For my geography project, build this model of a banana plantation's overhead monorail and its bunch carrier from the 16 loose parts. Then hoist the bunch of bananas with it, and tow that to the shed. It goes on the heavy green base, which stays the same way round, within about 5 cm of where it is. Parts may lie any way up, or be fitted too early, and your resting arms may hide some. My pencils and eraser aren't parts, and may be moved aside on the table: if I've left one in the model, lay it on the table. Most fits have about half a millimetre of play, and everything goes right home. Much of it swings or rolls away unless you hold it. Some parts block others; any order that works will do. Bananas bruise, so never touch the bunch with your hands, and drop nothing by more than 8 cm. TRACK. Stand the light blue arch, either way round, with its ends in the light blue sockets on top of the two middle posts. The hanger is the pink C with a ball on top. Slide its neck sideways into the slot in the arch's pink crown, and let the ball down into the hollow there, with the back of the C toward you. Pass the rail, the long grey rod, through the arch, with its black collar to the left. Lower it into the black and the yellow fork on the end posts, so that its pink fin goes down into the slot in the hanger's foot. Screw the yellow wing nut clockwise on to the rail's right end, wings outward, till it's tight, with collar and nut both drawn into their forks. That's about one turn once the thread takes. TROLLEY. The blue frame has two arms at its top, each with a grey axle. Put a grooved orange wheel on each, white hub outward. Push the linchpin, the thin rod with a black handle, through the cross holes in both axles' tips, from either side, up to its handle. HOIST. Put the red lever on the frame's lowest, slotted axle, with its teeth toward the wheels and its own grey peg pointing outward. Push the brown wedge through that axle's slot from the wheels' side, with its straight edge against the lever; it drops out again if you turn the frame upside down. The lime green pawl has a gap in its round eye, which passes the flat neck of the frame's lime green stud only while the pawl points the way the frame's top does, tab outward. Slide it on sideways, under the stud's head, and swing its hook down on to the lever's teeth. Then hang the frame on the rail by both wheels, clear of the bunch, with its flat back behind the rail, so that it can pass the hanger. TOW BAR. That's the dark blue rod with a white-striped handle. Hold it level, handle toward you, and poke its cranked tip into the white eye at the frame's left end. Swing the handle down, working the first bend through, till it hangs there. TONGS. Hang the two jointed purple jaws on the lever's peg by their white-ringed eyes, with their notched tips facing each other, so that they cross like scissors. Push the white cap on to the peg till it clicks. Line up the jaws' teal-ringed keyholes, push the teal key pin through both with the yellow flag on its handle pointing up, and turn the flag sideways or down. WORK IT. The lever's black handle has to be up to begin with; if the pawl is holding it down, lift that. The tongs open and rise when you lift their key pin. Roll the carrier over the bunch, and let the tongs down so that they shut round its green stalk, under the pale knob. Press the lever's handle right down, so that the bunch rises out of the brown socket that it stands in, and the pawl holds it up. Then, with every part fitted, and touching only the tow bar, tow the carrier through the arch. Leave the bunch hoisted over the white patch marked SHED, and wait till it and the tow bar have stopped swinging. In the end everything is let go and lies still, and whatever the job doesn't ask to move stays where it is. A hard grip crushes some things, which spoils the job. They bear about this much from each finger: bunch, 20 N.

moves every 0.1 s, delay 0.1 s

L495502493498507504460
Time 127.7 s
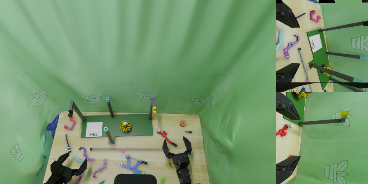C561 R559778330485523596599498516108e574757180 L420787304528558577595497468108e418743172

L491504486497514508460
L485506483496516510460e466469500
L486507482496515509460e467468501
L486507481495516510474
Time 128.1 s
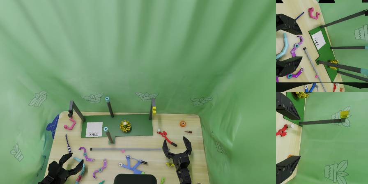C561 R559778330485523596599498516108e574757180 L418787300534562570589503454073e411737172

L486507481495516510484
L486505482496516510493
L485506482496515509500
L486506482496516509500
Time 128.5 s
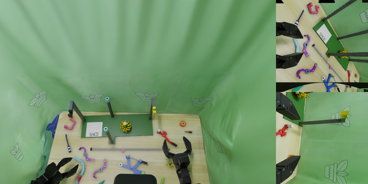C561 R559778330485523596599498516108e574757180 L412790291541572556572512432048e400727174

L486506482496516509500
L486505483496516510500
L486505483496516510500
L486505483496516509500
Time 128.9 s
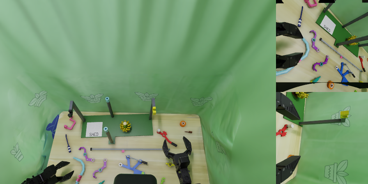C561 R559778330485523596599498516108e574757180 L407792284542580542552516416048e394721177

L486505482496516509500
L486505482496516510500
L486505483496516510500
L487505483496516509500
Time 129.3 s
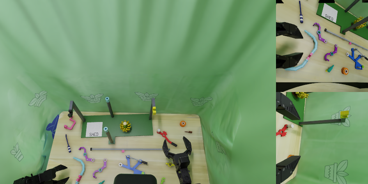C561 R559778330485523596599498516108e574757180 L402794277539588527529517406048e390717180

L487505483496516509500
L486505483496516509500
L486504483496516509500
L487504482496516509500
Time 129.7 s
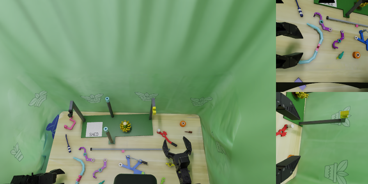C561 R559778330485523596599498516108e574757180 L397796270532594514504514401048e386714184

L487504482496516509500
L492503490497509506500
L493502492498508505500
L493503490497510505500
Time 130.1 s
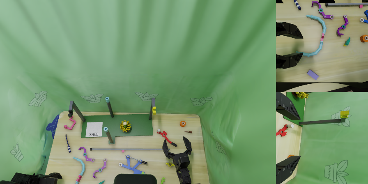C561 R559778330485523596599498516108e574757180 L392798265523597505485509402048e384711186

L493503489497510505500
L495501494499506503500
L496501495499505503500
L495501494499505503500
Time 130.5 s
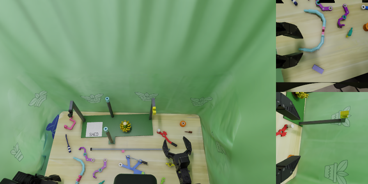C561 R559778330485523596599498516108e574757180 L390798261518598500473505404048e383710187

L497501494498505503500
L496501494498505503500
L497501495499505503500
L497501495499505503500
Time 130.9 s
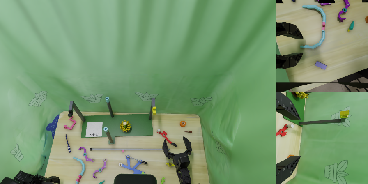C561 R559778330485523596599498516108e574757180 L388799259513599497467502406048e382709187

L498501496499504502500
L499501498
L499500499
hold
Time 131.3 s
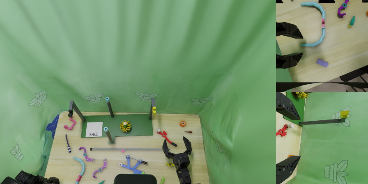C561 R559778330485523596599498516108e574757180 L388799258511599496463500407048e382708188

hold
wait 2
L507510497500500500488
L514518496500500500488
L517517496500500499491
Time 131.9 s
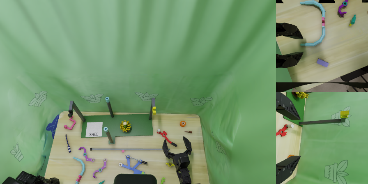C561 R559778330485523596599498516108e574757180 L388802258510599496463500407043e382709188

L513514497
L509513498
L508512499
L507510500
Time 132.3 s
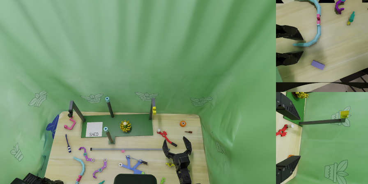C561 R559778330485523596599498516108e574757180 L393807256511599496463500407037e382710187

L505508500
L503507500
L502506501
L501506501
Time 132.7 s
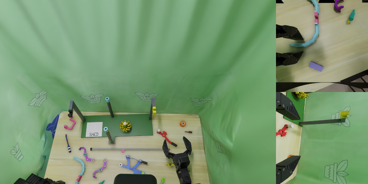C561 R559778330485523596599498516108e574757180 L394810256511599496462500407037e382711188

L501505501
L501505500
L501505501
L501503501500500500463
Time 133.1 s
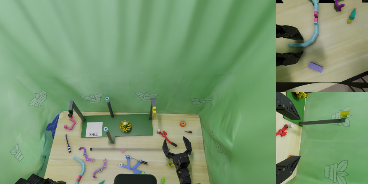C561 R559778330485523596599498516108e574757180 L394812256511599495462500407037e382711188

L500501501500500500463
L500500501500500500472
L500500501500499500487
L500500501500499500487
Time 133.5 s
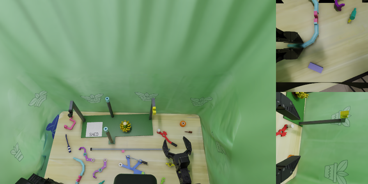C561 R559778330485523596599498516108e574757180 L394813256511599495462500407014e382711189

L500500500500500500487
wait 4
L501483500
L501465501
L509458512500499495490
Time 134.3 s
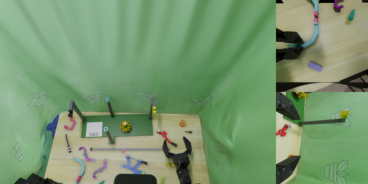C561 R559778330485523596599498516108e574757180 L395811255511599495463499407014e382711188

L517460520499497490490
L524463529498497486490
L527465533498496483490
L528465535498496482490
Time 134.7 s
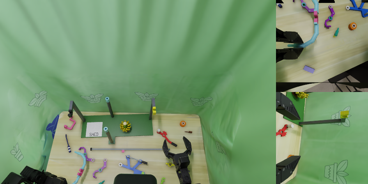C561 R559778330485523596599498516108e574757180 L404793263529595492467502406014e379710192

L528465534498495483490
L529465535498495483490
L529465534497496482490
L529465534497496482490
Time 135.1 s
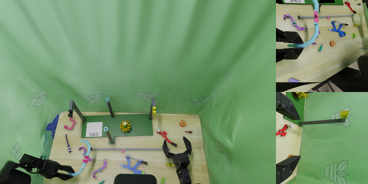C561 R559778330485523596599498516108e574757180 L417778277554584491474506404014e373712203

L529465534497495482490
L530465534498495482490
L530465533497495482490
L530465533497496482490
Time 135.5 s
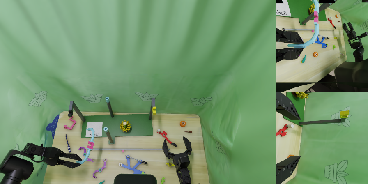C561 R559778330485523596599498516108e574757180 L430763290575566492483507402014e369714215

L530465533497496482490
L530466533497495481490
L530466532497495481490
L530466532497496482490
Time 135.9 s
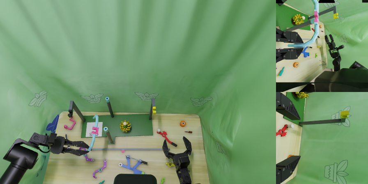C561 R559778330485523596599498516108e574757180 L443748303590542495491506401014e367714227

L531465532497496482490
L531465532497496482490
L530466532497496482490
L527472530497496483490
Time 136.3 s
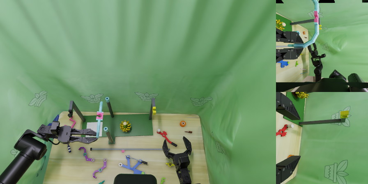C561 R559778330485523596599498516108e574757180 L456733317599516499499503400014e367713239

L524478528497497485490
L514493518498498492490
L505504508
L499507505
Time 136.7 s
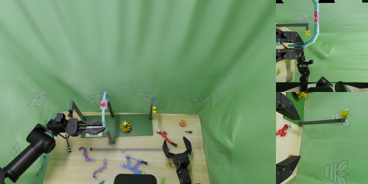C561 R559778330485523596599498516108e574757180 L464726325600500503503500400014e368712250

L500505504
L501505504
L501505504
L500505504
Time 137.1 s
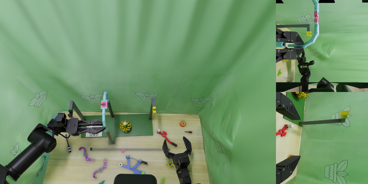C561 R559778330485523596599498516108e574757180 L464728327600500503503500400014e369712252

L500503503
hold
hold
hold
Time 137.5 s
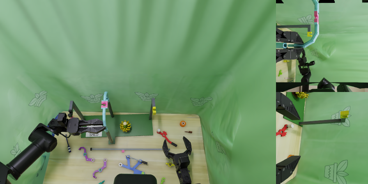C561 R559778330485523596599498516108e574757180 L464729328600500503503500400014e369712253

hold
L498501501
L496502501500499499490
L497502500
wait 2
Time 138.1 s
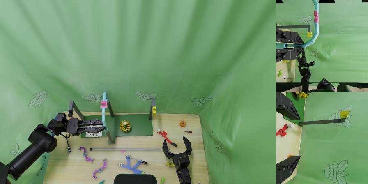C561 R559778330485523596599498516108e574757180 L463730328600499504504500400014e369712253

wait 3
L500504499
L499508499
L499512499
L501511500
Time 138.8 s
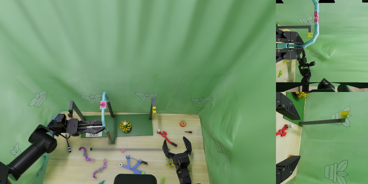C561 R559778330485523596599498516108e574757180 L462731328600499504504500400014e369712253

L501511500
L501511500
L501512500
L501507500
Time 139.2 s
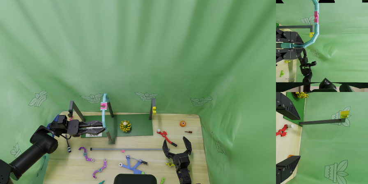C561 R559778330485523596599498516108e574757180 L462735328600499504504500400014e369713254

L501507500
L501507500
L501506500
L501503500
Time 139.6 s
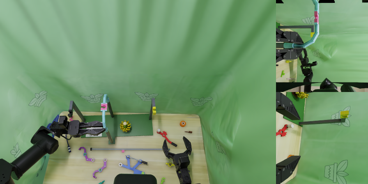C561 R559778330485523596599498516108e574757180 L462737328600499504504500400014e370713255

L501502500
L501502500
L501502500
L501502500
L501502500
L501502500
L501502500
L501502500
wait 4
L500502500499500500515
L500502500499500500515
L500502500499500500513
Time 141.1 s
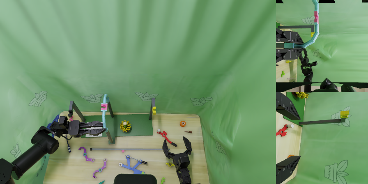C561 R559778330485523596599498516108e574757180 L463738328600499504504500400018e370713256

L500499500500500500506
hold
hold
hold
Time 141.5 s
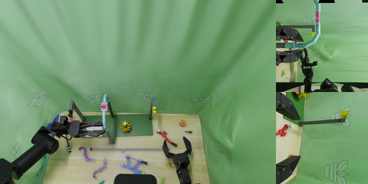C561 R559778330485523596599498516108e575756180 L463738328600499504504499400027e370713255

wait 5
R497500496498493501500 L485500500
R494501492495486501500 L470501499
R499500494496490499500e538487503 L474502502
R500499495497491499500e539486505 L478511504499496503517
R494501493496487500500 L476519504497493505517
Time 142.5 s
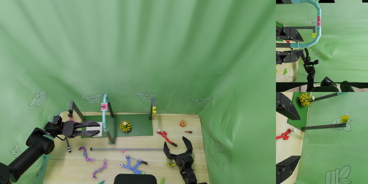C561 R557778328471527592596501529108e583753180 L454739327600500504504499400029e369713252

R497502493497489500500 L474521504496492506514
R499502494497490500500 L477523504495492506506
R497502493496489500500 L477526506495491507500
R498501494496488500500 L475529506495490508500
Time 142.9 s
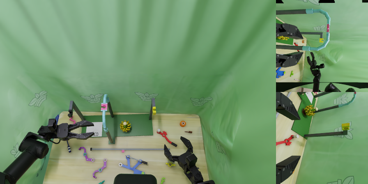C561 R555778325456531584589505545108e592750182 L445747329599508515515494401044e368714246

R500501497498493500500 L484518503497494505500
R501501497498493500500 L484518503496494505500
R496500494496489501500 L480525504495491507500
R498500495496489500500 L475527505495490508500
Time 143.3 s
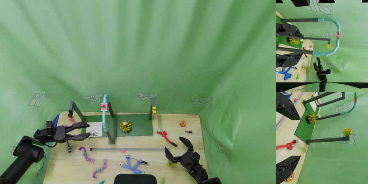C561 R553779322444534576582508557108e598748185 L437756331595518524526491404044e367714241

R497499495497488499500 L475526504495490508500
R495499492496487499500 L474526505494489509500
R497499494497489499500 L479521504495491508500
R495497492496488498500 L480519504495491509500
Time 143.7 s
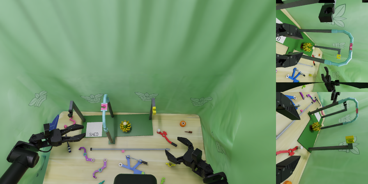C561 R551778319432538563571512570108e606746191 L427766333588532536542488410044e367714234

R491496489495486498500 L476522504494489511500
R494496493498490498500 L482514502496492507500
R493495491497490496500 L484513502495492508500
R487492485496487494500 L478518503493489512500
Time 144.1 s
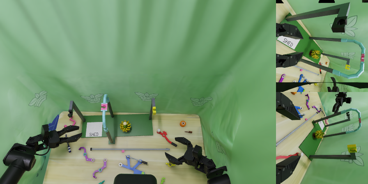C561 R547777315424543549559515579108e613742197 L419774335577545544555487417044e367714229

R483486481496484492500 L475518504493488514500
R481485479496484491500 L477517505493488514500
R480483478497485489500 L479517506493488513500
R478482477497485488500 L480518507492488513500
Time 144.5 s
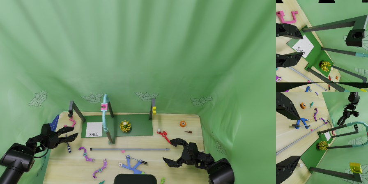C561 R541773306421554529543516589108e622736206 L409782337558564551571491430044e367713225

R487488487499491492500 L490511504495494507500
R487493492500491492500 L493509506495494507500
R481496489498489489500 L485516509493489511500
R475500492497486486500e522434574 L486517513492488513500
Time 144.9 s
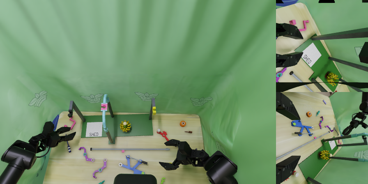C561 R535770301424563517533515593108e628731217 L403787339544574551579495439044e367712226

R476507498497486486500e512399585 L487518514492489512500
R480518506497488485500 L488517514492489511500
R479527508497489484500 L486517514492488511500
R488523505497493488500e463437561 L492510510495493508500
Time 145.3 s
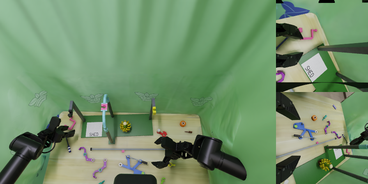C561 R523772301437577501518513597108e630694252 L396796344518587546590505456044e367712238

R487522507497494491500e461463550 L493509509495494506500
R486526514498494490500 L490512509494492507500
R482528516498493489500 L490513511494492509500
R481528515497493490500 L493508506497495505500
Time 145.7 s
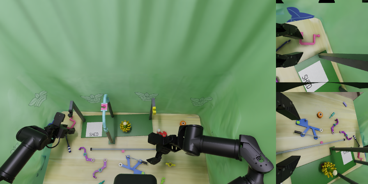C561 R517781306449586493511515598108e613676275 L393800348503591541593512466044e368711248

R480528516498493490500 L498504501
R487517509499496494500 L498502499
R495506502
hold
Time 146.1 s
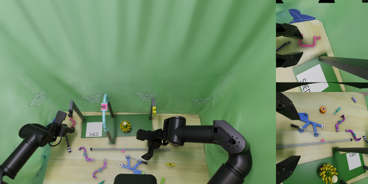C561 R512789310459590488506516599108e598674288 L392801349500592539594514468044e369711252

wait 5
R513493503502504502500
R525486507503508504500
R533482510504511506500
R520489507503507504500
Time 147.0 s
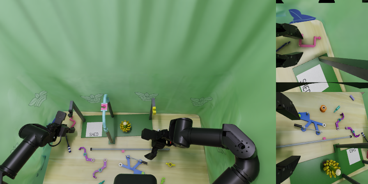C561 R518786312455589493512514598108e606674283 L392801349500592539594514468044e369711252

R519489506503507504500
R525485508505508504500
R532482510505510505500
R519487507503506504500
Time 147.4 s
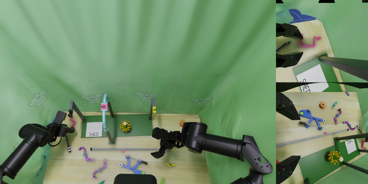C561 R528781315450587503522510597108e618678270 L392801349500592539594514468044e369711252

R518487507503507504500
R525484508504508505500
R530481510505510506500
R517487507504507505500
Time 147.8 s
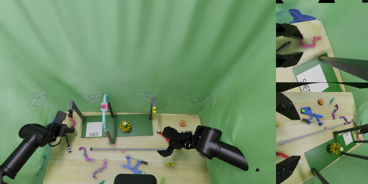C561 R538776317447584512532507594108e628687255 L392801349500592539594514468044e369711252

R515486509504508505500
R524485511505511505500
R517486510505509505500
R495498510505508502500
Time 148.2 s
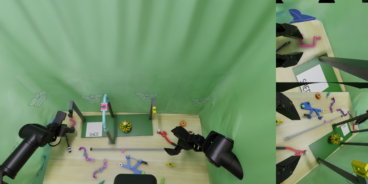C561 R547773320445580523543504590108e633705242 L392801349500592539594514468044e369711252

R485514510504509497500
R478524502500504494500
R479529498497500492500
R483529496496499492500e472452552
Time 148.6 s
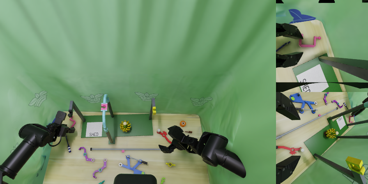C561 R540776325449580533552498585108e630691250 L392801349500592539594514468044e369711252

R476526492494493493500
R470521493493488493500
R478513495496490495500
R479514495495490496500
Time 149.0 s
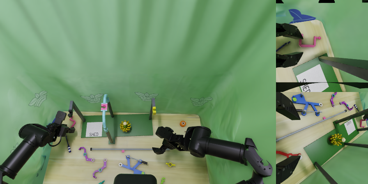C561 R531785323455587522544500590108e617676270 L392801349500592539594514468044e369711252

R473517494493487494500
R479511497496490496500
R479511496496490496500
R475516495493487494500
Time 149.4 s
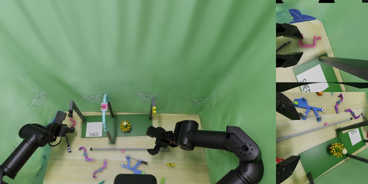C561 R523790321458591509530505595108e605672282 L392801349500592539594514468044e369711252

R479511497495490495500
R482510497496492496500
R482512496495491496500
R479512496496490496500
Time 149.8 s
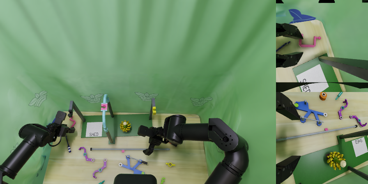C561 R515794319464593496517511598108e592672291 L392801349500592539594514468044e369711252

R488507499498494497500
R491505499498495498500
R491506499498495497500
R490506498498495497500
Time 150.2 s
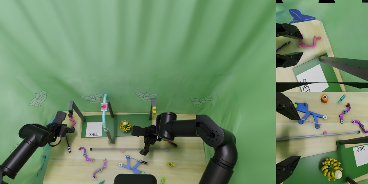C561 R510797318469594489508514599108e583673296 L392801349500592539594514468044e369711252

R491505498498496498500e489507506
R493504499498497499500e494508505
R493504499498497499500
R493504499499497499500
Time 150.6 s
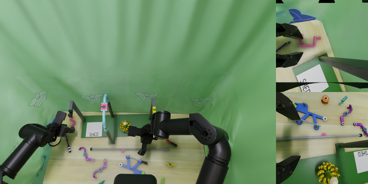C561 R506799318472595484504517598108e578675299 L392801349500592539594514468044e369711252

R493504499499497499500
R496503499499497499500
hold
Re504505501
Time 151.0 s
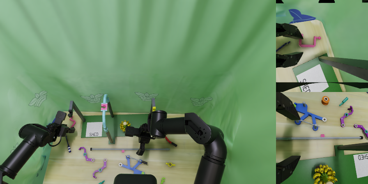C561 R504801317474595482500519598108e574676300 L392801349500592539594514468044e369711252

Re505505501
hold
hold
hold
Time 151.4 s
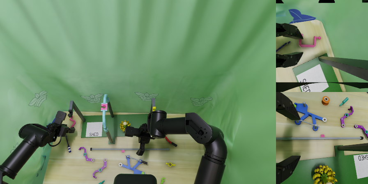C561 R504801317474595482500519598108e575677300 L392801349500592539594514468044e369711252

hold
L500501499
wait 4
L501507510498501496489
L503513518496501492489
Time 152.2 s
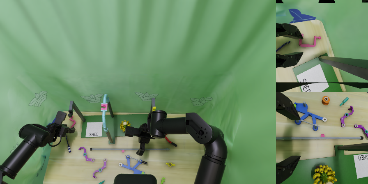C561 R504801317474595482500519598108e575677300 L392802350501592539594512468043e369711253

L500513518496500493491
L498512513497500496500
L499511510498500497500
L501511509499500497500
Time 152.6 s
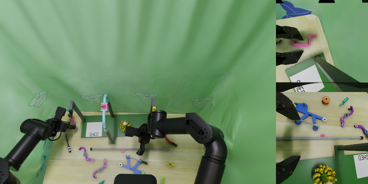C561 R504801317474595482500519598108e575677300 L393807356510593534594502466034e371711261

L500509507
L500508504
L500506502
L500506501
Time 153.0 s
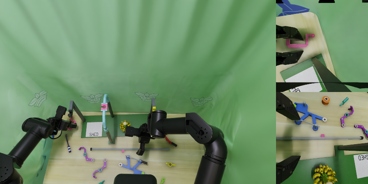C561 R504801317474595482500519598108e575677300 L393810358512593534594500466034e373712264

L501506502
L501505502
L501504502
L500504501
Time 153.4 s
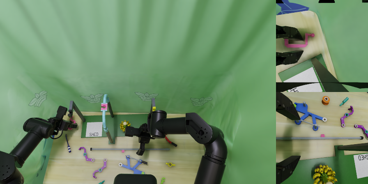C561 R504801317474595482500519598108e575677300 L394812359512593534594500466034e373712265

L501503501499500499466
L500502500499500499466
L500500500500500500475
L500500500500500500489
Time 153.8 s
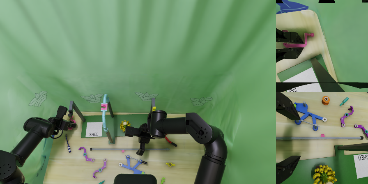C561 R504801317474595482500519598108e575677300 L394813359513593533594499466012e374712266

L500500500500500500489
L500500500500500500489
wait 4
L500483499
L501466499
L508457495505502495490
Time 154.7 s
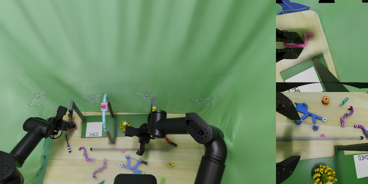C561 R504801317474595482500519598108e575677300 L393810358512594532594499466012e373712264

L516459487508504490490
L519467475510504487490
L524468473512505485490
L525470469512506485490
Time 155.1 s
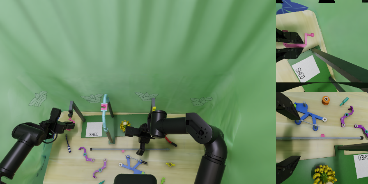C561 R504801317474595482500519598108e575677300 L399795351527587541592490461012e368711248

L525470469512506485490
L526470468512506484490
L525471468512505484490
L525472468511505485490
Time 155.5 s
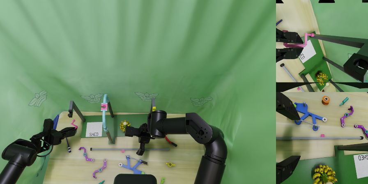C561 R504801317474595482500519598108e575677300 L409782339549570552584478451012e367713226

L524473467511506485490
L524472469512506485490
L523473471511505485490
L524473478512506485490
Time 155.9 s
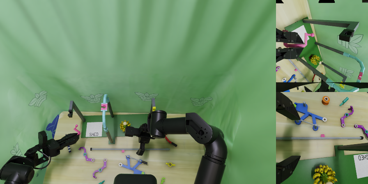C561 R504801317474595482500519598108e575677300 L418771326566548557574469440012e371716209

L522473484512506485490
L521474491512506486490
L521474496513506486490
L520475503514506487490
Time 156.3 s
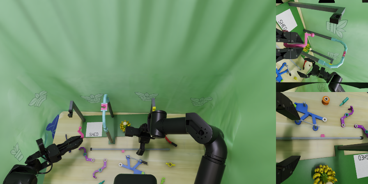C561 R504801317474595482500519598108e575677300 L427760320579523557561467428012e374720204

L520477508514507487490
L519477514514507488490
L518478518514507488490
L519477519514507488490
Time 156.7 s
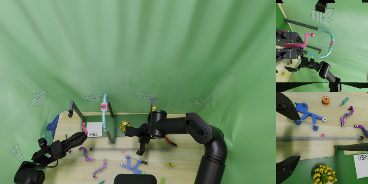C561 R504801317474595482500519598108e575677300 L434751323585500552550471418012e372726211

L519479519514507488490
L519479518515507489490
L517481518514507490490e509531539
L512487512509505493490e511532518
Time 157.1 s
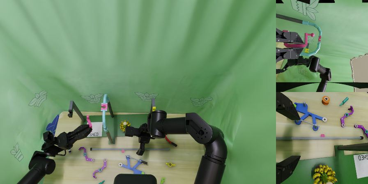C561 R504801317474595482500519598108e575677300 L443741330588473539536483408012e371731233

L514482515511505491490
L517476518514506490490
L517478518512505490490
L513483515509503493490
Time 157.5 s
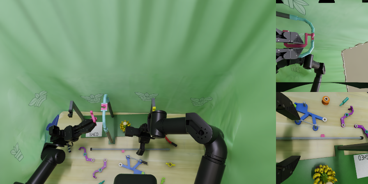C561 R504801317474595482500519598108e575677300 L449735336586457527527493404012e379747241

L511490511506502496490
L507493507504502498490
L506496505
L507498504
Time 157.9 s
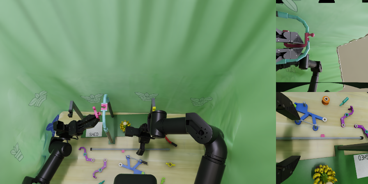C561 R504801317474595482500519598108e575677300 L453731339585451521524499403012e385755247

L507499504
L506499503
L506499503
L505499503
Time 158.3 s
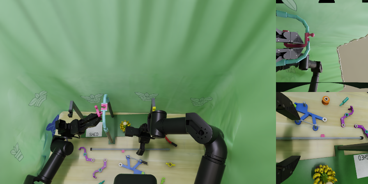C561 R504801317474595482500519598108e575677300 L455731341585451521523500403012e386756249

L505499503
L504500502e506506501
L502500501e505505500
hold
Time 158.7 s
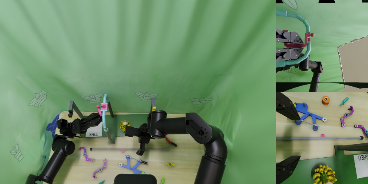C561 R504801317474595482500519598108e575677300 L457731342585451521523499403012e388757250

hold
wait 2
L505499500501500502490
L510498499502500504490
L514497499502500503490
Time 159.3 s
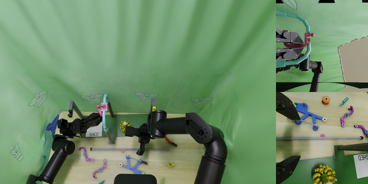C561 R504801317474595482500519598108e575677300 L458731342585452520524501403012e388757250

L514498500
L512499500
L510501500
L508502500
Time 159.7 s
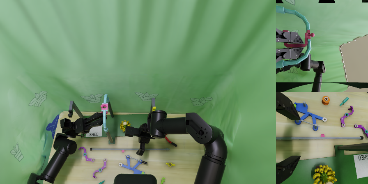C561 R504801317474595482500519598108e575677300 L463730341586454520524502403012e389758251

L507502500
L505500500
L503502500
L501504500
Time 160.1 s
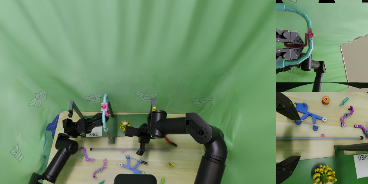C561 R504801317474595482500519598108e575677300 L465731341586454520524502403012e390759251

L500506501
L500505501
L500502500
hold
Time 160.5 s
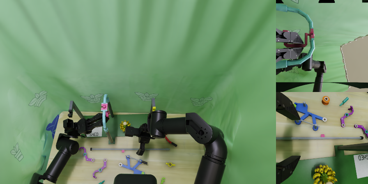C561 R504801317474595482500519598108e575677300 L465733342586453520524502403012e390760251

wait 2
L500501500500500501514
L501501500500500501510
L501500500500500500508
hold
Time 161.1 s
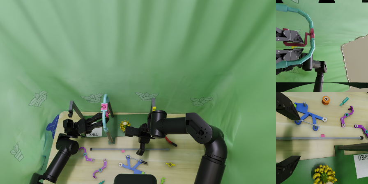C561 R504801317474595482500519598108e575677300 L465733342587454520524503403019e390759251

hold
hold
hold
R500500500500500500460 L499501500498500508500
R500500500500500500460 L499501500496499515500
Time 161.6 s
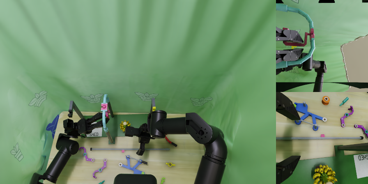C561 R504801317474595482500519598106e575677300 L465733342587455520523502403020e389758251

R500500500500500500460 L497500499496499519500
R500500500500500500460 L499501498495500519500
R500500500500500500466 L499500498495500519500
R500500500500500500476e505506501 L499500498496499518500
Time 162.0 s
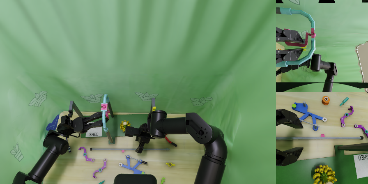C561 R504801317474595482500519598059e576678300 L465734342595480524524501403020e378744249

R500500500500500500486e506507501 L498500498496500518500
R499500500500501500495 L498501498496501518500
R500500500 L498499500496502518500
L499498500496503518500
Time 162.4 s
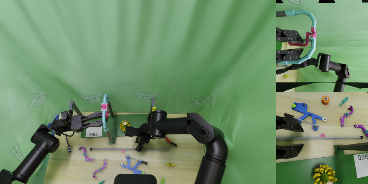C561 R504801317474595482500519598040e577679301 L464735341597507524524501403020e371728249

L498497499497505518500
L498497499497507517500
L498496500497508515500e509510524
Re505506501 L498495501497509515500
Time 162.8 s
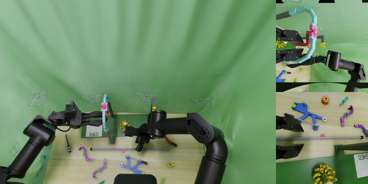C561 R504801317474595482500518598040e577679301 L463736340593533514515500401020e371724255

Re505506501 L498494502497509515500
L499494502497509515500
L500495502499505508479
L501495502500501502479
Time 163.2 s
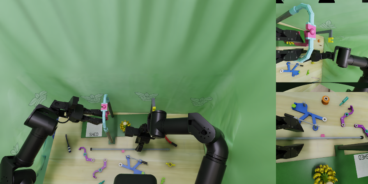C561 R504801317474595482501518598040e578680301 L463735340585552501503498400018e376726266

L499500501500500500486
L499500500500500500489
L499500500500500500489
L499500500500500500489
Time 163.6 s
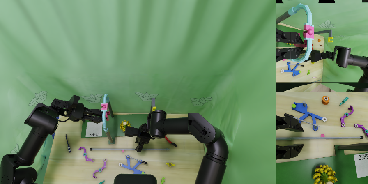C561 R504801317474595482501518598040e578680301 L463735341585553501502498400012e377726267

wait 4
L498500500
L497501501
L498501501
hold
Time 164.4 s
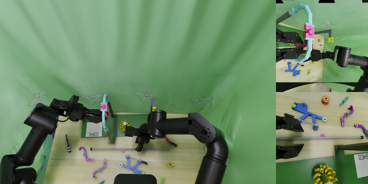C561 R504801317474595482501518598040e578680301 L462735341585553501502498400012e377726267

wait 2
L498501501
L497501502
L497501502
L498501502
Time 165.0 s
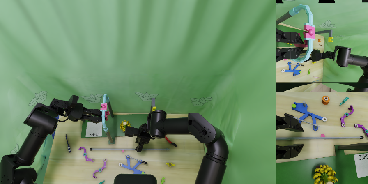C561 R504801317474595482501518598040e578680301 L461735341585553501502498400012e377726267

hold
hold
hold
L500500501500499500514
L500500501500499500505
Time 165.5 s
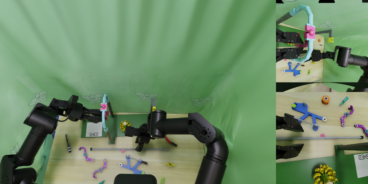C561 R504801317474595482501518598040e578680301 L461735341585553501502498400012e377726267

hold
hold
hold
hold
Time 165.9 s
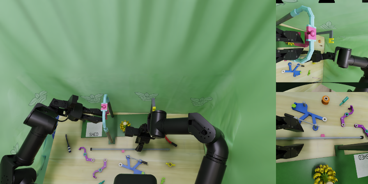C561 R504801317474595482501518598040e578680301 L461735341585553501503498400017e376725267

L502500499500496502500
L502500499500492505500
L502499498500490506500
L503498498501490506500
L502498498501495504483
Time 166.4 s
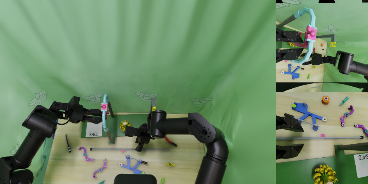C561 R504801317474595482501518598040e578680301 L461736342581558511515498401017e375723265

L501499498500499501483
L500500500500500500489
L500501502500499500490
L499501502500499500490
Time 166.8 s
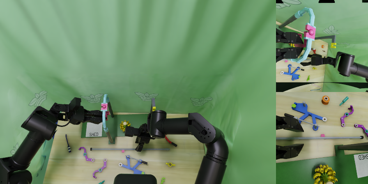C561 R504801317474595482501518598040e578680301 L462735341579559513518499402011e374722264

L499501502
L499501501
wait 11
L498501501500505500490
L496501501500510500490
L496501501500512500490
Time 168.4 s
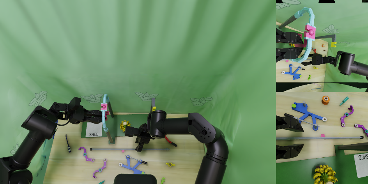C561 R504801317474595482501518598040e578680301 L461735341580560510513499401011e375723265

L496500502500512500490
L498500501500507500490
hold
hold
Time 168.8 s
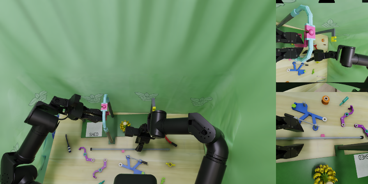C561 R504801317474595482501518598040e579680300 L460735341580560500500499400011e377724269

hold
R513480502506495500500
R527461504512490500500
R533450507516488500500
R534450505516488499500
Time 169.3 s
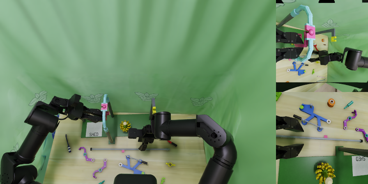C561 R511792318476597490491508599040e586673295 L460735341580560500500499400011e377724270

R534450504516488499500
R534449505517488499500
R534449505516489499500
R533449505516489499500
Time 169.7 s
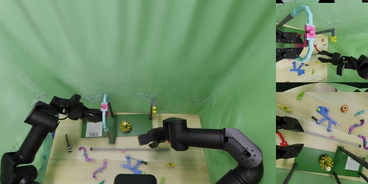C561 R525772320478597508473486595040e602663277 L460735341580560500500499400011e377724270

R532451505516488500500
R531453505516488500500e549523441
R528462507516488500500
R524469508515488500500
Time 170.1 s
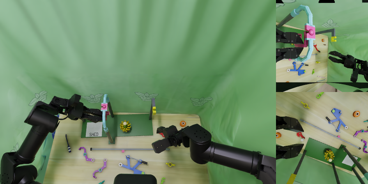C561 R538754322477594526456467583040e620667256 L460735341580560500500499400011e377724270

R520483508513487499500
R517491511513486499500
R514504512512486498500
R510511515511486498500
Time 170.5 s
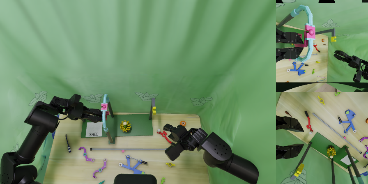C561 R546748325475589537441455567040e631684244 L460735341580560500500499400011e377724270

R502518512510485498500
R499521512510485497500
R493527507508484496500
R484530504507483497500
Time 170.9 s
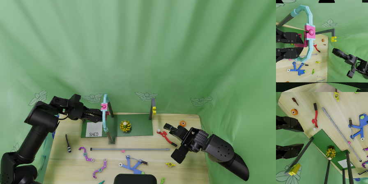C561 R547755332469583546424449541040e633699242 L460735341580560500500499400011e377724270

R474528501506485501500e490571512
R471525499505486500500
R475521498504488499500
R474521498504488499500
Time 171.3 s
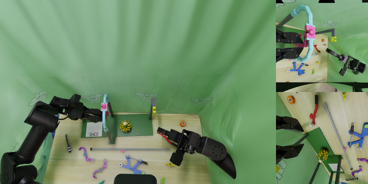C561 R538766332461580546417448520040e630724247 L460735341580560500500499400011e377724270

R473522498504488499500
R472523497504488499500
R472522498504488499500
R472523497504487499500
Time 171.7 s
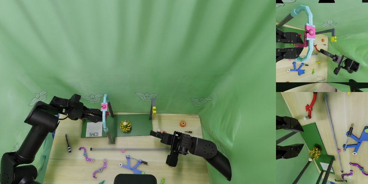C561 R528775331455578544414450502040e624735252 L460735341580560500500499400011e377724270

R473523497504487499500
R473523497504488499500
R472523497504487499500
R472523497504487498500
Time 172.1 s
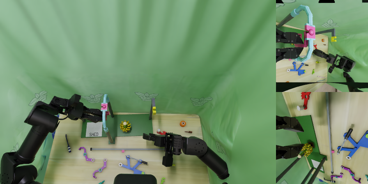C561 R517784330449576540414451483040e618743257 L460735341580560500500499400011e377724270

R473523498504487498500
R472523497505487498500
R476521497504488498500
R476520495503486498500
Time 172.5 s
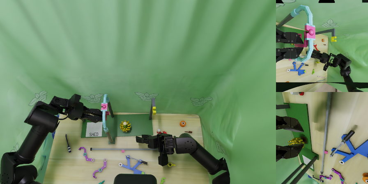C561 R508793330445575537417455466040e611749262 L460735341580560500500499400011e377724270

R476521497504483497500
R479518496504482495500
R484513496504482494500
R492506496503481494500
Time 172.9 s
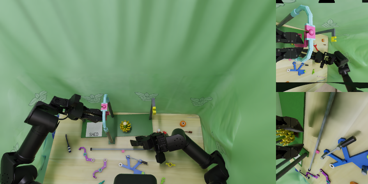C561 R497802327441576526427462444040e602751271 L460735341580560500500499400011e377724270

R498502496502481493500
R503498498502482492500
R505495497502482492500
R507494497502482492500
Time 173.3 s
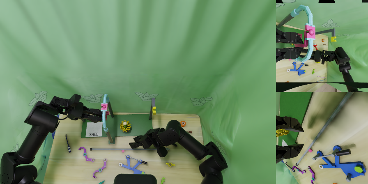C561 R497803324443581511442470425040e596745281 L460735341580560500500499400011e377724270

R507494497501482492500e494466527
R507494497501482492500e494461527
R511495499503482491500
R511495498503482490500
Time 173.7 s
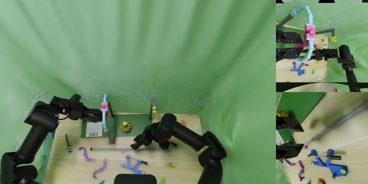C561 R499801321450587498460475412040e593734291 L460735341580560500500499400011e377724270

R508495495502481491500
R507495496502483492500e490459518
R508496497502485493500e491459516
R509496500502488493500
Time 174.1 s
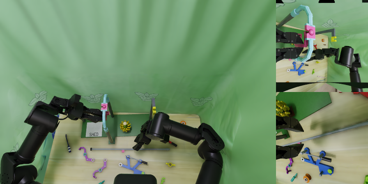C561 R501799319461591488481480404040e589722298 L460735341580560500500499400011e377724270

R508497500502488493500
R506496498501487494500
R506497498501488495500
R504498500501494497500
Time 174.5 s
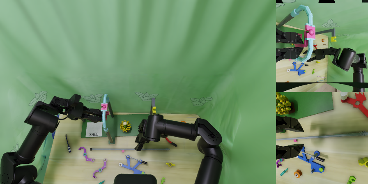C561 R504798317471594483497481402040e585712302 L460735341580560500500499400011e377724270

R502500501e497490502
Re499493501
R502500502
hold
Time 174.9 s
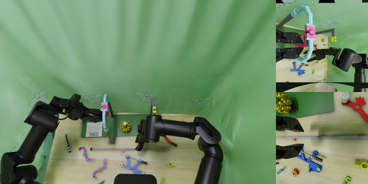C561 R504798317473595483500482402040e584709302 L460735341580560500500499400011e377724270

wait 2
R503512499500500500492
R505522497500500500492
R506523495500500499494
R503519496
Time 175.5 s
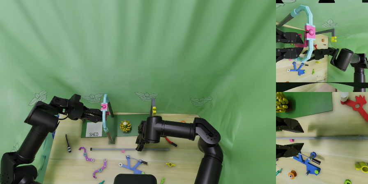C561 R505803317474595483500483401034e584711302 L460735341580560500500499400011e377724270

R501516497
R500514496
R500512497
R499510497
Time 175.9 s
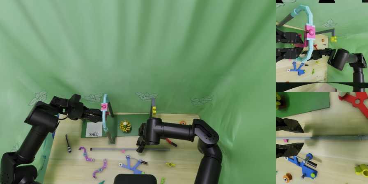C561 R506808316474595484500483401033e584714302 L460735341580560500500499400011e377724270

R498509497
R497508497
R498507498
R498506498
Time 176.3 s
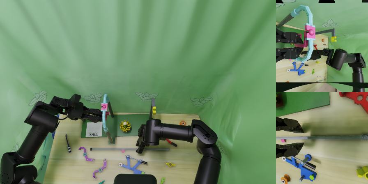C561 R505811315474595484500483401033e584716302 L460735341580560500500499400011e377724270

R498505499
R499504499499500501467
R500502499500500501467
R501501499500500500475
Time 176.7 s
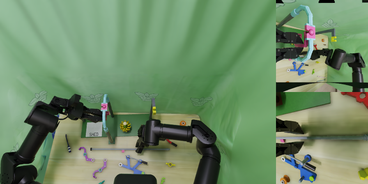C561 R505813315474595483500483402017e583717301 L460735341580560500500499400011e377724270

R500501499500500500491
R500501499499500500491
R500501500500500500491
hold
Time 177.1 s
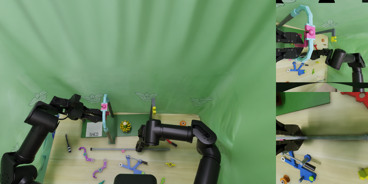C561 R505813315473595483500482402010e584717301 L460735341580560500500499400011e377724270

hold
hold
hold
R501484500
R501467500
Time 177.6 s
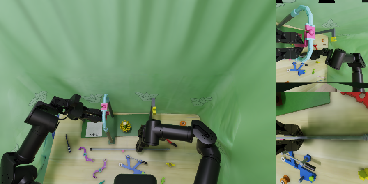C561 R505812315474595483500482402010e584716301 L460735341580560500500499400011e377724270

R510457506503498498491
R520457511506495495491
R532460513509493492491
R539461515511491491491
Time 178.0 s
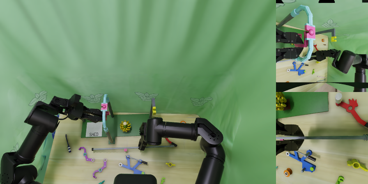C561 R511798316480597486504486401010e587706301 L460735341580560500500499400011e377724270

R542461514511491490491e514447490
R543461515512491490491e513446486
R543461514512491491491
R544462513511492491491
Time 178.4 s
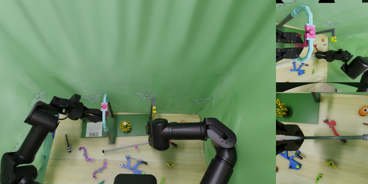C561 R528784321494600499516500401010e593688297 L460735341580560500500499400011e377724270

R543465507509494496491
R543467504509496500491
R540473498506499504491
R534477494505500507491
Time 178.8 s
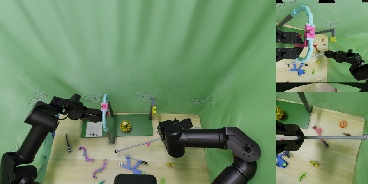C561 R545772323498599511524511404010e606677284 L460735341580560500500499400011e377724270

R529482494504500508491
R528482492503502510491
R529482490502504513491
R523485492502504511491
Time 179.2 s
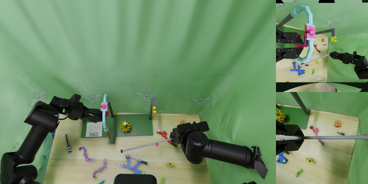C561 R557765320487598515522517404010e623682264 L460735341580560500500499400011e377724270

R513483497501506511491
R507478500500508512491
R495474508499512511491
R483472514498513509491
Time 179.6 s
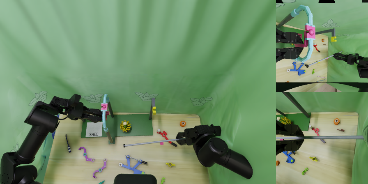C561 R562759317474595516511519403010e631693249 L460735341580560500500499400011e377724270

R477473519498512505491
R474477519498512503491
R475481516497510501491
R484487511498506501491
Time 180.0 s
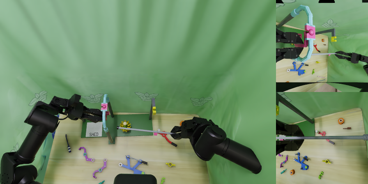C561 R552749324468593518489515402010e626681258 L460735341580560500500499400011e377724270

R487490509499505501491
R487491508499505501491
R486489509499504501491
R488491507499504501491
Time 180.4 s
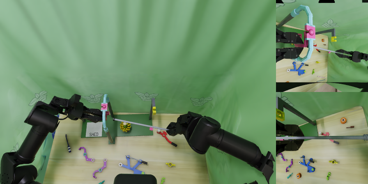C561 R547746327468593518481512403010e620675265 L460735341580560500500499400011e377724270

R491493506499504501491
R492494504
R493494504499502501491
R493494503499502501491
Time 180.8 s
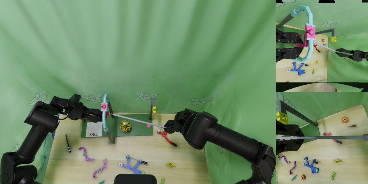C561 R543744329468593518476510403010e617673269 L460735341580560500500499400011e377724270

R494494504500503501491
R494495504
R496496502
R498498500
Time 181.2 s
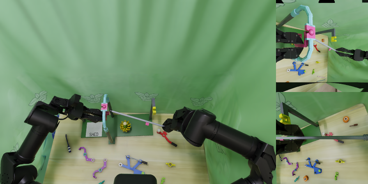C561 R541743331468593518473510404010e615671270 L460735341580560500500499400011e377724270

R499498500
R499498500
R499498500
R499498500
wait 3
R486495506504500498491
R473491511508499495491
R473491510508497495491
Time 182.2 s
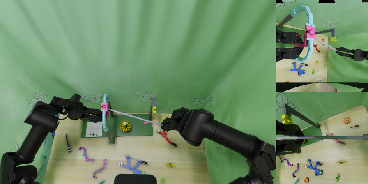C561 R538741332470593522473514405010e612669272 L460735341580560500500499400011e377724270

R473493510508498496491
R471492513510499495491
R473492510508498496491
R473492510509498496491
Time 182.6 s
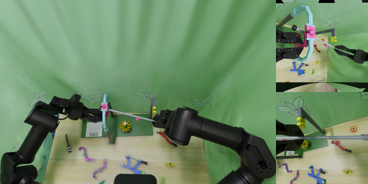C561 R527738337475591533477528407010e602663278 L460735341580560500500499400011e377724270

R471491513510498495491e467479506
R474493510508497495491e469479503
R474492512511498496491
R471493513513498496491
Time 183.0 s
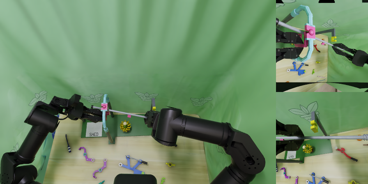C561 R516734342480588544482541411010e591656281 L460735341580560500500499400011e377724270

R477495508509497497491
R478497508510496498491
R474497510515496498491
R469501507517494498491
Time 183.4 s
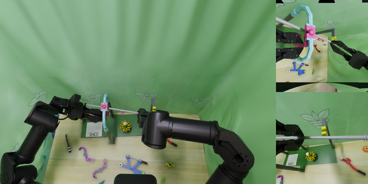C561 R506732346481580558487556418010e582653283 L460735341580560500500499400011e377724270

R471502507517493498491
R473503507517493498491
R474504506515494499491
R483505503509496499491e488508510
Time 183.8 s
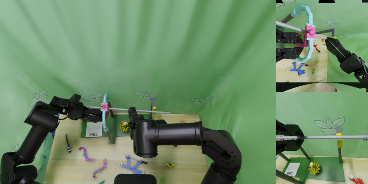C561 R494731350477563574495575434010e573652285 L460735341580560500500499400011e377724270

R487504503507497499491e490509510
R486502504508497499491
R485502503508497500491
R489502503507497500491
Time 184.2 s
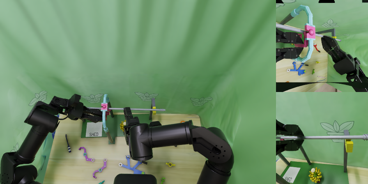C561 R488732352474554580498583444010e568655288 L460735341580560500500499400011e377724270

R493502502505498499491
R493503501505498499491
R492503500506498500491e493511510
R493504499507499500491e494514511
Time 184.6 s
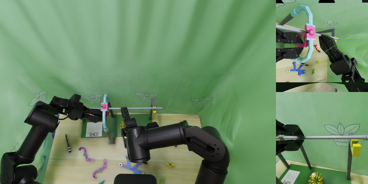C561 R485732353472547584500587451010e565656290 L460735341580560500500499400011e377724270

R492505498506499500491
R495504498504498499491
R499502499
hold
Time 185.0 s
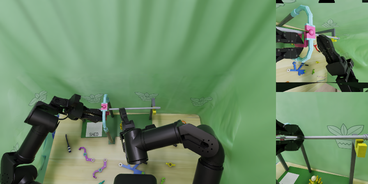C561 R482733352471541587502591458010e562659293 L460735341580560500500499400011e377724270

hold
hold
R502502499
R503504497
R502507497
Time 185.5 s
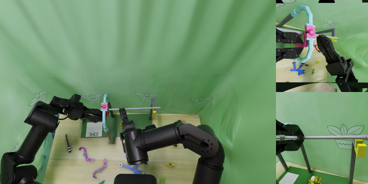C561 R483733352471540587502591459010e563659293 L460735341580560500500500400011e377724270

R501507499499500500491
R501507499e503511508
R501506499e503513508
R500506499
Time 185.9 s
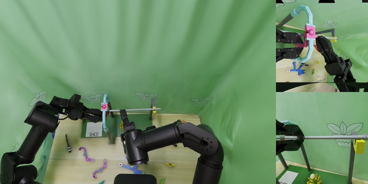C561 R483735351471541587502591458010e563661294 L460735341580560500500500400011e377724270

R499506500
R499505500
R499505500
R499504499
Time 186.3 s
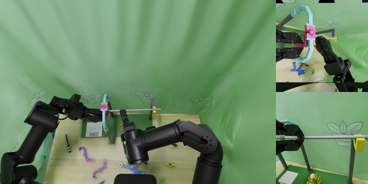C561 R483736351471540587502591459010e563663295 L460735341580560500500500400011e377724270

R499504499
R499505499e501505503
R499505499e501505503
R499505499
R499504499
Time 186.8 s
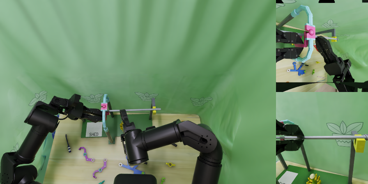C561 R483736351471540587502591459010e563664296 L460735341580560500500500400011e377724270

R499504499
R499505499
R499505499
R499504499
R499504499
R500504498496500500491
R500503497494500500491
R500504498496500500491
R500506500
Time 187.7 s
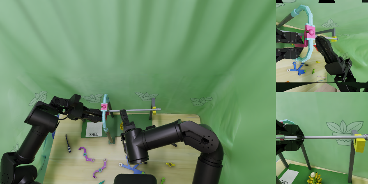C561 R483736351471543585502590456010e564664296 L460735341580560500500499400011e377724269

R500506499e502508505
R500505499e502508504
R500506499
R500506499
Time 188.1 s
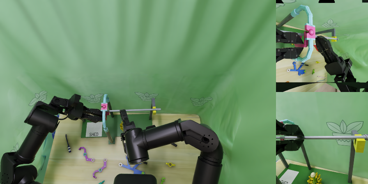C561 R483736351471543586502590456010e564665296 L460735341580560500500500400011e377724269

R500505499
R500505499
R500506499
R500506499
R500505499
R500505499
R500506499
R500506499
R500505499
R501504499
R501502499
R503502499
R505503500
R504504500e506508504
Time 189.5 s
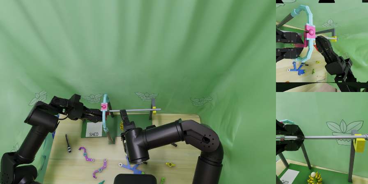C561 R484736351470543585502589455010e565666297 L460735341580560500500499400011e377724269

R502506500e503510505
R502506500
R502506500
R502504500
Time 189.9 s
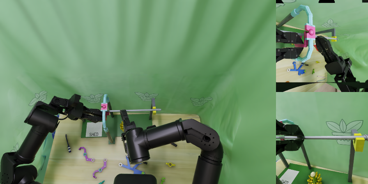C561 R484737351470543585502590456010e566668298 L460735341580560500500499400011e377724269

R502504500
R502504500
R502504500
R502504500
R502503500
R502503500
R502503500
R502503500
R502503500
R502503500
R502503500
R502502500
R502502500
R502502500
R502502500
R501501500
R501501500
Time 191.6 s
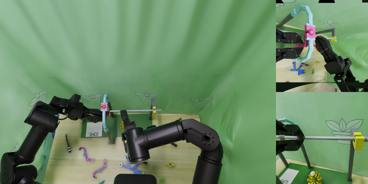C561 R484738351470544585502589455010e566668298 L460735341580560500500499400011e377724269

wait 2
L500500501500499500514
L500500501500499500509
L500500501500500500507
L501498499
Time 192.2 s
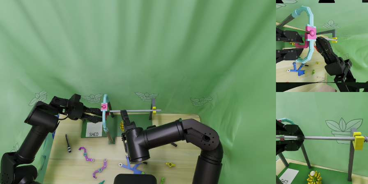C561 R484738351470544585502589455010e566668298 L460736342580560501501499400018e377724269

L502497498
L502498498
L501499499
R499500499 L491493500
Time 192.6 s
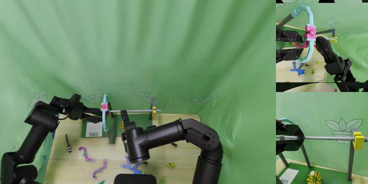C561 R484738351470544585502589455010e566668298 L460735341580560500501499400018e377724270

R497500499500499499491 L483487500
R497500499 L486488501
R497500500 L488491501
R497500500 L488491500
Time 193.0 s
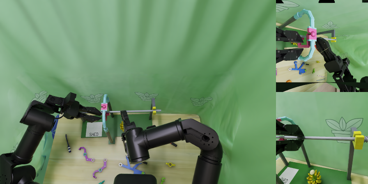C561 R484739351471545584503589454010e565668298 L456732341580560499500499400018e377722269

R497500500 L488491502
R497500500 L491492501
R497500500 L493495500
R497500500 L496497501
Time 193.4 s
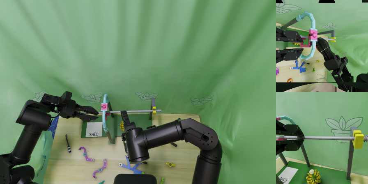C561 R484740351471545584504589454010e565668298 L452729341580560499500499400018e376721268

R498502500501500501491
R500502500e500508504
R502501500e503507503
R502501500
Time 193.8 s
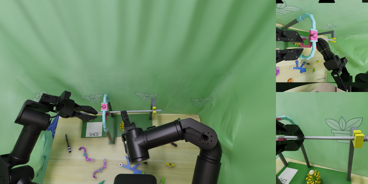C561 R484740351470543585503589455010e566670299 L451728341580560500501499400018e376721268

R504501501
R505501501
R505501501
R503501500
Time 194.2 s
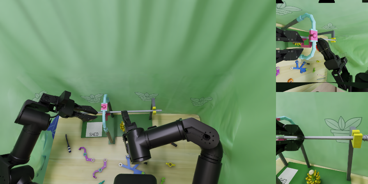C561 R485740351470543585503589455010e567670299 L451728341580560500501499400018e376721268

R503501500 Le498496498
R503501501 Le498496498
R503501501
R503501501
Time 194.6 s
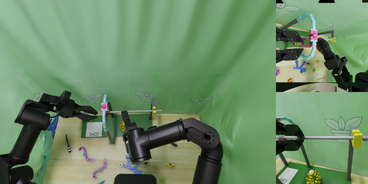C561 R485740351470543585503589455010e567671299 L451728341580560500500499400018e376720268

R503501501
R503501501
R503501501
R503501501
R503501501
R503501501
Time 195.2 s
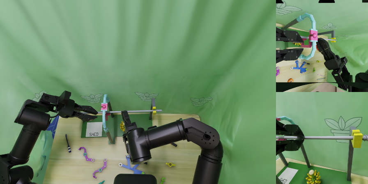C561 R485740351470543585503589455010e567671299 L451728341580560500500499400018e376720268

R503501501
R503501500
R503501501499501499517
R503501501499501499517
R502500500500501499514
R497496500501500501506
R496496500
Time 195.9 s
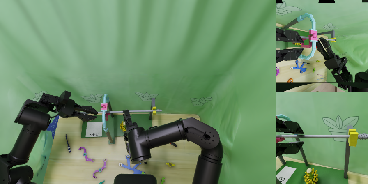C561 R487741351472545585504589454024e567671299 L451728341580560500500499400018e376720268

R497497500
R498497500
R499498500
hold
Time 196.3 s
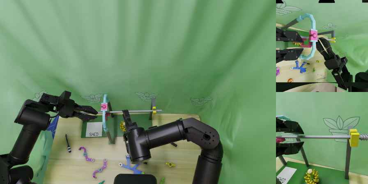C561 R487740351471544585503589455025e567670299 L451728341580560500500499400018e376720268

hold
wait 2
R504494487 L492505505500499498500
R509487474 L483509511500498496500
R506488482 L485508509499498497500
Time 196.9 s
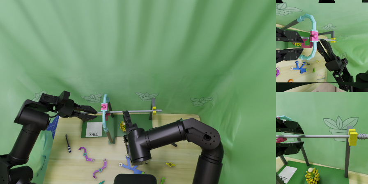C561 R487740349472545585503589454025e567670299 L450729342581559500500500400018e375720268

R512500485496500501532 L487507507500499497500
R521512481492502501532 L486507509501499496500
R521512482492502501525 L485509509499499496500
R520514484492502501510 L487507508499499496500
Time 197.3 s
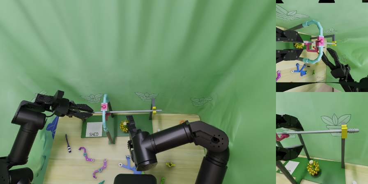C561 R493740340472550582502586448051e573667296 L443732346584554502503500400018e375722266

R523519483490502501500 L488507508500499496500
R525523482489502501500 L486508508500499496500
R517515488492502500500 L491506505
R518516488492502500500 L497502502
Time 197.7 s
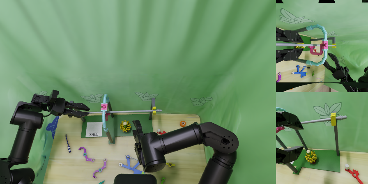C561 R501747333473560576499578438057e582670295 L438735350587550504504500400018e376723267

R522519485491502501500e524517498
R526523482489502501500
R517517487492501501500
R517515488492502501500
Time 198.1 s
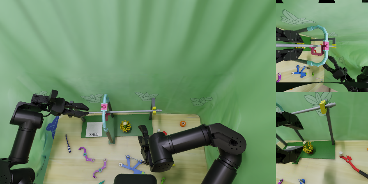C561 R509754327474569568497570429057e590675294 L438735350587549504504500400018e376724267

R522519484490502500500
R526523481489502500500 Le498494500
R517516488493502501500 Le498493499
R517516488492502501500 L499501501
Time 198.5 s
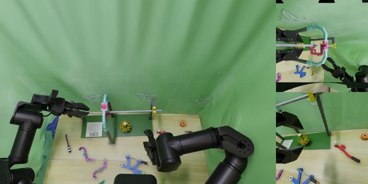C561 R517761321475576560494560420057e599680291 L438735350587549503504500400018e376723267

R521519484490502501500 L500501501
R526522481489503501500
R518515488493502500500
R518516488493502500500
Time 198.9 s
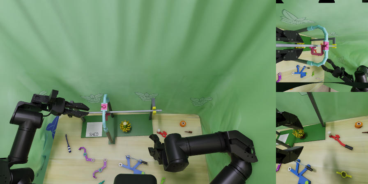C561 R524768315476583550491550414057e607686287 L438735350587549503504499400018e376723267

R521519484490502501500e522510482
R526523480488502501500e526513477
R518515488493502500500
R519516487493502500500
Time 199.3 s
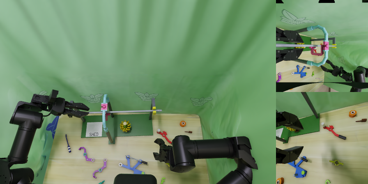C561 R532775309476588540489538408057e615691280 L438735350587549503504500400018e376722267

R522520483490502501500
R527523480489503501500
R518515486493502500500
R518516486492502500500 Le498494499
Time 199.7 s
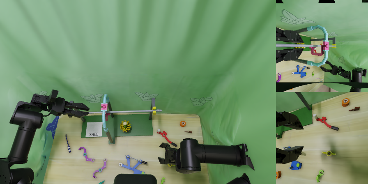C561 R540782304475592530486527405057e622696272 L438735350587549503504500400018e375722267

R522520483490502500500 Le498494499
R526523480489503500500
R518516485492503500500
R514513487493502501500
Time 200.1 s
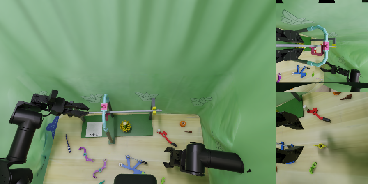C561 R547788298476595519484515402057e627700264 L438735350587550504504500400018e375721266

R513512488494501501500
R514513487494502500500
R510510490495502500500
R508508492496501500500
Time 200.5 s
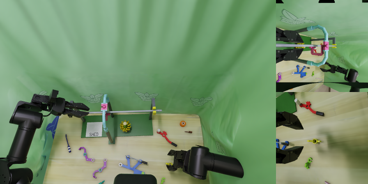C561 R552793294475596512482508402057e629702258 L438735350587549503504499400018e375721267

R507507494496501500500
R506506494497501500500
R506505496498501500500
R505505495498501500500
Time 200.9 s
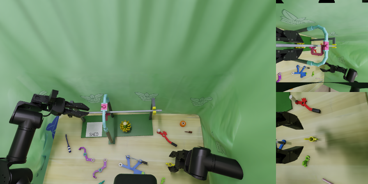C561 R554795292475596509481504402057e630703256 L438735350587549503504500400018e375721266

R504505495497501500500
R504505495
R504503497
R502502497
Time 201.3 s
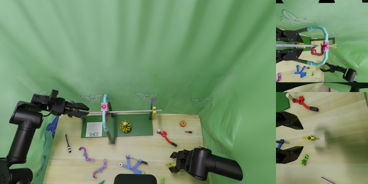C561 R556796291475597506481502402057e631704254 L438735350587549503504500400018e375721266

R501501498
R501501498
R501501498
R500501498
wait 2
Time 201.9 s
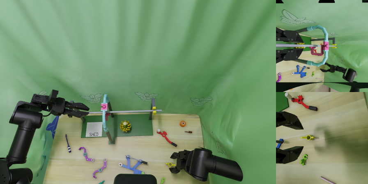C561 R556796291475597506480501402057e631704253 L438735350587549503504500400018e375721266

hold
hold
R503513500500500501489
R504523500500500502489
R505523495498501502491
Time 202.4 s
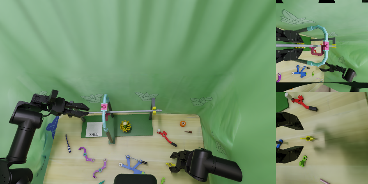C561 R556799291474596507481502402052e631705253 L438735350587549503504500400018e375721266

R503519496
R502516498
R501514499
R500511499
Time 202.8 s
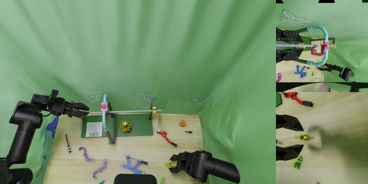C561 R557806290473596506480500402046e632707251 L438735350587549503504500400018e375721266

R499509500
R499508500
R498508501
R498507501
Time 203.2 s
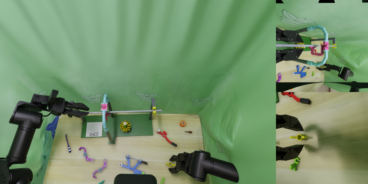C561 R557810290473596506480500402046e631708253 L438735350587549503504500400018e375721266

R498506500
R499505499
R499503499500500500460
R500501500500500500460
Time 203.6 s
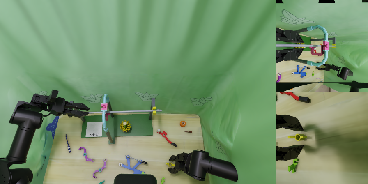C561 R557812290473596506480500402042e631708254 L438735350587549503504500400018e375721266

R500500500500500501462
R500500501500500500478
R501500501500500500477
R500500501500500500477
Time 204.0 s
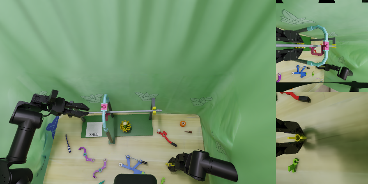C561 R556812290472596506480500402023e631709254 L438735350587549503504500400019e375721266

hold
hold
hold
hold
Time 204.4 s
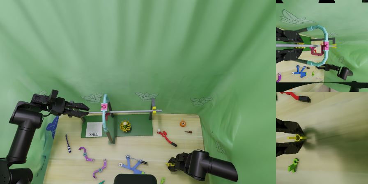C561 R556812290472596506480500402023e631708254 L438735350587549503504500400019e375721266

R500485501 L506503500
R500470501 L512506500
R499472504 L511507499
R495477515500499504490 L511507499
R491477522497499508490 L513507500500501500500
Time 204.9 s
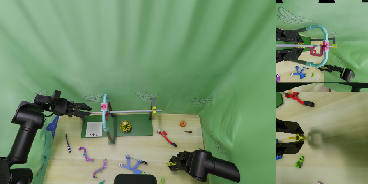C561 R557805291472596506480500402023e631707252 L441736350587549504504500400019e375721267

R493480524498500507490 L512507499
R493484526497500507490 L509506499
R489485530496499510490 L507505499
R488484536496499511490 L508505499
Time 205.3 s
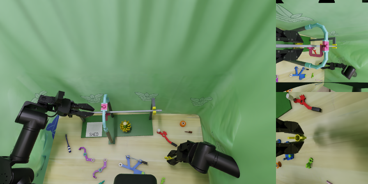C561 R552797299460592498482490402023e631705253 L444739351587549504504500400019e376722267

R490483534496499511490 L508505499
R491482534496499512490 L508505499
R492483531496500511490 L507504499
R495481530497500511490 L505503499
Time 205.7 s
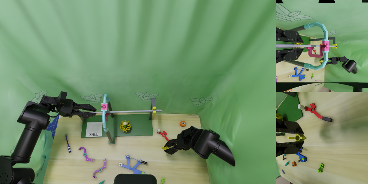C561 R548790312446584492486482403023e629704259 L447740351587549504504501400019e376723267

R496478529497500513490 L503502499
R499481526498500511490e497507507 L502502499
R502480524499500511490e498508504 L501501499499501500481
R502475524500500514490 L501501499499501500481
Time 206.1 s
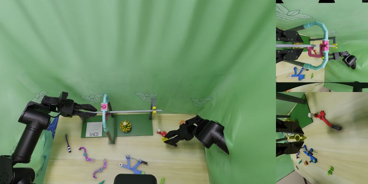C561 R547782322434575489489476403023e628705263 L448740351587549503504500400019e376723267

R504478522500501512490 L500500500500500500487
R506477521501501512490 L500500500500500500491
R506473521501501514490 L500500500500500500490
R507478519501501512490 L500500500500500500490
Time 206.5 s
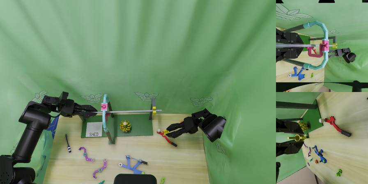C561 R549772330422561489494475403023e627707264 L448741350587549503503500400010e376723268

R505477519501501513490
R504473520501501516490
R503482515501501511490
R502485514502501511490
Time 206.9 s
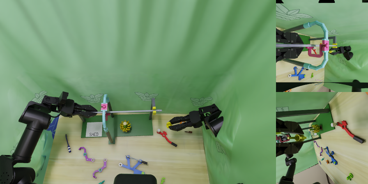C561 R552761339410543491498476403023e625709267 L448741350587549503503500400010e376723268

R499477515503501516490
R499478517503502518490
R497481515503502518490
R495484512503502518490
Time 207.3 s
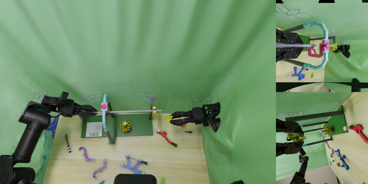C561 R552752345403522495501480402023e623712270 L448741350587549503503500400010e376723268

R494485510503502518490
R493486509503502518490
R492485509503502518490
R495492505502501511490
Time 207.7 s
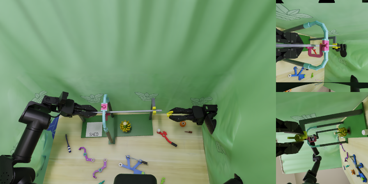C561 R550744350400496498502486401023e620718273 L448741350587549503503500400010e376723268

R495494504502501510490
R496490506502501511490
R494491505502501511490
R496495503501501506490
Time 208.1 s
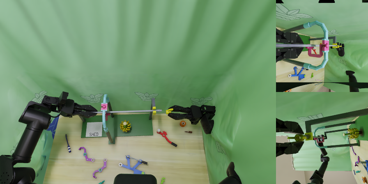C561 R548740352402481500502490401023e617723275 L448741350587549503503500400010e376723268

R495499501501500503490
R494498501
R492498500500500502490
R493497500
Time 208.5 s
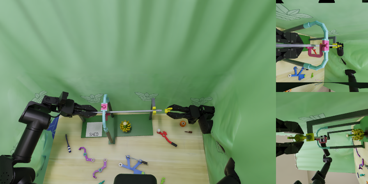C561 R546740353403477500502491400023e616724276 L448741350587549503503500400010e376723268

R493498500500500502490
R493498500e497507500
R494498500
R497498500
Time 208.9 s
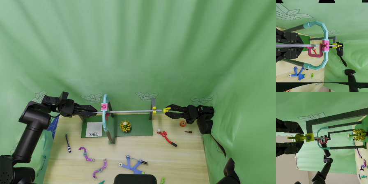C561 R544739353403476501502491400023e616725276 L448741350587549503503500400010e376723268

hold
hold
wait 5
R497501501501499499490
R495503502501498498490
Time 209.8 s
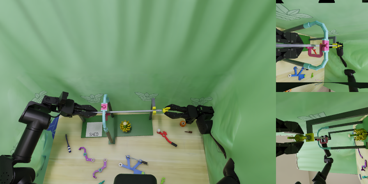C561 R543739353403475500502491400023e615726276 L448741350587549503503500400010e376723268

R494501501
R495500500
R495500500
R495499500
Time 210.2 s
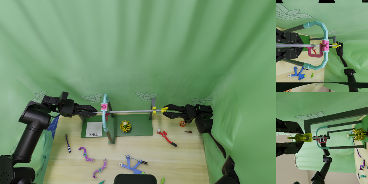C561 R541740353403477499503491400023e614726277 L448741350587549503503500400010e376723268

R494499500
R494499499
R494499499
R494499499
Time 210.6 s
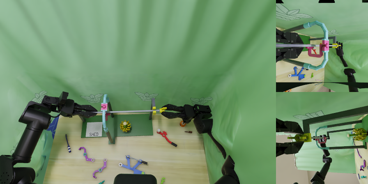C561 R539740353403477499503491400023e614726277 L448741350587549503503500400010e376723268

R496500500
hold
hold
hold
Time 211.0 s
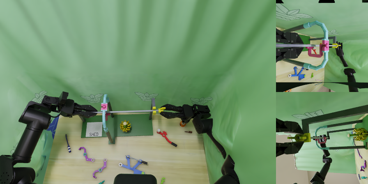C561 R537740353403476499504491400023e614726277 L448741350587549503503500400010e376723268

hold
R497500499500500499490
R494500499
R494500499500499498490
R494500499
R493500499499499498490
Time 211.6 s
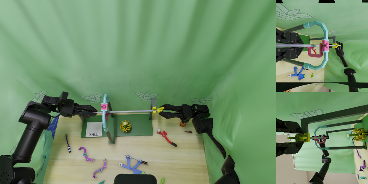C561 R536740353402478498504492400023e614726277 L448741350587549503503500400010e376723268

R491500499499500498490
R493500499
R494500499
R495500499
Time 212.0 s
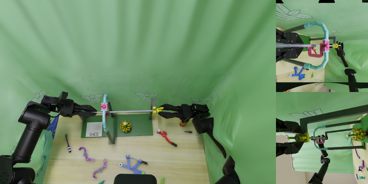C561 R535740353402480499503491400024e615725277 L447741350587550503503500400010e376723268

R496500499
R496500499
R496500499
R497500499
R497500499
R498500499
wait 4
R499500499492499499504
R499500499484499499500
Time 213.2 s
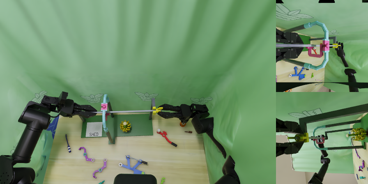C561 R534740353402480499503489401024e615725277 L447741350587550503503500400010e376723268

R499500499481500499500
R499500499481500499500
R499500499481500499500
R500499499481499499500
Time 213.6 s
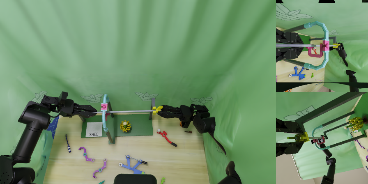C561 R533740353402482504503463407024e617721276 L447741350587550503503500400010e376723268

R500499499480499499500
R500499499480500499500
R500499499481500499500
R500499499481500499500
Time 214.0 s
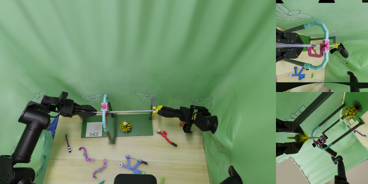C561 R533740353402485508503438422024e619718275 L447741350587550503503500400010e376723268

R500499499481500499500
R500499499481500499500
R500499499481499499500
R500499499481499499500
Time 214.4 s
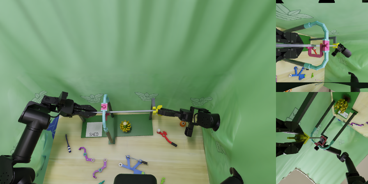C561 R533740353401489512502419442024e619716275 L447741350587550503503500400010e376723268

R500499500481500499500
R500499500480500500500e497501504
R500499499480500500500e495502505
R500499500481500500500
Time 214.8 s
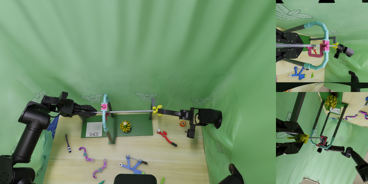C561 R533739353401494514501406467024e618714277 L447741350587550503503500400010e376723268

R501499500481499499500
R501499500480499499500
R501499500480500499500
R501499500481500500500
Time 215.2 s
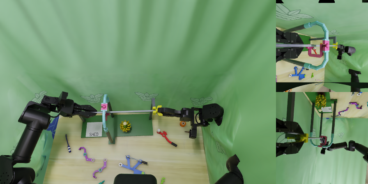C561 R533739353401499515500400495023e615713281 L447741350587550503503500400010e376723268

R501499500481500500500
R501499500480500499500
R501499500480500499500
R501499500481500499500
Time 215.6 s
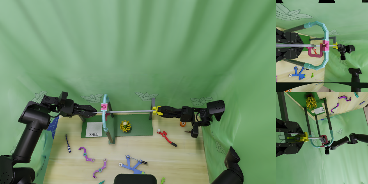C561 R533739353401503514499402519024e613712284 L447741350587550503503500400010e376723268

R501500500481500499500
R501500500481500499500
R501500500480499498500
R501500499480499498500
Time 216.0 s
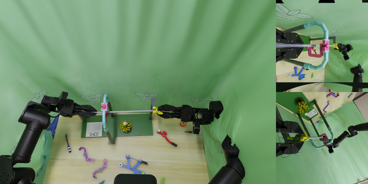C561 R533739353401508513499413549024e609707287 L447741350587549503503500400010e376723268

R501501499481499498500e497484503
R501500499481500499500
R500500499489500500500
R500500499497500499500
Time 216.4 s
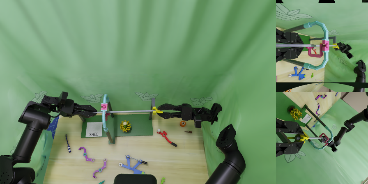C561 R533739353401513509497429570024e607701290 L448741350587549503503500400010e376723268

hold
hold
hold
hold
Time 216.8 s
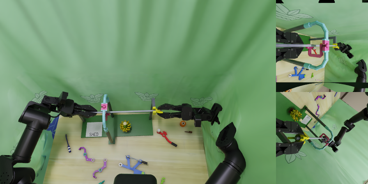C561 R533739353401514509497430571024e607699290 L448741350587549503503500400010e376723268

R499499500492500500500 L500500500500500500504
R499499500484500500500
R499499500481500499500e512490488
R499499500481500499500e517494484
R499497500481500500500
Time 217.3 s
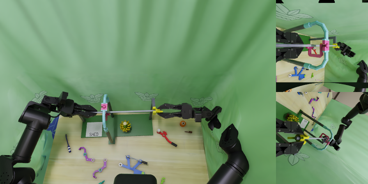C561 R533740353401516505496446584024e608696288 L448741350587549503503500400010e376723268

R499498500481500500500
R499498500482500500500
R499498500482500499500
R499498500481500499500e507494492
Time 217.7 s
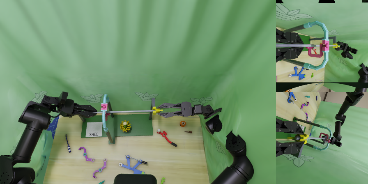C561 R533739353402517501496471595024e612693284 L448741350587549503503500400010e376723268

R499498500481500499500e506495493
R499498500481500500500
R499498500482500499500
R499499500482500499500 L501500500500500500514
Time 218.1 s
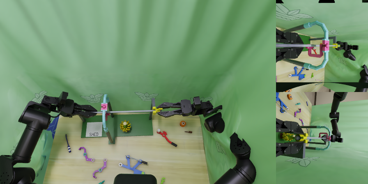C561 R533739353402518496496498600024e613690282 L448741350587549503503500400010e376723268

R500499500481500499500 L501500500500500500512
R500499500481500499500 L500500500500500500510
R500499501482500499500
R501499501482499499500 L490495500
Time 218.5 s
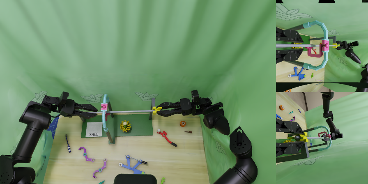C561 R532739353402517491496524597024e611686283 L448741350587549503503500400021e376723268

R501499501484499499500e496499503 L484491500
R500499500489500499500e499501501 L485491501
R500499500495501500540 L488492501
R501499500498500501540 L489493500
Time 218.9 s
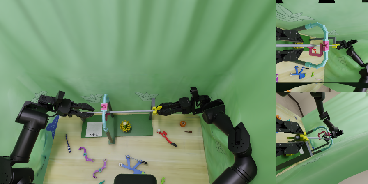C561 R532739353402517487496541591024e609685285 L444739350587549502503499400021e376722267

R502499502499501500540 L489493501
R502501503499501500534 L491495500
R502501502500501500522 L492496500
R502501502500501500513 L494496500
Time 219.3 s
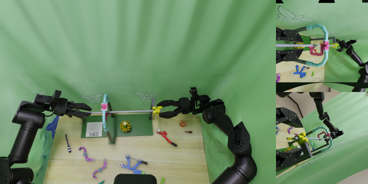C561 R532739353402516487495543590073e609685285 L440737350587549502503499400021e375722267

R502500501508501500505 L496497501
R502500501516501501500 L498498501
R501499500519500502500 L499499501
R501500499519500502500 L499499500
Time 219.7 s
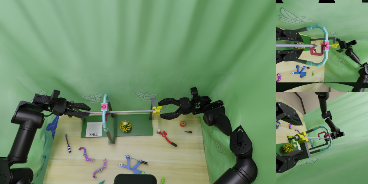C561 R532739353402518489496532595082e611686283 L439736350587549503503499400021e375721267

R501501499519500501500
R501501499519501501500
R500501499519501502500e509515494
R501501499519500502500e508517495
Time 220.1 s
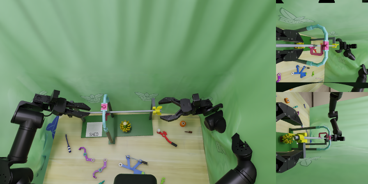C561 R532739353402519495495500600082e614690281 L439736350587549503503500400021e375721267

R501500500519500502500
R501500501519501501500
R501502500519501501500
R502502500519500501500
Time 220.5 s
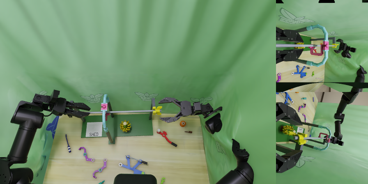C561 R532739353402518501496472596082e615696281 L439736350587549503503500400021e375721267

R502503500519500501500
R500502500519500501500
R500502500519500501500
R500502500519500501500e499518502
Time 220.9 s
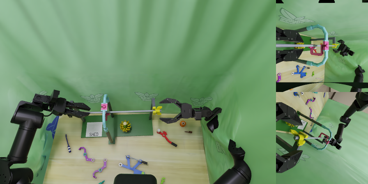C561 R532739353401515506497446584082e614700282 L439736350587549503503500400021e375721267

R501503500519500501500e500521500
R502500502520501502500
R502500502520501501500
R501500502519500501500
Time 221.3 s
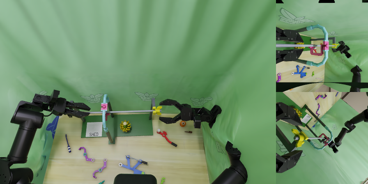C561 R532739352401512510497425566082e613707284 L439736350587549503503500400021e375721267

R501500502519500501500e499521499 Le499495500
R500500502519501502500e501523496 Le499494500
R502497504520502503500
R502496503520501502500
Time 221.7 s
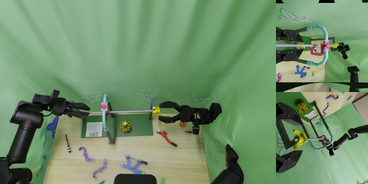C561 R532740352401509512497409542082e612714284 L439736350587550503503500400021e375720267

R502495503520501503500
R502496502520501503500
R502496503520501503500
R501495502520501503500
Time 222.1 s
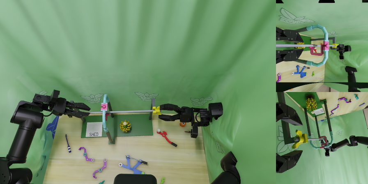C561 R532741352401504514498402518082e612720282 L439736350587550503503500400021e375720267

R500496501511501502500
R500498499503500501500
hold
hold
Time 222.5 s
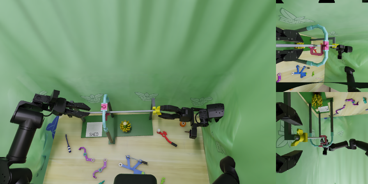C561 R532739353401500515500400501082e613723280 L439736350587549503503500400021e375720267

hold
R500500500508500500500
R500500500516500501500
R500498500520500502500
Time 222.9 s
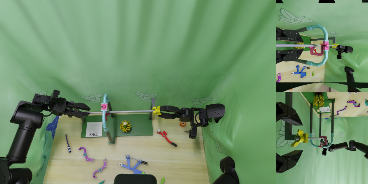C561 R532740353401499514500400493082e613723280 L439736350587549503503500400021e375720267

R501499500520500501500
R500500499519500501500
R500500499519501501500
R500501499519501501500
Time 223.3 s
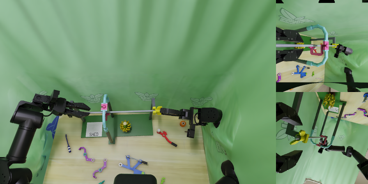C561 R532739353401493514502406465082e615725276 L439736350587549503503500400021e375720267

R501501499520500501500
R501501499520500501500
R500501499519500501500
R501501499519500501500
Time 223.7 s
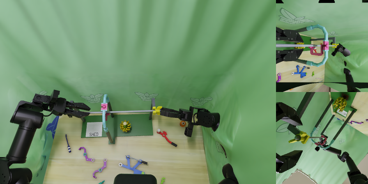C561 R532739353401488511503420440082e617727274 L439736350587549503503500400021e375720267

R501501500519500501500
R500501500519500500500
R499501499519500501500
R499501499520500501500
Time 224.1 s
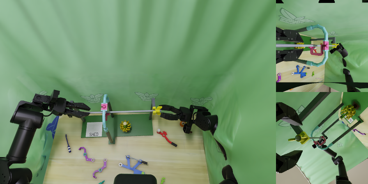C561 R533739353401485507503440420082e617729273 L439736350587549503503500400021e375720267

R499502499519500501500
R500501500511500501494
R500501500503500500494
R500500500500500500488
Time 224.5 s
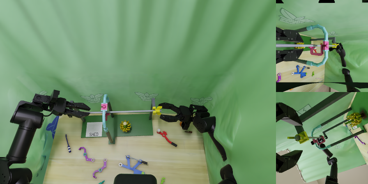C561 R533740353402482504504457410081e616731272 L439736350587549503503500400021e375720267

R500500500500500500488e499505499
R500500501500500500488
R500499500500500501488
R500500500500500500488
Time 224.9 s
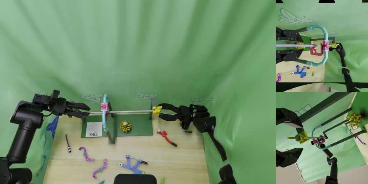C561 R532740353402482504504457410066e615732272 L439736350587549503503500400021e375720267

R501500500500500500488
R501500500500500500488
R500500500500500500488
R500501500500500500488
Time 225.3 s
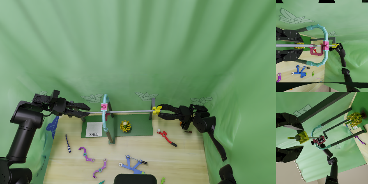C561 R533739353402482504504457410051e615732272 L439736350587549503503500400021e375720267

R500501500500500500488
R500500500500500500488
R500500500500500500488
R500500500500500500488
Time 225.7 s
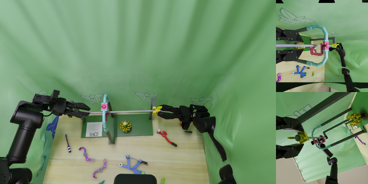C561 R533740353402482504504457410037e615733272 L439736350587549503503500400021e375720267

R500500500500500500488
R500500500500500500488
R500500500500500500488
R500500500500500500488
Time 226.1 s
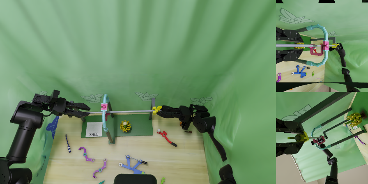C561 R533740353402482504504457410024e615733272 L439736350587549503503500400021e375720267

R500500500500500500488
R500500500500500500494
R500500500500500500494
R500500500492500499494
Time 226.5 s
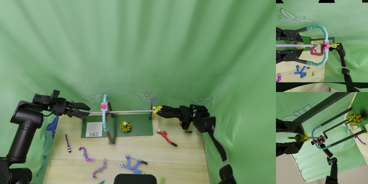C561 R533740353402482504504457410023e615732272 L439736350587549503503500400021e375720267

R500500500484500499504
R500500499482500499500
R500500499482500499500
R500500499482500498500
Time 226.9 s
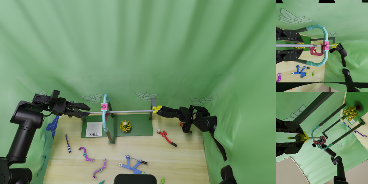C561 R533740353402484508504439421023e616731272 L439736350587549503503500400021e375720267

R500500499482499498500
R500499499481499499500
R500499500481500499500
R500500500481500499500
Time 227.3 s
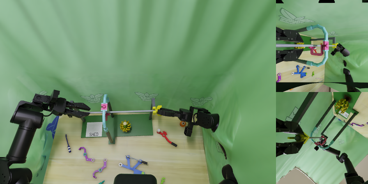C561 R533740353401487511503422437023e617728273 L439736350587549503503500400021e375720267

R500499500482499499500
R500499500482499499500
R500499500481500499500
R500499499481500499500
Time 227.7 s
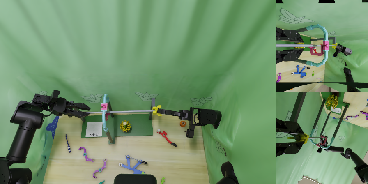C561 R533740353401492514502407464023e615726276 L439736350587549503503500400021e375720267

R500499500482500499500
R500499500482499499500
R500499500481499499500 Le499495500
R500499500481500499500 Le499494500
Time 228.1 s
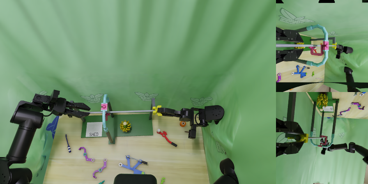C561 R533739353401498515501400491023e614725279 L439736350587549503503500400021e375720267

R500499500482500499500
R500499500482499499500
R500500499481499499500
R500500500481500499500
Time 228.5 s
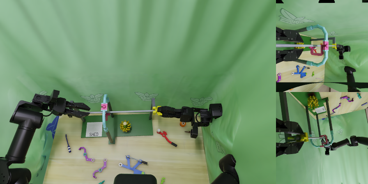C561 R533739353401503515500402518023e612722281 L439736350587549503503500400021e375718266

R500500499482500498500
R500500499482499498500
R500499499481499499500
R500499499481499499500
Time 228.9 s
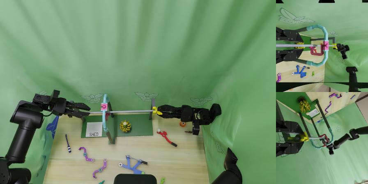C561 R533740353401507513499409541024e613717282 L439736350587549503503500400021e375718266

R500499499481500499500
R500499499482500499500
R500498499481500499500e510493490
R500498499489500499500e507499492
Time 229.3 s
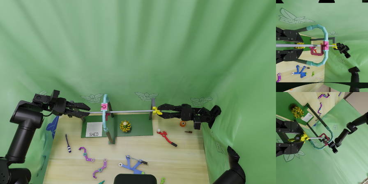C561 R533740353401512510497425566024e615711282 L439736350587549503503500400021e375718266

R500498499
hold
hold
hold
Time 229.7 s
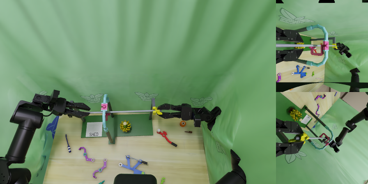C561 R533740353401514509497430571024e616711280 L439736350587549503503500400021e375718266

hold
R500499499500500501522
R500499499500500501522
R500500501500500500518
R501501502500500500507
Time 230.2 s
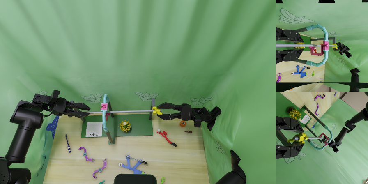C561 R532739352401513509497429571037e616711280 L439736350587549503503500400021e375718266

hold
hold
hold
hold
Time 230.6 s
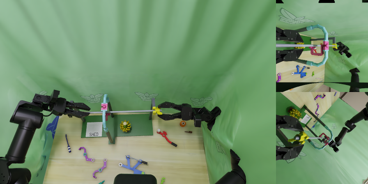C561 R533739353401513509497429571044e616711280 L439736350587549503503500400021e374718266

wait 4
R513500500 L487492499
R525500501 L475484498
R529502502 L471482499
R526508499497503496500 L492485488500496496524
R523512497495505494500 L510488476499493492524
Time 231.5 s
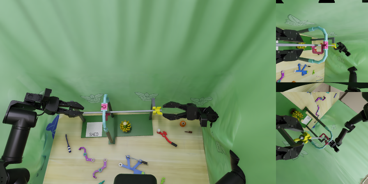C561 R541740353401513509497430571044e617712278 L432730349588548504505500400024e373716264

R517507497496505495500e515497481 L513497476498496495518
R511509495495506494500e517494476 L516506476498498499507
R508512492494507492500 L521509474499498499500
R508511492494507493500 L520511473499498500500
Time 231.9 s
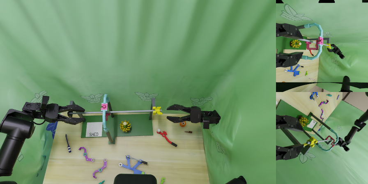C561 R547745351404524515496436577044e623710270 L437728341590542510512498401044e369711252

R507509493494507493500 L517521476500500504500
R507513492493507492500 L515528477501502507500
R507511492494507492500 L514530478501503508500
R507512491494507492500 L513530478501503508500
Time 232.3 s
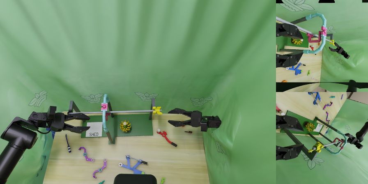C561 R550751348409536521497445583044e629706259 L443736332588547512513501401044e367705243

R507512491494508492500 L513530478502504509500
R507512492494508492500 L513532478502504510500
R506511492494507492500 L513531479502503509500
R506511492494507492500 L513531478502503509500
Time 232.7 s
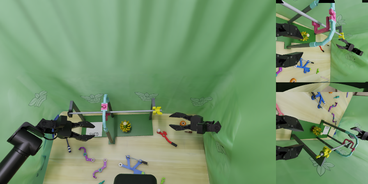C561 R552757345416548526500453588044e632706250 L447746325582556511509505401044e367702240

R506512492494507492500 L513531477501504509500
R507512491494507492500 L514531478501503508500e501491499
R507512491493507492500 L514531480501502506500e501491500
R506512492494507492500 L514531479500502506500
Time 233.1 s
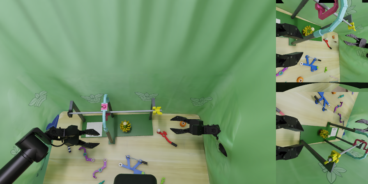C561 R555764342425560528504462592044e633706243 L451759318575566511506510401044e367700238

R506512492494507491500 L516531481499501503500
R506512492494507491500 L517531482
R506512492494507492500 L517532482
R506513492494507492500 L519531483499499498500
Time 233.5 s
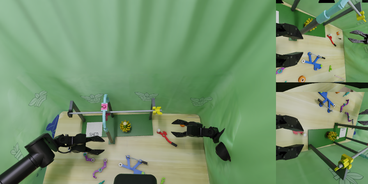C561 R558771338438573528510472595044e634707239 L457772311571569511504511401044e367700239

R507513492493507492500 L520531485498498495500
R506512492494507492500 L520531484497498494500
R505512493494507491500 L519532486496497493500
R505513492493507491500 L520531487496496491500
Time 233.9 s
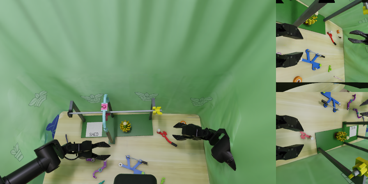C561 R562777334450583526518480596044e634706240 L465784306575565512509509401044e367706241

R505513492494506491500 L520532488496496491500
R505513492494506492500 L520532488496496491500
R505513492493507492500 L520532489496496490500
R506513493493507491500 L519533488496496491500
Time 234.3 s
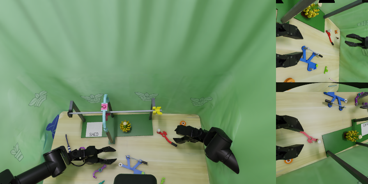C561 R564783330463590522526487596044e633704246 L473796303583554515515503401044e368716245

R507517491492508489500 L511521492497498495500
R509520489491509488500 L504508495
R506512493494505492500e493501521
R505511494495504493500e492504520
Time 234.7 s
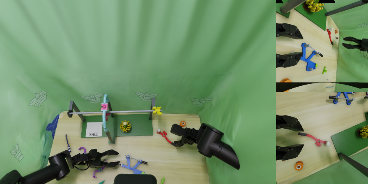C561 R567790326479597514536494593044e630700257 L477802300585550516518499402044e369723246

R506515492494506492500
R506515492493506492500
R504507497496504495500
R503506498497503496500
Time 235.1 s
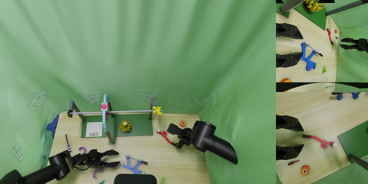C561 R570795323489599507542498591044e626701265 L477802300586550515518499402044e369723246

R504507497497503496500
R504507496497503496500
R504506497498503496500
R503505497498502497500
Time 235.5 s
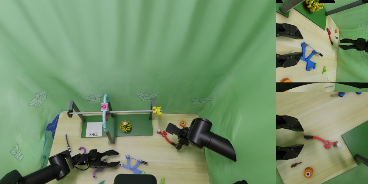C561 R571798322494600504546499589044e624701270 L477802300586550515518499402044e369723246

R503505497497502497500
R503505498498503497500e494494509
R503504498498502497500e494493509
R504501500
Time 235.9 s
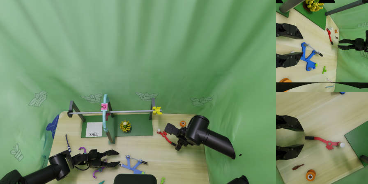C561 R571800321498600500549501587044e622701273 L477802300586550515518499402044e369724246

R502500501
hold
hold
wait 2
L512499503500500500490
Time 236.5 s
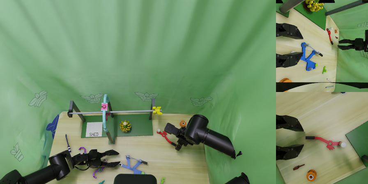C561 R572800321499600500549501587044e621700274 L477802300586550515518499402044e369724246

L522499505500499500490
L523497505501499499492
L518499504
L515501504
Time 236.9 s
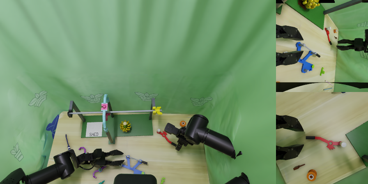C561 R572800321499600500549500587044e621700274 L484802301586549516519499402036e371728248

L513501504
L510501504
L508502503
L506502503
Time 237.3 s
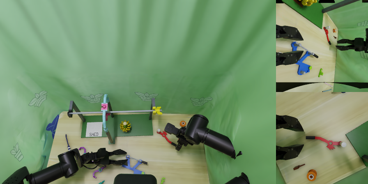C561 R572800321499600500549500587044e621700274 L489803302586549516519499402035e372732250

L505503502
L504504503
L503503502
L502503502
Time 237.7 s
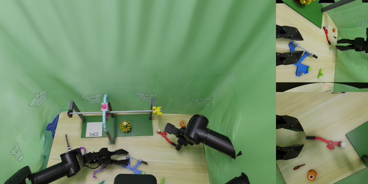C561 R572800321499600500549500587044e621700274 L491804303586549516519500402035e373734251

L502503502
L501503501500500501465
L500502501500500501465
L500501501500500500474
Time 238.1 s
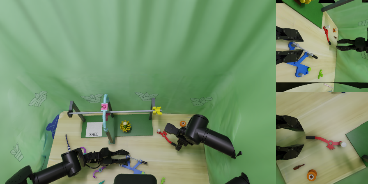C561 R572800321499600500549500587044e621700274 L492805303586549516519500402019e374735252

L500501500500500500488
L500501500500500500489
L500501499500500500489
L500501499
L499501500
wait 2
L499494502500498501490
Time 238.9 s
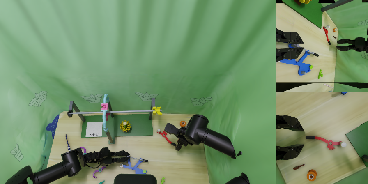C561 R572800321499600500549500587044e621700274 L492805303586549516518500402012e374734252

L499487505500496501490
L500487514500489499490
L501491522501483498490
L499497520500483499490
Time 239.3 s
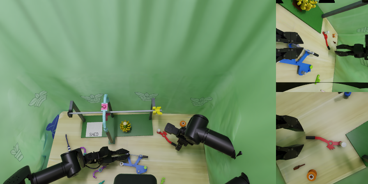C561 R572800321499600500549500587044e621700274 L492802308583549526530500405012e373733251

L500497516500485499490
L501497512500489499490
L502498509500492499490
L501499509500493499490
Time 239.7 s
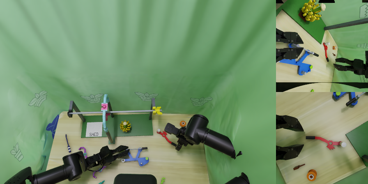C561 R572800321499600500549500587044e621700274 L491802314576549542549500413012e373734250

L502500508500494499490
L502499505500496499490
L502500502
L501502501
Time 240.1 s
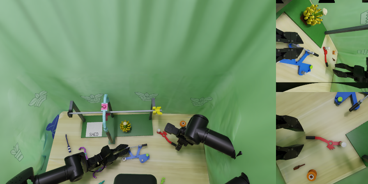C561 R572800321499600500549500587044e621700274 L491803317573549548555500416012e374736250

L501503501
L501503501
L502502501
L501502500
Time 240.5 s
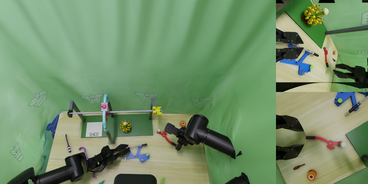C561 R572800321499600500549500587044e621700274 L491805317573549548555500417012e374737250

hold
hold
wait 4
R495511503500501501492
R490520506501501501492
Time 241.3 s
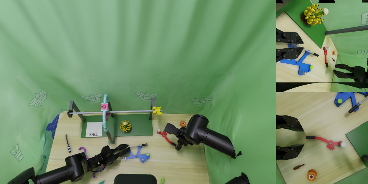C561 R572801321499600500550500587044e621700274 L491805317573548548555500417012e375737250

R490521502500501501494
R493518500
R495516501
R496514501
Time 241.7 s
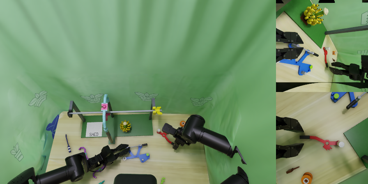C561 R569807323498600501551500586037e619703277 L491805317573548548555500417012e375737250

R497511500
R498509500
R499509500
R499509500
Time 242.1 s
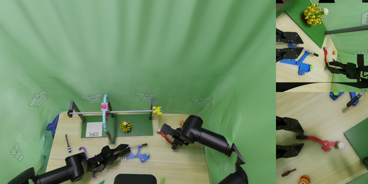C561 R568811323498600501551500586037e618705279 L491805317573548548555500417012e375737250

R500508499
R500507499
R499506499
R499504499500500501463
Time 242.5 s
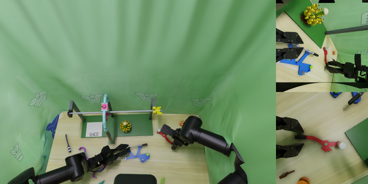C561 R568814323498600501551500586037e617706279 L491805317573548548555500417012e375737250

R499502500500500501463
R500501499500500500471e500496500
R500501499500500500487
R500501499500500500487
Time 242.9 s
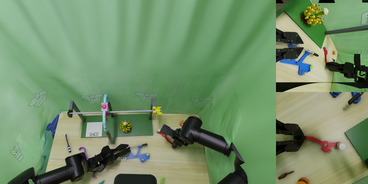C561 R567814323498600501551500586014e617706279 L491805317573548548555500417012e375737250

R500501499500500500487
hold
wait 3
R500483499
R499466498
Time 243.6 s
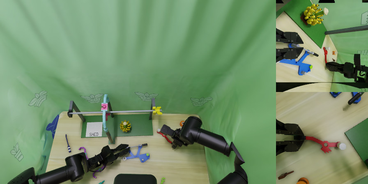C561 R567814323498600501550500586014e617705279 L491805317573548548555500417012e375737250

R488461492500494502490
R478468483500488503490
R475478476499486502490
R476484477499486502490
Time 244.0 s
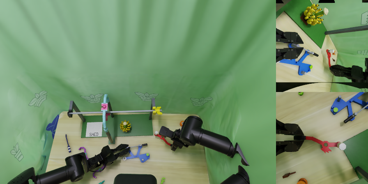C561 R562802316496600498541504591014e618700278 L491805317573548548555500417012e375737250

R475487475499486502490
R485492486500492501490
R486493484500492501490
R483492478500489501490
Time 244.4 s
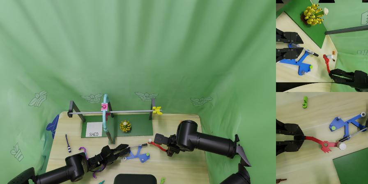C561 R555798308494600495527506596014e618698278 L491805317573548548555500417012e375737250

R478491471500487501490e493488506
R486494483501492501490e494488505
R485498484502490499490
R482500481503487498490
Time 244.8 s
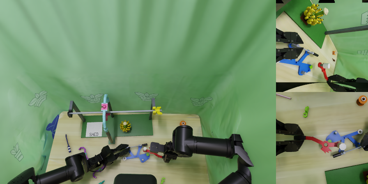C561 R548796299494600495513506599014e615695281 L491805317573548548555500417012e375737250

R482500479501487499490
R484504492502489498490
R483508501503490497490
R484509502502491497490
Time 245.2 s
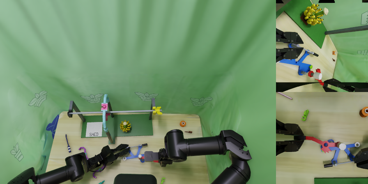C561 R541798294498600497497502600014e609694287 L491805317573548548555500417012e375737250

R489507501501494498490e478493515
R494507502501496499490e486493509
R499506503
R500507501
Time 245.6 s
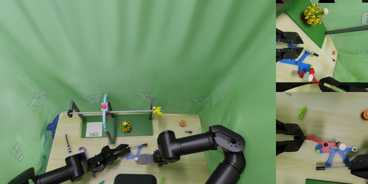C561 R537801294500600499489501599014e602693293 L491805317573548548555500417012e375737250

R499507501501500499490
R498507501
R498507500
R499505500500499500490
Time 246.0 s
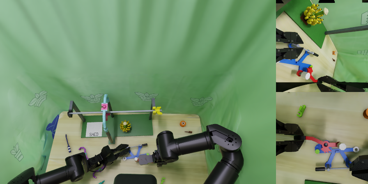C561 R537804295501600500489500599014e600694294 L491805317573548548555500417012e375737250

hold
Re498494501
Re498494501
hold
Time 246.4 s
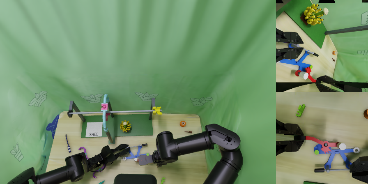C561 R537805295501600500489501599014e599695294 L491805317573548548555500417012e375737250

hold
hold
R499502501500500501490
R498504502501499503490
R499505501
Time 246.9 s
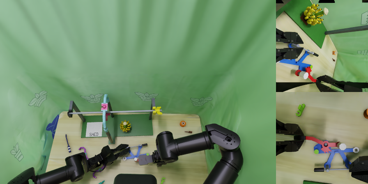C561 R536805295500600501488499599014e599694294 L491805317573548548555500417012e375737250

R501505498
R501505499
R501505499
R501504499
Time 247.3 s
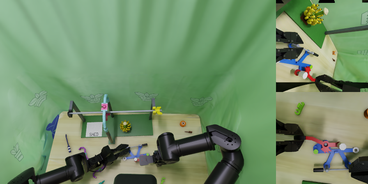C561 R536806295499600501487499599014e601695294 L491805317573548548555500417012e375737250

R500502500
hold
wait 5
R500498500
R501495499
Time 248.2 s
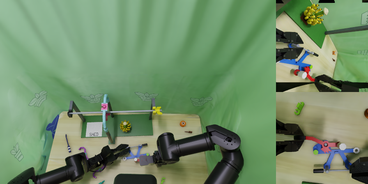C561 R536807295499600501487499599014e601695294 L491805317573548548555500417012e375737250

R500497500
R500500501
R501503501
R501504500
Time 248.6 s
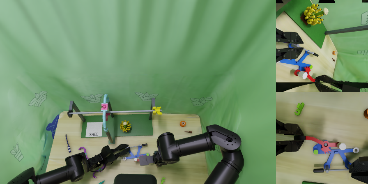C561 R536807295499600501488499599014e601695294 L491805317573548548555500417012e375737250

R500503499
hold
hold
hold
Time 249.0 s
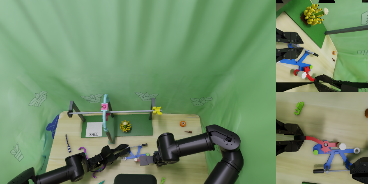C561 R536808295499600501488499599014e601696294 L491805317573548548555500417012e375737250

hold
R500505500
R500510500
R501513500
R501513500
R501507505500494500490
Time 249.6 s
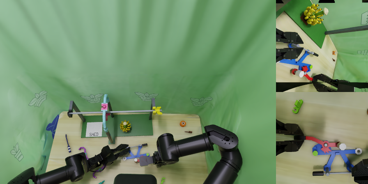C561 R537811295499600501487499599014e600698294 L491805317573548548555500417012e375737250

R501501509500487500490
R502498511500485499490
R502497511500485499490
R501498510500487499490
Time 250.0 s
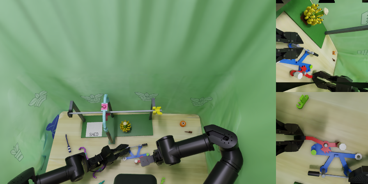C561 R537812299499600500471499596014e600695294 L491805317573548548555500416012e375737250

R501499508500489500490
R500500507499491500490e500494499
R500499506499491499490
R500500506500492499490
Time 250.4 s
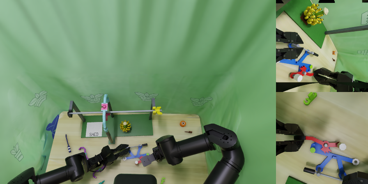C561 R536812303499600500456500590014e599691294 L491805317573548548555500416012e375737250

R500500506500491500490
R500500504500494500490
hold
hold
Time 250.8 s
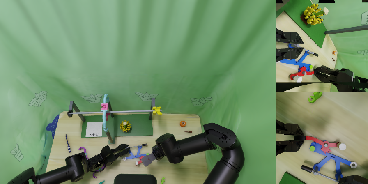C561 R536812305499600500448499585014e598689294 L491805317573548548555500416012e375737250

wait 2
R501501500
hold
R501501500499500500514
R501501500500500500510
R501501500500500500508
hold
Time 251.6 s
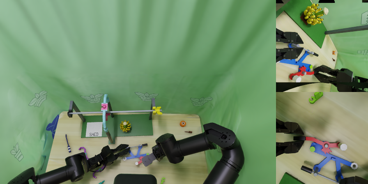C561 R536812305499600500447500585021e598689294 L491805317573548548555500416012e375737250

hold
hold
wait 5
R500485500
R501470500
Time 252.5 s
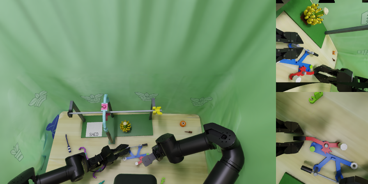C561 R536812304499600499447501585022e599688293 L491805317573548548555500416012e375737250

R511470510501504500520
R523480518502508500520
R521490515501507500515
R522495515500507500506
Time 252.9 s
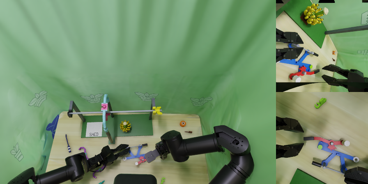C561 R541803307499600499452500587036e604683288 L491805317573548548555500416012e375737250

R527497518500508500500
R533498521501510500500e524506479
R521498513501506500500e516506486
R521498512500507500500
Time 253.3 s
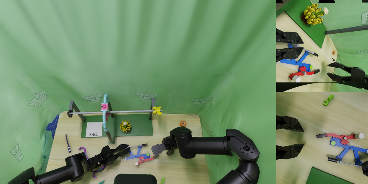C561 R552802314499600499462500592041e612683281 L491805317573548548555500416012e375737250

R526497516500508500500
R533498522501510500500
R521498514501506500500
R521498513500506500500
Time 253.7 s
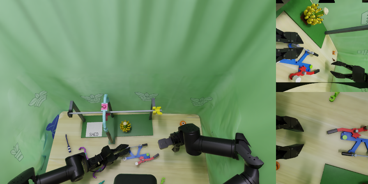C561 R562801320499600500472500596041e617684276 L491805317573548548555500416012e375737250

R525497516500508500500
R533498521501510499500
R521498513501506500500
R521498513500507500500e508508492
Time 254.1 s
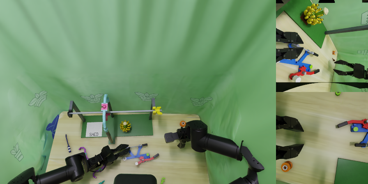C561 R572801325500600500482500598041e620686272 L491805317573548548555500416012e375737250

R526498517500508500500
R532498521501510500500
R520499512500506500500
R520498513500506500500
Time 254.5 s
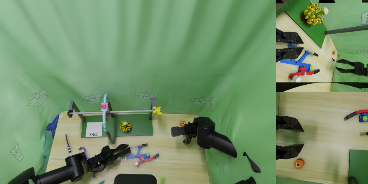C561 R582800331500600500492500600042e623688269 L491805317573548548555500416012e375737250

R525498516500508500500
R530498518500510499500
R520499512500506500500
R516499511501505500500e502506498
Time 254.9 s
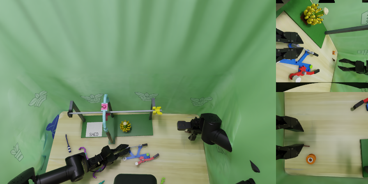C561 R592799337500600499503501600042e623689268 L491805317573548548555500416012e375737250

R516499510500505500500
R515499509500505500500
R511499508500503500500
R508499506500503500500
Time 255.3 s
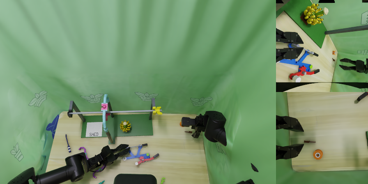C561 R598799340500600500509500600042e624690268 L491805317573548548555500416012e375737250

R507499505
R506499505500502500500
R506500505
R505500504500502500500
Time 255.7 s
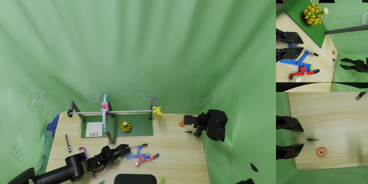C561 R602799342500600500512500599042e623691268 L491805317573548548555500416012e375737250

R505499504
R503499503
hold
hold
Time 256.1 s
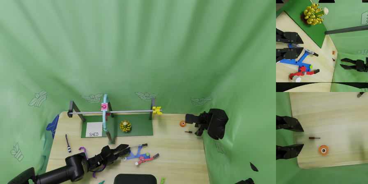C561 R604799343500600500514500599042e623691269 L491805317573548548555500416012e375737250

hold
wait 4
R492511502500501500490
R486519503500502500490
R487519500499502500491
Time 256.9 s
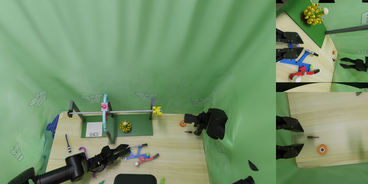C561 R601801344500600500515500599038e622691271 L491805317573548548555500416012e375737250

R492517499
R494515500
R495514500
R496511500500501500500
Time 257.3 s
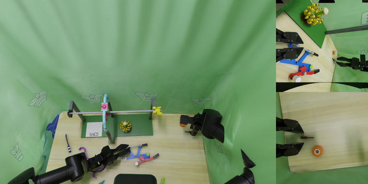C561 R598807345500600500516500599031e620693275 L491805317573548548555500416012e375737250

R498509500
R500508500
R501508500
R500508499
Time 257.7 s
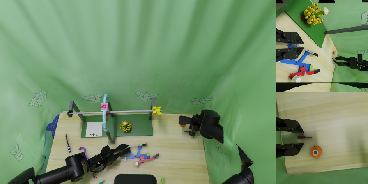C561 R597811345500600500517500599031e619695277 L491805317573548548555500416012e375737250

R500506499
R499505500
R499502501500500500469
R500501500500500500469
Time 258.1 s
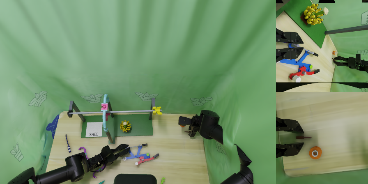C561 R597813345500600500517500599031e618696277 L491805317573548548555500416012e375737250

R500500500500500500477
R500500500500500500492
R500500500500501500492
R500500500500501500492
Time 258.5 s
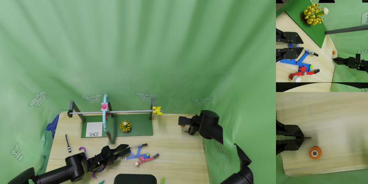C561 R597813345500600500517500599008e618696277 L491805317573548548555500416012e375737250

hold
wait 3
R500484499
R499467499500499500492
R490467497501493500492
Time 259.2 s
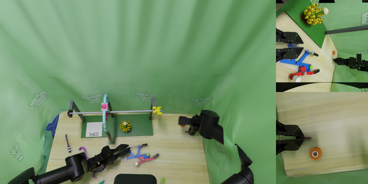C561 R597810344500600499517501599008e619694276 L491805317573548548555500416012e375737250

R482477491501489501492
R474490482499484501492
R471496481499482500492
R481499487500488500492e503502496
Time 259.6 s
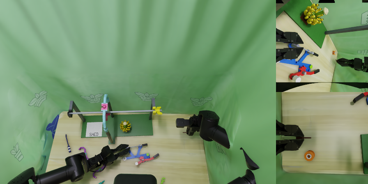C561 R589802340500600499500501600008e621690273 L491805317573548548555500416012e375737250

R480499487500488501492e503503496
R474500483499484501492
R479500485499488500492
R480499486499488500492
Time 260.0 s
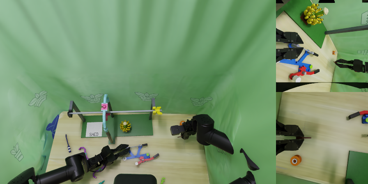C561 R580802334500600498480502598008e621690272 L491805317573548548555500416012e375737250

R475499484500484500492
R480500487499488500492
R480500486499488500492
R475499484499483500492e498501504
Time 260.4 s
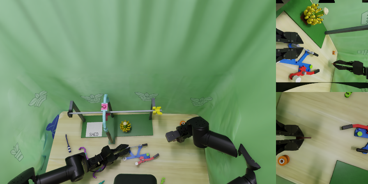C561 R572802329500600498465502594008e620689273 L491805317573548548555500416012e375737250

R480499486499487500492e499502502
R479500488500488501492
R474500485500483501492
R467500483499480500492
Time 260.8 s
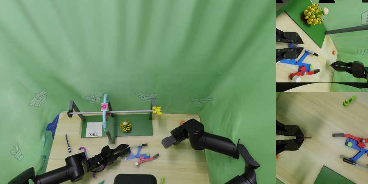C561 R563802324501600497445502584008e618689275 L491805317573548548555500416012e375737250

R468500484499480500492
R468500486500479500492
R469501487500480500492
R468501490500480500492
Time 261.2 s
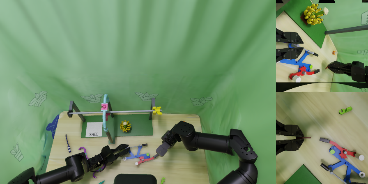C561 R550802318501600497424503565009e613687282 L491805317573548548555500416012e375737250

R468500491500479501492e483503516
R469500494501479501492e483504516
R469501494501480501492
R469501494501480500492
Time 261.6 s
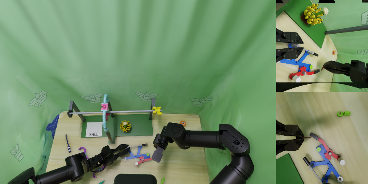C561 R537802315501600498409502540009e605687288 L491805317573548548555500416012e375737250

R470500495501480500492
R469500496501480500492
R469500496501480501492
R469501495500480501492e476506514
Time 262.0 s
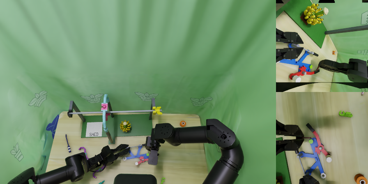C561 R525802313501600500401501513009e595686295 L491805317573548548555500416012e375737250

R473501496500482500492e478507512
R481501497500489500492
R485503498501491500492
R487505499501491500492
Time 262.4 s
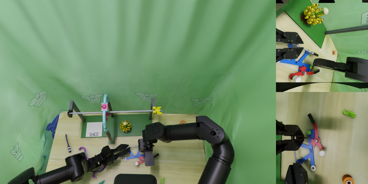C561 R515802312500600501400500492009e587688300 L491805317573548548555500416012e375737250

R487505498500491500492
R493503499500495500492
R498504499
R500507500
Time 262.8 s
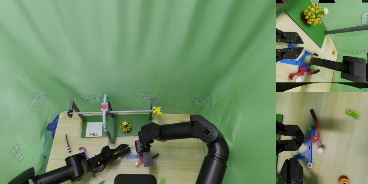C561 R511804311500600501401500483009e582689302 L491805317573548548555500416012e375737250

R500508500
R501508500
R501508500
R501509500
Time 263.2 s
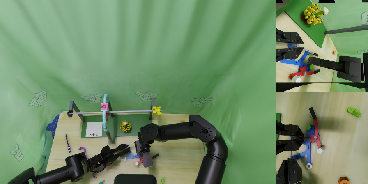C561 R511806311500600501402500483009e582690302 L491805317573548548555500416012e375737250

R501506500
R501502500
hold
hold
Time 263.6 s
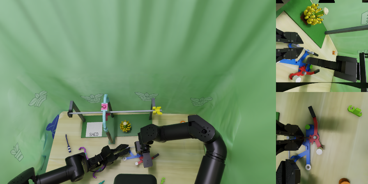C561 R511808311500600501402500483009e581691303 L491805317573548548555500416012e375737250

R502501498
R503501495500499500492
R503501495
R503501497
R501500499
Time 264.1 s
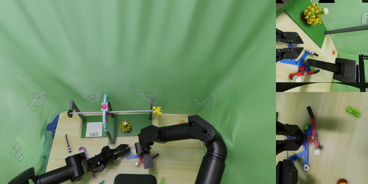C561 R511809309500600501402500482009e582691302 L491805317573548548555500416012e375737250

R499500499
R501500500
R503499499
R501499499
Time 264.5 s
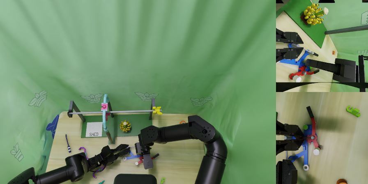C561 R511809309500600501402500482009e582691302 L491805317573548548555500416012e375737250

R499500499
R500500499
R503500499
R502500499
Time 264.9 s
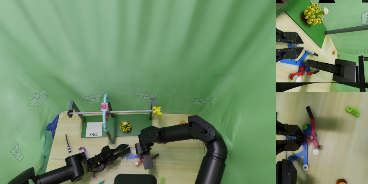C561 R511809308500600501402500482009e582691302 L491805317573548548555500416012e375737250

R500500499
R500499499
R502500498
R502500497
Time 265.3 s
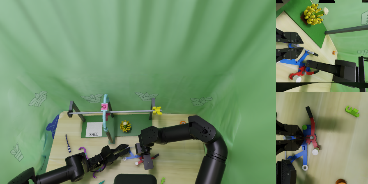C561 R512809308500600501402500482009e582691302 L491805317573548548555500416012e375737250

R501500498
hold
hold
hold
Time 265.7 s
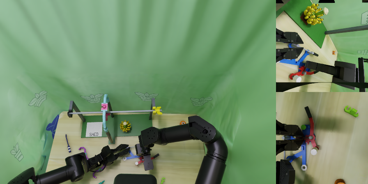C561 R512809307500600501402500482009e582691302 L491805317573548548555500416012e375737250

hold
R502500496
R502500492
R503500491
R502500492
R502500496
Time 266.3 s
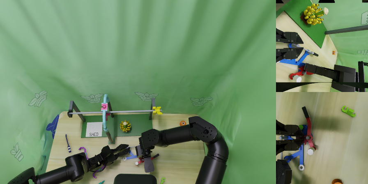C561 R512809304500600501402500482009e583691302 L491805317573548548555500416012e375737250

R502500496
R502500494
R502501493
R501501497
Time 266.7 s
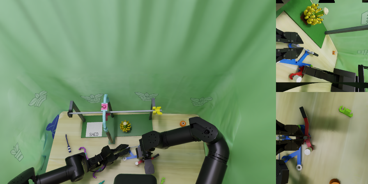C561 R513809302500600501402500482009e584691302 L491805317573548548555500416012e375737250

R501501497
R501501497
R501501498
R501501498
R501501497
R501500498
R501500498
R501500498
R501500498
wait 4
R500500500500500500514
R500500500500500500509
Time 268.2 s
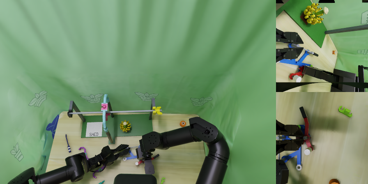C561 R513809302500600501402500482009e584691302 L492805317574548548555499416012e375737250

R500500500500500500507 L499501502
R499500504 L499501502
R498500504 L499501502
R498500504 L499501502
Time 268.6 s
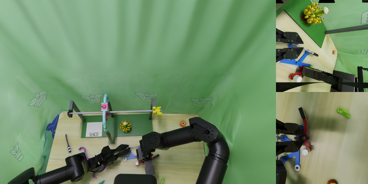C561 R513809301500600500402500481016e584691302 L492805317574548548555499416012e375737250

R499499502 L499501502
L498501502
L498501502
L498501501
L499501502
L499501502
L498501501
L498501501
L498501502
L498501502
L498501501
L498501501
L499501502
L499501502
R500486500 L498501501
R500472500 L498501501
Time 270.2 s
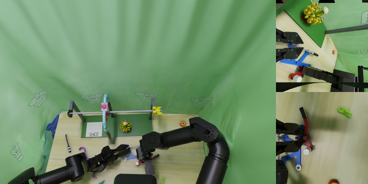C561 R513808301500600501402500482016e585691301 L492805317574548548555499416012e375737250

R508472494498504500525 L498501502
R517480487496508500525 L498501502
R526490481495512500519 L498501502
R530496478494513501508e539507480 L498501501
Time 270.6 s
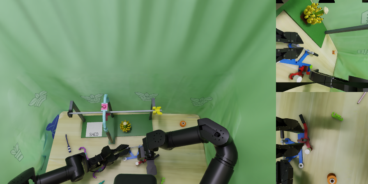C561 R516799299500600498401499487034e590686298 L492805317574548548555499416012e375737250

R525500480494510500500e532509482 L498501501
R524501480494511500500 L498501502
R526500477493513500500 L498501502
R524500480494511500500 L498501501
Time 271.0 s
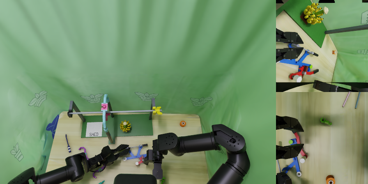C561 R527798290498599490400498506041e605689289 L492805317574548548555499416012e375737250

R523499481494510500500 L498501501
R525499480494511500500 L498501502
R523500482495511501500e530512468 L498501502
R513500489497506501500 L498501501
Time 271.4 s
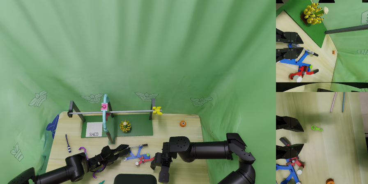C561 R537798283495598483402499521041e616691279 L492805317574548548555499416012e375737250

R510500491497505500500 L498501501
R511500490497505500500 L498501502
R512500490497505500500 L498501502
R510500491497504500500 L498501502
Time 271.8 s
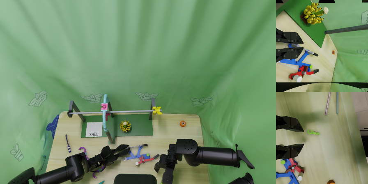C561 R541798279493598480404499529041e622694271 L492805317574548548555499416012e375737250

R507500493498503500500 L498501501
R506500494498503500500 L498501501
R507500494498503500500 L498501502
R507500494498503500500 L498501502
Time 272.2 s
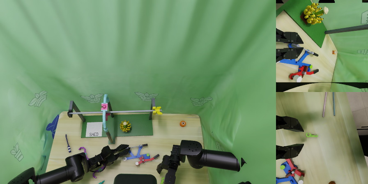C561 R544798277492597478406500534041e625696266 L492805317574548548555499416012e375737250

R506500494 L498501501
R503500496 L498501502
R501500497 L498501502
R501500498 L498501501
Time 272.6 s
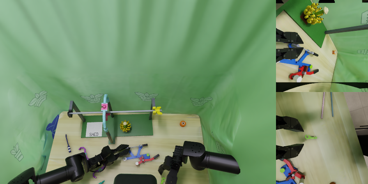C561 R546798275491597477407500536041e627697263 L492805317574548548555499416012e375737250

L498501501
L498501502
L498501502
L498501502
L498501501
L498501501
L498501502
L498501502
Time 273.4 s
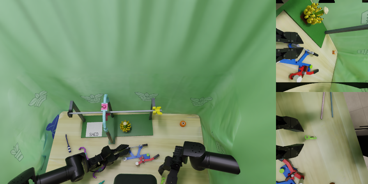C561 R546798275491597476407500536041e627697263 L492805317574548548555499416012e375737250

L498501501
L498501501
R496509493500500500489 L498501502
R493517487499500500489 L498501502
R494517483498500500491 L498501502
R496515487 L498501501
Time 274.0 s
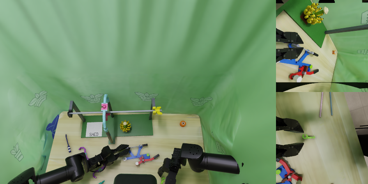C561 R545801273491597476407500536033e626698265 L492805317574548548555499416012e375737250

R497513489 L498501501
R497511491 L498501502
R497509492 L498501502
R498508495 L498501502
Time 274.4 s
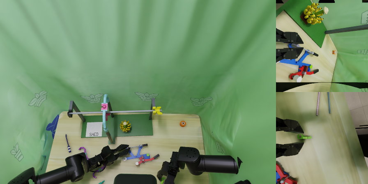C561 R543806269491597476407500536030e625699268 L492805317574548548555499416012e375737250

R499508496 L498501502
R500508497 L498501501
R500508497 L498501501
R500506498 L498501502
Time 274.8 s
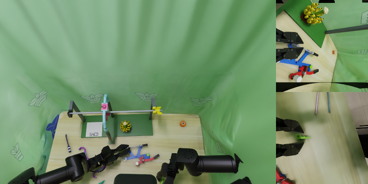C561 R543809268491597476407500536031e624700270 L492805317574548548555499416012e375737250

R500505498 L498501502
R500503499500500500469 L498501502
R500502499500500500469 L498501501
R500501500500500500478 L498501501
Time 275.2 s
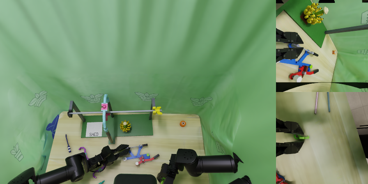C561 R543810268491597476407500536015e624700270 L492805317574548548555499416012e375737250

R500501500500500500493 L498501502
R500501500500500500493 L498501502
R500501500500500500493 L498501502
L498501501
L498501501
L498501502
L498501502
L498501502
L498501502
L498501501
L498501501
L498501502
L498501502
L498501502
L498501501
L498501501
R500484500 L498501502
R500467500 L498501502
R496468505501506501493 L498501502
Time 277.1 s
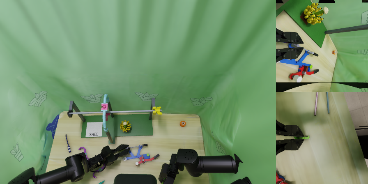C561 R543807267492596475407501535007e625700268 L492805317574548548555499416012e375737250

R495479511501512501493 L498501501
R495490512501516500493 L498501501
R495496513501519500493 L498501502
R495498512500520500493e505509489 L499501502
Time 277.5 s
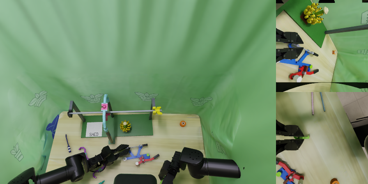C561 R542800271487597478414501552007e628700262 L492805317574548548555499416012e375737250

R495499511500520501493 L498501502
R494499510500519501493 L498501502
R495499510500519500493 L498501501
R495499511500519500493 L498501501
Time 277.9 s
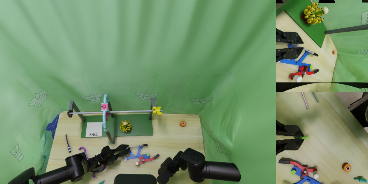C561 R540800276481597482433501574007e629702259 L492805317574548548555499416012e375737250

R495499510500519500493 L498501502
R495500511500519500493 L498501502
R495499511500519500493 L498501502
R496499511500519500493 L498501502
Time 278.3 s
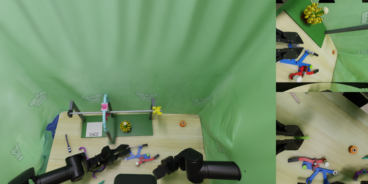C561 R539800280477597488457501590007e628702262 L492805317574548548555499416012e375737250

R495499511501518500493 L498501501
R495499512501518500493 L498501502
R495499513500519500493 L498501502
R496499513500519500493 L498501502
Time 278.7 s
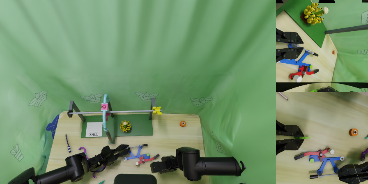C561 R537800284474597495484501599007e626703266 L492805317574548548555499416012e375737250

R495499513500519500493 L498501502
R495499513500519500493 L498501501
R496499513500519500493 L498501501
R496500512500519500493e495510507 L498501502
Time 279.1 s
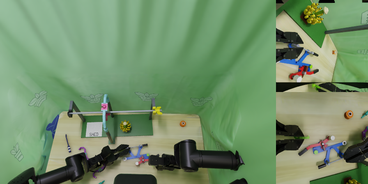C561 R536800289474597503512500599008e623704271 L492805317574548548555499416012e375737250

R495500512500519500493e495511506 L498501502
R495501511499519500493 L498501502
R495500511499519501493 L498501501
R496500511500520501493 L498501501
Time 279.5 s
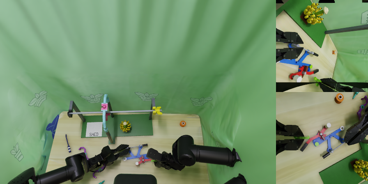C561 R534800294476597509536500593008e621707274 L492805317574548548555499416012e375737250

R496501510500520500493 L498501502
R496502509499519500493 L498501502
R496501510499519500493 L498501502
R496501510499519500493 L498501502
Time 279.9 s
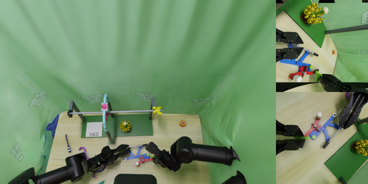C561 R533799300480596517564500577008e620709275 L492805317574548548555499416012e375737250

R495501510499519500493 L498501502
R496501509499519500493 L498501502
R496501509500519500493e496514503 L498501501
R496502509500519500493e495516503 L498501501
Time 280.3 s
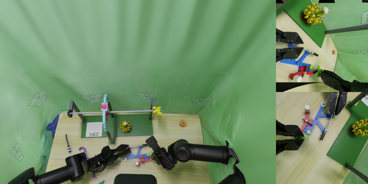C561 R532799304484596521581500559008e618711277 L492805317574548548555499416012e375737250

R494501508499520501493 L498501502
R494501509499519501493 L499501502
R494501509499518501493 L498501502
R496506507500515501493 L498501502
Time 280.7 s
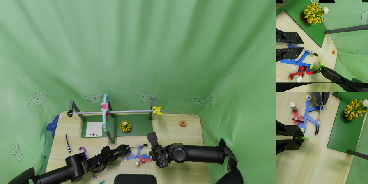C561 R530800309492596525595500530008e615717280 L492805317574548548555499416012e375737250

R496510505500511500493 L498501502
R498508501499505500493 L498501501
R498507499 L498501501
R500508500 L498501502
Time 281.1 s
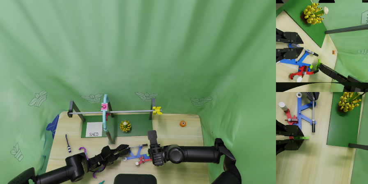C561 R529802311495596526598501518008e613720281 L492805317574548548555499416012e375737250

R500509499 L498501502
R500508499e497497504 L498501502
R499508499e497497504 L498501502
R500507501 L498501501
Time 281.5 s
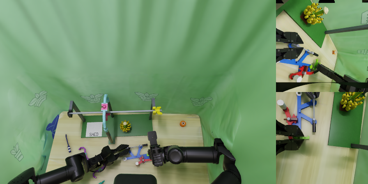C561 R529806310494597525598501518008e612721282 L492805317574548548555499416012e375737250

R499504501 L498501502
L498501502
L498501502
L498501502
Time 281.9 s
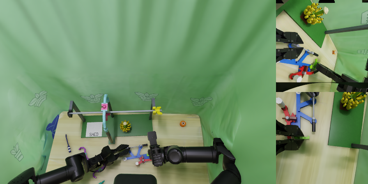C561 R529807311495597525598501518008e612721282 L492805317574548548555499416012e375737250

L498501502
L498501501
L498501501
L498501502
L498501502
L498501502
L498501502
L498501502
L498501502
L498501502
R499501499 L498501502
R498503498 L498501502
R497504498 L498501501
R497503498 L498501502
R495501499 L498501502
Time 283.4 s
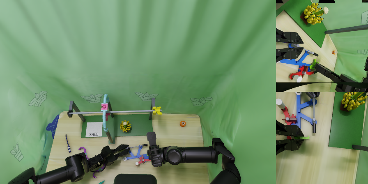C561 R528808310494597525598501518008e611721283 L492805317574548548555499416012e375737250

R493500499 L498501502
R493500499 L498501502
R494500498 L498501502
R494500498e494495507 L498501502
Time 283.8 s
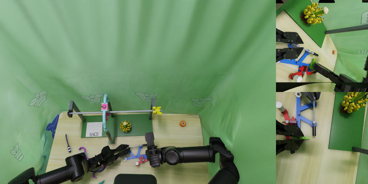C561 R526808310494597526598501518008e609722284 L492805317574548548555499416012e375737250

R493500498e493494508 L498501502
R493500498 L498501502
R496500499 L498501502
L498501502
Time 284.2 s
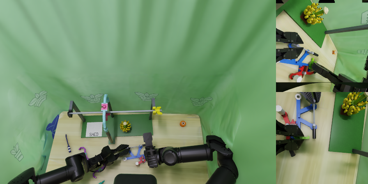C561 R523808309495597526598501518008e607721287 L492805317574548548555499416012e375737250

L498501502
L498501502
L498501502
L498501501
L498501501
L498501502
L498501502
L498501502
L498501502
L498501502
L498501502
R498500500500492501493 L498501502
R497500500500484501493 L498501502
R497500500500482501493 L498501501
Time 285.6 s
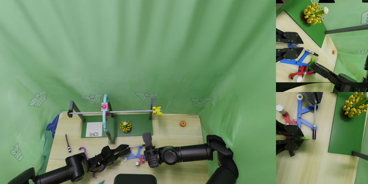C561 R523808309493597525597501525008e607720287 L492805317574548548555499416012e375737250

R497500500500482500493 L498501501
R497500499500482500493 L498501502
R496500499500482500493 L499501502
R496500499500482501493 L499501502
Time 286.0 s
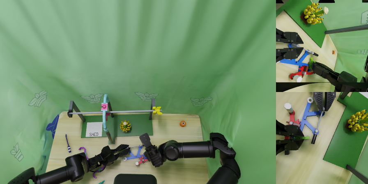C561 R522808310487596523589501546007e608716287 L492805317574548548555499416012e375737250

R496500499500481501493 L498501502
R497500499499482501493 L498501501
R497500499499482500493e498497502 L498501501
R496500499500482500493e497499502 L499501502
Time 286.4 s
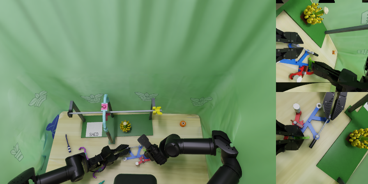C561 R521808309481596518571501570007e608712288 L492805317574548548555499416012e375737250

R496500498500482500493 L499501502
R497500498500482500493 L498501501
R497500498500482500493 L498501501
R497500498500483501493 L499501502
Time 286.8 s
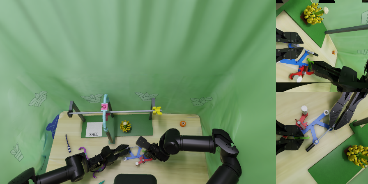C561 R520808309477596513550501586007e606710290 L492805317574548548555499416012e375737250

R497500498500483501493 L499501502
R498500498500490500493 L498501501
R498500499500497500493 L498501501
L499501502
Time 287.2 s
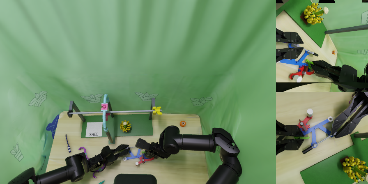C561 R520808309475596508534501594008e606708290 L492805317574548548555499416012e375737250

L499501502
L498501501
L498501501
L499501502
L499501502
L498501501
L498501501
L499501502
L499501502
L498501501
R498500498500493500493 L498501501
R498500498500486500493 L499501502
R498500497500484500493 L499501502
R498500497501485500493 L498501501
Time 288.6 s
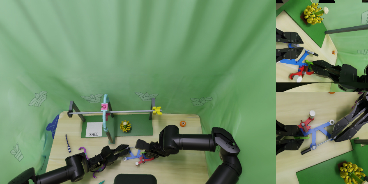C561 R519808308474596505525501597008e605708291 L492805317574548548555499416012e375737250

R498500497501484500493 L498501501
R498500497500484499493 L499501502
R498500497500491500493 L499501502
R499500498500497500493 L498501501
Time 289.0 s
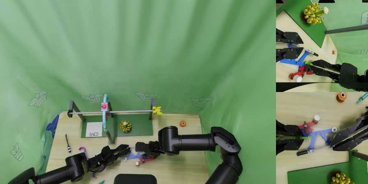C561 R519808308474597500502500600008e605705291 L492805317574548548555499416012e375737250

L498501501
L499501502
L499501502
L498501501
L498501501
L499501502
L499501502
L498501501
L498501501
L499501502
L499501502
R499500499500500500514 L498501501
R499500499500500500509 L498501501
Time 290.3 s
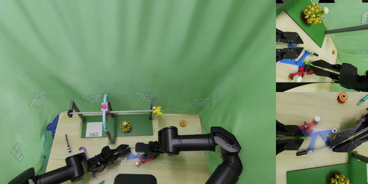C561 R519808308474597500500500600008e605705291 L492805317574548548555499416012e375737250

R499500499500500500507 L499501502
R501500502 L499501502
L498501501
L498501501
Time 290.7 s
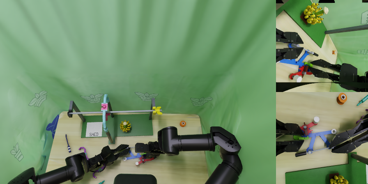C561 R518808307474597499500501600015e604704292 L492805317574548548555499416012e375737250

L499501502
L499501502
L498501501
L498501501
L499501502
L499501502
L498501501
L498501501
L498501502
L499501502
L499501501
L498501501
L498501502
L499501502
R504487501500499499510 L498501501
R507474503500498498511 L498501501
R502475517502495493508 L499501502
R497486527503492488500 L499501502
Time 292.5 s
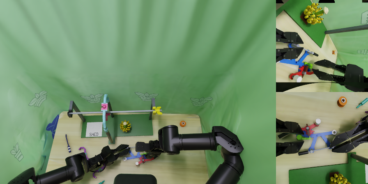C561 R520803308478597498498501600023e603701292 L492805317574548548555499416012e375737250

R492493529503490487500 L498501501
R494496526502491488500e460489519 L498501501
R497498519501494490500e470493513 L498501502
R497503513501496494500 L498501502
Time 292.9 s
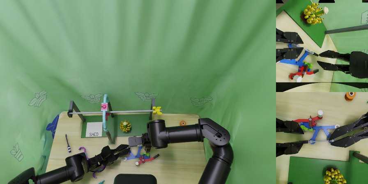C561 R519800317493600499487501599025e590695300 L492805317574548548555499416012e375737250

R498508509501497496500 L498501501
R500509505500498497500 L498501501
R499508502 L499501502
R500508500 L499501502
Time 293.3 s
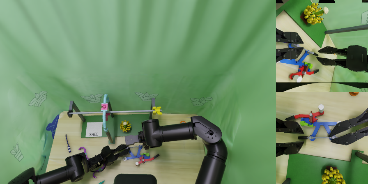C561 R518802321500600499482501598025e583695302 L492805317574548548555499416012e375737250

R500509499 L498501501
R500509499 L498501501
R500508499 L498501502
R500506500 L498501502
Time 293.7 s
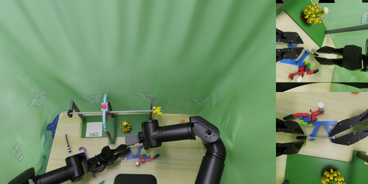C561 R518805321501600499482501598025e582696303 L492805317574548548555499416012e375737250

R500503500500500500475 L498501501
R500501500500500500475 L498501501
R500501499500500500482 L498501502
R500501500500500500489 L499501501
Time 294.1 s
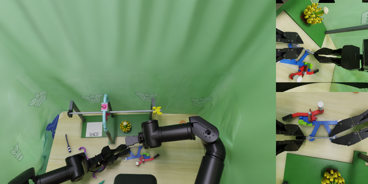C561 R518806321501600499482501598011e582697303 L492805317574548548555499416012e375737250

R500500500500500500489 L499501501
R500500500500500500489 L498501501
L498501501
L499501501
L499501501
L498501501
L498501501
L499501501
L499501501
L498501501
L498501501
L499501501
L499501501
L498501501
L498501501
R505500501 L499501501
R509500502 L499501501
R513500502 L498501501
R517500503 L498501502
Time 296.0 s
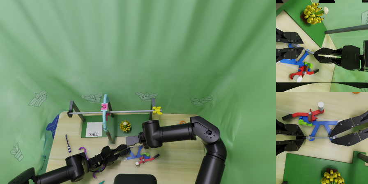C561 R518806321499600499481501598012e584697302 L492805317574548548555499416012e375737250

R528500506 L498501502
R537501508 L496501503
R537500508 L496501503
R536499508 L496501503
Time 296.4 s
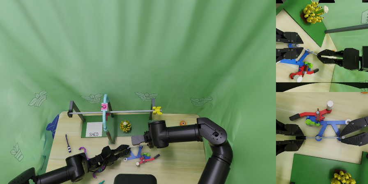C561 R528807323500600499482501598012e590695299 L492805316574548547554499416012e375738250

R536499507 L497500503
R535499507e529498483 L497500503
R535498507e528499482 L497501503
R532499506 L497501503
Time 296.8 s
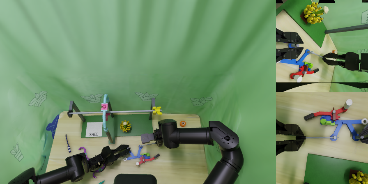C561 R541807325501600499482501598012e600693294 L492805316574548547554499416012e375737250

R520499504 L498500503
R517501503 L498500503
R517502503 L498501502
R518503503 L498501502
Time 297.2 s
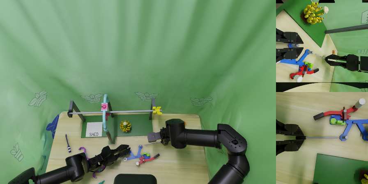C561 R549807327501600499482501598012e606693289 L492805316574548547554499416012e375737250

R511505502 L498500503
R507507502 L498500503
R506508501 L498501502
R505507500 L498501502
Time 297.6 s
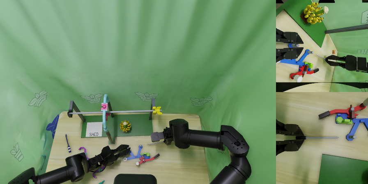C561 R554810328501600499482501598012e608693287 L492805316574548547554499416012e375737250

R504506500 L498500503
R502506500 L498500503
R502507500 L498501502
R501506499 L498501502
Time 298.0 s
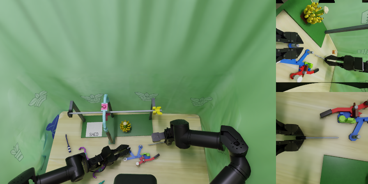C561 R555812328501600499482501598012e609695287 L492805316574548547554499416012e375737250

R500503499 L498500503
L498500503
L498501502
L498501502
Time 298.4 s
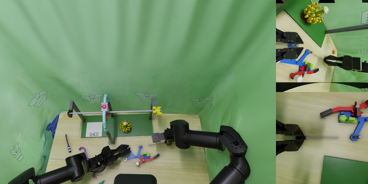C561 R556814328501600499482501598012e609695288 L492805316574548547554499416012e375737250

L498500503
L498500503
L498501502
L498501502
L498500503
L498500503
L498501502
L498501502
L498500503
R500500500500500500514 L498500503500499501514
R500500500500500500511 L498501502500499501511
R500500500500500500509 L498500502501499501509
L503493502
L504493501
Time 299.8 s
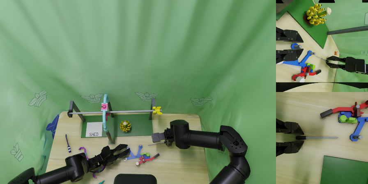C561 R555813328501600499482501598021e609695288 L490806317572550548556500417021e375737250

L502496501
L502497501
L501498501
L501498501
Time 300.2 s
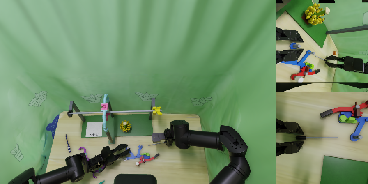C561 R555813328501600499482501598021e609695288 L491806317573549548555500417022e375737250

hold
hold
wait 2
R500487500 L489493493
R501473501 L478486485
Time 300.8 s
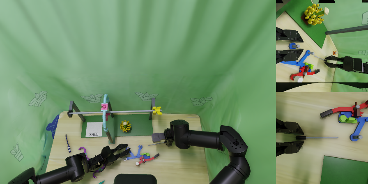C561 R555813328501600499482501598021e609695287 L491804317573549549556500417022e374736250

R501478503 L482491487
R507486507502504503540 L487497480498505501540
R513489507501506505540 L485499471498509503540
R514490507501506504540 L483501474498507504540
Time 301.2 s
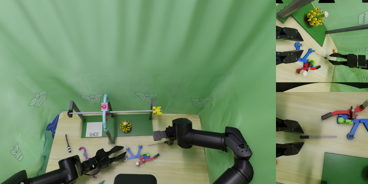C561 R557805329498600500485500599038e612692284 L484801310574550545552500414039e370727246

R516494510501508505527 L487502471498509504526
R519498512501510507515 L487503466498511505515
R523500513501511507508 L484504466498511505507
R523500512501511507500 L485504465498512505500
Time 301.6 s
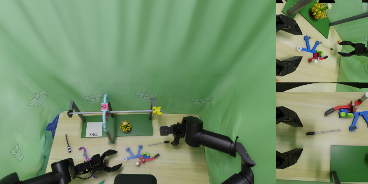C561 R563803333490599502496497600072e619693276 L478801298576555534539502408072e368717243

R523500513501511507500e517514478 L484505465498512506500
R523500512501511507500e515514479 L485504466498511505500
R522501512502510508500 L485503466497511505500
R522500512501510508500 L485504464497512506500
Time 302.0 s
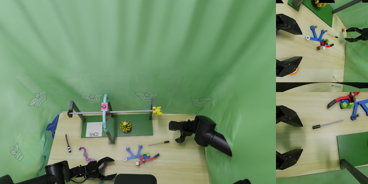C561 R571803338480598506510496599074e624698269 L472803285576562519523502403073e367708241

R523501512501511507500 L485503465498512505500
R523500513501511507500 L485504465498511505500
R523500512501511507500 L484504465498511505500e502480503
R523500512501511507500 L486503465498512505500e502480505
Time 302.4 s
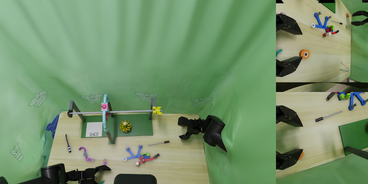C561 R579802343471595512525496597074e627701263 L466804271573568505506502400073e367701239

R524501513501511508500 L491502479498507503500
R525501513501511508500 L497500492
R523501511501510506500
R513501505501506503500
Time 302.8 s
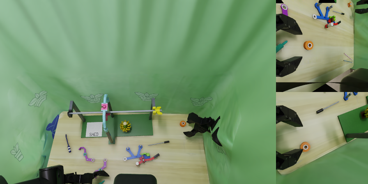C561 R588802349463591518539497592074e629703260 L463804264571570499498500400073e367697240

R510501504500505503500
R510501505500505504500
R513501505500505503500
R510501503500504503500
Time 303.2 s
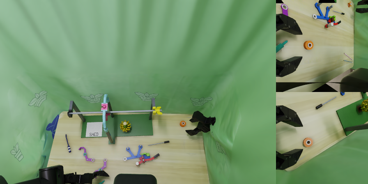C561 R592802351460589522546499589074e629704259 L463804264571570498498500400073e367697240

R508501503500503502500
R507501502500503502500
R506501502500503502500
R506501502500503502500
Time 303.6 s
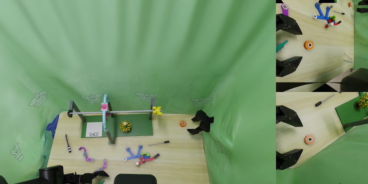C561 R594802353458588524549500587074e629704258 L463805264571570498498500400073e367697240

R507501502500503501500
R505501501
R503501500
R502501499
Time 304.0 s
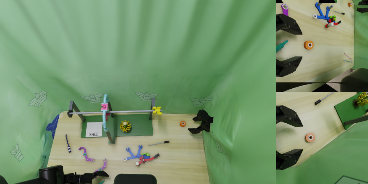C561 R596802354458587525552500586074e629704258 L463805264571570498498500400073e367697240

R502501499
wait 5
R490507505500500500489 L513504501500500500490
R481512510500500500489 L523507501500500500490
R480511509500499500491 L525503501500500499491
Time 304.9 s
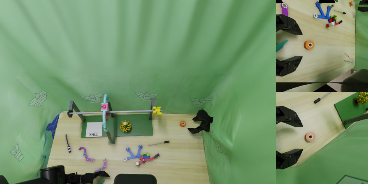C561 R594804355458587526553500585070e629705260 L465806264571571498498499400070e367699241

R485510507 L519503501
R488510506 L516504502
R488510505 L515504502
R491508504 L512504502
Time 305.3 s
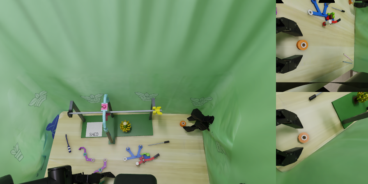C561 R589808358458587526552500585064e626705265 L472808264571570498498499400064e367707242

R493507503 L509503501
R495506503 L507503501
R496506502 L506503501
R496506502 L505504501
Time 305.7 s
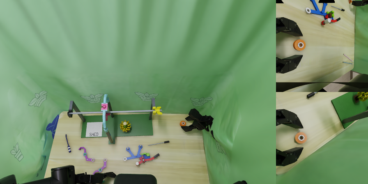C561 R587810359458587526552500585064e625706268 L475810264571570498498499400064e367712242

R496505501 L504504501
R497504501 L503504502
R497504502 L503503502
R498502502500500500460 L502502501501500500460
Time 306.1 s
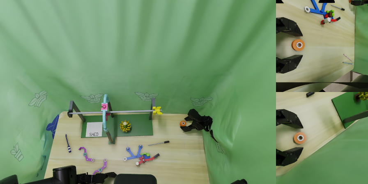C561 R586812359458587526552500585064e624707269 L477811264571570498498499400064e367714242

R498501501500500500460 L501501501501500500460
R499500501500500500460 L501500501501500500460
R499500500500500500461 L501500501500500500461
R499500500500500500461 L501500501500500500461
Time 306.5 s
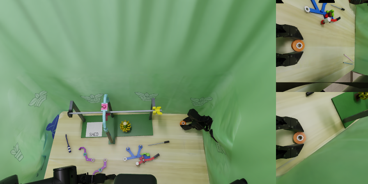C561 R586812360458587526552500585040e624707270 L477811264571570498498499400040e367715242

R498500500500500500461 L500500501500500500461
hold
hold
hold
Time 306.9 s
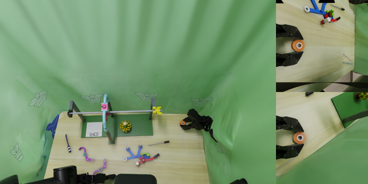C561 R585812360458587526552500585040e624706269 L477811264571570498498499400040e367714242

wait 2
R500484500 L500483500
R499467499 L501467501
R489465497501496501490 L506467514501499500490
R477474492501493501490 L509477526501497500490
R481487491501495500490 L507486523
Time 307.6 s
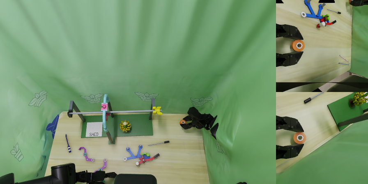C561 R582803358457587524549501587040e626704267 L478802268571571499500498400040e367709242

R479492489501494500490 L508491525501498499490
R474496486500492500490 L509494530500497500490
R468496483500491500490 L510494537501496500490
R480498489500494500490e501504498 L507495524502498500490
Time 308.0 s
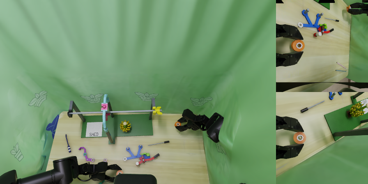C561 R572800353455587520541501591040e626702266 L481799279571571502504498400040e367713244

R480497489500494500490e501505499 L506496524501497500490
R475498486500493500490 L508496529500496500490
R467497482500491501490 L511494537501496499490
R480498489500494500490 L507495524
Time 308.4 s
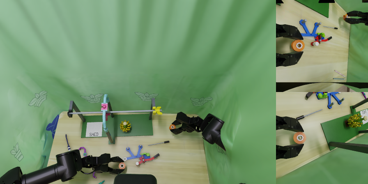C561 R562799347453587515532501595040e626703266 L484797290571571506509499400040e369721248

R480498490501494500490 L506496524501497500490
R474497487501493500490 L508496529500496500490
R466496483500491500490 L511494537501496500490e513532513
R480497490500494500490 L506496524e509522507
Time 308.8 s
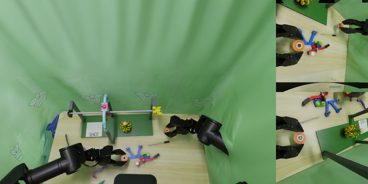C561 R552799342452587510522501597040e625703268 L487796301570571509513499401040e372729252

R479497490501494501490 L506496522500497499490
R474497487500493500490 L506499525499497500490
R466496482500490500490 L509497531500497500490
R479497490500494500490e496504506 L505498520
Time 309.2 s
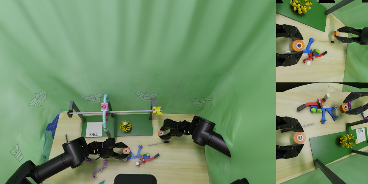C561 R544798337451587506515501599040e623702270 L490795309570571511517498401040e376737256

R480497491501494501490e497505505 L502505509
R474498486500493501490 L501512503
R466497481500491500490 L502514502500499500490
R479498489500494500490 L502509500
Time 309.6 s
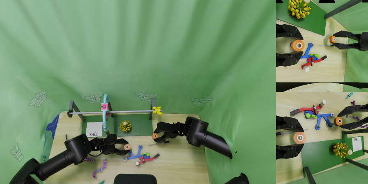C561 R532797331450587501503501600040e621703275 L491797315570571513519500402040e379740259

R479498489500494500490 L501504499
R474498487500492500490
R467497482500490501490
R480498489500494501490e493505508
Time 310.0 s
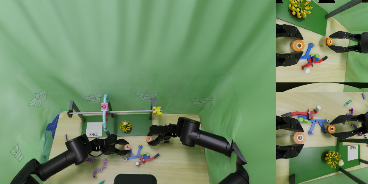C561 R524796327451587497495501600040e617702279 L491798316569571513519499402040e379741258

R482499490500495500490e494506507
R482500490500495500490
R480500489500495501490
R485500493500496500490
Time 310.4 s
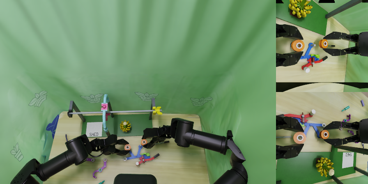C561 R514796322451587492485501599040e614704283 L491799315569571513519499402040e379741258

R487500493500496500490
R492500496
R497503498
R498506499
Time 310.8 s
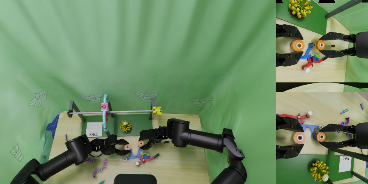C561 R510796320451587490481501598040e611704286 L491799315570571513519499402040e379741258

R498507499
R498507499
R499506500
R499506500
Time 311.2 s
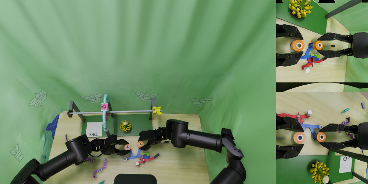C561 R510798319451587490481501598040e610705286 L491799315570571513519499402040e379741258

R499506500
R499504499
hold
hold
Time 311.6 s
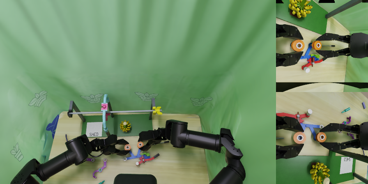C561 R509800319451587490481501598040e610706287 L491799315570571513519499402040e379741258

hold
R501503501
R502505501500499501490
R503506501
R502506501
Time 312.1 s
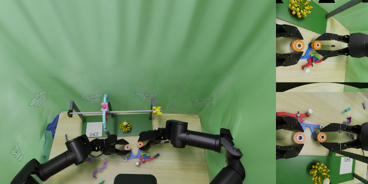C561 R509801319451586490480500598040e610706287 L491799315570571513519499402040e379741258

R501505501
R501505500
R500505500
R500504500
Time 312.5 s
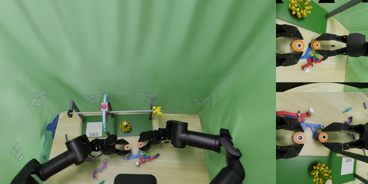C561 R510803320451586490480500598040e610707287 L491799315570571513519499402040e379741258

hold
hold
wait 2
L501502501
L501504502
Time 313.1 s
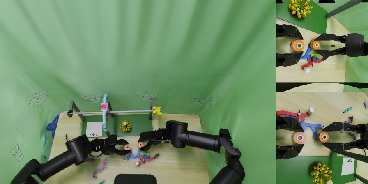C561 R510804320451586490480500598040e610708287 L491799315570571513519499402040e379741258

L501505502499501500490
L501505501
L501505501
L500505500
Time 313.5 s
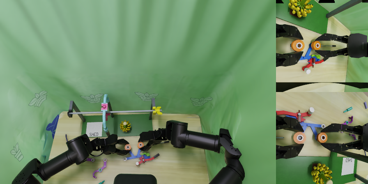C561 R510804320451586490480500598040e610708287 L492801316569571513519499402040e380742259

L500505499
L500503499
hold
hold
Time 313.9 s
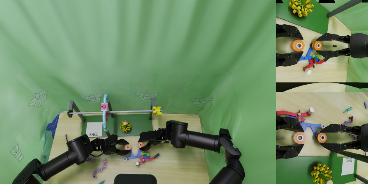C561 R510804320451586490480500598040e610708287 L491802316569571513519499402040e380743259

hold
R500505500 L501506500
R500510500500500501490 L500510500
R500511499 L500511498
R501507498 L500506499
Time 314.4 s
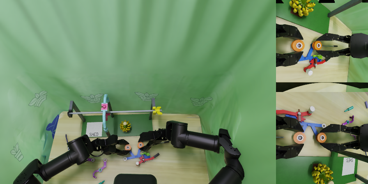C561 R510806320450586490480500598040e610709287 L491804316569571513519499402040e381744258

R500505499 L500506499
R500505500 L500506500
R500506500 L500507500500500499490
R501506500 L500506500
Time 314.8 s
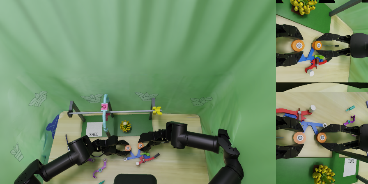C561 R510808320450586490481500598040e609710287 L492807316570571512518499402040e381745258

R500506499 L500507499
R500506499 L500506499
R500504499 L500503500
hold
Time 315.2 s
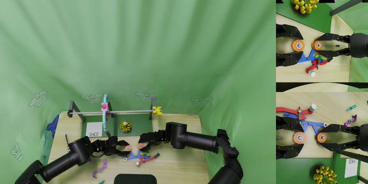C561 R510810320450586490480500598040e609711287 L492809316570570512518499402040e381745257

hold
hold
R500501500500501500514 L500501500
R500501500500501500509
R501501500500500500507
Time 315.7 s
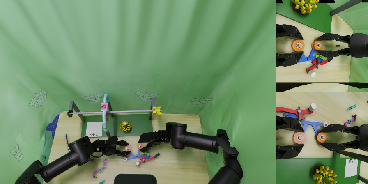C561 R510810320450586490481500598043e609711287 L492809316570570512518499402040e381745257

hold
hold
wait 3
R507487502
R514476503
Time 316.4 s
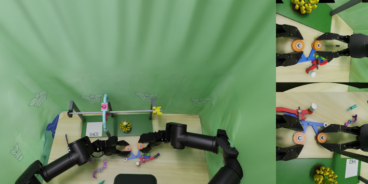C561 R510811320450586490481500598047e609711287 L492809316570570512518499402040e381745257

R524475507501501496500
R531481508502501492500
R520489506502500495500
R522495505502500493500
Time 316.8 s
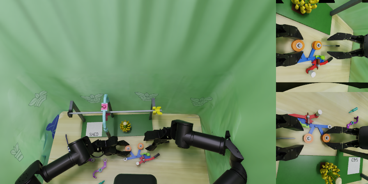C561 R520802321455589491481501598047e614705283 L492809316570570512518499402040e381745257

R531498505502500489500
R530496507502500489500
R530496507502500489500e504496496
R534497507503500487500e504497495
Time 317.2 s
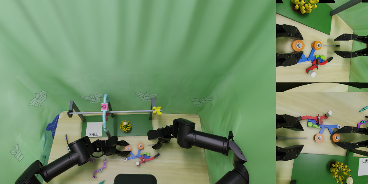C561 R531801323468594493481501598047e615701282 L492809316570570512518499402040e381745257

R529497506503501490500
R529497505502501490500
R533498506502501488500
R529497506502500489500
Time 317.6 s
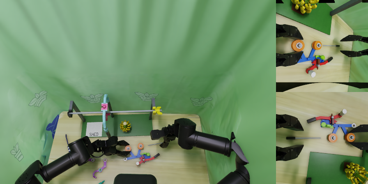C561 R542801325481598496482501598047e616700280 L492809316570570512518499402040e381745257

R516498503502499494500
R513498502501500495500
R515499502501500494500
R515498504501500494500
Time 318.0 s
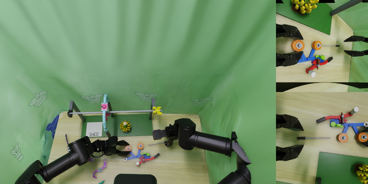C561 R552800327493600498483501598047e616697280 L492809316570570512518499402040e381745257

R512499502501500496500
R510499502501500497500
R508499501501500497500
R508499501501500497500
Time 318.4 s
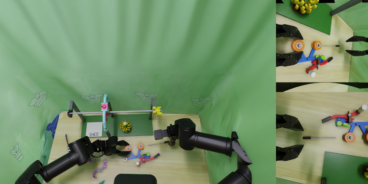C561 R557799328499600499483500598047e616696280 L492809316570570512518499402040e381745257

R508499501500500497500
R508500501500500497500
R505500502
R502500501
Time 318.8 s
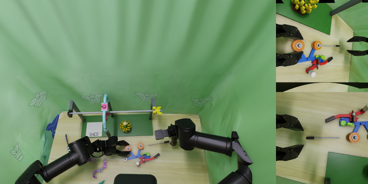C561 R560799328503600500483501599047e616695280 L492809316570570512518499402040e381745257

hold
hold
hold
R495511499500500499487
R490520498500500499487
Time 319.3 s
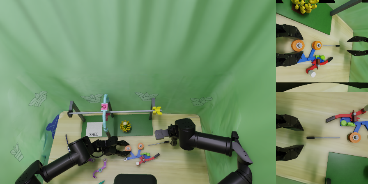C561 R560800329503600500483500599046e615696281 L492809316570570512518499402040e381745257

R489521495499500500490
R492517497
R495515498
R496514498
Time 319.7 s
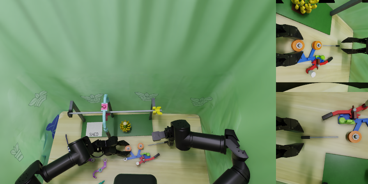C561 R556807328503600500483500599036e612699284 L492809316570570512518499402040e381745257

R497511498
R498509499
R499508499
R499508499
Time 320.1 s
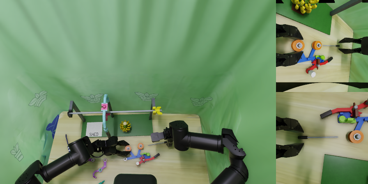C561 R556811328504600500483500599035e611701286 L492809316570570512518499402040e381745257

R499508499
R499507499
R500506499
R500504499500500499464
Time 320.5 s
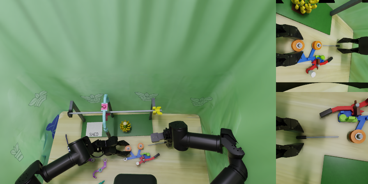C561 R556813328503600500483500599035e611702286 L492809316570570512518499402040e381745257

R500502499500500499464
R499501499500499500473
R499500499500500501489
R499500498500500500489
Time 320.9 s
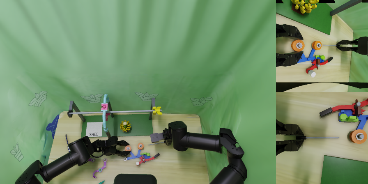C561 R556814328504600500483500599012e610703287 L492809316570570512518499402040e381745257

R500500499500500500489
hold
hold
hold
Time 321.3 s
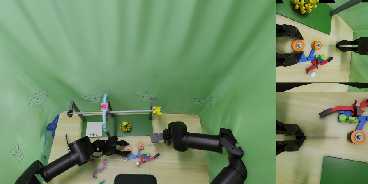C561 R555814328504600500483500598012e610702286 L492809316570570512518499402040e381745257

hold
R500483500
R500465500
R491468503501499501490
R485482502500498502490
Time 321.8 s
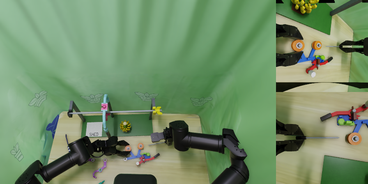C561 R555807327504600500483501598012e611699285 L492809316570570512518499402040e381745257

R484491498499497502490
R487493500
R490499501
R493504501
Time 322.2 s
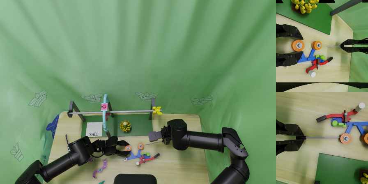C561 R550803327502600499480501598012e610698287 L492809316570570512518499402040e381745257

R494506500
R495506500
R495506500
R495506500
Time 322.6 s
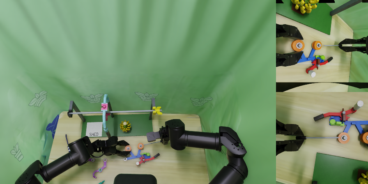C561 R548805327502600499480501598012e608699288 L492809316570570512518499402040e381745257

R496504500
R498502500
hold
hold
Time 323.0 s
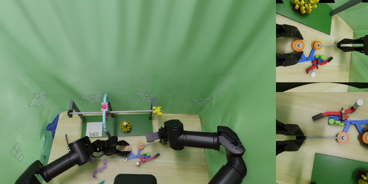C561 R547807327502600499480501598012e607700289 L492809316570570512518499402040e381745257

hold
R497500500
R495500500
R494500499
R494500499
R494500499
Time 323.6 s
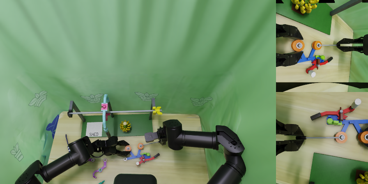C561 R545807327502600499480501598012e606700290 L492809316570570512518499402040e381745257

R494500499
R494500499
R493500499
R495500499
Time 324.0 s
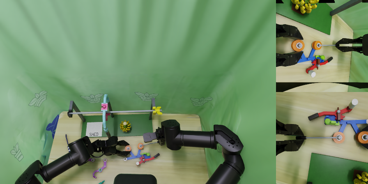C561 R543807326502600499480501598012e605701291 L492809316570570512518499402040e381745257

R498500500
hold
hold
R487499498
R476499495
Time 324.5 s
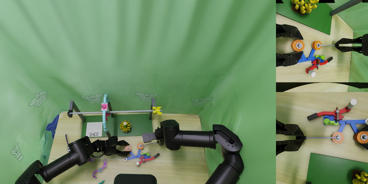C561 R542807326502600499481501598012e604701292 L492809316570570512518499402040e381745257

R480500496
R483500497
R483499497
R480499496
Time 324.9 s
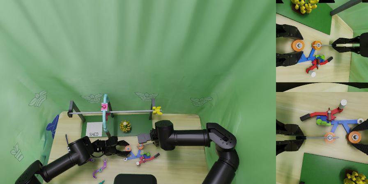C561 R535807325502600499480501598012e599703295 L492809316570570512518499402040e381745257

R488499498
R490500498
R491500498500500501490
R489499498
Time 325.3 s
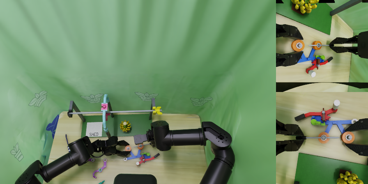C561 R530807324502600499480501598012e595704298 L492809316570570512518499402040e381745257

R491499499
R491499499
R491499499
R491499499
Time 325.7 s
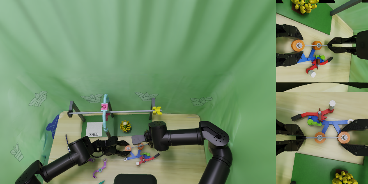C561 R527807323502600499480501598012e593705299 L492809316570570512518499402040e381745257

R494499500
R497499500
hold
hold
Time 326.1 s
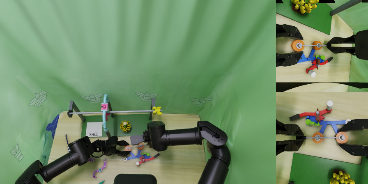C561 R525807323502600499480501598012e592706299 L492809316570570512518499402040e381745257

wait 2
R496499500
R494498500
R492498499
R492499499
R491499499
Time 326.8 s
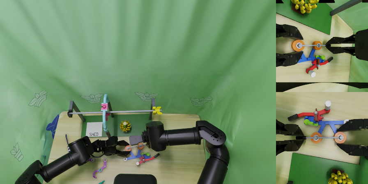C561 R524806322502600499480501598012e590707300 L492809316570570512518499402040e381745257

R492499499
R495499500e497495501
R497500500e499494501
hold
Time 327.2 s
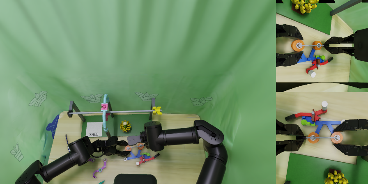C561 R521806322501600499480501598012e588707301 L492809316570570512518499402040e381745257

hold
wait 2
R496499500
R493499499
R492499499
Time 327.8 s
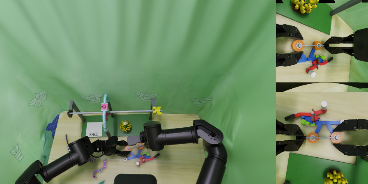C561 R521806322502600499480501598012e587706301 L492809316570570512518499402040e381745257

R491499499
R492499499
R491498499e494494502
R493498499e496492502
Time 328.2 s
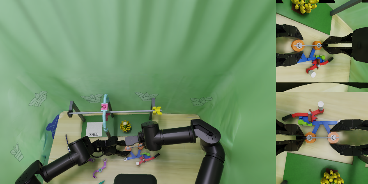C561 R518806321502600499481502598012e585707302 L492809316570570512518499402040e381745257

R494498500
R494499500
R494499500
R494499500
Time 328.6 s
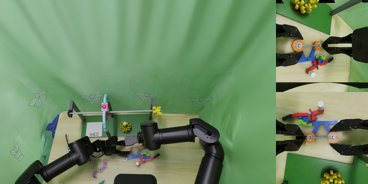C561 R518806321503600499481502598011e584705303 L492809316570570512518499402040e381745257

R494499500
R494499500
R494499500
R494499500
R494499500
R494499500
R494499500
R494499500
R494499500
R494499500500499502514 L500500500500500500514
R494499500500499502511 L500500500500500500511
R495499500500499502509 L500500500500500500509
L502496502
L502496503
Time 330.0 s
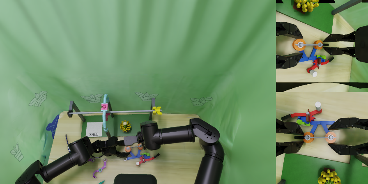C561 R516806321500600499480501598021e584705303 L491810315570571512519498402049e381745257

L502496502
L501497502
L501498501
hold
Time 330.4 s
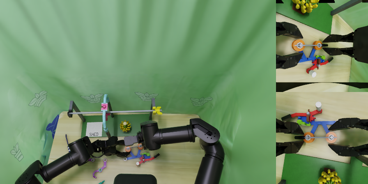C561 R516806321501600499480501598021e584705303 L491810316570570512518499402049e381745257

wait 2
R500487500 L491491498
R500473500 L481481496
R496472494501502504512 L484480487501500498484
R494479486500503507512 L494483478502500495484
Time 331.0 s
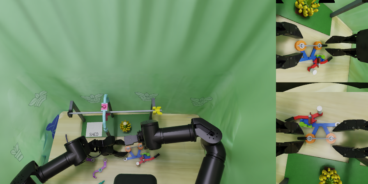C561 R516800320500600499480501598022e585702302 L487805315571570513519499402048e378740255

R493491474499504509509e520507492 L504491467502501493488
R491498470499505511500e522512490 L509495464502501492495
R493501472498505510500 L511498466500501493500
R493502471498505510500 L512504469500501492500
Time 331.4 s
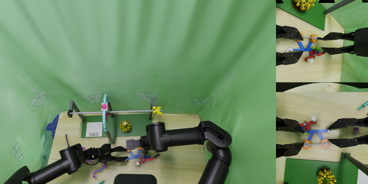C561 R514796311487599499486499599032e593705299 L489800304578561515518501402035e373733249

R491502470498505511500 L513506474501500491500
R492502471498504510500 L511510476500500492500
R496501484499502505500e511501493 L506507486500500496500
R497501486499502504500e508498495 L505508491499500496500
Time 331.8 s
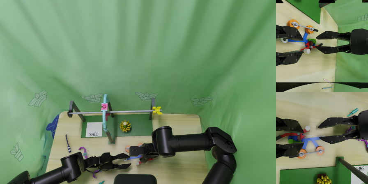C561 R510796301474597499492499600032e601711294 L494801295584552516517501402034e372734245

R498501488500503504500 L507507494500500495500
R498502486499502504500 L506510492499500495500
R497502488498502504500 L505508493500499496500e505513491
R498501490499502503500 L503508494500499497500e504511492
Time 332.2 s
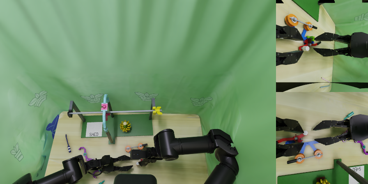C561 R509797297468595499496500600032e604712291 L497803293588546516518501402034e374738244

R499500492499501503500 L503505496
R498500493 L502505497499500498500
R498501494500501502500 L503505496
R498501493500501502500 L503506495500500498500
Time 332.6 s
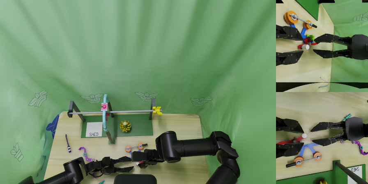C561 R509797294465594499497500600032e606713289 L498804292589542517518500402034e375741242

R499501493499501502500 L503504496
R499500496 L501504497
L500503499
L500502499
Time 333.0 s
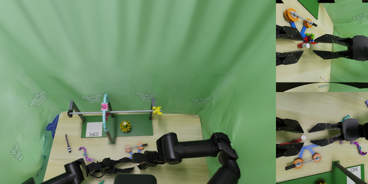C561 R508797292463593499498500600032e608714288 L499805291590541517518500402034e376743241

L500502499
L500501498
L500501498
L499501499
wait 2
R499503500500493500500 L504503500500493499500
R498505500500486500500 L508506500500485499500
R499506500500483500500 L511507495499482498500
R499505500501482500500 L511507495499482498500
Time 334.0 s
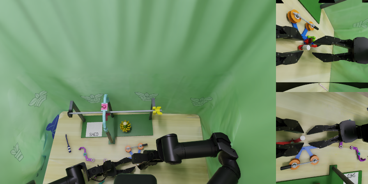C561 R507798292463593494485501599032e607713288 L501807292587540530533501405034e377745238

R500506500501483499500 L511507496499486499500
R500507500500483499500 L512506498499490499500
R500507502500483499500 L512505502500495499500
R501506502500484499500 L511505503
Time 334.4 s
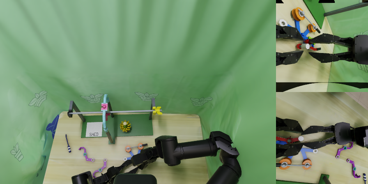C561 R506800291466593485460500592032e607711289 L505810291580539545549500413034e380750233

R501504502500490499500e498500502 L506504504
R500506502501493500500e498503501 L502502503
R498507500500492500500 L500501501
R500506499499494499500
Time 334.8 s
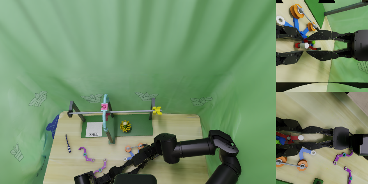C561 R506802292468593480447500585032e605710290 L507811292580539546550500413034e382753233

R500505501
R499505501
R499506499
R499507499500499500500
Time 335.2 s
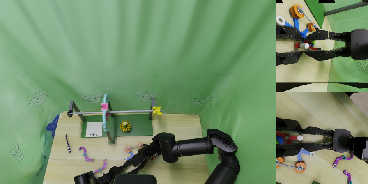C561 R505804292470593478444501583032e604710291 L507811292580539546550500413034e382753233

R499505499
R500503499500500500468 L501500500500499500465
R501501500500500500468 L501500500500499500465
R501501500500500500476 L500500499500500500475
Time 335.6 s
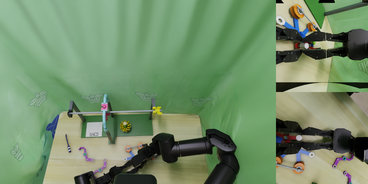C561 R505805291469593478443500582022e603711292 L507811293580539546550500414023e382753233

R501501500500500499482 L500500499500500500481
R501501500500500499482 L500500500500500500481
R501501500500500500482 L500500500500500500481
hold
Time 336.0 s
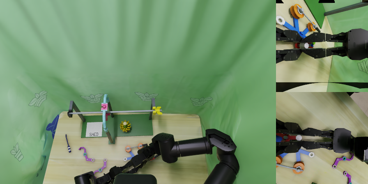C561 R505805291469593478443500582019e603711292 L507811292580539546550500414020e382753233

hold
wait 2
R501498500 L500501500
R501495500 L500502500
R501493501 L500502500
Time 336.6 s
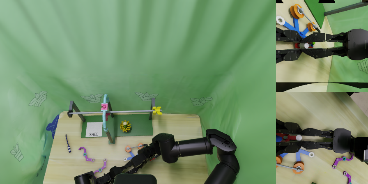C561 R505805291469593478443500582019e604711292 L507811292580538546550500413020e382753233

R500491501 L498504501
R499491501 L498505501
R498490501 L497507501
R497491501 L496508501
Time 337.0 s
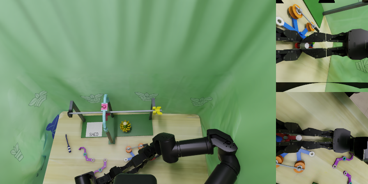C561 R506804291470593478443501582019e604710291 L508809292581537546550499413020e382753233

R497491501 L495509501
R497490501 L495509501
R498493501 L498503501
R498495501 L498503501
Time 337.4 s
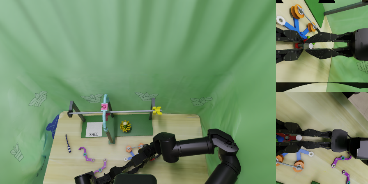C561 R505801291470593478443501582019e605709291 L508811292580538546550499413020e382753233

R498497501 L498503501
R498497501 L498503500
R498497501 L498502500
R498497501 L499502500
R498498501 L499502500
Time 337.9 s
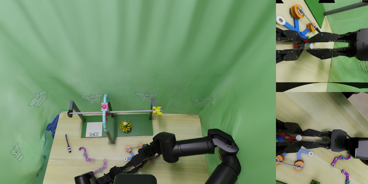C561 R505800291470593478443501582019e605709291 L507811292580538546550500413020e382753233

hold
hold
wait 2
R513497496499502502490 L500501500499500500514
R527494492498504503490 L500501500499500500513
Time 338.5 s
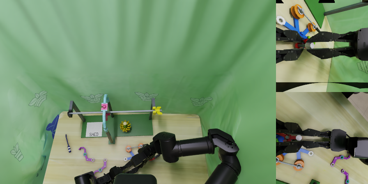C561 R505800291469592478443500582019e606708289 L507811292580538546550500413020e382753233

R537498490498506503490 L500501500500500500511
R537501489498505504490 L501498500500500500505
R532503489497505504490
R532504490497505504490 L492493495
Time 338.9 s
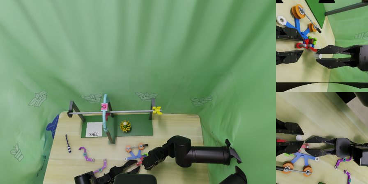C561 R518799287462590478448499586019e620708275 L507812292580539546550499414030e382753233

R534505490497505504490 L483487490
R530505491497505503490 L485485489
R521510493498504502490 L483481494500503501519
R516514494498503502490 L475479498500505504519
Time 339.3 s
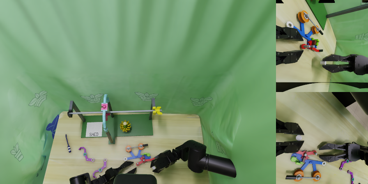C561 R529800284456587478453499588019e629709259 L500810290579541545550500413033e377745234

R513514494498503501490 L477479500501505504515
R508517497 L478481501500506504506
R503520498 L475482502499508505500
R502521497 L472482506500508506500
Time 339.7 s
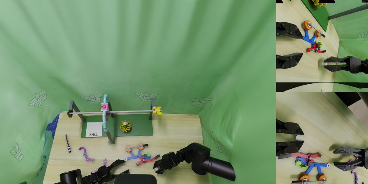C561 R533805283454586478456499590019e631710254 L488806290578549539543502410049e370729239

R501513497 L472484505500508506500
R500505497e500505498 L471487504500508507500
R500501498e501504497 L472488505500508507500
R501501498 L472489504500508507500
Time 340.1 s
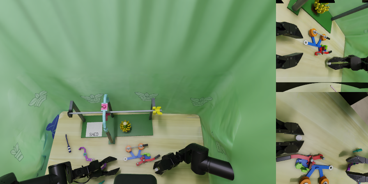C561 R533809283455586478455500590019e630712256 L474803292575559530533505406049e367710244

R501501499 L470491505499508507500
L470493504499507507500e506462512
L470493505500507508500e507464512
L469494502499509508500
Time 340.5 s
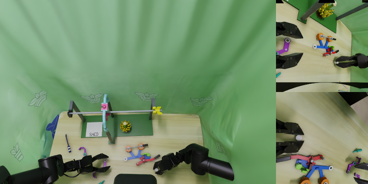C561 R533810283455586477456500590019e630712255 L461801294571567523525507403049e368696248

L470493503499508507500
L470494505499508507500
L470494504499508508500
L470494505499507507500
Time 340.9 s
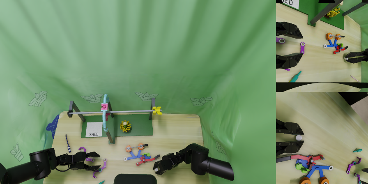C561 R533810283455586478456500590019e630712255 L445800295562577513511507401049e371684250

L470496504499508507500
L470500504499508508500
L473500505499507507500
L485499502499505503500
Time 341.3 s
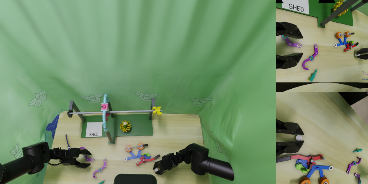C561 R533810283455586478456500590019e630712255 L433799298554584506502506400049e373680251

L489501501500505502500
L490502499499505503500
L491502500499504503500
L493501499499504502500
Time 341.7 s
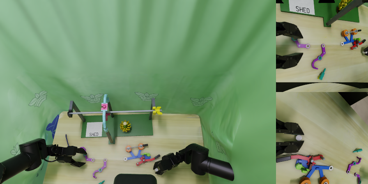C561 R533810283455586478456500590019e630712255 L424800299549587503496505400049e374679252

L494501498499503501500
L497501498500503500500
L500501498500503500500
L501500498
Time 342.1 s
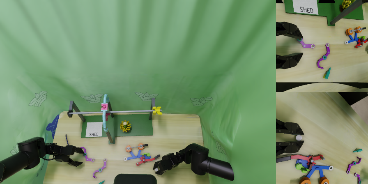C561 R533810283455586478456500590019e630712255 L419801300545589501492505400049e374679252

L500500498499502500500
L500500497
L501500497499502500500
L503500497
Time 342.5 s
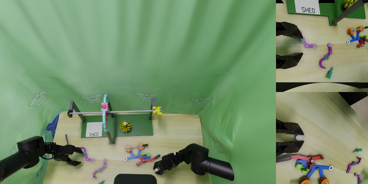C561 R533810283455586478456500590019e630712255 L417802301543590500491504400049e374680253

L505500497
L505500497
L506499496
L506499496
L505499497
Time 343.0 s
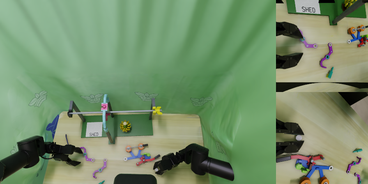C561 R533810283455586478456500590019e630712255 L417802300543590499490504401049e374680253

L503499499
L502500499
hold
hold
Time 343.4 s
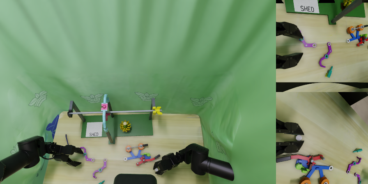C561 R533810283455586478456500590019e630712255 L418802300544590499490503401049e374680253

hold
R500503500 L511506500499500499490
R500505500 L520512500498500499490
R500505500 L520512499497501499491
R499504499 L515510499
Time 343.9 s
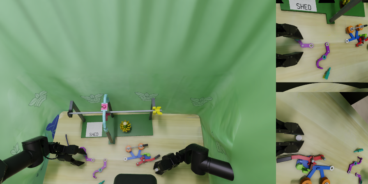C561 R534811283455586478456500590019e630712255 L423805300545589497489502401042e373684254

R499504499 L512510500
R499504499 L510509499499499499500
R499503499499499501490 L508507500
R499502500 L505507500
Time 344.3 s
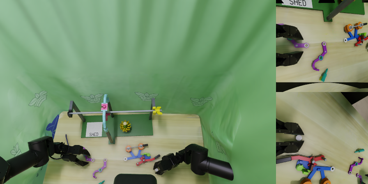C561 R534812283455586478456500590019e630713256 L428808299546589495489500401039e372689255

L503506500
L502506500
L502506500
L501506500
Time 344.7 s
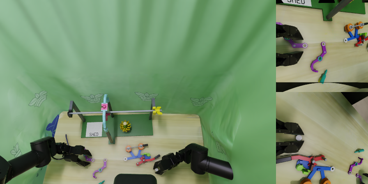C561 R534812283454586477455500589019e629713256 L429810299546589495489500401039e371691255

L501505500
L500504500
R500500499500500500514 L499503500500500501461
R500500499500500500514 L499502501500500501461
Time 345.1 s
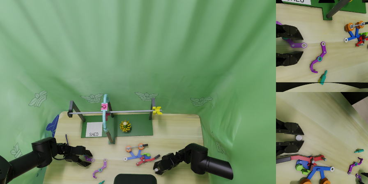C561 R534812283454586477455500589019e629713257 L430812299546589495489500401035e371693255

R500500499500500500512 L500500501500500500470
R500500501500501500506 L500500500500500500485
L499501500500500500485
L499501500500500500485
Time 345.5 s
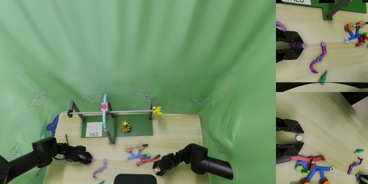C561 R533813283454586477455501589031e630713256 L430812299545589495489500401016e371693255

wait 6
R506487503 L500484500
R513474507 L500467500
R508472512496502501508 L508462502505502498490
R501477511491504501508 L515468501509504497490
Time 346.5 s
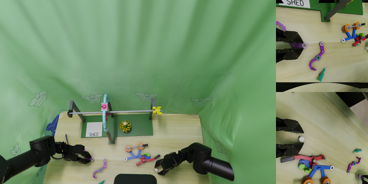C561 R536807283454585475456503590032e631711253 L430804299546589496489501401016e372686255

R495483511487505501507 L523474498512505495490
R491486511485506501500 L528476499515506494490
R489488511484506501500 L530478498516507493490
R489489511483506502500 L530477498516507493490
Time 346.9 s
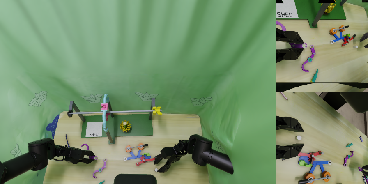C561 R534800286449577462464521591039e629710259 L439794300552585508482521404016e374677251

R489489511483506502500 L530478498516507493490
R489489510483507501500 L531478499516507493490
R489489509483506501500 L531479499515507493490
R489489509483506501500e488510518 L530479499515507493490
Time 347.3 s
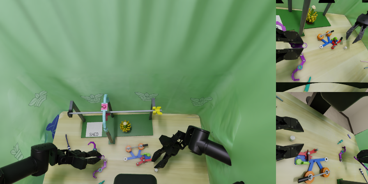C561 R530795289444566450470540587040e625711268 L450787300560577520476542412016e375675247

R489490509482507501500e488511516 L530480500516506493490
R487489508482507502500 L531481500516506493490
R488490508482506501500 L531482500516507493490
R488489508483506501500 L531482501516507493490
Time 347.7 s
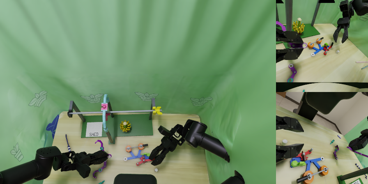C561 R525789292436548440478563574040e619715275 L463779300570564531473565429016e374676245

R488489509483507501500 L530484502516506493490
R489489508482507502500 L530484502516506493490
R489490508482506502500 L531485502515507492490
R489490508482506501500 L531486502515507492490
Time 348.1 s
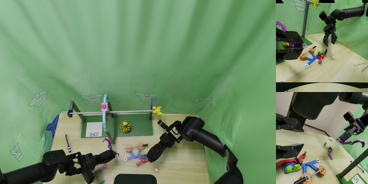C561 R520784295429530436482580557040e614717281 L474773301579549537474582449016e371684245

R488489508483507501500 L530486503516506493490
R488489509483507501500e489513507 L530485502516506493490
R488489508482506502500e488514507 L530485502516507492490
R487488508482507502500 L530486503516507492490
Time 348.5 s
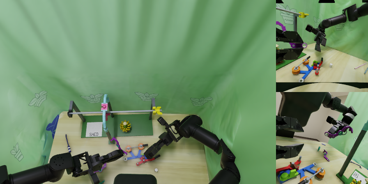C561 R516779298422512438485592537040e610721284 L486768301587532538478593472016e368697246

R488490508482507501500 L517492503509503496490
R489490508482507502500 L505496501
R488490508482506502500 L500498501
R488490508482506501500 L501498500
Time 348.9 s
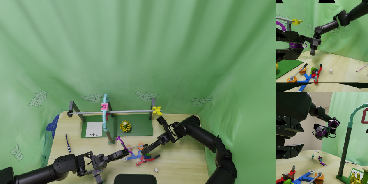C561 R511774302416494446485598513040e605725287 L492766302590523537482597483016e367708246

R488489508482506501500
R490491507484506501500
R493496504490504501500e497510498
R493498500495502500500e499508498
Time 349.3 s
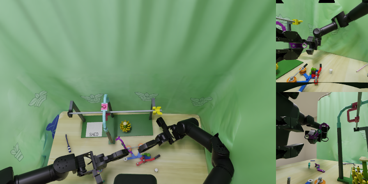C561 R507769305412481456483598491040e603727288 L492766302590523537482597483016e367708246

R492497499497501501500
R492496498
R493498497498500500500
R494497498
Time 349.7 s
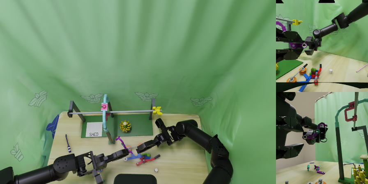C561 R505769304412479458482598487040e602729287 L492765302590523537482597483016e367708246

R494498498498500500500
R494498498
R494498498499501501500
R496499499
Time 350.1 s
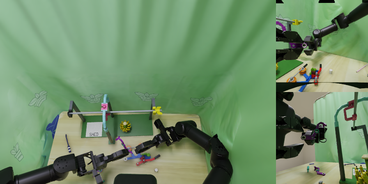C561 R502768304412478459483597485040e602730287 L492765302590523537482597483016e367708246

hold
hold
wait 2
R495498498502501498493
R491497496503502497493
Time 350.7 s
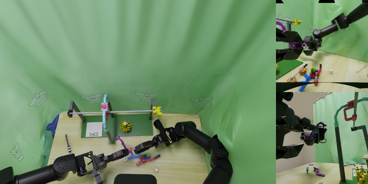C561 R501768303411478460482597485039e602730287 L492765302590523537482597483016e367708246

R491494496503501498494
R493495497502501498500
R496496499
R496498499
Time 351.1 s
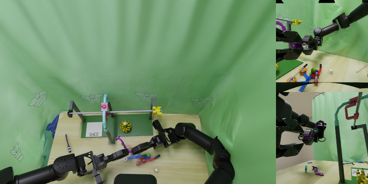C561 R498767302410482461486598488033e604729286 L492765302590523537482597483016e367708246

R494498498
R493497497
R492498496
R495499497500500500467
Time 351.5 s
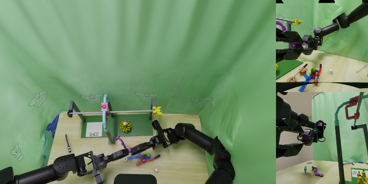C561 R496766301409483461486598489033e605729286 L492765302590523537482597483016e367708246

R498499498500500500467
R499499500500500500475
R499499500500500500480
R500500500500500500480
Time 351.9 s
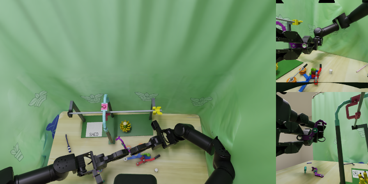C561 R495766301409483461486598489021e605729285 L492765302590523537482597483016e367708246

R500500500500500500480
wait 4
L500500500500500500514
L500500500500500500513
L500500500500500500511
L500500500500500500505
hold
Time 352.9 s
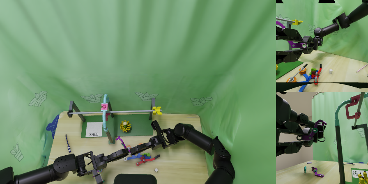C561 R495766301409483462486598489021e605729285 L492765302590523537482597483026e367707246

hold
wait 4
L487499495
L474497490500501502500
L470510489501503509500
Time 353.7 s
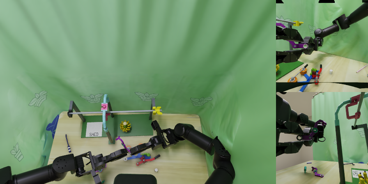C561 R495766301409483462486598489021e605729285 L489764301590523538482597484027e368702246

L473519491503504514500
R501506494507497497490 L475525494504504516500
R502513488514494493490 L476527495505504518500
R502514487517493491490 L480528498505504518500
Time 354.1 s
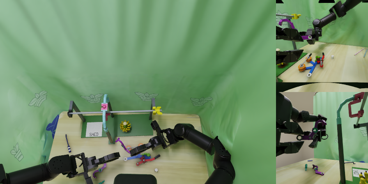C561 R495767300410486459488599492021e605729286 L479771298587536534466593489027e370687246

R502513488517493492490 L483529499505503518500
R502512487517493492490 L486530503505502517500
R503513487517494492490 L490531505505502517500
R503511488517493492490 L493530507505502517500
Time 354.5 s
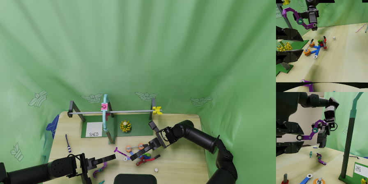C561 R496775293415511449502598518021e607724285 L470785299574558535439579499027e371686248

R504510489517493492490 L495528507504502516500
R504507491518492493490 L494522505503504516523
R505507492517492493490e504495498 L493518504501505516523
R504505494517492494490e502495499 L492511504500505516518
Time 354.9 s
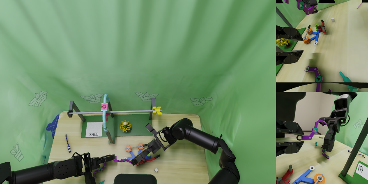C561 R498780289423534446510590543021e609720285 L467796301559573535421561505037e369698249

R505503494517491494490 L491507503499506516507e498548494
R506503495517491494490 L490504502498506516500e506501524
R505502498517491494490 L492500505498506515500e516453554
R506505499517491494490 L488503501497508520500e526418577
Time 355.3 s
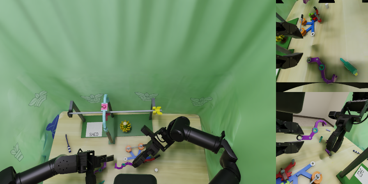C561 R500782287432551447511578562021e610717285 L463799301546584530411545510049e368715246

R505505500518491494490 L487504500496510524500e536400593
R504507500518491494490 L484505500496512527500e546383604
R504508501518491494490 L480505500495514530500e557369612
R503510503517491494490 L476506501495514532500e568357615
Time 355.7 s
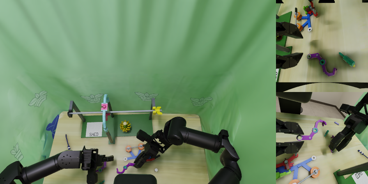C561 R502786287445572457509556582021e609713287 L461801301533592524406530513049e371720255

R503510504517491494490e493501506 L470506502496514534500e578350613
R503511504518492494490e492502506 L467505504498511529500e572353595
R502511503517492495490 L462504506499507525500e564360573
R503512502517491494490 L455503509501502521500e555375551
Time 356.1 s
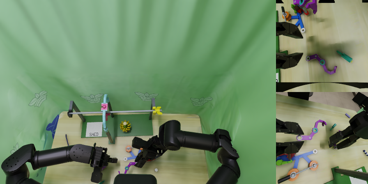C561 R504790289455584469504536593021e607712289 L465802299522596516404518523049e377715272

R503512504517491493490 L445501515503498520500e542398527
R503513503516492495490 L447499518504496516500e525431508
R502513503514494497490 L471498512503497508500
R503510500508496499490 L495500501
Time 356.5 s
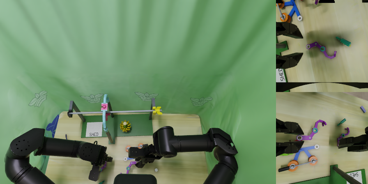C561 R505795292465593487495512599021e603712292 L455802301505598517403501526049e391684285

R501508498503498502490
R501508499501499504490
R502509498501500503490
R502508498501500503490
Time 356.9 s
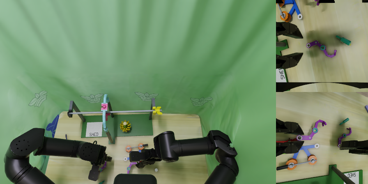C561 R505798292463593493491503600021e605714290 L454802301504598517403500525049e391683285

R501507498501500503490
R502507498500500503490
R501507498500500503490
R501505499
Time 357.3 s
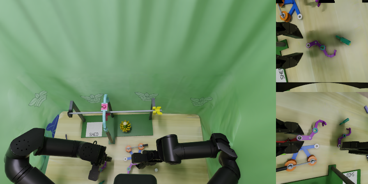C561 R505801292459591495490501600021e608715287 L454802301504599517403500525049e391683285

R501503498
hold
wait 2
R500503500499500501490
R499506501498500502490
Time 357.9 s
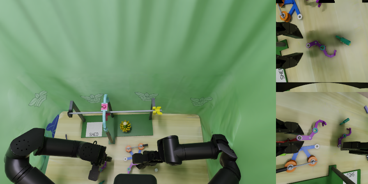C561 R505802292458590495490501600021e609716286 L454802301504599517403500525049e391683285

R500506501
R501506501
R501505500
R501506500
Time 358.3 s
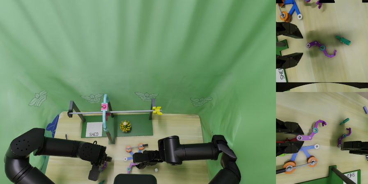C561 R505804292456590493490503599021e610717285 L454802301504599517403500525049e391683285

R500506500
R500504500
hold
hold
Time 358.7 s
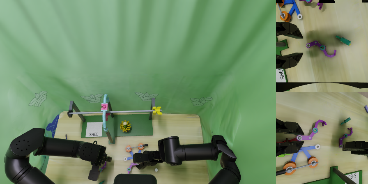C561 R505805292456590493490503599021e610718285 L454802301504599517403500525049e391684285

hold
R500504500 L499509497501500499494
R500506500 L499516494501500499494
R500507499 L499518490500500500495
R500505499 L500515493
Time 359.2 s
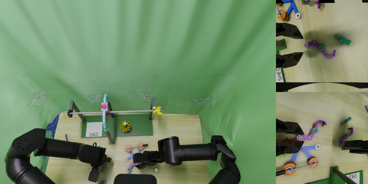C561 R505807292456590493490503600021e610719285 L454805301505598518403500525046e390685285

R500503499 L499509495
R500504500500500501490 L499507498
R500505500 L500507501
R502506499 L500508502
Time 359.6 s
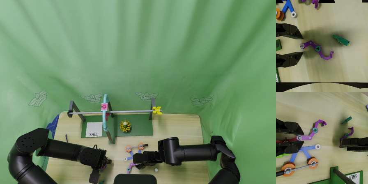C561 R504808292456589494490502599021e610719285 L454810299505598518403500525044e391689287

R501505499 L500507502
R501504499 L500506502e498507501
R501503499 L500505502e498507500
R502503500 L500505502
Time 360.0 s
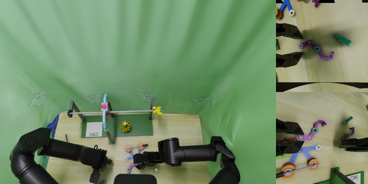C561 R504810292455589493490502599021e610720284 L454812299505598518403500525044e392690288

R502503499 L500505502
R502502499 L500503502501500500460
R502502499 L500501501501500500460
R502502499 L499500500500500500465
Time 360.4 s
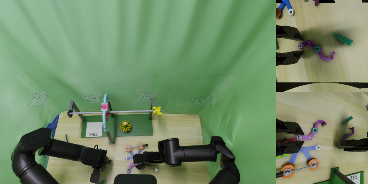C561 R504810292455589494490502599021e610720284 L454814300505598518403500525035e392692289

R502502499 L499500500500500500480
R502502499 L499500500500500500480
R502502499 L499500500500500500480
R502502499
R502502499
R502502499
R502502499
R502502499
R502502499
R502502499
R502502499
R502502499
R502502499
R502502499
R502502499
R502502499
R502502499499500499514
R502502499499500499509
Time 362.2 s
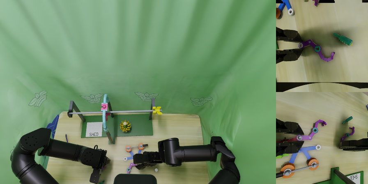C561 R504810292455589494490502599021e610720284 L454814299505598519403500525021e392692289

R502502500499500499507
R503502501
R503502501
hold
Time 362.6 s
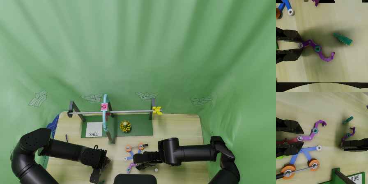C561 R505810292456589493490503599029e610720285 L454814299505598519403500525021e392692289

hold
hold
hold
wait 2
R507487502 L501483500
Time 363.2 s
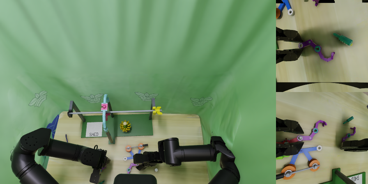C561 R505811292456589493490503599029e610720284 L454814299505598519403500525021e391691288

R514474502 L502466500
R521474503501503497521 L517467501503505499490
R525482500501506494521 L530477500504510498490
R519489499501505495517 L526487496503509499490
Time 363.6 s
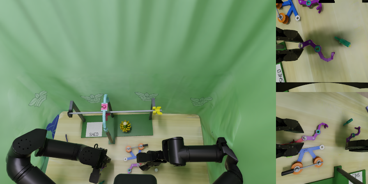C561 R512804291459591493493505600038e614715281 L458804299506598520404500529021e391687286

R519493498501506495507 L527492496503509499490e514503514
R523496495500507493500 L533495495503511499490e520506518
R526497494500508491500 L539495494503513498490
R515497498501505495500e501502499 L526497495502508498490
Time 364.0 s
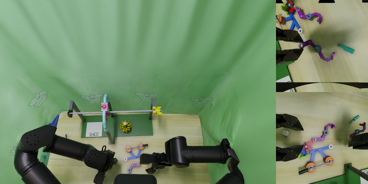C561 R520802289466594496502505600049e616713280 L467801298510597523409500540021e397686291

R515497497500505495500e501502498 L525497495502508499490
R522498493499507493500 L532496495503510499490
R526498494500508491500 L539495495504512498490
R516498498501505494500 L525497497503508499490e517506511
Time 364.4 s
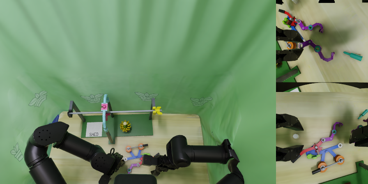C561 R530801286477597498513505599049e617713279 L481799296516596525416499555021e408686298

R516498497500505495500 L525497497503508499490e517507510
R522498494499507493500 L532496495503510499490
R527498494499508491500 L538495495503512498490
R518499497500505494500 L525497497502508499490
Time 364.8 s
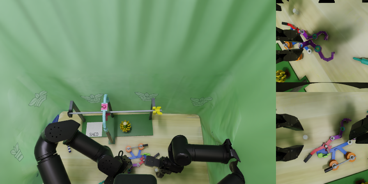C561 R538800284486599499522504597049e617711279 L493797295520594527424498565021e418687303

R517499497500505494500 L521499497501507499490
R520498495500507493500e502489498 L522500496501508499490
R519499496500506494500e503489498 L522499497501507499490
R516499497500505495500 L518499497501505500490e510510505
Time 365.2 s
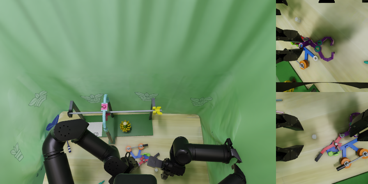C561 R546799281496600500530502595049e618708278 L502797294525593527432497573021e426687305

R512499497500504496500 L515500497501504500490e506513504
R506499499500502498500 L510504497498503499490
L505506499496502500490
L502507501497500501490
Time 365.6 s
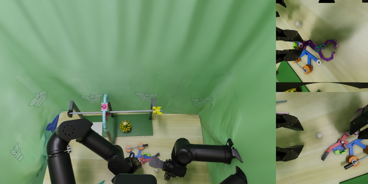C561 R550799280500600500534500594049e619706277 L506797293526593525436497576021e429690307

L502507500497500501490
L501507497497501501490e498512502
L501506499497501501490e496513502
L502506499497500500490
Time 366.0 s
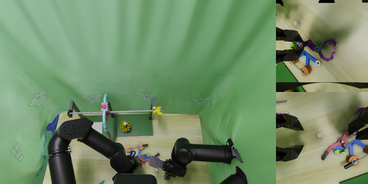C561 R550799280500600500534500594049e619706277 L506800293525595521437500577021e429693307

L503503500
Re500495501
Re500495501
L500500498
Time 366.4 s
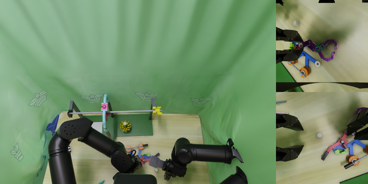C561 R550799280500600499534501594049e619706277 L507801293525595519436501577021e429695308

L500500498
hold
hold
hold
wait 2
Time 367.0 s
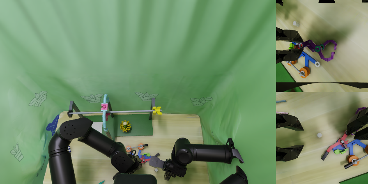C561 R550799280500600500534500594049e619705278 L507801293525595519436501577021e429695308

hold
L503501497498503500490
L505502495497505500490
L504501499499503500490
L502502502
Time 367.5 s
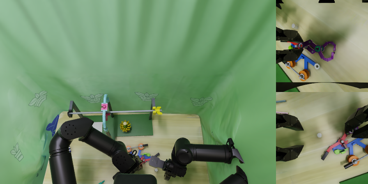C561 R550799281500600500534500594049e618705278 L508802291525596515440504580021e430695308

L501503502e497510501
L500504502e496513501
L500505501
L500505502
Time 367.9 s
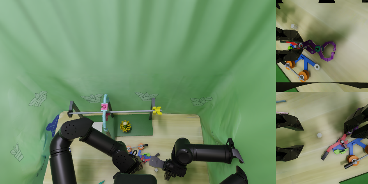C561 R550799281500600500534500594049e618705278 L508803291526596515440504580021e429697308

L500506502
L500504502
L499503502e499507500
L499502503e498506500
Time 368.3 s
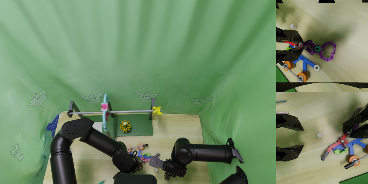C561 R550799281500600500534500594049e618705278 L509804291526595515440504580021e429699308

L499502503
L499502503
L499502503
L499502503
L499502503
L499502503
L499502503
L499502503
L499502503
L499502502
L498498503
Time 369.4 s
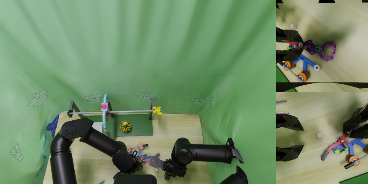C561 R550799281500600500534500594049e618705278 L509804291526595515440504580021e429700308

L497494503
L498494503
L499497502
L500499502
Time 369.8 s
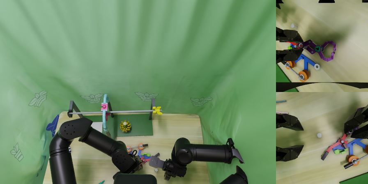C561 R550799281500600500534500594049e618705278 L508803291526596515440504580021e428699308

L499500502
L499500502
L499500502
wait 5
L500501501
L500501502
L500503501
L500505500
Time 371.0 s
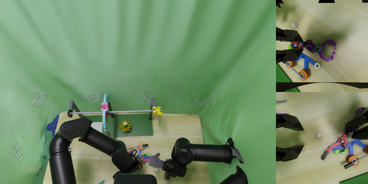C561 R550799281500600500534500594049e618705278 L508803292526595516440503580021e428699308

L501506499
L501505499
L501503499e499509501
L501502499e498508500
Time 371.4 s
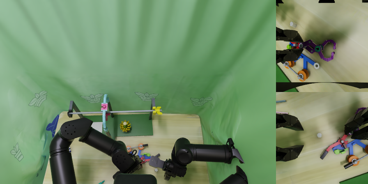C561 R550799281500600500534500594049e618705278 L508804292525595516440503580021e428700308

hold
hold
hold
hold
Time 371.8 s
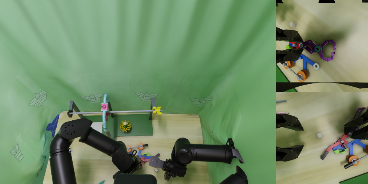C561 R550799281500600500534500594049e618705278 L508805292525595515440503580021e427702308

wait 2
L500502500
L500505500
L500505500
L500506499
L501506499500499500490
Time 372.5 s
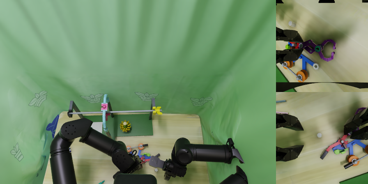C561 R550799281500600500534500594049e618705278 L508806292526595516440503580021e428703308

L500506499
L500503499e498509500
Le498507500
hold
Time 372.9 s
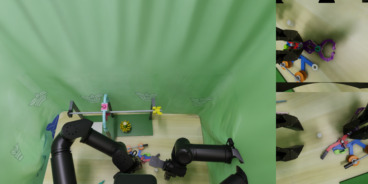C561 R550799281500600500534500594049e618705278 L508808292525595516439503579021e428705308

hold
hold
L500500500499500500514
L500500500500500500509
L500500500500500500507
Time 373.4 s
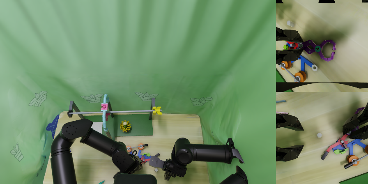C561 R550799281500600500534500594049e618705278 L508808292525596515439503579024e427705308

hold
hold
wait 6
L496487498
L493473496
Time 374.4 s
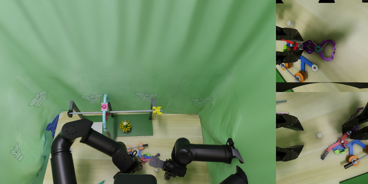C561 R550799281500600500534500594049e618705278 L508807292525596515439504579028e426705308

L488471502503499498520
L483478507505499496520
L476491514508498492516
L472501518509497490507e443516475
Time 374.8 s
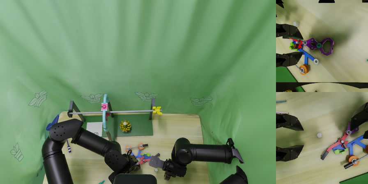C561 R550799281500600500534500594049e618705278 L502798294530593520438502579044e416701305

L474506512506497492500e451519476
R487504502500500500492 L474507510506497492500
R474509504500499500492 L471506513509496490500
R477509502499498500493 L475506507506496493500
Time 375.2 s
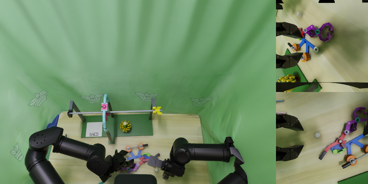C561 R547800282500600500534500594046e616705281 L492799302541585534435501576048e396707293

R477511502 L476504498506495492500
R472515504499499500500 L472502498510494489500
R478521502 L468504482509492488500
R489524501 L471502473508491489500
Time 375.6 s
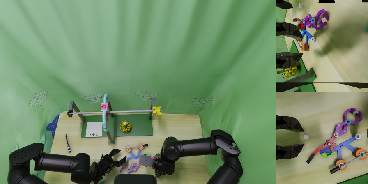C561 R537804283500600500532500595042e607708289 L483800305548574546431500573048e379713276

R497516498 L483502476503494493500
R499510497 L487502474502494494500e488506448
R500510499 L487496473506493493500
R500511499 L483500464503492493500
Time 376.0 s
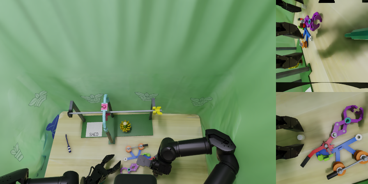C561 R535811284500600500532500595042e603712292 L473799297551561561424500565048e369717246

R500507498 L484500463502495493500
R500504498 L482500464502496495500
R501504499 L479502465502495496500
R501503499500500500460 L478502466501498497500
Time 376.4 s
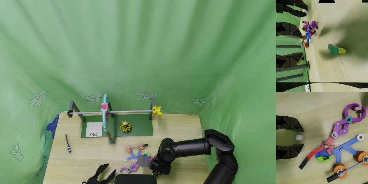C561 R534813284500600500532501595042e603714292 L466797284552552568420503560048e368712223

R500501499500500500460 L476503466499501499500e507466471
R500501499500500500467 L474501470500502501500e507466481
R501501499500500500482 L474501472499506503500
R501501499500500500482 L472502472497508504500
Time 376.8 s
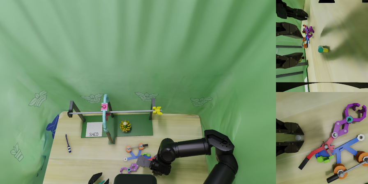C561 R534813284500600500532500595019e603714292 L458797273554550568421504561048e370701212

R501501499500500500482 L473500477498508504500
R500500499 L482501486499505503500
R500500499 L486501489499504503500e503485504
R501501500 L488499489499505502500e502485505
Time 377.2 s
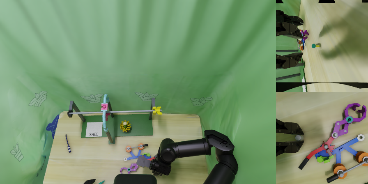C561 R534813284500600500531500595019e603714292 L448798264558555560427502569048e375687206

R501501500 L487500488499506503500
R500500499 L489500490499504502500
L492499493499503501500
L493500494499503501500
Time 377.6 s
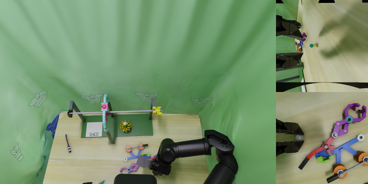C561 R534813284500600500532500595019e603714292 L444797259561558555432501573048e376683206

L494500496
L495500497500501501500
L496499497500502501500
L496499496
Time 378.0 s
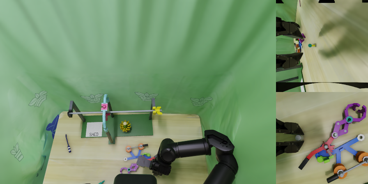C561 R534813284500600500532500595019e603714292 L442798258561559553434501575048e377680206

L496499496500502501500
L498499497
hold
hold
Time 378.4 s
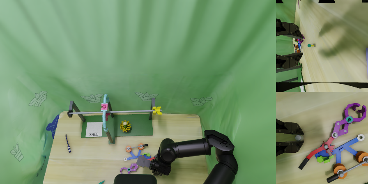C561 R534813284500600500532500595019e603714292 L440798256561560551436500576048e377679206

hold
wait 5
R500485500 L505511504500500500481
R499470500 L510523509500500500481
R498472507 L509520508500500500485
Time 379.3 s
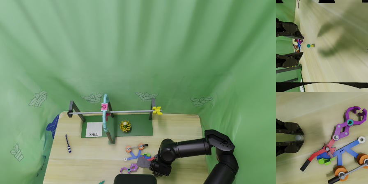C561 R535810281500600498532502595019e603713292 L442800257562560551436500577040e376682207

R486479512502504500490 L507516507500500500494
R475481512501508500490 L508518507
R475484514502506501490 L507515506e490519517
R473488514502506501490 L505509505e493512515
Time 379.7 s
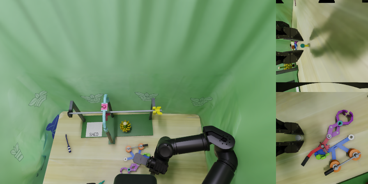C561 R529802283500600498538502593019e598707295 L445807260562559552436500577030e371691211

R467490514502508500490 L504507504
R463490514502509500490 L505507504
R476493511502505501490e483501508 L504504503
R479494510502505501490e487503505 L502503502
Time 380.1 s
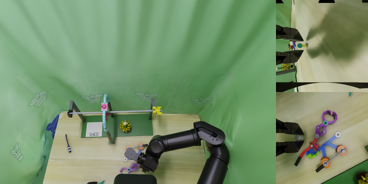C561 R519799286501600498547501588019e590705300 L447809262562560551436500577030e370695215

R478495508500506501490 L501502501
R477495508500505501490 L501502501
R482496508501504501490 L500502501
R485496507501504501490 L500502501
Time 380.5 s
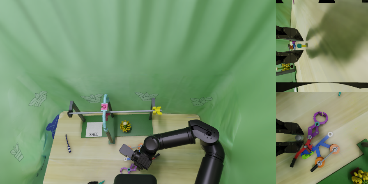C561 R510798289500600498553502585019e584706303 L448810262562560551436500577030e369696216

R489497506
R493501505 L500502500499499501470
R495503503 L499502500499499501470
R496504503 L500500501500500500478
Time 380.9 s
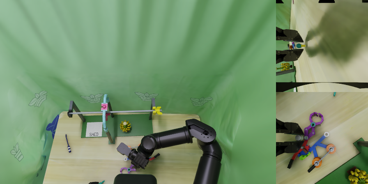C561 R507798290500600498555501583019e581706303 L448810263561560551436500577019e369697216

R496505503501501500490 L499501500500500500486
R497505503 L500501500500500500486
R497504503 L500500500500500500486
R497503503
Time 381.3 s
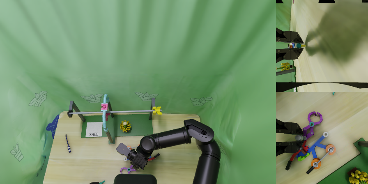C561 R507800290500600499556501583019e580707304 L448810263561560551436500577015e369697216

R497501503 Le499500505
R498499502 Le499500506
R498499503
R498499503
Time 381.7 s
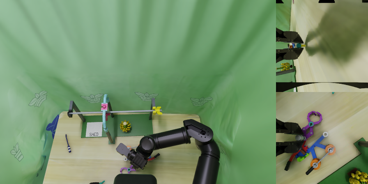C561 R506801291500600499556501583019e580708304 L448810263561560551436500577015e369697218

R498499503
R499498502
R499498501
hold
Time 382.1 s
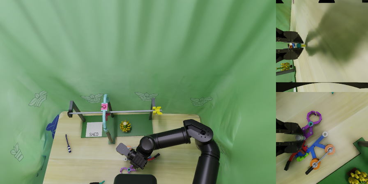C561 R506801291500600499556501583019e580708304 L448810263561560551436500577015e369697218

hold
hold
R499501502
R499502502
R499504501
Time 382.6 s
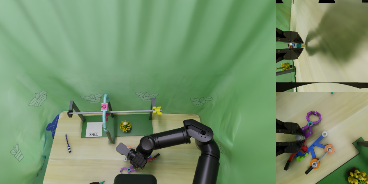C561 R506801292500600499556501583019e579708304 L448810263561560551436500577015e369697218

R500506499
R500507498
R501507498
R500505498
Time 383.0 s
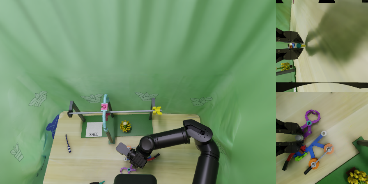C561 R505803292499600500556500583019e579709304 L448810263561560551436500577015e369697218

R500503498
R500502499
hold
hold
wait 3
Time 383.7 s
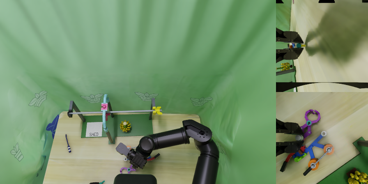C561 R505803292499600499556501583019e579710304 L448810263561560551436500577015e369697218

hold
hold
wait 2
R501503500500501499490
R501506499
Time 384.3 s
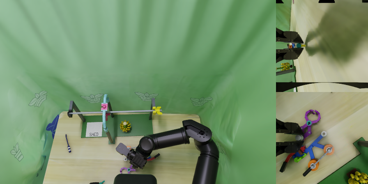C561 R505804292500600499556501583019e579710304 L448810263561560551436500577015e369697218

R501508500
R501511500501500499490
R502511499
R500500500500500500490
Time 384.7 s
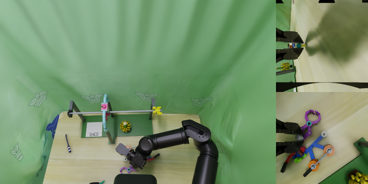C561 R505805292500600500556500583019e578710304 L448810263561560551436500577015e369697218

R500500500500500500490
R500494503
R499495502
R499495501
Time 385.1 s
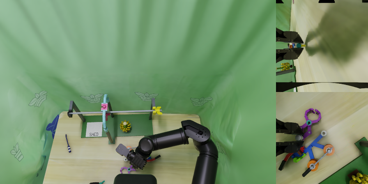C561 R506805292501600500556500583019e578711304 L448810263561560551436500577015e369697218

R498497501
R498497501
R498497502
R498497502500500501514 L500485501
R498498501500500501511 L501470501
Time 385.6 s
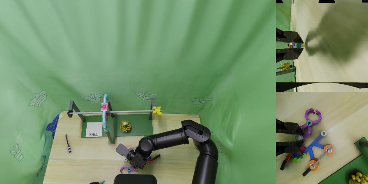C561 R506805292501600500556500583019e578710304 L448809263561560551436500577015e369696217

R499499501500500500509 L501474501
L505484509497495497490
L509489517494491494490e499498507
R500487499 L515494525493488492490e493510514
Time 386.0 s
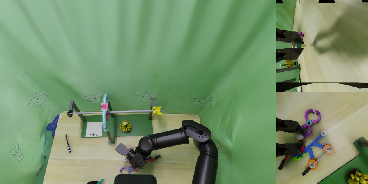C561 R505804292500600500556500583028e578710304 L448801265560560553431505573015e371689214

R500474499 L517500528492487491490
R509474510501502501500 L518502529492486490490
R519482519501505501500 L517502531493486491490
R526490524500507500500 L516502527493488492490
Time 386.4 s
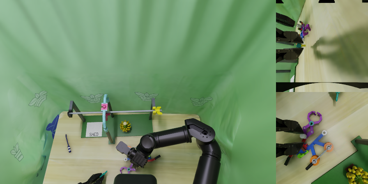C561 R508797294500600500557500582028e581705303 L454802276556560557419522555015e369696219

R527494525500506500500 L515500524494489492490
R523497522500506500500 L511500519495491493490
R523498522500506500500 L511499518495492493490e497515518
R526497523500506500500 L510499519494490494490e498515519
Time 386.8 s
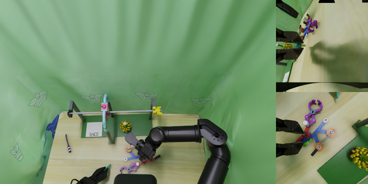C561 R518794302500600500564500577028e591703300 L459803285553560560415536538015e367705226

R524497522500506500500e520503490 L509499516495492494490
R524497522500506501500e519503490 L510498514494492493490
R525498522500506501500 L508498516493491493490
R524498521500506500500 L508497514494492494490
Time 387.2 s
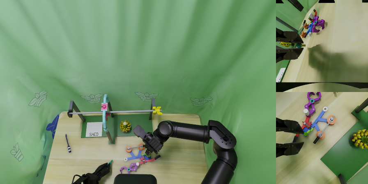C561 R527793311499600500569501572028e598703296 L462804291550562561414547522015e366710232

R512498512500503500500 L509496514493491493490
R503500504 L510496515490489491490
L510493516490489490490
L509491514490489490490
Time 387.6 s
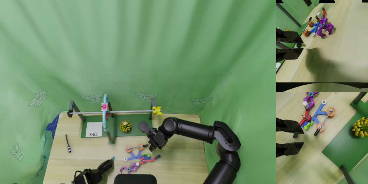C561 R532793315499600500572501569028e601702294 L464804295547565559417556505015e367714236

L508491511489489490490
L508490510488489490490
L507489509488490490490
L507488508489490490490
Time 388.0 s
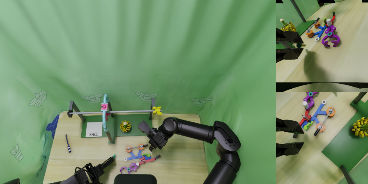C561 R532793315499600500572501569028e601702294 L467802299547570554429566476015e367715239

L504491506495495494490
L503492506495495495490
L503494504492494494490
L504492506493494493490
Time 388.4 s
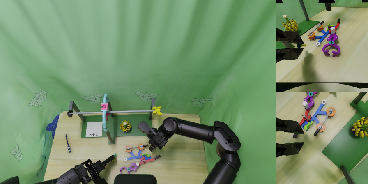C561 R532793315499600500572501569028e601702294 L468799301548572550438568461015e367714240

L504492505494494494490
L502493505493494494490
L503493505493494494490
L502494506496496496490
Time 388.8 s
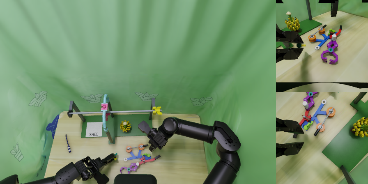C561 R532793315499600500572501569028e601702294 L470797302551573546449568447015e367714240

L501496504
L501498502
hold
hold
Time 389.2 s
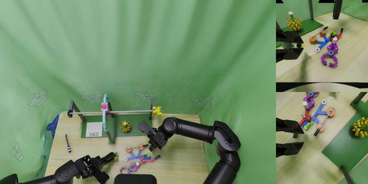C561 R532793315499600500572501569028e600702294 L470796303551573545452568444015e367714240

hold
R489500490500494499472
R478501480500487498472
R478502480500487499479
R479502480500487499500
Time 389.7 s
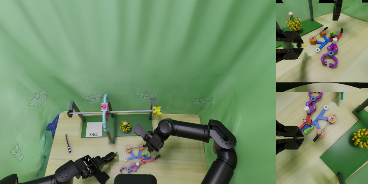C561 R527793311501600500565500576002e596702297 L470796303551573545452568444015e367714240

R476502478500485498500
R478501480500487498500
R479502480500487498500
R478502479500485498500
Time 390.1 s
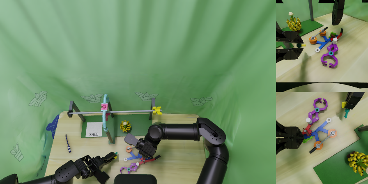C561 R518794303503600500550498587000e587703301 L470796303551573545452568445015e367714240

R479502480500487498500
R482502484500490499500
R485502486500491499500
R487502487500491499500
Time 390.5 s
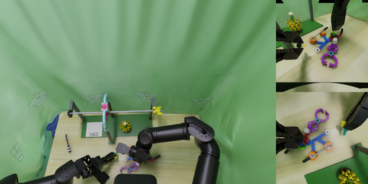C561 R510794296505600501534497594000e577703305 L470796303551573545452568445015e367714240

R489502490500493499500
R491502492500495499500
R495501496500497499500
R498503498e497509500
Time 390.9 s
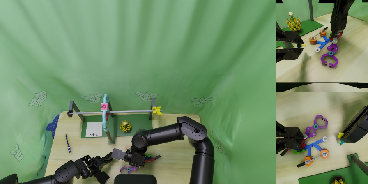C561 R505795292506600502525497597000e571704306 L470796303551573545452568445015e367714240

R500506499e499512500
R499508496499499500500
R499507498
R499507498
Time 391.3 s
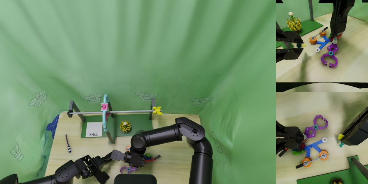C561 R505797292506600502524497597000e570707306 L470796303551573545452568445015e367714240

R499504499
R500502499
hold
hold
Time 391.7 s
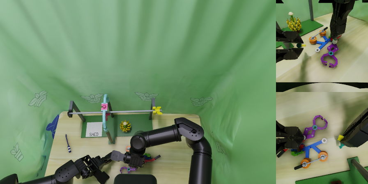C561 R505799291506600502523497597000e569708306 L470796303551573545452568445015e367714240

hold
R501503499500500501500
R502506499501499502500
R502505498
R501503498
R500503500
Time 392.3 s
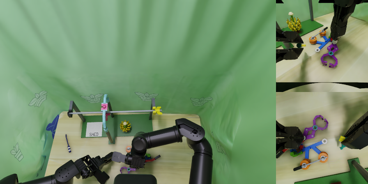C561 R505800291505600502522496597000e571710306 L470796303551573545452568445015e367714240

R500503501
R500503501
R501503501
R501503500
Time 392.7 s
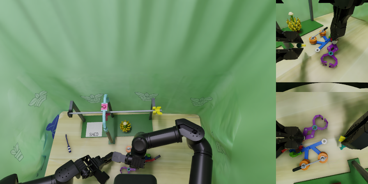C561 R505801291504600503523496597000e571711306 L470796303551573545452568445015e367714240

R501502500e503507499
R501502500e503506499
hold
hold
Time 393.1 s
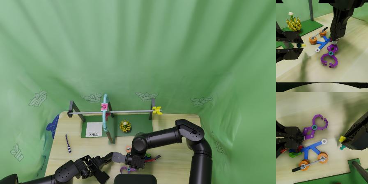C561 R505802291505600503522496597000e571712305 L470796303551573545452568445015e367714240

hold
hold
R501501501
hold
R501502500
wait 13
R503488502500501500521 L502497502494495496490
R504474503500502500521 L503494504489491492490
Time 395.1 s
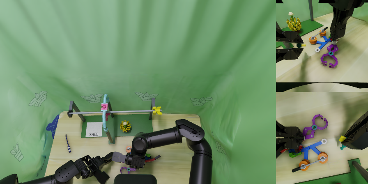C561 R505802291505600502523497597001e572712305 L470796302551574544453567442015e367714241

R513477515501509501518 L503491509489490491490
R521488525501514502508 L501492509489490491490
R520496520500512501500 L500494507493493494490
R519497519500512502500 L500495507493493495490
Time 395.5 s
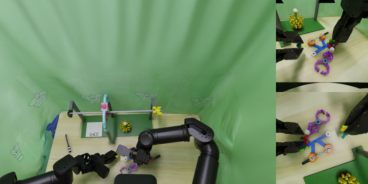C561 R512796296504600501535498594020e580707304 L472794304556574539470561427015e367713242

R523497522500515502500 L501495506490491493490
R520497520500513501500 L500495508493493495490
R519497519500513501500 L500495507493493495490
R523497522500515502500 L502495506490491493490
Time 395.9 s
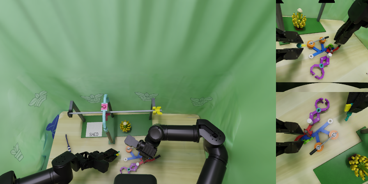C561 R520795303502600500551499586020e590707300 L473792305558573535483553417015e367713242

R520497520500513502500 L501496506492493495490
R520496521501513502500 L501496505493493496490
R523496523501515502500 L503496502491491496490
R520497521500513501500 L502496502493493497490
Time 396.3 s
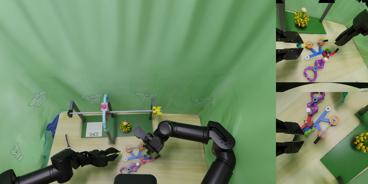C561 R529795311500600500566500575020e598707296 L475790306560573532497542409015e367713244

R508497510500506501500 L505496499492492498490
R501498503 L507497496489489499490
R499498501 L511495491489489500490
R499498501 L512495489489489502490
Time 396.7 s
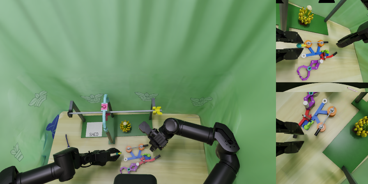C561 R533794314499600499572501569020e602706293 L477789304558576529511528405015e368714249

R499498501 L514497485489489505490
R499498501 L515497484490489507490
R499499501 L517497481490490509490
L517498481490490510490e534516558
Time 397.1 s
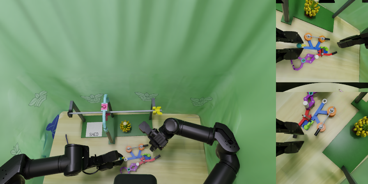C561 R532794314499600500572501569020e602706293 L482789297549583525525514404015e372715263

L518500479489489511490e540518556
L518501478489489510490
L512502486492493506490
L508505489494495505490
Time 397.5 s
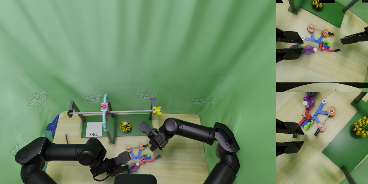C561 R532794314499600500572501569021e602706293 L489788288532593517539503408015e388721285

L507506490494494505490
L508506488494495505490
L503504494497497503490
L501506498
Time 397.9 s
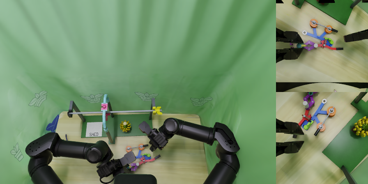C561 R532794314499600500572501569021e602706293 L492790283525596513546500411015e394722291

L499508500499499501490
L500508499
L500507500499499501490
L500507500
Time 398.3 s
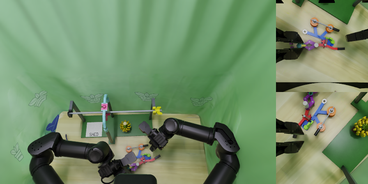C561 R532794314499600500572501569021e602706293 L492792283524596512546499411015e395723291

L499507500499499501490
L499507499499498501490
L500505500
L500503499
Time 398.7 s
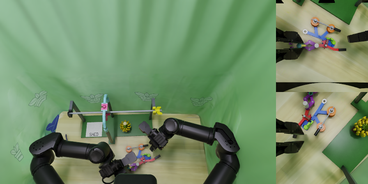C561 R532794314499600500572501569021e602706293 L492795283523597512548500412015e396724292

hold
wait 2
L499504501499501502490
L499507502498502503490
L499508502498501503490
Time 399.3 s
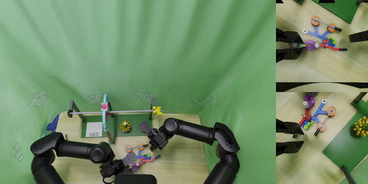C561 R532794314499600500572501569021e602706293 L492796283521597511547499412015e397725292

L499507501
L499507499
L499507499
L500505498
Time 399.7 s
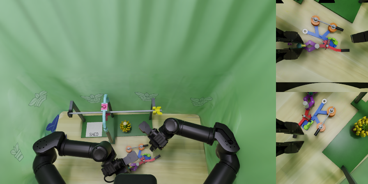C561 R532794314499600500572501569021e602706293 L492799284519598510547500412015e398725293

L500505499
L500506499
L499505499
L499503499
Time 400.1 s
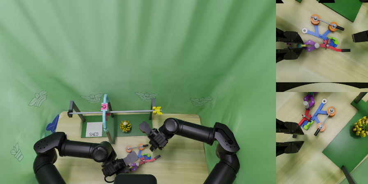C561 R532794314499600500572501569021e602706293 L492801284520598510547499412015e398727293

hold
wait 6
L499502499
L499504499
L499505499
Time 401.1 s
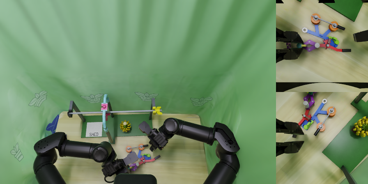C561 R532794314499600500572501569021e602706293 L492802284519598509547499412015e398727293

L499505500
L499505500
L499505500
L500503500
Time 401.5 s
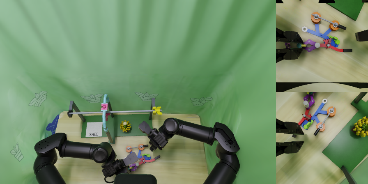C561 R532794314499600500572501569021e602706293 L492804284519598509547499412015e398728292

hold
hold
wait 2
L500499501500508500490
L500499501500516500490
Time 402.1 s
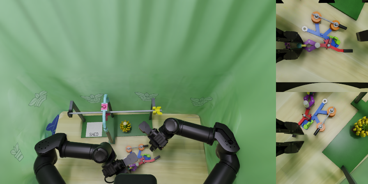C561 R532794314499600500572501569021e602706293 L492804283519598509547499412015e398729292

L500499502501519500490
L500499503501519500490
L500499503501519500490
L500499503501519500490
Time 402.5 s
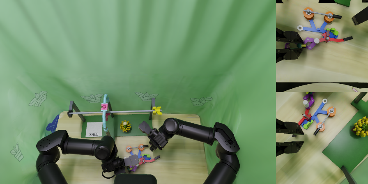C561 R532794314499600500572501569021e602706293 L492804283521598503520499402015e402727295

L500499502501519500490
L501499502500519500490
L501499501500519500490e506491506
L501499501501519500490e502481507
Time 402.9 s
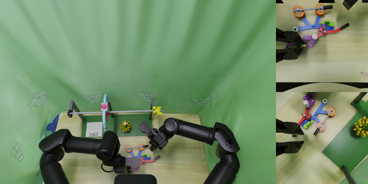C561 R532794314499600500572501569021e602706293 L492804283521598497492498400015e405727297

L500499501502520500490
L499499500501520500490
L499499499500520500490
L498499499500520501490
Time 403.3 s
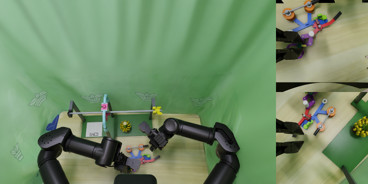C561 R532794314499600500572501569021e602706293 L492804284521598492464499407015e406718299

L498500500501520501490
L498500500501520500490
L497501500500519500490
L497501501500519501490
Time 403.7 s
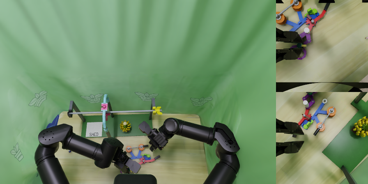C561 R532794314499600500572501569021e602706293 L493804283518598487442500419015e407709301

L498500502501519501490
L499500502501519500490
L499500502500519500490
L499500502500519501490
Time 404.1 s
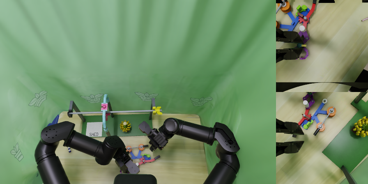C561 R532794314499600500572501569021e602706293 L492804283514598483422500438015e410703302

L500500502501520501490
L500500502501520500490e508500503
L500500502500519500490e506503503
L501500501500518500490
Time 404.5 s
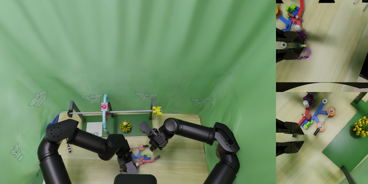C561 R532794314499600500572501569021e602706293 L492804284507598480406499466015e414700304

L501500501500511499490
L500500501500503500490
hold
hold
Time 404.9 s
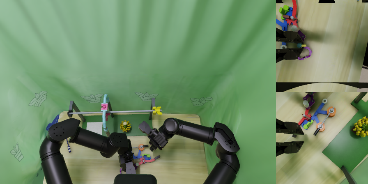C561 R532794314499600500572501569021e602706293 L492804284504598479402500479015e416700305

hold
hold
L501499501500500500514
L501499500500500500513
L501499500500500499511
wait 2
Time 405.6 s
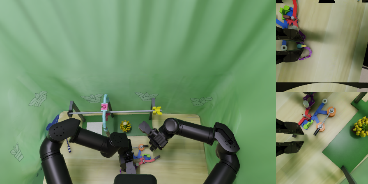C561 R532794314499600500572501569021e602706293 L492804284504598479402500478026e416700305

hold
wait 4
L499485502
L499470503
L500477504
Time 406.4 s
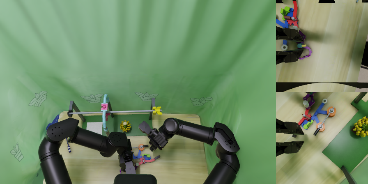C561 R532794314499600500572501569021e602706293 L492800284505598479402500478026e415699304

L499487504500495500513
L495490503499489500513
L494492505499484500510
L493497505498481500505e478509490
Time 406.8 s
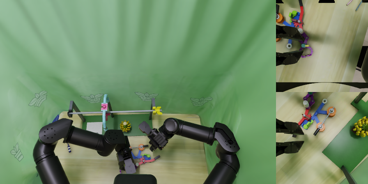C561 R532794314499600500572501569021e602706293 L491794286507597479405500468036e410696302

L492499505497481499500e477512489
L493500503497481499500
L493500504498481500500
L493499503498481500500
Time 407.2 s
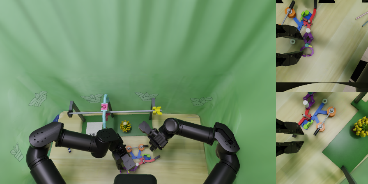C561 R532794314499600500572501569021e602706293 L488794288514597479418499443039e402699298

L493499504497480499500
L493499504497481499500e481513487
L493500504498481499500
L494499503498481499500
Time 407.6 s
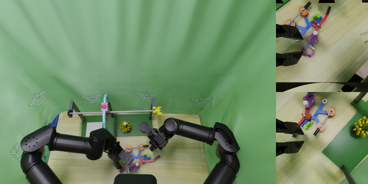C561 R532794314499600500572501569021e602706293 L485793290521596481437498423039e395702293

L492499503497481500500
L491500505497481499500
L490501505498481499500
L489501504498480500500
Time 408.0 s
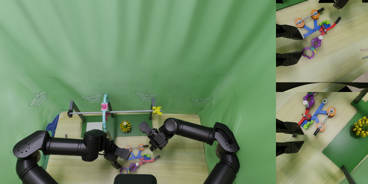C561 R532794314499600500572501569021e602706293 L482793292527595484460496408039e389705288

L488502504498481500500
L486502505498481500500e485515481
L485503504498482500500e485514480
L487503502499484499500
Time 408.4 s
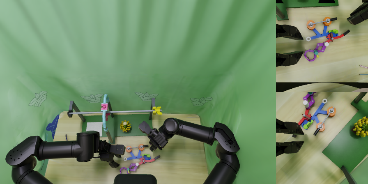C561 R532794314499600500572501569021e602706293 L477794295531595490487494401039e383709281

L489503502499488500500
L491502501499491500500
L493502501499493500500
L493502501499493500500
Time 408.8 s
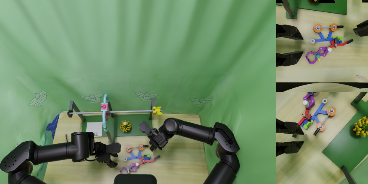C561 R532794314499600500572501569021e602706293 L473795296533594495503493400039e379711276

L494502501499494500500
L493502501499494500500
L493502501499494500500
L494502501499495501500
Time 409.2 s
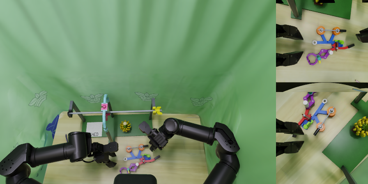C561 R532794314499600500572501569021e602706293 L471795296534594496511493401039e377712273

L496502500
hold
hold
hold
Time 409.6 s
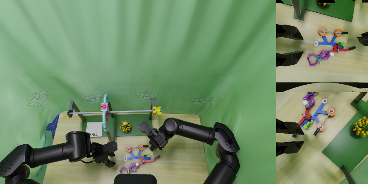C561 R532794314499600500572501569021e602706293 L470795296533594497515492401039e376712271

L491503502500492500500
L482505504499484500500
L476507504499480500500
L476507505499480500500
L475507504499481499500
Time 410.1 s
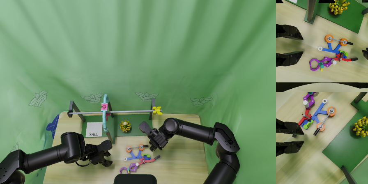C561 R532794314499600500572501569021e602706293 L462797298533594504536492407039e373712264

L474508505499481499500
L473509503498480500500
L473508504498480501500
L472506506499480501500
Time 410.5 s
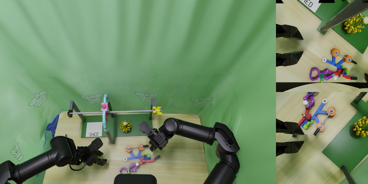C561 R532794314499600500572501569021e602706293 L452800300531594512560491421039e369712251

L472506507499480500500
L471505508498481501500
L470504509497481501500
L469502512498480501500
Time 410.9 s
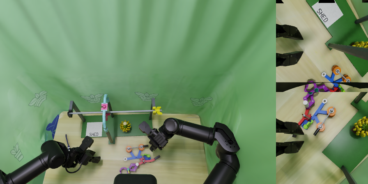C561 R532794314499600500572501569021e602706293 L440802304525595518580490440039e367711242

L467502512498480502500
L467501513497481502500
L467500515497481502500
R489501496500507500500 L466499517498480502500
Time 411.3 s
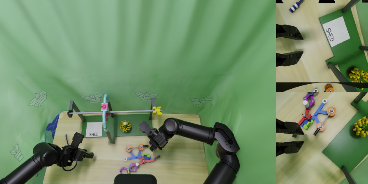C561 R532794314499600500572501569021e602706293 L428803308517596520593491465039e366710238

R478503491500514500500 L466498517497480502500e500493499
R484504490499509500500 L478498511498488501500e500493501
R485505489499509500500 L478499511498489502500
R479505490499514499500 L473499512497485502500
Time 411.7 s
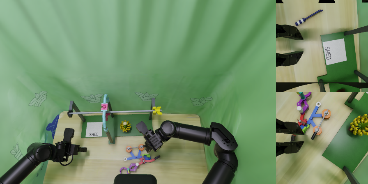C561 R526795313499600501582501558021e600707295 L416802314510597520599492487039e366708237

R484505489498509500500 L479499511499489501500
R484505490499509500500 L479499511499488501500
R479505490500515500500 L473498513497484502500
R483504489499509500500 L478499511498488502500
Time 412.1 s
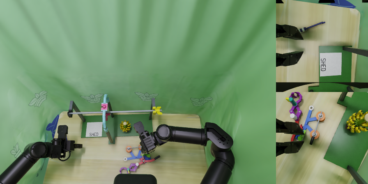C561 R518796310499600501591501542021e597710296 L407801318504598518600494506039e366708238

R485504490499508500500e490499506 L482499511499490501500
R484503493499511500500e488498506 L481499510498488501500
R484503491499509500500 L478498511498488501500
R492502495500505500500 L489499506499494500500
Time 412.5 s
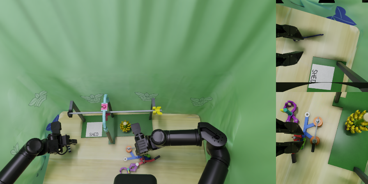C561 R511797307498600500596502529021e592711299 L398801323499599516597497523039e367709240

R493502494499504500500 L490499506500495501500
R492502495500505500500 L491499506499494501500
R491502495500505500500e491497504 L490499506499494500500
R493502495499504500500e492495504 L492499505500495500500
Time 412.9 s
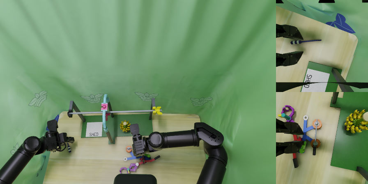C561 R508798305498600500598502521021e590712300 L394800325497599514595498531039e367709241

R495501497500503499500 L493499504500495500500
R496501498500503500500 L495500503499496500500
R496501497500503500500 L494500503499497501500
R496502497 L495500504500497500500
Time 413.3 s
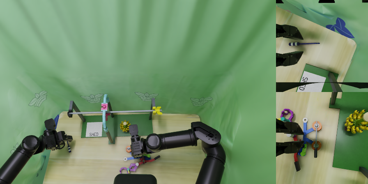C561 R506798304498600500599502517021e587711301 L391800326496599513593499537039e367709241

R496502496499502500500 L495499504500497500500
R497501498 L497499503
Re497495502
Re498495501
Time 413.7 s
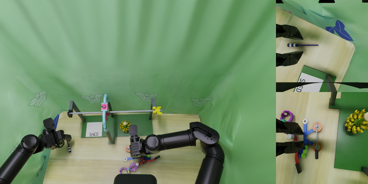C561 R504798303498600499599502514021e586712301 L389800327495599513592500539039e367710242

hold
hold
hold
hold
R501510498 L498512510500500500490
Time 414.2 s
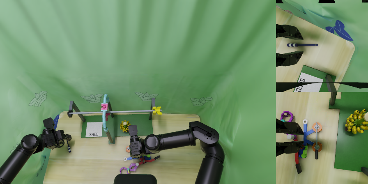C561 R504798304498600499599502514021e586711301 L389800327495599513592500539039e367710242

R501519497 L495523519500500500490
R501518496 L496522514499500500492
R500515497 L496520507
R500516499 L497521506
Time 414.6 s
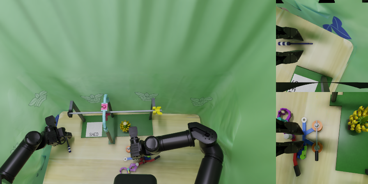C561 R505803303498600499599502514021e585713301 L388805333495599513592499539031e368712248

R500517498 L500519503
R500516498 L502513502
R500510499 L506507502
R500504499 L508504502
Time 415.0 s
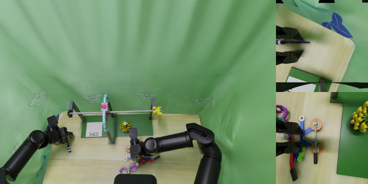C561 R504810303498600499599502514021e584716301 L389812335495599513592499539030e369714252

L509502502
L510502501
L507490497500500500509
L504479491500500500509
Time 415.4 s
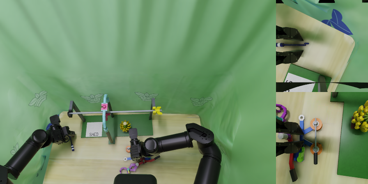C561 R504810303498600499599502514021e584716301 L391812337495599513592500540030e369715253

L504478482500501500508
L507485475499502499500
L507492475
Re498495502 L505495479499502500500
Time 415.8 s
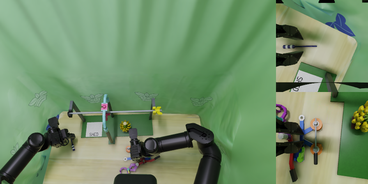C561 R504810302498600499599502514021e584716301 L393805329495599512592499539039e367712246

Re498495502 L505497482
L505499484499501499500
L504500486
L503500488499501500500
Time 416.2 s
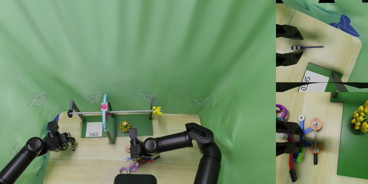C561 R504810303498600499599502514021e584715302 L395803323496599512593499538039e367710241

L503501490
L502501492
L502501492499501500500
L501500492
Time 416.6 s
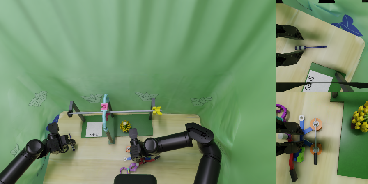C561 R504810303498600499599502514021e584715302 L396803320496599511593499537039e366709239

L501500492
L501501493
L501501495
L500501497
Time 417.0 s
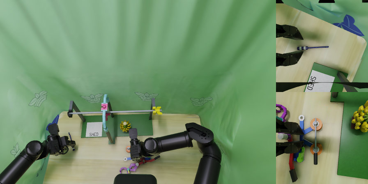C561 R504810303498600499599502514021e584715302 L397803318496599511593500536039e366708238

L500501498
L500501498
L500501498
L500501498
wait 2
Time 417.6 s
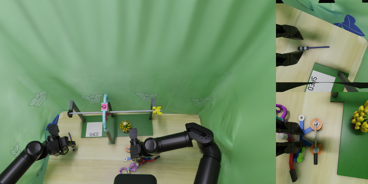C561 R504810302498600499599502514021e584715302 L397803317496599511593500536039e366708238

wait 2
R500502500 L503508502498498499494
R500503500 L506515504496497498494
R500503501 L507517504496497498495
R500503501 L505513504497497499500
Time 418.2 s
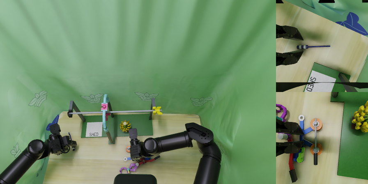C561 R504811302498600499599502514021e584715302 L398806318498600507592499539035e367710241

R500504500 L503510502
R500504500 L502509501
R500503500 L500508501
R500503500 L501507501
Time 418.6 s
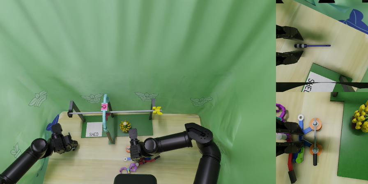C561 R504812303498600499599502514021e583716302 L399810319498600505591500541034e367711244

R500503500500500499500 L501506501
R501503500 L501505501
R501502500500500499479 L501504501
R501501499500500500479 L501504501
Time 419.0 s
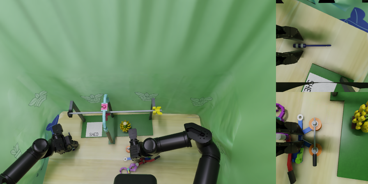C561 R504812303499600499599501514018e583716302 L399813319498600505591500541034e367712244

R500501499500500500486 L501503501
R500501500500500500487
R500501500500500500487
R500501500500500500487
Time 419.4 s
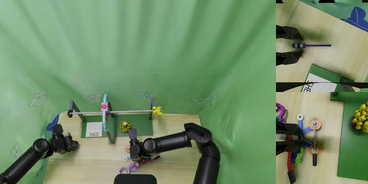C561 R504812303499600499599501514014e582716302 L399813319498600505591500541034e367712245

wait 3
L500500500499500499494
L500500500499500499494
L500500500500500500489
L501499500500500500489
L501499500500500500489
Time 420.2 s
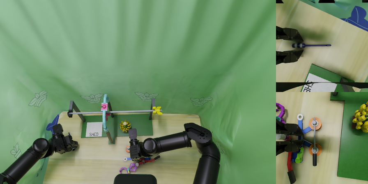C561 R504812303499600499599501514014e582716302 L399814319498600505591500541026e367712245

L500500500500499500489
L499500500500500500489
L499500499500500500491
L499500500500500500492
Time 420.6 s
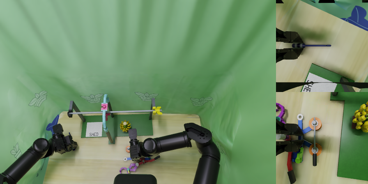C561 R504812303499600499599501514014e582716302 L399814319498600505591500541014e367712245

L500500500500500500495
L500500500500500500495
L500500500500500500504
hold
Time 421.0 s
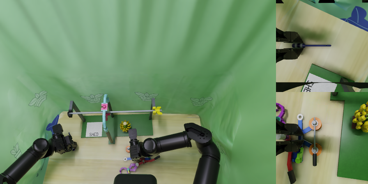C561 R504812303499600499599501514014e583716302 L399814319498600504591500541014e367712245

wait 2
R500493500 L500485500
R501486500 L500470500
R500485501 L500472502
R499482503 L500475499506504501500
R499479502 L500472494510507502500
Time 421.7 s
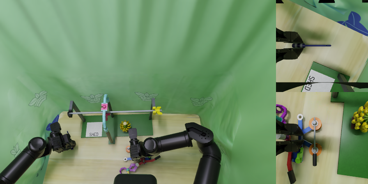C561 R504809302499600499599501514014e584714302 L399805319498600506592499540014e367710241

R499475503501501502490 L500470491514509502500
R500474503501501504490 L501473489516511502500
R502473502501502508490 L500475486516512503500
R503471501502502510490 L501475486515511503500e510478451
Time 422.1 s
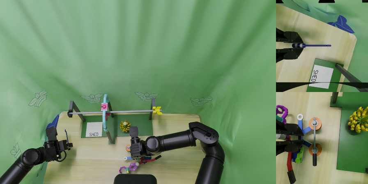C561 R505800302496600499599505513014e588711300 L398794316497596526596496527014e367704225

R505470500502503512490 L502476486515511503500e515479450
R505470500502504514490e542502475 L501475486516511503500
R506470501502504515490e543505471 L502486490508525511500
R505471499501504515490 L502496495501539520500
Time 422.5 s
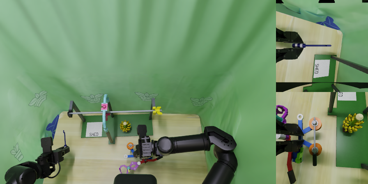C561 R506789302478598501597521509014e602709293 L398784311499589546600498506014e372697207

R506470499501503514490 L502498501499545523500
R506470499502503514490 L501499500499544524500e499483511
R506472501502504513490 L503500499499540522500e501476509
R505476500502503511490e524502470 L505502496498534517500
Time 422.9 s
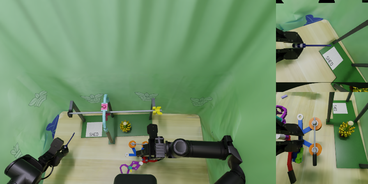C561 R508779301461592503592539505014e615708282 L397783311498588548585527454014e372694208

R504480501502502509490e518503474 L503502496498527514500
R502488500501501506490 L501502496499515508500
R502491500500502504490 L502502497499512506500
R501490499500501505490 L500501498499514507500
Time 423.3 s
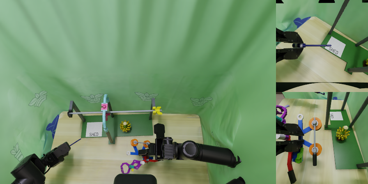C561 R509772301450587506587550503014e622709272 L398783311499588548554541426014e373687210

R502489500501501505490 L501501498499514507500
R502491501501501503490 L500501498499511506500
R501492500501501503490 L500501498499509505500e502487506
R500492500501501504490 L500501499499509505500e503487506
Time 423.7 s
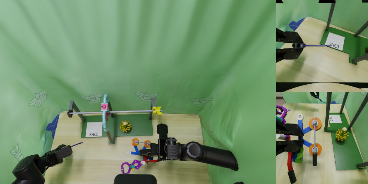C561 R510769300445584507584555501014e625708268 L398784310499588547534545417014e374683212

R501492500501501503490 L498500499500509506500
R501493500501500503490 L499500499500509505500
R500495500 L500501499499524513500
R501497501 L499501499499538521500
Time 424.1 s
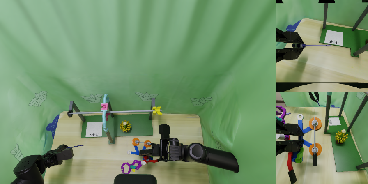C561 R510767300442581508581558501014e626708265 L398783311499588548514547413014e375679214

R500498501 L499502496498543523500
R500498501 L498503496497543524500
R500498501 L497502498498543524500e508476524
R500498501 L498501499498544524500e509476525
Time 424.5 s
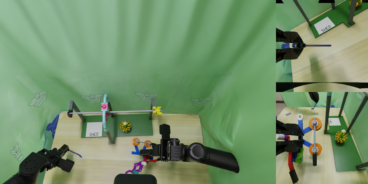C561 R511767300442581508581558501014e627708264 L399783311499588548446540426014e377671220

L498501499498544524500
Re500505500 L500501499499544524500
Re500505500 L500500499499544524500
L501501499498544523500
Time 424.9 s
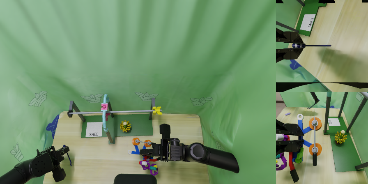C561 R510766300442581509581559501014e627708264 L398784311498588548403511477014e380664228

L501501499499526513500
L502501499499507503500e504494506
Le503495504
hold
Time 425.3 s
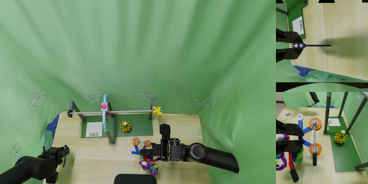C561 R510766300442581509581559501014e627708264 L398784310499588547400495507014e381662232

hold
hold
hold
L515487500500507503500
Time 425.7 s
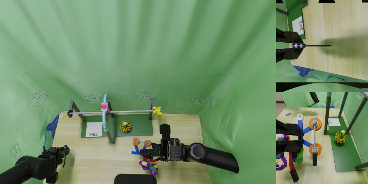C561 R510766300442581509581559501014e627709264 L398784310499588547400495507014e382661232

L531475501499515506500
L539469502499519508500
L539469503499519508500
L539470502498519508500
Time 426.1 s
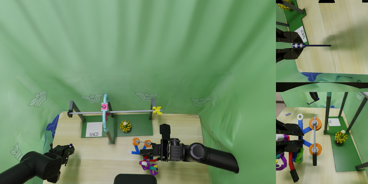C561 R510766300442581509581559501014e627709264 L409775310501589545404488526014e387655232

L539470502499519508500
L539470502499519508500
L539470502499520508500
L538470503499520508500e520485506
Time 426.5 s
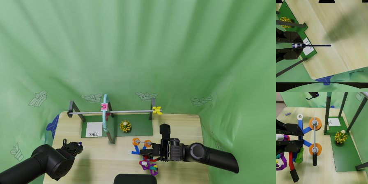C561 R511766300442581509581559501014e627709264 L423764310503590543414480547014e394648234

L538469503499519507500e519487505
L540470503500518505500
L541472502500518504500
L538478500500516501500
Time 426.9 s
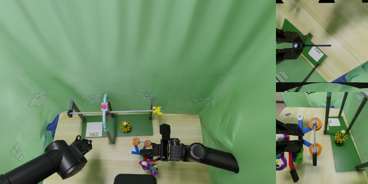C561 R511766300442581509581558501014e627709264 L441751310507592540434474570014e403642235

L535481499501514499500e500500502
L528486498501511499500e497502503
L530487498500511496500
L533488496500511494500
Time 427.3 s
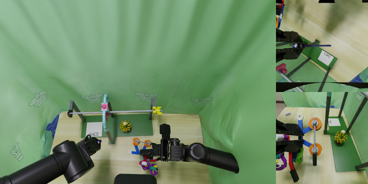C561 R511766300442581509581558501014e627709264 L454744309515591538448475581014e405641236

L530489497500510495500
L532490496500510494500
L535490495500511492500
L533491495500510491500
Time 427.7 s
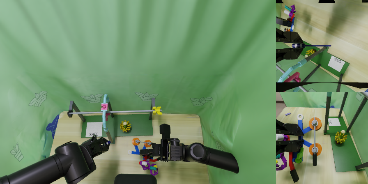C561 R511766300442581509581558501014e627709264 L467740307528590534458480589014e403642237

L533492494500510491500
L535492493500510491500
L533493493500510492500
L532492493500510492500e491508517
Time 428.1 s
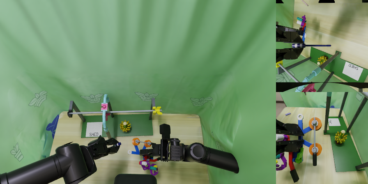C561 R511766300442581509581558501014e627709264 L480737305542586529468484593014e400644240

L534492492499511491500e492509519
L534492493499510491500
L533492494499509492500
L534491494500510491500
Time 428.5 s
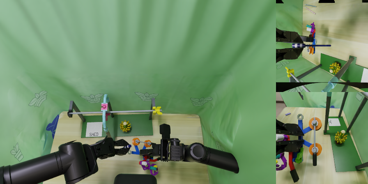C561 R511766300442581509581558501014e627709264 L494734302557579521481488597014e397647246

L532492494500510492500
L529494493499509492500
L526494495500508493500e501505519
L522496496499506495500
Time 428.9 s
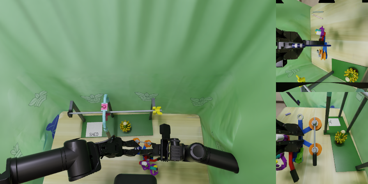C561 R511766300442581509581558501014e627709264 L507731299568572512493490599014e398648253

L518496497499505495500
L514497498500504496500
L507498499
L506501500
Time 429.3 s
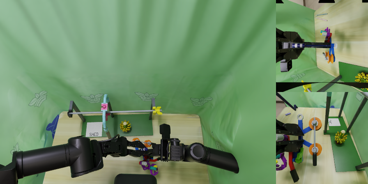C561 R511766300442581509581558501014e627709264 L513729298573568507499491600014e399649258

L506504500500501499500
L506505500
L504505500
L504505500500501500500
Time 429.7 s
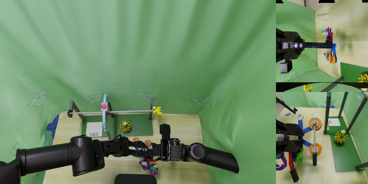C561 R511766300442581509581558501014e627709264 L516730297574567506500491600014e400649260

L505504500
L505504500
L503502501
hold
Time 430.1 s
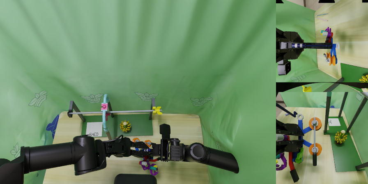C561 R511766300442581509581558501014e627709264 L517732297574567505501491600014e402649261

hold
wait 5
L496504500501501498500
L491508500501501497500
L489511498
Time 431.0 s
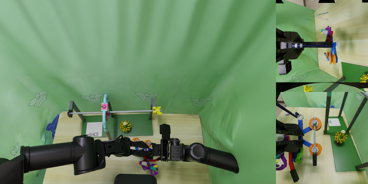C561 R511766300442581509581558501014e627709264 L517733298575566506502489599014e401650262

L492510498499500498500
L493508499
L493507499
L494503499499500496500
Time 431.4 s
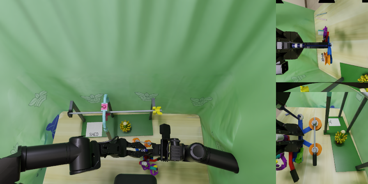C561 R511766300442581509581558501014e627709264 L514736298577564506502489599014e396654263

L494500499499500494500
L494501499499500494500
L495500498500501494500
L494499498499500494500
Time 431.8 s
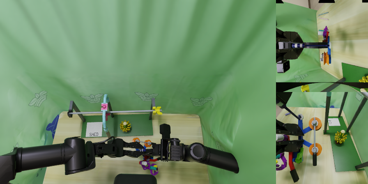C561 R511766300442581509581558501014e627709264 L511736298581558505501489599014e389661263

L494498498499500494500
L497500498499500497500
hold
hold
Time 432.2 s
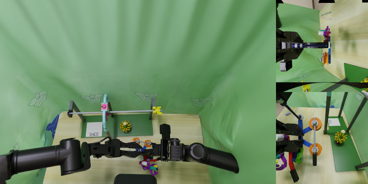C561 R511766300442581509581558501014e627709264 L510735298585553505501489599014e383668261

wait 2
L494498499500501493500
L489496498501501487500
L492499499499500491500
L493499498499500492500
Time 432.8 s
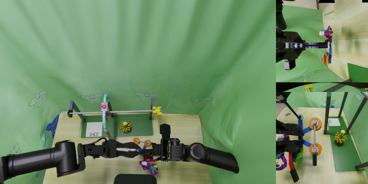C561 R511766300442581509581558501014e627709264 L507734297589545505501488599014e376678258

L492497499500501490500
L492498498499500490500
L495500499499500495500
L496500499500500496500
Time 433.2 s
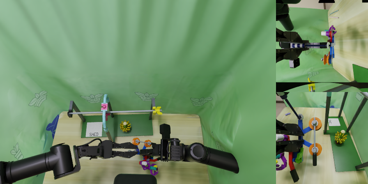C561 R511766300442581509581558501014e627709264 L505733297594534504500489599014e370693253

L495499500501500495500
L494499499500500493500
L494499499500501493500
L495499499499501494500
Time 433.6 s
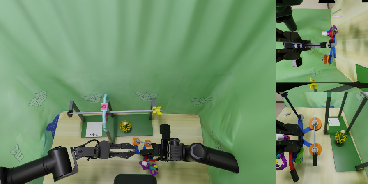C561 R511766300442581509581558501014e627709264 L503733297596527504499488599014e368704249

L497500500499500497500
L498500501
hold
hold
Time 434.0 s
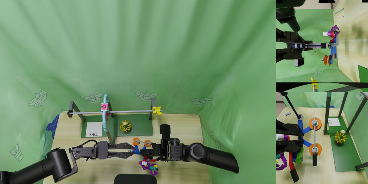C561 R511766300442581509581558501014e627709264 L502733297597522503499488599014e368714246

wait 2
L496500500501500495500
L493500500501501491500
L493500501500500490500
L494500501499500492500
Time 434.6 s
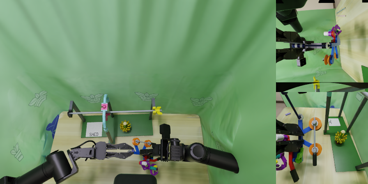C561 R511766300442581509581558501014e627709264 L500732297599516502500487599014e369725241

L494500501499500493500
L494499501500500494500
L494499501500500494500
L495500501500500495500
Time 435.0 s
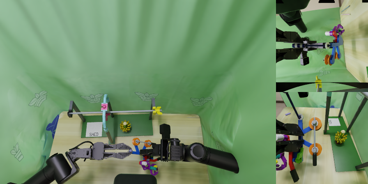C561 R511766300442581509581558501014e627709264 L497732297600505502499487599014e371734234

L497501501500500497500
hold
hold
hold
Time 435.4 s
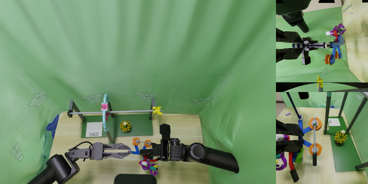C561 R511766300442581509581558501014e627709264 L496732297600502501499487599014e372737231

hold
L495501500500500494500
L490501499500500489500
L489503501499499489500
L493503501499499493500
L495502500500500494500
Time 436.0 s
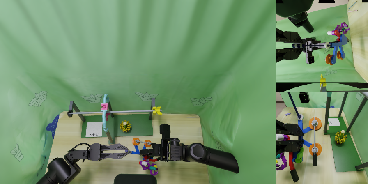C561 R510766300442581509581559501014e627709264 L493732297599490501497486599014e376743225

L495501499500501494500
L494502501500500493500
L494502500500500493500
L494502500500500494500
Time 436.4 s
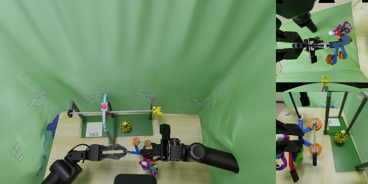C561 R510766300442581509581559501014e627709264 L491733296598481501497486599014e379747221

L495502500500500495500
L497501501
hold
hold
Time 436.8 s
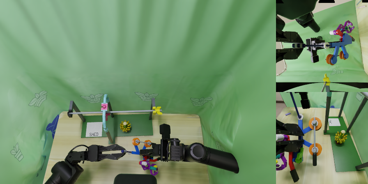C561 R511766300442581509581558501014e627709264 L489734296597475501496486599014e381749219

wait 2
L493502499502500492500
L486504499503500484500
L490505501500499488500
L492505501501499490500
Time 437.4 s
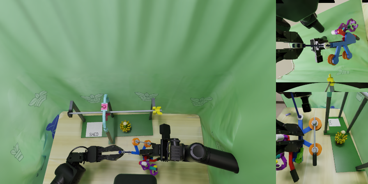C561 R510766300442581509581559501014e627709264 L486734296593463500494484599014e386755217

L491504499502500488500
L491505500502500488500
L494503501501500493500
L496503501501500494500
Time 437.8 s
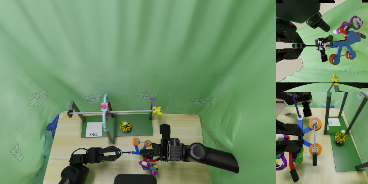C561 R511766300442581509581558501014e627709264 L483736295587450498492483598014e393761215

L496503500501500494500
L495503500501500493500
L495504500501500494500
L495504500501500494500
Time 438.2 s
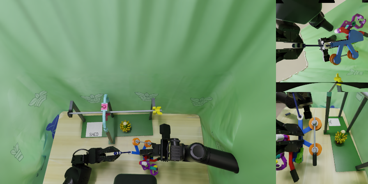C561 R511766300442581509581558501014e627709264 L481737295582443497491482598014e398765215

L496503500501500494500
L498501501500499496500
hold
hold
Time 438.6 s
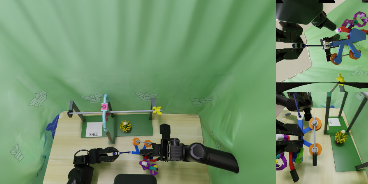C561 R511766300442581509581558501014e627709264 L480738295578438497489482598014e401767214

hold
hold
L500500500500500500520
L500500500500500500520
L500500500500500500517
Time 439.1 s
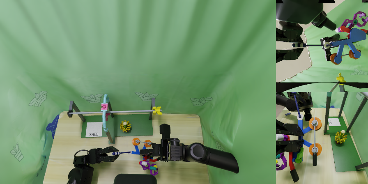C561 R511766300442581509581558501014e627709264 L480738295578438497489482598021e401767214

L500500500500500500507
hold
hold
hold
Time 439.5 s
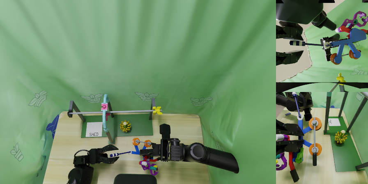C561 R511766300442581509581558501014e627709264 L480738295578438497489482598033e401767214

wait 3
L489508500
L479517501
L474523503
L474522503e487492506
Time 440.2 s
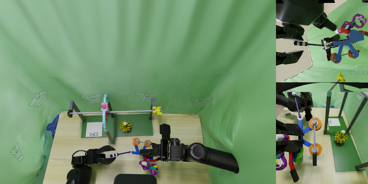C561 R511766300442581509581558501014e627709264 L475742295578437497489481598033e400766214

R500498507508501498490 L474511512496497505500e474482505
R501497514516501497490 L476501520493494509500
R501496512518501497490 L476494524492493510500
R502497511516501497490 L477494526491493511500
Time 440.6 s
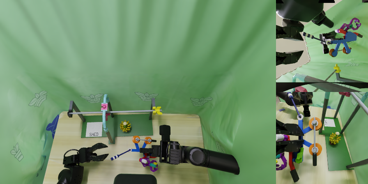C561 R511765305444580522583555509014e627709263 L464745301582443506484487598033e391760215

R501499505511500498490 L484496519493495508500
R501499506510500498490 L485505517494497508500
R502499509512501498490 L484516521492498509500e482480511
R501498509512501498490 L482517524492498510500e483481513
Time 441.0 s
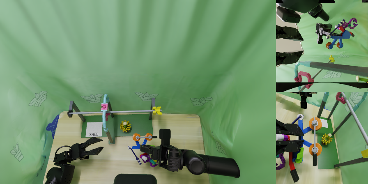C561 R512764309447576537585550518014e627710262 L457745310588455517479495598033e383751216

R501499506511501498490 L486519525494498510500
R501499507512501498490 L487520528495498510500
R500499507512500498490 L488522529495499511500
R500500507511500498490 L491521530496499511500
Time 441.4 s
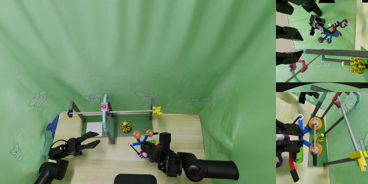C561 R513763313450571550587544524014e627712262 L452752319592467522477500597033e378746221

R500499508512501498490e497516500 L493519532497499512500
R500499508512501498490e497517500 L494518533497499512500
R498500503506500499490 L496511521498500507500
R499500504506500499490 L496511521498500507500
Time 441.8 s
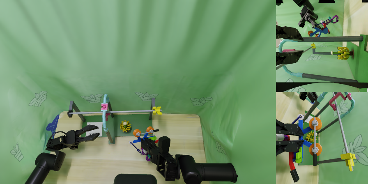C561 R513762317453562563588536531014e626717262 L449760332596485525475501597033e376744232

R501498510511500498490 L495517526497500510500
R501500510511501498490 L493516531498499511500
R500501505506501498490 L496510521499499507500
R500499508510501498490 L498503510
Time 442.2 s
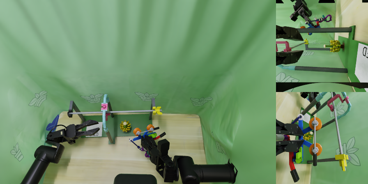C561 R514762321455554571589529534014e626720262 L448766342597497525475501597033e376744239

R501496516517501497490 L499501502
R502500516516501497490
R501501513513501498490
R500499511511501498490
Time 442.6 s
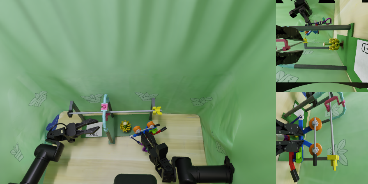C561 R514760326458541581591518538014e624724263 L447766343597498526474501597033e376744241

R500500505506500499490
R500499505505500500490e499507497
R501498506506501500490
R501498507507501499490
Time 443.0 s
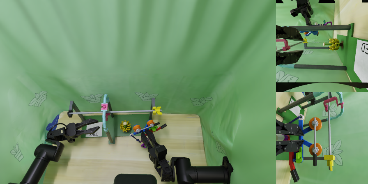C561 R514760330459532585591512539014e623727263 L447766343597498526474501597033e376744241

R500498506506500499490
R500498506506500499490
R500498506506501499490
R499498504504501500490
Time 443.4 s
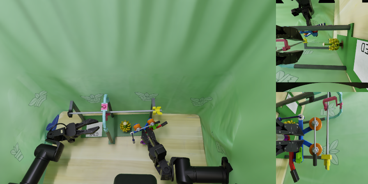C561 R515759333460524589592506539014e623729262 L447767343597499526474501597033e376744241

R499499501
R499498500
R499498500
R499497500
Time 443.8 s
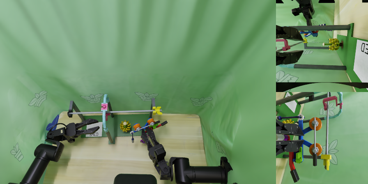C561 R515759333461523589592505539014e622730263 L447767343597499526474501597033e376744241

R500498500
R500498500
hold
hold
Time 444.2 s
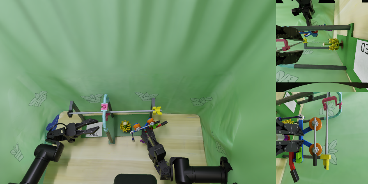C561 R515759333461522589592505539014e622731262 L447767343597499526474501597033e376744241

hold
Re501509488
Re501519477
Re500524471
R502501500e498525469
R500502499e496527468
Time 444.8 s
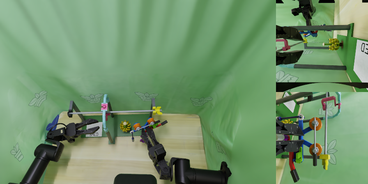C561 R515758334461521589592506539014e622736257 L447767343597499526474501597033e376744241

R501504499e494527465
R502506499e492529462
R504504500e490530459
R505503501
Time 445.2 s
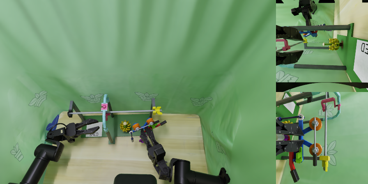C561 R513758333460521589591506540014e620743249 L447767343597499526474501597033e376744241

R506503501
R506504501e495514477
R505503501e495514477
R506504501
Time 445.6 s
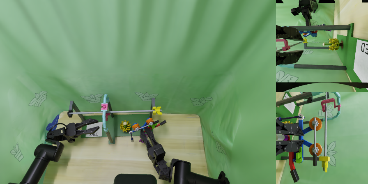C561 R513758333460521589591506540014e619747245 L447767343597499526474501597033e376744241

R507504502
R507504502
R506502502
R504501502
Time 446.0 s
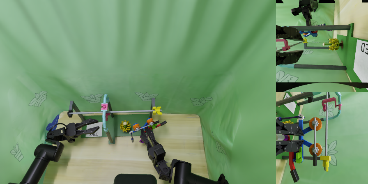C561 R514759333460522589592506540014e618749242 L447767343597499526474501597033e376744241

R502500501
hold
hold
hold
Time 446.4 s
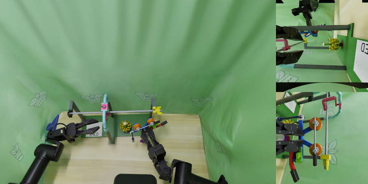C561 R515759333461522589592506539014e618749241 L447767343597499526474501597033e376744241

hold
hold
R496502509500506500490
R493504517500511500490
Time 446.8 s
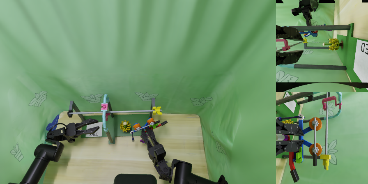C561 R515759334463522590593505537014e616751242 L447767343597499526474501597033e376744241

R488503520500513502490
R488502521500514502490
R488503521501513501490
R489503521501512501490
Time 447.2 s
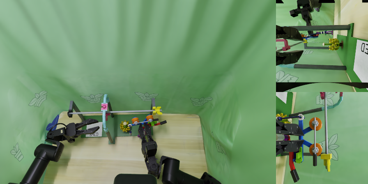C561 R512761342480522596598506519014e600764246 L447767343597499526474501597033e376744241

R492504522502510501490
R494503523505508501490
R498503523506508500490
R498505522505507500490
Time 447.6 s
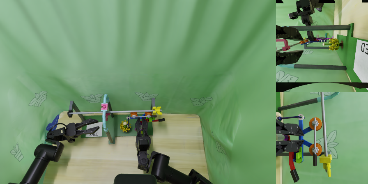C561 R510761351494516598600507505014e587771251 L447767343597499526474501597033e376744241

R496503523505507500490
R495502523505507499490
R489500518504506498490
R484499513503504497490
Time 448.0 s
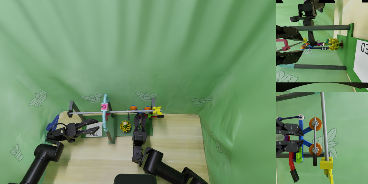C561 R509763360504509599600506495014e579772254 L447767343597499526474501597033e376744241

R482492507503497497490
R485487503504491496490
R493480501504493497490
R498478501503496498490
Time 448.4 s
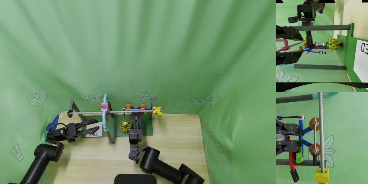C561 R503759362500505600600502500014e576772258 L447767343597499526474501597033e376744241

R499475501503497500490e507493513
R501475502503498500490e507493513
R501484501
R500494500
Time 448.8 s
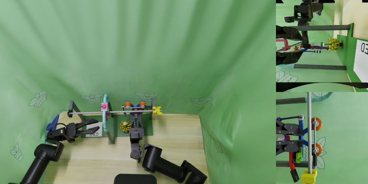C561 R502750362496501600600501504014e578770262 L447767343597499526474501597033e376744241

hold
hold
hold
hold
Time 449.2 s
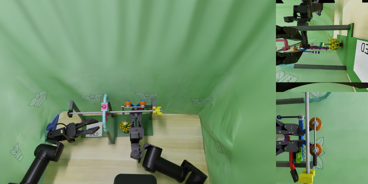C561 R502749362496501600600501504014e579769262 L447767343597499526474501597033e376744241

hold
hold
hold
hold
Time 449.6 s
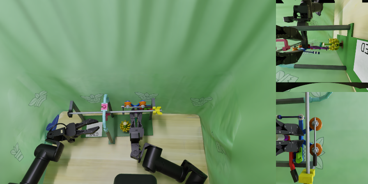C561 R502750362496501600600501504014e579769262 L447767343597499526474501597033e376744241

hold
hold
hold
hold
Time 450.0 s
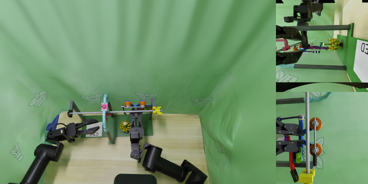C561 R502750363496501600600501504014e579769262 L447767343597499526474501597033e376744241

hold
hold
hold
hold
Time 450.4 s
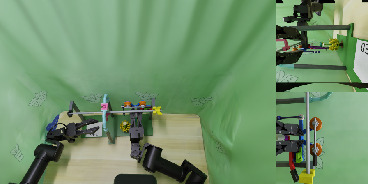C561 R502750363496501600600501504014e579769262 L447767343597499526474501597033e376744241

hold
hold
hold
hold
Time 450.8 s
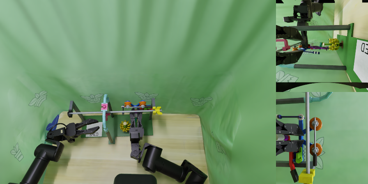C561 R502750363496501600600501504014e579769262 L447767343597499526474501597033e376744241

hold
hold
hold
hold
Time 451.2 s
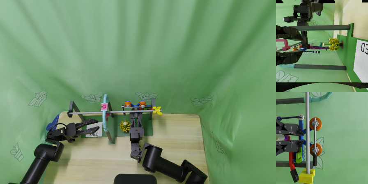C561 R502750363496501600600501504014e579769262 L447767343597499526474501597033e376744241

hold
hold
hold
hold
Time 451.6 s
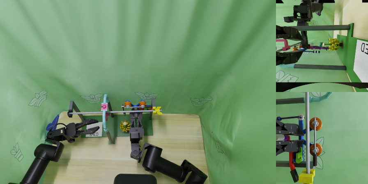C561 R502750363496501600600501504014e579769262 L447767343597499526474501597033e376744241

hold
hold
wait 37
R501497496
R501494492
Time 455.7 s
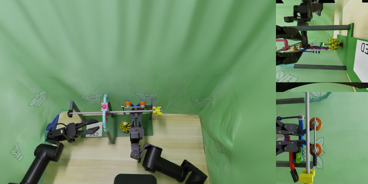C561 R502750363496501600600501504014e579769262 L447767343597499526474501597033e376744241

R500492489
R499494488
R499497488
R500499487
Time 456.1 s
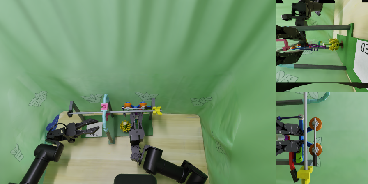C561 R503747359496501600600500504014e579769262 L447767343597499526474501597033e376744241

R500501491
R500501493
R500501493
R500501492
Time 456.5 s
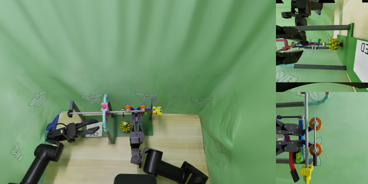C561 R503747355496501600600501504014e580770260 L447767343597499526474501597033e376744241

R500503495
R500506497
R500507499
R500508499
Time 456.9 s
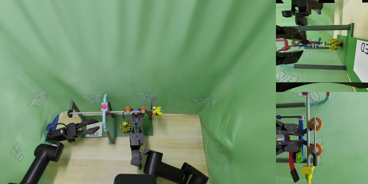C561 R503748354496501600600501504014e581770259 L447767343597499526474501597033e376744241

R500505499e498503493
R500502499e497503494
hold
hold
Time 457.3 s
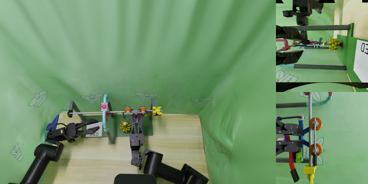C561 R503749354496501600600500504014e581771258 L447767343597499526474501597033e376744241

hold
hold
hold
hold
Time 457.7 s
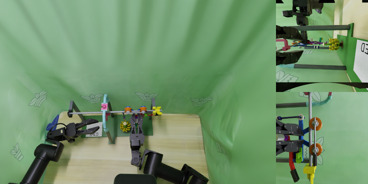C561 R503749354496501600600501504014e580771258 L447767343597499526474501597033e376744241

hold
hold
hold
hold
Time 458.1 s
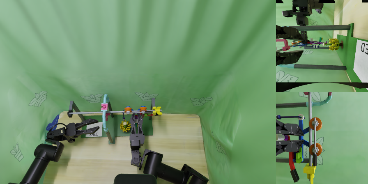C561 R503749354496501600600501504014e580771257 L447767343597499526474501597033e376744241

hold
hold
hold
hold
hold
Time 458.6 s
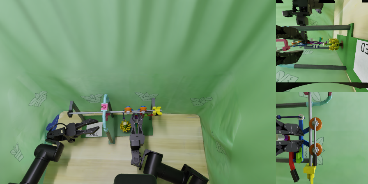C561 R503749354496501600600501504014e580771257 L447767343597499526474501597033e376744241

hold
hold
hold
hold
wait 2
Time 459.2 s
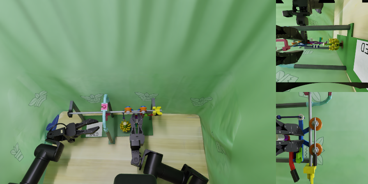C561 R503749354496501600600501504014e580771257 L447767343597499526474501597033e376744241

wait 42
R500500500499500500514
R500500500500500500508
R500500500500500500506
hold
hold
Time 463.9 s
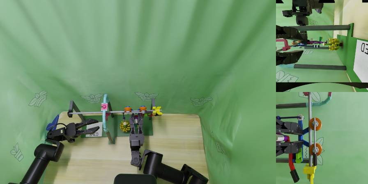C561 R503749353496501600600501504021e580771257 L447767343597499526474501597033e376744241

hold
hold
hold
hold
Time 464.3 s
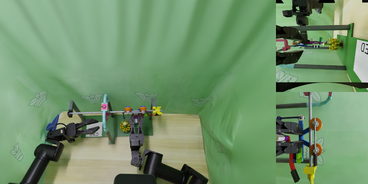C561 R503749353496501600600501504021e580771257 L447767343597499526474501597033e376744241

hold
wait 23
R500500491 L512508505
R501500481 L524516509
R499500476 L530518510
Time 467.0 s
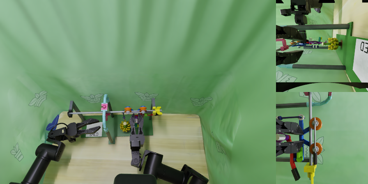C561 R503749351496501600600501504021e581771257 L450769344597499526474500597033e378746242

R499500475 L529515511
R499513485496498501529 L528508510
R500526494493496502529e507503482 L528503509
R502531499492496503523e510502482 L528499508
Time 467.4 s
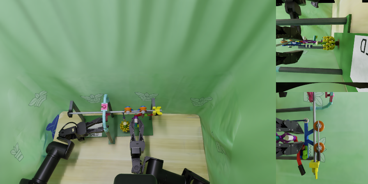C561 R503751344495503600600501505026e582772253 L460774348597499526474501597033e383753245

R504532499491496503509 L529498507
R503531499491496503500 L528498507
R503530500492496503500 L528498507
R502518500495498502500 L517498504
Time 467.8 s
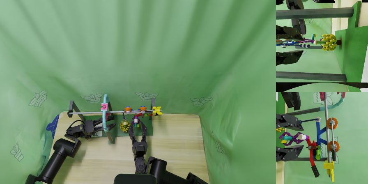C561 R504764344487516598599507512049e587772247 L472775351597499526474501597033e388757249

R503516500496498501500 L516497503
R501517500495498502500 L516499505
R502519500495498501500 L519498503
R500510500497499501500 L511499502
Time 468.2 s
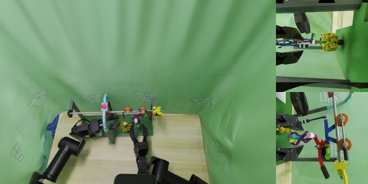C561 R505772344484523596598510514049e590771245 L478774353597499526474501597033e390759252

R501509500498499501500 L505499501
R500509500497498501500
R501510500497498501500
R501507501
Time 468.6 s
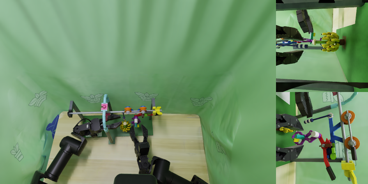C561 R505776343482526595598512516049e591771244 L480774353597499526474501597033e391760253

R500506500498499501500
R500506500
R500505500499499501500
R500506500498499501500
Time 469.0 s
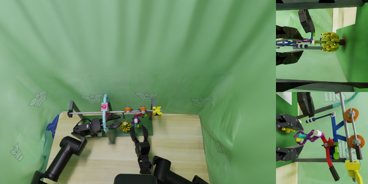C561 R505778343480528594598513517049e592770243 L480774353597499526474501597033e391760253

R500504500
hold
hold
hold
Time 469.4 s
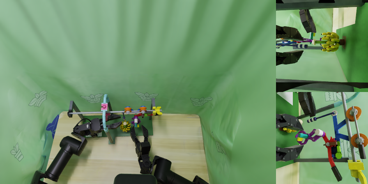C561 R505780343479530593597514517049e592770243 L480774353597499526474501597033e392760253

hold
R499501502 L505499502
R499501504 L509499503
R498499505 L510498503
R498497504 L508499502
R498498504 L507499502
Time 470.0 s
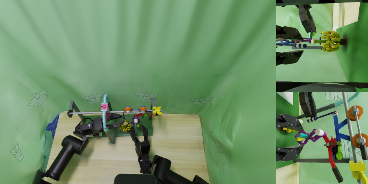C561 R505780344479530593597514517049e592770244 L483774354597499526474501597033e393761254

R498499504 L506499502
R498499504 L505499502
R498498504 L505499501
R499498504 L506500501
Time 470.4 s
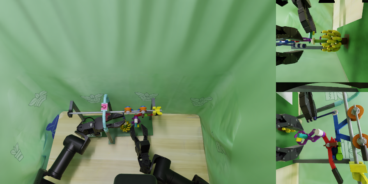C561 R504781346479530593597514517049e591770244 L486774355597499526474501597033e394761255

R499498503 L504500500
R499499502501500500494 L502499500501500500494
R499498501501500500494 L500499500501500500494
R499498500501500500488 L500499500500500499488
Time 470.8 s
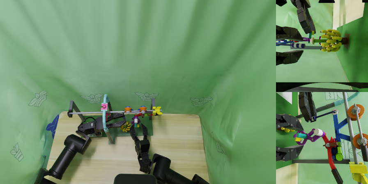C561 R504781346479530593598514517048e591770245 L487774355597499526474501597032e395762256

R498498500501500500488 L500499499500500500488
R498498500500500501488 L500499499500501500488
R499499501500500501488 L500500499500501500488
R500499501500500500488 L500500501500500500490
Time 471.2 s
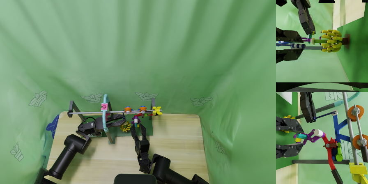C561 R504780346479529593597514517033e591770245 L487774355597499525475500597017e395762256

R500499500500500500488 L500500500500500500491
R500499500500500500488 L500500500500500500492
R500500500500500500494 L500500500500500500495
R500500500500500500494 L500500500500500500495
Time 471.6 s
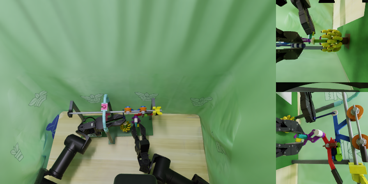C561 R504780346479529593597514517029e591770245 L487773355597498525475500597015e395762256

R500500500500500500494 L500500500500500500504
R500500500500500500504
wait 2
R500493500
R500486500
R500480501
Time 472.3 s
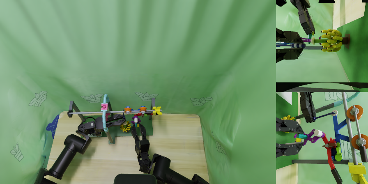C561 R504780346479530593598514517029e591770245 L487773355597498525475500597015e395762256

R500479501
R493486500 L493500500
R486493500 L486500499
R482499499 L481501500
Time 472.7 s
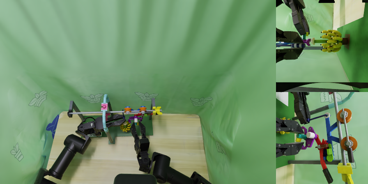C561 R503773346479529593598514517029e589771248 L486773355597498525475500597015e394761255

R482500499 L481501501
R482500499 L481501500
R481500499 L481500500
R483500499 L482500500
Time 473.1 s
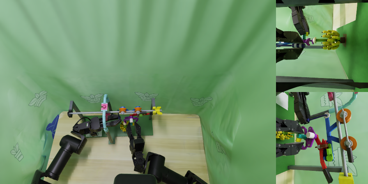C561 R496773346479529593597514517029e583773249 L479773355597498525475500597015e392760254

R485500499 L485500501
R489500500 L488501501
R493500500 L493501500
R495500500 L493501500
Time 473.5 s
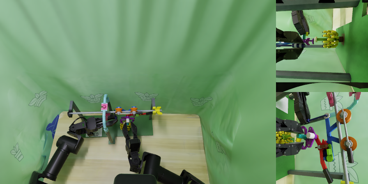C561 R491773346479529593597514517029e578774251 L474773355597498525475500597015e390759253

R494500500 L493501500
R493500499 L492500501
R493500499 L492500500
R494500500 L492500500
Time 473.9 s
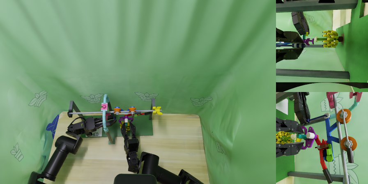C561 R489773346479529593597514517029e576774251 L472773355597498525475500597015e390758253

R495500500 L493501500
R497500500e500498507 L496500501
Re501498506 L498500501
hold
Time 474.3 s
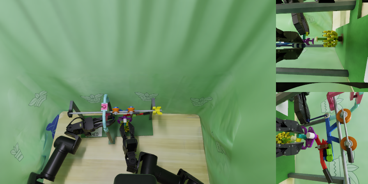C561 R487773346479530593597514517029e575774252 L470773354597498525475500597015e389758252

hold
hold
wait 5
R499501496 L497501498
R498502493 L495501496
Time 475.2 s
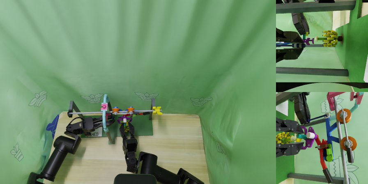C561 R487773346479529593597514517029e575774253 L470773355597498525475500597015e389758252

R498506494 L497500496
R499510497 L500500497
R500512499 L502500499
R500512499
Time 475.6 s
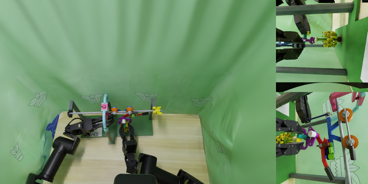C561 R486775345479529593597514517029e575774252 L468774354597499526474500597015e388757251

R500509499
R500506498
R500505499e503498504
R499507499e503498504
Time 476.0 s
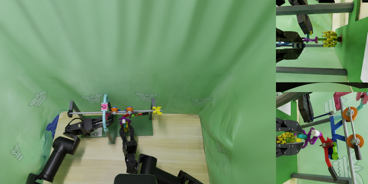C561 R486777344479529593597514517029e576774251 L468774354597499526474501597015e388757251

R499507500
R499506499
R500503500
R500502499
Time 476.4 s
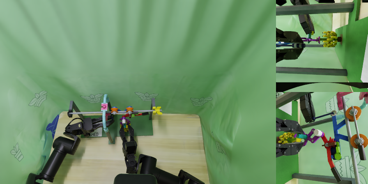C561 R486779344479529593597514517029e576774252 L468774354597498526474500597015e388757251

hold
hold
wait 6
R500500500500500500514
R500500500500500500513
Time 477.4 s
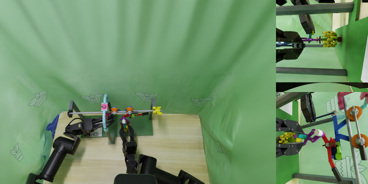C561 R486780344479529593597514517029e577774252 L469774354597499526474500597015e388757251

R500500500500500500511
hold
hold
hold
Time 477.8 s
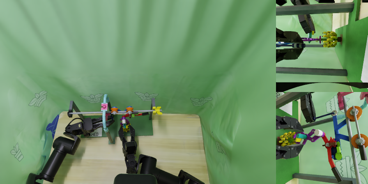C561 R486780344479529593597514517041e577774252 L469774354597499526474500597015e388757251

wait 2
R500500490
R501500481
R508492480502501499500
R517482485505501499500
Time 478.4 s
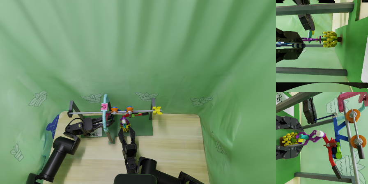C561 R487779340480529594598514517041e578774250 L469774354597499526474500597015e388757251

R527469495509501498494
R535462502511502497494
R538457511512503497488
R538456517513503497488
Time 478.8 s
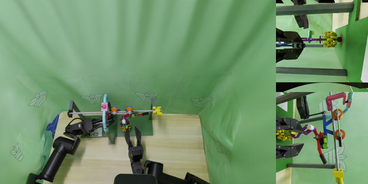C561 R496769337482519596598510517037e586772249 L469774354597499526474500597015e388757251

R537456520513503496488
R537457519512503496488
R525469520509502498488
R513482520505501499488
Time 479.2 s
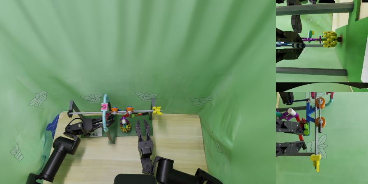C561 R512751345486502599599502514021e598765252 L469774354597499526474500597015e388757251

R507491517502501499489
R505494511502501499491
R501497509501501500493
R500499510500500500495
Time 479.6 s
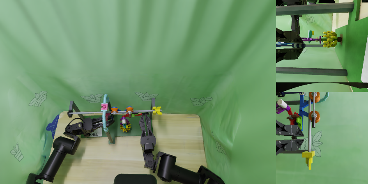C561 R514747350487499599599500513007e599763254 L469774354597499526474500597015e388757251

R499498510500500500495
R500498510
R499499509
R499499509
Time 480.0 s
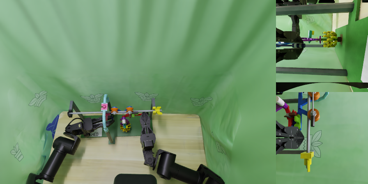C561 R514747354487499599599500513000e598763256 L469774354597499526474500597015e388757251

R499499508
R499499505500500500504
R500499503
hold
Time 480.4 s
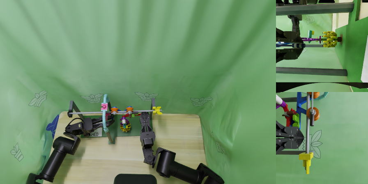C561 R514747356487499599599500513000e598763257 L469774354597499526474500597015e388757251

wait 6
R500508500
R501515500
R502522499
R503525499
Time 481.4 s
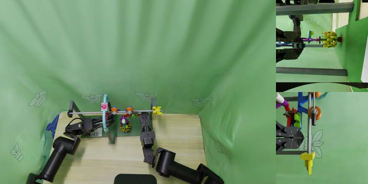C561 R514749356487498599599501513000e598763256 L469774354597498526474500597015e388757251

R504526499
R504526499
R504526499
R503526499
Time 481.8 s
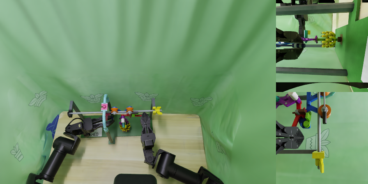C561 R515758357487498599599501513000e598764253 L469774354597498526474500597015e388757251

R503525499
R502523498
R500521498
R499519498
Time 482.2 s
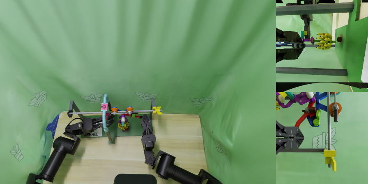C561 R516766357487498599599500513000e598765251 L469774354597498526474500597015e388757251

R499512498
R500506498
R500497499
R500491499
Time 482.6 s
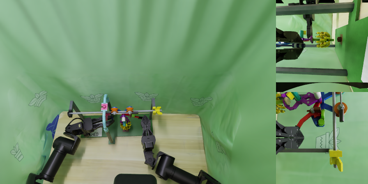C561 R516769357487499599599500513000e597766250 L469774354597498526474500597015e388757251

R500486499
R501484500
R501487495
R502489489
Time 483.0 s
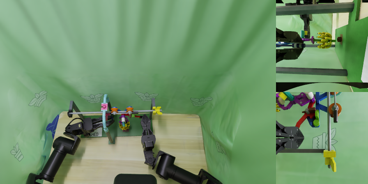C561 R516764356487499599599500513000e598765251 L469774354597498526474500597015e388757251

R503494482
R503498478
R502501479
R501502487
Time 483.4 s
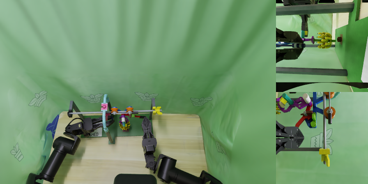C561 R517761350487499599599501513000e601764249 L469774354597498526474500597015e388757251

R501502490
R502501489
R501501489
R501501490
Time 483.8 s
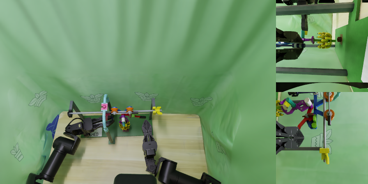C561 R517761346487499599599500513000e602763247 L469774354597498526474500597015e388757251

R501500491
R501501491
R501501491
R501501493
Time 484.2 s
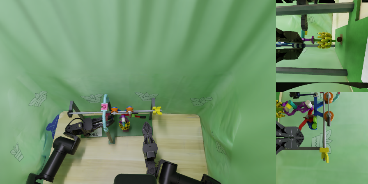C561 R518761343487499599599501513000e603763245 L469774354597498526474500597015e388757251

R501501496
R501502498
R501502498
R501501499
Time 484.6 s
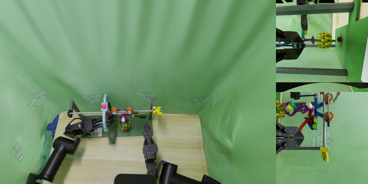C561 R518761342487499599599500513000e604763245 L469774354597498526474500597015e388757251

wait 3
L499500500
L498500500
L495500499
L492500500
L488500500
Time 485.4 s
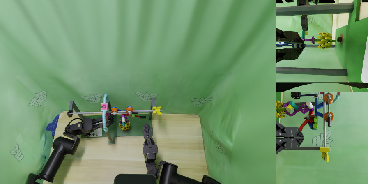C561 R518761342487499599599500513000e604763245 L468773353597498525475500597015e388757251

L486500500
L483501500
L481501500
L479501501
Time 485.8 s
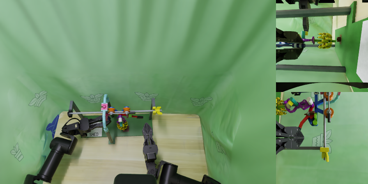C561 R518761342487499599599500513000e604763245 L463773353597498525475500597015e387756251

L478501500
L478501500
L478501500
L478501500
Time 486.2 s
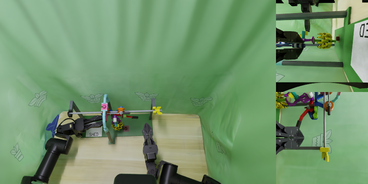C561 R518761342487499599599500513000e604763245 L455773353597498525475500597015e385754250

L477501500
L477501500
L478500501
L478500501500498500500
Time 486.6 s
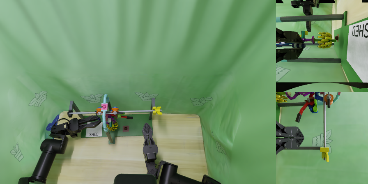C561 R518761342487499599599500513000e604763245 L447773353597498525475500597015e384753249

L478501500500497500500
L477501499500496500500
L478501500500495501500
L478501500500494501500
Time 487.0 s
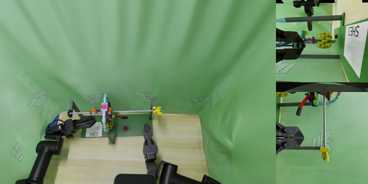C561 R518761342487499599599500513000e604763245 L439773353596498529471500596015e383752248

L478500500500494500500
L479501499499495500500
L478501500499495500500e492490493
L477500500500494500500
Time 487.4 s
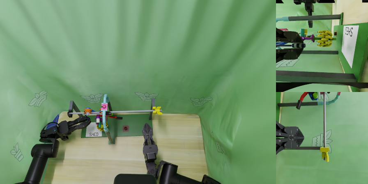C561 R518761342487499599599500513000e604763245 L432773353594498535465501594015e381750245

L478502499500494501500
L487502499500497501500
L488501500500497500500
L487500500500497500500
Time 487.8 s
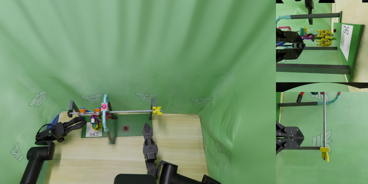C561 R518761342487499599599500513000e604763245 L424773352591498542458500591015e378747242

L487501500500497500500
L489500500500497501500
L490500500
L492500500499498500500
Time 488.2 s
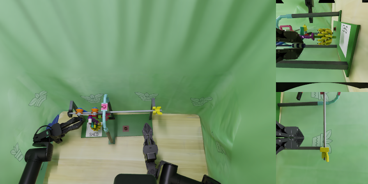C561 R518761342487499599599500513000e604763245 L420773352589498545455500589015e378746240

L494500500
L494501500500498500500
L493500500
L493500500
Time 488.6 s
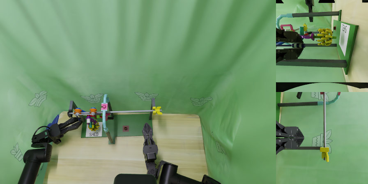C561 R518761342487499599599500513000e604763245 L418773352588498547453501589015e377745240

L495500500500498500500
L496500500
L498501500
hold
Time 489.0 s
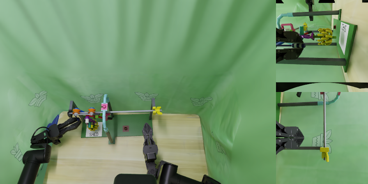C561 R518761342487499599599500513000e604763245 L416773352588498548452501588015e377745239

hold
hold
hold
hold
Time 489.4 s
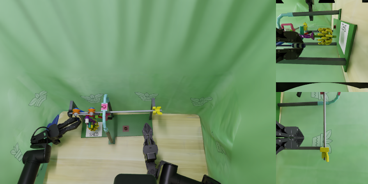C561 R518761342487499599599500513000e604763245 L416773353588498548452500588015e377745239

hold
hold
hold
hold
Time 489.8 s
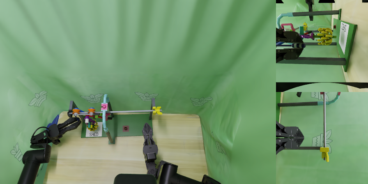C561 R518761342487499599599500513000e604763245 L416773353588498548452500588015e377745239

hold
hold
hold
hold
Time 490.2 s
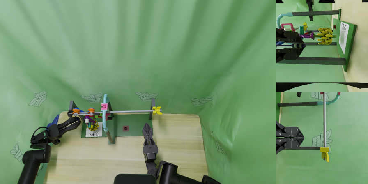C561 R518761342487499599599500513000e604763245 L416773353588498548452500588015e377745239

hold
hold
hold
hold
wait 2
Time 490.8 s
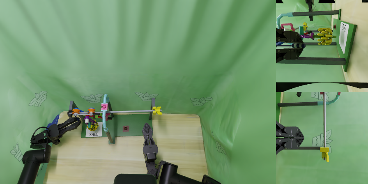C561 R518761342487499599599500513000e604763245 L416774353588498548452500588015e377745239

hold
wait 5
R500500500500501500536 L500500500500500500522
R500500500500501500536 L500500500500500500522
R499500499500500500529 L500499500500500500517
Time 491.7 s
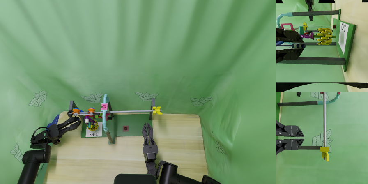C561 R518761342488499599599500512014e604763245 L416774352587498548452500588023e377745239

R499501499500500500513 L500499500500500500507
hold
hold
hold
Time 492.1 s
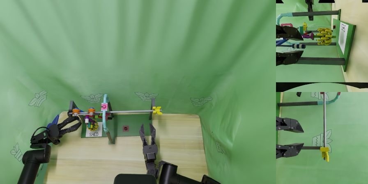C561 R518761341488499599599500512035e603763244 L416774352588498548452501588035e377745239

hold
hold
L492500496
L485500492
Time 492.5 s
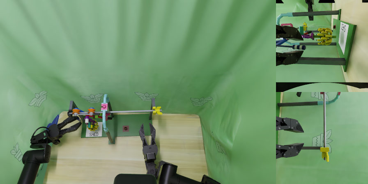C561 R518761341488499599599500512036e603763244 L415774352588498548452501588035e377745239

L482501491
L485501492
L488501493
L493500496
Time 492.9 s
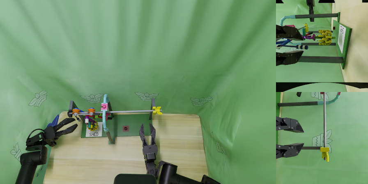C561 R518761341488499599599501512036e603763244 L410774349588498548452501588035e376744238

L494500497
L494500497
L493501497
L494500497
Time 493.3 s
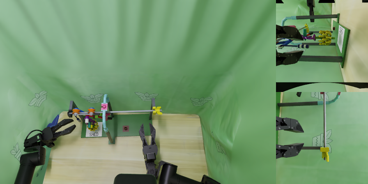C561 R518761341488499599599501512036e603763244 L407774348588498548452501588035e376743237

L494500497
L494500497
L495500497
L497500498
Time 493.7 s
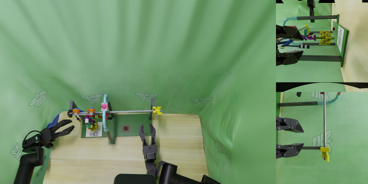C561 R518761341488499599599501512036e603763244 L405774347587498548452501588035e376743237

hold
hold
hold
hold
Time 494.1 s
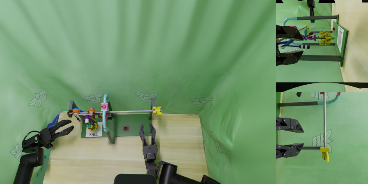C561 R518761341488499599599501512036e603763244 L405774346587498548452501587035e376743237

hold
hold
hold
hold
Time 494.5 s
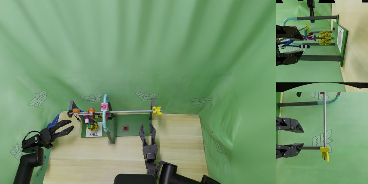C561 R518761341488499599599501512036e603763244 L405774346588498548452501588035e376743237

hold
hold
hold
hold
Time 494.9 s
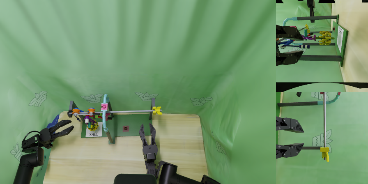C561 R518761341488499599599501512036e603763244 L405774346588498548452501588035e376743237

hold
hold
hold
hold
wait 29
done
